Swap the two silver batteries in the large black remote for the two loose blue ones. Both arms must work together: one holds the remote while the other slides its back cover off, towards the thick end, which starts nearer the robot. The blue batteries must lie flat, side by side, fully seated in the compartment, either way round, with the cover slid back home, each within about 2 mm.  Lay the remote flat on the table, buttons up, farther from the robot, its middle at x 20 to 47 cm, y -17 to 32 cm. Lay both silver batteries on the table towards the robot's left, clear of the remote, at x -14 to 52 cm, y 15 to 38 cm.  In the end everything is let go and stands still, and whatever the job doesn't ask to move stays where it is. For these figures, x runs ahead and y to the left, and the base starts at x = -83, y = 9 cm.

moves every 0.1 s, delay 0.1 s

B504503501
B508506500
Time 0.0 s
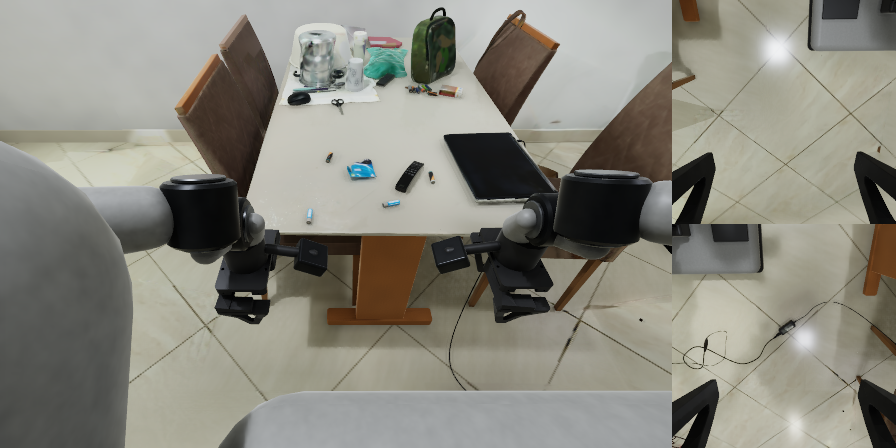C545 R560614323502600500501499600089e614527269 L469614322500600503500503400089e413528268

B512508500
B514510500
B515511500
B515511500
B515512500
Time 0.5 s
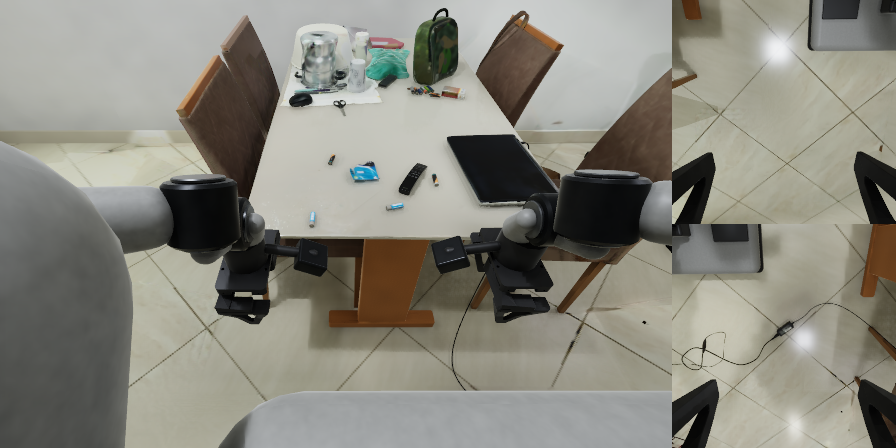C546 R560612321502600500501499600089e613525267 L469613320500600503499503400089e413526266

B515512500
B515512500
B516511500
B516511500
B516511500
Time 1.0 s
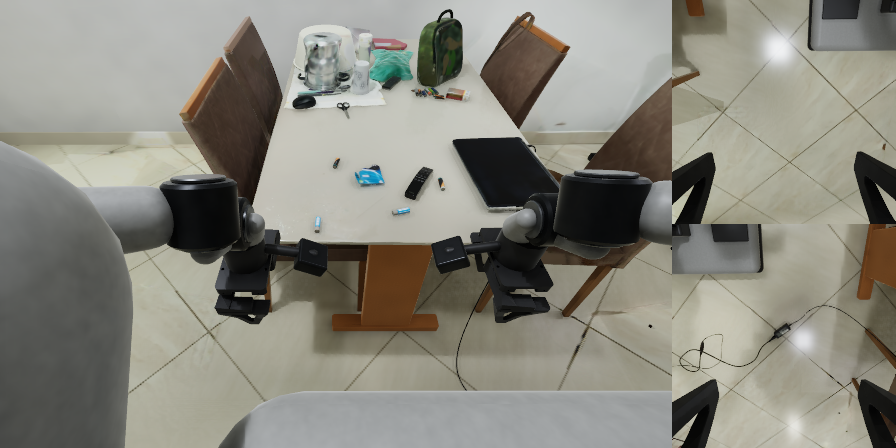C546 R560613320502600500501499600089e614527266 L469614320500600503499503400089e414527266

B515511500
B515512500
B515511500
B515511500
B515511500
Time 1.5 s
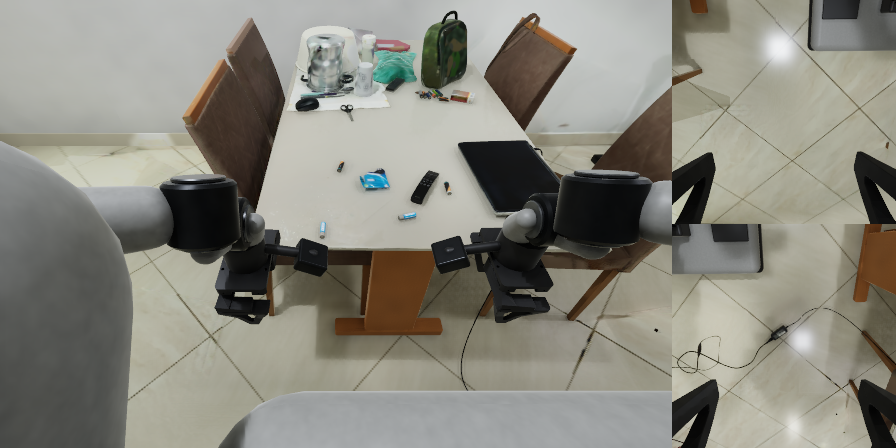C545 R561612326502600500502499600089e614525271 L470612326500600503498503400089e414525272

B515511500
B515512500
B515512500
B515512500
B515511500
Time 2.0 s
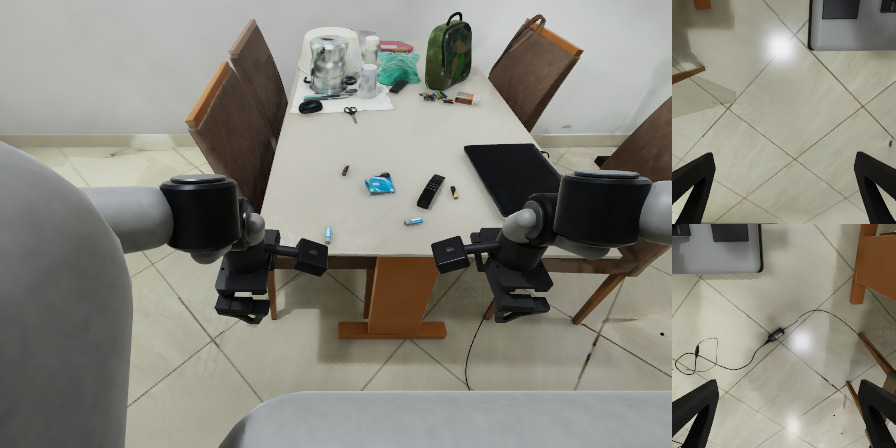C546 R561614322502600500501499600089e615527268 L470614322500600503499503400089e414528268

B515511500
B515511500
B516511500
B516512500
B516512500
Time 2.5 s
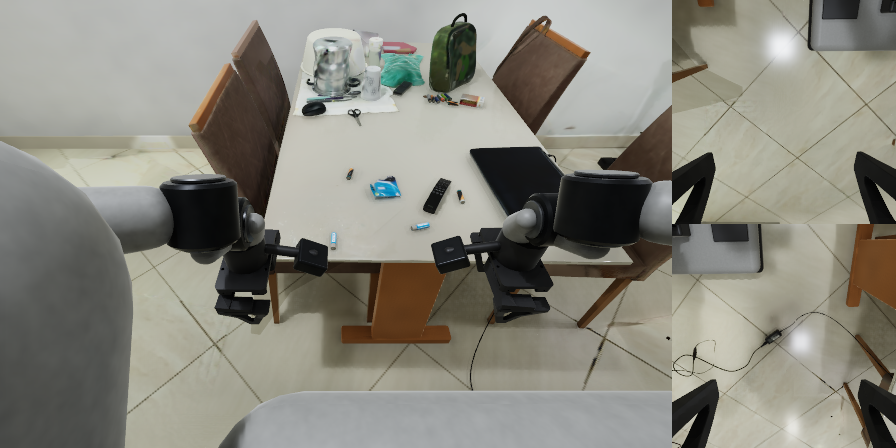C545 R562608321502600501501499600089e616522267 L471609320500600503500503400089e415522265

B515512500
B515511500
B515511500
B515511500
B515511500
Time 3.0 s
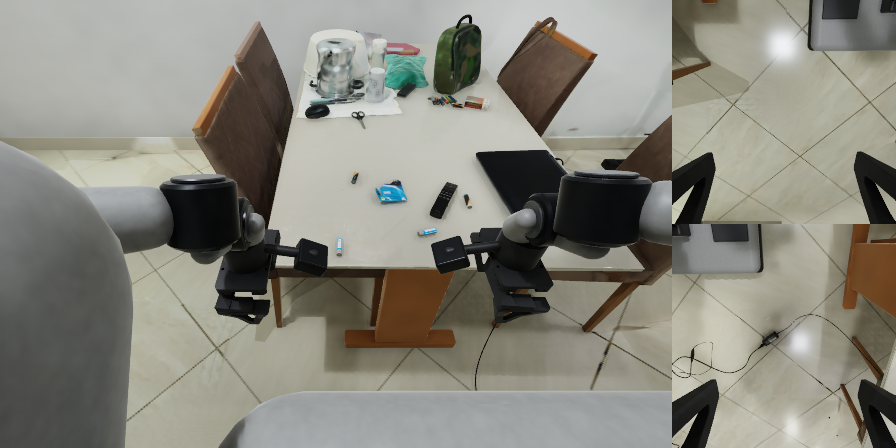C546 R561614324502600500502499600089e614527270 L470614324500600503499503400089e414528270

B515512500
B515512500
B515512500
B516511500
B516511500
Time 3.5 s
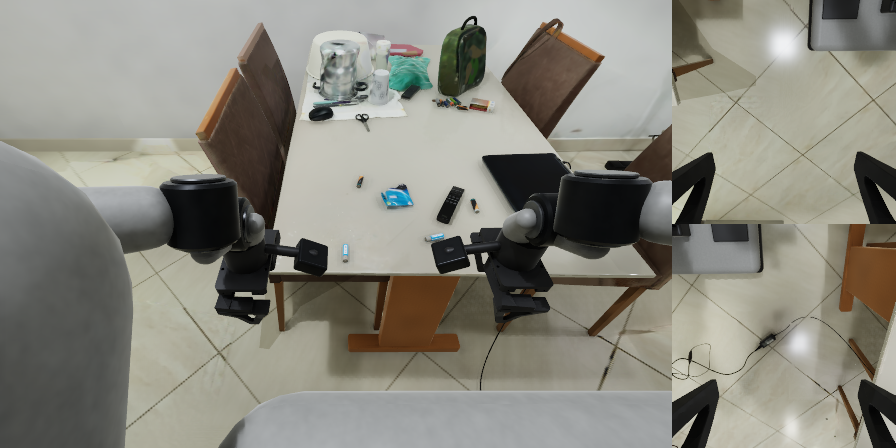C546 R558609322502600501500499600089e612522268 L467609321500600503500503400089e412522266

B516511500
B515511500
B515511500
B515511500
B515511500
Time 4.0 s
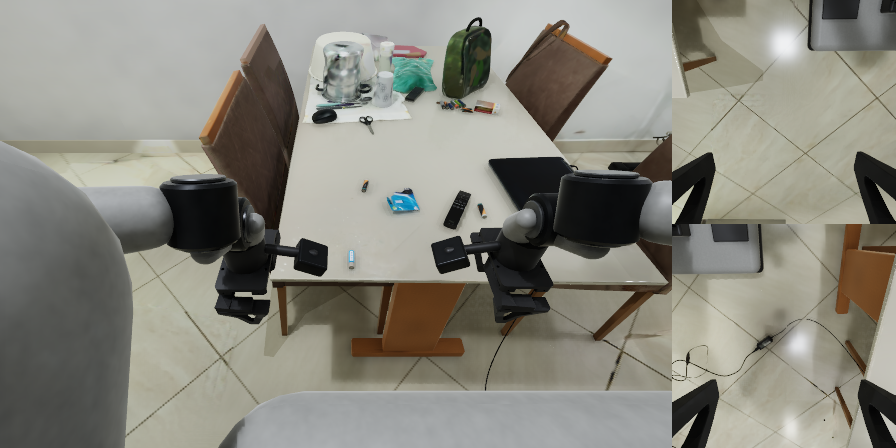C545 R556612320502600500501499600089e610525266 L465612320500600503499503400089e410526266

B515512500
B515512500
B515512500
B515511500
B515511500
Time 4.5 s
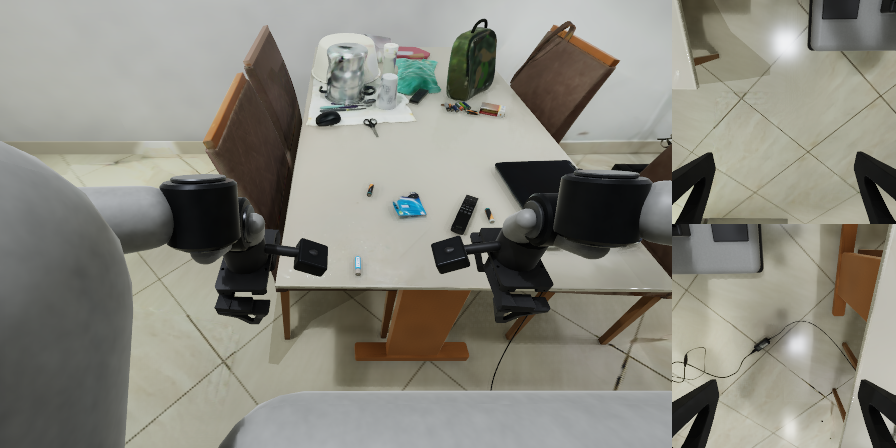C546 R563618322502600500502499600089e616531267 L472618322500600503498503400089e416531268

B515511500
B515511500
B516511500
B516511500
B516512500
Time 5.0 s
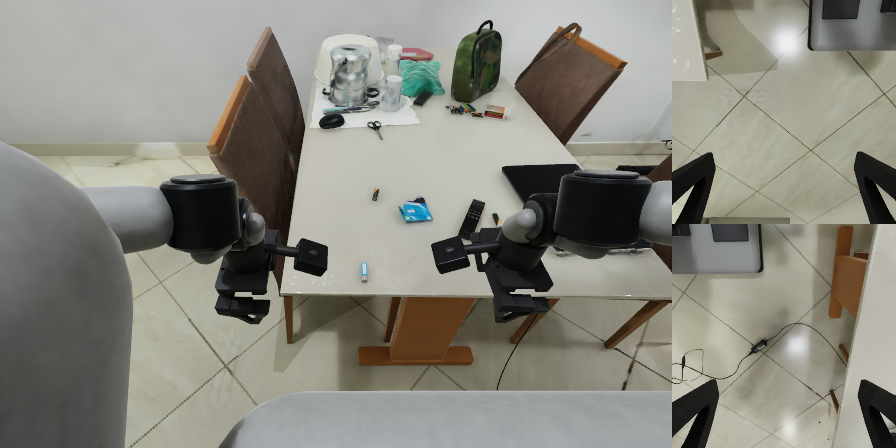C546 R560613322502600500502499600089e613526267 L469613322500600503499503400089e413527268

B515512500
B515512500
B515511500
B511508500
B507505500
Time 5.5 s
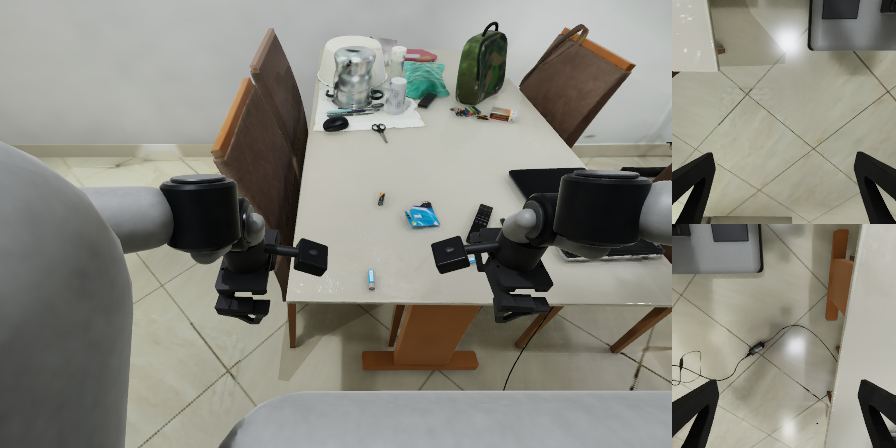C546 R560617320502600500502499600089e613530265 L469617320500600503498503400089e413531266

hold
hold
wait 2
R501501502501502501500
R502502504502503501500
R502501507503504501500
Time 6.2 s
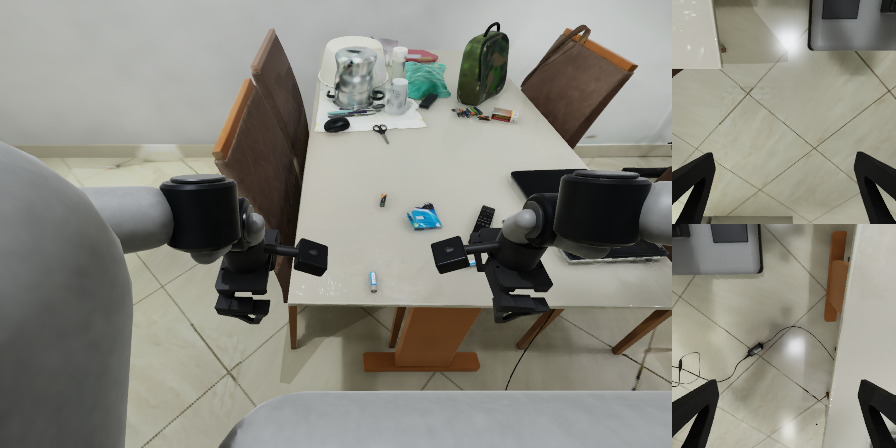C546 R560618319501600501503499600089e613530265 L469617320500600503498503400089e413531266

R503500508503505501500
R504501510504506502500e498495501
R505503511505507502500e498494500
R508503516508510503500
R506507516508513505500
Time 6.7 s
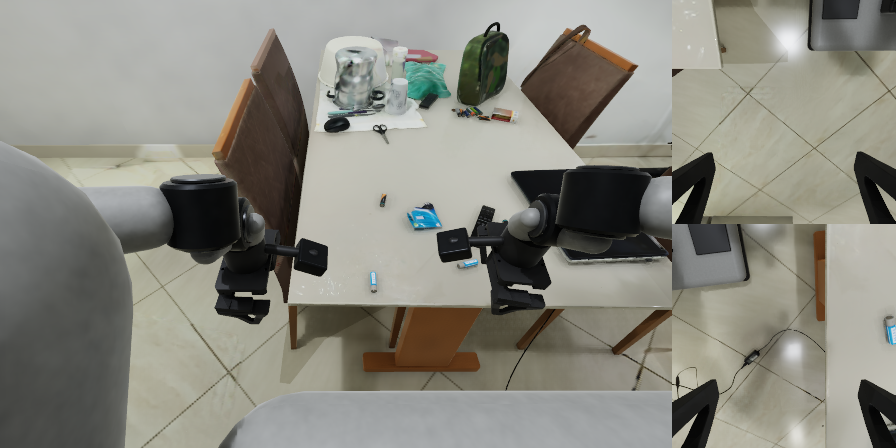C546 R561618324498600508513492599089e613531265 L469617320500600503498503400089e413531266

R509508520509516506494
R512509520509517505494
R513510519509516505495e502507500
R512510519509516505500e501506501
R510507522510516505500
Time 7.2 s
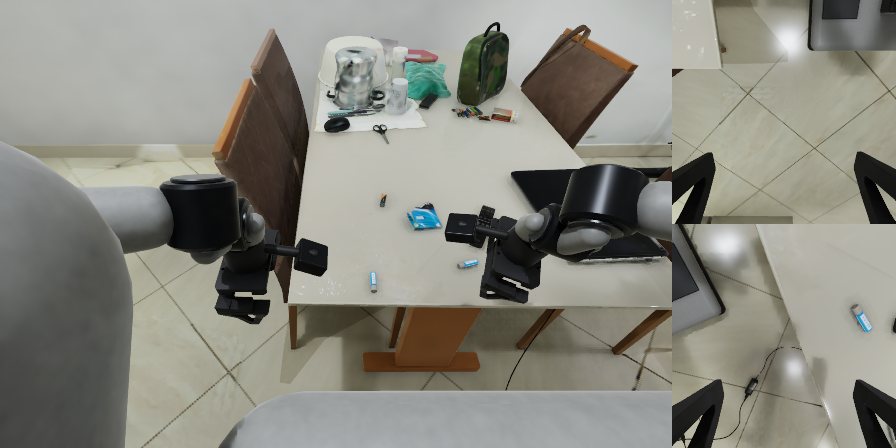C546 R565622333493596526540479589083e615536265 L469617320500600503498503400089e413531266

R507508520510515506500
R508507523511515506500
R508508522510516506500
R509508522510516506494
R508507522510516507494
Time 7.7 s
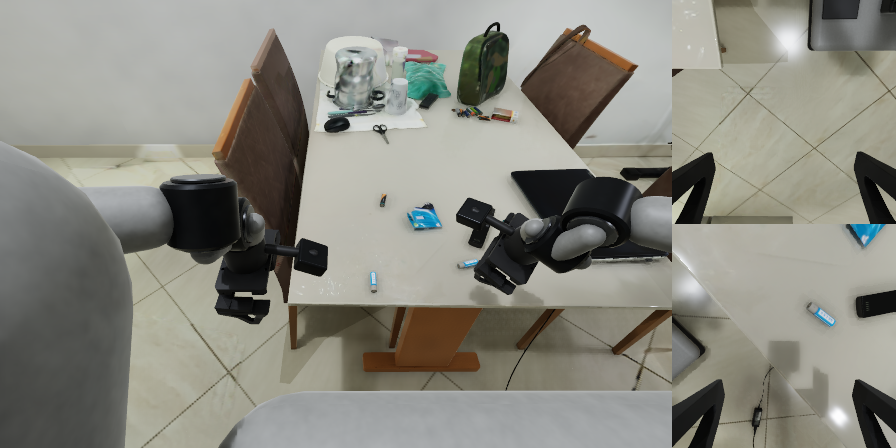C546 R570626343494589544564470570081e616542265 L469617320500600503498503400089e413531266

R508507521510516507495
R509507522510516506500
R508508522510516506500
R507510519510516506500
R505520510509518507500e469615463
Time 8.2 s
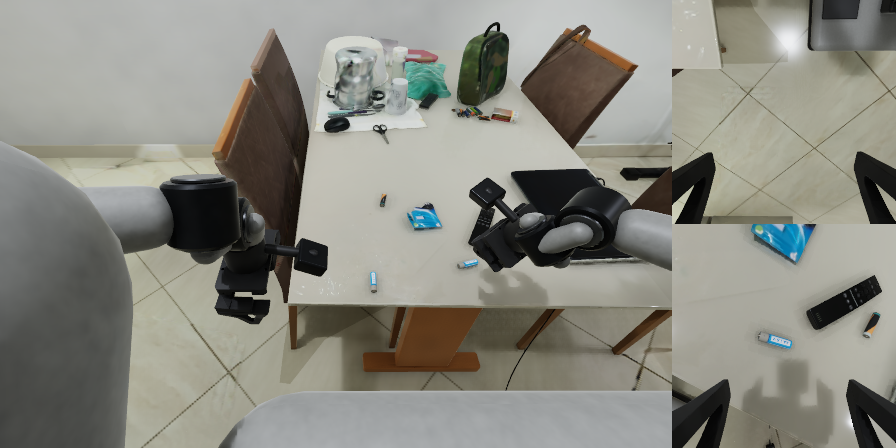C546 R575625358499578562582465545075e614559263 L469617320500600503498503400089e413531266

R512529504507521509500e459597466
R506526506507518510494
R503514515508515508494
R512503524511517506495
R511504522511517507500
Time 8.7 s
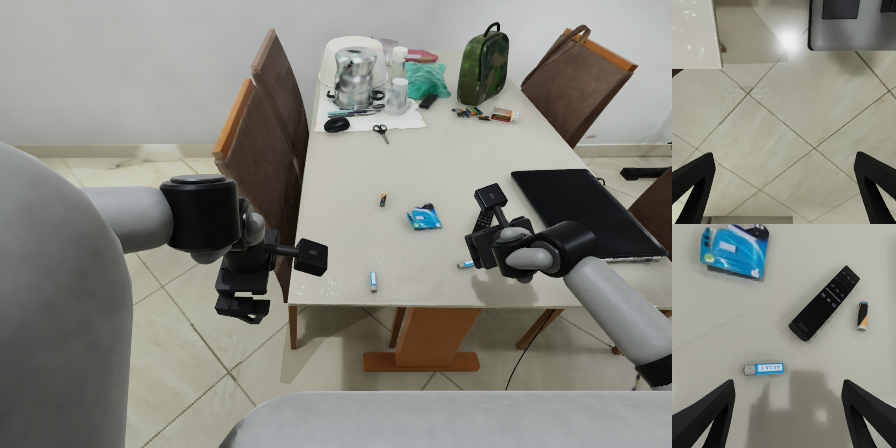C546 R578633364510568572595471514068e597596254 L469617320500600503498503400089e413531266

R510508519510517507500
R512509519510517506500
R511507520511517506500
R512507519510517506500e449517510
R512508519510517507494
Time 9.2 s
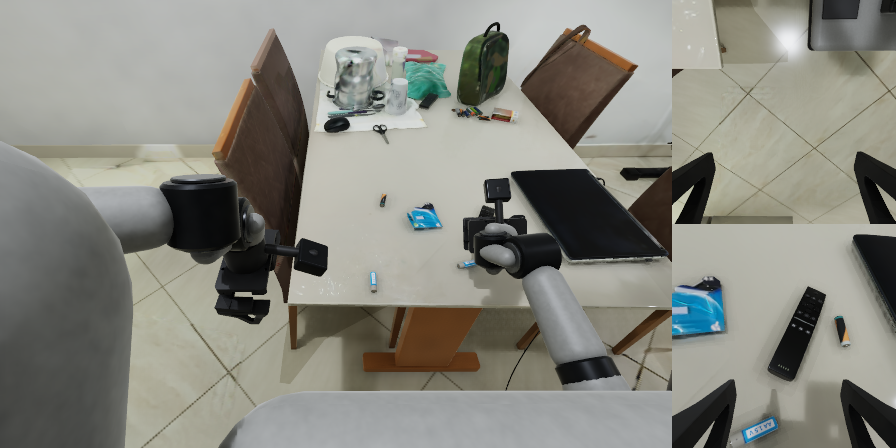C546 R583636375525555579597481483067e576608256 L469617320500600503498503400089e413531266

R510508519510516508494
R510509518509515506495e455502519
R511506516508514505500e460498520
R506505515507511505500
R504502509504506502500
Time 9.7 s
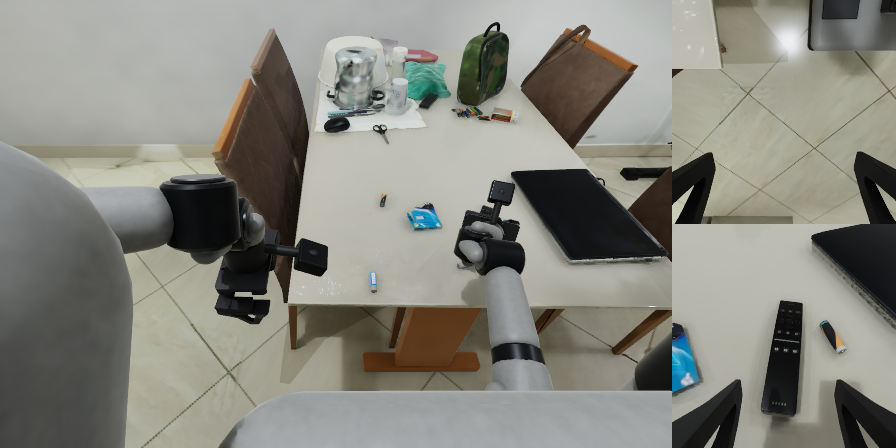C546 R587641383539547579590495458059e555611263 L469617320500600503498503400089e413531266

R506503504502504500500
R508505502502503500500e480497507
R508507502501503501500e476496508
R502506503501502502500
R500508502500502501500
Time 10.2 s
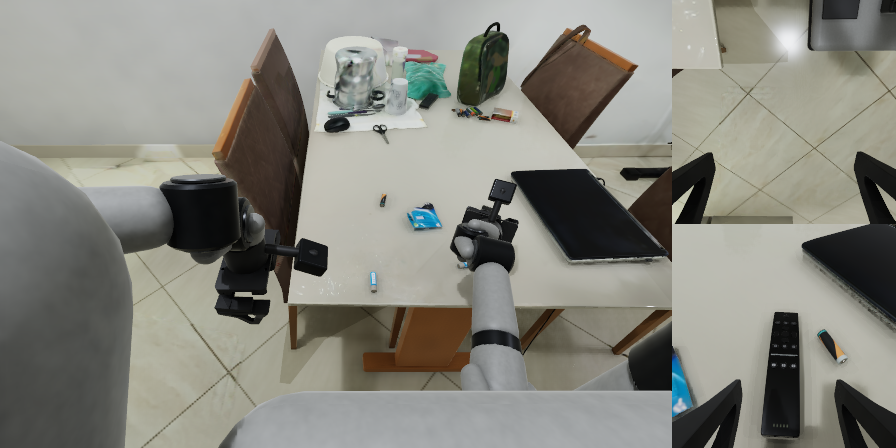C546 R589642386543544579588498453059e548609268 L469617320500600503498503400089e413531266

R505507501501502500500e485496507
R507503502502503500500e482494508
R502504503501502502500
R500504502
R505500500e491497504
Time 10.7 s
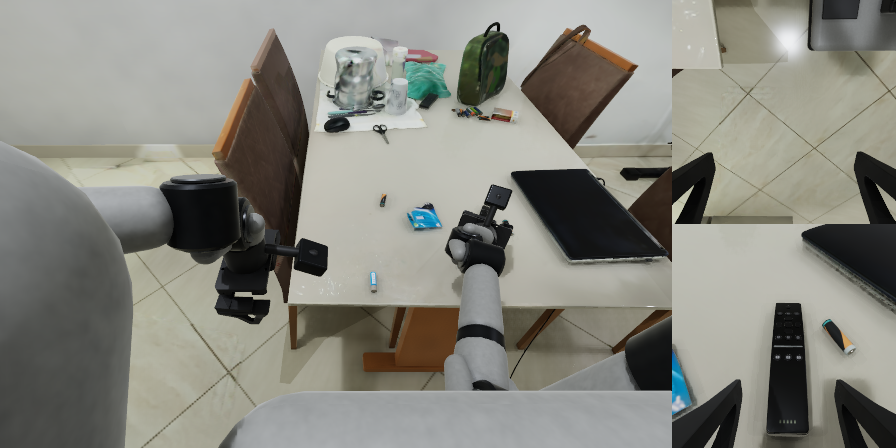C546 R589646387544545578587500451059e543607270 L469617320500600503498503400089e413531266

R505499500e491497503
R502500499
R502500499
R503501499
R502501499
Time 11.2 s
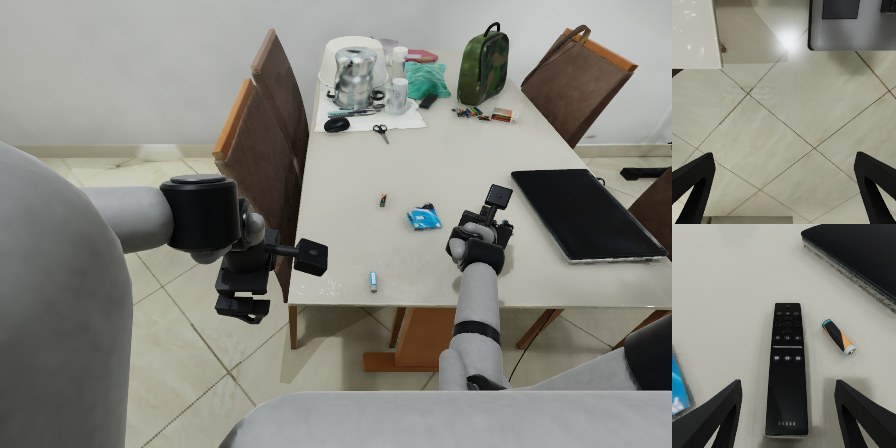C546 R589646387544545578587500451059e541607272 L469617320500600503498503400089e413531266

R503501499
hold
hold
hold
hold
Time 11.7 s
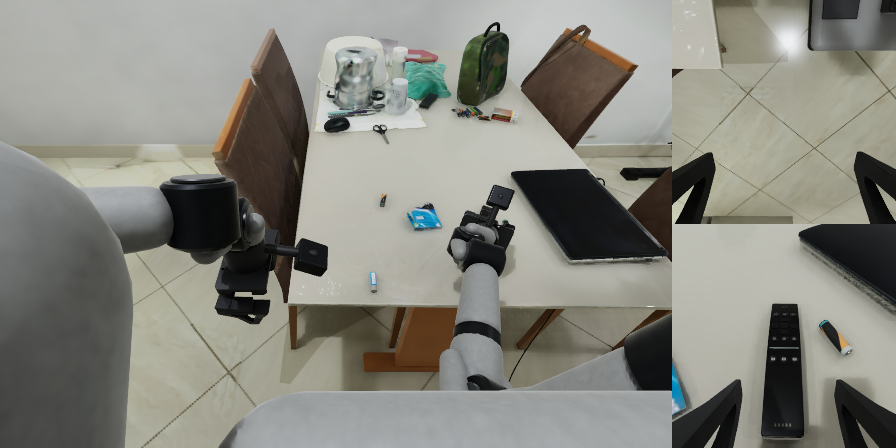C546 R590646387545545578587500450059e541606272 L469617320500600503498503400089e413531266

R503505507
R506511513501501500500
R505513516501501500494
R504509515501500500493e500484523
R506506512e498484521
R501505510
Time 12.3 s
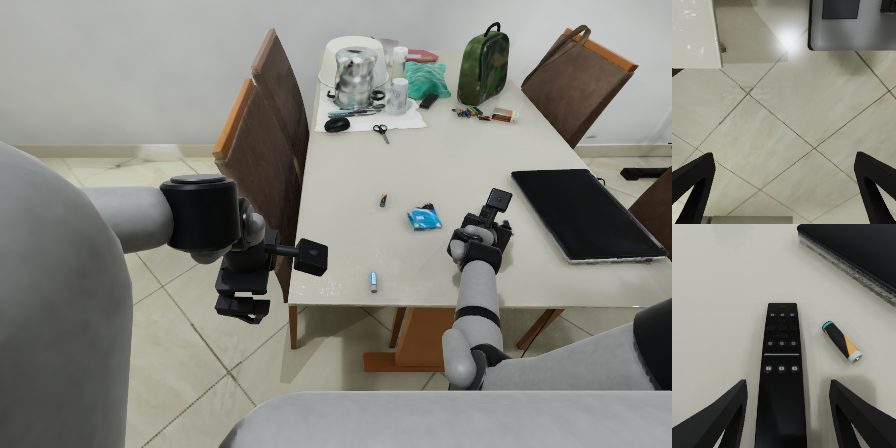C546 R594652391546544577586500449052e543602279 L469617320500600503498503400089e413531266

R495501511
R500502506500501500495
R503504502500501499495
R504506500e498493508
R504506499e497492508
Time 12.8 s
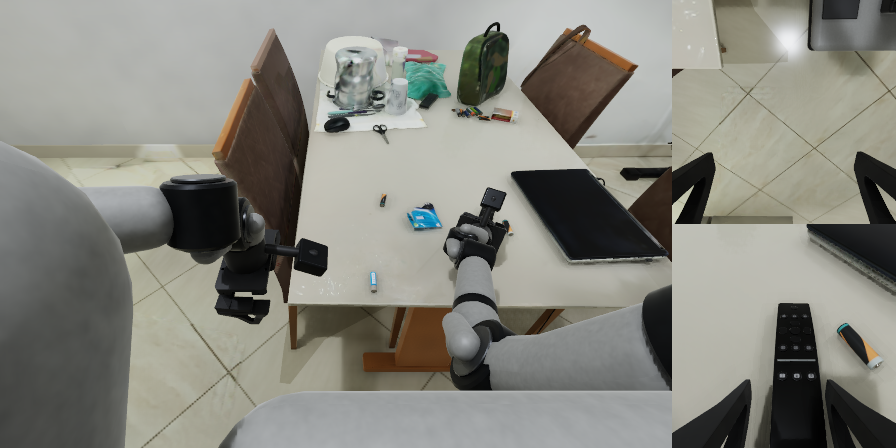C546 R593655395545543578586500450047e544598284 L469617320500600503498503400089e413531266

R499503502
R494503505
R498503502
hold
R504499500
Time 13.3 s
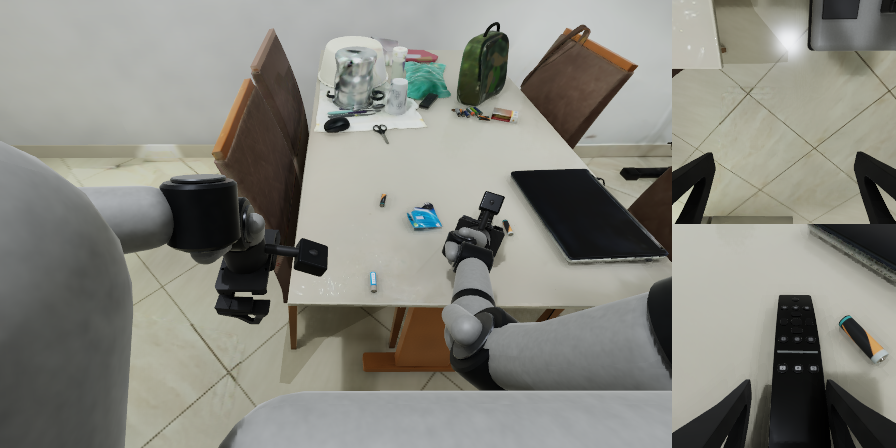C546 R592657395545544578587500450047e544596287 L469617320500600503498503400089e413531266

R503499500
R502499500
R502500499
hold
hold
hold
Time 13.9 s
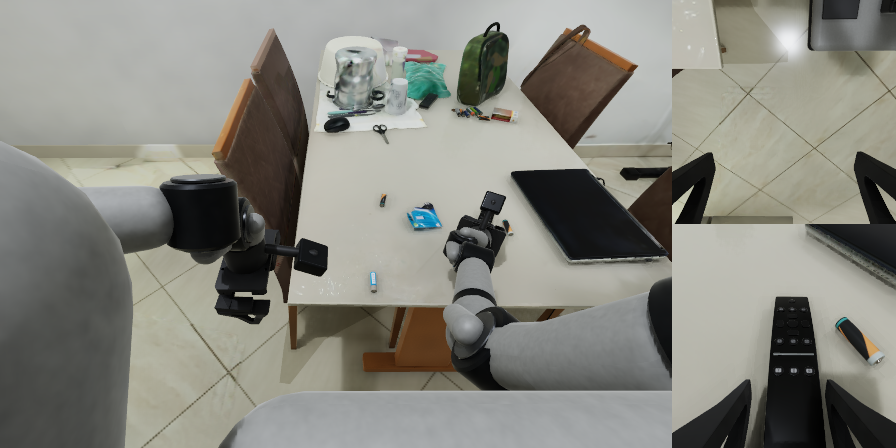C546 R593657395545543578586500450047e544596287 L469617320500600503498503400089e413531266

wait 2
R501501500
R502501499500501501500
R501501499
R500501500
Re497494505
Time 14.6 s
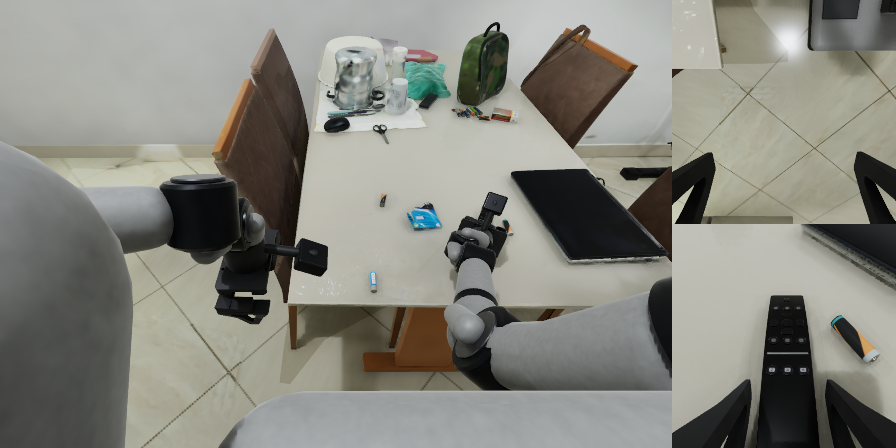C546 R594657395546544577586500449047e545596287 L469617320500600503498503400089e413531266

Re497494505
R497500502
R493500503
R496500502
R496500502
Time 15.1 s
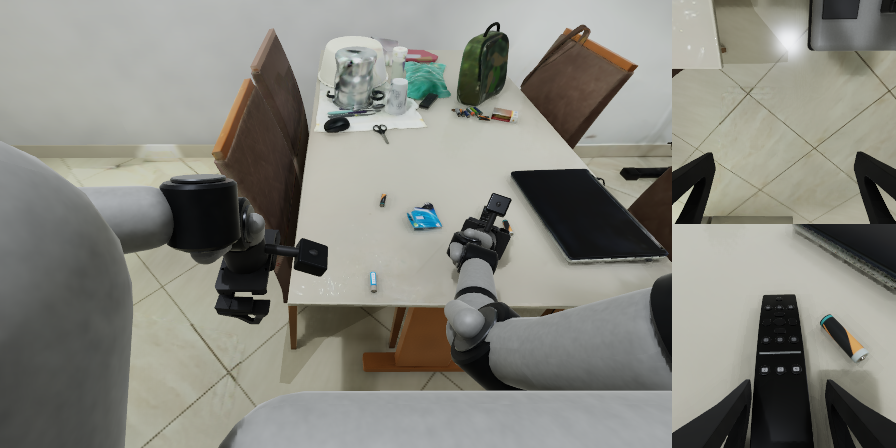C546 R595658394547544576585500447047e544595288 L469617320500600503498503400089e413531266

hold
hold
hold
hold
hold
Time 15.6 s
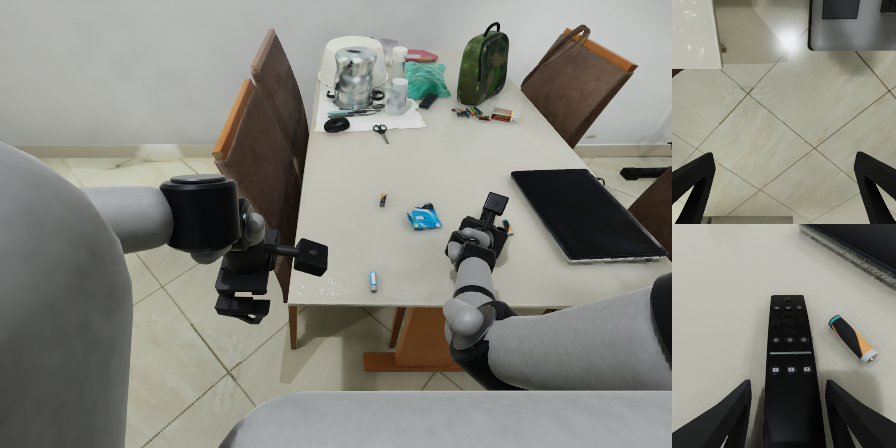C546 R594657395546544577586501448047e544595288 L469617320500600503498503400089e413531266

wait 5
R501501499499501500467
R501501499499501500467
R501500499500501500481
R502501499500501500482
R502500499500501500482
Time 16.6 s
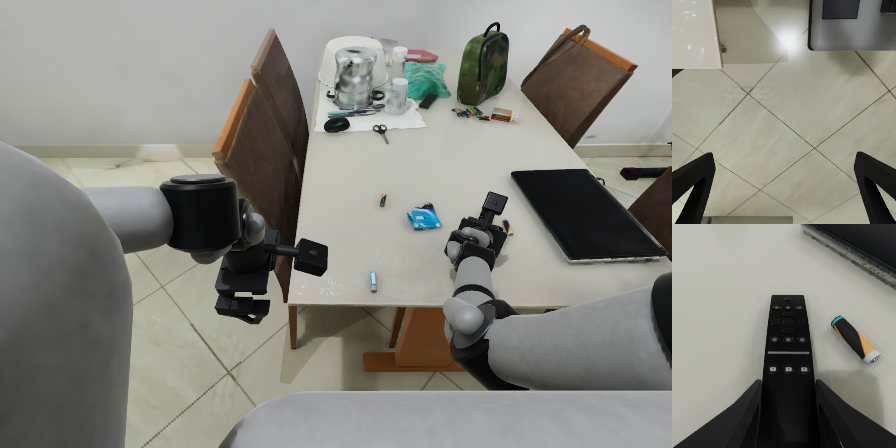C546 R594657395546544577586501449034e544594288 L469617320500600503498503400089e413531266

R501500499500501500482
R501501499
R501502498
hold
hold
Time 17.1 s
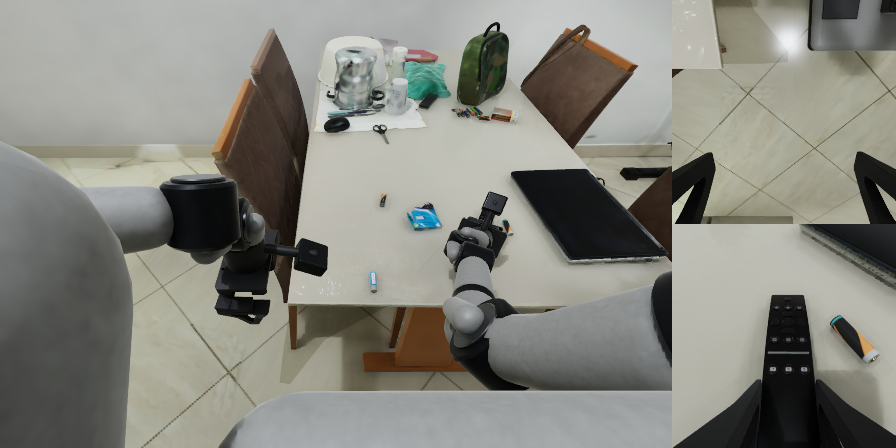C546 R594657395547544577585500448034e544594288 L469617320500600503498503400089e413531266

R501491500499499499490
R500483500498498497490
R498477502496495492490
R493478502494492489490
R487479504493490487490 Le504490502
R487481504493490486490 Le505488503
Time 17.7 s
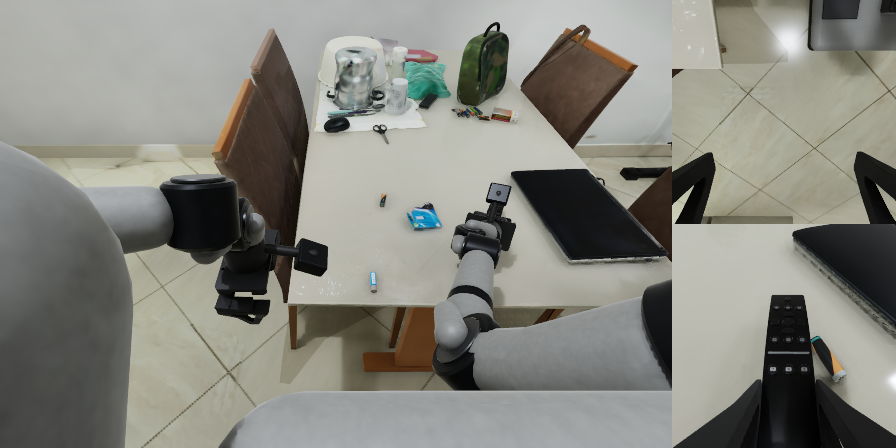C546 R596649393549544575587485453034e539597285 L469618319500600502498502400089e413531266

R487484503493489485490 L500498504
R489484502494489485490 L502498503
R488485501494489484490e507514483
R489487499494490483490e510515482
R489487498495490483490 Le505489502
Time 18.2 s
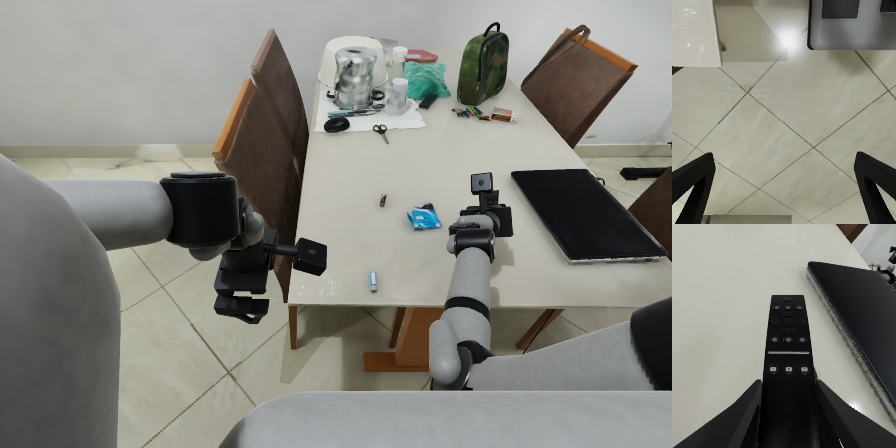C546 R592642393548541578585457470034e538602278 L469617320500600503499503400089e414528266

R489487498495490484490 Le506488502
R486487499495490484490 L499498503
R484486499496490483490 L500499503
R483487498496489483490 L500502498
R483488497496489483490 L500501498
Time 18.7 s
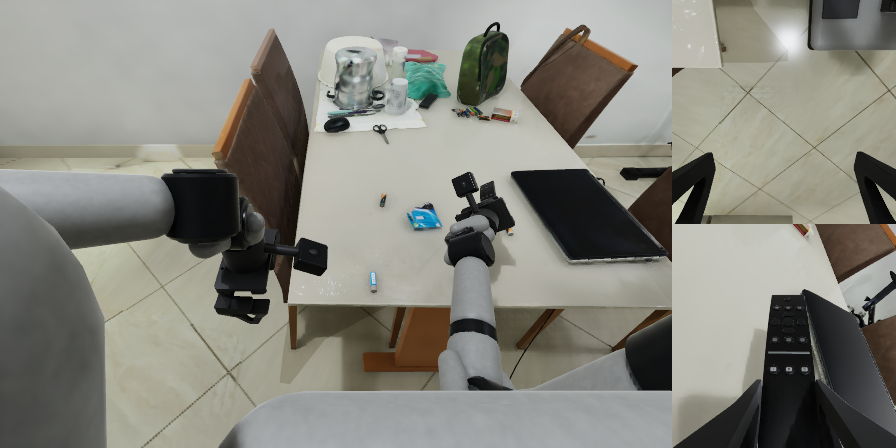C546 R589636391547533582572432486034e542607271 L469617320500600503498503400089e415525267

R483489496497490483490
R482489496498490483490 Le505491502
R480489496498489483490 Le505491502
R479489496498489483490 L500498503
R478489495498489483490 L501498503
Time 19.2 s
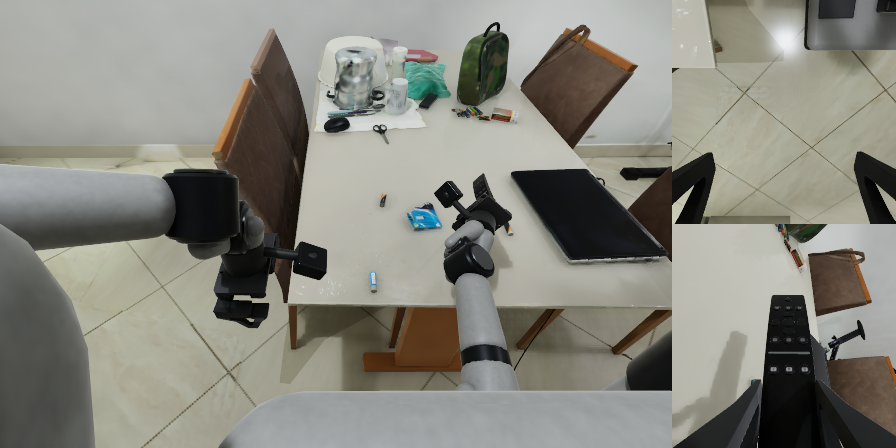C546 R584631389543524587549413500034e549611262 L469618319500600502499502400089e416524267

R477490495499489483490e524504485
R477490495500489483490e525502486 L499501498
R478490494500489483490
R478488493502490483490 Le504493501
R474490493502489483490 Le504493502
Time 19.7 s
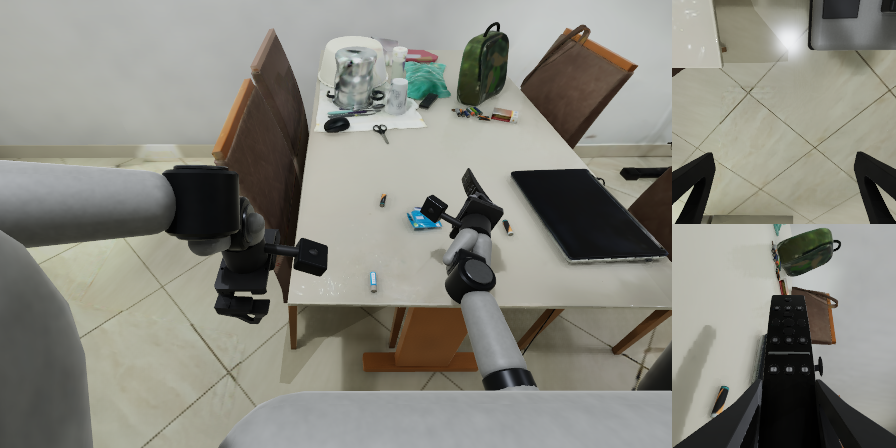C546 R577626386535514593520402508034e559613256 L469617319500600502498502400089e417523267

R472492493502488483490 L500498502
R473491492502488483490
R472490492503488484490
R470491491503488484490
R470492490504488484490
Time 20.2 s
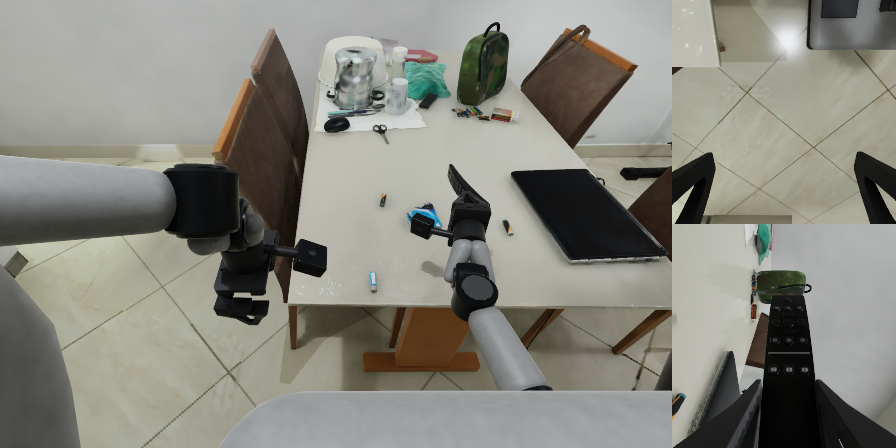C546 R568622383521503598489401506034e568612251 L469617319500600502498502400089e417522268

R470493490504488484490e522494496
R470494489504488484490e523493497
R471494489505488484490 Le504494502
R473488491507489484490 Le504493502
R469489490506488485490 L500498502
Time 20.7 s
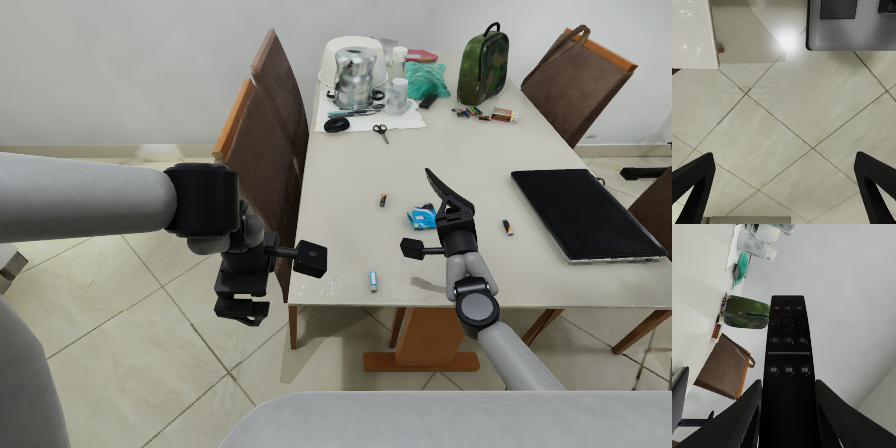C546 R558620378503494600460408496034e577610248 L469618319500600502498502400089e418521268

R467492488506488485490 L501499502
R468493488506487485490
R468493488507487486490
R468494488507487486490
R467495487507487486490e519486512
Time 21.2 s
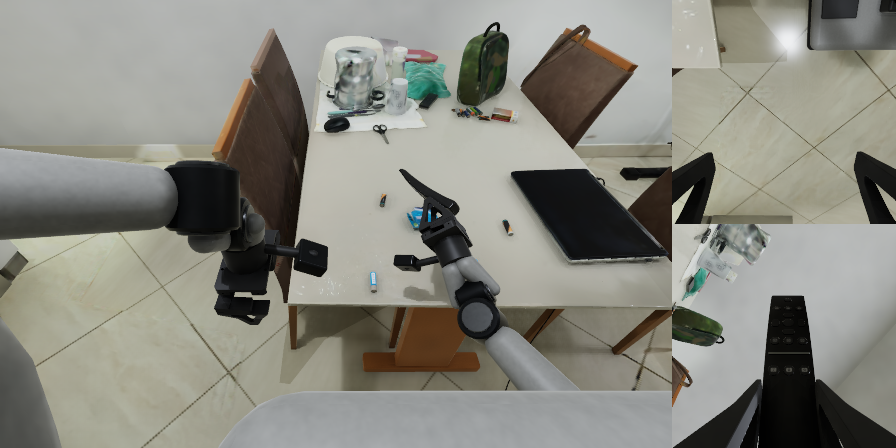C546 R546616373482485597440424477034e583606249 L469617320500600502498502400089e419520268

R467497486507488486490e521483515
R471496487508488485490 L504495504499503499500
R472495487509488485490 L508489510499505498500
R471496487508489488490 L512481517498508496489
R471499486507489490490e513482519 L516476523499510495489
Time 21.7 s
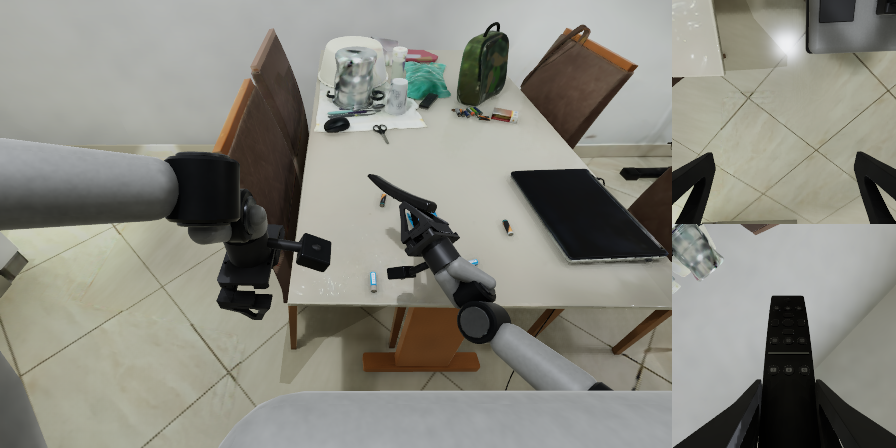C546 R533613368460479589429446455034e590601254 L471615321503600500494501400087e419519269

R477500488505491492490e514479522 L512478521500509497494
R482497491506492491490 L513480519499509497492e507493507
R482495492507493491490 L515478521498510496492
R476499487506491492490e504486517 L516475523499510496495
R475501485506490493490e505482521 L518477521499511496492
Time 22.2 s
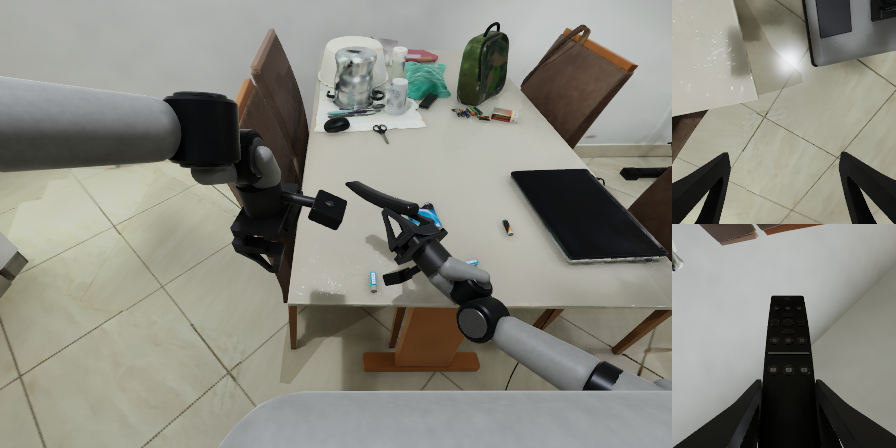C546 R523613364445479581428462441034e594594261 L479604333511599498477500403070e422516272

R479497489507491492490 L518481520497511496492
R481495492508492492490 L518482521498510496500
R477497489508491492490e499468534 L521486520498510495494
R479498490508492491490e495467535 L524491519496511495494
R479492493508492493490 L524492519496510496500
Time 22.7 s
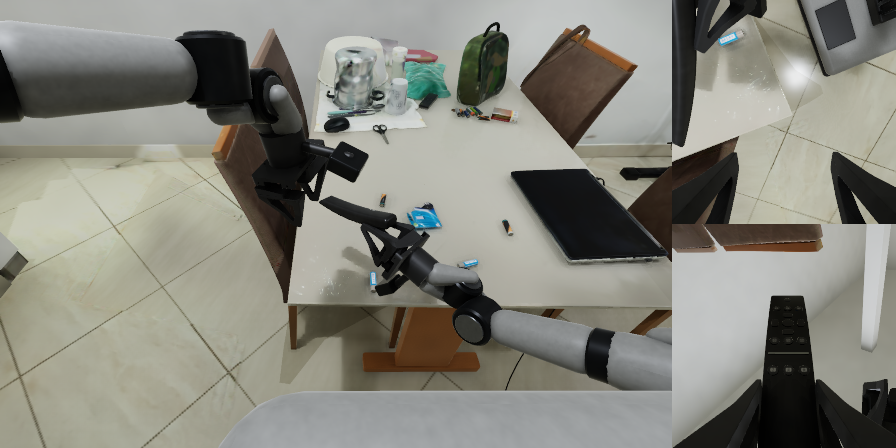C546 R513615357430480569434480427034e595583273 L489594344518598493459501409057e426517279

R482492495507493494490 L524501515498509497500
R482496491506494495490e489481521 L522509511498507497500
R484501490504494496490 L518513508498506498500
R487498494504495497490 L514510507498504499500
R490498495503496498490e492488512 L510505505499503500500
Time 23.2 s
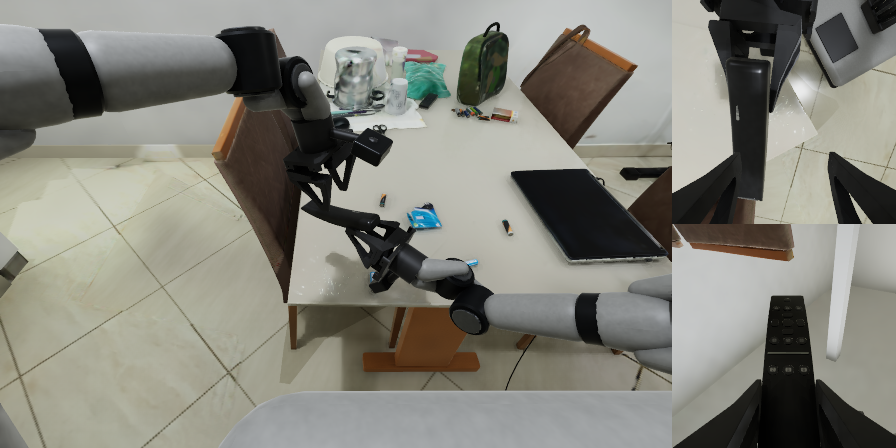C546 R506613356422481560440493420034e591574283 L500595351523596487448501414055e432523289

R491500492502497498490 L507506503
R494500495501498499490 L504508501
R495499495 L502509500500501500500
R495502493501498499490e491490510 L501508500
R495502493e489488512 L500507501
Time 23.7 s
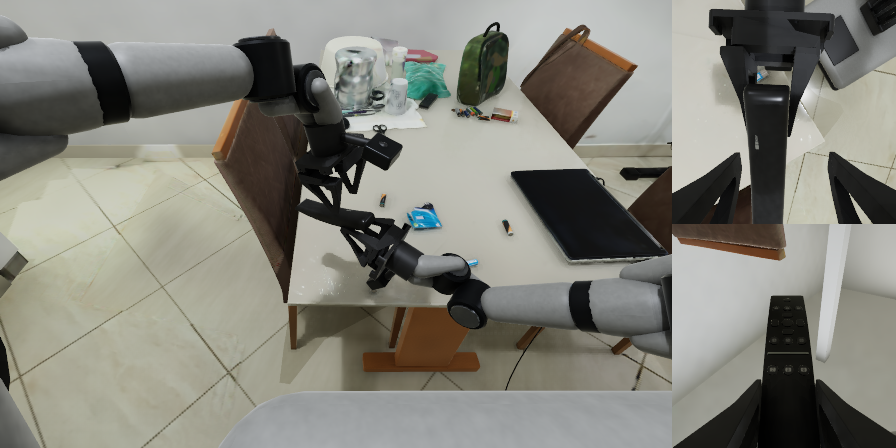C546 R504613355420482556443498418034e589571287 L503597352523596486446500416055e434525292

R495499497501498499490 L501506501
R496496499 L502507501
R496501495 L502507501
R497503494e492494506 L500506501
R498504494e492494506 L498504500
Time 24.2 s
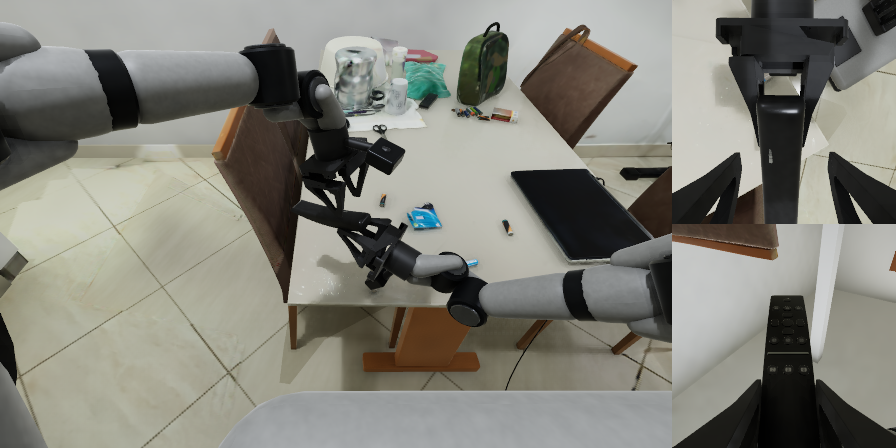C546 R502612354418482555444500417034e587568290 L505599352524596486445501416055e435527292

R498501497 L497503501
R499498499 L497503501
R499501497 L497503501
R500502498 L498503501
R499502497 L498502500
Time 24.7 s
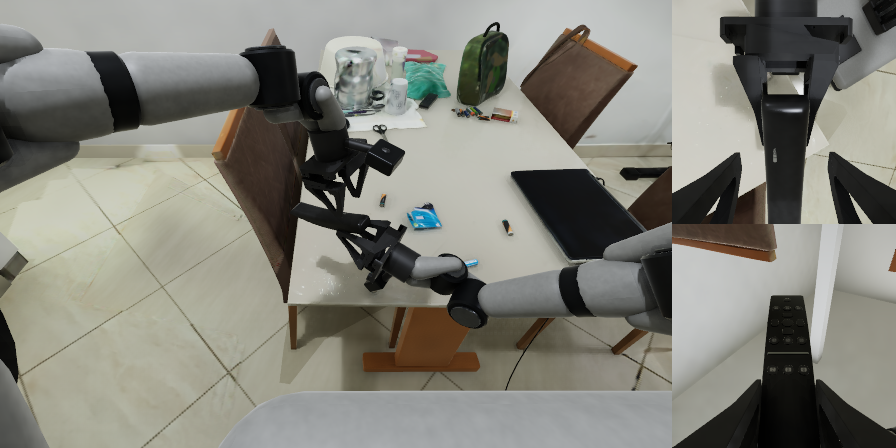C546 R502613353418482555445500417034e585566291 L504600352523596486445501416055e435527292

R499501498
hold
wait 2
B503496500
B506492500
B508488500
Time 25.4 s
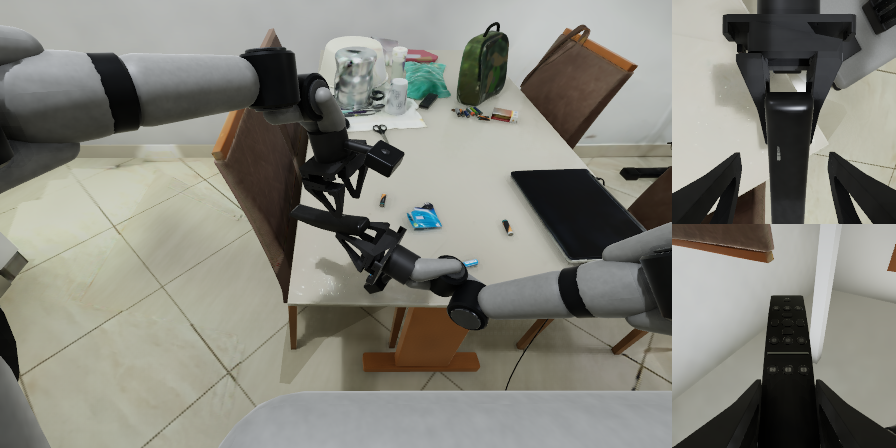C546 R502613353418482554445499416034e585566291 L504600352523596486445501416055e435527293

B509485500
B509484500
B509483500
B509483500
B509483500
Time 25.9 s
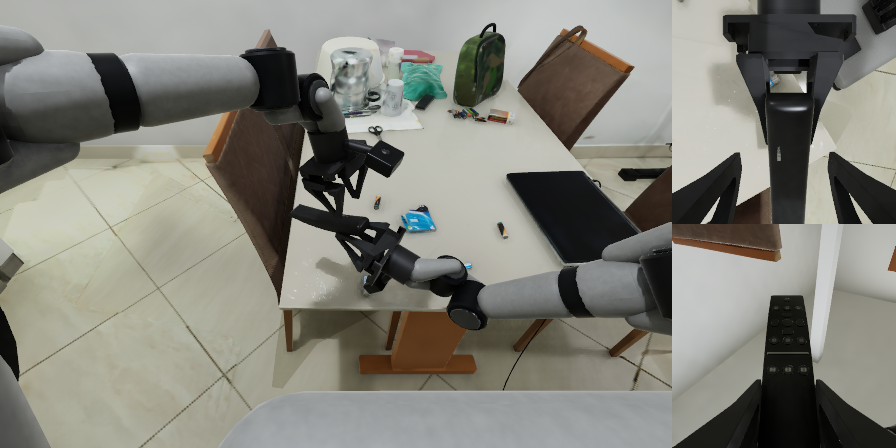C545 R500612356418482554445499416034e584565295 L503599355523596486446501416055e434526295

B510483500
B510483500
B510483500
B509483500
B509483500
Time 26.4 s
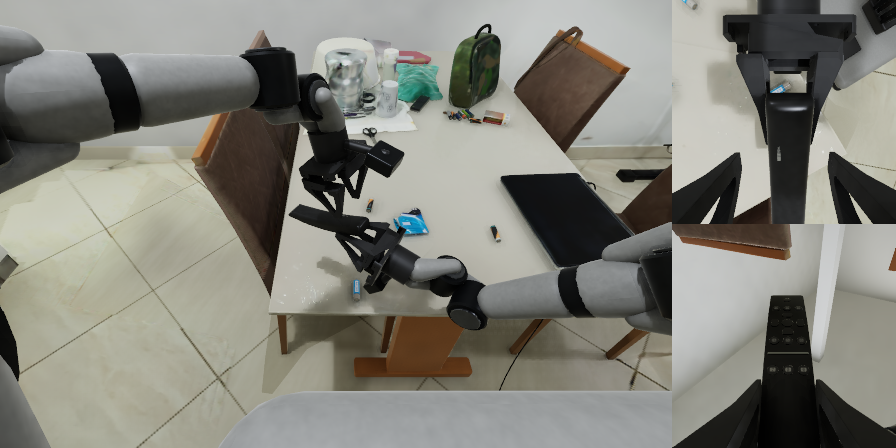C547 R505613355417482553446499416034e589567294 L508600354523596486446501416055e439527294

B509483500
B509484500
B509483500
B509483500
B509483500
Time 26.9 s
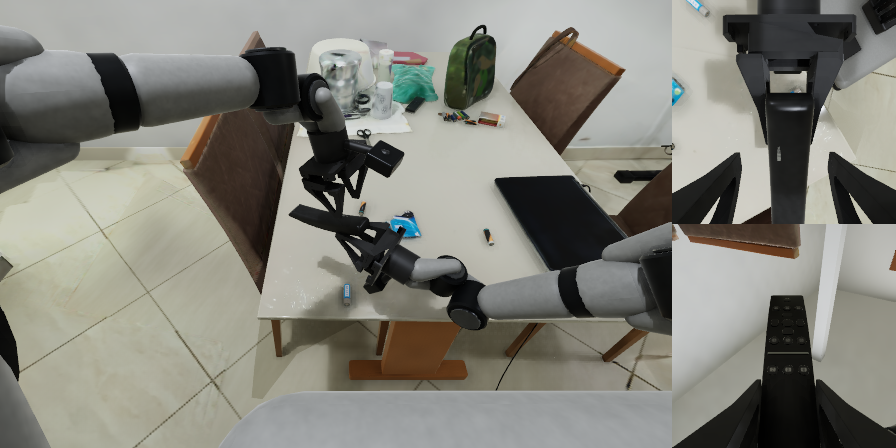C546 R504611356417482553446499416034e588564296 L507598356523596486447501415055e438525295

B510483500
B510483500
B510484500
B509483500
B509483500
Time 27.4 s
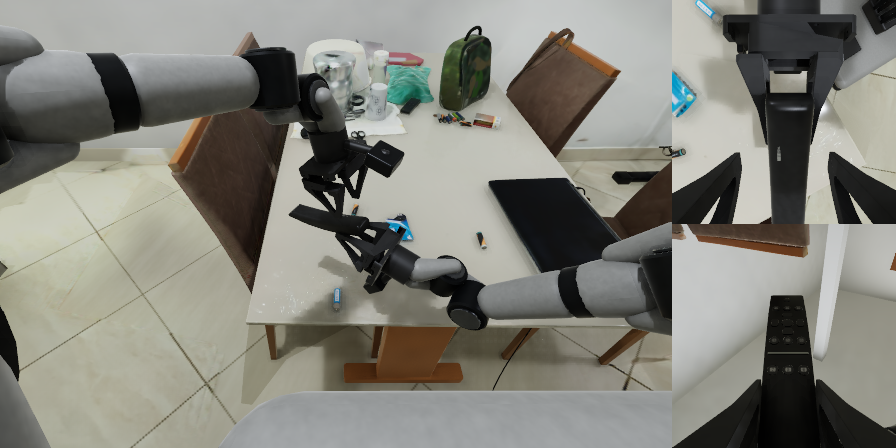C545 R503609354417482553446499416034e587563294 L506597354523596486447501415055e437524293

B509483500
B509483500
B510483500
B510484500
B510484500
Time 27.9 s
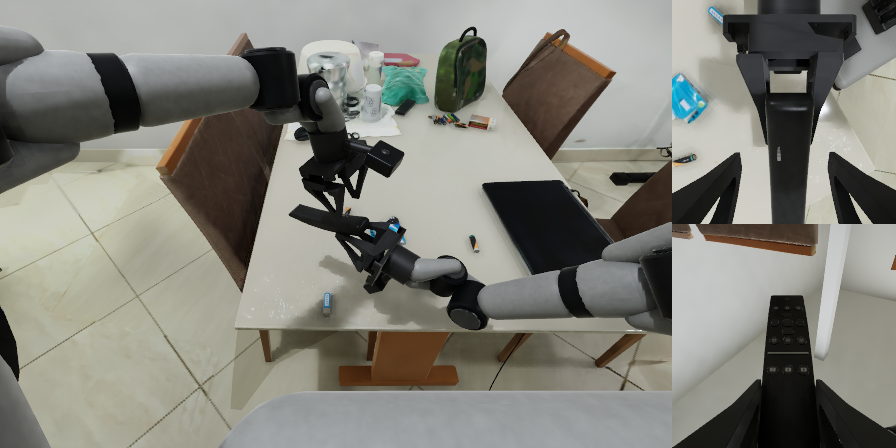C546 R503610353417482553446499416034e587563292 L506597352523596486447501415055e437524292

B509484500
B509483500
B509483500
B509483500
B509483500
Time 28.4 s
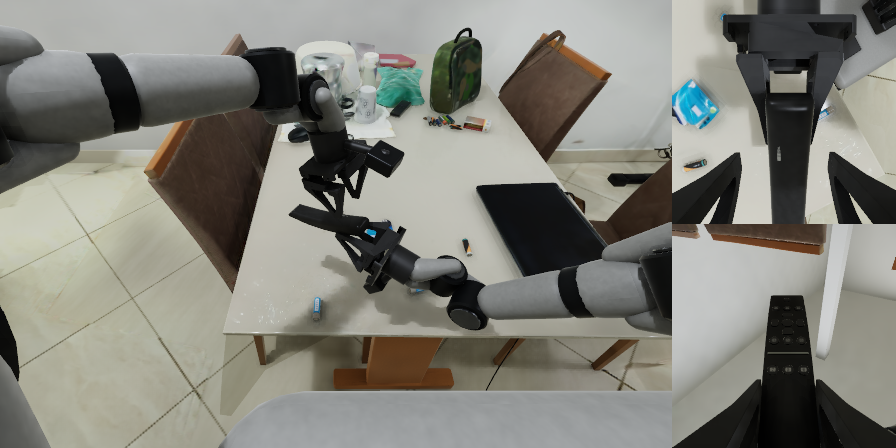C546 R503611356417482553446499416034e587565295 L506598355523596486447501415055e437526294

B509483500
B509483500
B510483500
B510483500
B510483500
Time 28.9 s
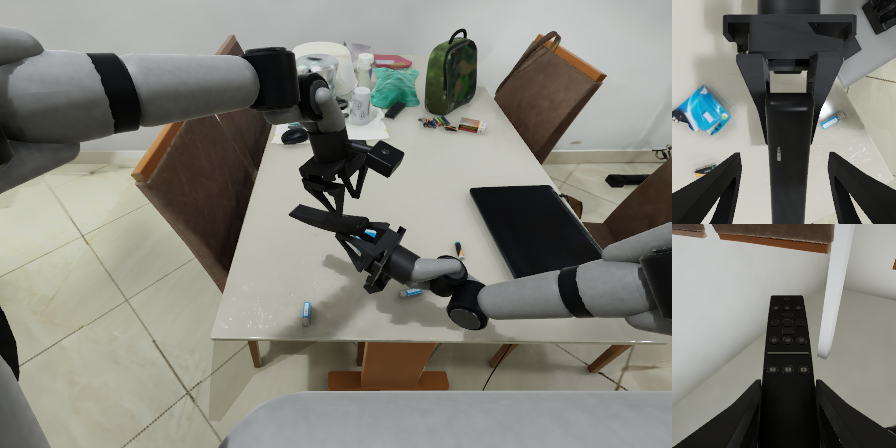C545 R498607352417482553446499416034e582560292 L501594351523596486447501415055e432521291

B509483500
B509483499
B509484499
B509484500
B509484500
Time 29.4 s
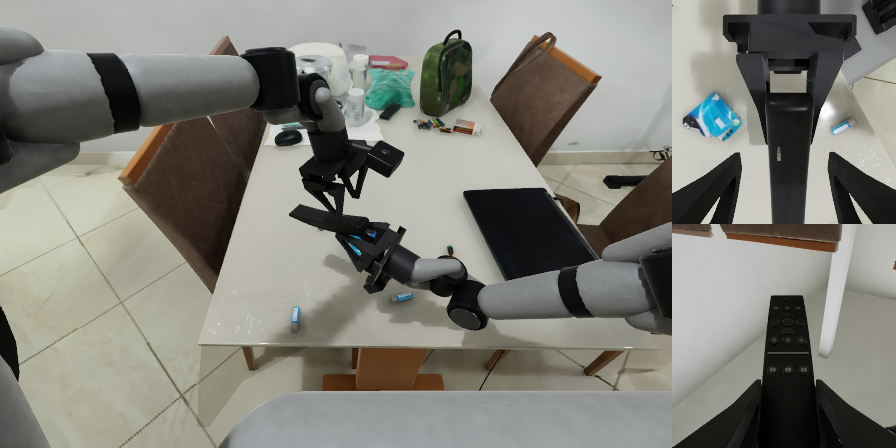C546 R501609355418482554446499416034e585562294 L504596354523596486446501416055e435523294

B509483500
B509483500
B510483500
B510483500
B510483500
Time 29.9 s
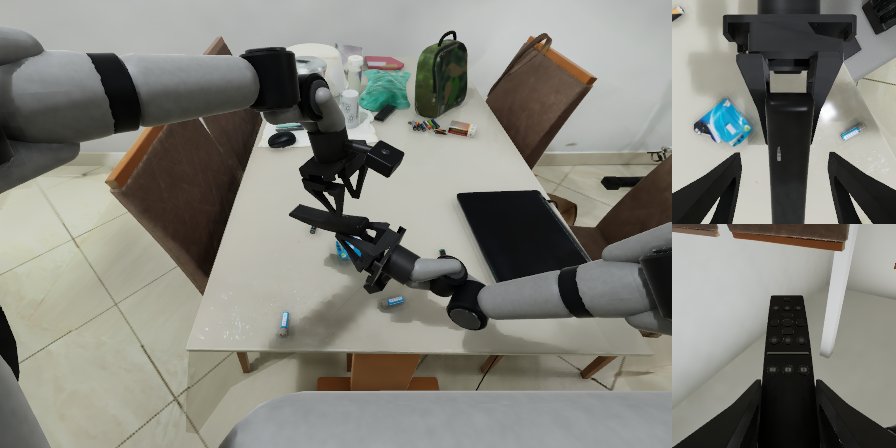C546 R503610354418482554445499416034e586563292 L505597353523596486445501416055e436524294

B509483500
B509483500
B509483500
B509483500
B510483500
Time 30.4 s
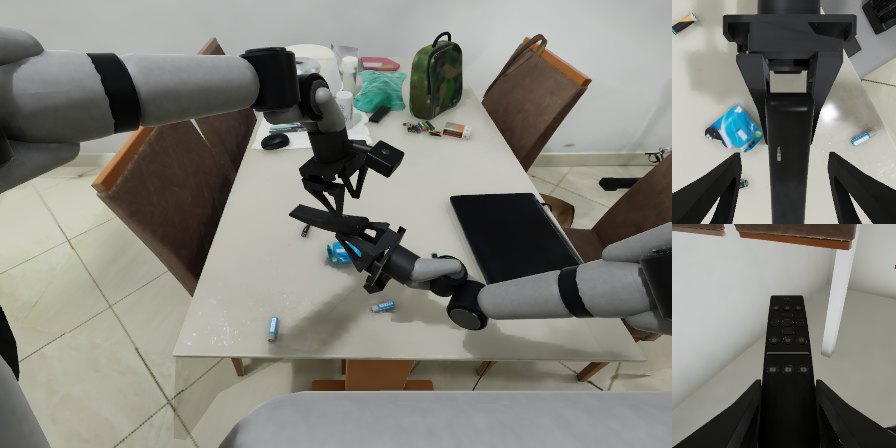C546 R501610353417482553446499416034e585563292 L503597352523596486446501416055e435524292

B510483500
B510484500
B509484500
B509484500
B509483500
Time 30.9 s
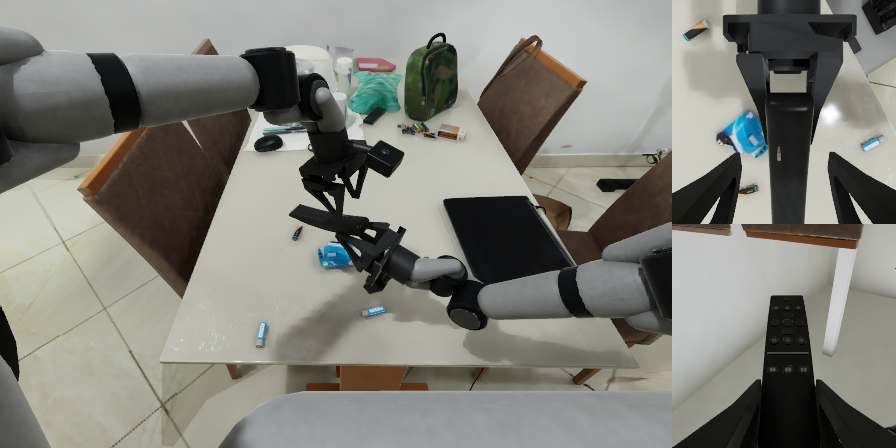C546 R501612357417482553447499415034e585566297 L503600356523596486447501415055e435527296

B509483500
B509483500
B509483500
B509483500
B510483500
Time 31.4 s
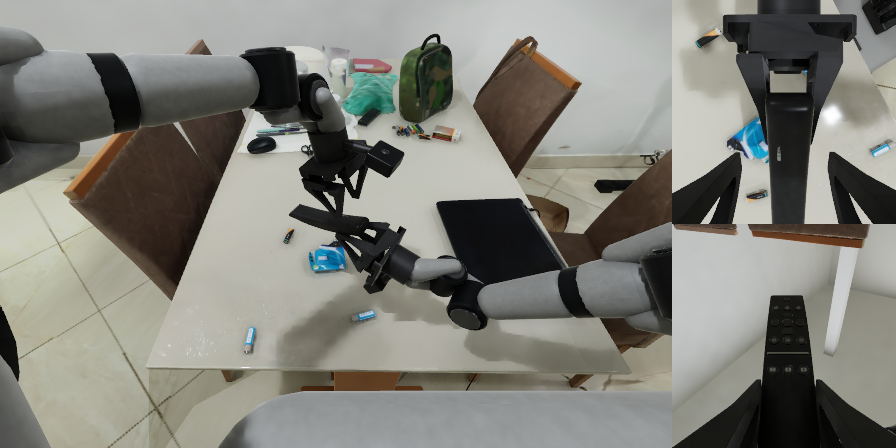C546 R507609357418482554446499416034e591563296 L510596357523596486446501416055e441524297

B510483500
B510483500
B509483500
B509483500
B509483500
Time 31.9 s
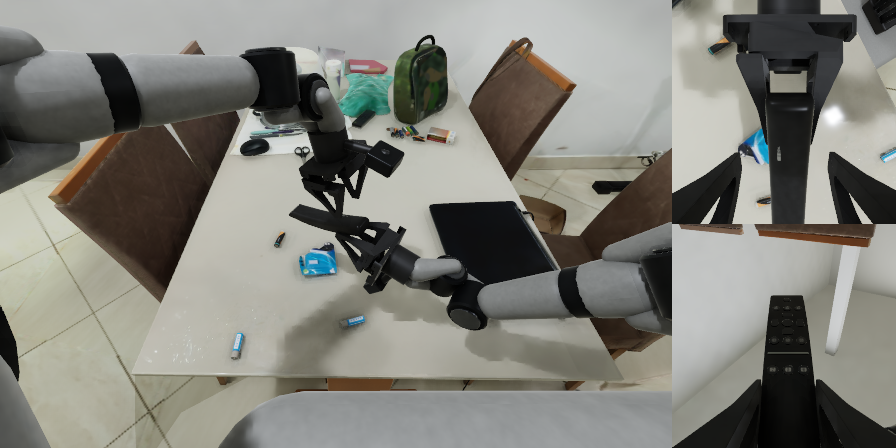C546 R505608355417482553446499416034e589561295 L508595355523596486447501415055e439522294

B509484500
B509484500
B509484500
B510483500
B510483500
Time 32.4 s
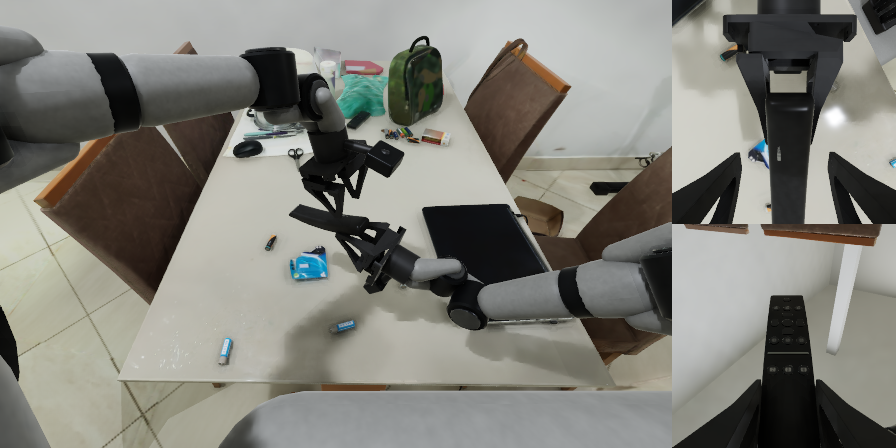C546 R503605359417482553446499416034e587558298 L505592358523596486447501415055e437519297

B510483500
B509483500
B509483500
B509483500
B509483500
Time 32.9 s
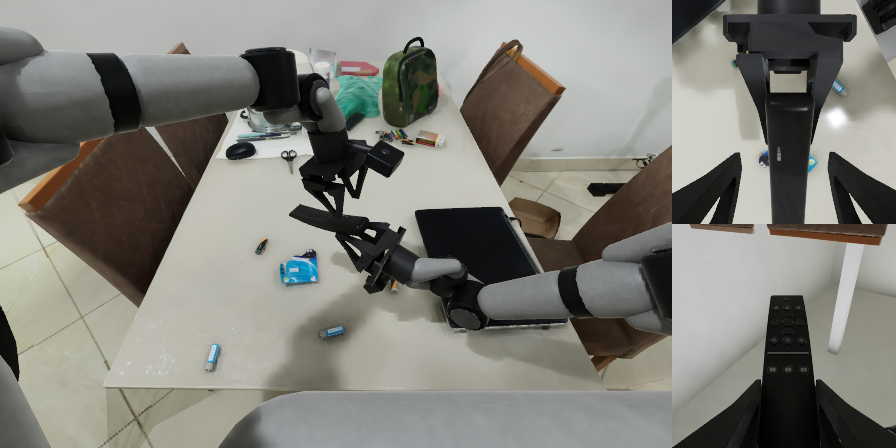C546 R503609354417482553446499416034e587563293 L506596353523596486446501416055e437524293

B510483500
B507488500
B505492500
hold
hold
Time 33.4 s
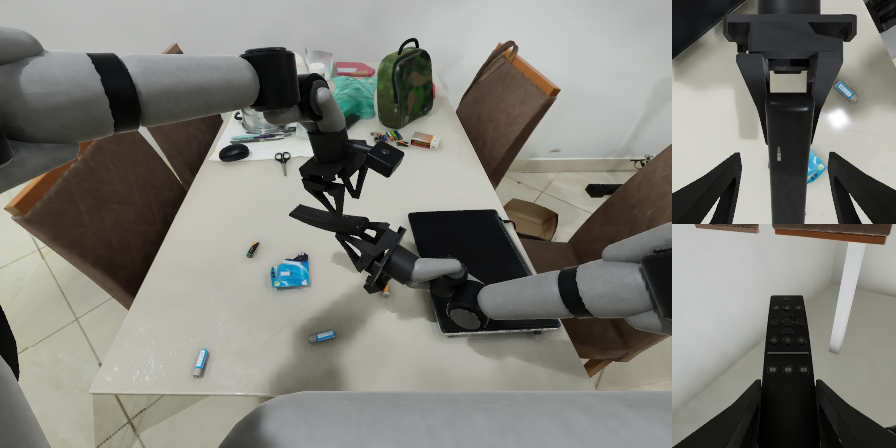C546 R502605351417482553446499416034e586559291 L505592350523596486447501415055e436520290

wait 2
L500506499499501500500
L499511498
L498514498
L500512497
L501509498
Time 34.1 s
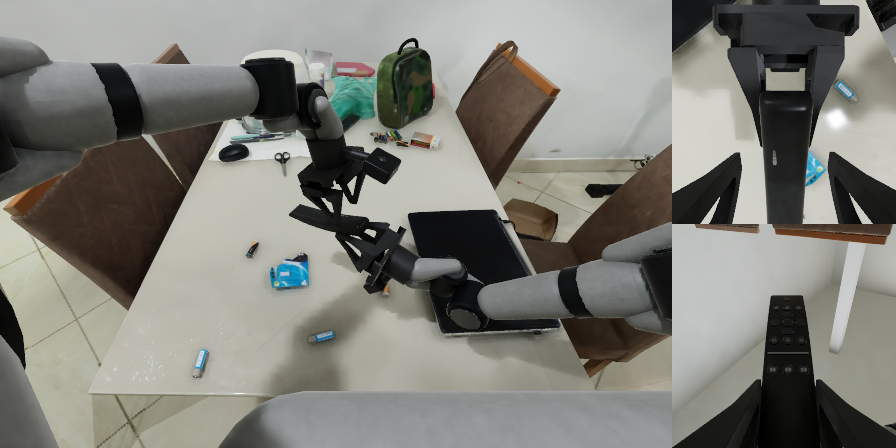C546 R502605351417482553446499416034e586559290 L504596350523596486447500415055e436521290

L502508499
L502508499
L502508498
L502507498
L502507498499501500500
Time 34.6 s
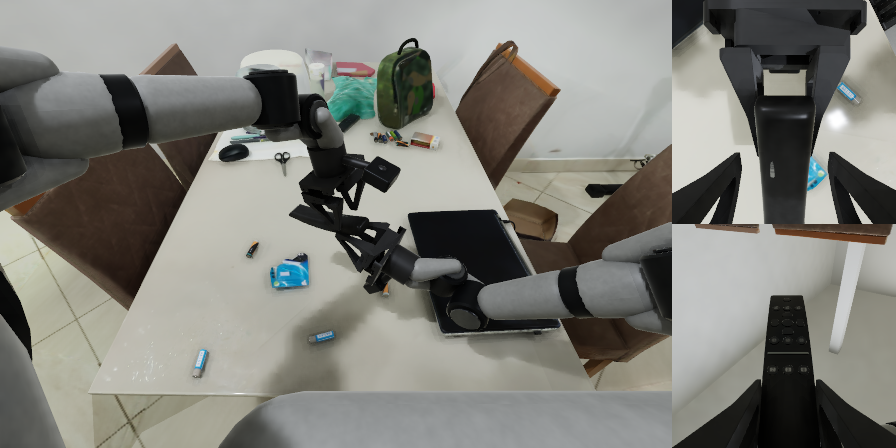C546 R502605351417482553446499416034e586559290 L504599349523596486447500415055e436523290

L502505499499501500460
L501503499499501500460
L501501499500501500474
L501501499500501500481
L500501499500501500481
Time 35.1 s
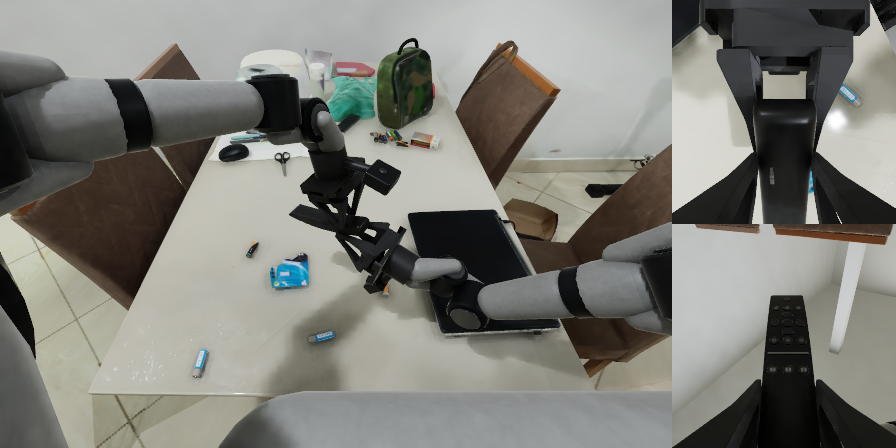C546 R502605351417482553446499416034e586559290 L504600349523596485447500415034e436523291

L500501499500501500481
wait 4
L502500498
L503500497
L504499497
L505499496
L507499495
L508498494
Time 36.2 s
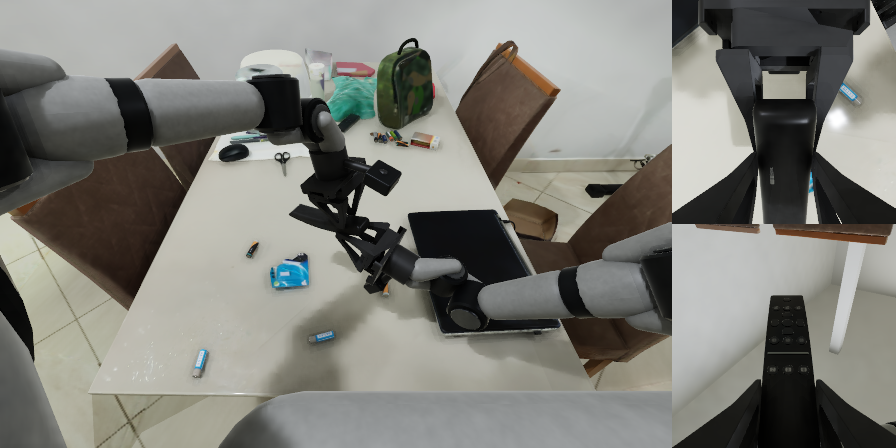C546 R502605351417482553446499416034e586559290 L504600349522596486446500416034e436523291

L509498494
L510497493
L512497492
L512496492
L512497493
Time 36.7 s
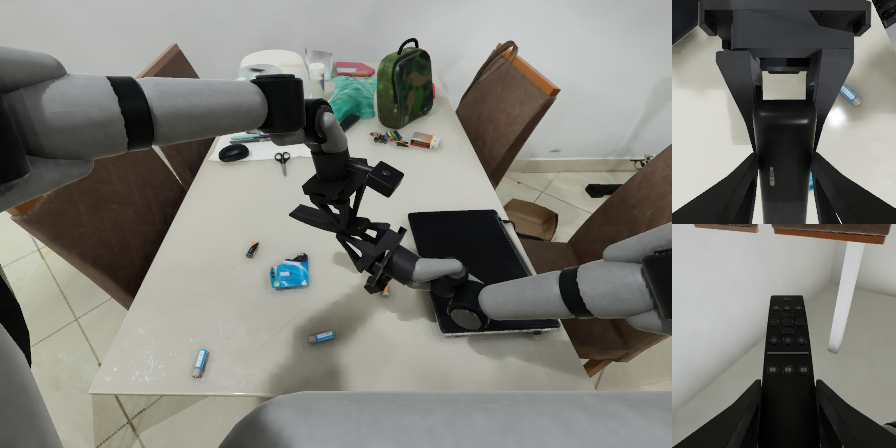C546 R502605351417482553447500415034e586559290 L505600349521597486447500415034e437523291

L512497493
L512497493
L511497493
L511497493
L511497493
L511497493
L511497493
L507498496
hold
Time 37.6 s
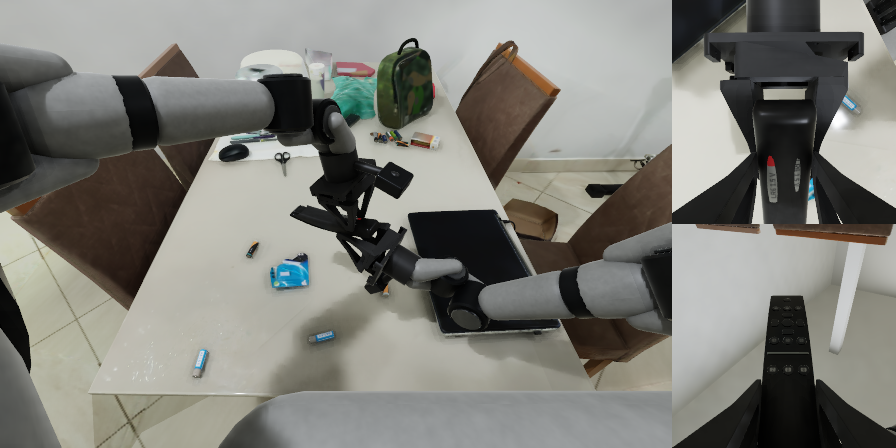C546 R502605351417482553446499416034e586559290 L508599347523596486446500416034e437522291

L498500501
L498500501
L498500501
L498500501
L498500501
hold
L497492503
L495483504
L491477504
R502500500 L487472506
R502500501 L477481500502500502490
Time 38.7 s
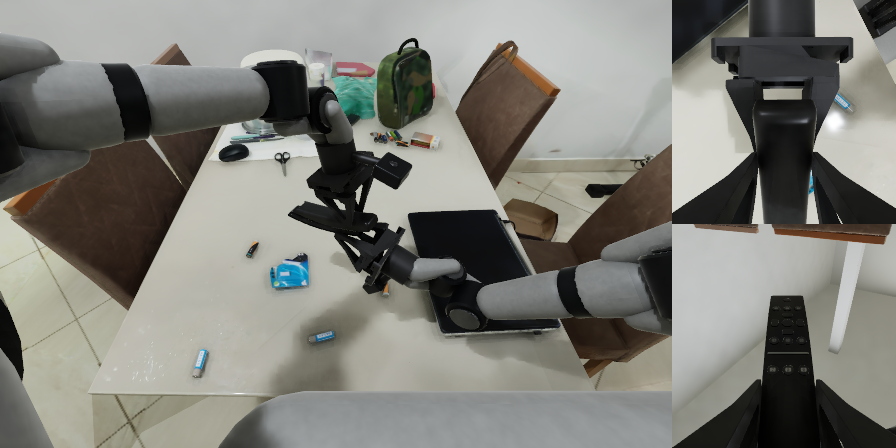C546 R502605351417482553446499416034e586559291 L507594347523596484446499416034e436520290

L468491493503500503490
L465497491503500503490
L464505492503500504490
L466509493504500504490
L466511492504500504490
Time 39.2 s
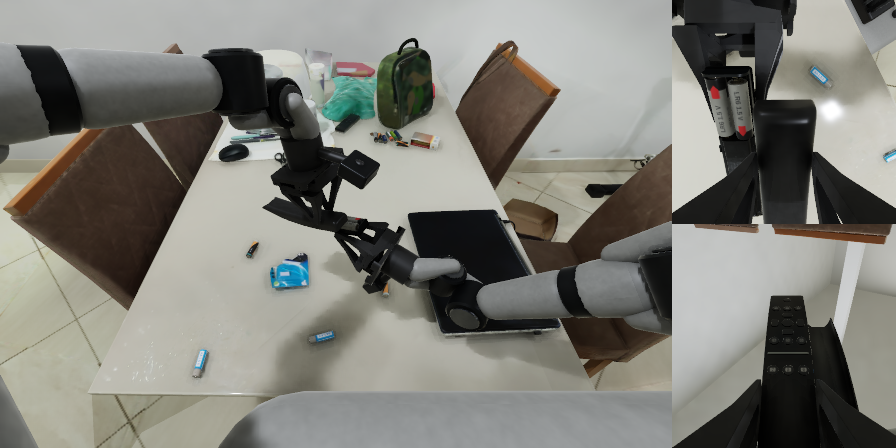C546 R502605351417482553446499416034e586559291 L493592343519597486446499416034e429515282

L468516493504500503490
L471520495504500503490
L474523494503500503490
L477529493503500503490
L480531495503500503490
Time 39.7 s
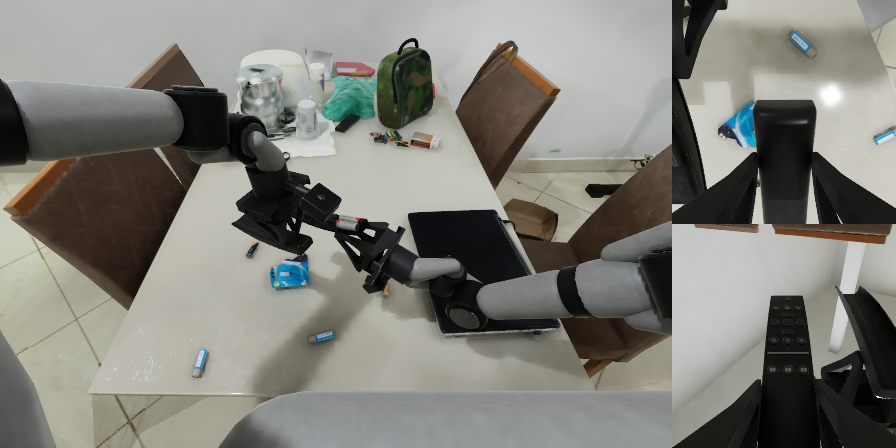C546 R502605351417482553446499416034e586559291 L479602339513599492447500415034e425515276

L482532495502501503490
L484533497502501503490
L484535498503500503490
L486536498502500503490
L489536498502500502490
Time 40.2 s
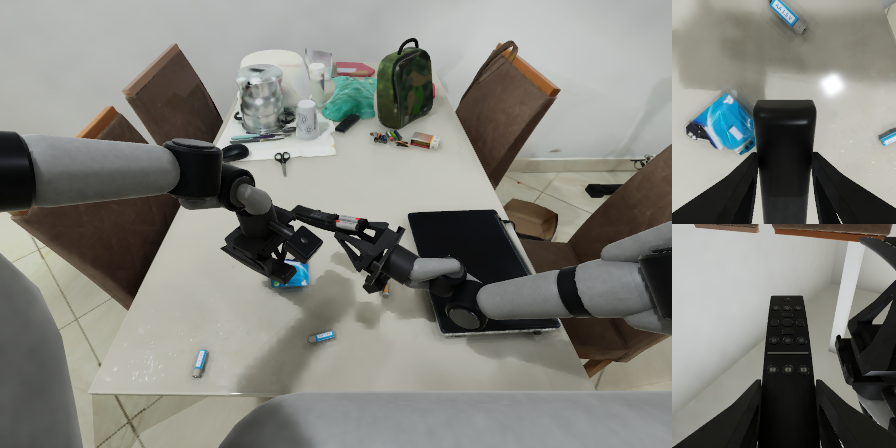C546 R502605351417482553446499416034e586559291 L471618336509599495446500416034e423520275

L492536501502500502490
L492537499502500502490
L493537499502500502490e501525506
L494537499502500502490
L495535501
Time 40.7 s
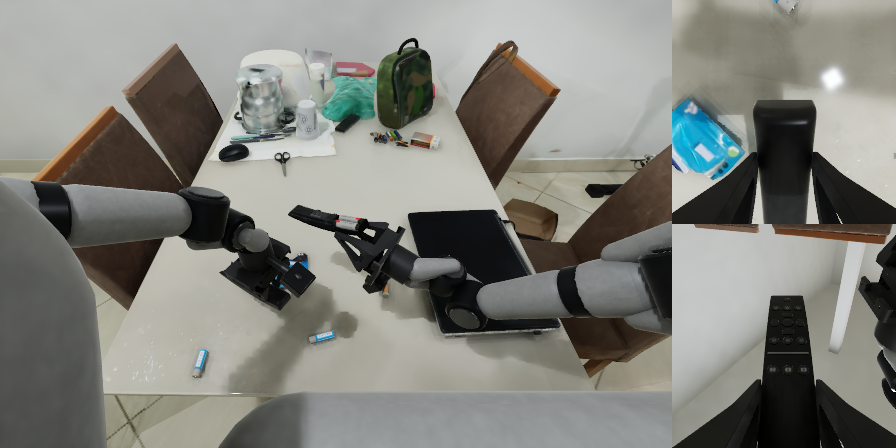C546 R502605351417482553446499416034e586559291 L468636334506600496446500416034e424529278

L497522503
L499516504502501501490
L500515505
L499515505
L498514503
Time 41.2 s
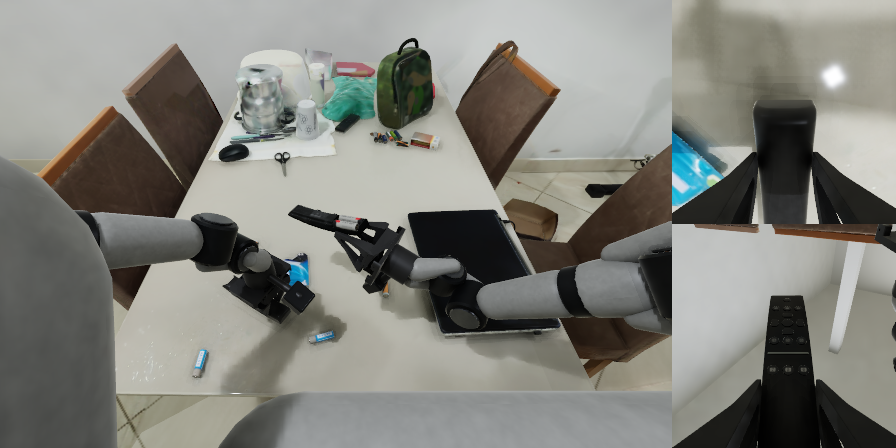C546 R502605351417482553446499416034e586559291 L467647334505600497446500416034e425537280

L499510504
L500506505
L500505505
L499506505
L499506505
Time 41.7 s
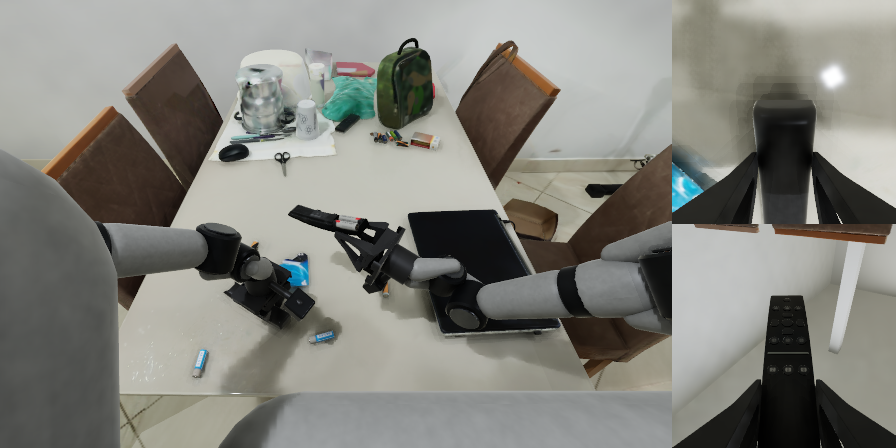C546 R502605351417482553446499416034e586559291 L466652334505600497447500415034e426540281

L500506504
L500505504
L500503504
L500501504501501501518
L500501503501501501518
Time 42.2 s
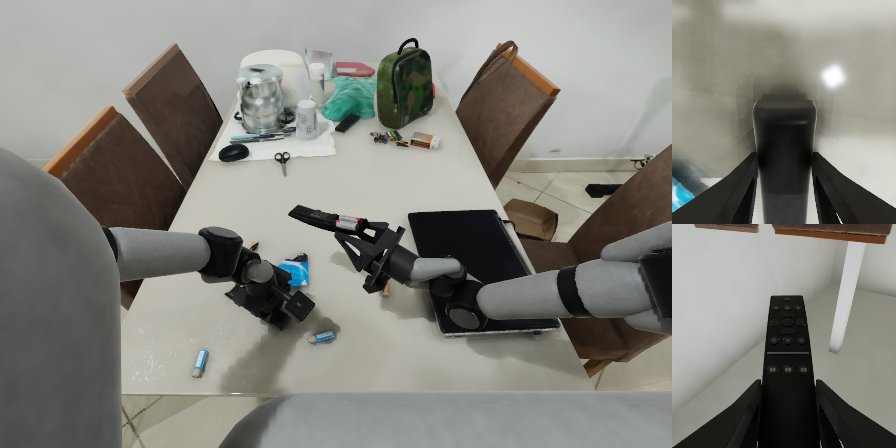C546 R502605351417482553446499416034e586559291 L466654334505600497447500416035e427542282

L500501503501501500516
L498500503
L497500503
L499500503
hold
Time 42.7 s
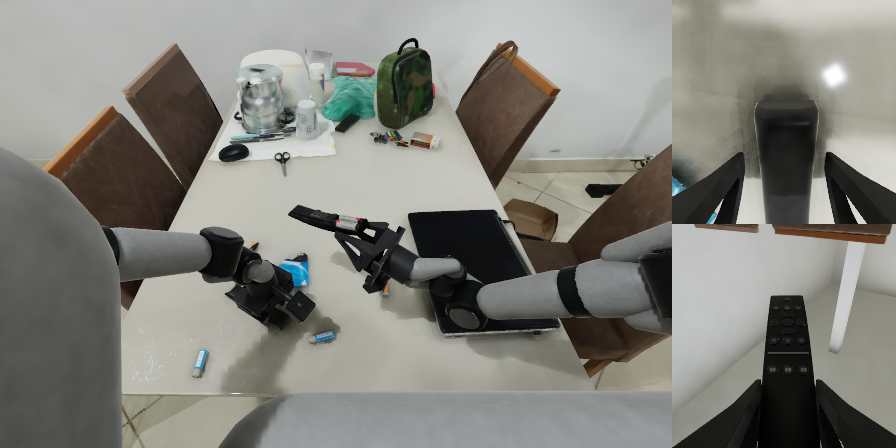C546 R502605351417482553446499416034e586559291 L466654334505600498446501416051e427542282

hold
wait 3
L500489500
L500477500
L502459499499499500500
L501448499498499499500
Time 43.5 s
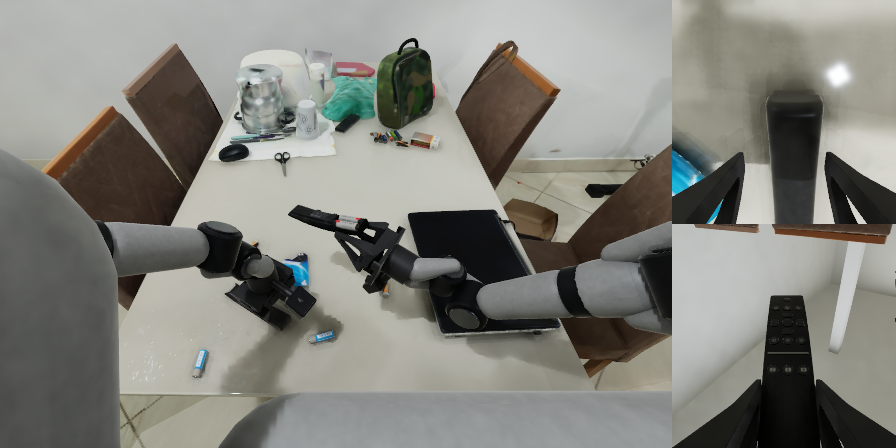C546 R502605351417482553446499416034e586559291 L468649335506600499445502416051e426539281

L502444498498499498500
L502443498497499498500
L509443498496500497479
L513444500496500496479
L518445504497500495488
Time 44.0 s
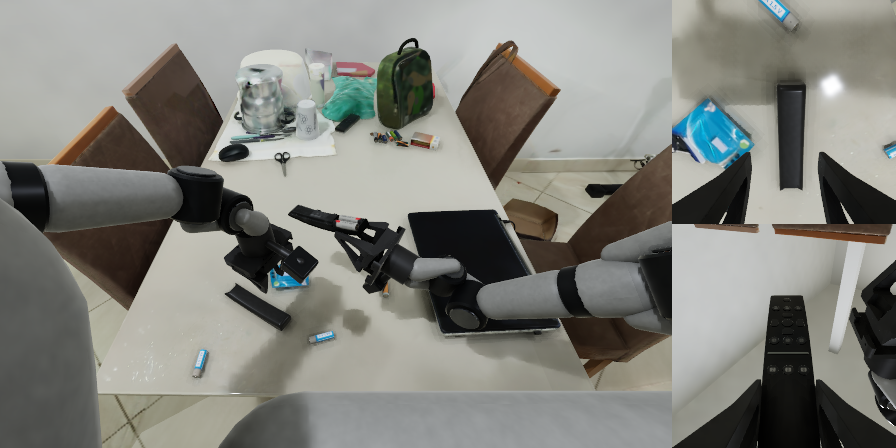C546 R502605351417482553446499416034e586559291 L471623334510599494446501416036e422524276

L521448505496500495500
L528453508495500495500
L534456511496500495500
L536467512496500495500
L533477512496501496500
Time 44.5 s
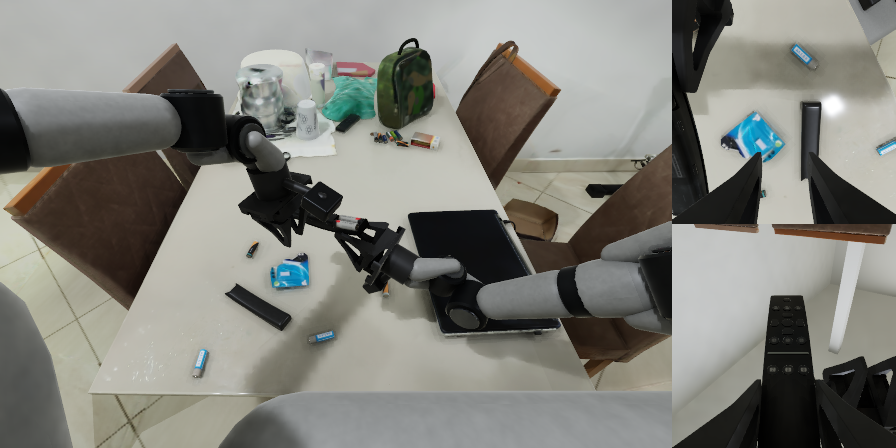C546 R502605351417482553446499416034e586559291 L484599339520597489446501416029e424517276

L529483512496500497500
L529488511496500497500
L528492510496500497500
L523495509497500498500
L519498505496500499500
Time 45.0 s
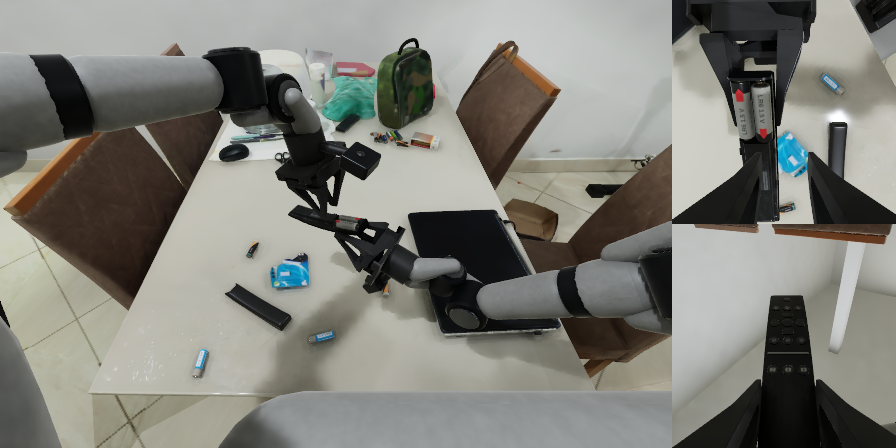C546 R502605351417482553446499416034e586559291 L498591347525596485445502416029e430518285

L515499503496500499500
L511503500
L507507497
L505508497
L504506498
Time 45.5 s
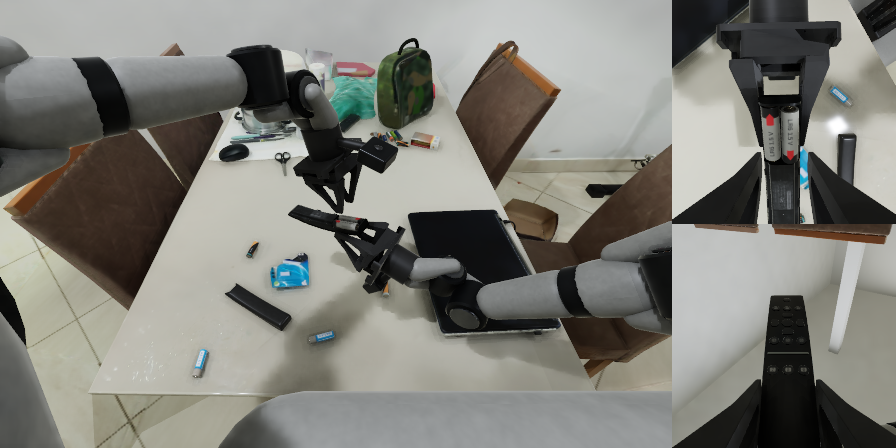C546 R502605351417482553446499416034e586559291 L504591349527595483445500417029e434521289

L503506498
L503507498
L503508499
L503507498
L501505499
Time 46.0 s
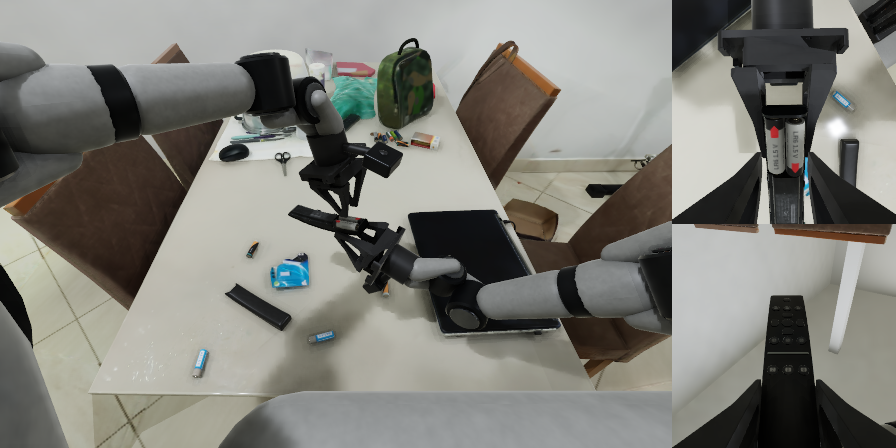C546 R502605351417482553446499416034e586559291 L506593349527595482445500417029e435522290

L500503499e498505500
L499502499
L499502498
L500500497
L500499497
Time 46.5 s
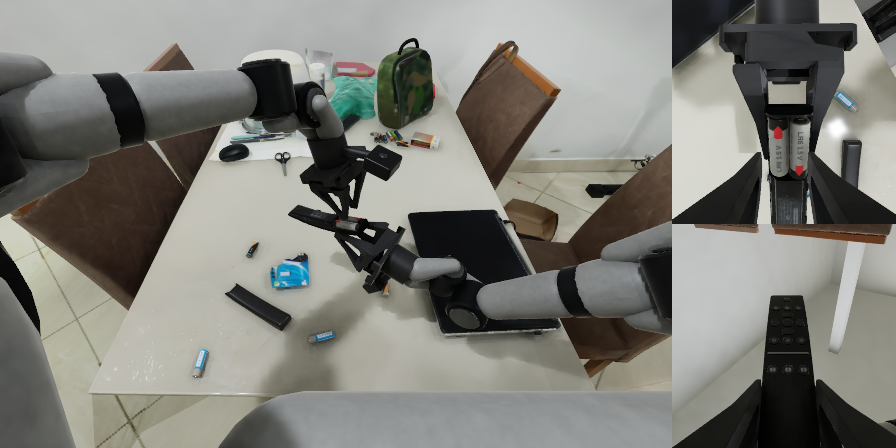C546 R502605351417482553446499416034e586559291 L505595349527595482446500416029e435524290

L500500498
hold
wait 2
L496501501500499499500
L493503502
L495506501
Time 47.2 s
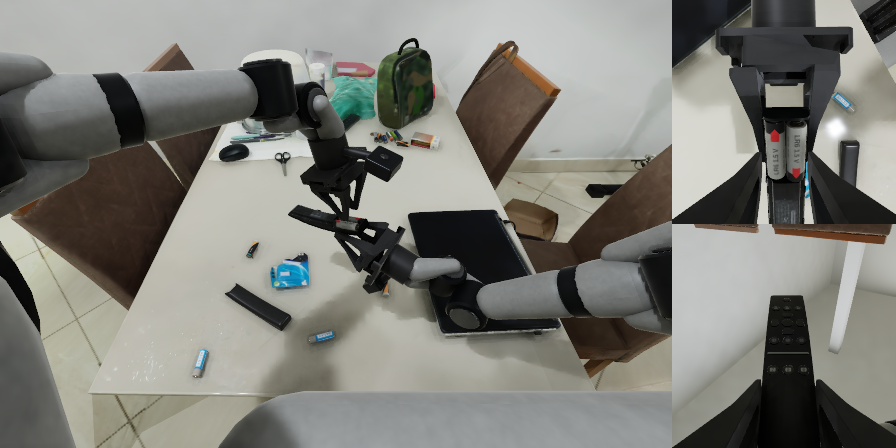C546 R502605351417482553446499416034e586559291 L505595349527595482446499416029e435524290

L500507500
L503508499
L503509500
L503509500
L504510499
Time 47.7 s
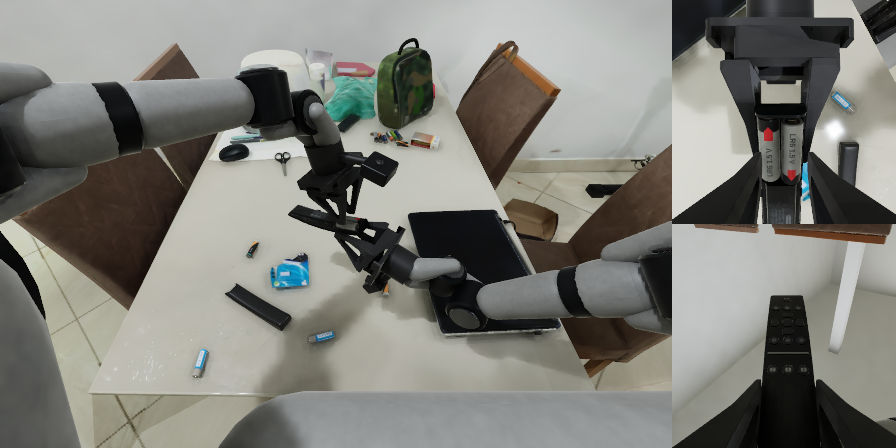C546 R502605351417482553446499416034e586559291 L504598348527594481446499416029e434525290

L504509499
L503509499
L502507499
L502507498500500500485
L502508498500500500485
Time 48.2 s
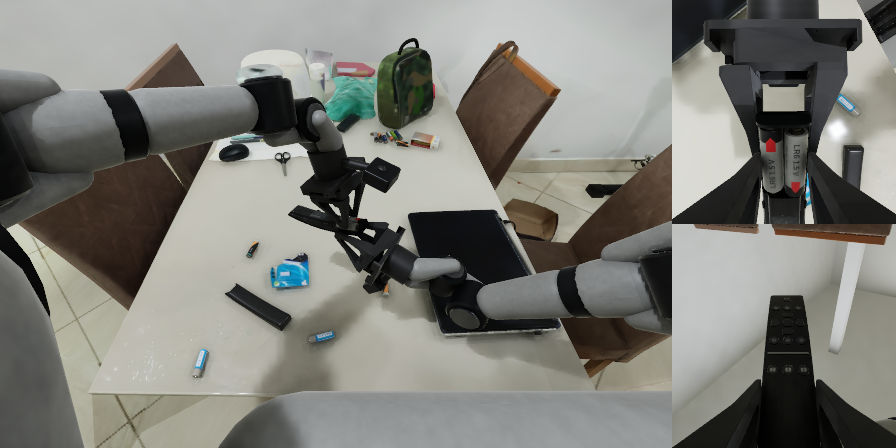C546 R502605351417482553446499416034e586559291 L506600348528594482446500416028e435526290

L502509497499500500504
L501509497
L501510497
L500509497
L500508498
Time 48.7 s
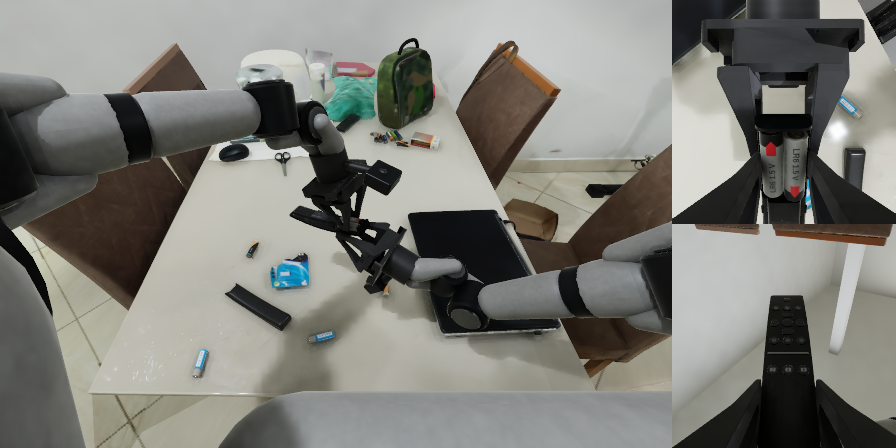C546 R502606351417482553446499416034e586559290 L506601348528594482446500416029e435527291

L500507498
L500507498500500500482
L500507498500500500482
L500507497500500500485
L499506497499500500485
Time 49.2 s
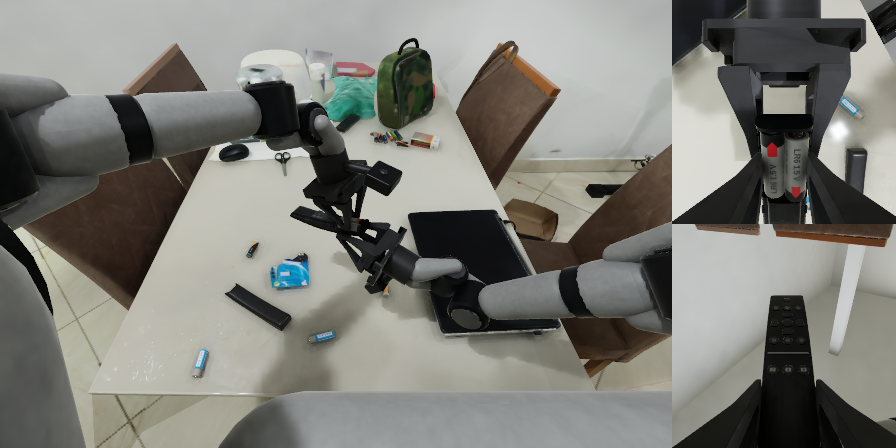C546 R502606351417483553446500416034e586559290 L507601348528594483446501416027e435527291

L499505497499500501485
L499504498
L499504498
L499504498
L499504498
L499504498
L499504498
L499503499
L498503498
L499503499
L499503499
L499503499
L499503499
L499503499
L497499499
L496495500
L496492501
L497491501
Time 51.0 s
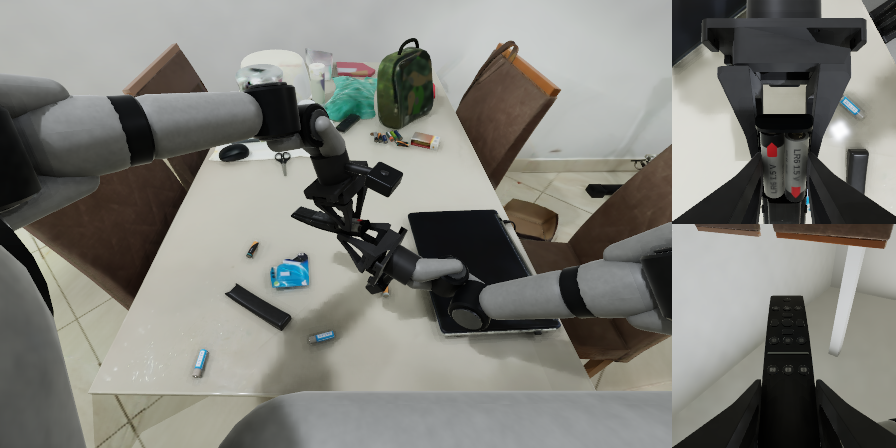C546 R503606351417483553446500416034e586559290 L507601348528594483446501416027e435527291

R501502499 L497491501
R501503499 L497490501
R502503500 L497489502
R502503500 L497489503
R502503500 L497489503
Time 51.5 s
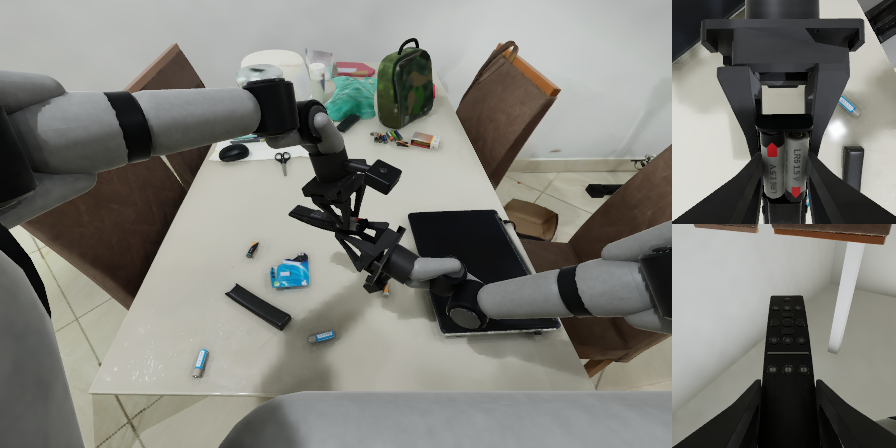C546 R502605351417482553447500415034e586559291 L506600348527594482446499416027e435527291

R502503500 L498489502
R502503500 L497489502
R501503500 L497488503
R501503500 L496487504
R501502500 L496486505
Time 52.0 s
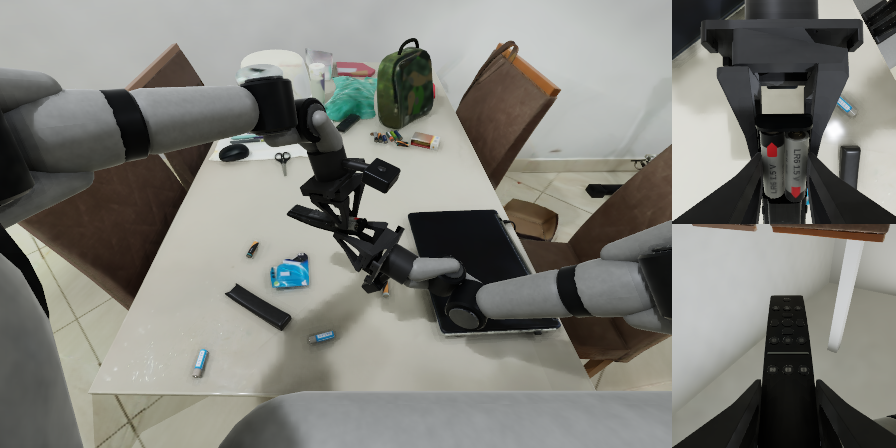C546 R501605351417481552447499415034e586559291 L505600348527594481446498416027e435526290

R502502500 L496484506
R502502501 L496481507
R502502501 L496479507
R502503501 L495479507
R503505501 L495481508
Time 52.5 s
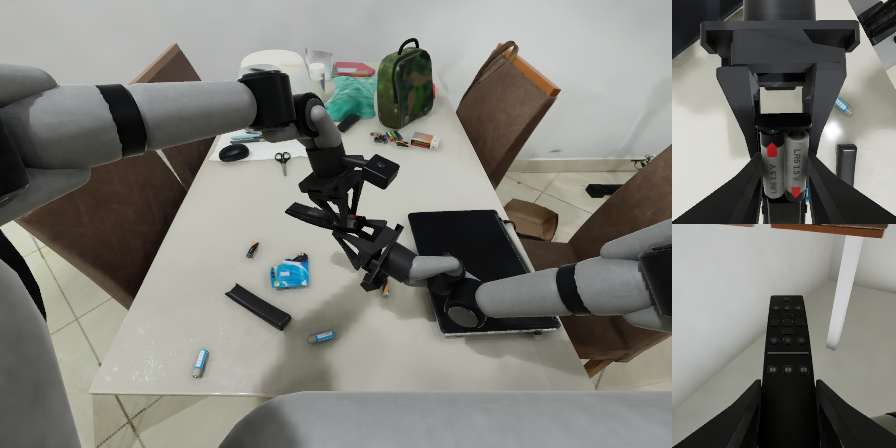C546 R500603350417480551448500415034e585558291 L505598347527594480446497416027e435525290

R504506502 L496483508
R504506502 L497483508
R504506501 L498483508
R504507501 L498484508
R504507501 L498484508503500499490
R504508501 L498486508
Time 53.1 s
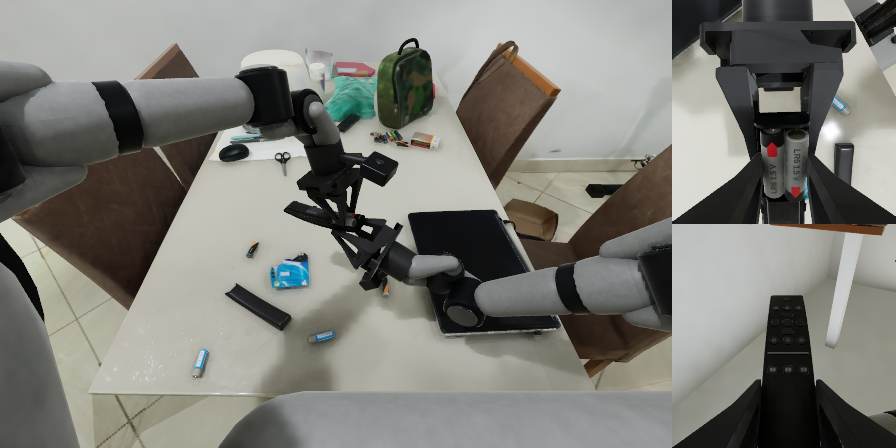C546 R500602351417479551448500415034e585558291 L504597348527594479446497416027e434525290

R505509501 L498490507
R505510500 L498491506
R505511500499501497490 L499492505
R505512500498501497490 L499493504
R505512499498501498490 L500495503
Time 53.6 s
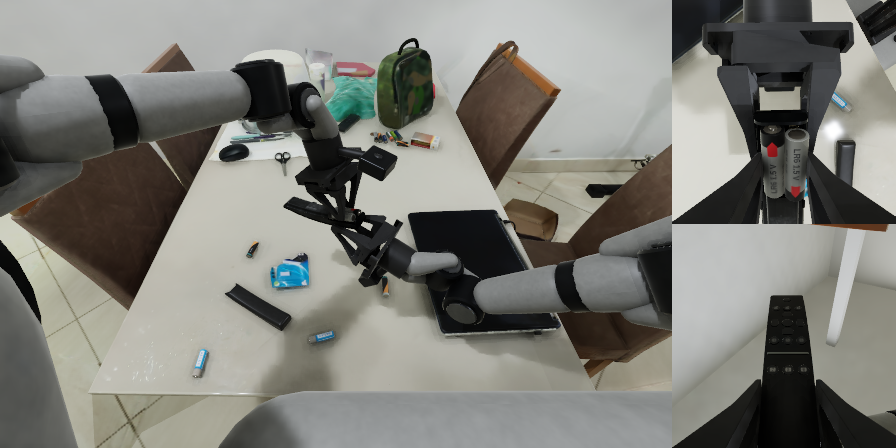C546 R500601351417478552447500415034e585558291 L504595348527594481446498416027e434524290

R505511498 L500498502
R498502497 L503509494
R496499498 L503510493
R496498498 L502506496
R497499499 L502502499
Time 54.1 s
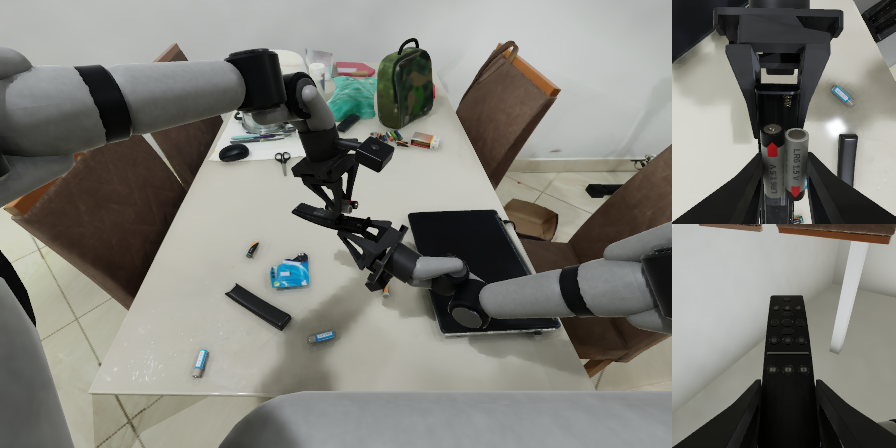C546 R503605352418482554445500416034e586558291 L502592350528595483447500415027e434523289

L502501500
L502501500
hold
hold
hold
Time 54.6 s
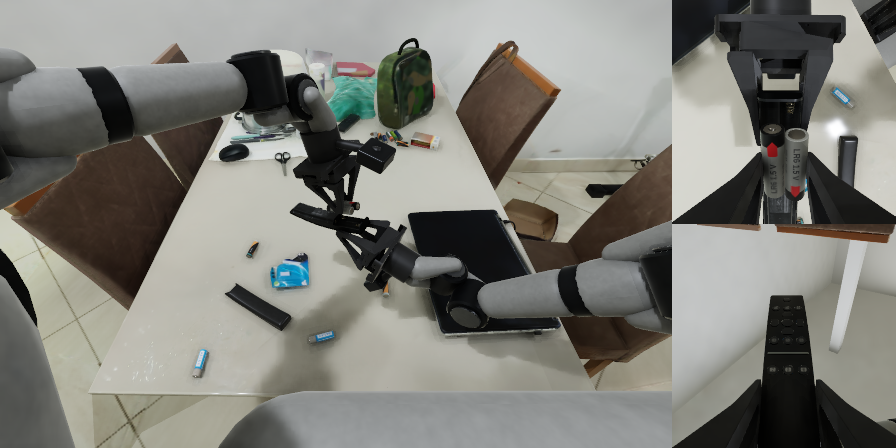C546 R502605352417481553446500416034e586559291 L503593350528594482447500415027e433523289

hold
L488500498501501501490
L475500495502502502490
L462504494502502503490
L458506495503502504490
L459506494503502504490
L476504496502501502490
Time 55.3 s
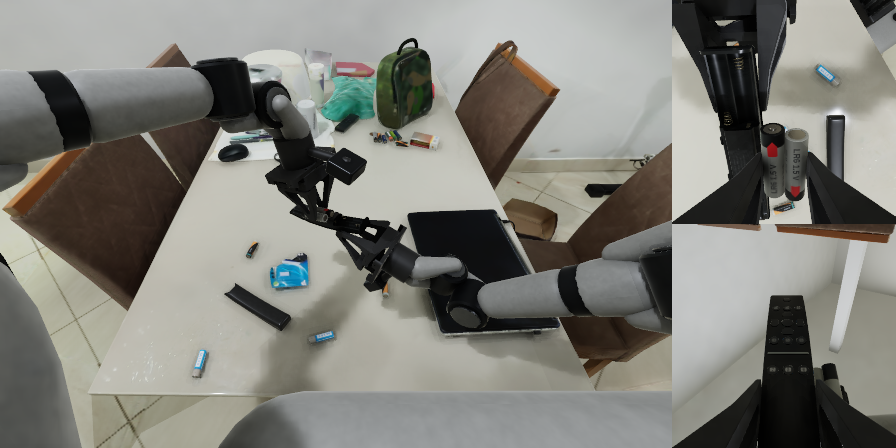C546 R502605352417481553446500416034e586559291 L491594347524596483442500418027e428521284

L476506498503501502490
L470509496504503503490
L463513492503503503490
L472509496
L475510497502501502490
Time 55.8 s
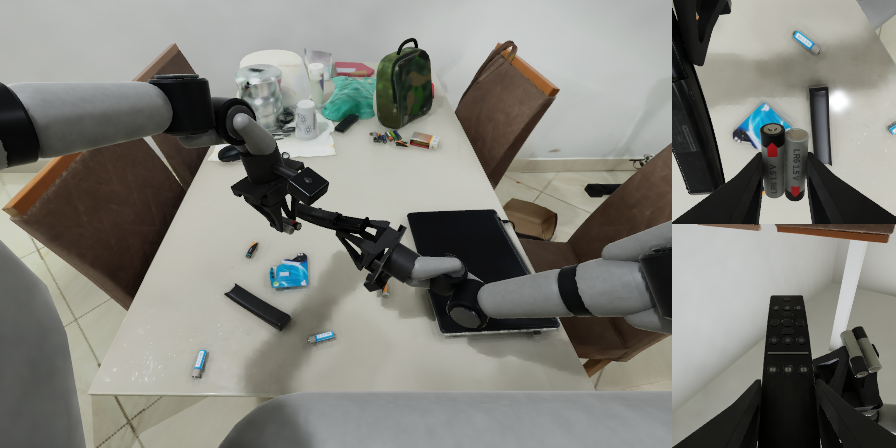C546 R502605352417481553446500416034e586559291 L477598344519597486438501421027e424519277

L471513496503502503490
L465518493503502504490
L474512495
L476512497502501502490
L472517497503502502490
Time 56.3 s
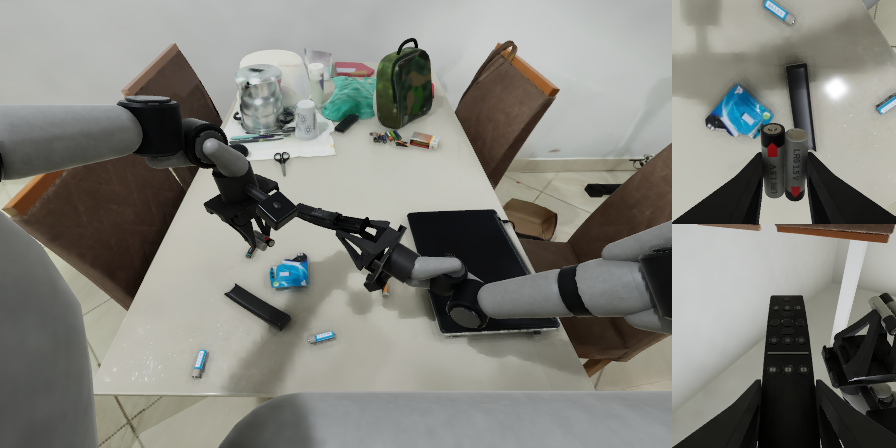C546 R502605351417481553446500416034e586559291 L466605341515598489434501425027e421520273

L465522495502502503490
L474516495
L478516496502501502490
L475520497503502503490
L468525494503502504490
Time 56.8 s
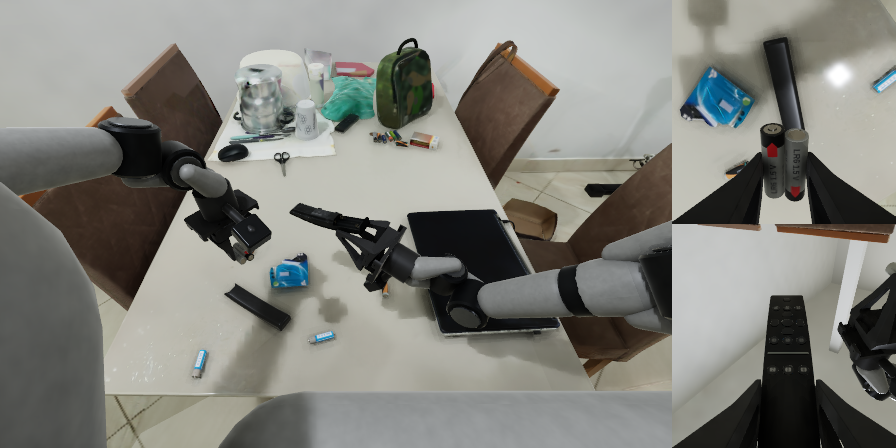C546 R502605351417481553446500416034e586559291 L456613340511599493430502428027e419521271

L476518494
L480517496501500502490
L478522498503502502490
L472528496503502503490
L482519495
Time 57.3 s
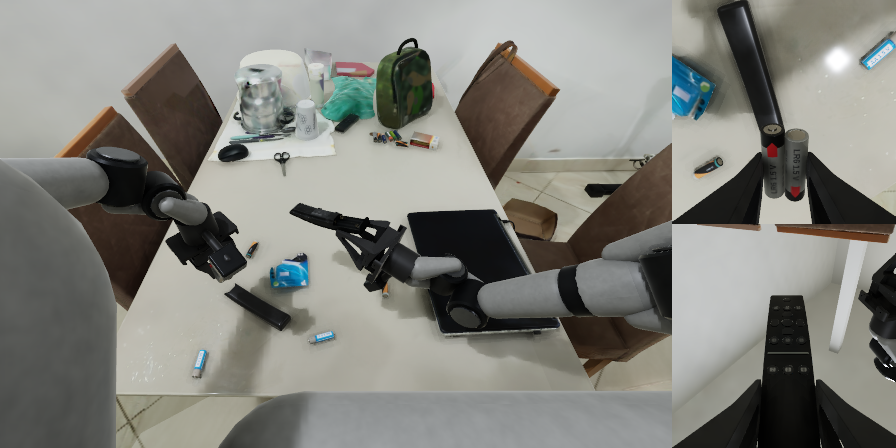C546 R502605351417481553446500416034e586559291 L444624338506600496427502431027e418525270

L483518497501501502490
L480523498503502502490
L474530497503502503490
L486520496
L491520499
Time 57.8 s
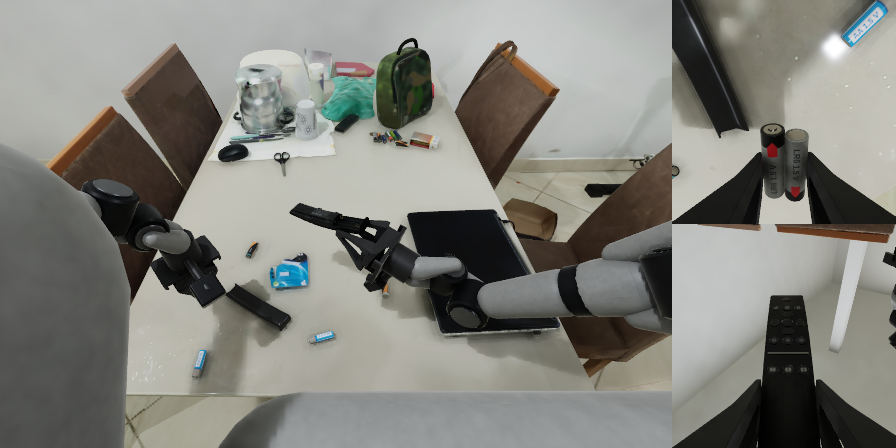C546 R502605351417481553446500416034e586559291 L434636335502600498426500433027e417530271

L489522503502502501490
L486526500502502502490
L490523496
L495518498
L498514502
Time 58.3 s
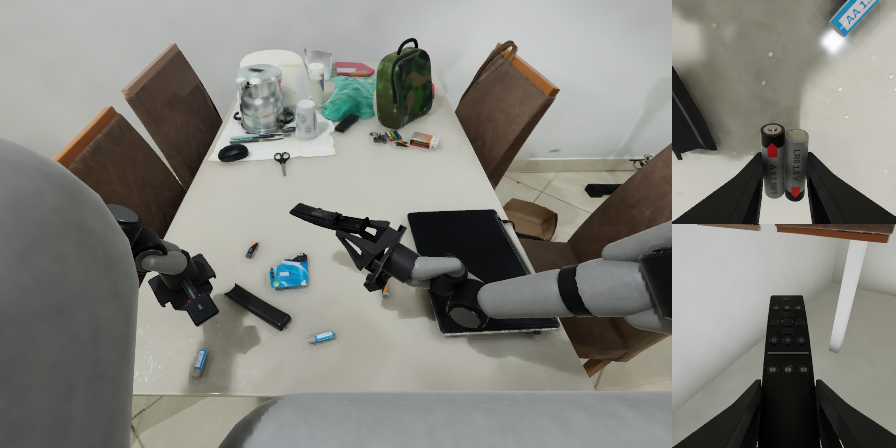C546 R502605351417481553446500416034e586559291 L429647334500600499424500435027e418536273

L499511504
L499509503
L498507502
L499506502
L499505502
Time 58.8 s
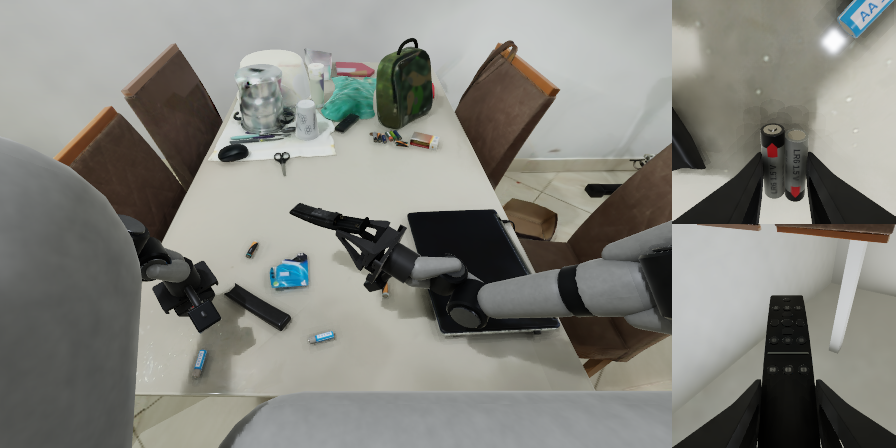C546 R502605351417481553446500416034e586559291 L429652334500600499424500435027e419540274

L499505503
L498505503
L498504503
L499502502502500500514
L498500503502500500514
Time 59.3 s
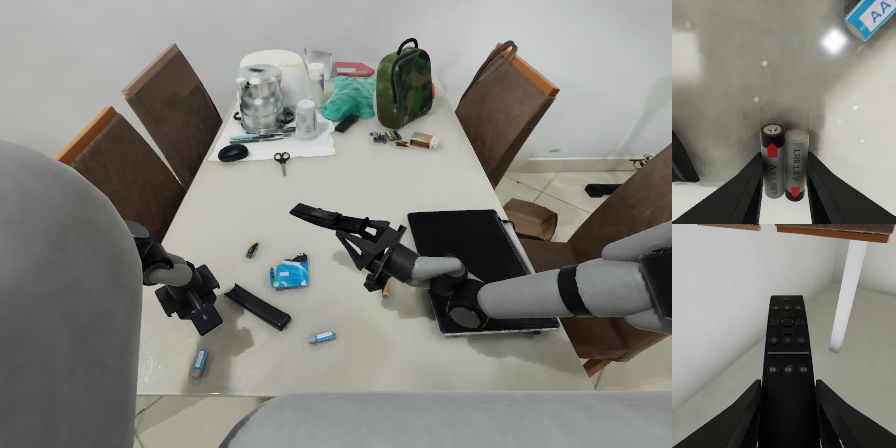C546 R502605351417481553446500416034e586559291 L429655334501600499423500436027e420542275

L497499502501500501511
L497500502
L497499502
L497499501
L498499501
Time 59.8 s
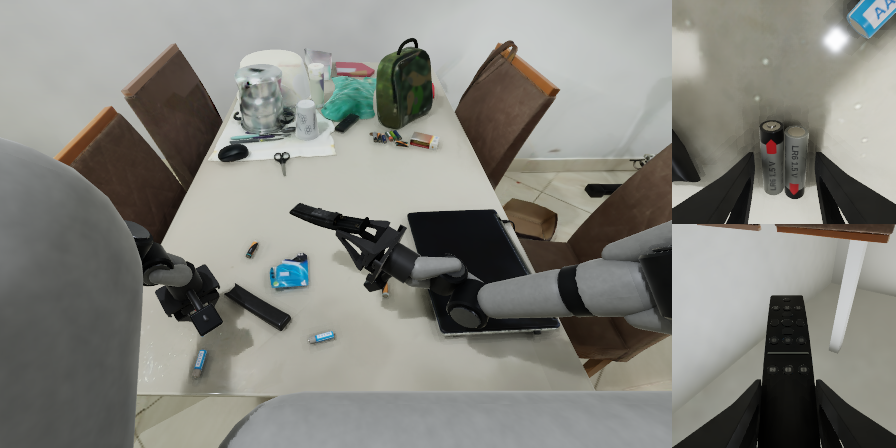C546 R502605351417481553446500416034e586559291 L429655334501600500423501436039e420542275

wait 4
L500490500
L500480500
L500467500500501500500
L498461498500502500500
L500470490500509500500
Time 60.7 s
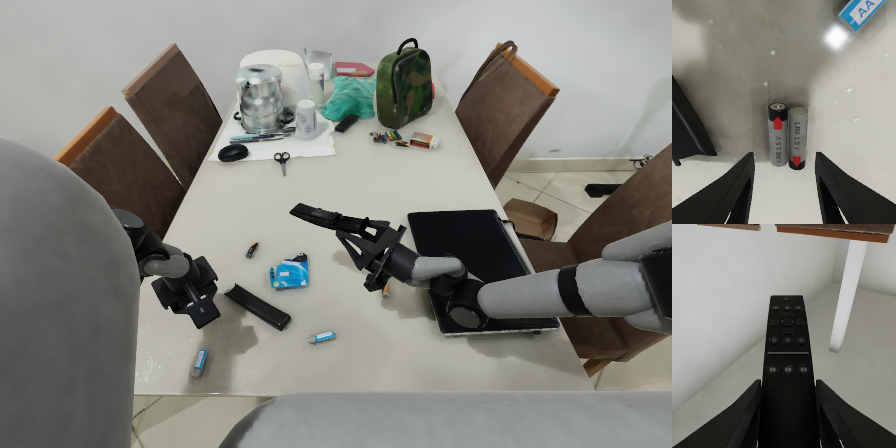C546 R502605351417481553446500416034e586559291 L430647335500600501422501437039e418537273

L503482483500515500500
L506493479499518500500
L507497478499518499500
L506498480500518499496
L506497481500518499500
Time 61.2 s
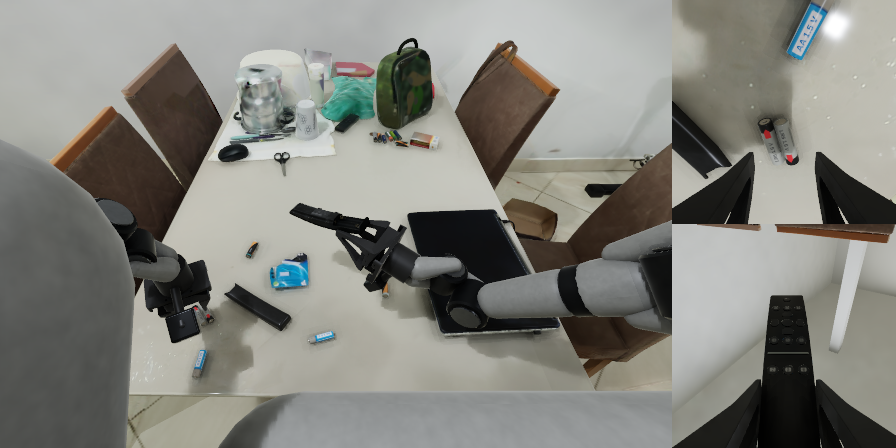C546 R502605351417481553446500416034e586559291 L431640327500600501408500460038e416530268

L506498480499517499500
L507499480499517499500
L507499480499518500500
L507500479499518500500
L506501482500516499495
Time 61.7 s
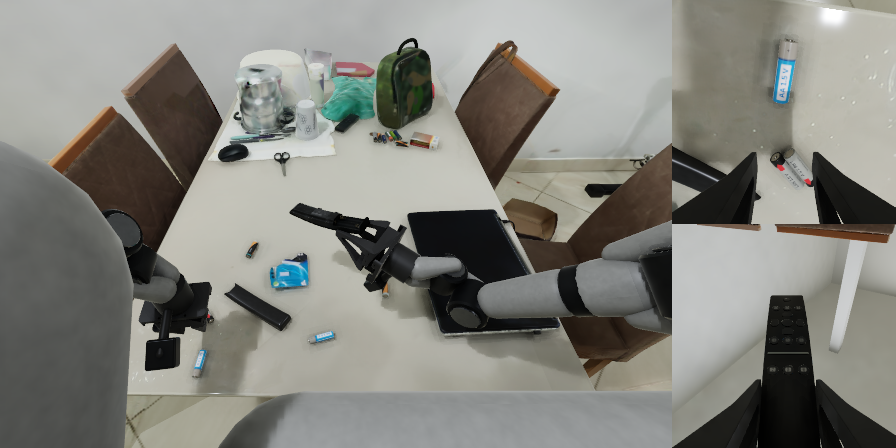C546 R502605352417481553446500416034e586559291 L434640318500600501400500491035e415527266

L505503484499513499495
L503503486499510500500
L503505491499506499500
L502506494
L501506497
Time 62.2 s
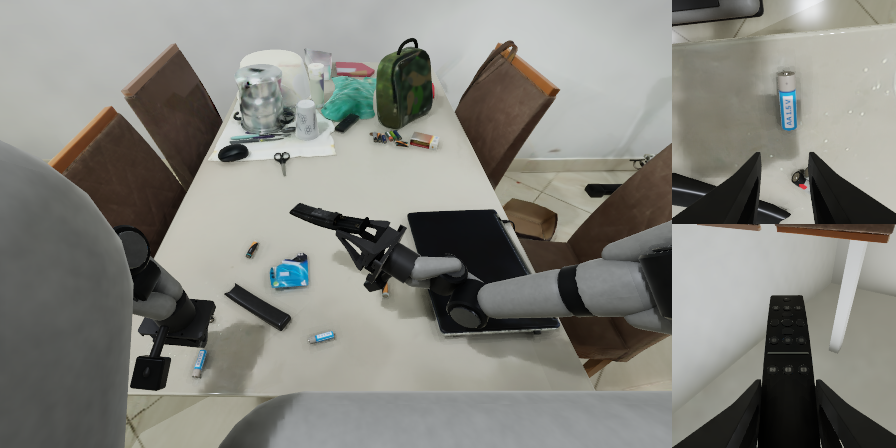C546 R502605352417481553446500416034e586559291 L436642313500600502400500509030e415527264

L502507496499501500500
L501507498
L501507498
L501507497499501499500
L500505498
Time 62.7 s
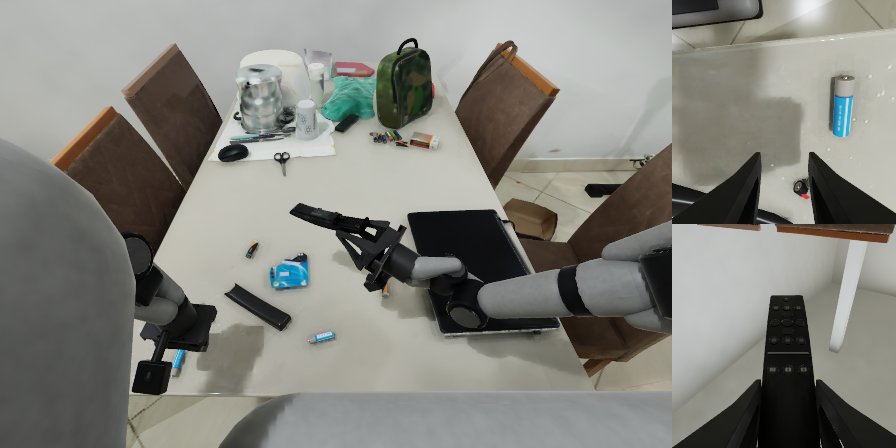C546 R502605352417481553446500416034e586559291 L436644312500600501401500510030e415528265

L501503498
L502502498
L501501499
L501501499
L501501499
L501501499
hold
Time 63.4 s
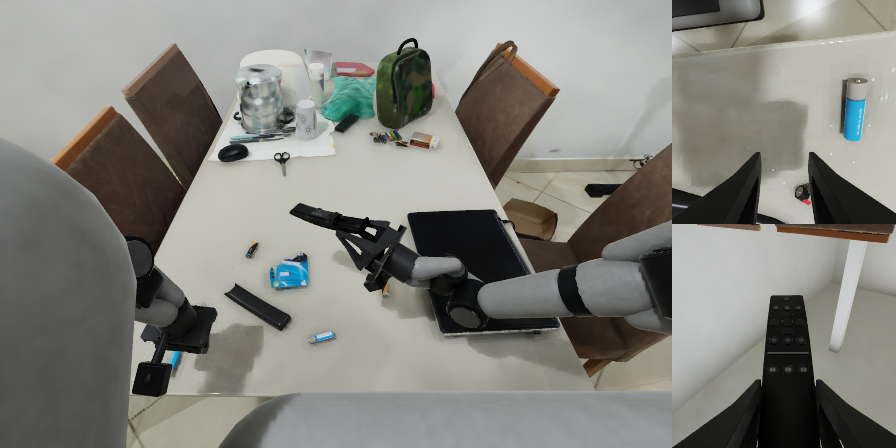C546 R502605352417481553446500416034e586559291 L436645311501600501401501511030e415528265

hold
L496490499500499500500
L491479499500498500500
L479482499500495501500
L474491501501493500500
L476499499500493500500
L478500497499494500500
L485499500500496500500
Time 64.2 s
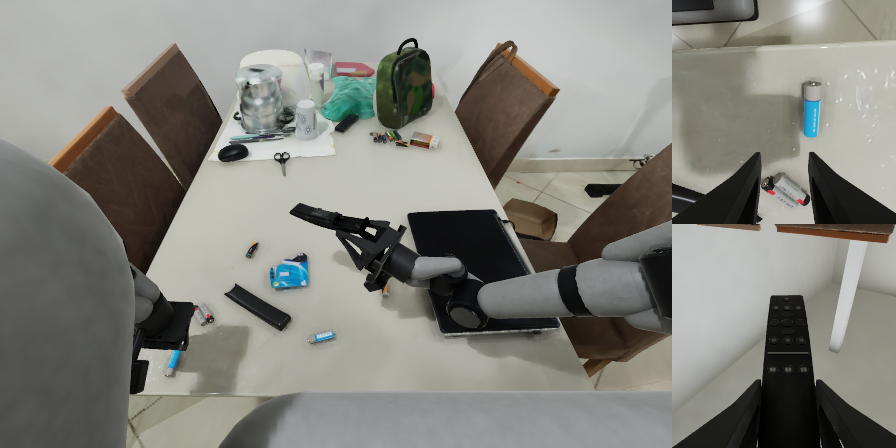C546 R502605352417481553446500416034e586559291 L428641311501600500400500504030e414525262

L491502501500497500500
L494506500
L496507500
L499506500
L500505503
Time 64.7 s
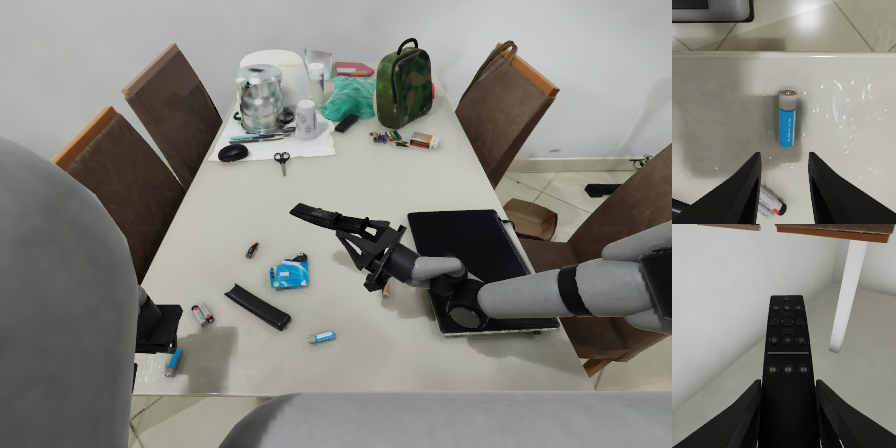C546 R502605352417481553446500416034e586559291 L423643310500600499400500500030e414526262

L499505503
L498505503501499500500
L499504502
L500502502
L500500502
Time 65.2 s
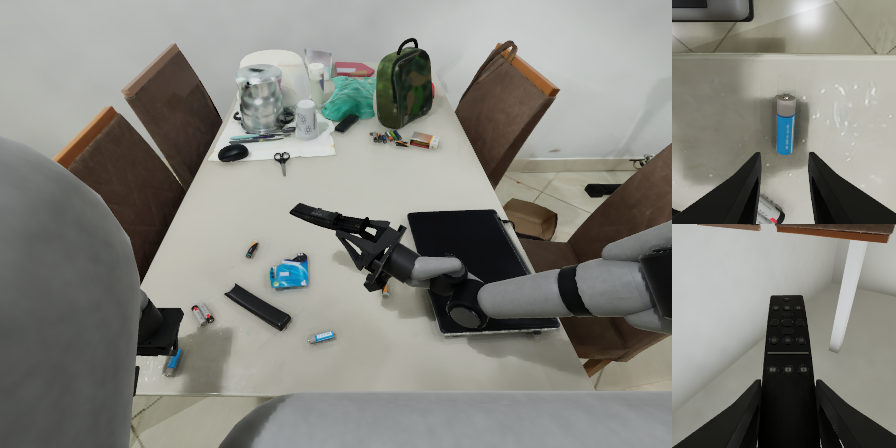C546 R502605351417481553446500416034e586559291 L423646310500600499400500499030e414528263

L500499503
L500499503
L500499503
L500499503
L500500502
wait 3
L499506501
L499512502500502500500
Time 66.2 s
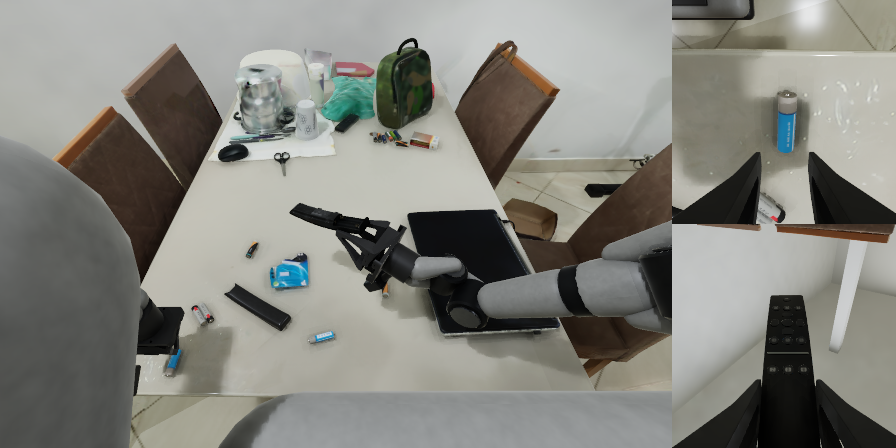C546 R502605351417481553446500416034e586559291 L423646311500600500400500499030e414528263

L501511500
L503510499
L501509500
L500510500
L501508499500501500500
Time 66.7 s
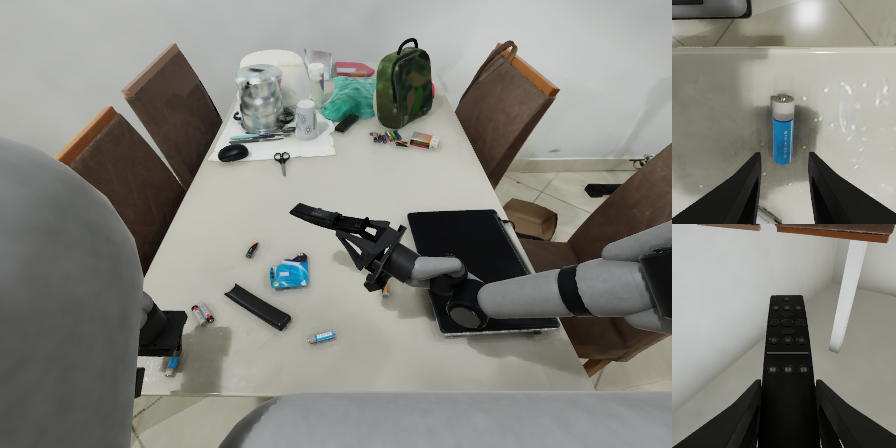C546 R502605351417481553446500416034e586559291 L422651311500600500400500501030e415532265

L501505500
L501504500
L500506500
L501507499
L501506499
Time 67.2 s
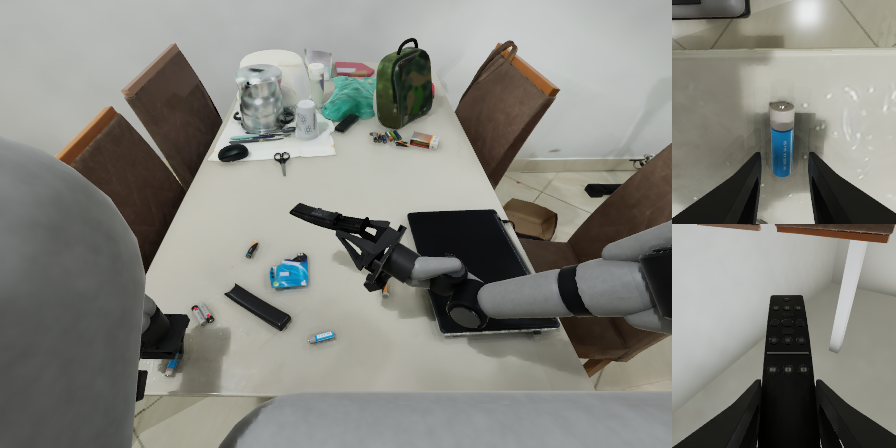C546 R502605352417481553446500416034e586559291 L422653312500600501400500502030e415534266

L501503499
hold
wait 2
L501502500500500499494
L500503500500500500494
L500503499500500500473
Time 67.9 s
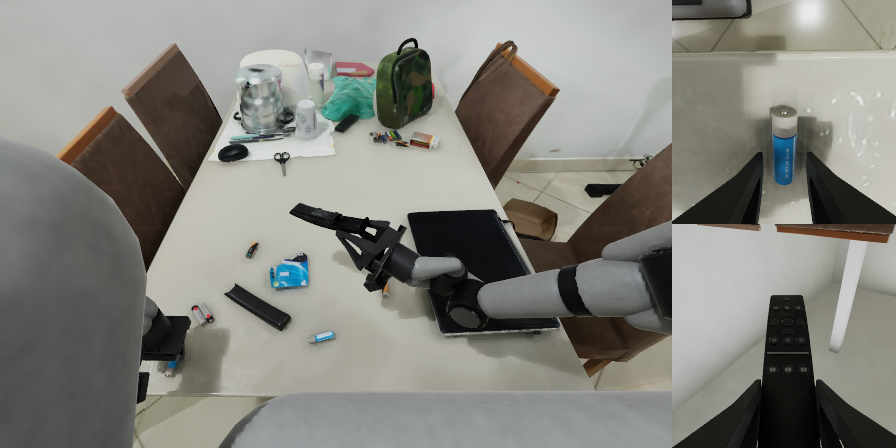C546 R502605352417481553446500416034e586559291 L422655312501600501400501502026e416535267

L500501499500501500477
L500501499500501500488
L500501499499500500488
L500501499499500500488
hold
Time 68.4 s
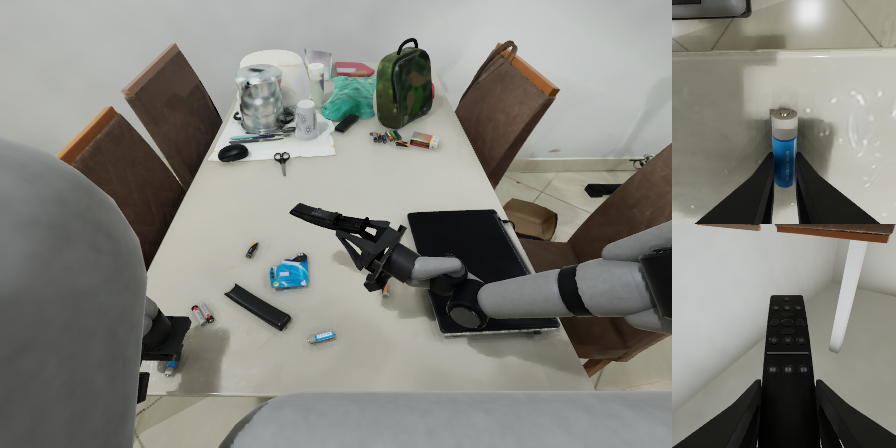C546 R502605352417481553446500416034e586559291 L422655312501600501400501502013e416535267

L501501498
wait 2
L501488500
L501476500
L512461507500494501490
L516452515500488504490
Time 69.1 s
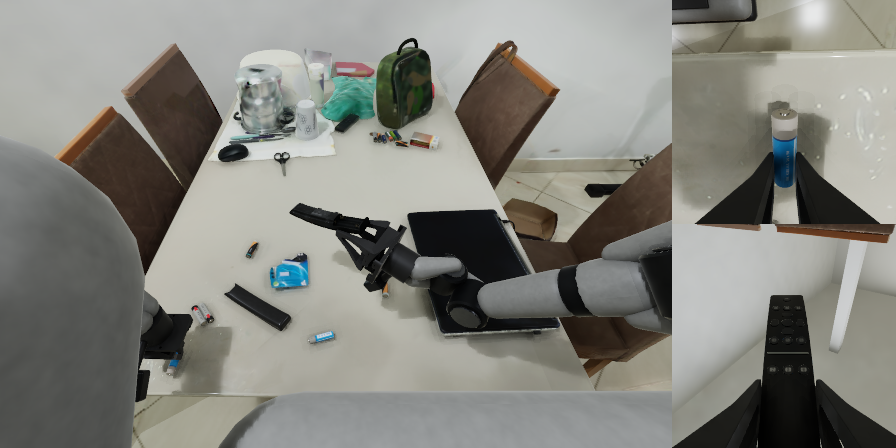C546 R502605351417481553446500416034e586559291 L425651312502600499400502501013e416532266

L527452519500486504490
L532456520500485504490
L534458520499485504490
L535459522500485504490
L538461524500485504490
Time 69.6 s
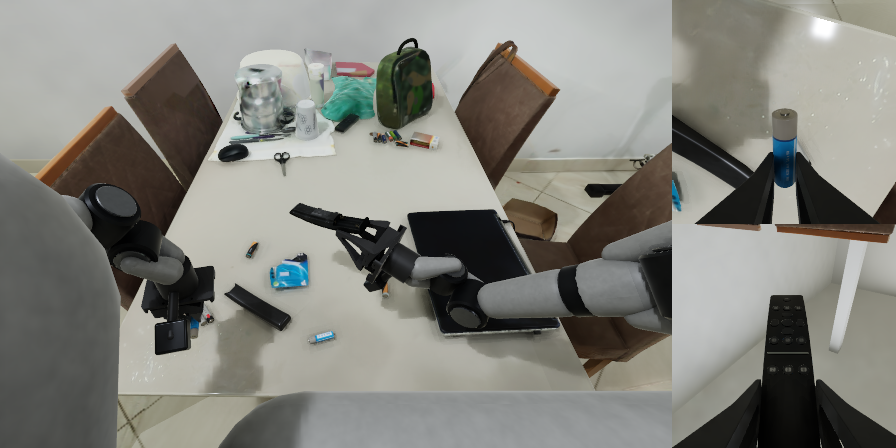C546 R502605351417481553446500416034e586559291 L439629320495600496404494474013e416522265

L543462523499485503490
L543464524499485503490
L543464524500486503490
L545464526500486503490
L546465524500486503490
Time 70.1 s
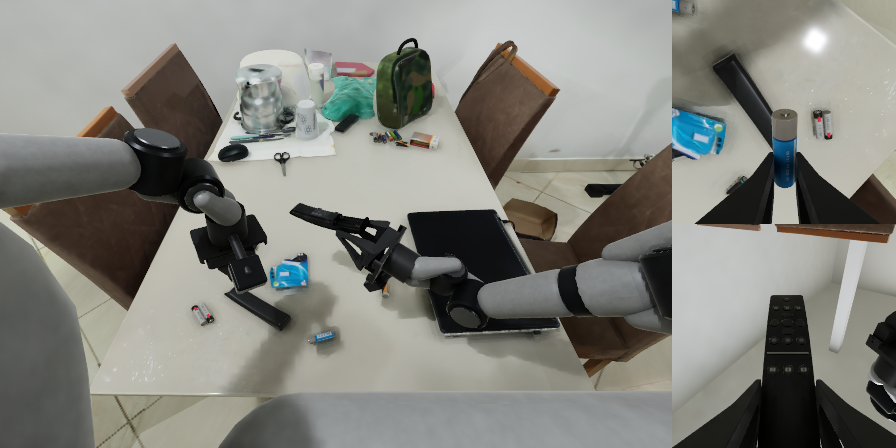C546 R502605351417481553446500416034e586559291 L459613331491599491416487448013e420518271

L540472520500489503490
L535476516499492502490
L531479515499491502490
L519486510500494501490
L518486511500494501490
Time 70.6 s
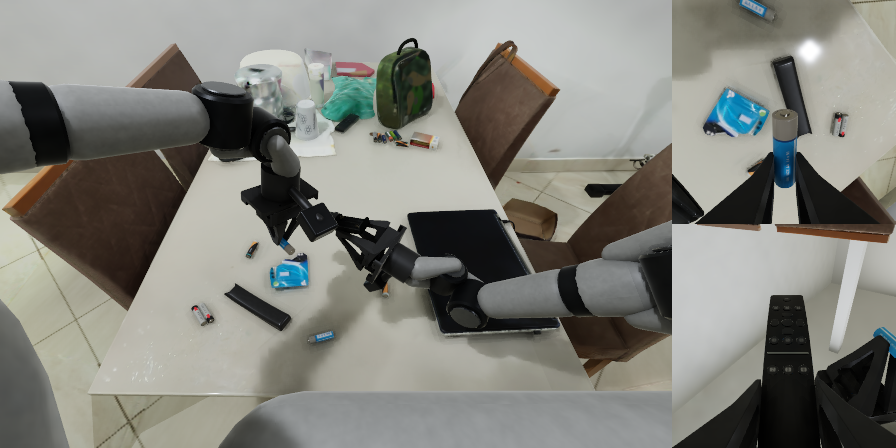C546 R502605352417481553446500416034e586559291 L477601340489599488427484434013e428518281

L522484512499492502490
L529480517500491502490
L522484511500495501490e520488513
L519488509499495501490e521487511
L519487511500493502490
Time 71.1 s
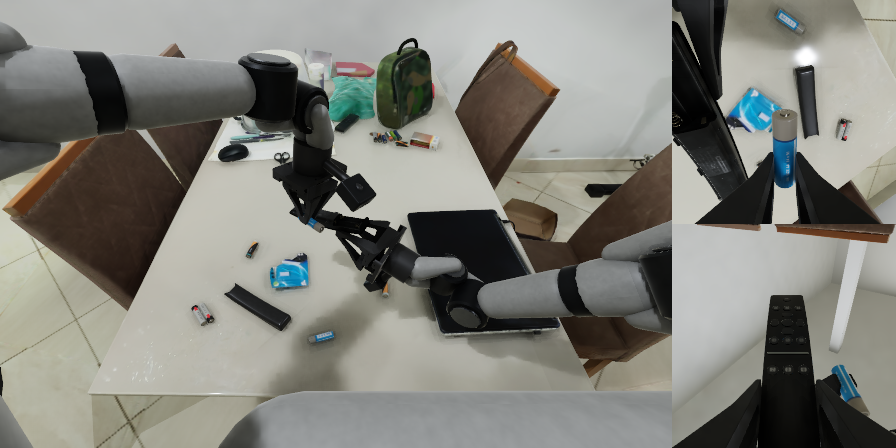C546 R502605352417481553446500416034e586559291 L487595345488598485436481426013e435517288

L521486513501493502490
L520488508500496501490
L514490507499496501490
L506494504499497501490e514487503
L505498502e513486501
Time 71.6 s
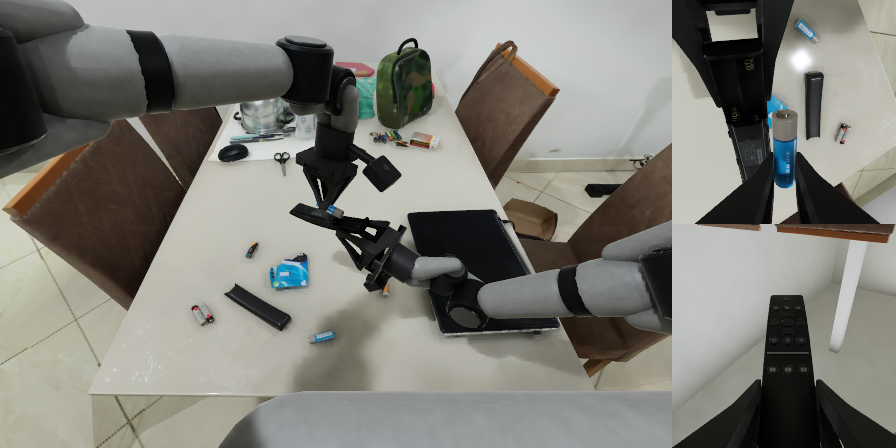C546 R502605352417481553446500416034e586559291 L495592350487598483444479420013e443516293

L506500503502499500490
L508501502
L506503500
L504503501500498500490e509494501
L503503501e510493501
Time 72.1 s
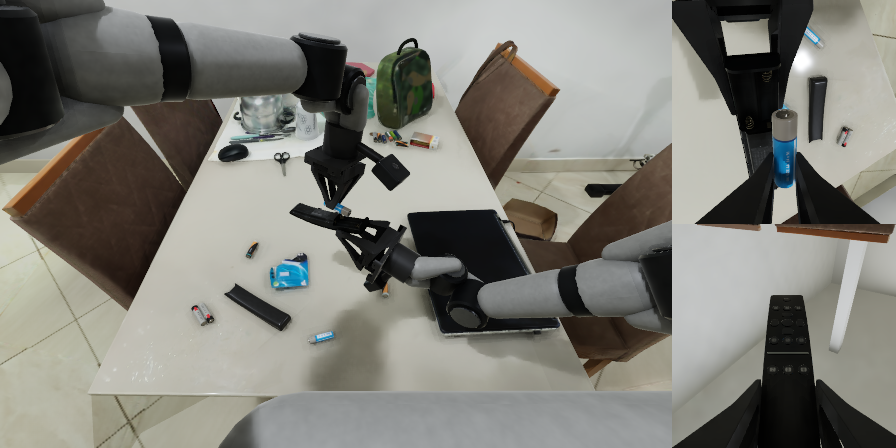C546 R502605352417481553446500416034e586559291 L498593350487598483444479420013e447513294

L503501502
L505498503
L503499502
L500498502
L499498502
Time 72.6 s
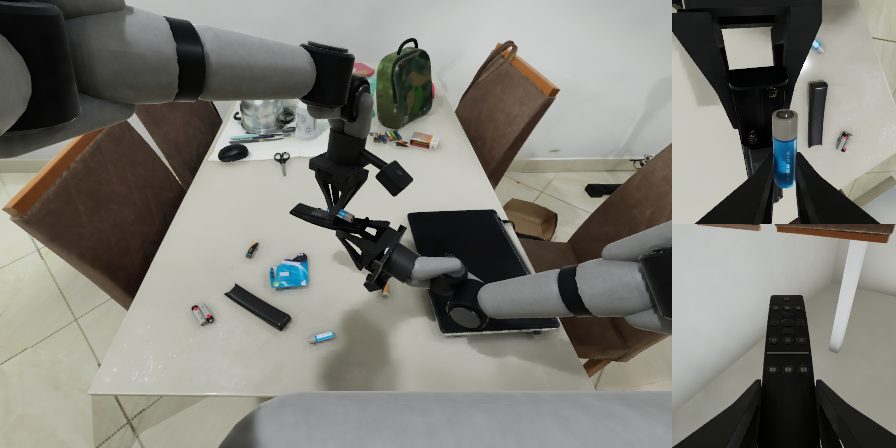C546 R502605352417481553446500416034e586559291 L500595350487598482445478420013e450512295

L499498502
L499498502
L499498501
L499498501
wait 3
L501502500501498501490
L502505501501497501490
L502507499
L504507498500501501490
L502508497e507497501
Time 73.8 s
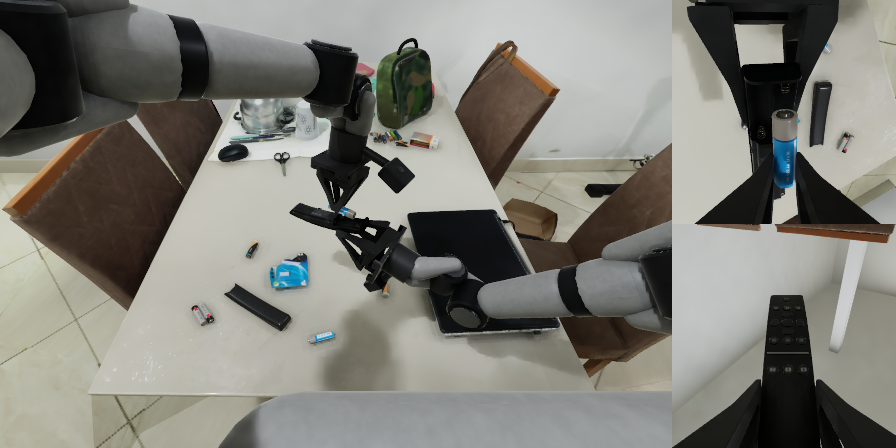C546 R502605352417481553446500416034e586559291 L500594351487598484448480417013e450512295

L500507497e507496500
L501505498
L503502500
L503504498
L502503498
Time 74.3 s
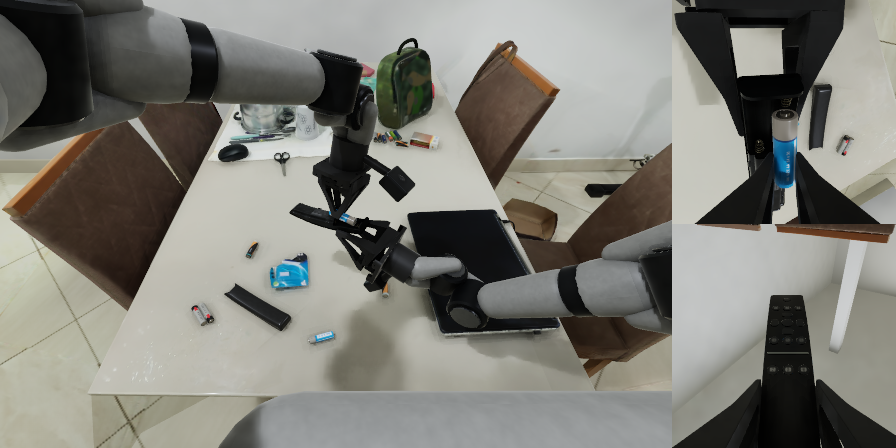C546 R502605352417481553446500416034e586559291 L501597350486598484448479417013e452511295

L501503498
L501502498
L501502499
L501502499
hold
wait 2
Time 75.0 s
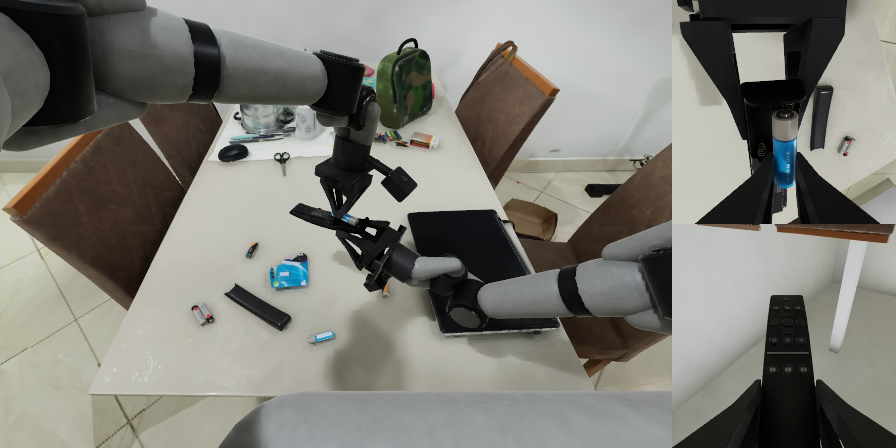C546 R502605352417481553446500416034e586559291 L501597350486598484448479417013e453512296

L499503498
L499505497501501501490
L501504496
L503501496500500500490
L506499496
L508498495499500498490
L510498494498501497490
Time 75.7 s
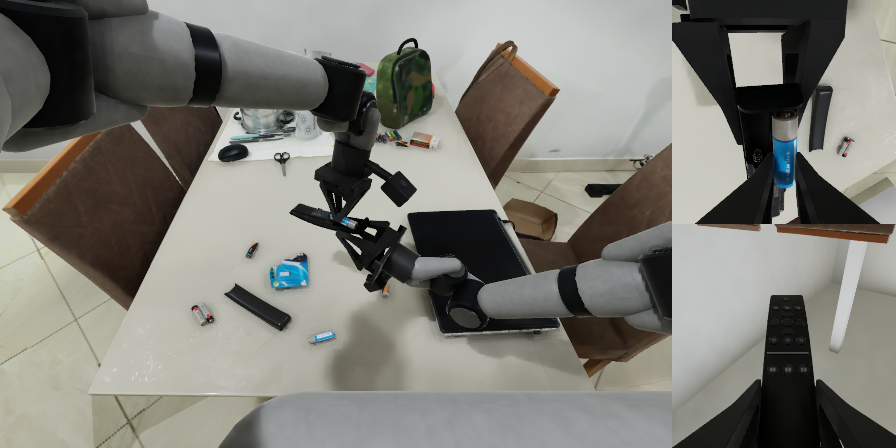C546 R502605351417481553446500416034e586559291 L501599349485598485448479417013e452512295

L510499492498501497490
L509501493495500492490e497501499
L508503493492501488490
L505505495491501488490
L506505494492501488490
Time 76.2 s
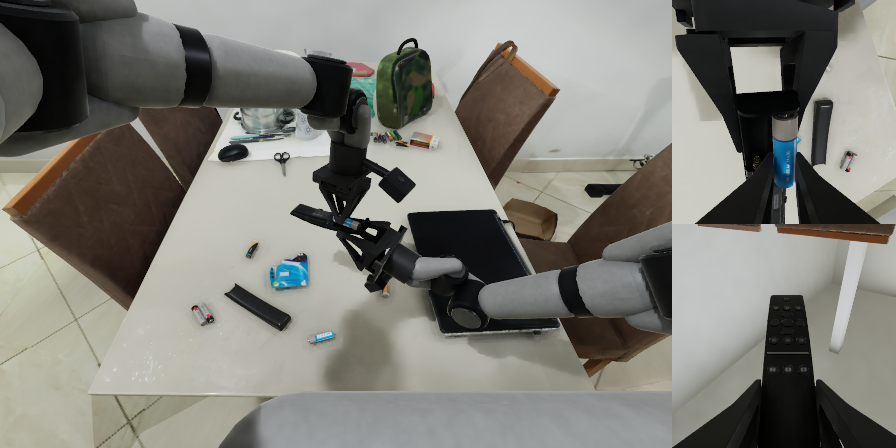C546 R502605351417482553446500416034e586559291 L502599349495598479447480418013e451513295

L506505494491501486490
L505505494489501485490
L505504494492500490490
L503503496496501496490
L501502497
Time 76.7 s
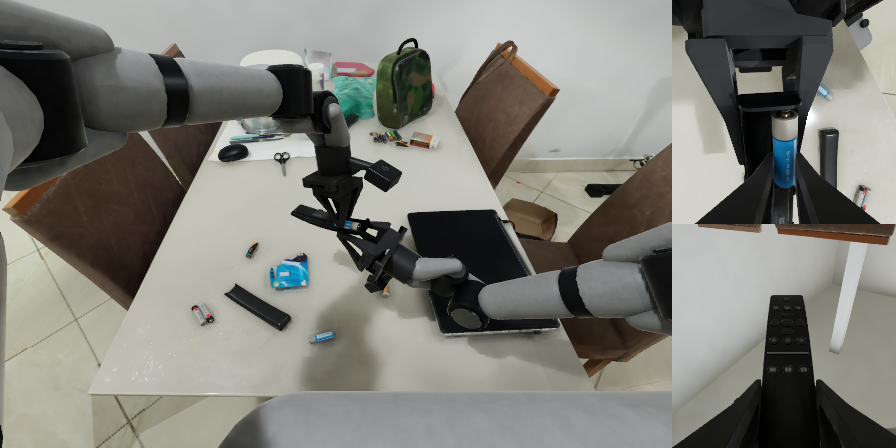C546 R503605351417482553446500416034e586559290 L503602349513594469443481420013e447519296

L501501498
L501501497
L502501497
L502501497
L502501497
L502501497
L501501497
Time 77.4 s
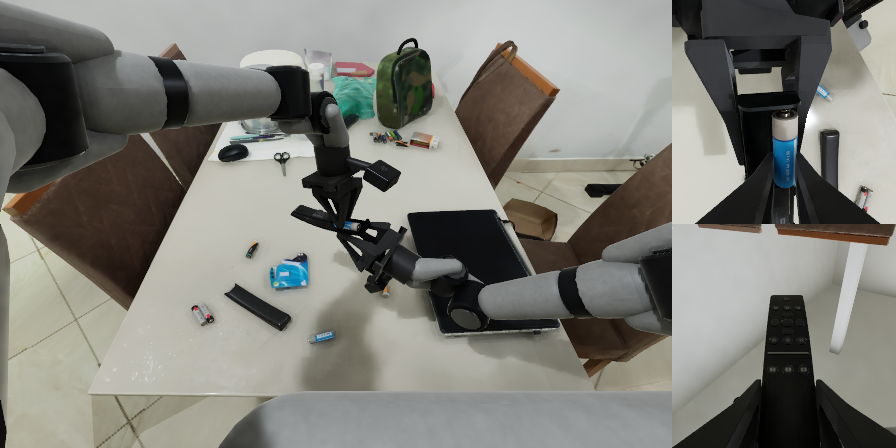C546 R503606351417482553446500416034e586559290 L503602349514594468442481420013e447520296

L501501498
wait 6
L502500501
L504500503
L503499503500500500516
L501498501500500500516
L500496502500500499516
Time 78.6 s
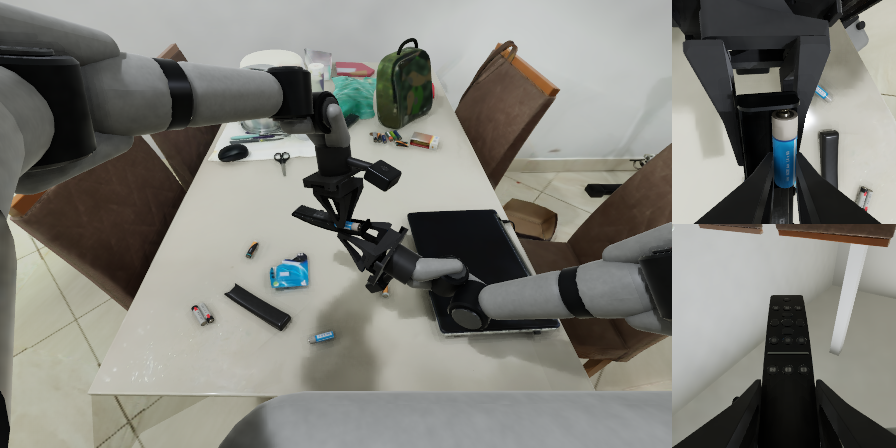C546 R503606352418482554445500416034e586559290 L503602348513593466442479421019e447520296

R499499499 L501494504501499499506
R498498498 L500490505
R498499498 L498487506
L496484507e502486497
R502501500 L492482508e502484496
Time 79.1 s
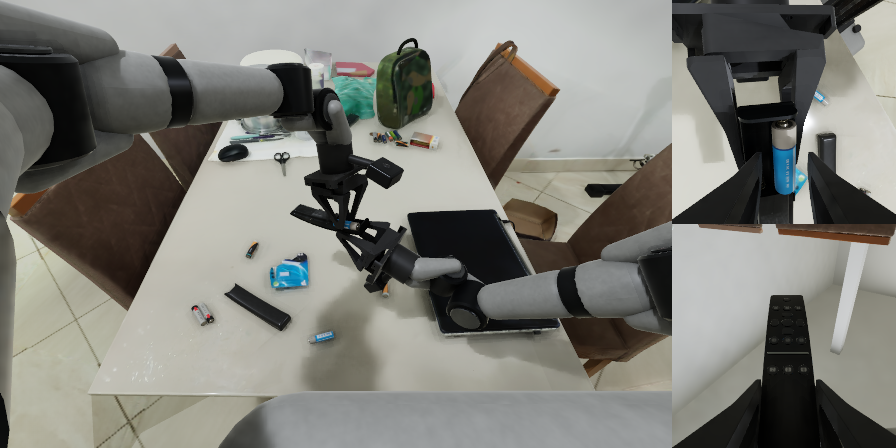C546 R502605352418482554446499416034e586559291 L504600348514593465441479422029e447520296

R504501501 L490481510503498501500
R503501500 L490483509502498501500
L492489507
L491494507501497501500
L492496507502497500500
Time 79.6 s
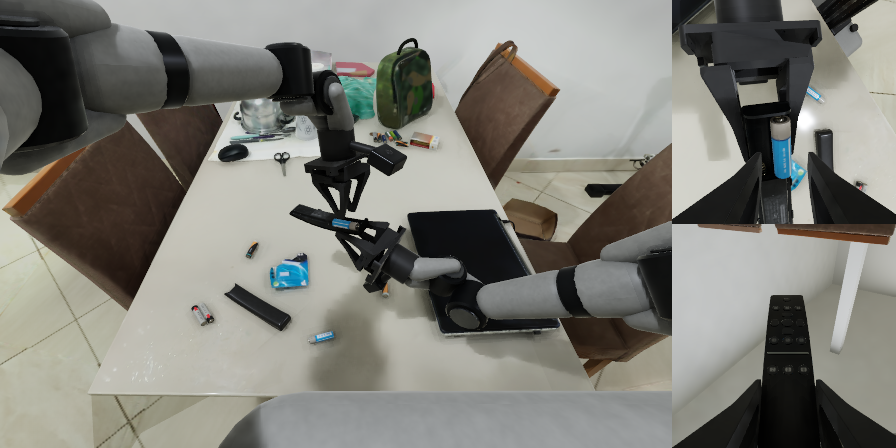C546 R502605352418482554446499416034e585559291 L504595348513593465439480423029e448516296

L492496506502497500500
L493496506502497500500
L493496506501497501500
L496497505
L498498503
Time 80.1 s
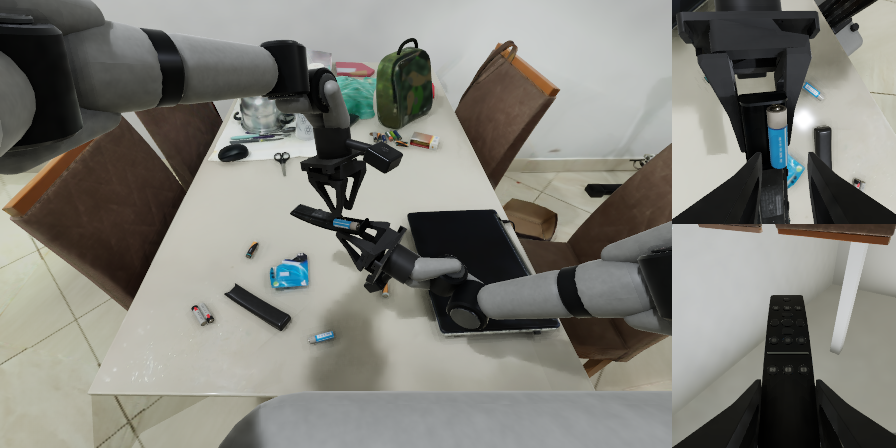C546 R502605352418482554446500416034e586559291 L503594349513593466440480422029e448515295

L499499502
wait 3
B500495500
B500490500
B500485500
B500482500
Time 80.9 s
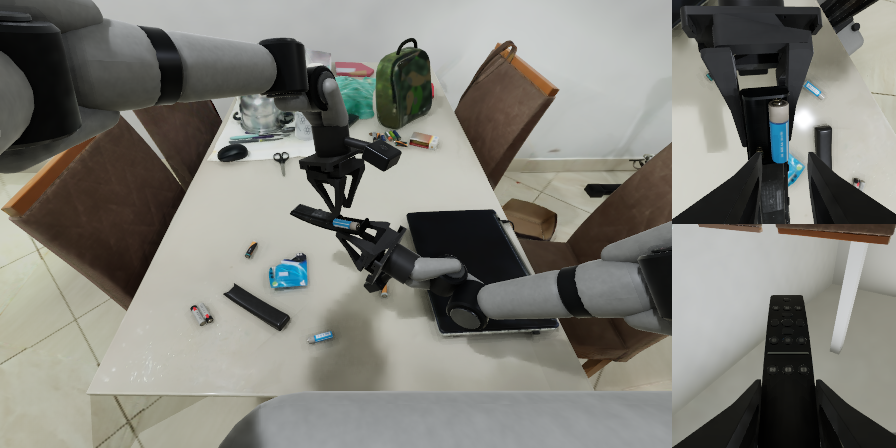C546 R503605352418482554446500416034e586559291 L503594350513593466441480422029e448515295

B500481500
B500481500
B500481500
B500481500
B500481500
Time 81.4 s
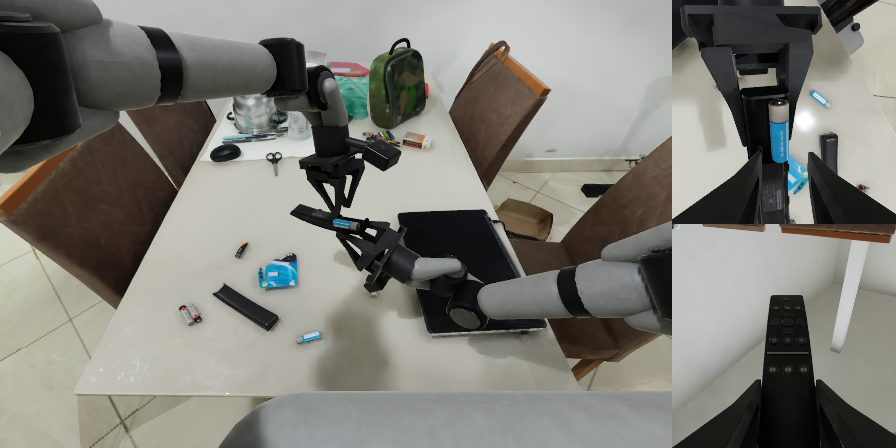C546 R505609356417482553446500416034e589563295 L505598354514593466441480421029e451519299

B500481500
B500481500
B500481500
B500481500
B500481500
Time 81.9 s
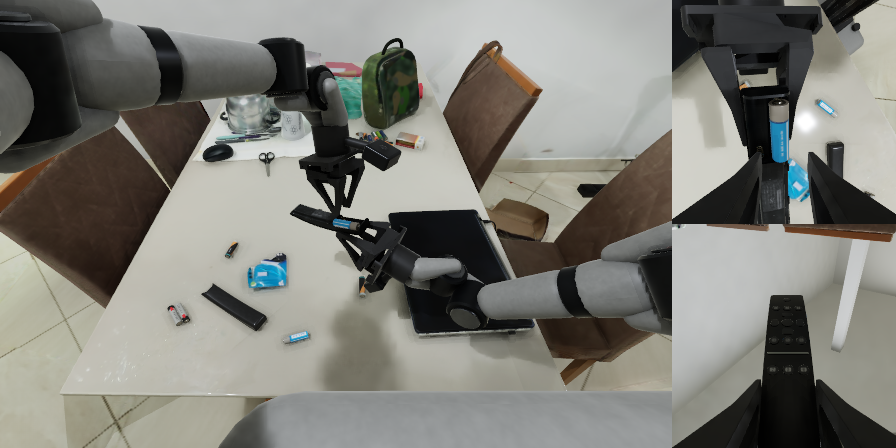C546 R502609356418482554445500416034e585563294 L502598354513593466441480422029e447519300

B500481500
B500481500
B500481500
B500481500
B500481500
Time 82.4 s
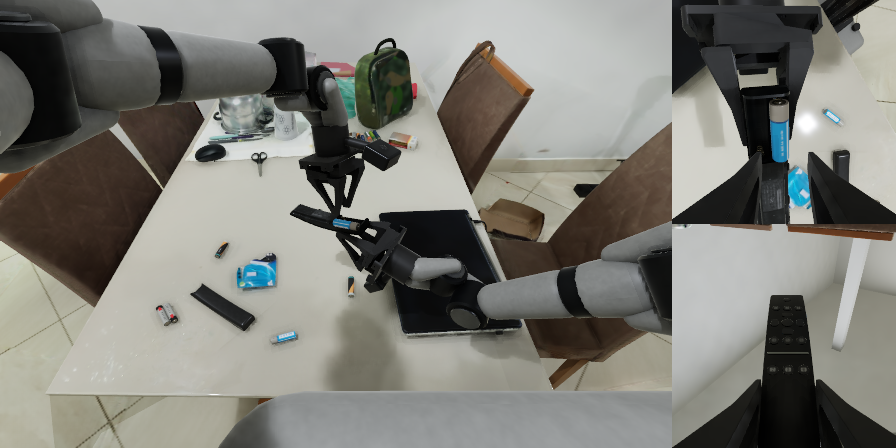C546 R503607355418482554445500416034e586561294 L503596354513593466441480422029e448517299

B500481500
B500481499
B500481500
B500486500
B500491500
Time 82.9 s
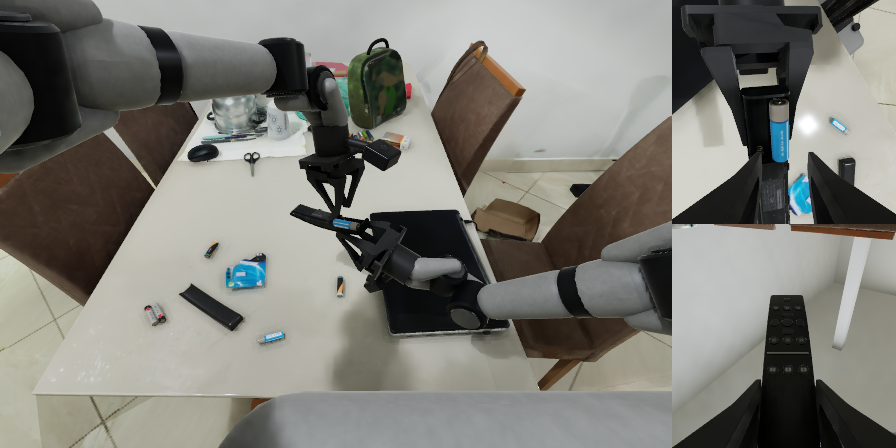C546 R502608353418482554446500416034e585561292 L501596351513593466441480422029e447518296

hold
hold
hold
hold
L493495496501497501500
L487491492502493502500
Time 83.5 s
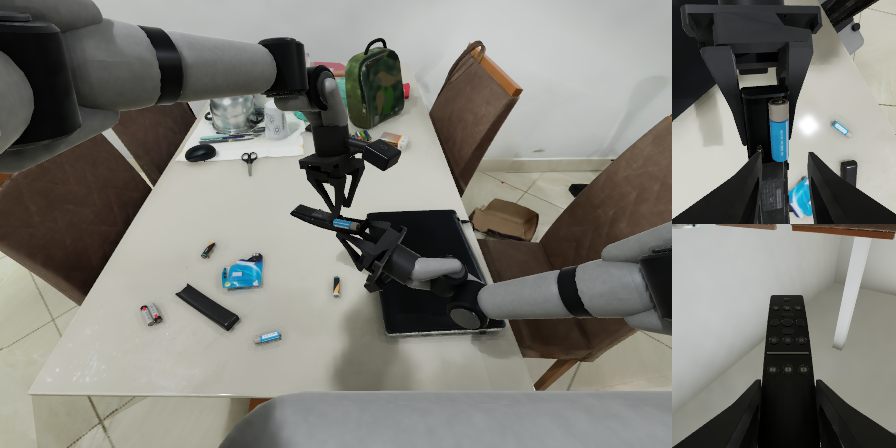C546 R502609356418482554445500416034e585563295 L502597354513593466442480421029e447518299

L478494485504488504500
L473501479505484505500
L471509476505483506500
L471511478506483506500
L484507486503490503500
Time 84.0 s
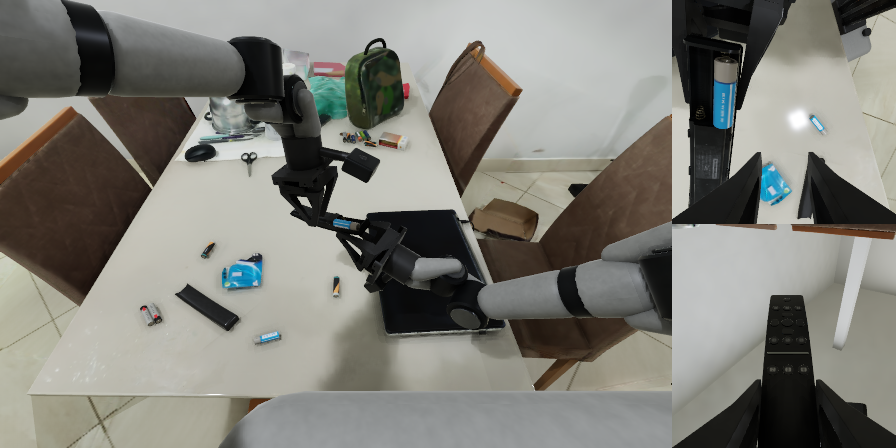C546 R502609356418482554445500416034e585563295 L490598346513597477465483408029e439510290

L486511487503491502500
L483518485504487504500
L484518482502489503500
L486520486502490503500
L485525487504488503500
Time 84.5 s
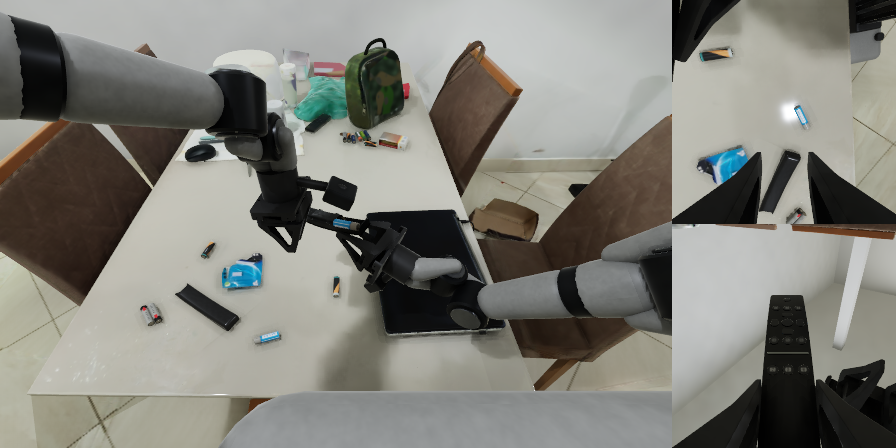C546 R502609356418482554445500416034e585563295 L482604340510598486484488402029e434509284

L486527482502490503500
L486531481501490503500
L488531485502489503500
L489535483502489503500
L492525485500493502500
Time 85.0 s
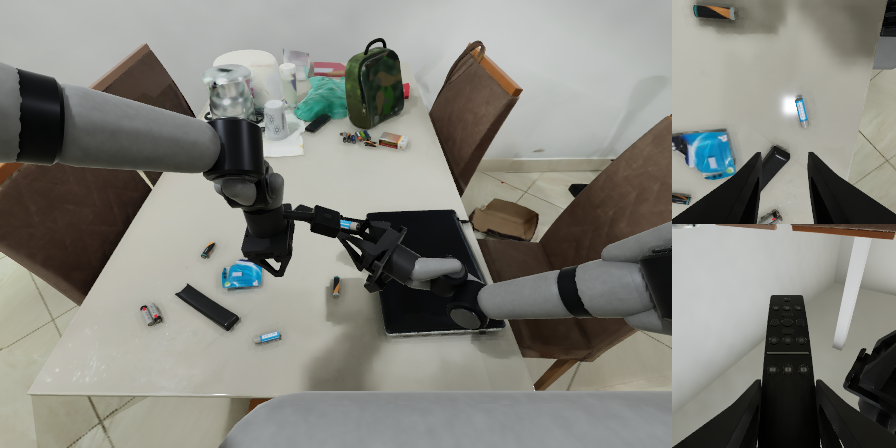C546 R502609356418482554445500416034e585563295 L475617336506600495505495400029e431513284

L494525487500494501500
L492529490502492502500
L490537485501491502500
L494526487500494501500
L495525490500495501500
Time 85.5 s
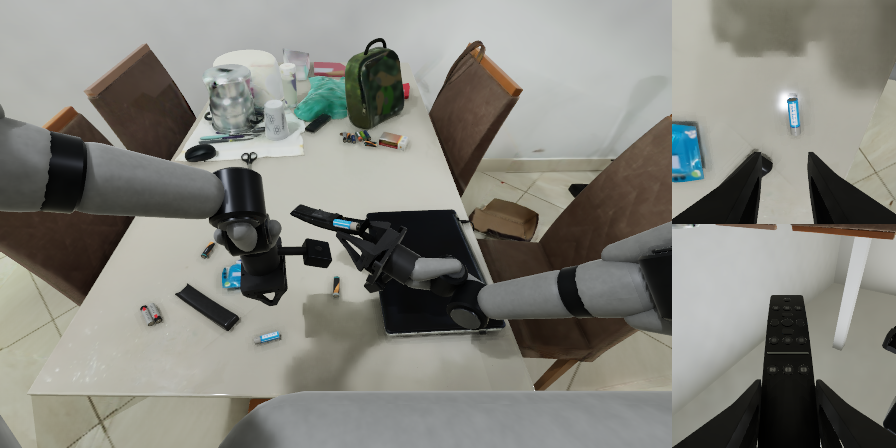C546 R502609356418482554445500416034e585563295 L471631330503600498518498402029e429522286

L494526494501494502500
L494529492501494502500
L499525490500496501500e496523502
L501517495
L500514497
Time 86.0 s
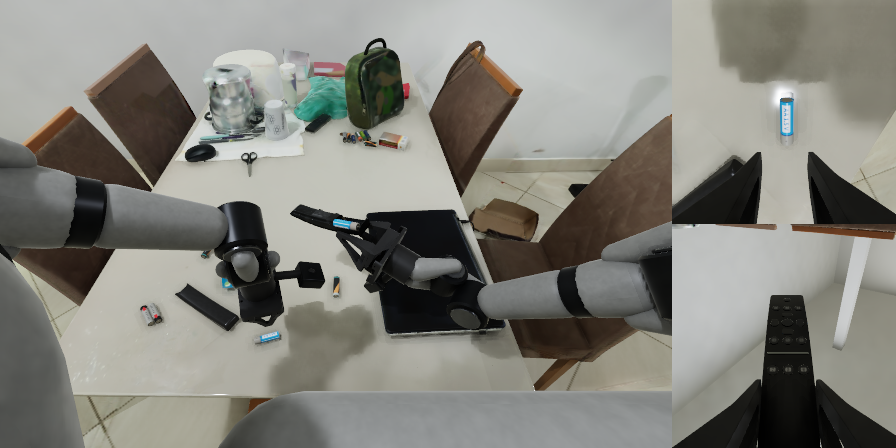C546 R502609356418482554445500416034e585563295 L468642328501600500527500404029e428530287

L499513498
L499512498501500500500
L503510498
L503508499
L503507501
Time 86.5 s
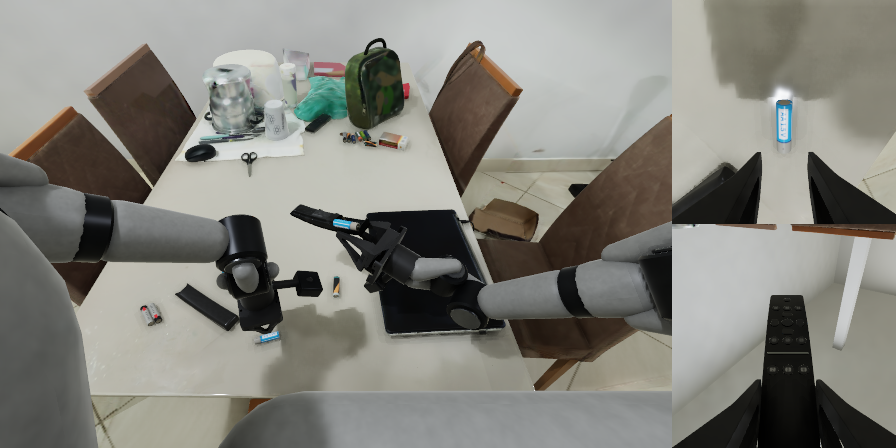C546 R502609356418482554445500416034e585563295 L467647327500600500529500404029e428534287

L503507501
L504508500501500500500
L503506500
L503504500
L502502500
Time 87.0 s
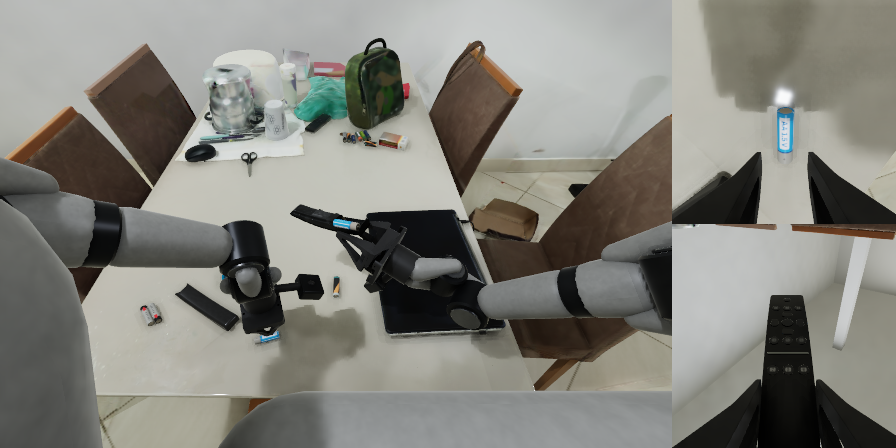C546 R502609356418482554445500416034e585563295 L467649327500600501529501404029e428536288

L502502500
L502501499
L502501500
L502501500
L502501499
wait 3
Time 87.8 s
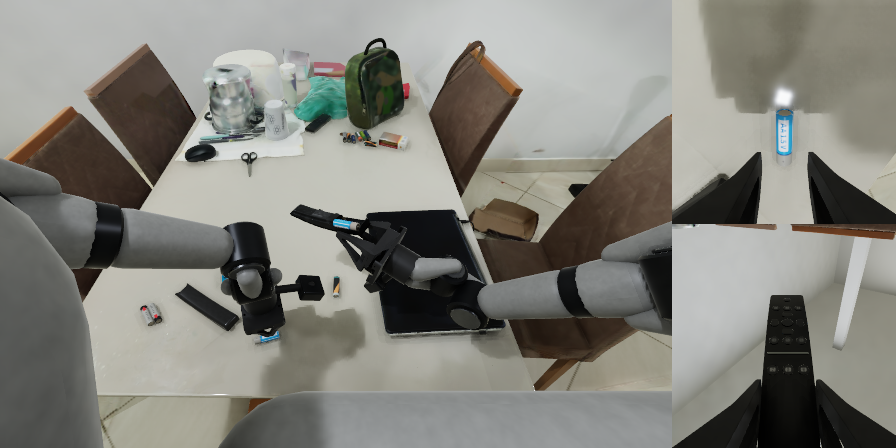C546 R502609356418482554445500416034e585563295 L467649327500600501529501404029e428537288

L501506500
L501512500500502500500
L500511500
L501509500
L501509500
L501511499
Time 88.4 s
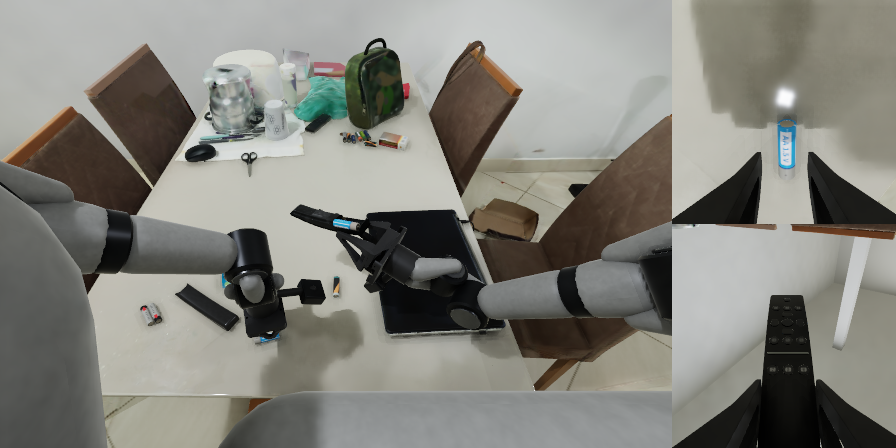C546 R502609356418482554445500416034e585563295 L468653327499600501527501404029e429539289

L501509499
L501505501
L501504502
L500505503
L500506502
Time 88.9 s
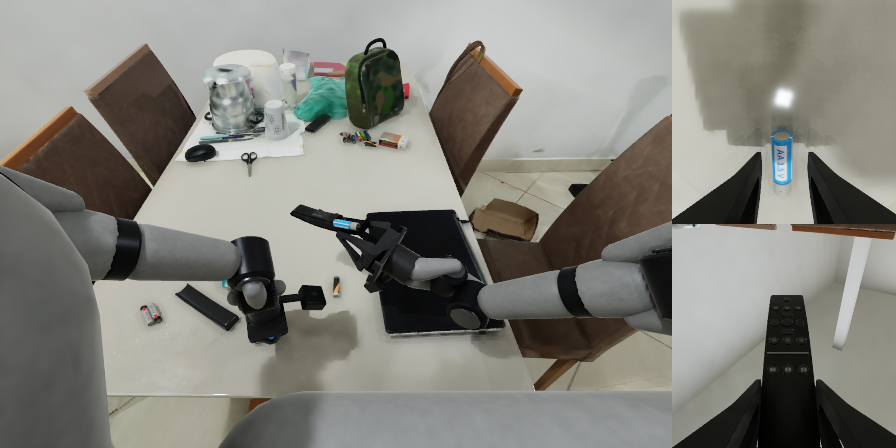C546 R502609356418482554445500416034e585563295 L468657327499600500527500404029e430542290

L500506501
L500503501
hold
L500500502
L500500502
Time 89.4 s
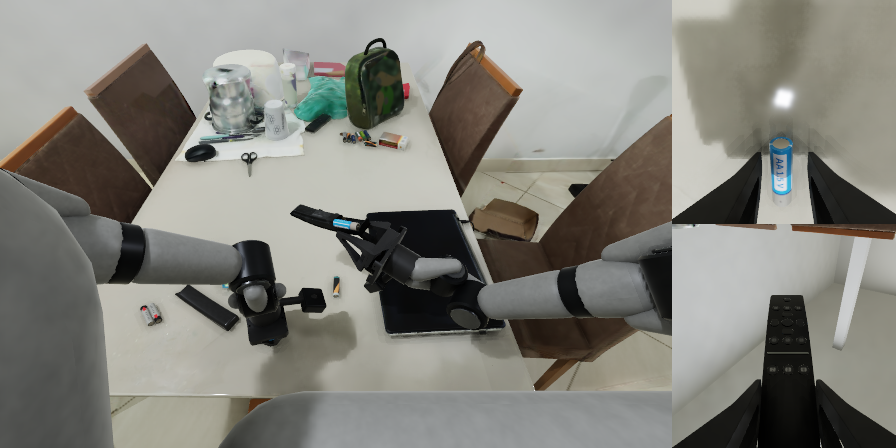C546 R502609356418482554445500416034e585563295 L468659327499600500527500404029e430543290

L500500502
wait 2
L500501501500500500494
L500502500500500500494
L500501500500500500473
L500501499500501500477
L500500500500501500488
L500500499499500500488
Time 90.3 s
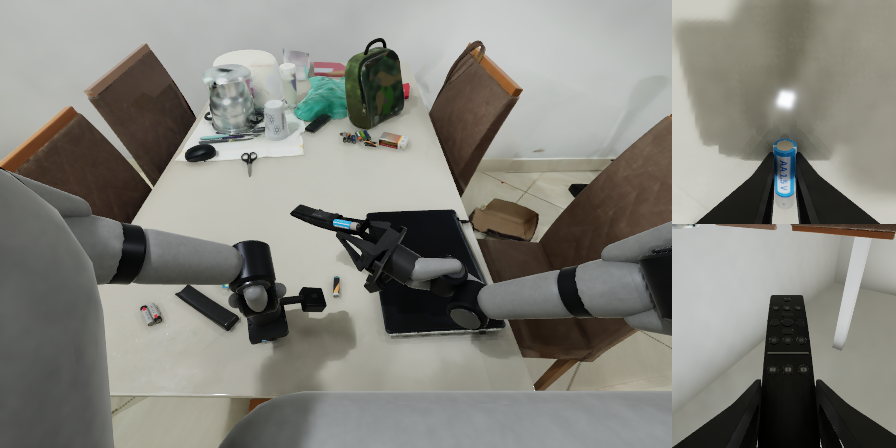C546 R502609356418482554445500416034e585563295 L468659327500600501527501404013e430543290

L500500499499500500488
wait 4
L500488499
L500476499
L504457502500503496490
L502447503499506494490
L503441507499510492490
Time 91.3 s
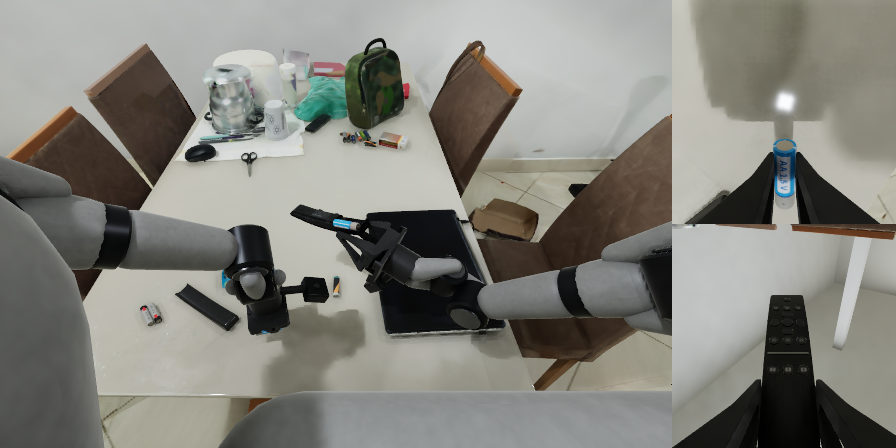C546 R502609356418482554445500416034e585563295 L470648327503600500523499403013e429536288

L505440512500512491490
L509440512500513489490
L511442512500513489490
L515446514499514489490
L519448517499515488490
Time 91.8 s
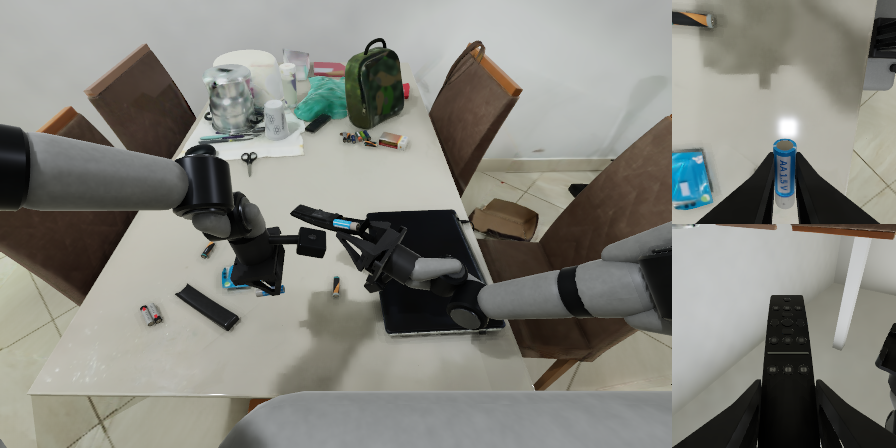C546 R502609356418482554445500416034e585563295 L475621331521597493501493400013e425517279

L521453519500515488490e497494495
L519459520500513489490e498500501
L522468519498513488490
L526475518496514488490
L530481518497514488490
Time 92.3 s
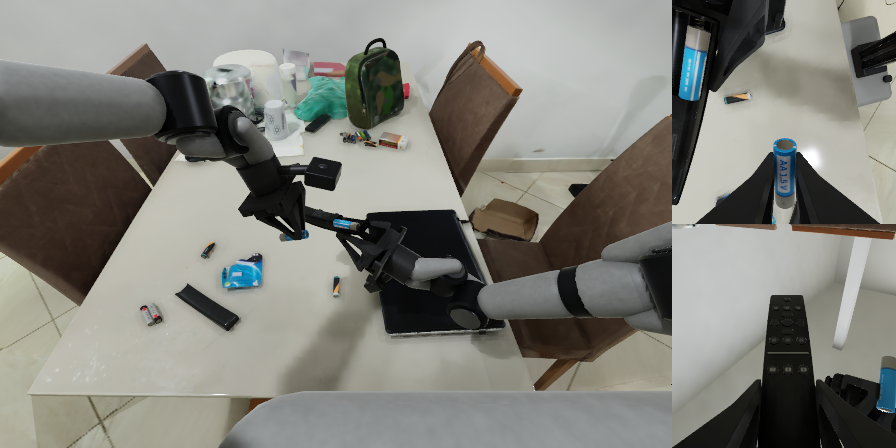C546 R502609356418482554445500416034e585563295 L486598342538591484473494404013e426514279

L532483517498513489490
L525490512497510491490
L524495512497508492490
L523496512498508493490
L522497510499508493490
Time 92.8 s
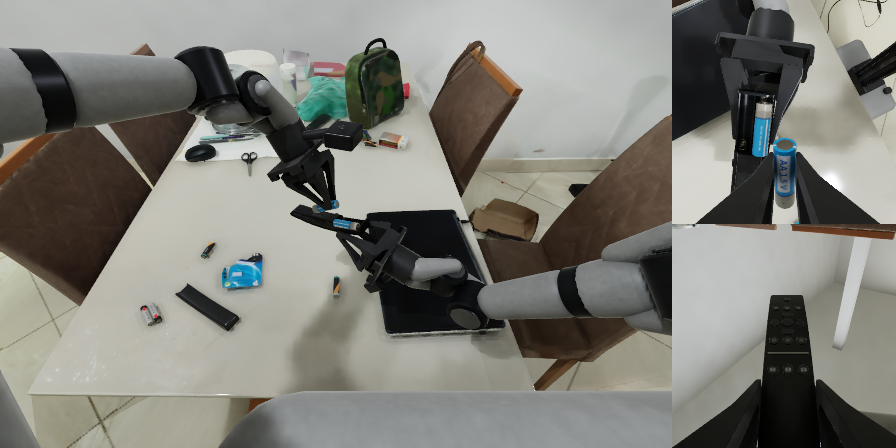C546 R502609356418482554445500416034e585563295 L499591351548583473455497411013e431520289

L518497508499507495490
L511499505499504497490
L508504503499502498490
L506507500500502498490
L505508500
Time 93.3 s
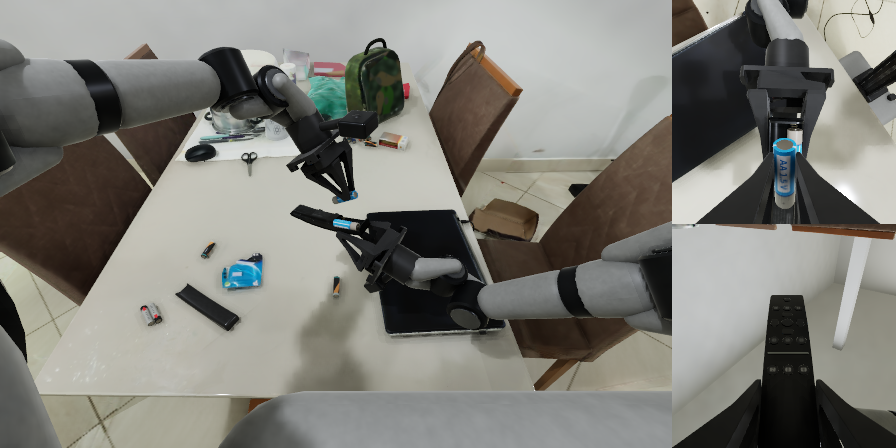C546 R502609356418482554445500416034e585563295 L506591354552579468448499414013e435525295

L505506500
L504505501500501499490
L504505501
L503506501
L504505501500501499490
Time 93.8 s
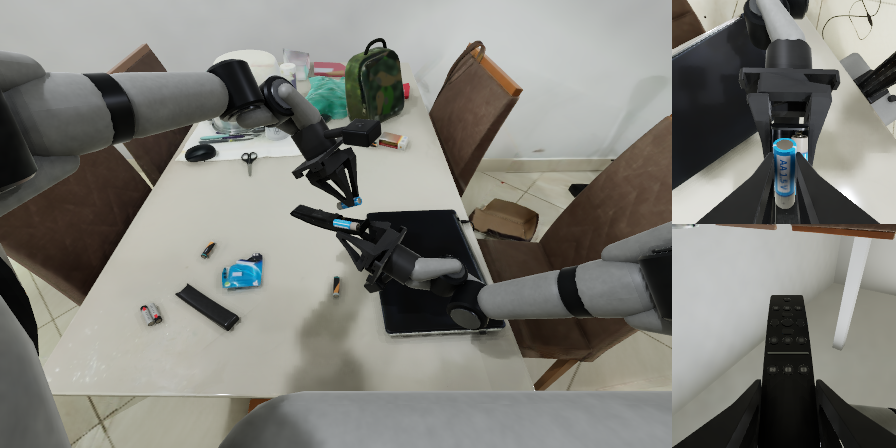C546 R502609356418482554445500416034e585563295 L507594354552578466447499415013e436528296

L503503501
hold
hold
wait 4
L502504498500501500490
L503507497
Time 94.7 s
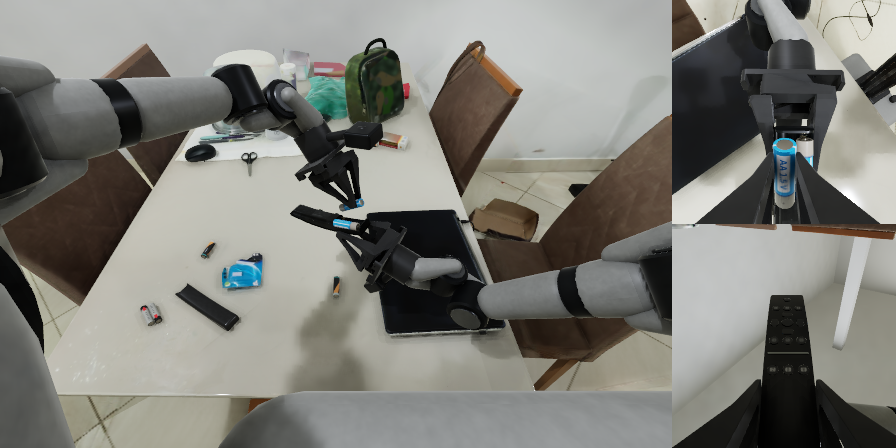C546 R502609356418482554445500416034e585563295 L508595354553578466446500416013e437529297

L504509496500502499490
L503506497
L502506499
L501506500
L501507500499499499490
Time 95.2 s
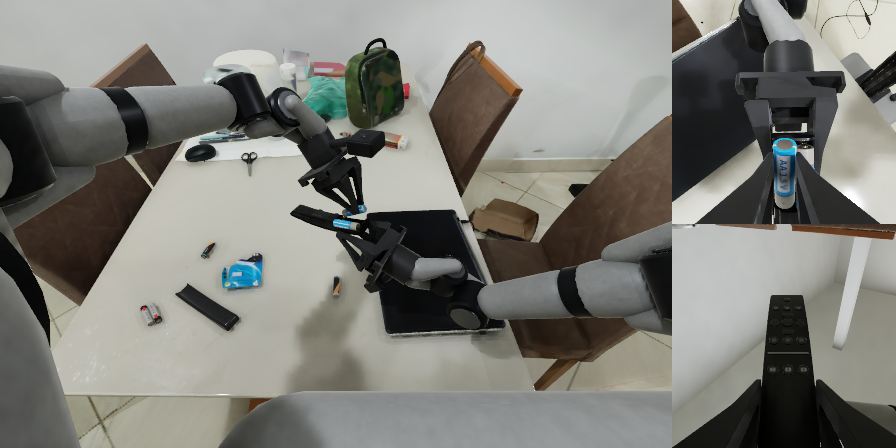C546 R502609356418482554445500416034e585563295 L510597353552578465444500417013e437531297

L501505500
L500505499
L501505499
L501504500
L501503500
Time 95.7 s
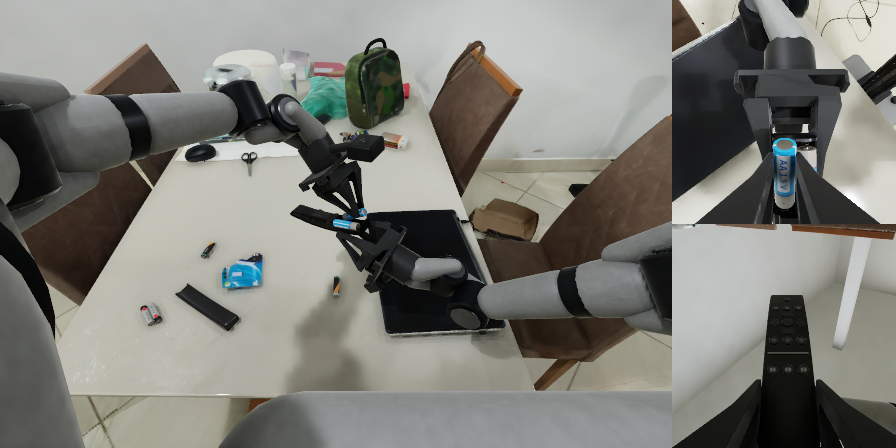C546 R502609356418482554445500416034e585563295 L510599353553577465445500417013e437532298

hold
hold
hold
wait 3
L498504500
L496507501500500502490
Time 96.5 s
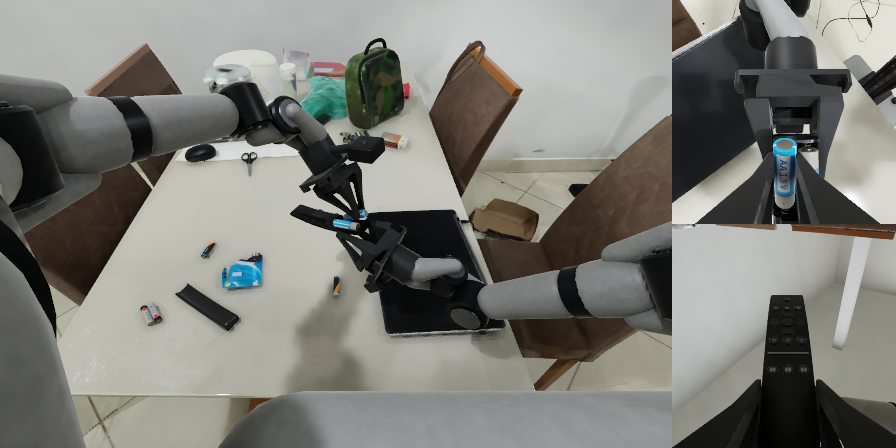C546 R502609356418482554445500416034e585563295 L510600353553577465445500417013e438532298

L494507502499501503490
L494505503497502503490
L492505504496504506490
L491507503495505508490
L494507501498505512490
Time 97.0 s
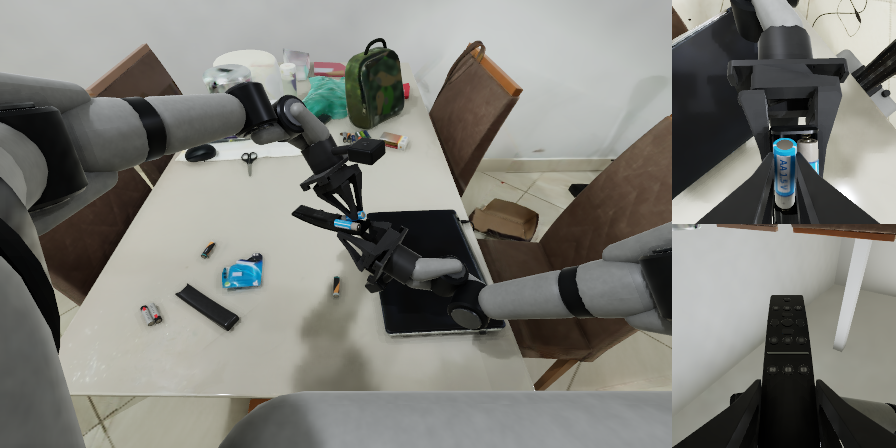C546 R503610356418482554445500417034e585563295 L509601354548578460441495420013e441533300

L495507501500505515490
L495508499502503517490
R499498499 L496506499503501517490
R499498499 L495505499502501511490e511485501
L496503498501500505490e507489500
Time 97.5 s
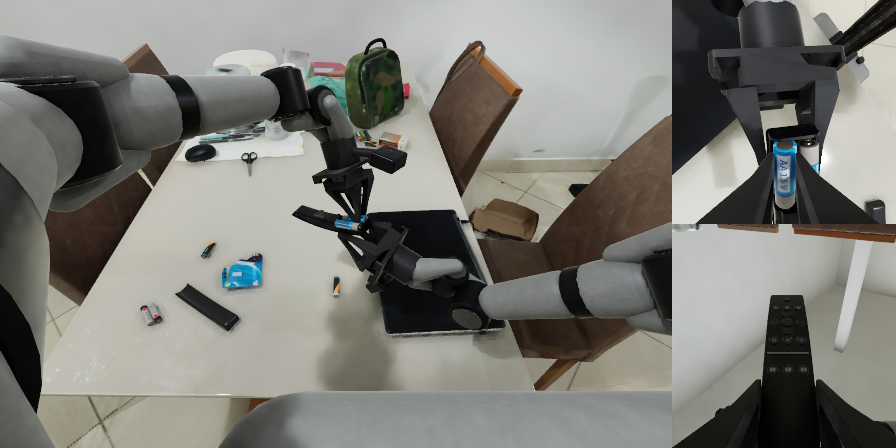C546 R503610356418483555445500417034e586563295 L510603354526587458437483424013e448530303

L498501498
L499501498
L498502499
L497502499
L498502498
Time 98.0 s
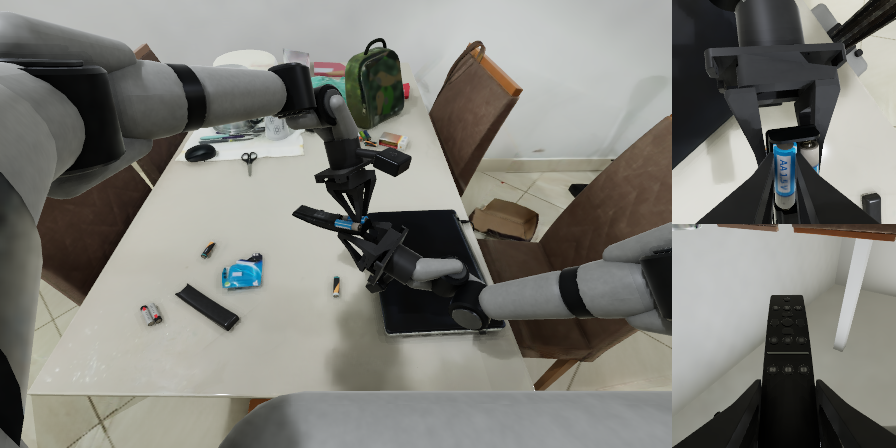C546 R503610356418482555445500417034e586563295 L510603353524588459437482424013e450527303

L498502498
L497502499
L497502499
L497502499
L497502499
L498502499
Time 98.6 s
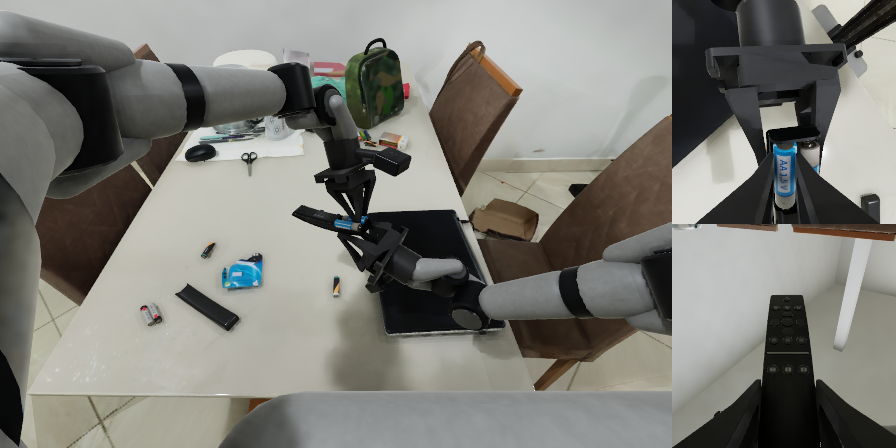C546 R503610356418482554445500417034e586563295 L510603353524588459438482424013e449527303

L499502499
L499502499
L499502499
L499502499
L500502500
L500502501
L500500502499500500514
L499499502499500500510
L499497502500500500509
R501501502 L498495502e504493500
R502501502 L498492502e504491499
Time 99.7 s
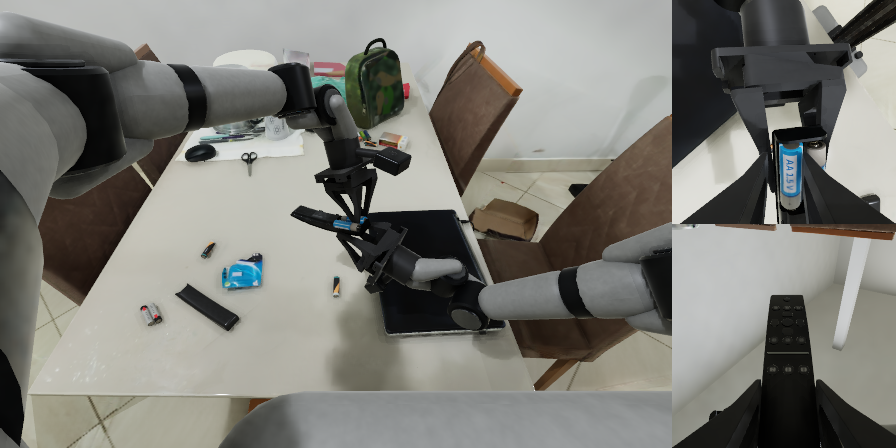C546 R502610356418482554445500416034e585563295 L510603354524588459439481423021e450527303

R502501502 L497491503
R502502501 L499488504501501500508
R502502501 L498486504500500500508
R501502501 L497486503503499499507
R501502501 L498489502506499499500
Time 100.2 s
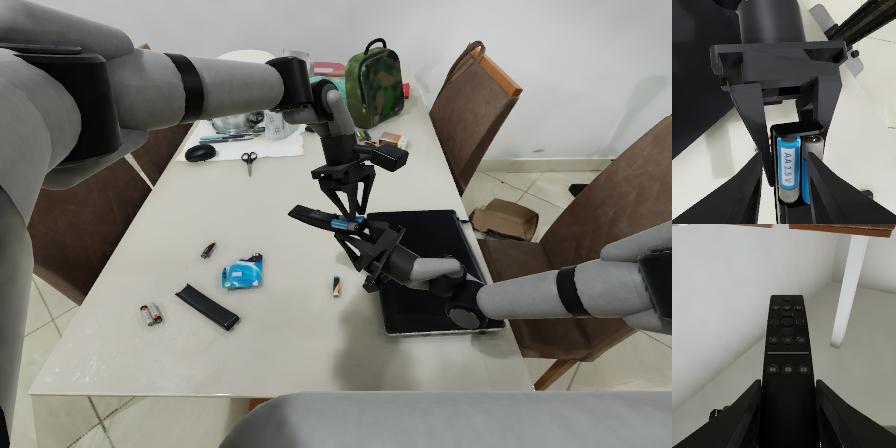C546 R502609355417481553446500416034e585563295 L508601354523588459439480423029e450524302

R501502500 L497489500511498499506e489479487
R500502500 L498487499514497498506e487475483
L497484500514497498507
L497485501512497499500
L500492500507499499500
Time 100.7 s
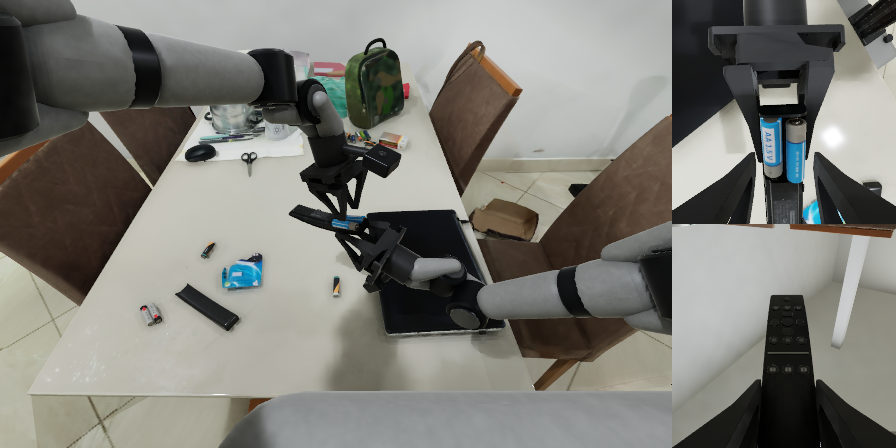C546 R502609356417481553446500416034e585563295 L505599353526594477444496418037e444516297

L503497499503500499500
L504499499
L504498499
L504496501
L504495502
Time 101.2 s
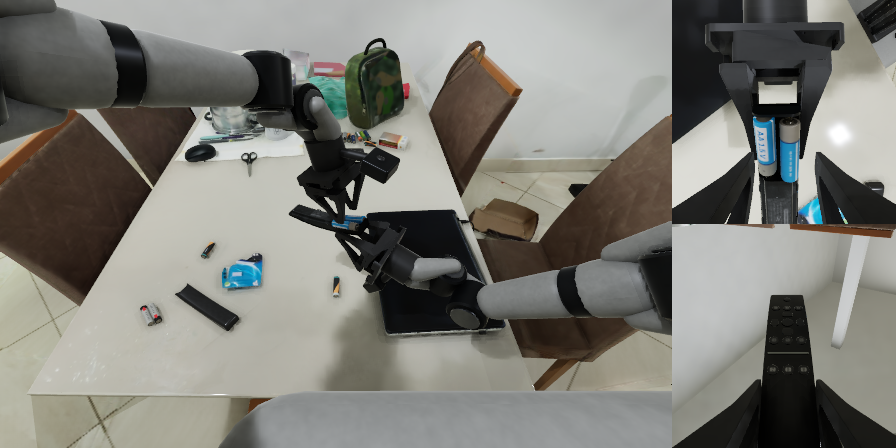C546 R502609356417481553446500416034e585563295 L504599352527595481445499417038e443514295

L504495502
L504495502
L503496501
L503497500
L503498500
L502498500
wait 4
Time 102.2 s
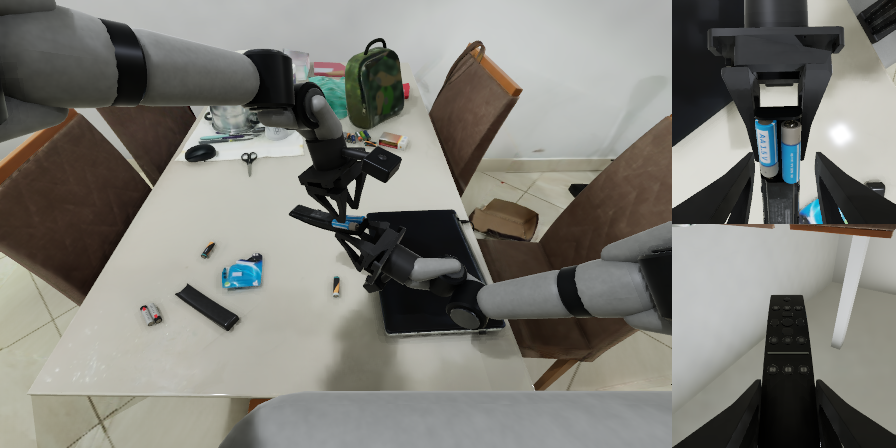C546 R502609356417481553446500416034e585563295 L505599352527595481444499417038e443514295

hold
L500503499502499500490
L501506497502499500490
L500509496501499501494
L498513497
L500513497
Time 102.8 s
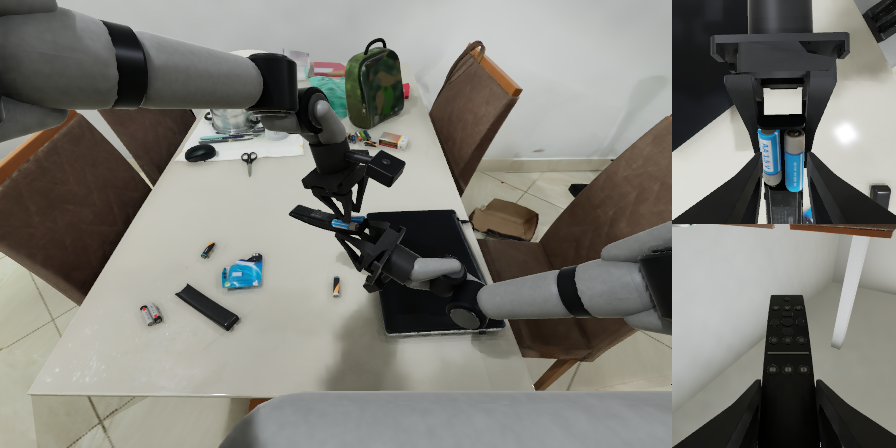C546 R502609356417481553446500416034e585563295 L506600352527595484445502417028e442514294

L501513497
L502515496
L503515496
L501511496
L500509496
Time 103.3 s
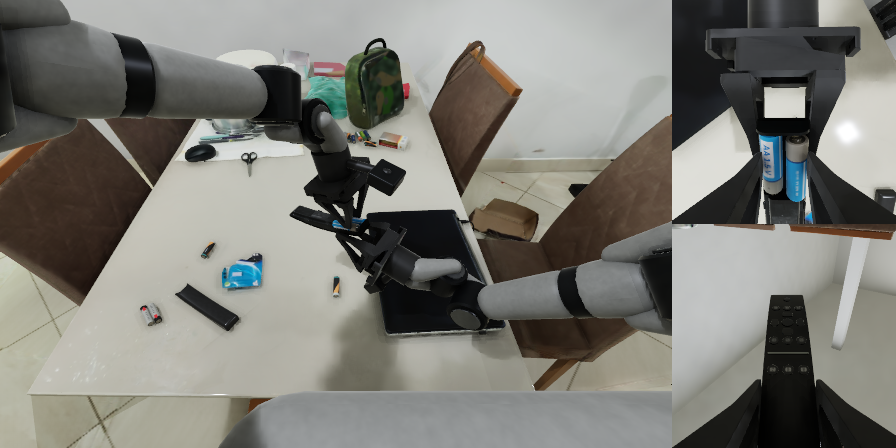C546 R502610356417482554446500416034e585563295 L507603352527595486445503416028e443515295

L499508496
L499508495
L500508495
L499508496
L498503496
L496497497
L493489499499500500506
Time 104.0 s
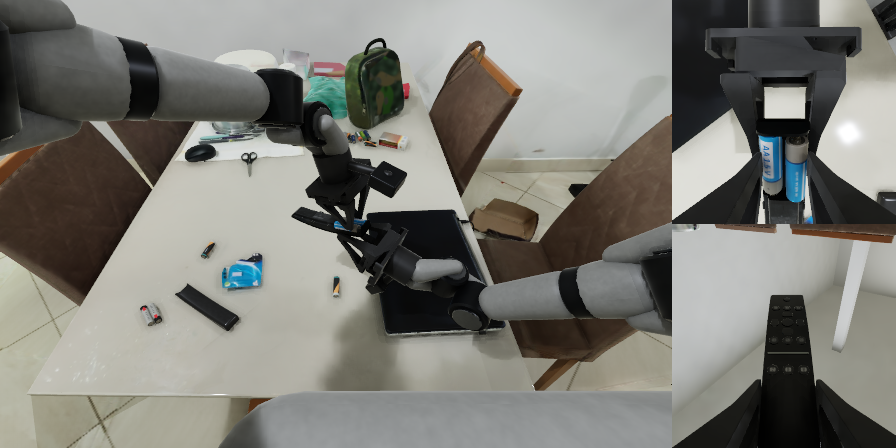C546 R503610356418483554445500416034e585563295 L508604352527595486445503416028e443516295

L491482501499500500506
L493479506499499500506
R502501500 L496478512
R502501500 L499481511501500499509
L497483509501500499508
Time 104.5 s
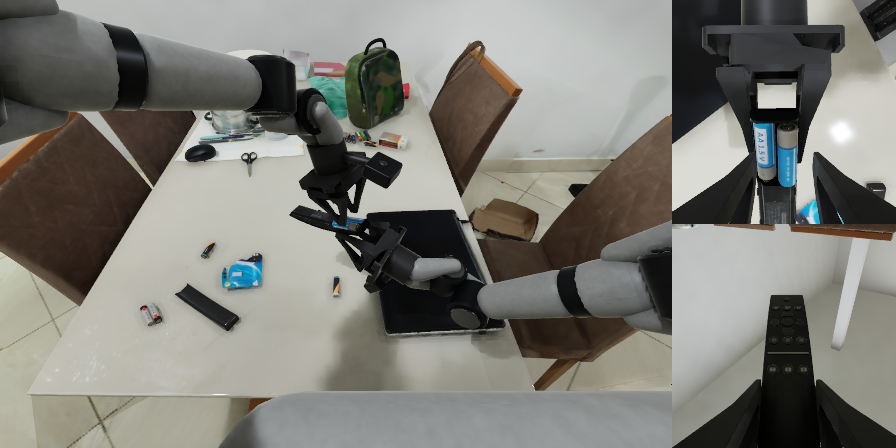C546 R502610356417482553446500416034e585563295 L505600352526595483445500416037e442514295

L498488504501500499505
L499490505
L500491504
L500492504
L500492504
L500492504
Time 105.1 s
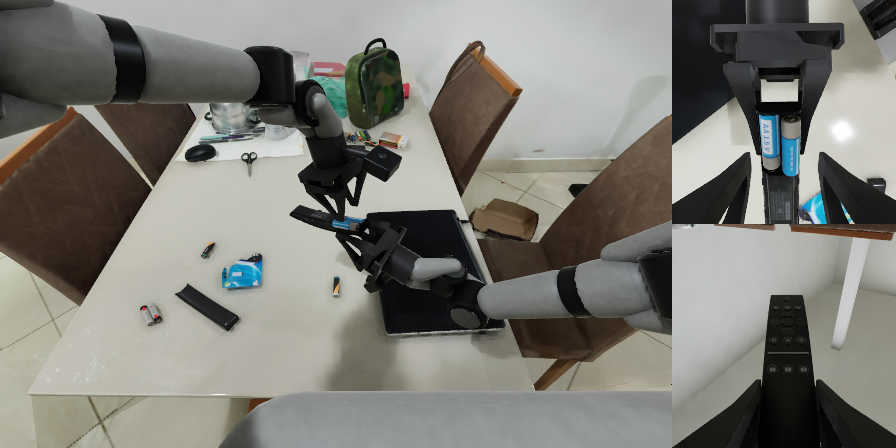C546 R502609356417482553446500416034e585563295 L505598353526595483445500417043e443513294

L500493503
L500496502
hold
hold
hold
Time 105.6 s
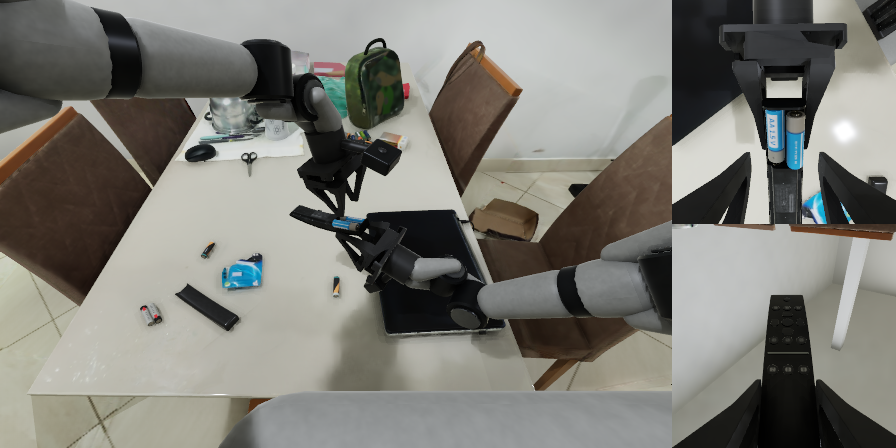C546 R502609356417482553446500416034e585563295 L505596354527595484445501416043e442513294

hold
L490497499
L480493498501500501500
L468500496502499503500
L465507493502499504500
L464515490501500504500
L477510495
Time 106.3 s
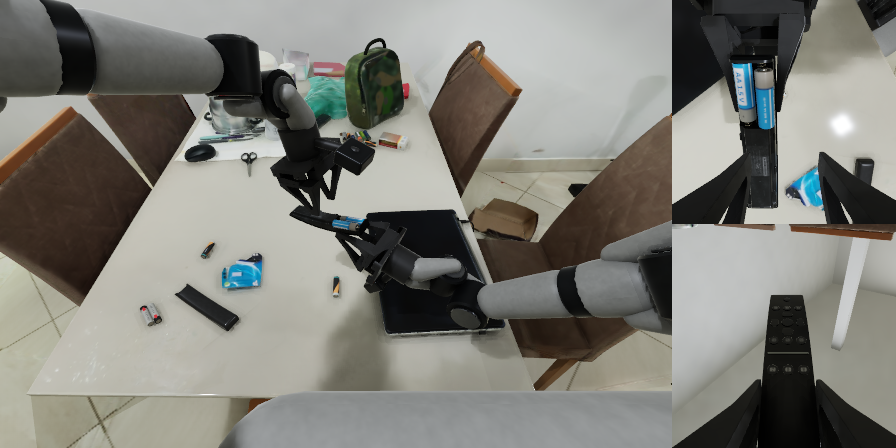C546 R502609356417482553446500416034e585563295 L493595353524596486446501416043e438510289

L478510496502500502507
L473514493503501503507
L466518489502500504500
L476512495501499503500
L480512496502500502500
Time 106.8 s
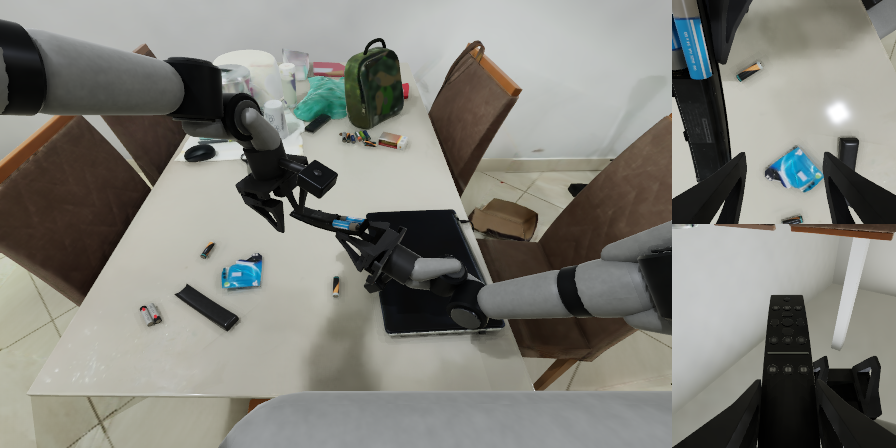C546 R502609356417482553446500416034e585563295 L479601350520597488447500415049e433510284

L475518493502501503500
L467522490502500503500
L477516493
L479515495501500502500
L475519495502500503500
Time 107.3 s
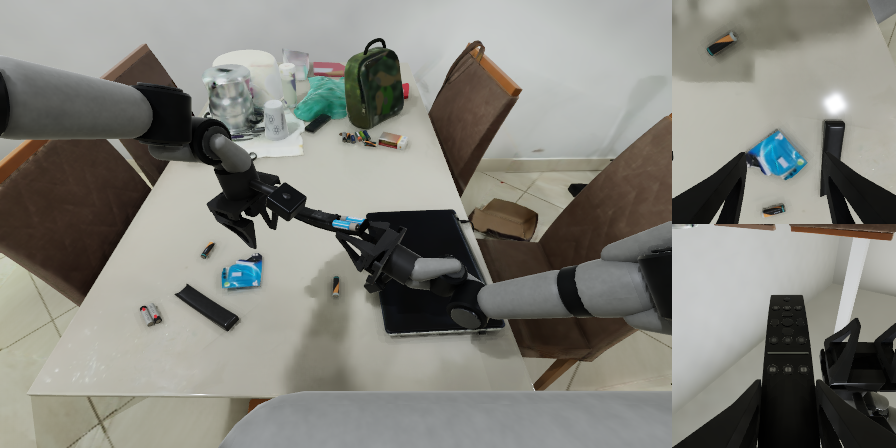C546 R502609356417482553446500416034e585563295 L468607347516598491446501416049e429511281

L470524492502500504500e490510494
L475519493501499503500e491509495
L479519494501499502500
L479520496502501502500
L474526493502501503500
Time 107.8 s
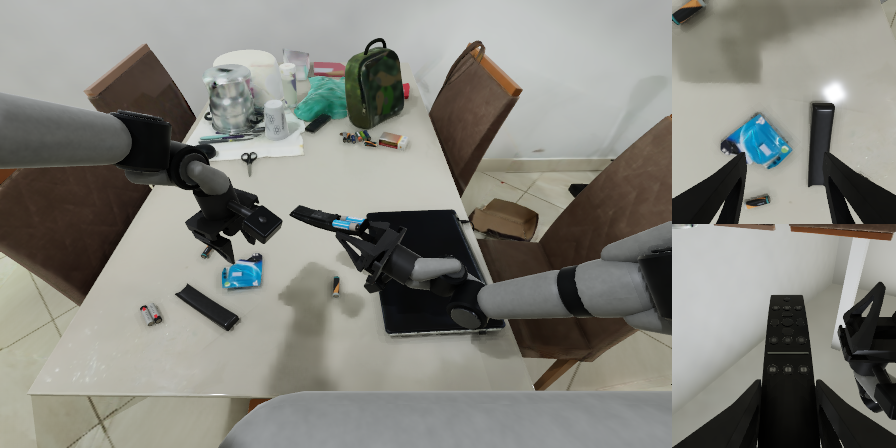C546 R502609356417482553446500416034e585563295 L457615345512599494446501416049e426514279

L479521493
L480521493501499503505
L479524495502500503505
L473528495502500504500
L481523491
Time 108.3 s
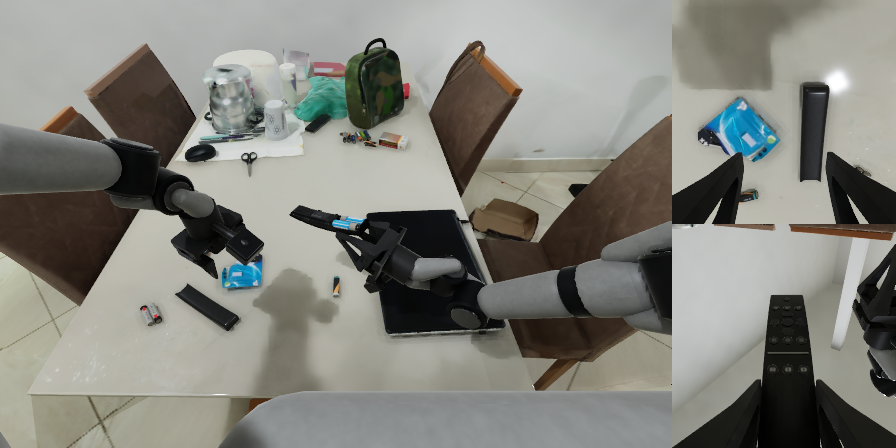C546 R502609356417482553446500416034e585563295 L447625343508600497446502416053e425518279

L487522493
L487523497501501501500
L484525496502500503500
L491522495
L495516498
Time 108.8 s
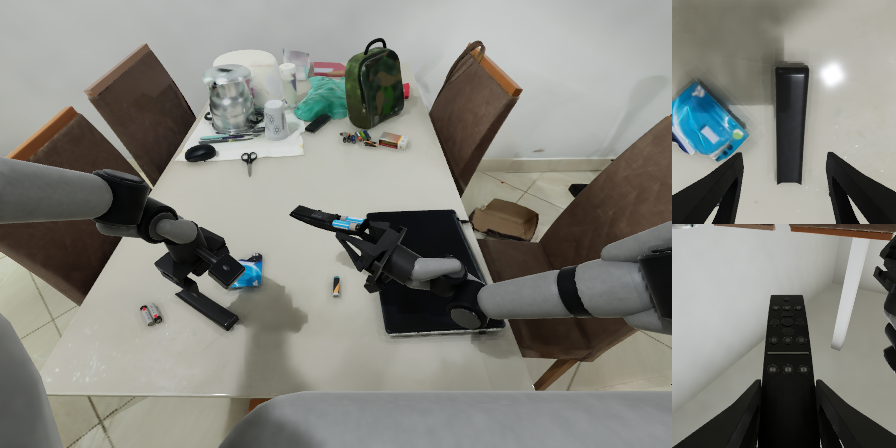C546 R502609356417482553446500416034e585563295 L439635341505600498447501415053e424523280

L496514499
L499513499
L501512499
L502511500
L500509501
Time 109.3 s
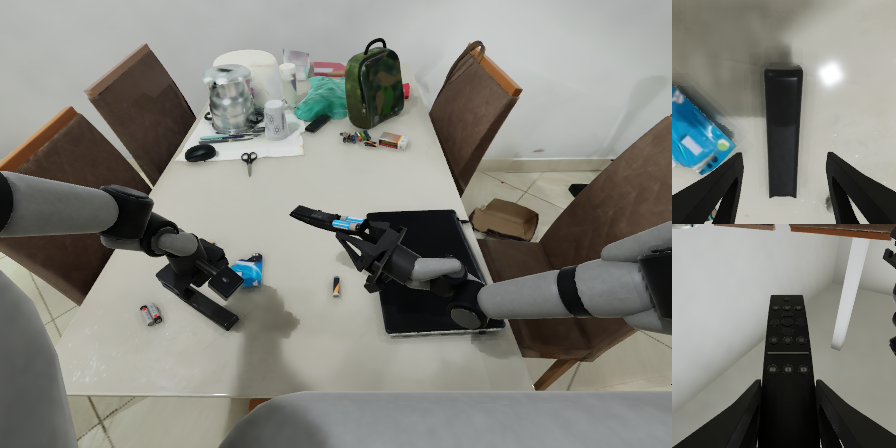C546 R502609356417482553446500416034e585563295 L437641339504600497447500415053e424526282

L501508501
L501508501
L501508502
L500506502
L501504501
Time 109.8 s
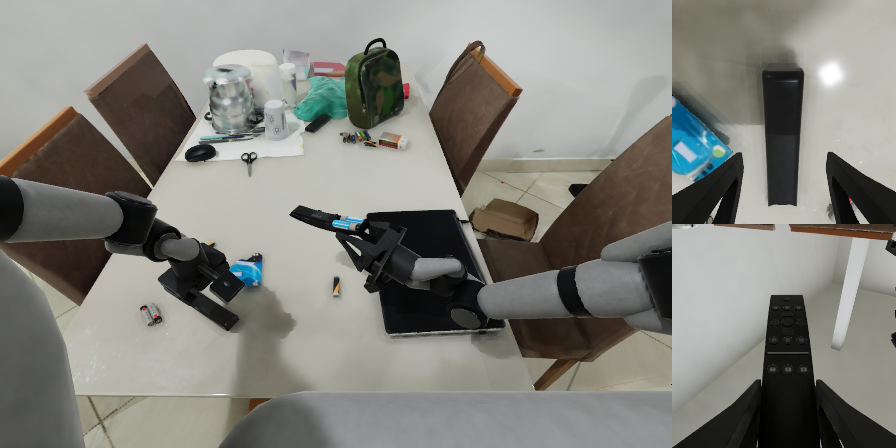C546 R502609356417482553446500416034e585563295 L437644340504600497447500415053e425528283

L502502501
L502502501
L501502501
L502502501
L501502500
hold
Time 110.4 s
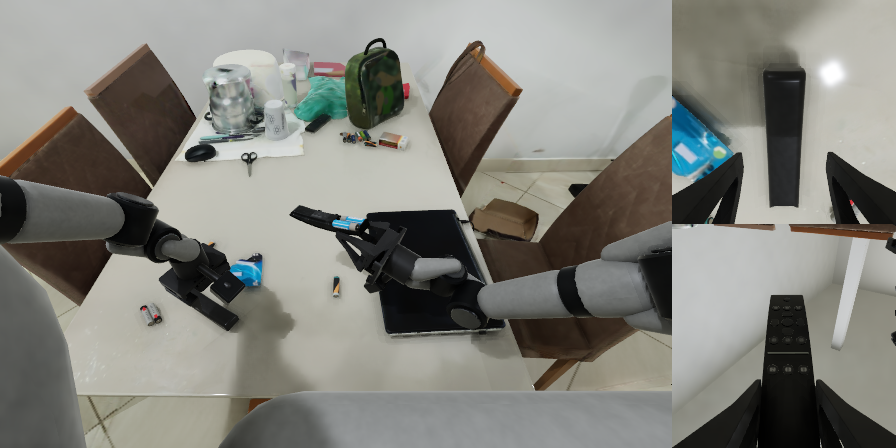C546 R502609356417482553446500416034e585563295 L437644340504600498447500415053e425529283

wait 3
L502510498
L503519497500500501500
L503516497
L502513498
L500513500
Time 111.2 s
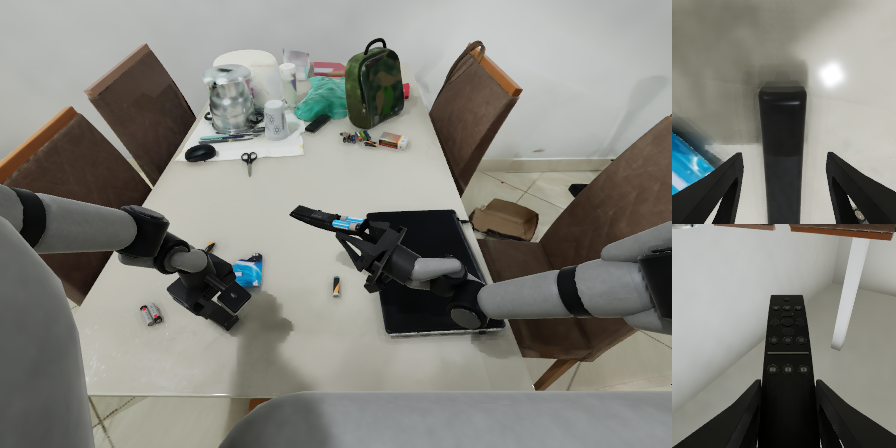C546 R502609356417482553446500416034e585563295 L439650338504600497446500416053e426532285

L499513500
L501512498
L501508500
L499504502
L499503502
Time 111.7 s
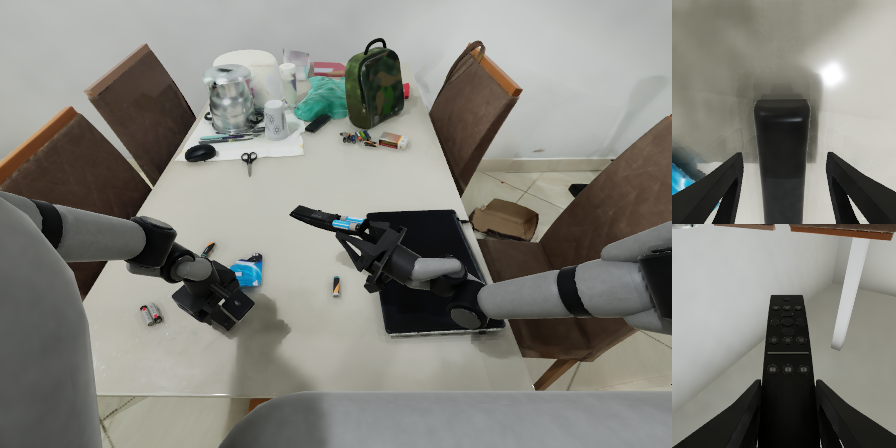C546 R502609356417482553446500416034e585563295 L439655338504600497446500416053e427536286

L498504502
L499505502
L500506501
L500505501
L499503502501500501462
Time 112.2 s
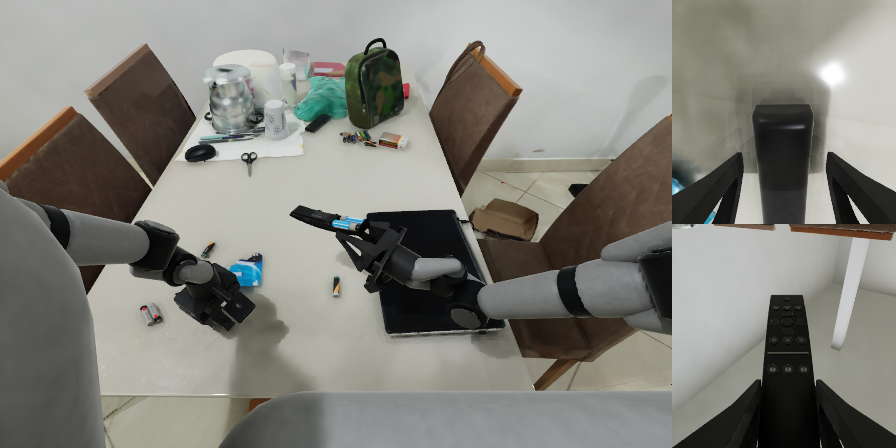C546 R502609356417482553446500416034e585563295 L439658338504600497446500416053e427537287

L498501502501500501462
L499499502501500501475
L499499501500500500481
L499499501500499500481
L499499501500500500481
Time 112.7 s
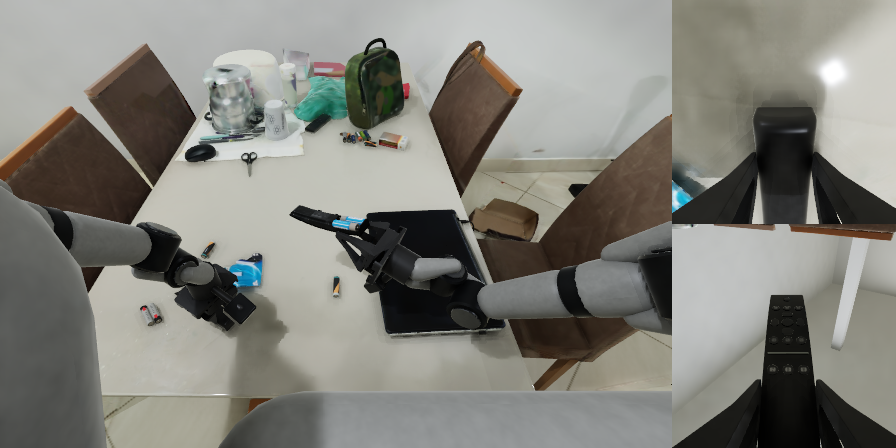C546 R502609356417482553446500416034e585563295 L439658338503600498446500416034e427537287

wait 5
L500488500
L501475500
L509457503
L513448504499499499490
L520444506499499498490
L523445507499499498490
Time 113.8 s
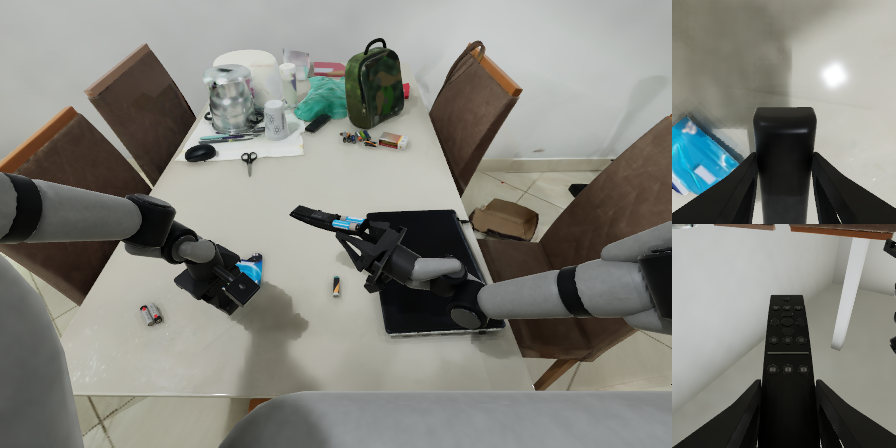C546 R502609356417482553446500416034e585563295 L445642340505600498445501416034e426527283

L526448505498499497490
L529449506498499497490
L531451507498499497490
L535452510498499497490
L539456509498500497490
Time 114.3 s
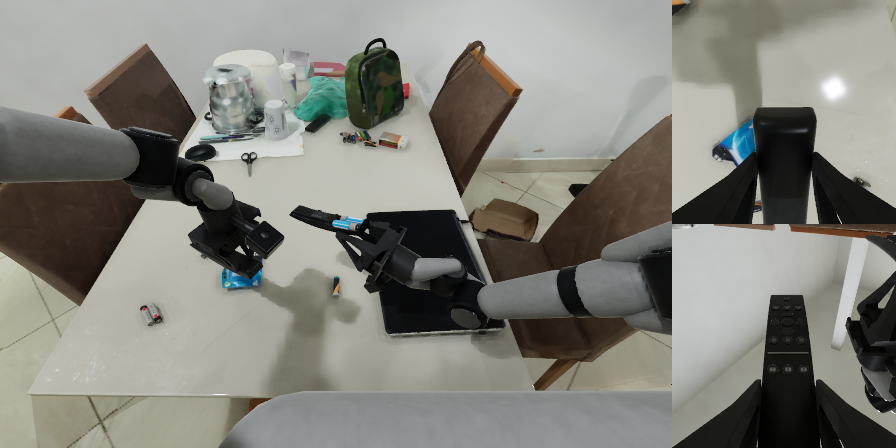C546 R502609356417482553446500416034e585563295 L459617343510599494446500416034e427514279

L541459508498500497490e505491502
L550463508497501496490e507495508
L551467508497500496490
L544478505497500497490
L539484504497501497490
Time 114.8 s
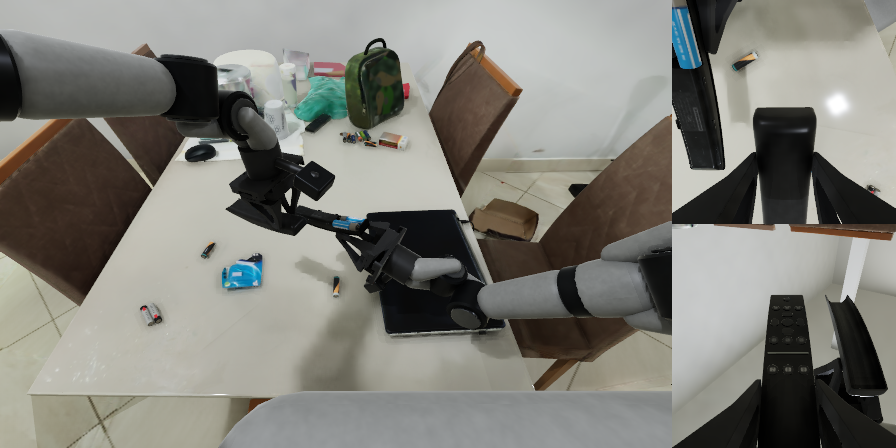C546 R502609356417482553446500416034e585563295 L480598349517598491447501415034e431510282

L536486505497501497490
L524491503
L522495503498500499490
L524496504498499499490
L527496505498499498490
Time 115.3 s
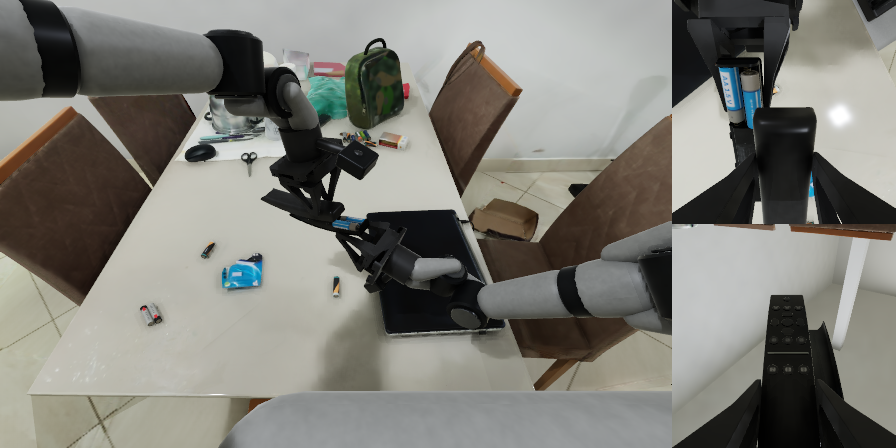C546 R502609356417482553446500416034e585563295 L495592351520597488446501416034e436510288

L524497502
L516500501498500499490
L511504499
L508507498
L506509497
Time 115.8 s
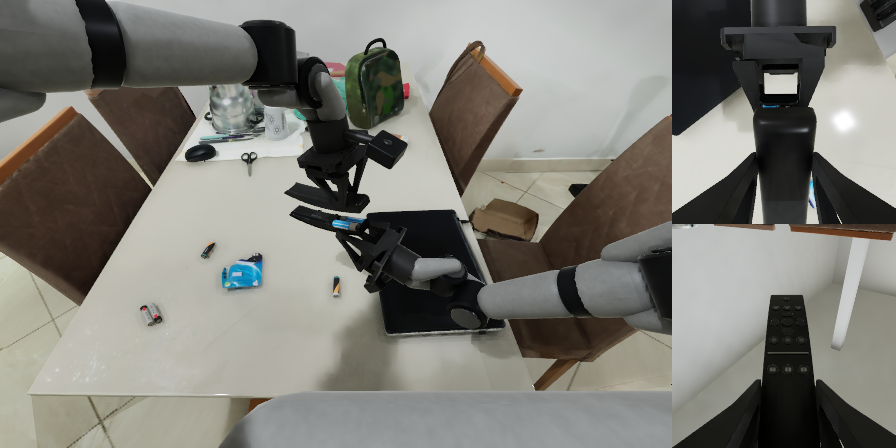C546 R502609356417482553446500416034e585563295 L505591353522597487445501417034e440512292

L504508498
L504506499
L504506500
L504507499499499500490
L503507499
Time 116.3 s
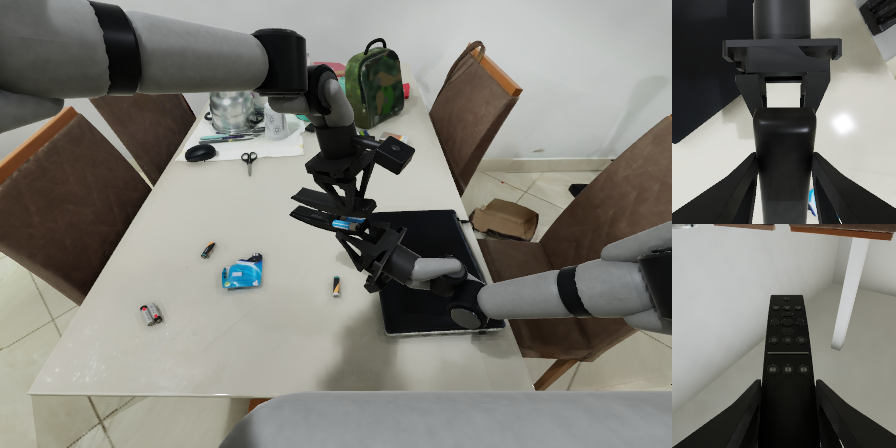C546 R502609356417482553446500416034e585563295 L507593352523596486445501417034e441513294

L501506499
L500504500
L499503500
L499503500
L499503499
L499503499
L500502499
hold
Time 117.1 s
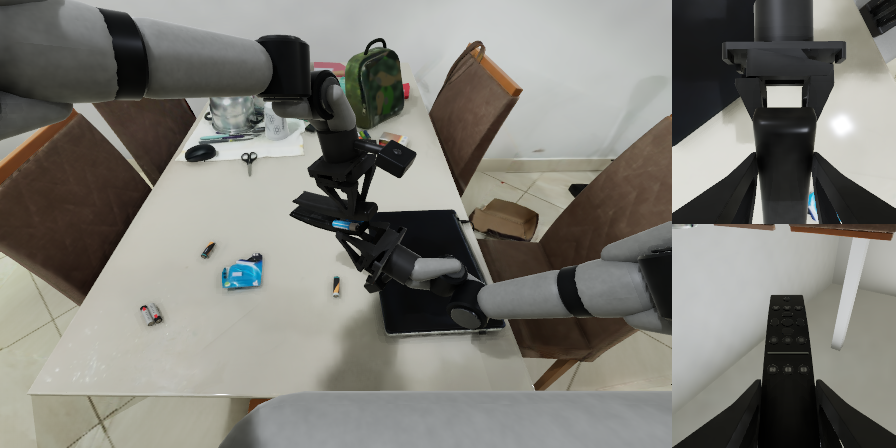C546 R502609356417482553446500416034e585563295 L508595352523596485445500416034e442514294

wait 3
L501505499499500499490
L501511499499500498490
L502514498
L501513499
L502510500
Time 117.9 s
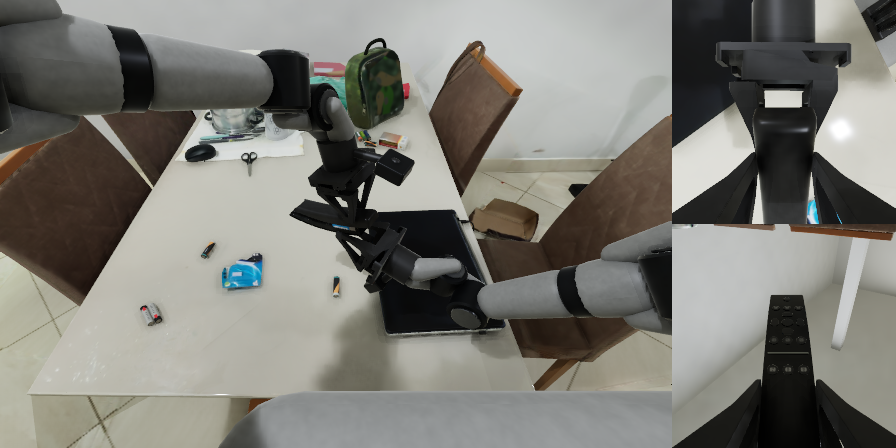C546 R502609356417482553446500416034e585563295 L508599351524596484446500416034e442516295

L501509500
L500507500
L500506500
L500506500
L500507500
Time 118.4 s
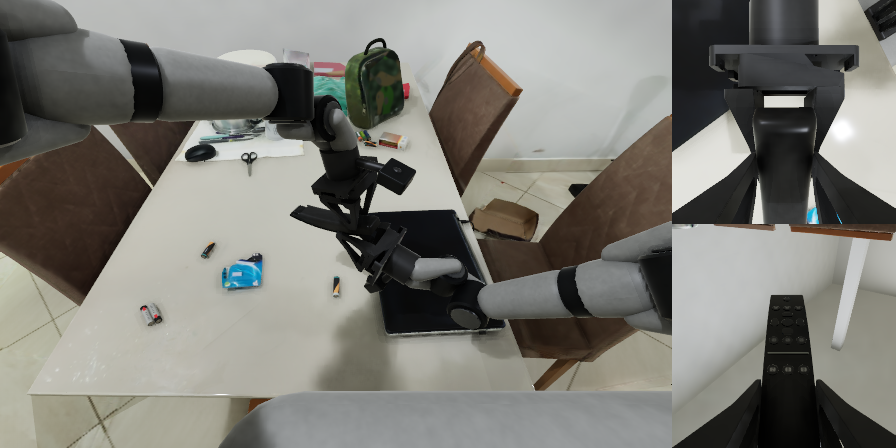C546 R502610356417482554446500416034e585563295 L509602351524596485446500416034e442518296

L499507499
L499507499
L499507499
L499506499
L498505499
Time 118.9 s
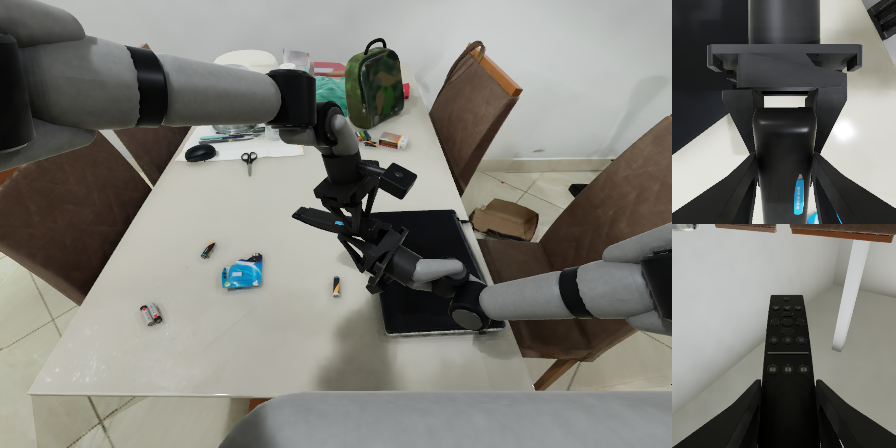C546 R503610356418483554445500416034e586563295 L510604351525596485446501416034e442519297

R498498499 L498505499
R498498499 L498505499
R499498499 L498504499
R499497500 L498503499
R499497500 L498503499
R499497500 L498503499
R499498499 L498503499
R499498500 L498503499
R499497500 L498503499
R499498500 L498503499
R499498500 L498503499
R499498499 L498503499
L498503499
R499498500 L498503499
R499498500 L496504501
L493504503
L489505505
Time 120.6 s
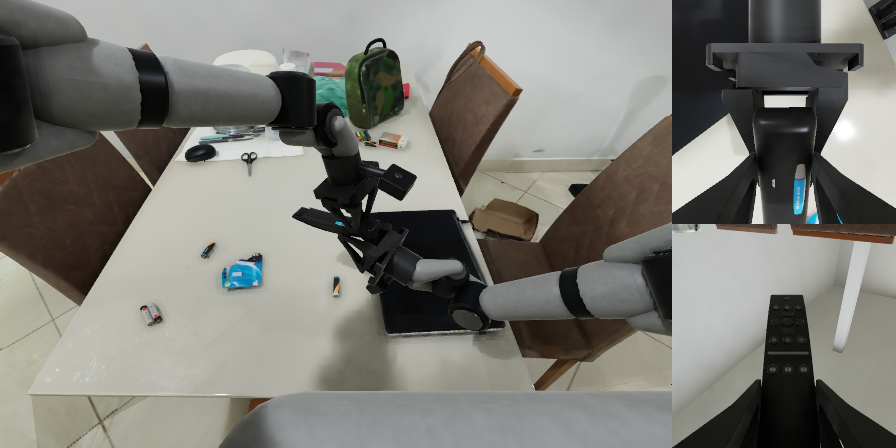C546 R503611356418483554445500417034e586563294 L510604351525596485445501416034e442519297

L488506505
L486506506
L485505507
L486505506
L484505507
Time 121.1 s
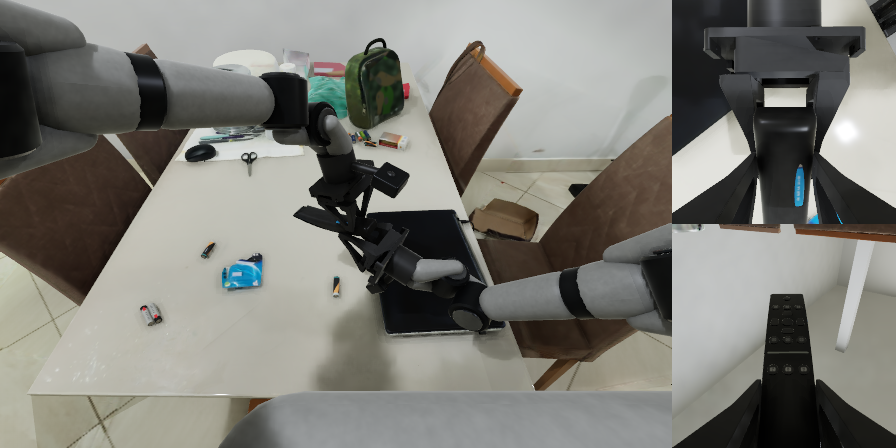C546 R503610356419483555444499417034e586563294 L508605353526595484444501417034e442520297

R499500498 L481505508500498502490
R499500498 L485503505
L489501504
L491499503
L493496501
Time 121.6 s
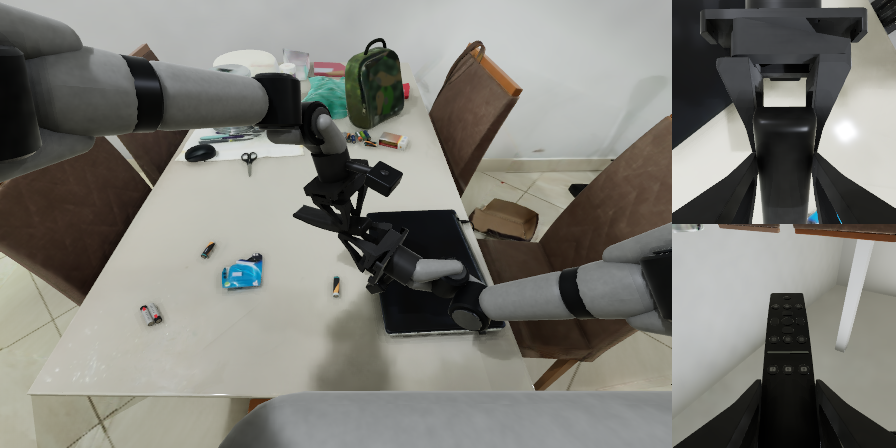C546 R503610356418483555444499417034e586563295 L506605354526595483444501417034e442521297

L494494501
L495493501
R500502500 L495494502
R500503500 L496495502
R501503500 L496495502
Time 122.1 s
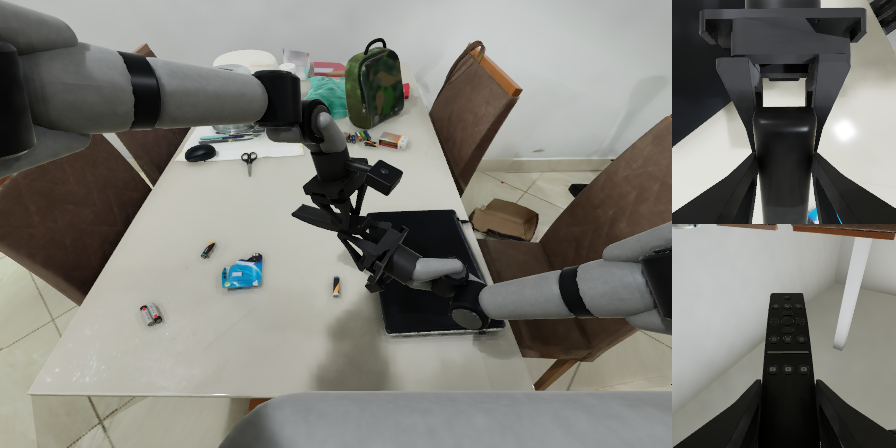C546 R503609356418482554445500416034e585563295 L506605354525595484445501417034e442520297

R501503500 L496496502
R501503501 L496496502
R501503501 L496496502
R501503501 L497497502
R502502501 L498497502
R502502501 L498498502
R502502501 L498498502
R502502501 L498498502
R502502501 L499498502
R501502501 L499499502
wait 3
L500502500
L502505499
L502504499500500500518
L502503499500500500518
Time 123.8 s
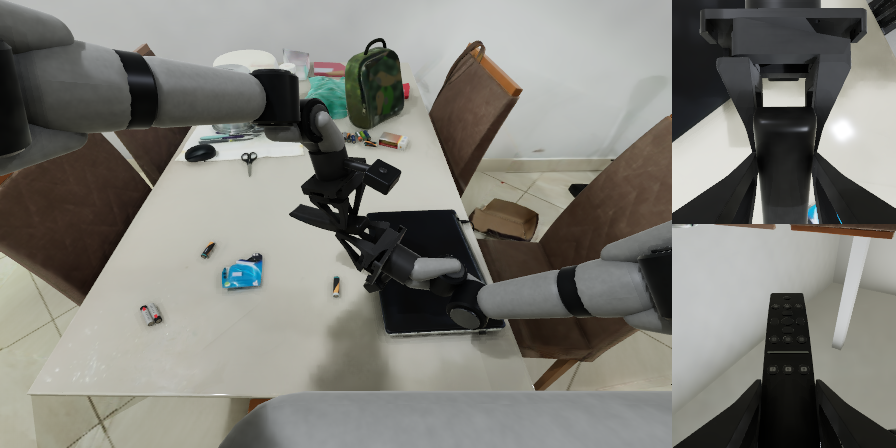C546 R502609356418482554446500416034e585563295 L505604354525595484445500416035e441520296

L502503499500500500515
L506502496
L507502496
L507502496
L507502496
L502491499
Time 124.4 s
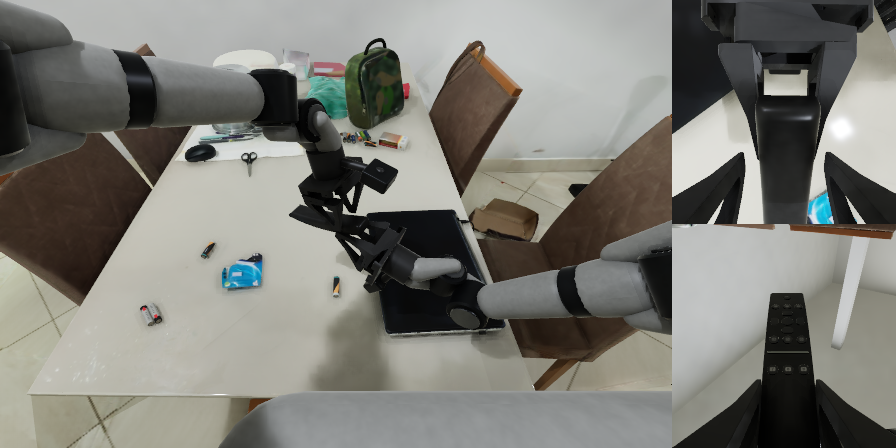C546 R502609356417482553446500416034e585563295 L504605355524596485447500415050e441519296

L498479502
L495472504
L495468504
L498480501
L501492498
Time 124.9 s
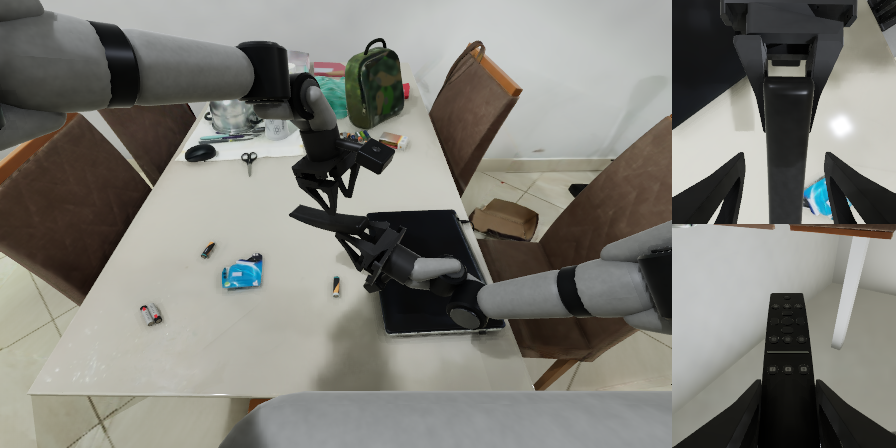C546 R502609356417482553446500416034e585563295 L501596357524596486447500415050e440516294

L503498497
L503499496
L503499496
L503499496
L502499497
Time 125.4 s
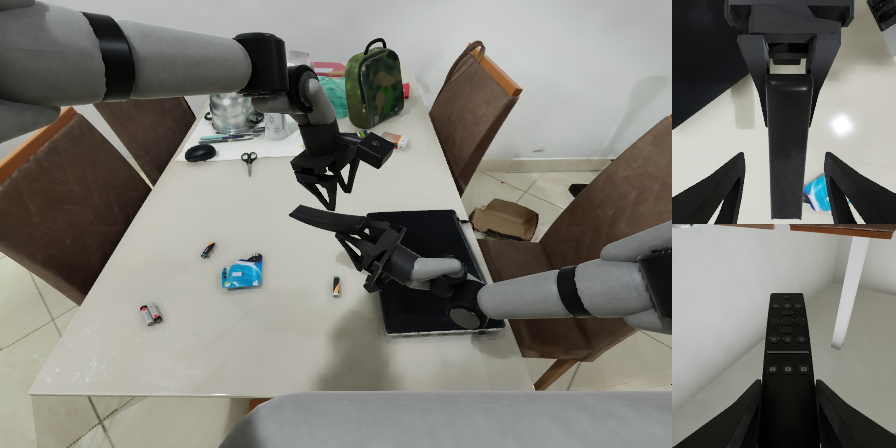C546 R502609356417482553446500416034e585563295 L501595357524596486447500415050e440515294

L501499499
L501500500
hold
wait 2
R499500501498501501490 L492495496
R498500502496503503490 L484489493
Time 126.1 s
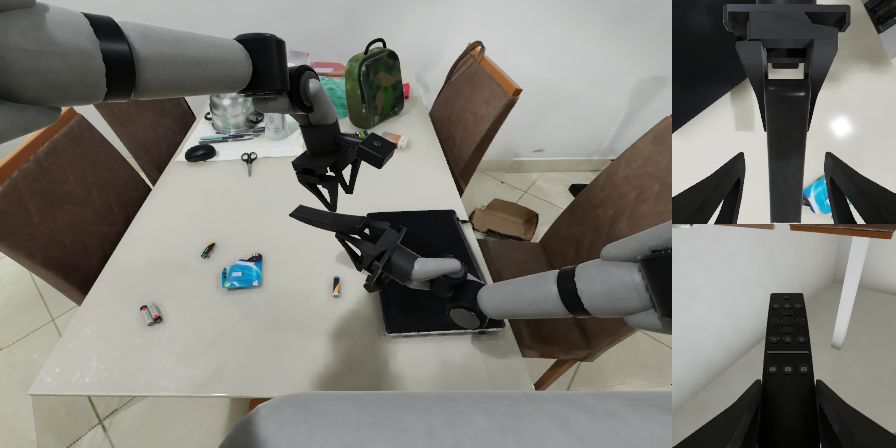C546 R502609356417482553446500416034e585563295 L502594356524596484446500416050e440515293

R497500504494505506490 L473491487
R496500505492506508490e490501504 L467494484
R496500506492506508490e489500505 L469499482
R491498501493504508490 L470499483
R494499504492505508490 L471497483
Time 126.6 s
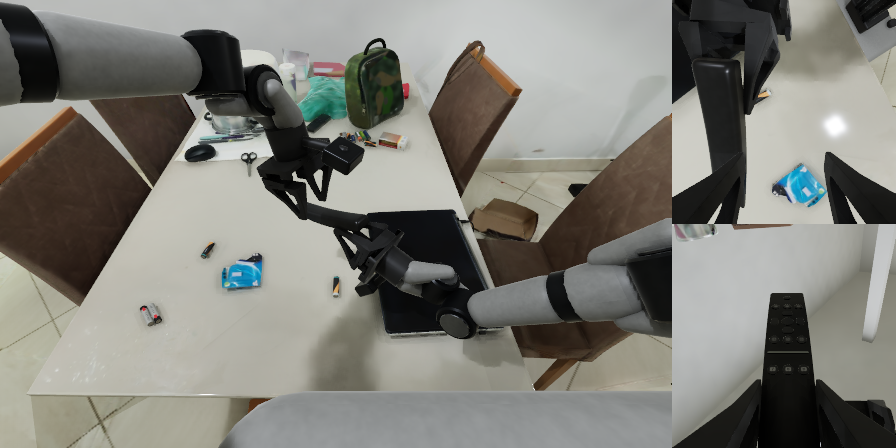C546 R501609358425480563439484422034e583564295 L489592348524596483446499416050e432511285

R495501503492505509490 L470498483
R494501503491505509490 L468499483
R493498505491506510490 L468499483
R492498505492505510490 L468499483
R493499506492506510490 L468499483
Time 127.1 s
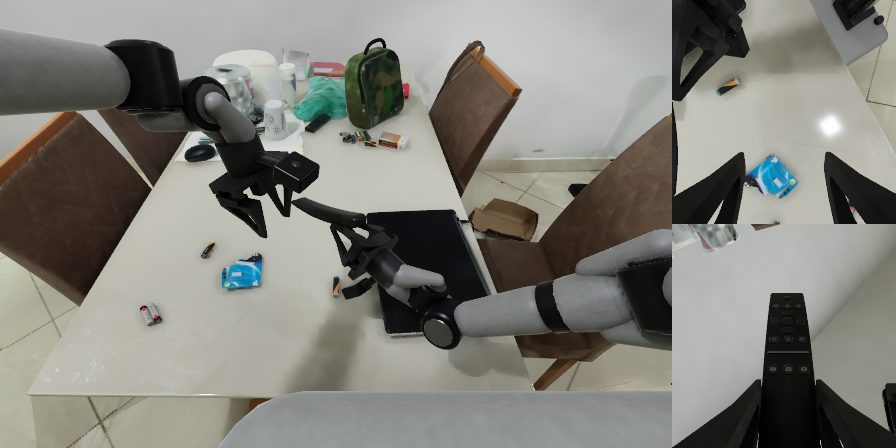C546 R500610361434480573435465432034e582568294 L475592338525595483446499416050e425507273

R493501505492506510490 L468499482
R492499505492505510490 L469499484
R492499506491506511490 L469499483
R492500507490507513490 L469499482
R493500504492505510490 L477499487
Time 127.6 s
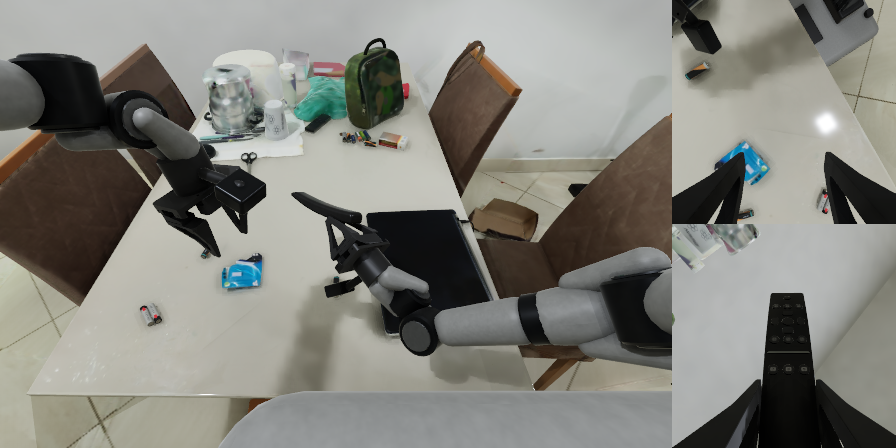C546 R498611364446481582436446445034e580573293 L460591329525595483446499416050e421505261

R492501504492504510490 L483499491
R493502507490506513490 L486500492
R491501508489507516490 L491501495
R488502504489506516490 L494501498
R489503505489507516490 L498500500
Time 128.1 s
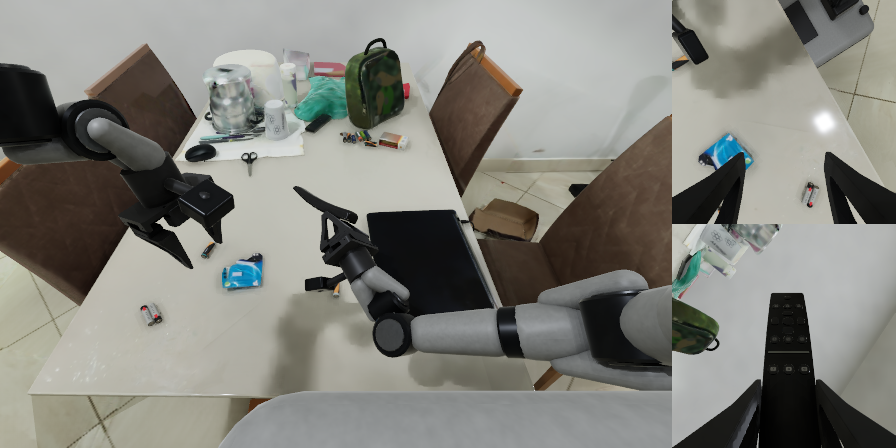C546 R496613367459486590444425464034e576580290 L454591325525595484447500415050e420505255

R490503507489507516490 L498500500
R489502506490506517490 L498500500
R490502506490506517490
R490503506490506517490
R489503506490506516490e482520486
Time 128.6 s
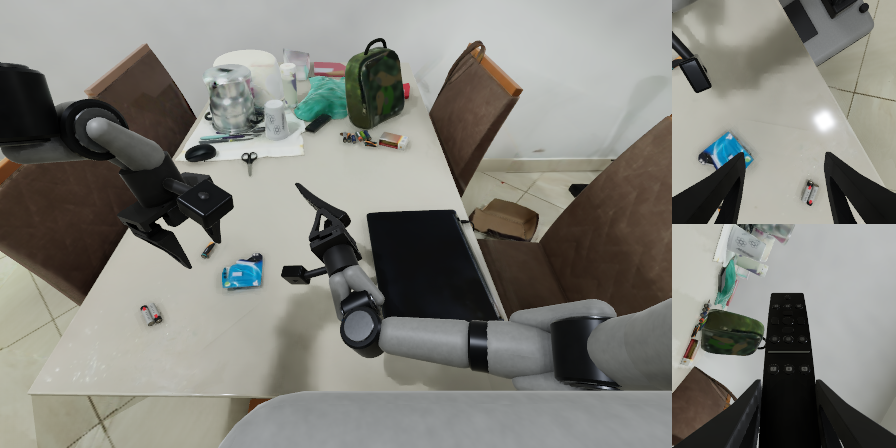C546 R493616371474495596464408486034e569588287 L453591325525596484447500415050e420504255

R489503507491506517490e480520485
R489506506490506517490
R490506505490506517490
R491505507491506517490
R491505507492506518490
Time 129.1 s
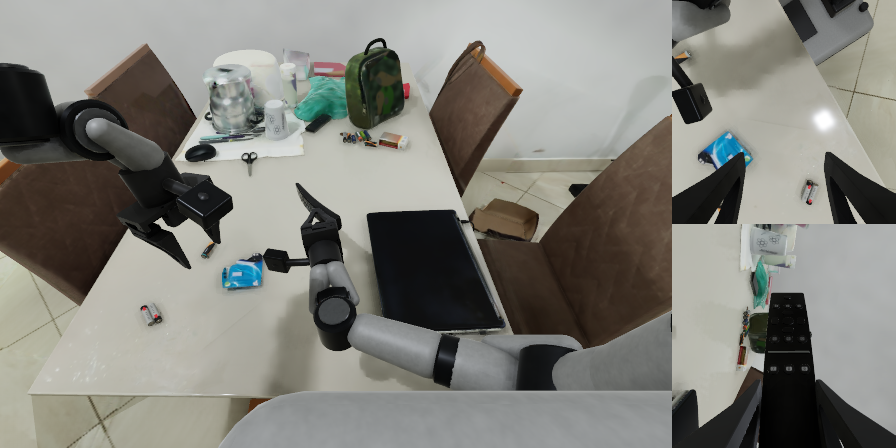C546 R490620374485507599490401506034e560596281 L453591325524596484446500416050e420504255

R490505507492506518490e473514484
R490506507491506518490e472513483
R491509506491506518490
R490509506491506518490
R491507508492506518490
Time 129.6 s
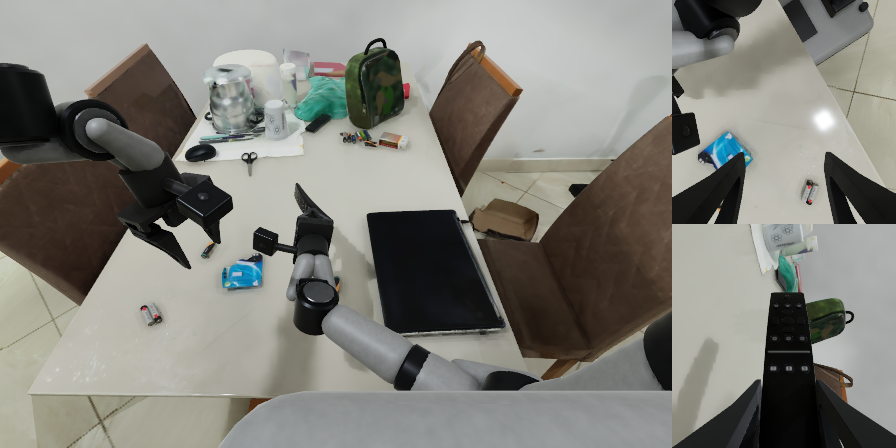C546 R486623378492519598521404520034e548601275 L453591325524596484446500416050e420504255

R492509508493506518490
R492509507493506518490e471502488
R492509507493506518490e470501488
R490510507492505519490
R491511507492505519490
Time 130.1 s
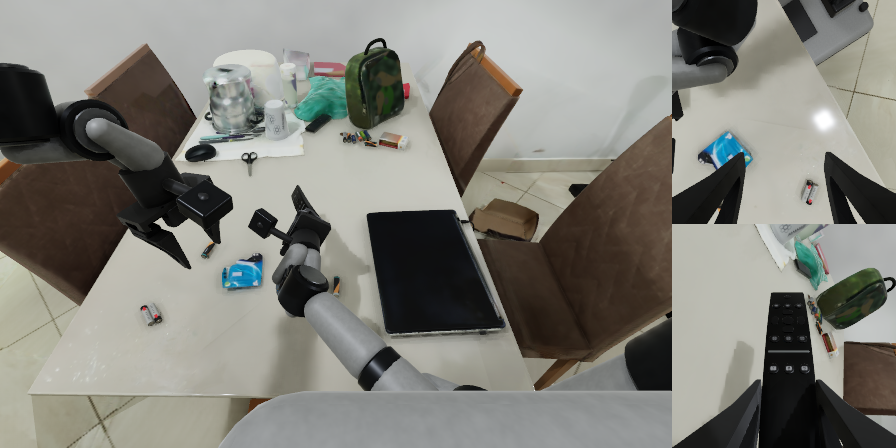C546 R483628382494529595551419528034e535601271 L453591325524596484446500416050e420504255

R492510508493506519490
R492510508494506518490
R492510508494506519490e476491500
R492510508494506519490e478491501
R491511507494506519490
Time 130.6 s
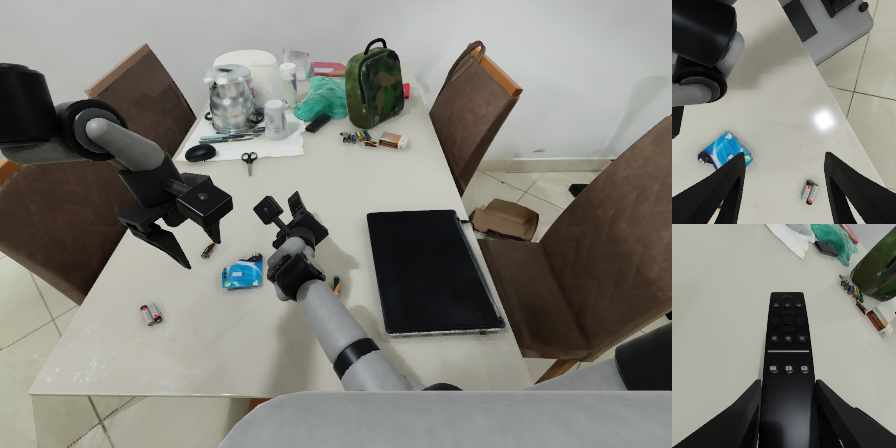C546 R479635386492539592576443531034e525598272 L453591325524596484446500416050e420504255

R491512508494506519490
R492510509495506519490
R492510509496506519490
R492510509496506519490
R492513508496506519490
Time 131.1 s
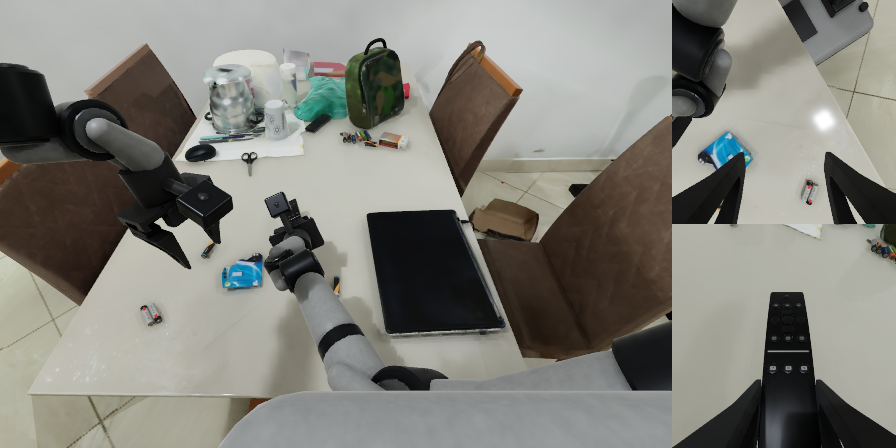C546 R476643389487545588592473528034e519593276 L453591325524596484446500416050e420504255

R492508510497505517490
R493501509499503511490e505485524
R496499509501502507490e507482526
R500501508501502504490
R501502504500501504490
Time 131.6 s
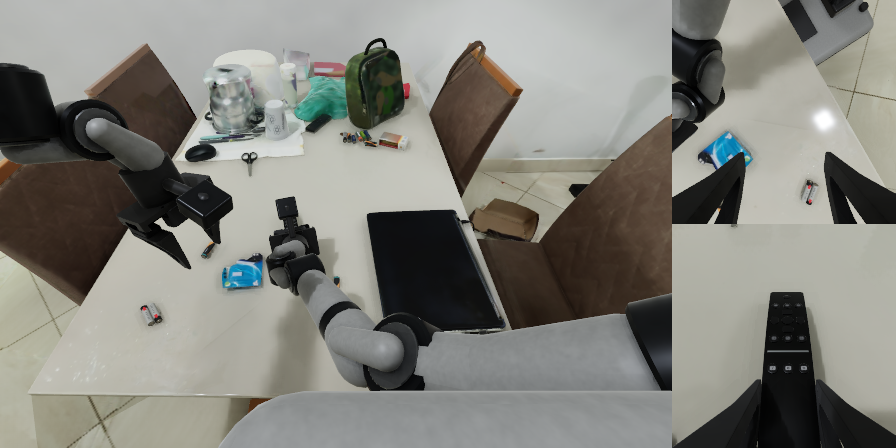C546 R473651391482547586597496522034e519586286 L453591325524596484446500416050e420504255

R497495504
R498493505
R498494504
R498494503
R498495503
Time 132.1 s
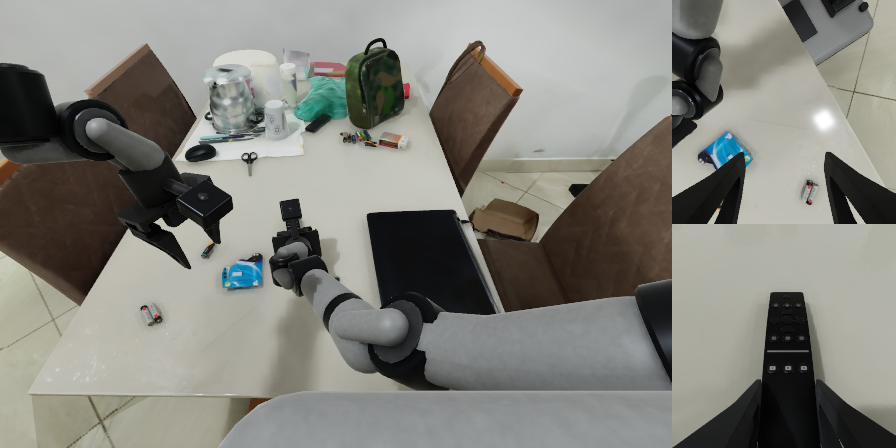C546 R474651391482547586598498522034e521583289 L453591325524596484446500416050e420504255

R498496502
R499498501
hold
hold
hold
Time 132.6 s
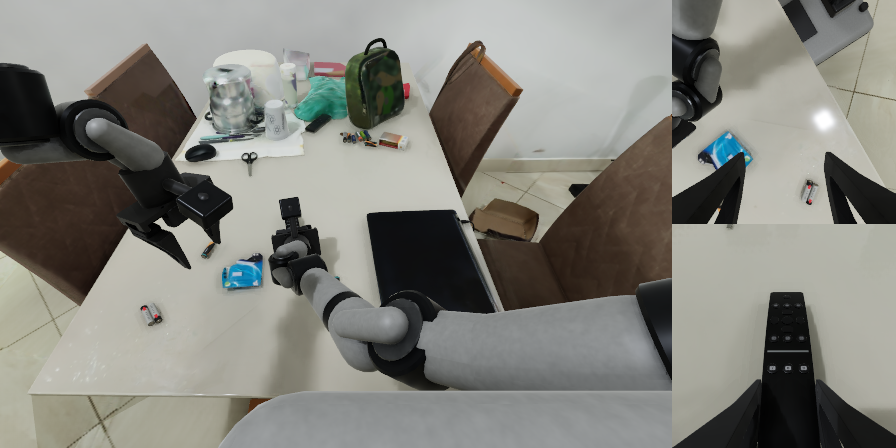C546 R473650392482546587598498522034e521583290 L453591325524596484446500416050e420504255

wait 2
R500502499
R500504497
R500504497
R500505496
R500507496499501501490
R500507496
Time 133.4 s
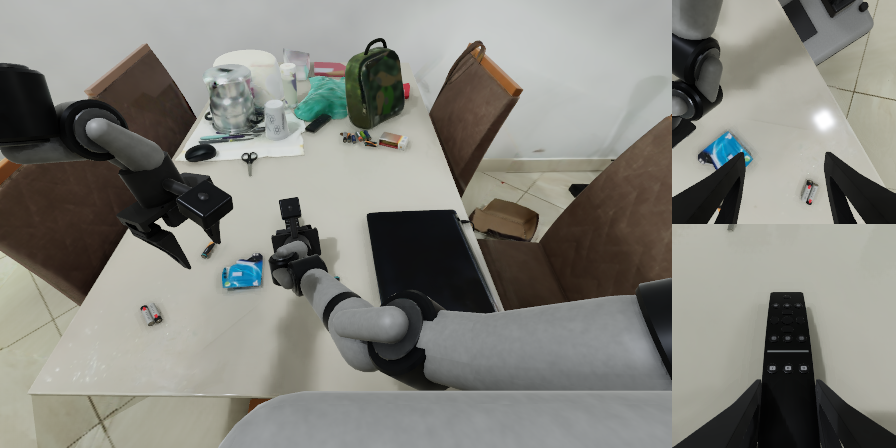C546 R473650392481545587598498522034e521583290 L453591325524596484446500416050e420504255

R499508495
R499508495
R499508495500501501490
R499507496
R499505498
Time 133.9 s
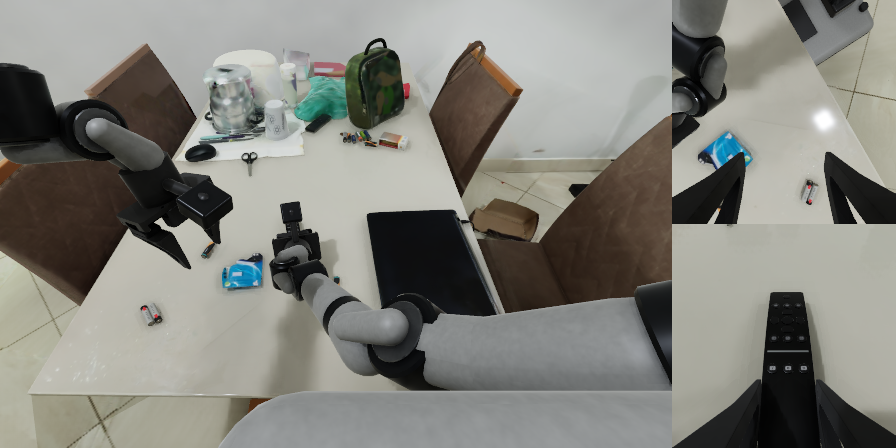C546 R473652390481545587598499521034e521584289 L453591325524596484446500416050e420504255

R500504499
R500504499
R500503500
R500502500
hold
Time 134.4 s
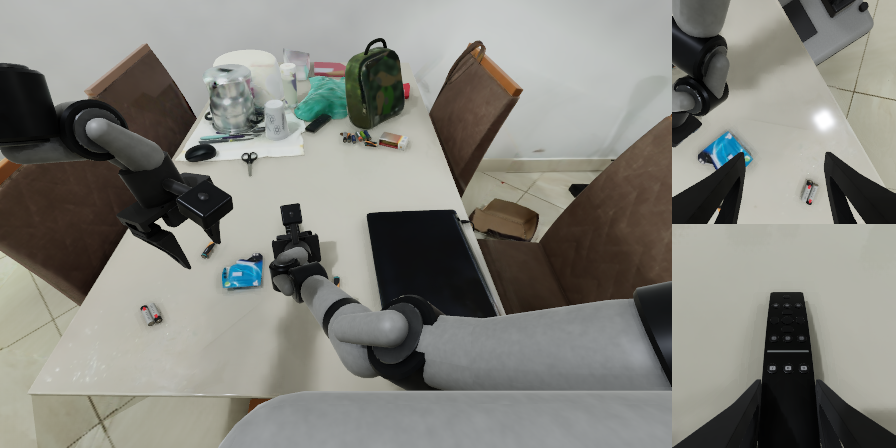C546 R473653390481546587598500521034e521584289 L453591325524596484446500416050e420504255

hold
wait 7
R500500500500500500521
R500500500500500500521
R500500500500500500517
hold
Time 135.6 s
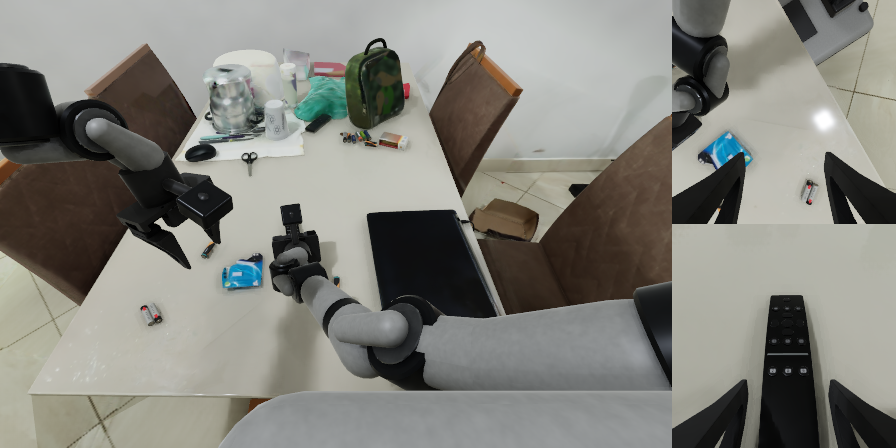C546 R473653390481546587598500521052e521584289 L453591325524596484446500416050e420504255

hold
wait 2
R500490500
R500479501
R506462513503499495500
R500446520503500498500e508449530
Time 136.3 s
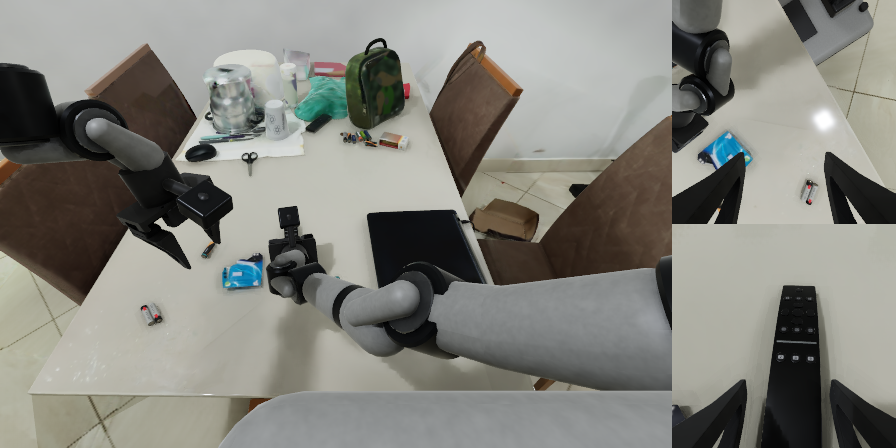C546 R473653387480549585598502521053e525577297 L453591325524596484446500416050e420504255

R487442520504499500500e504459518
R485449516504499501500e501470509
R493473509
R498490503
R503501499
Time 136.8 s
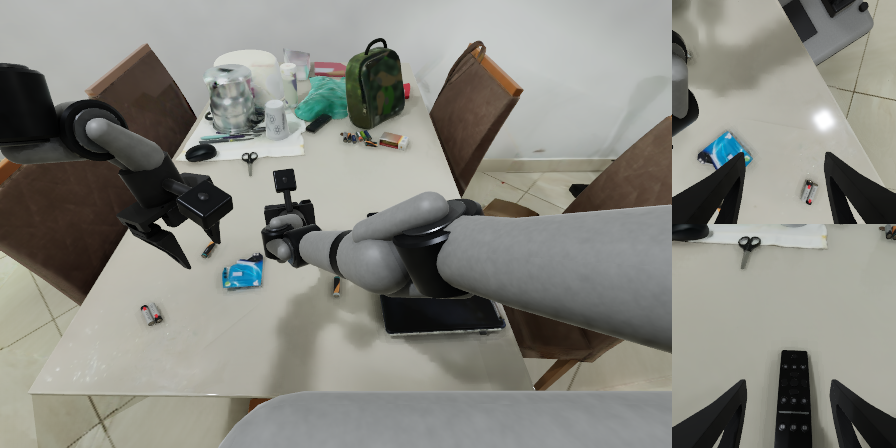C546 R471634394479545587597501523053e527562304 L453591325524596484446500416050e420504255

R503500500
R502499501
R501499500
hold
hold
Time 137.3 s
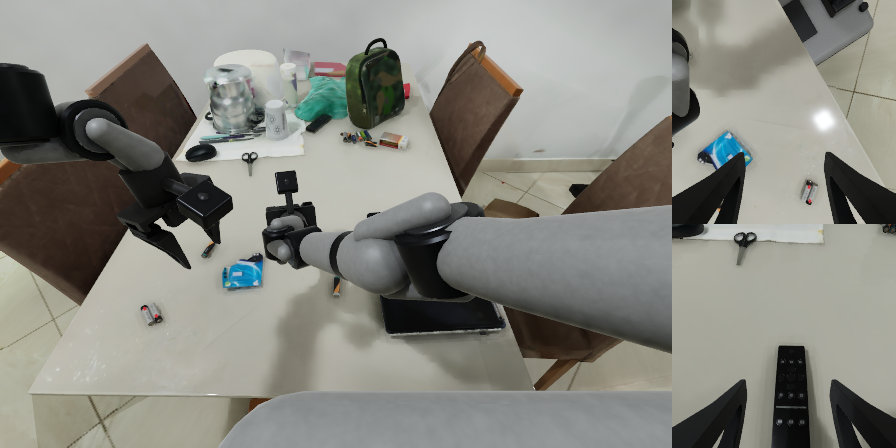C546 R472635394481546587598502521053e527563304 L453591325524596484446500416050e420504255

hold
hold
hold
hold
hold
hold
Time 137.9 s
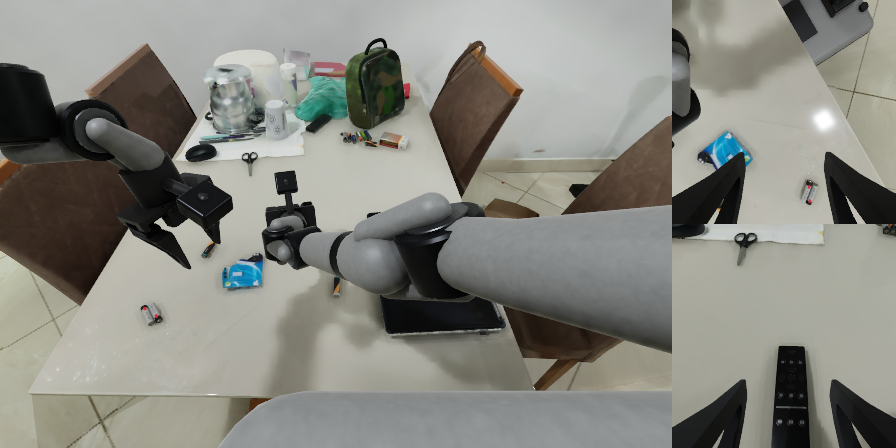C546 R472635394481546587598501521053e527563304 L453591325524596484446500416050e420504255

hold
hold
hold
hold
hold
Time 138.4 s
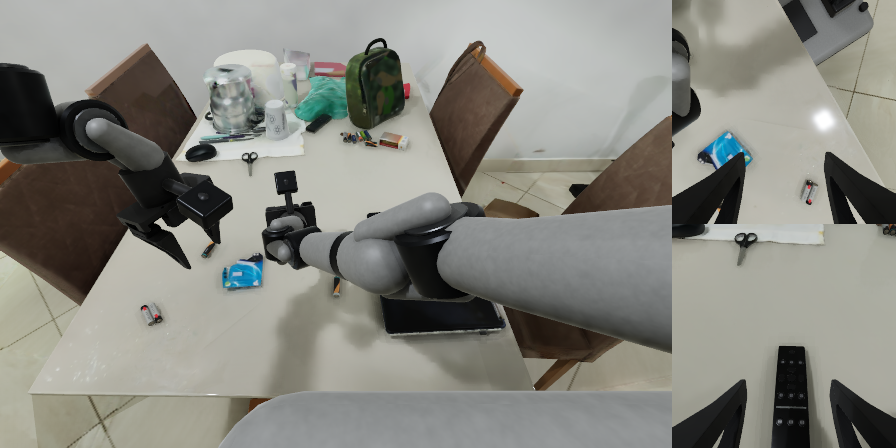C546 R472635394480546587598501521053e527563304 L453591325524596484446500416050e420504255

hold
hold
hold
hold
hold
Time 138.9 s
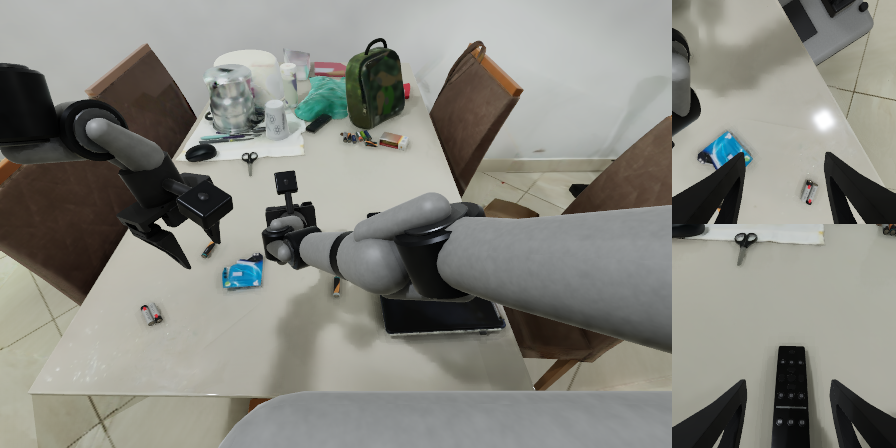C546 R472635394480546587598501521053e527563304 L453591325524596484446500416050e420504255

done
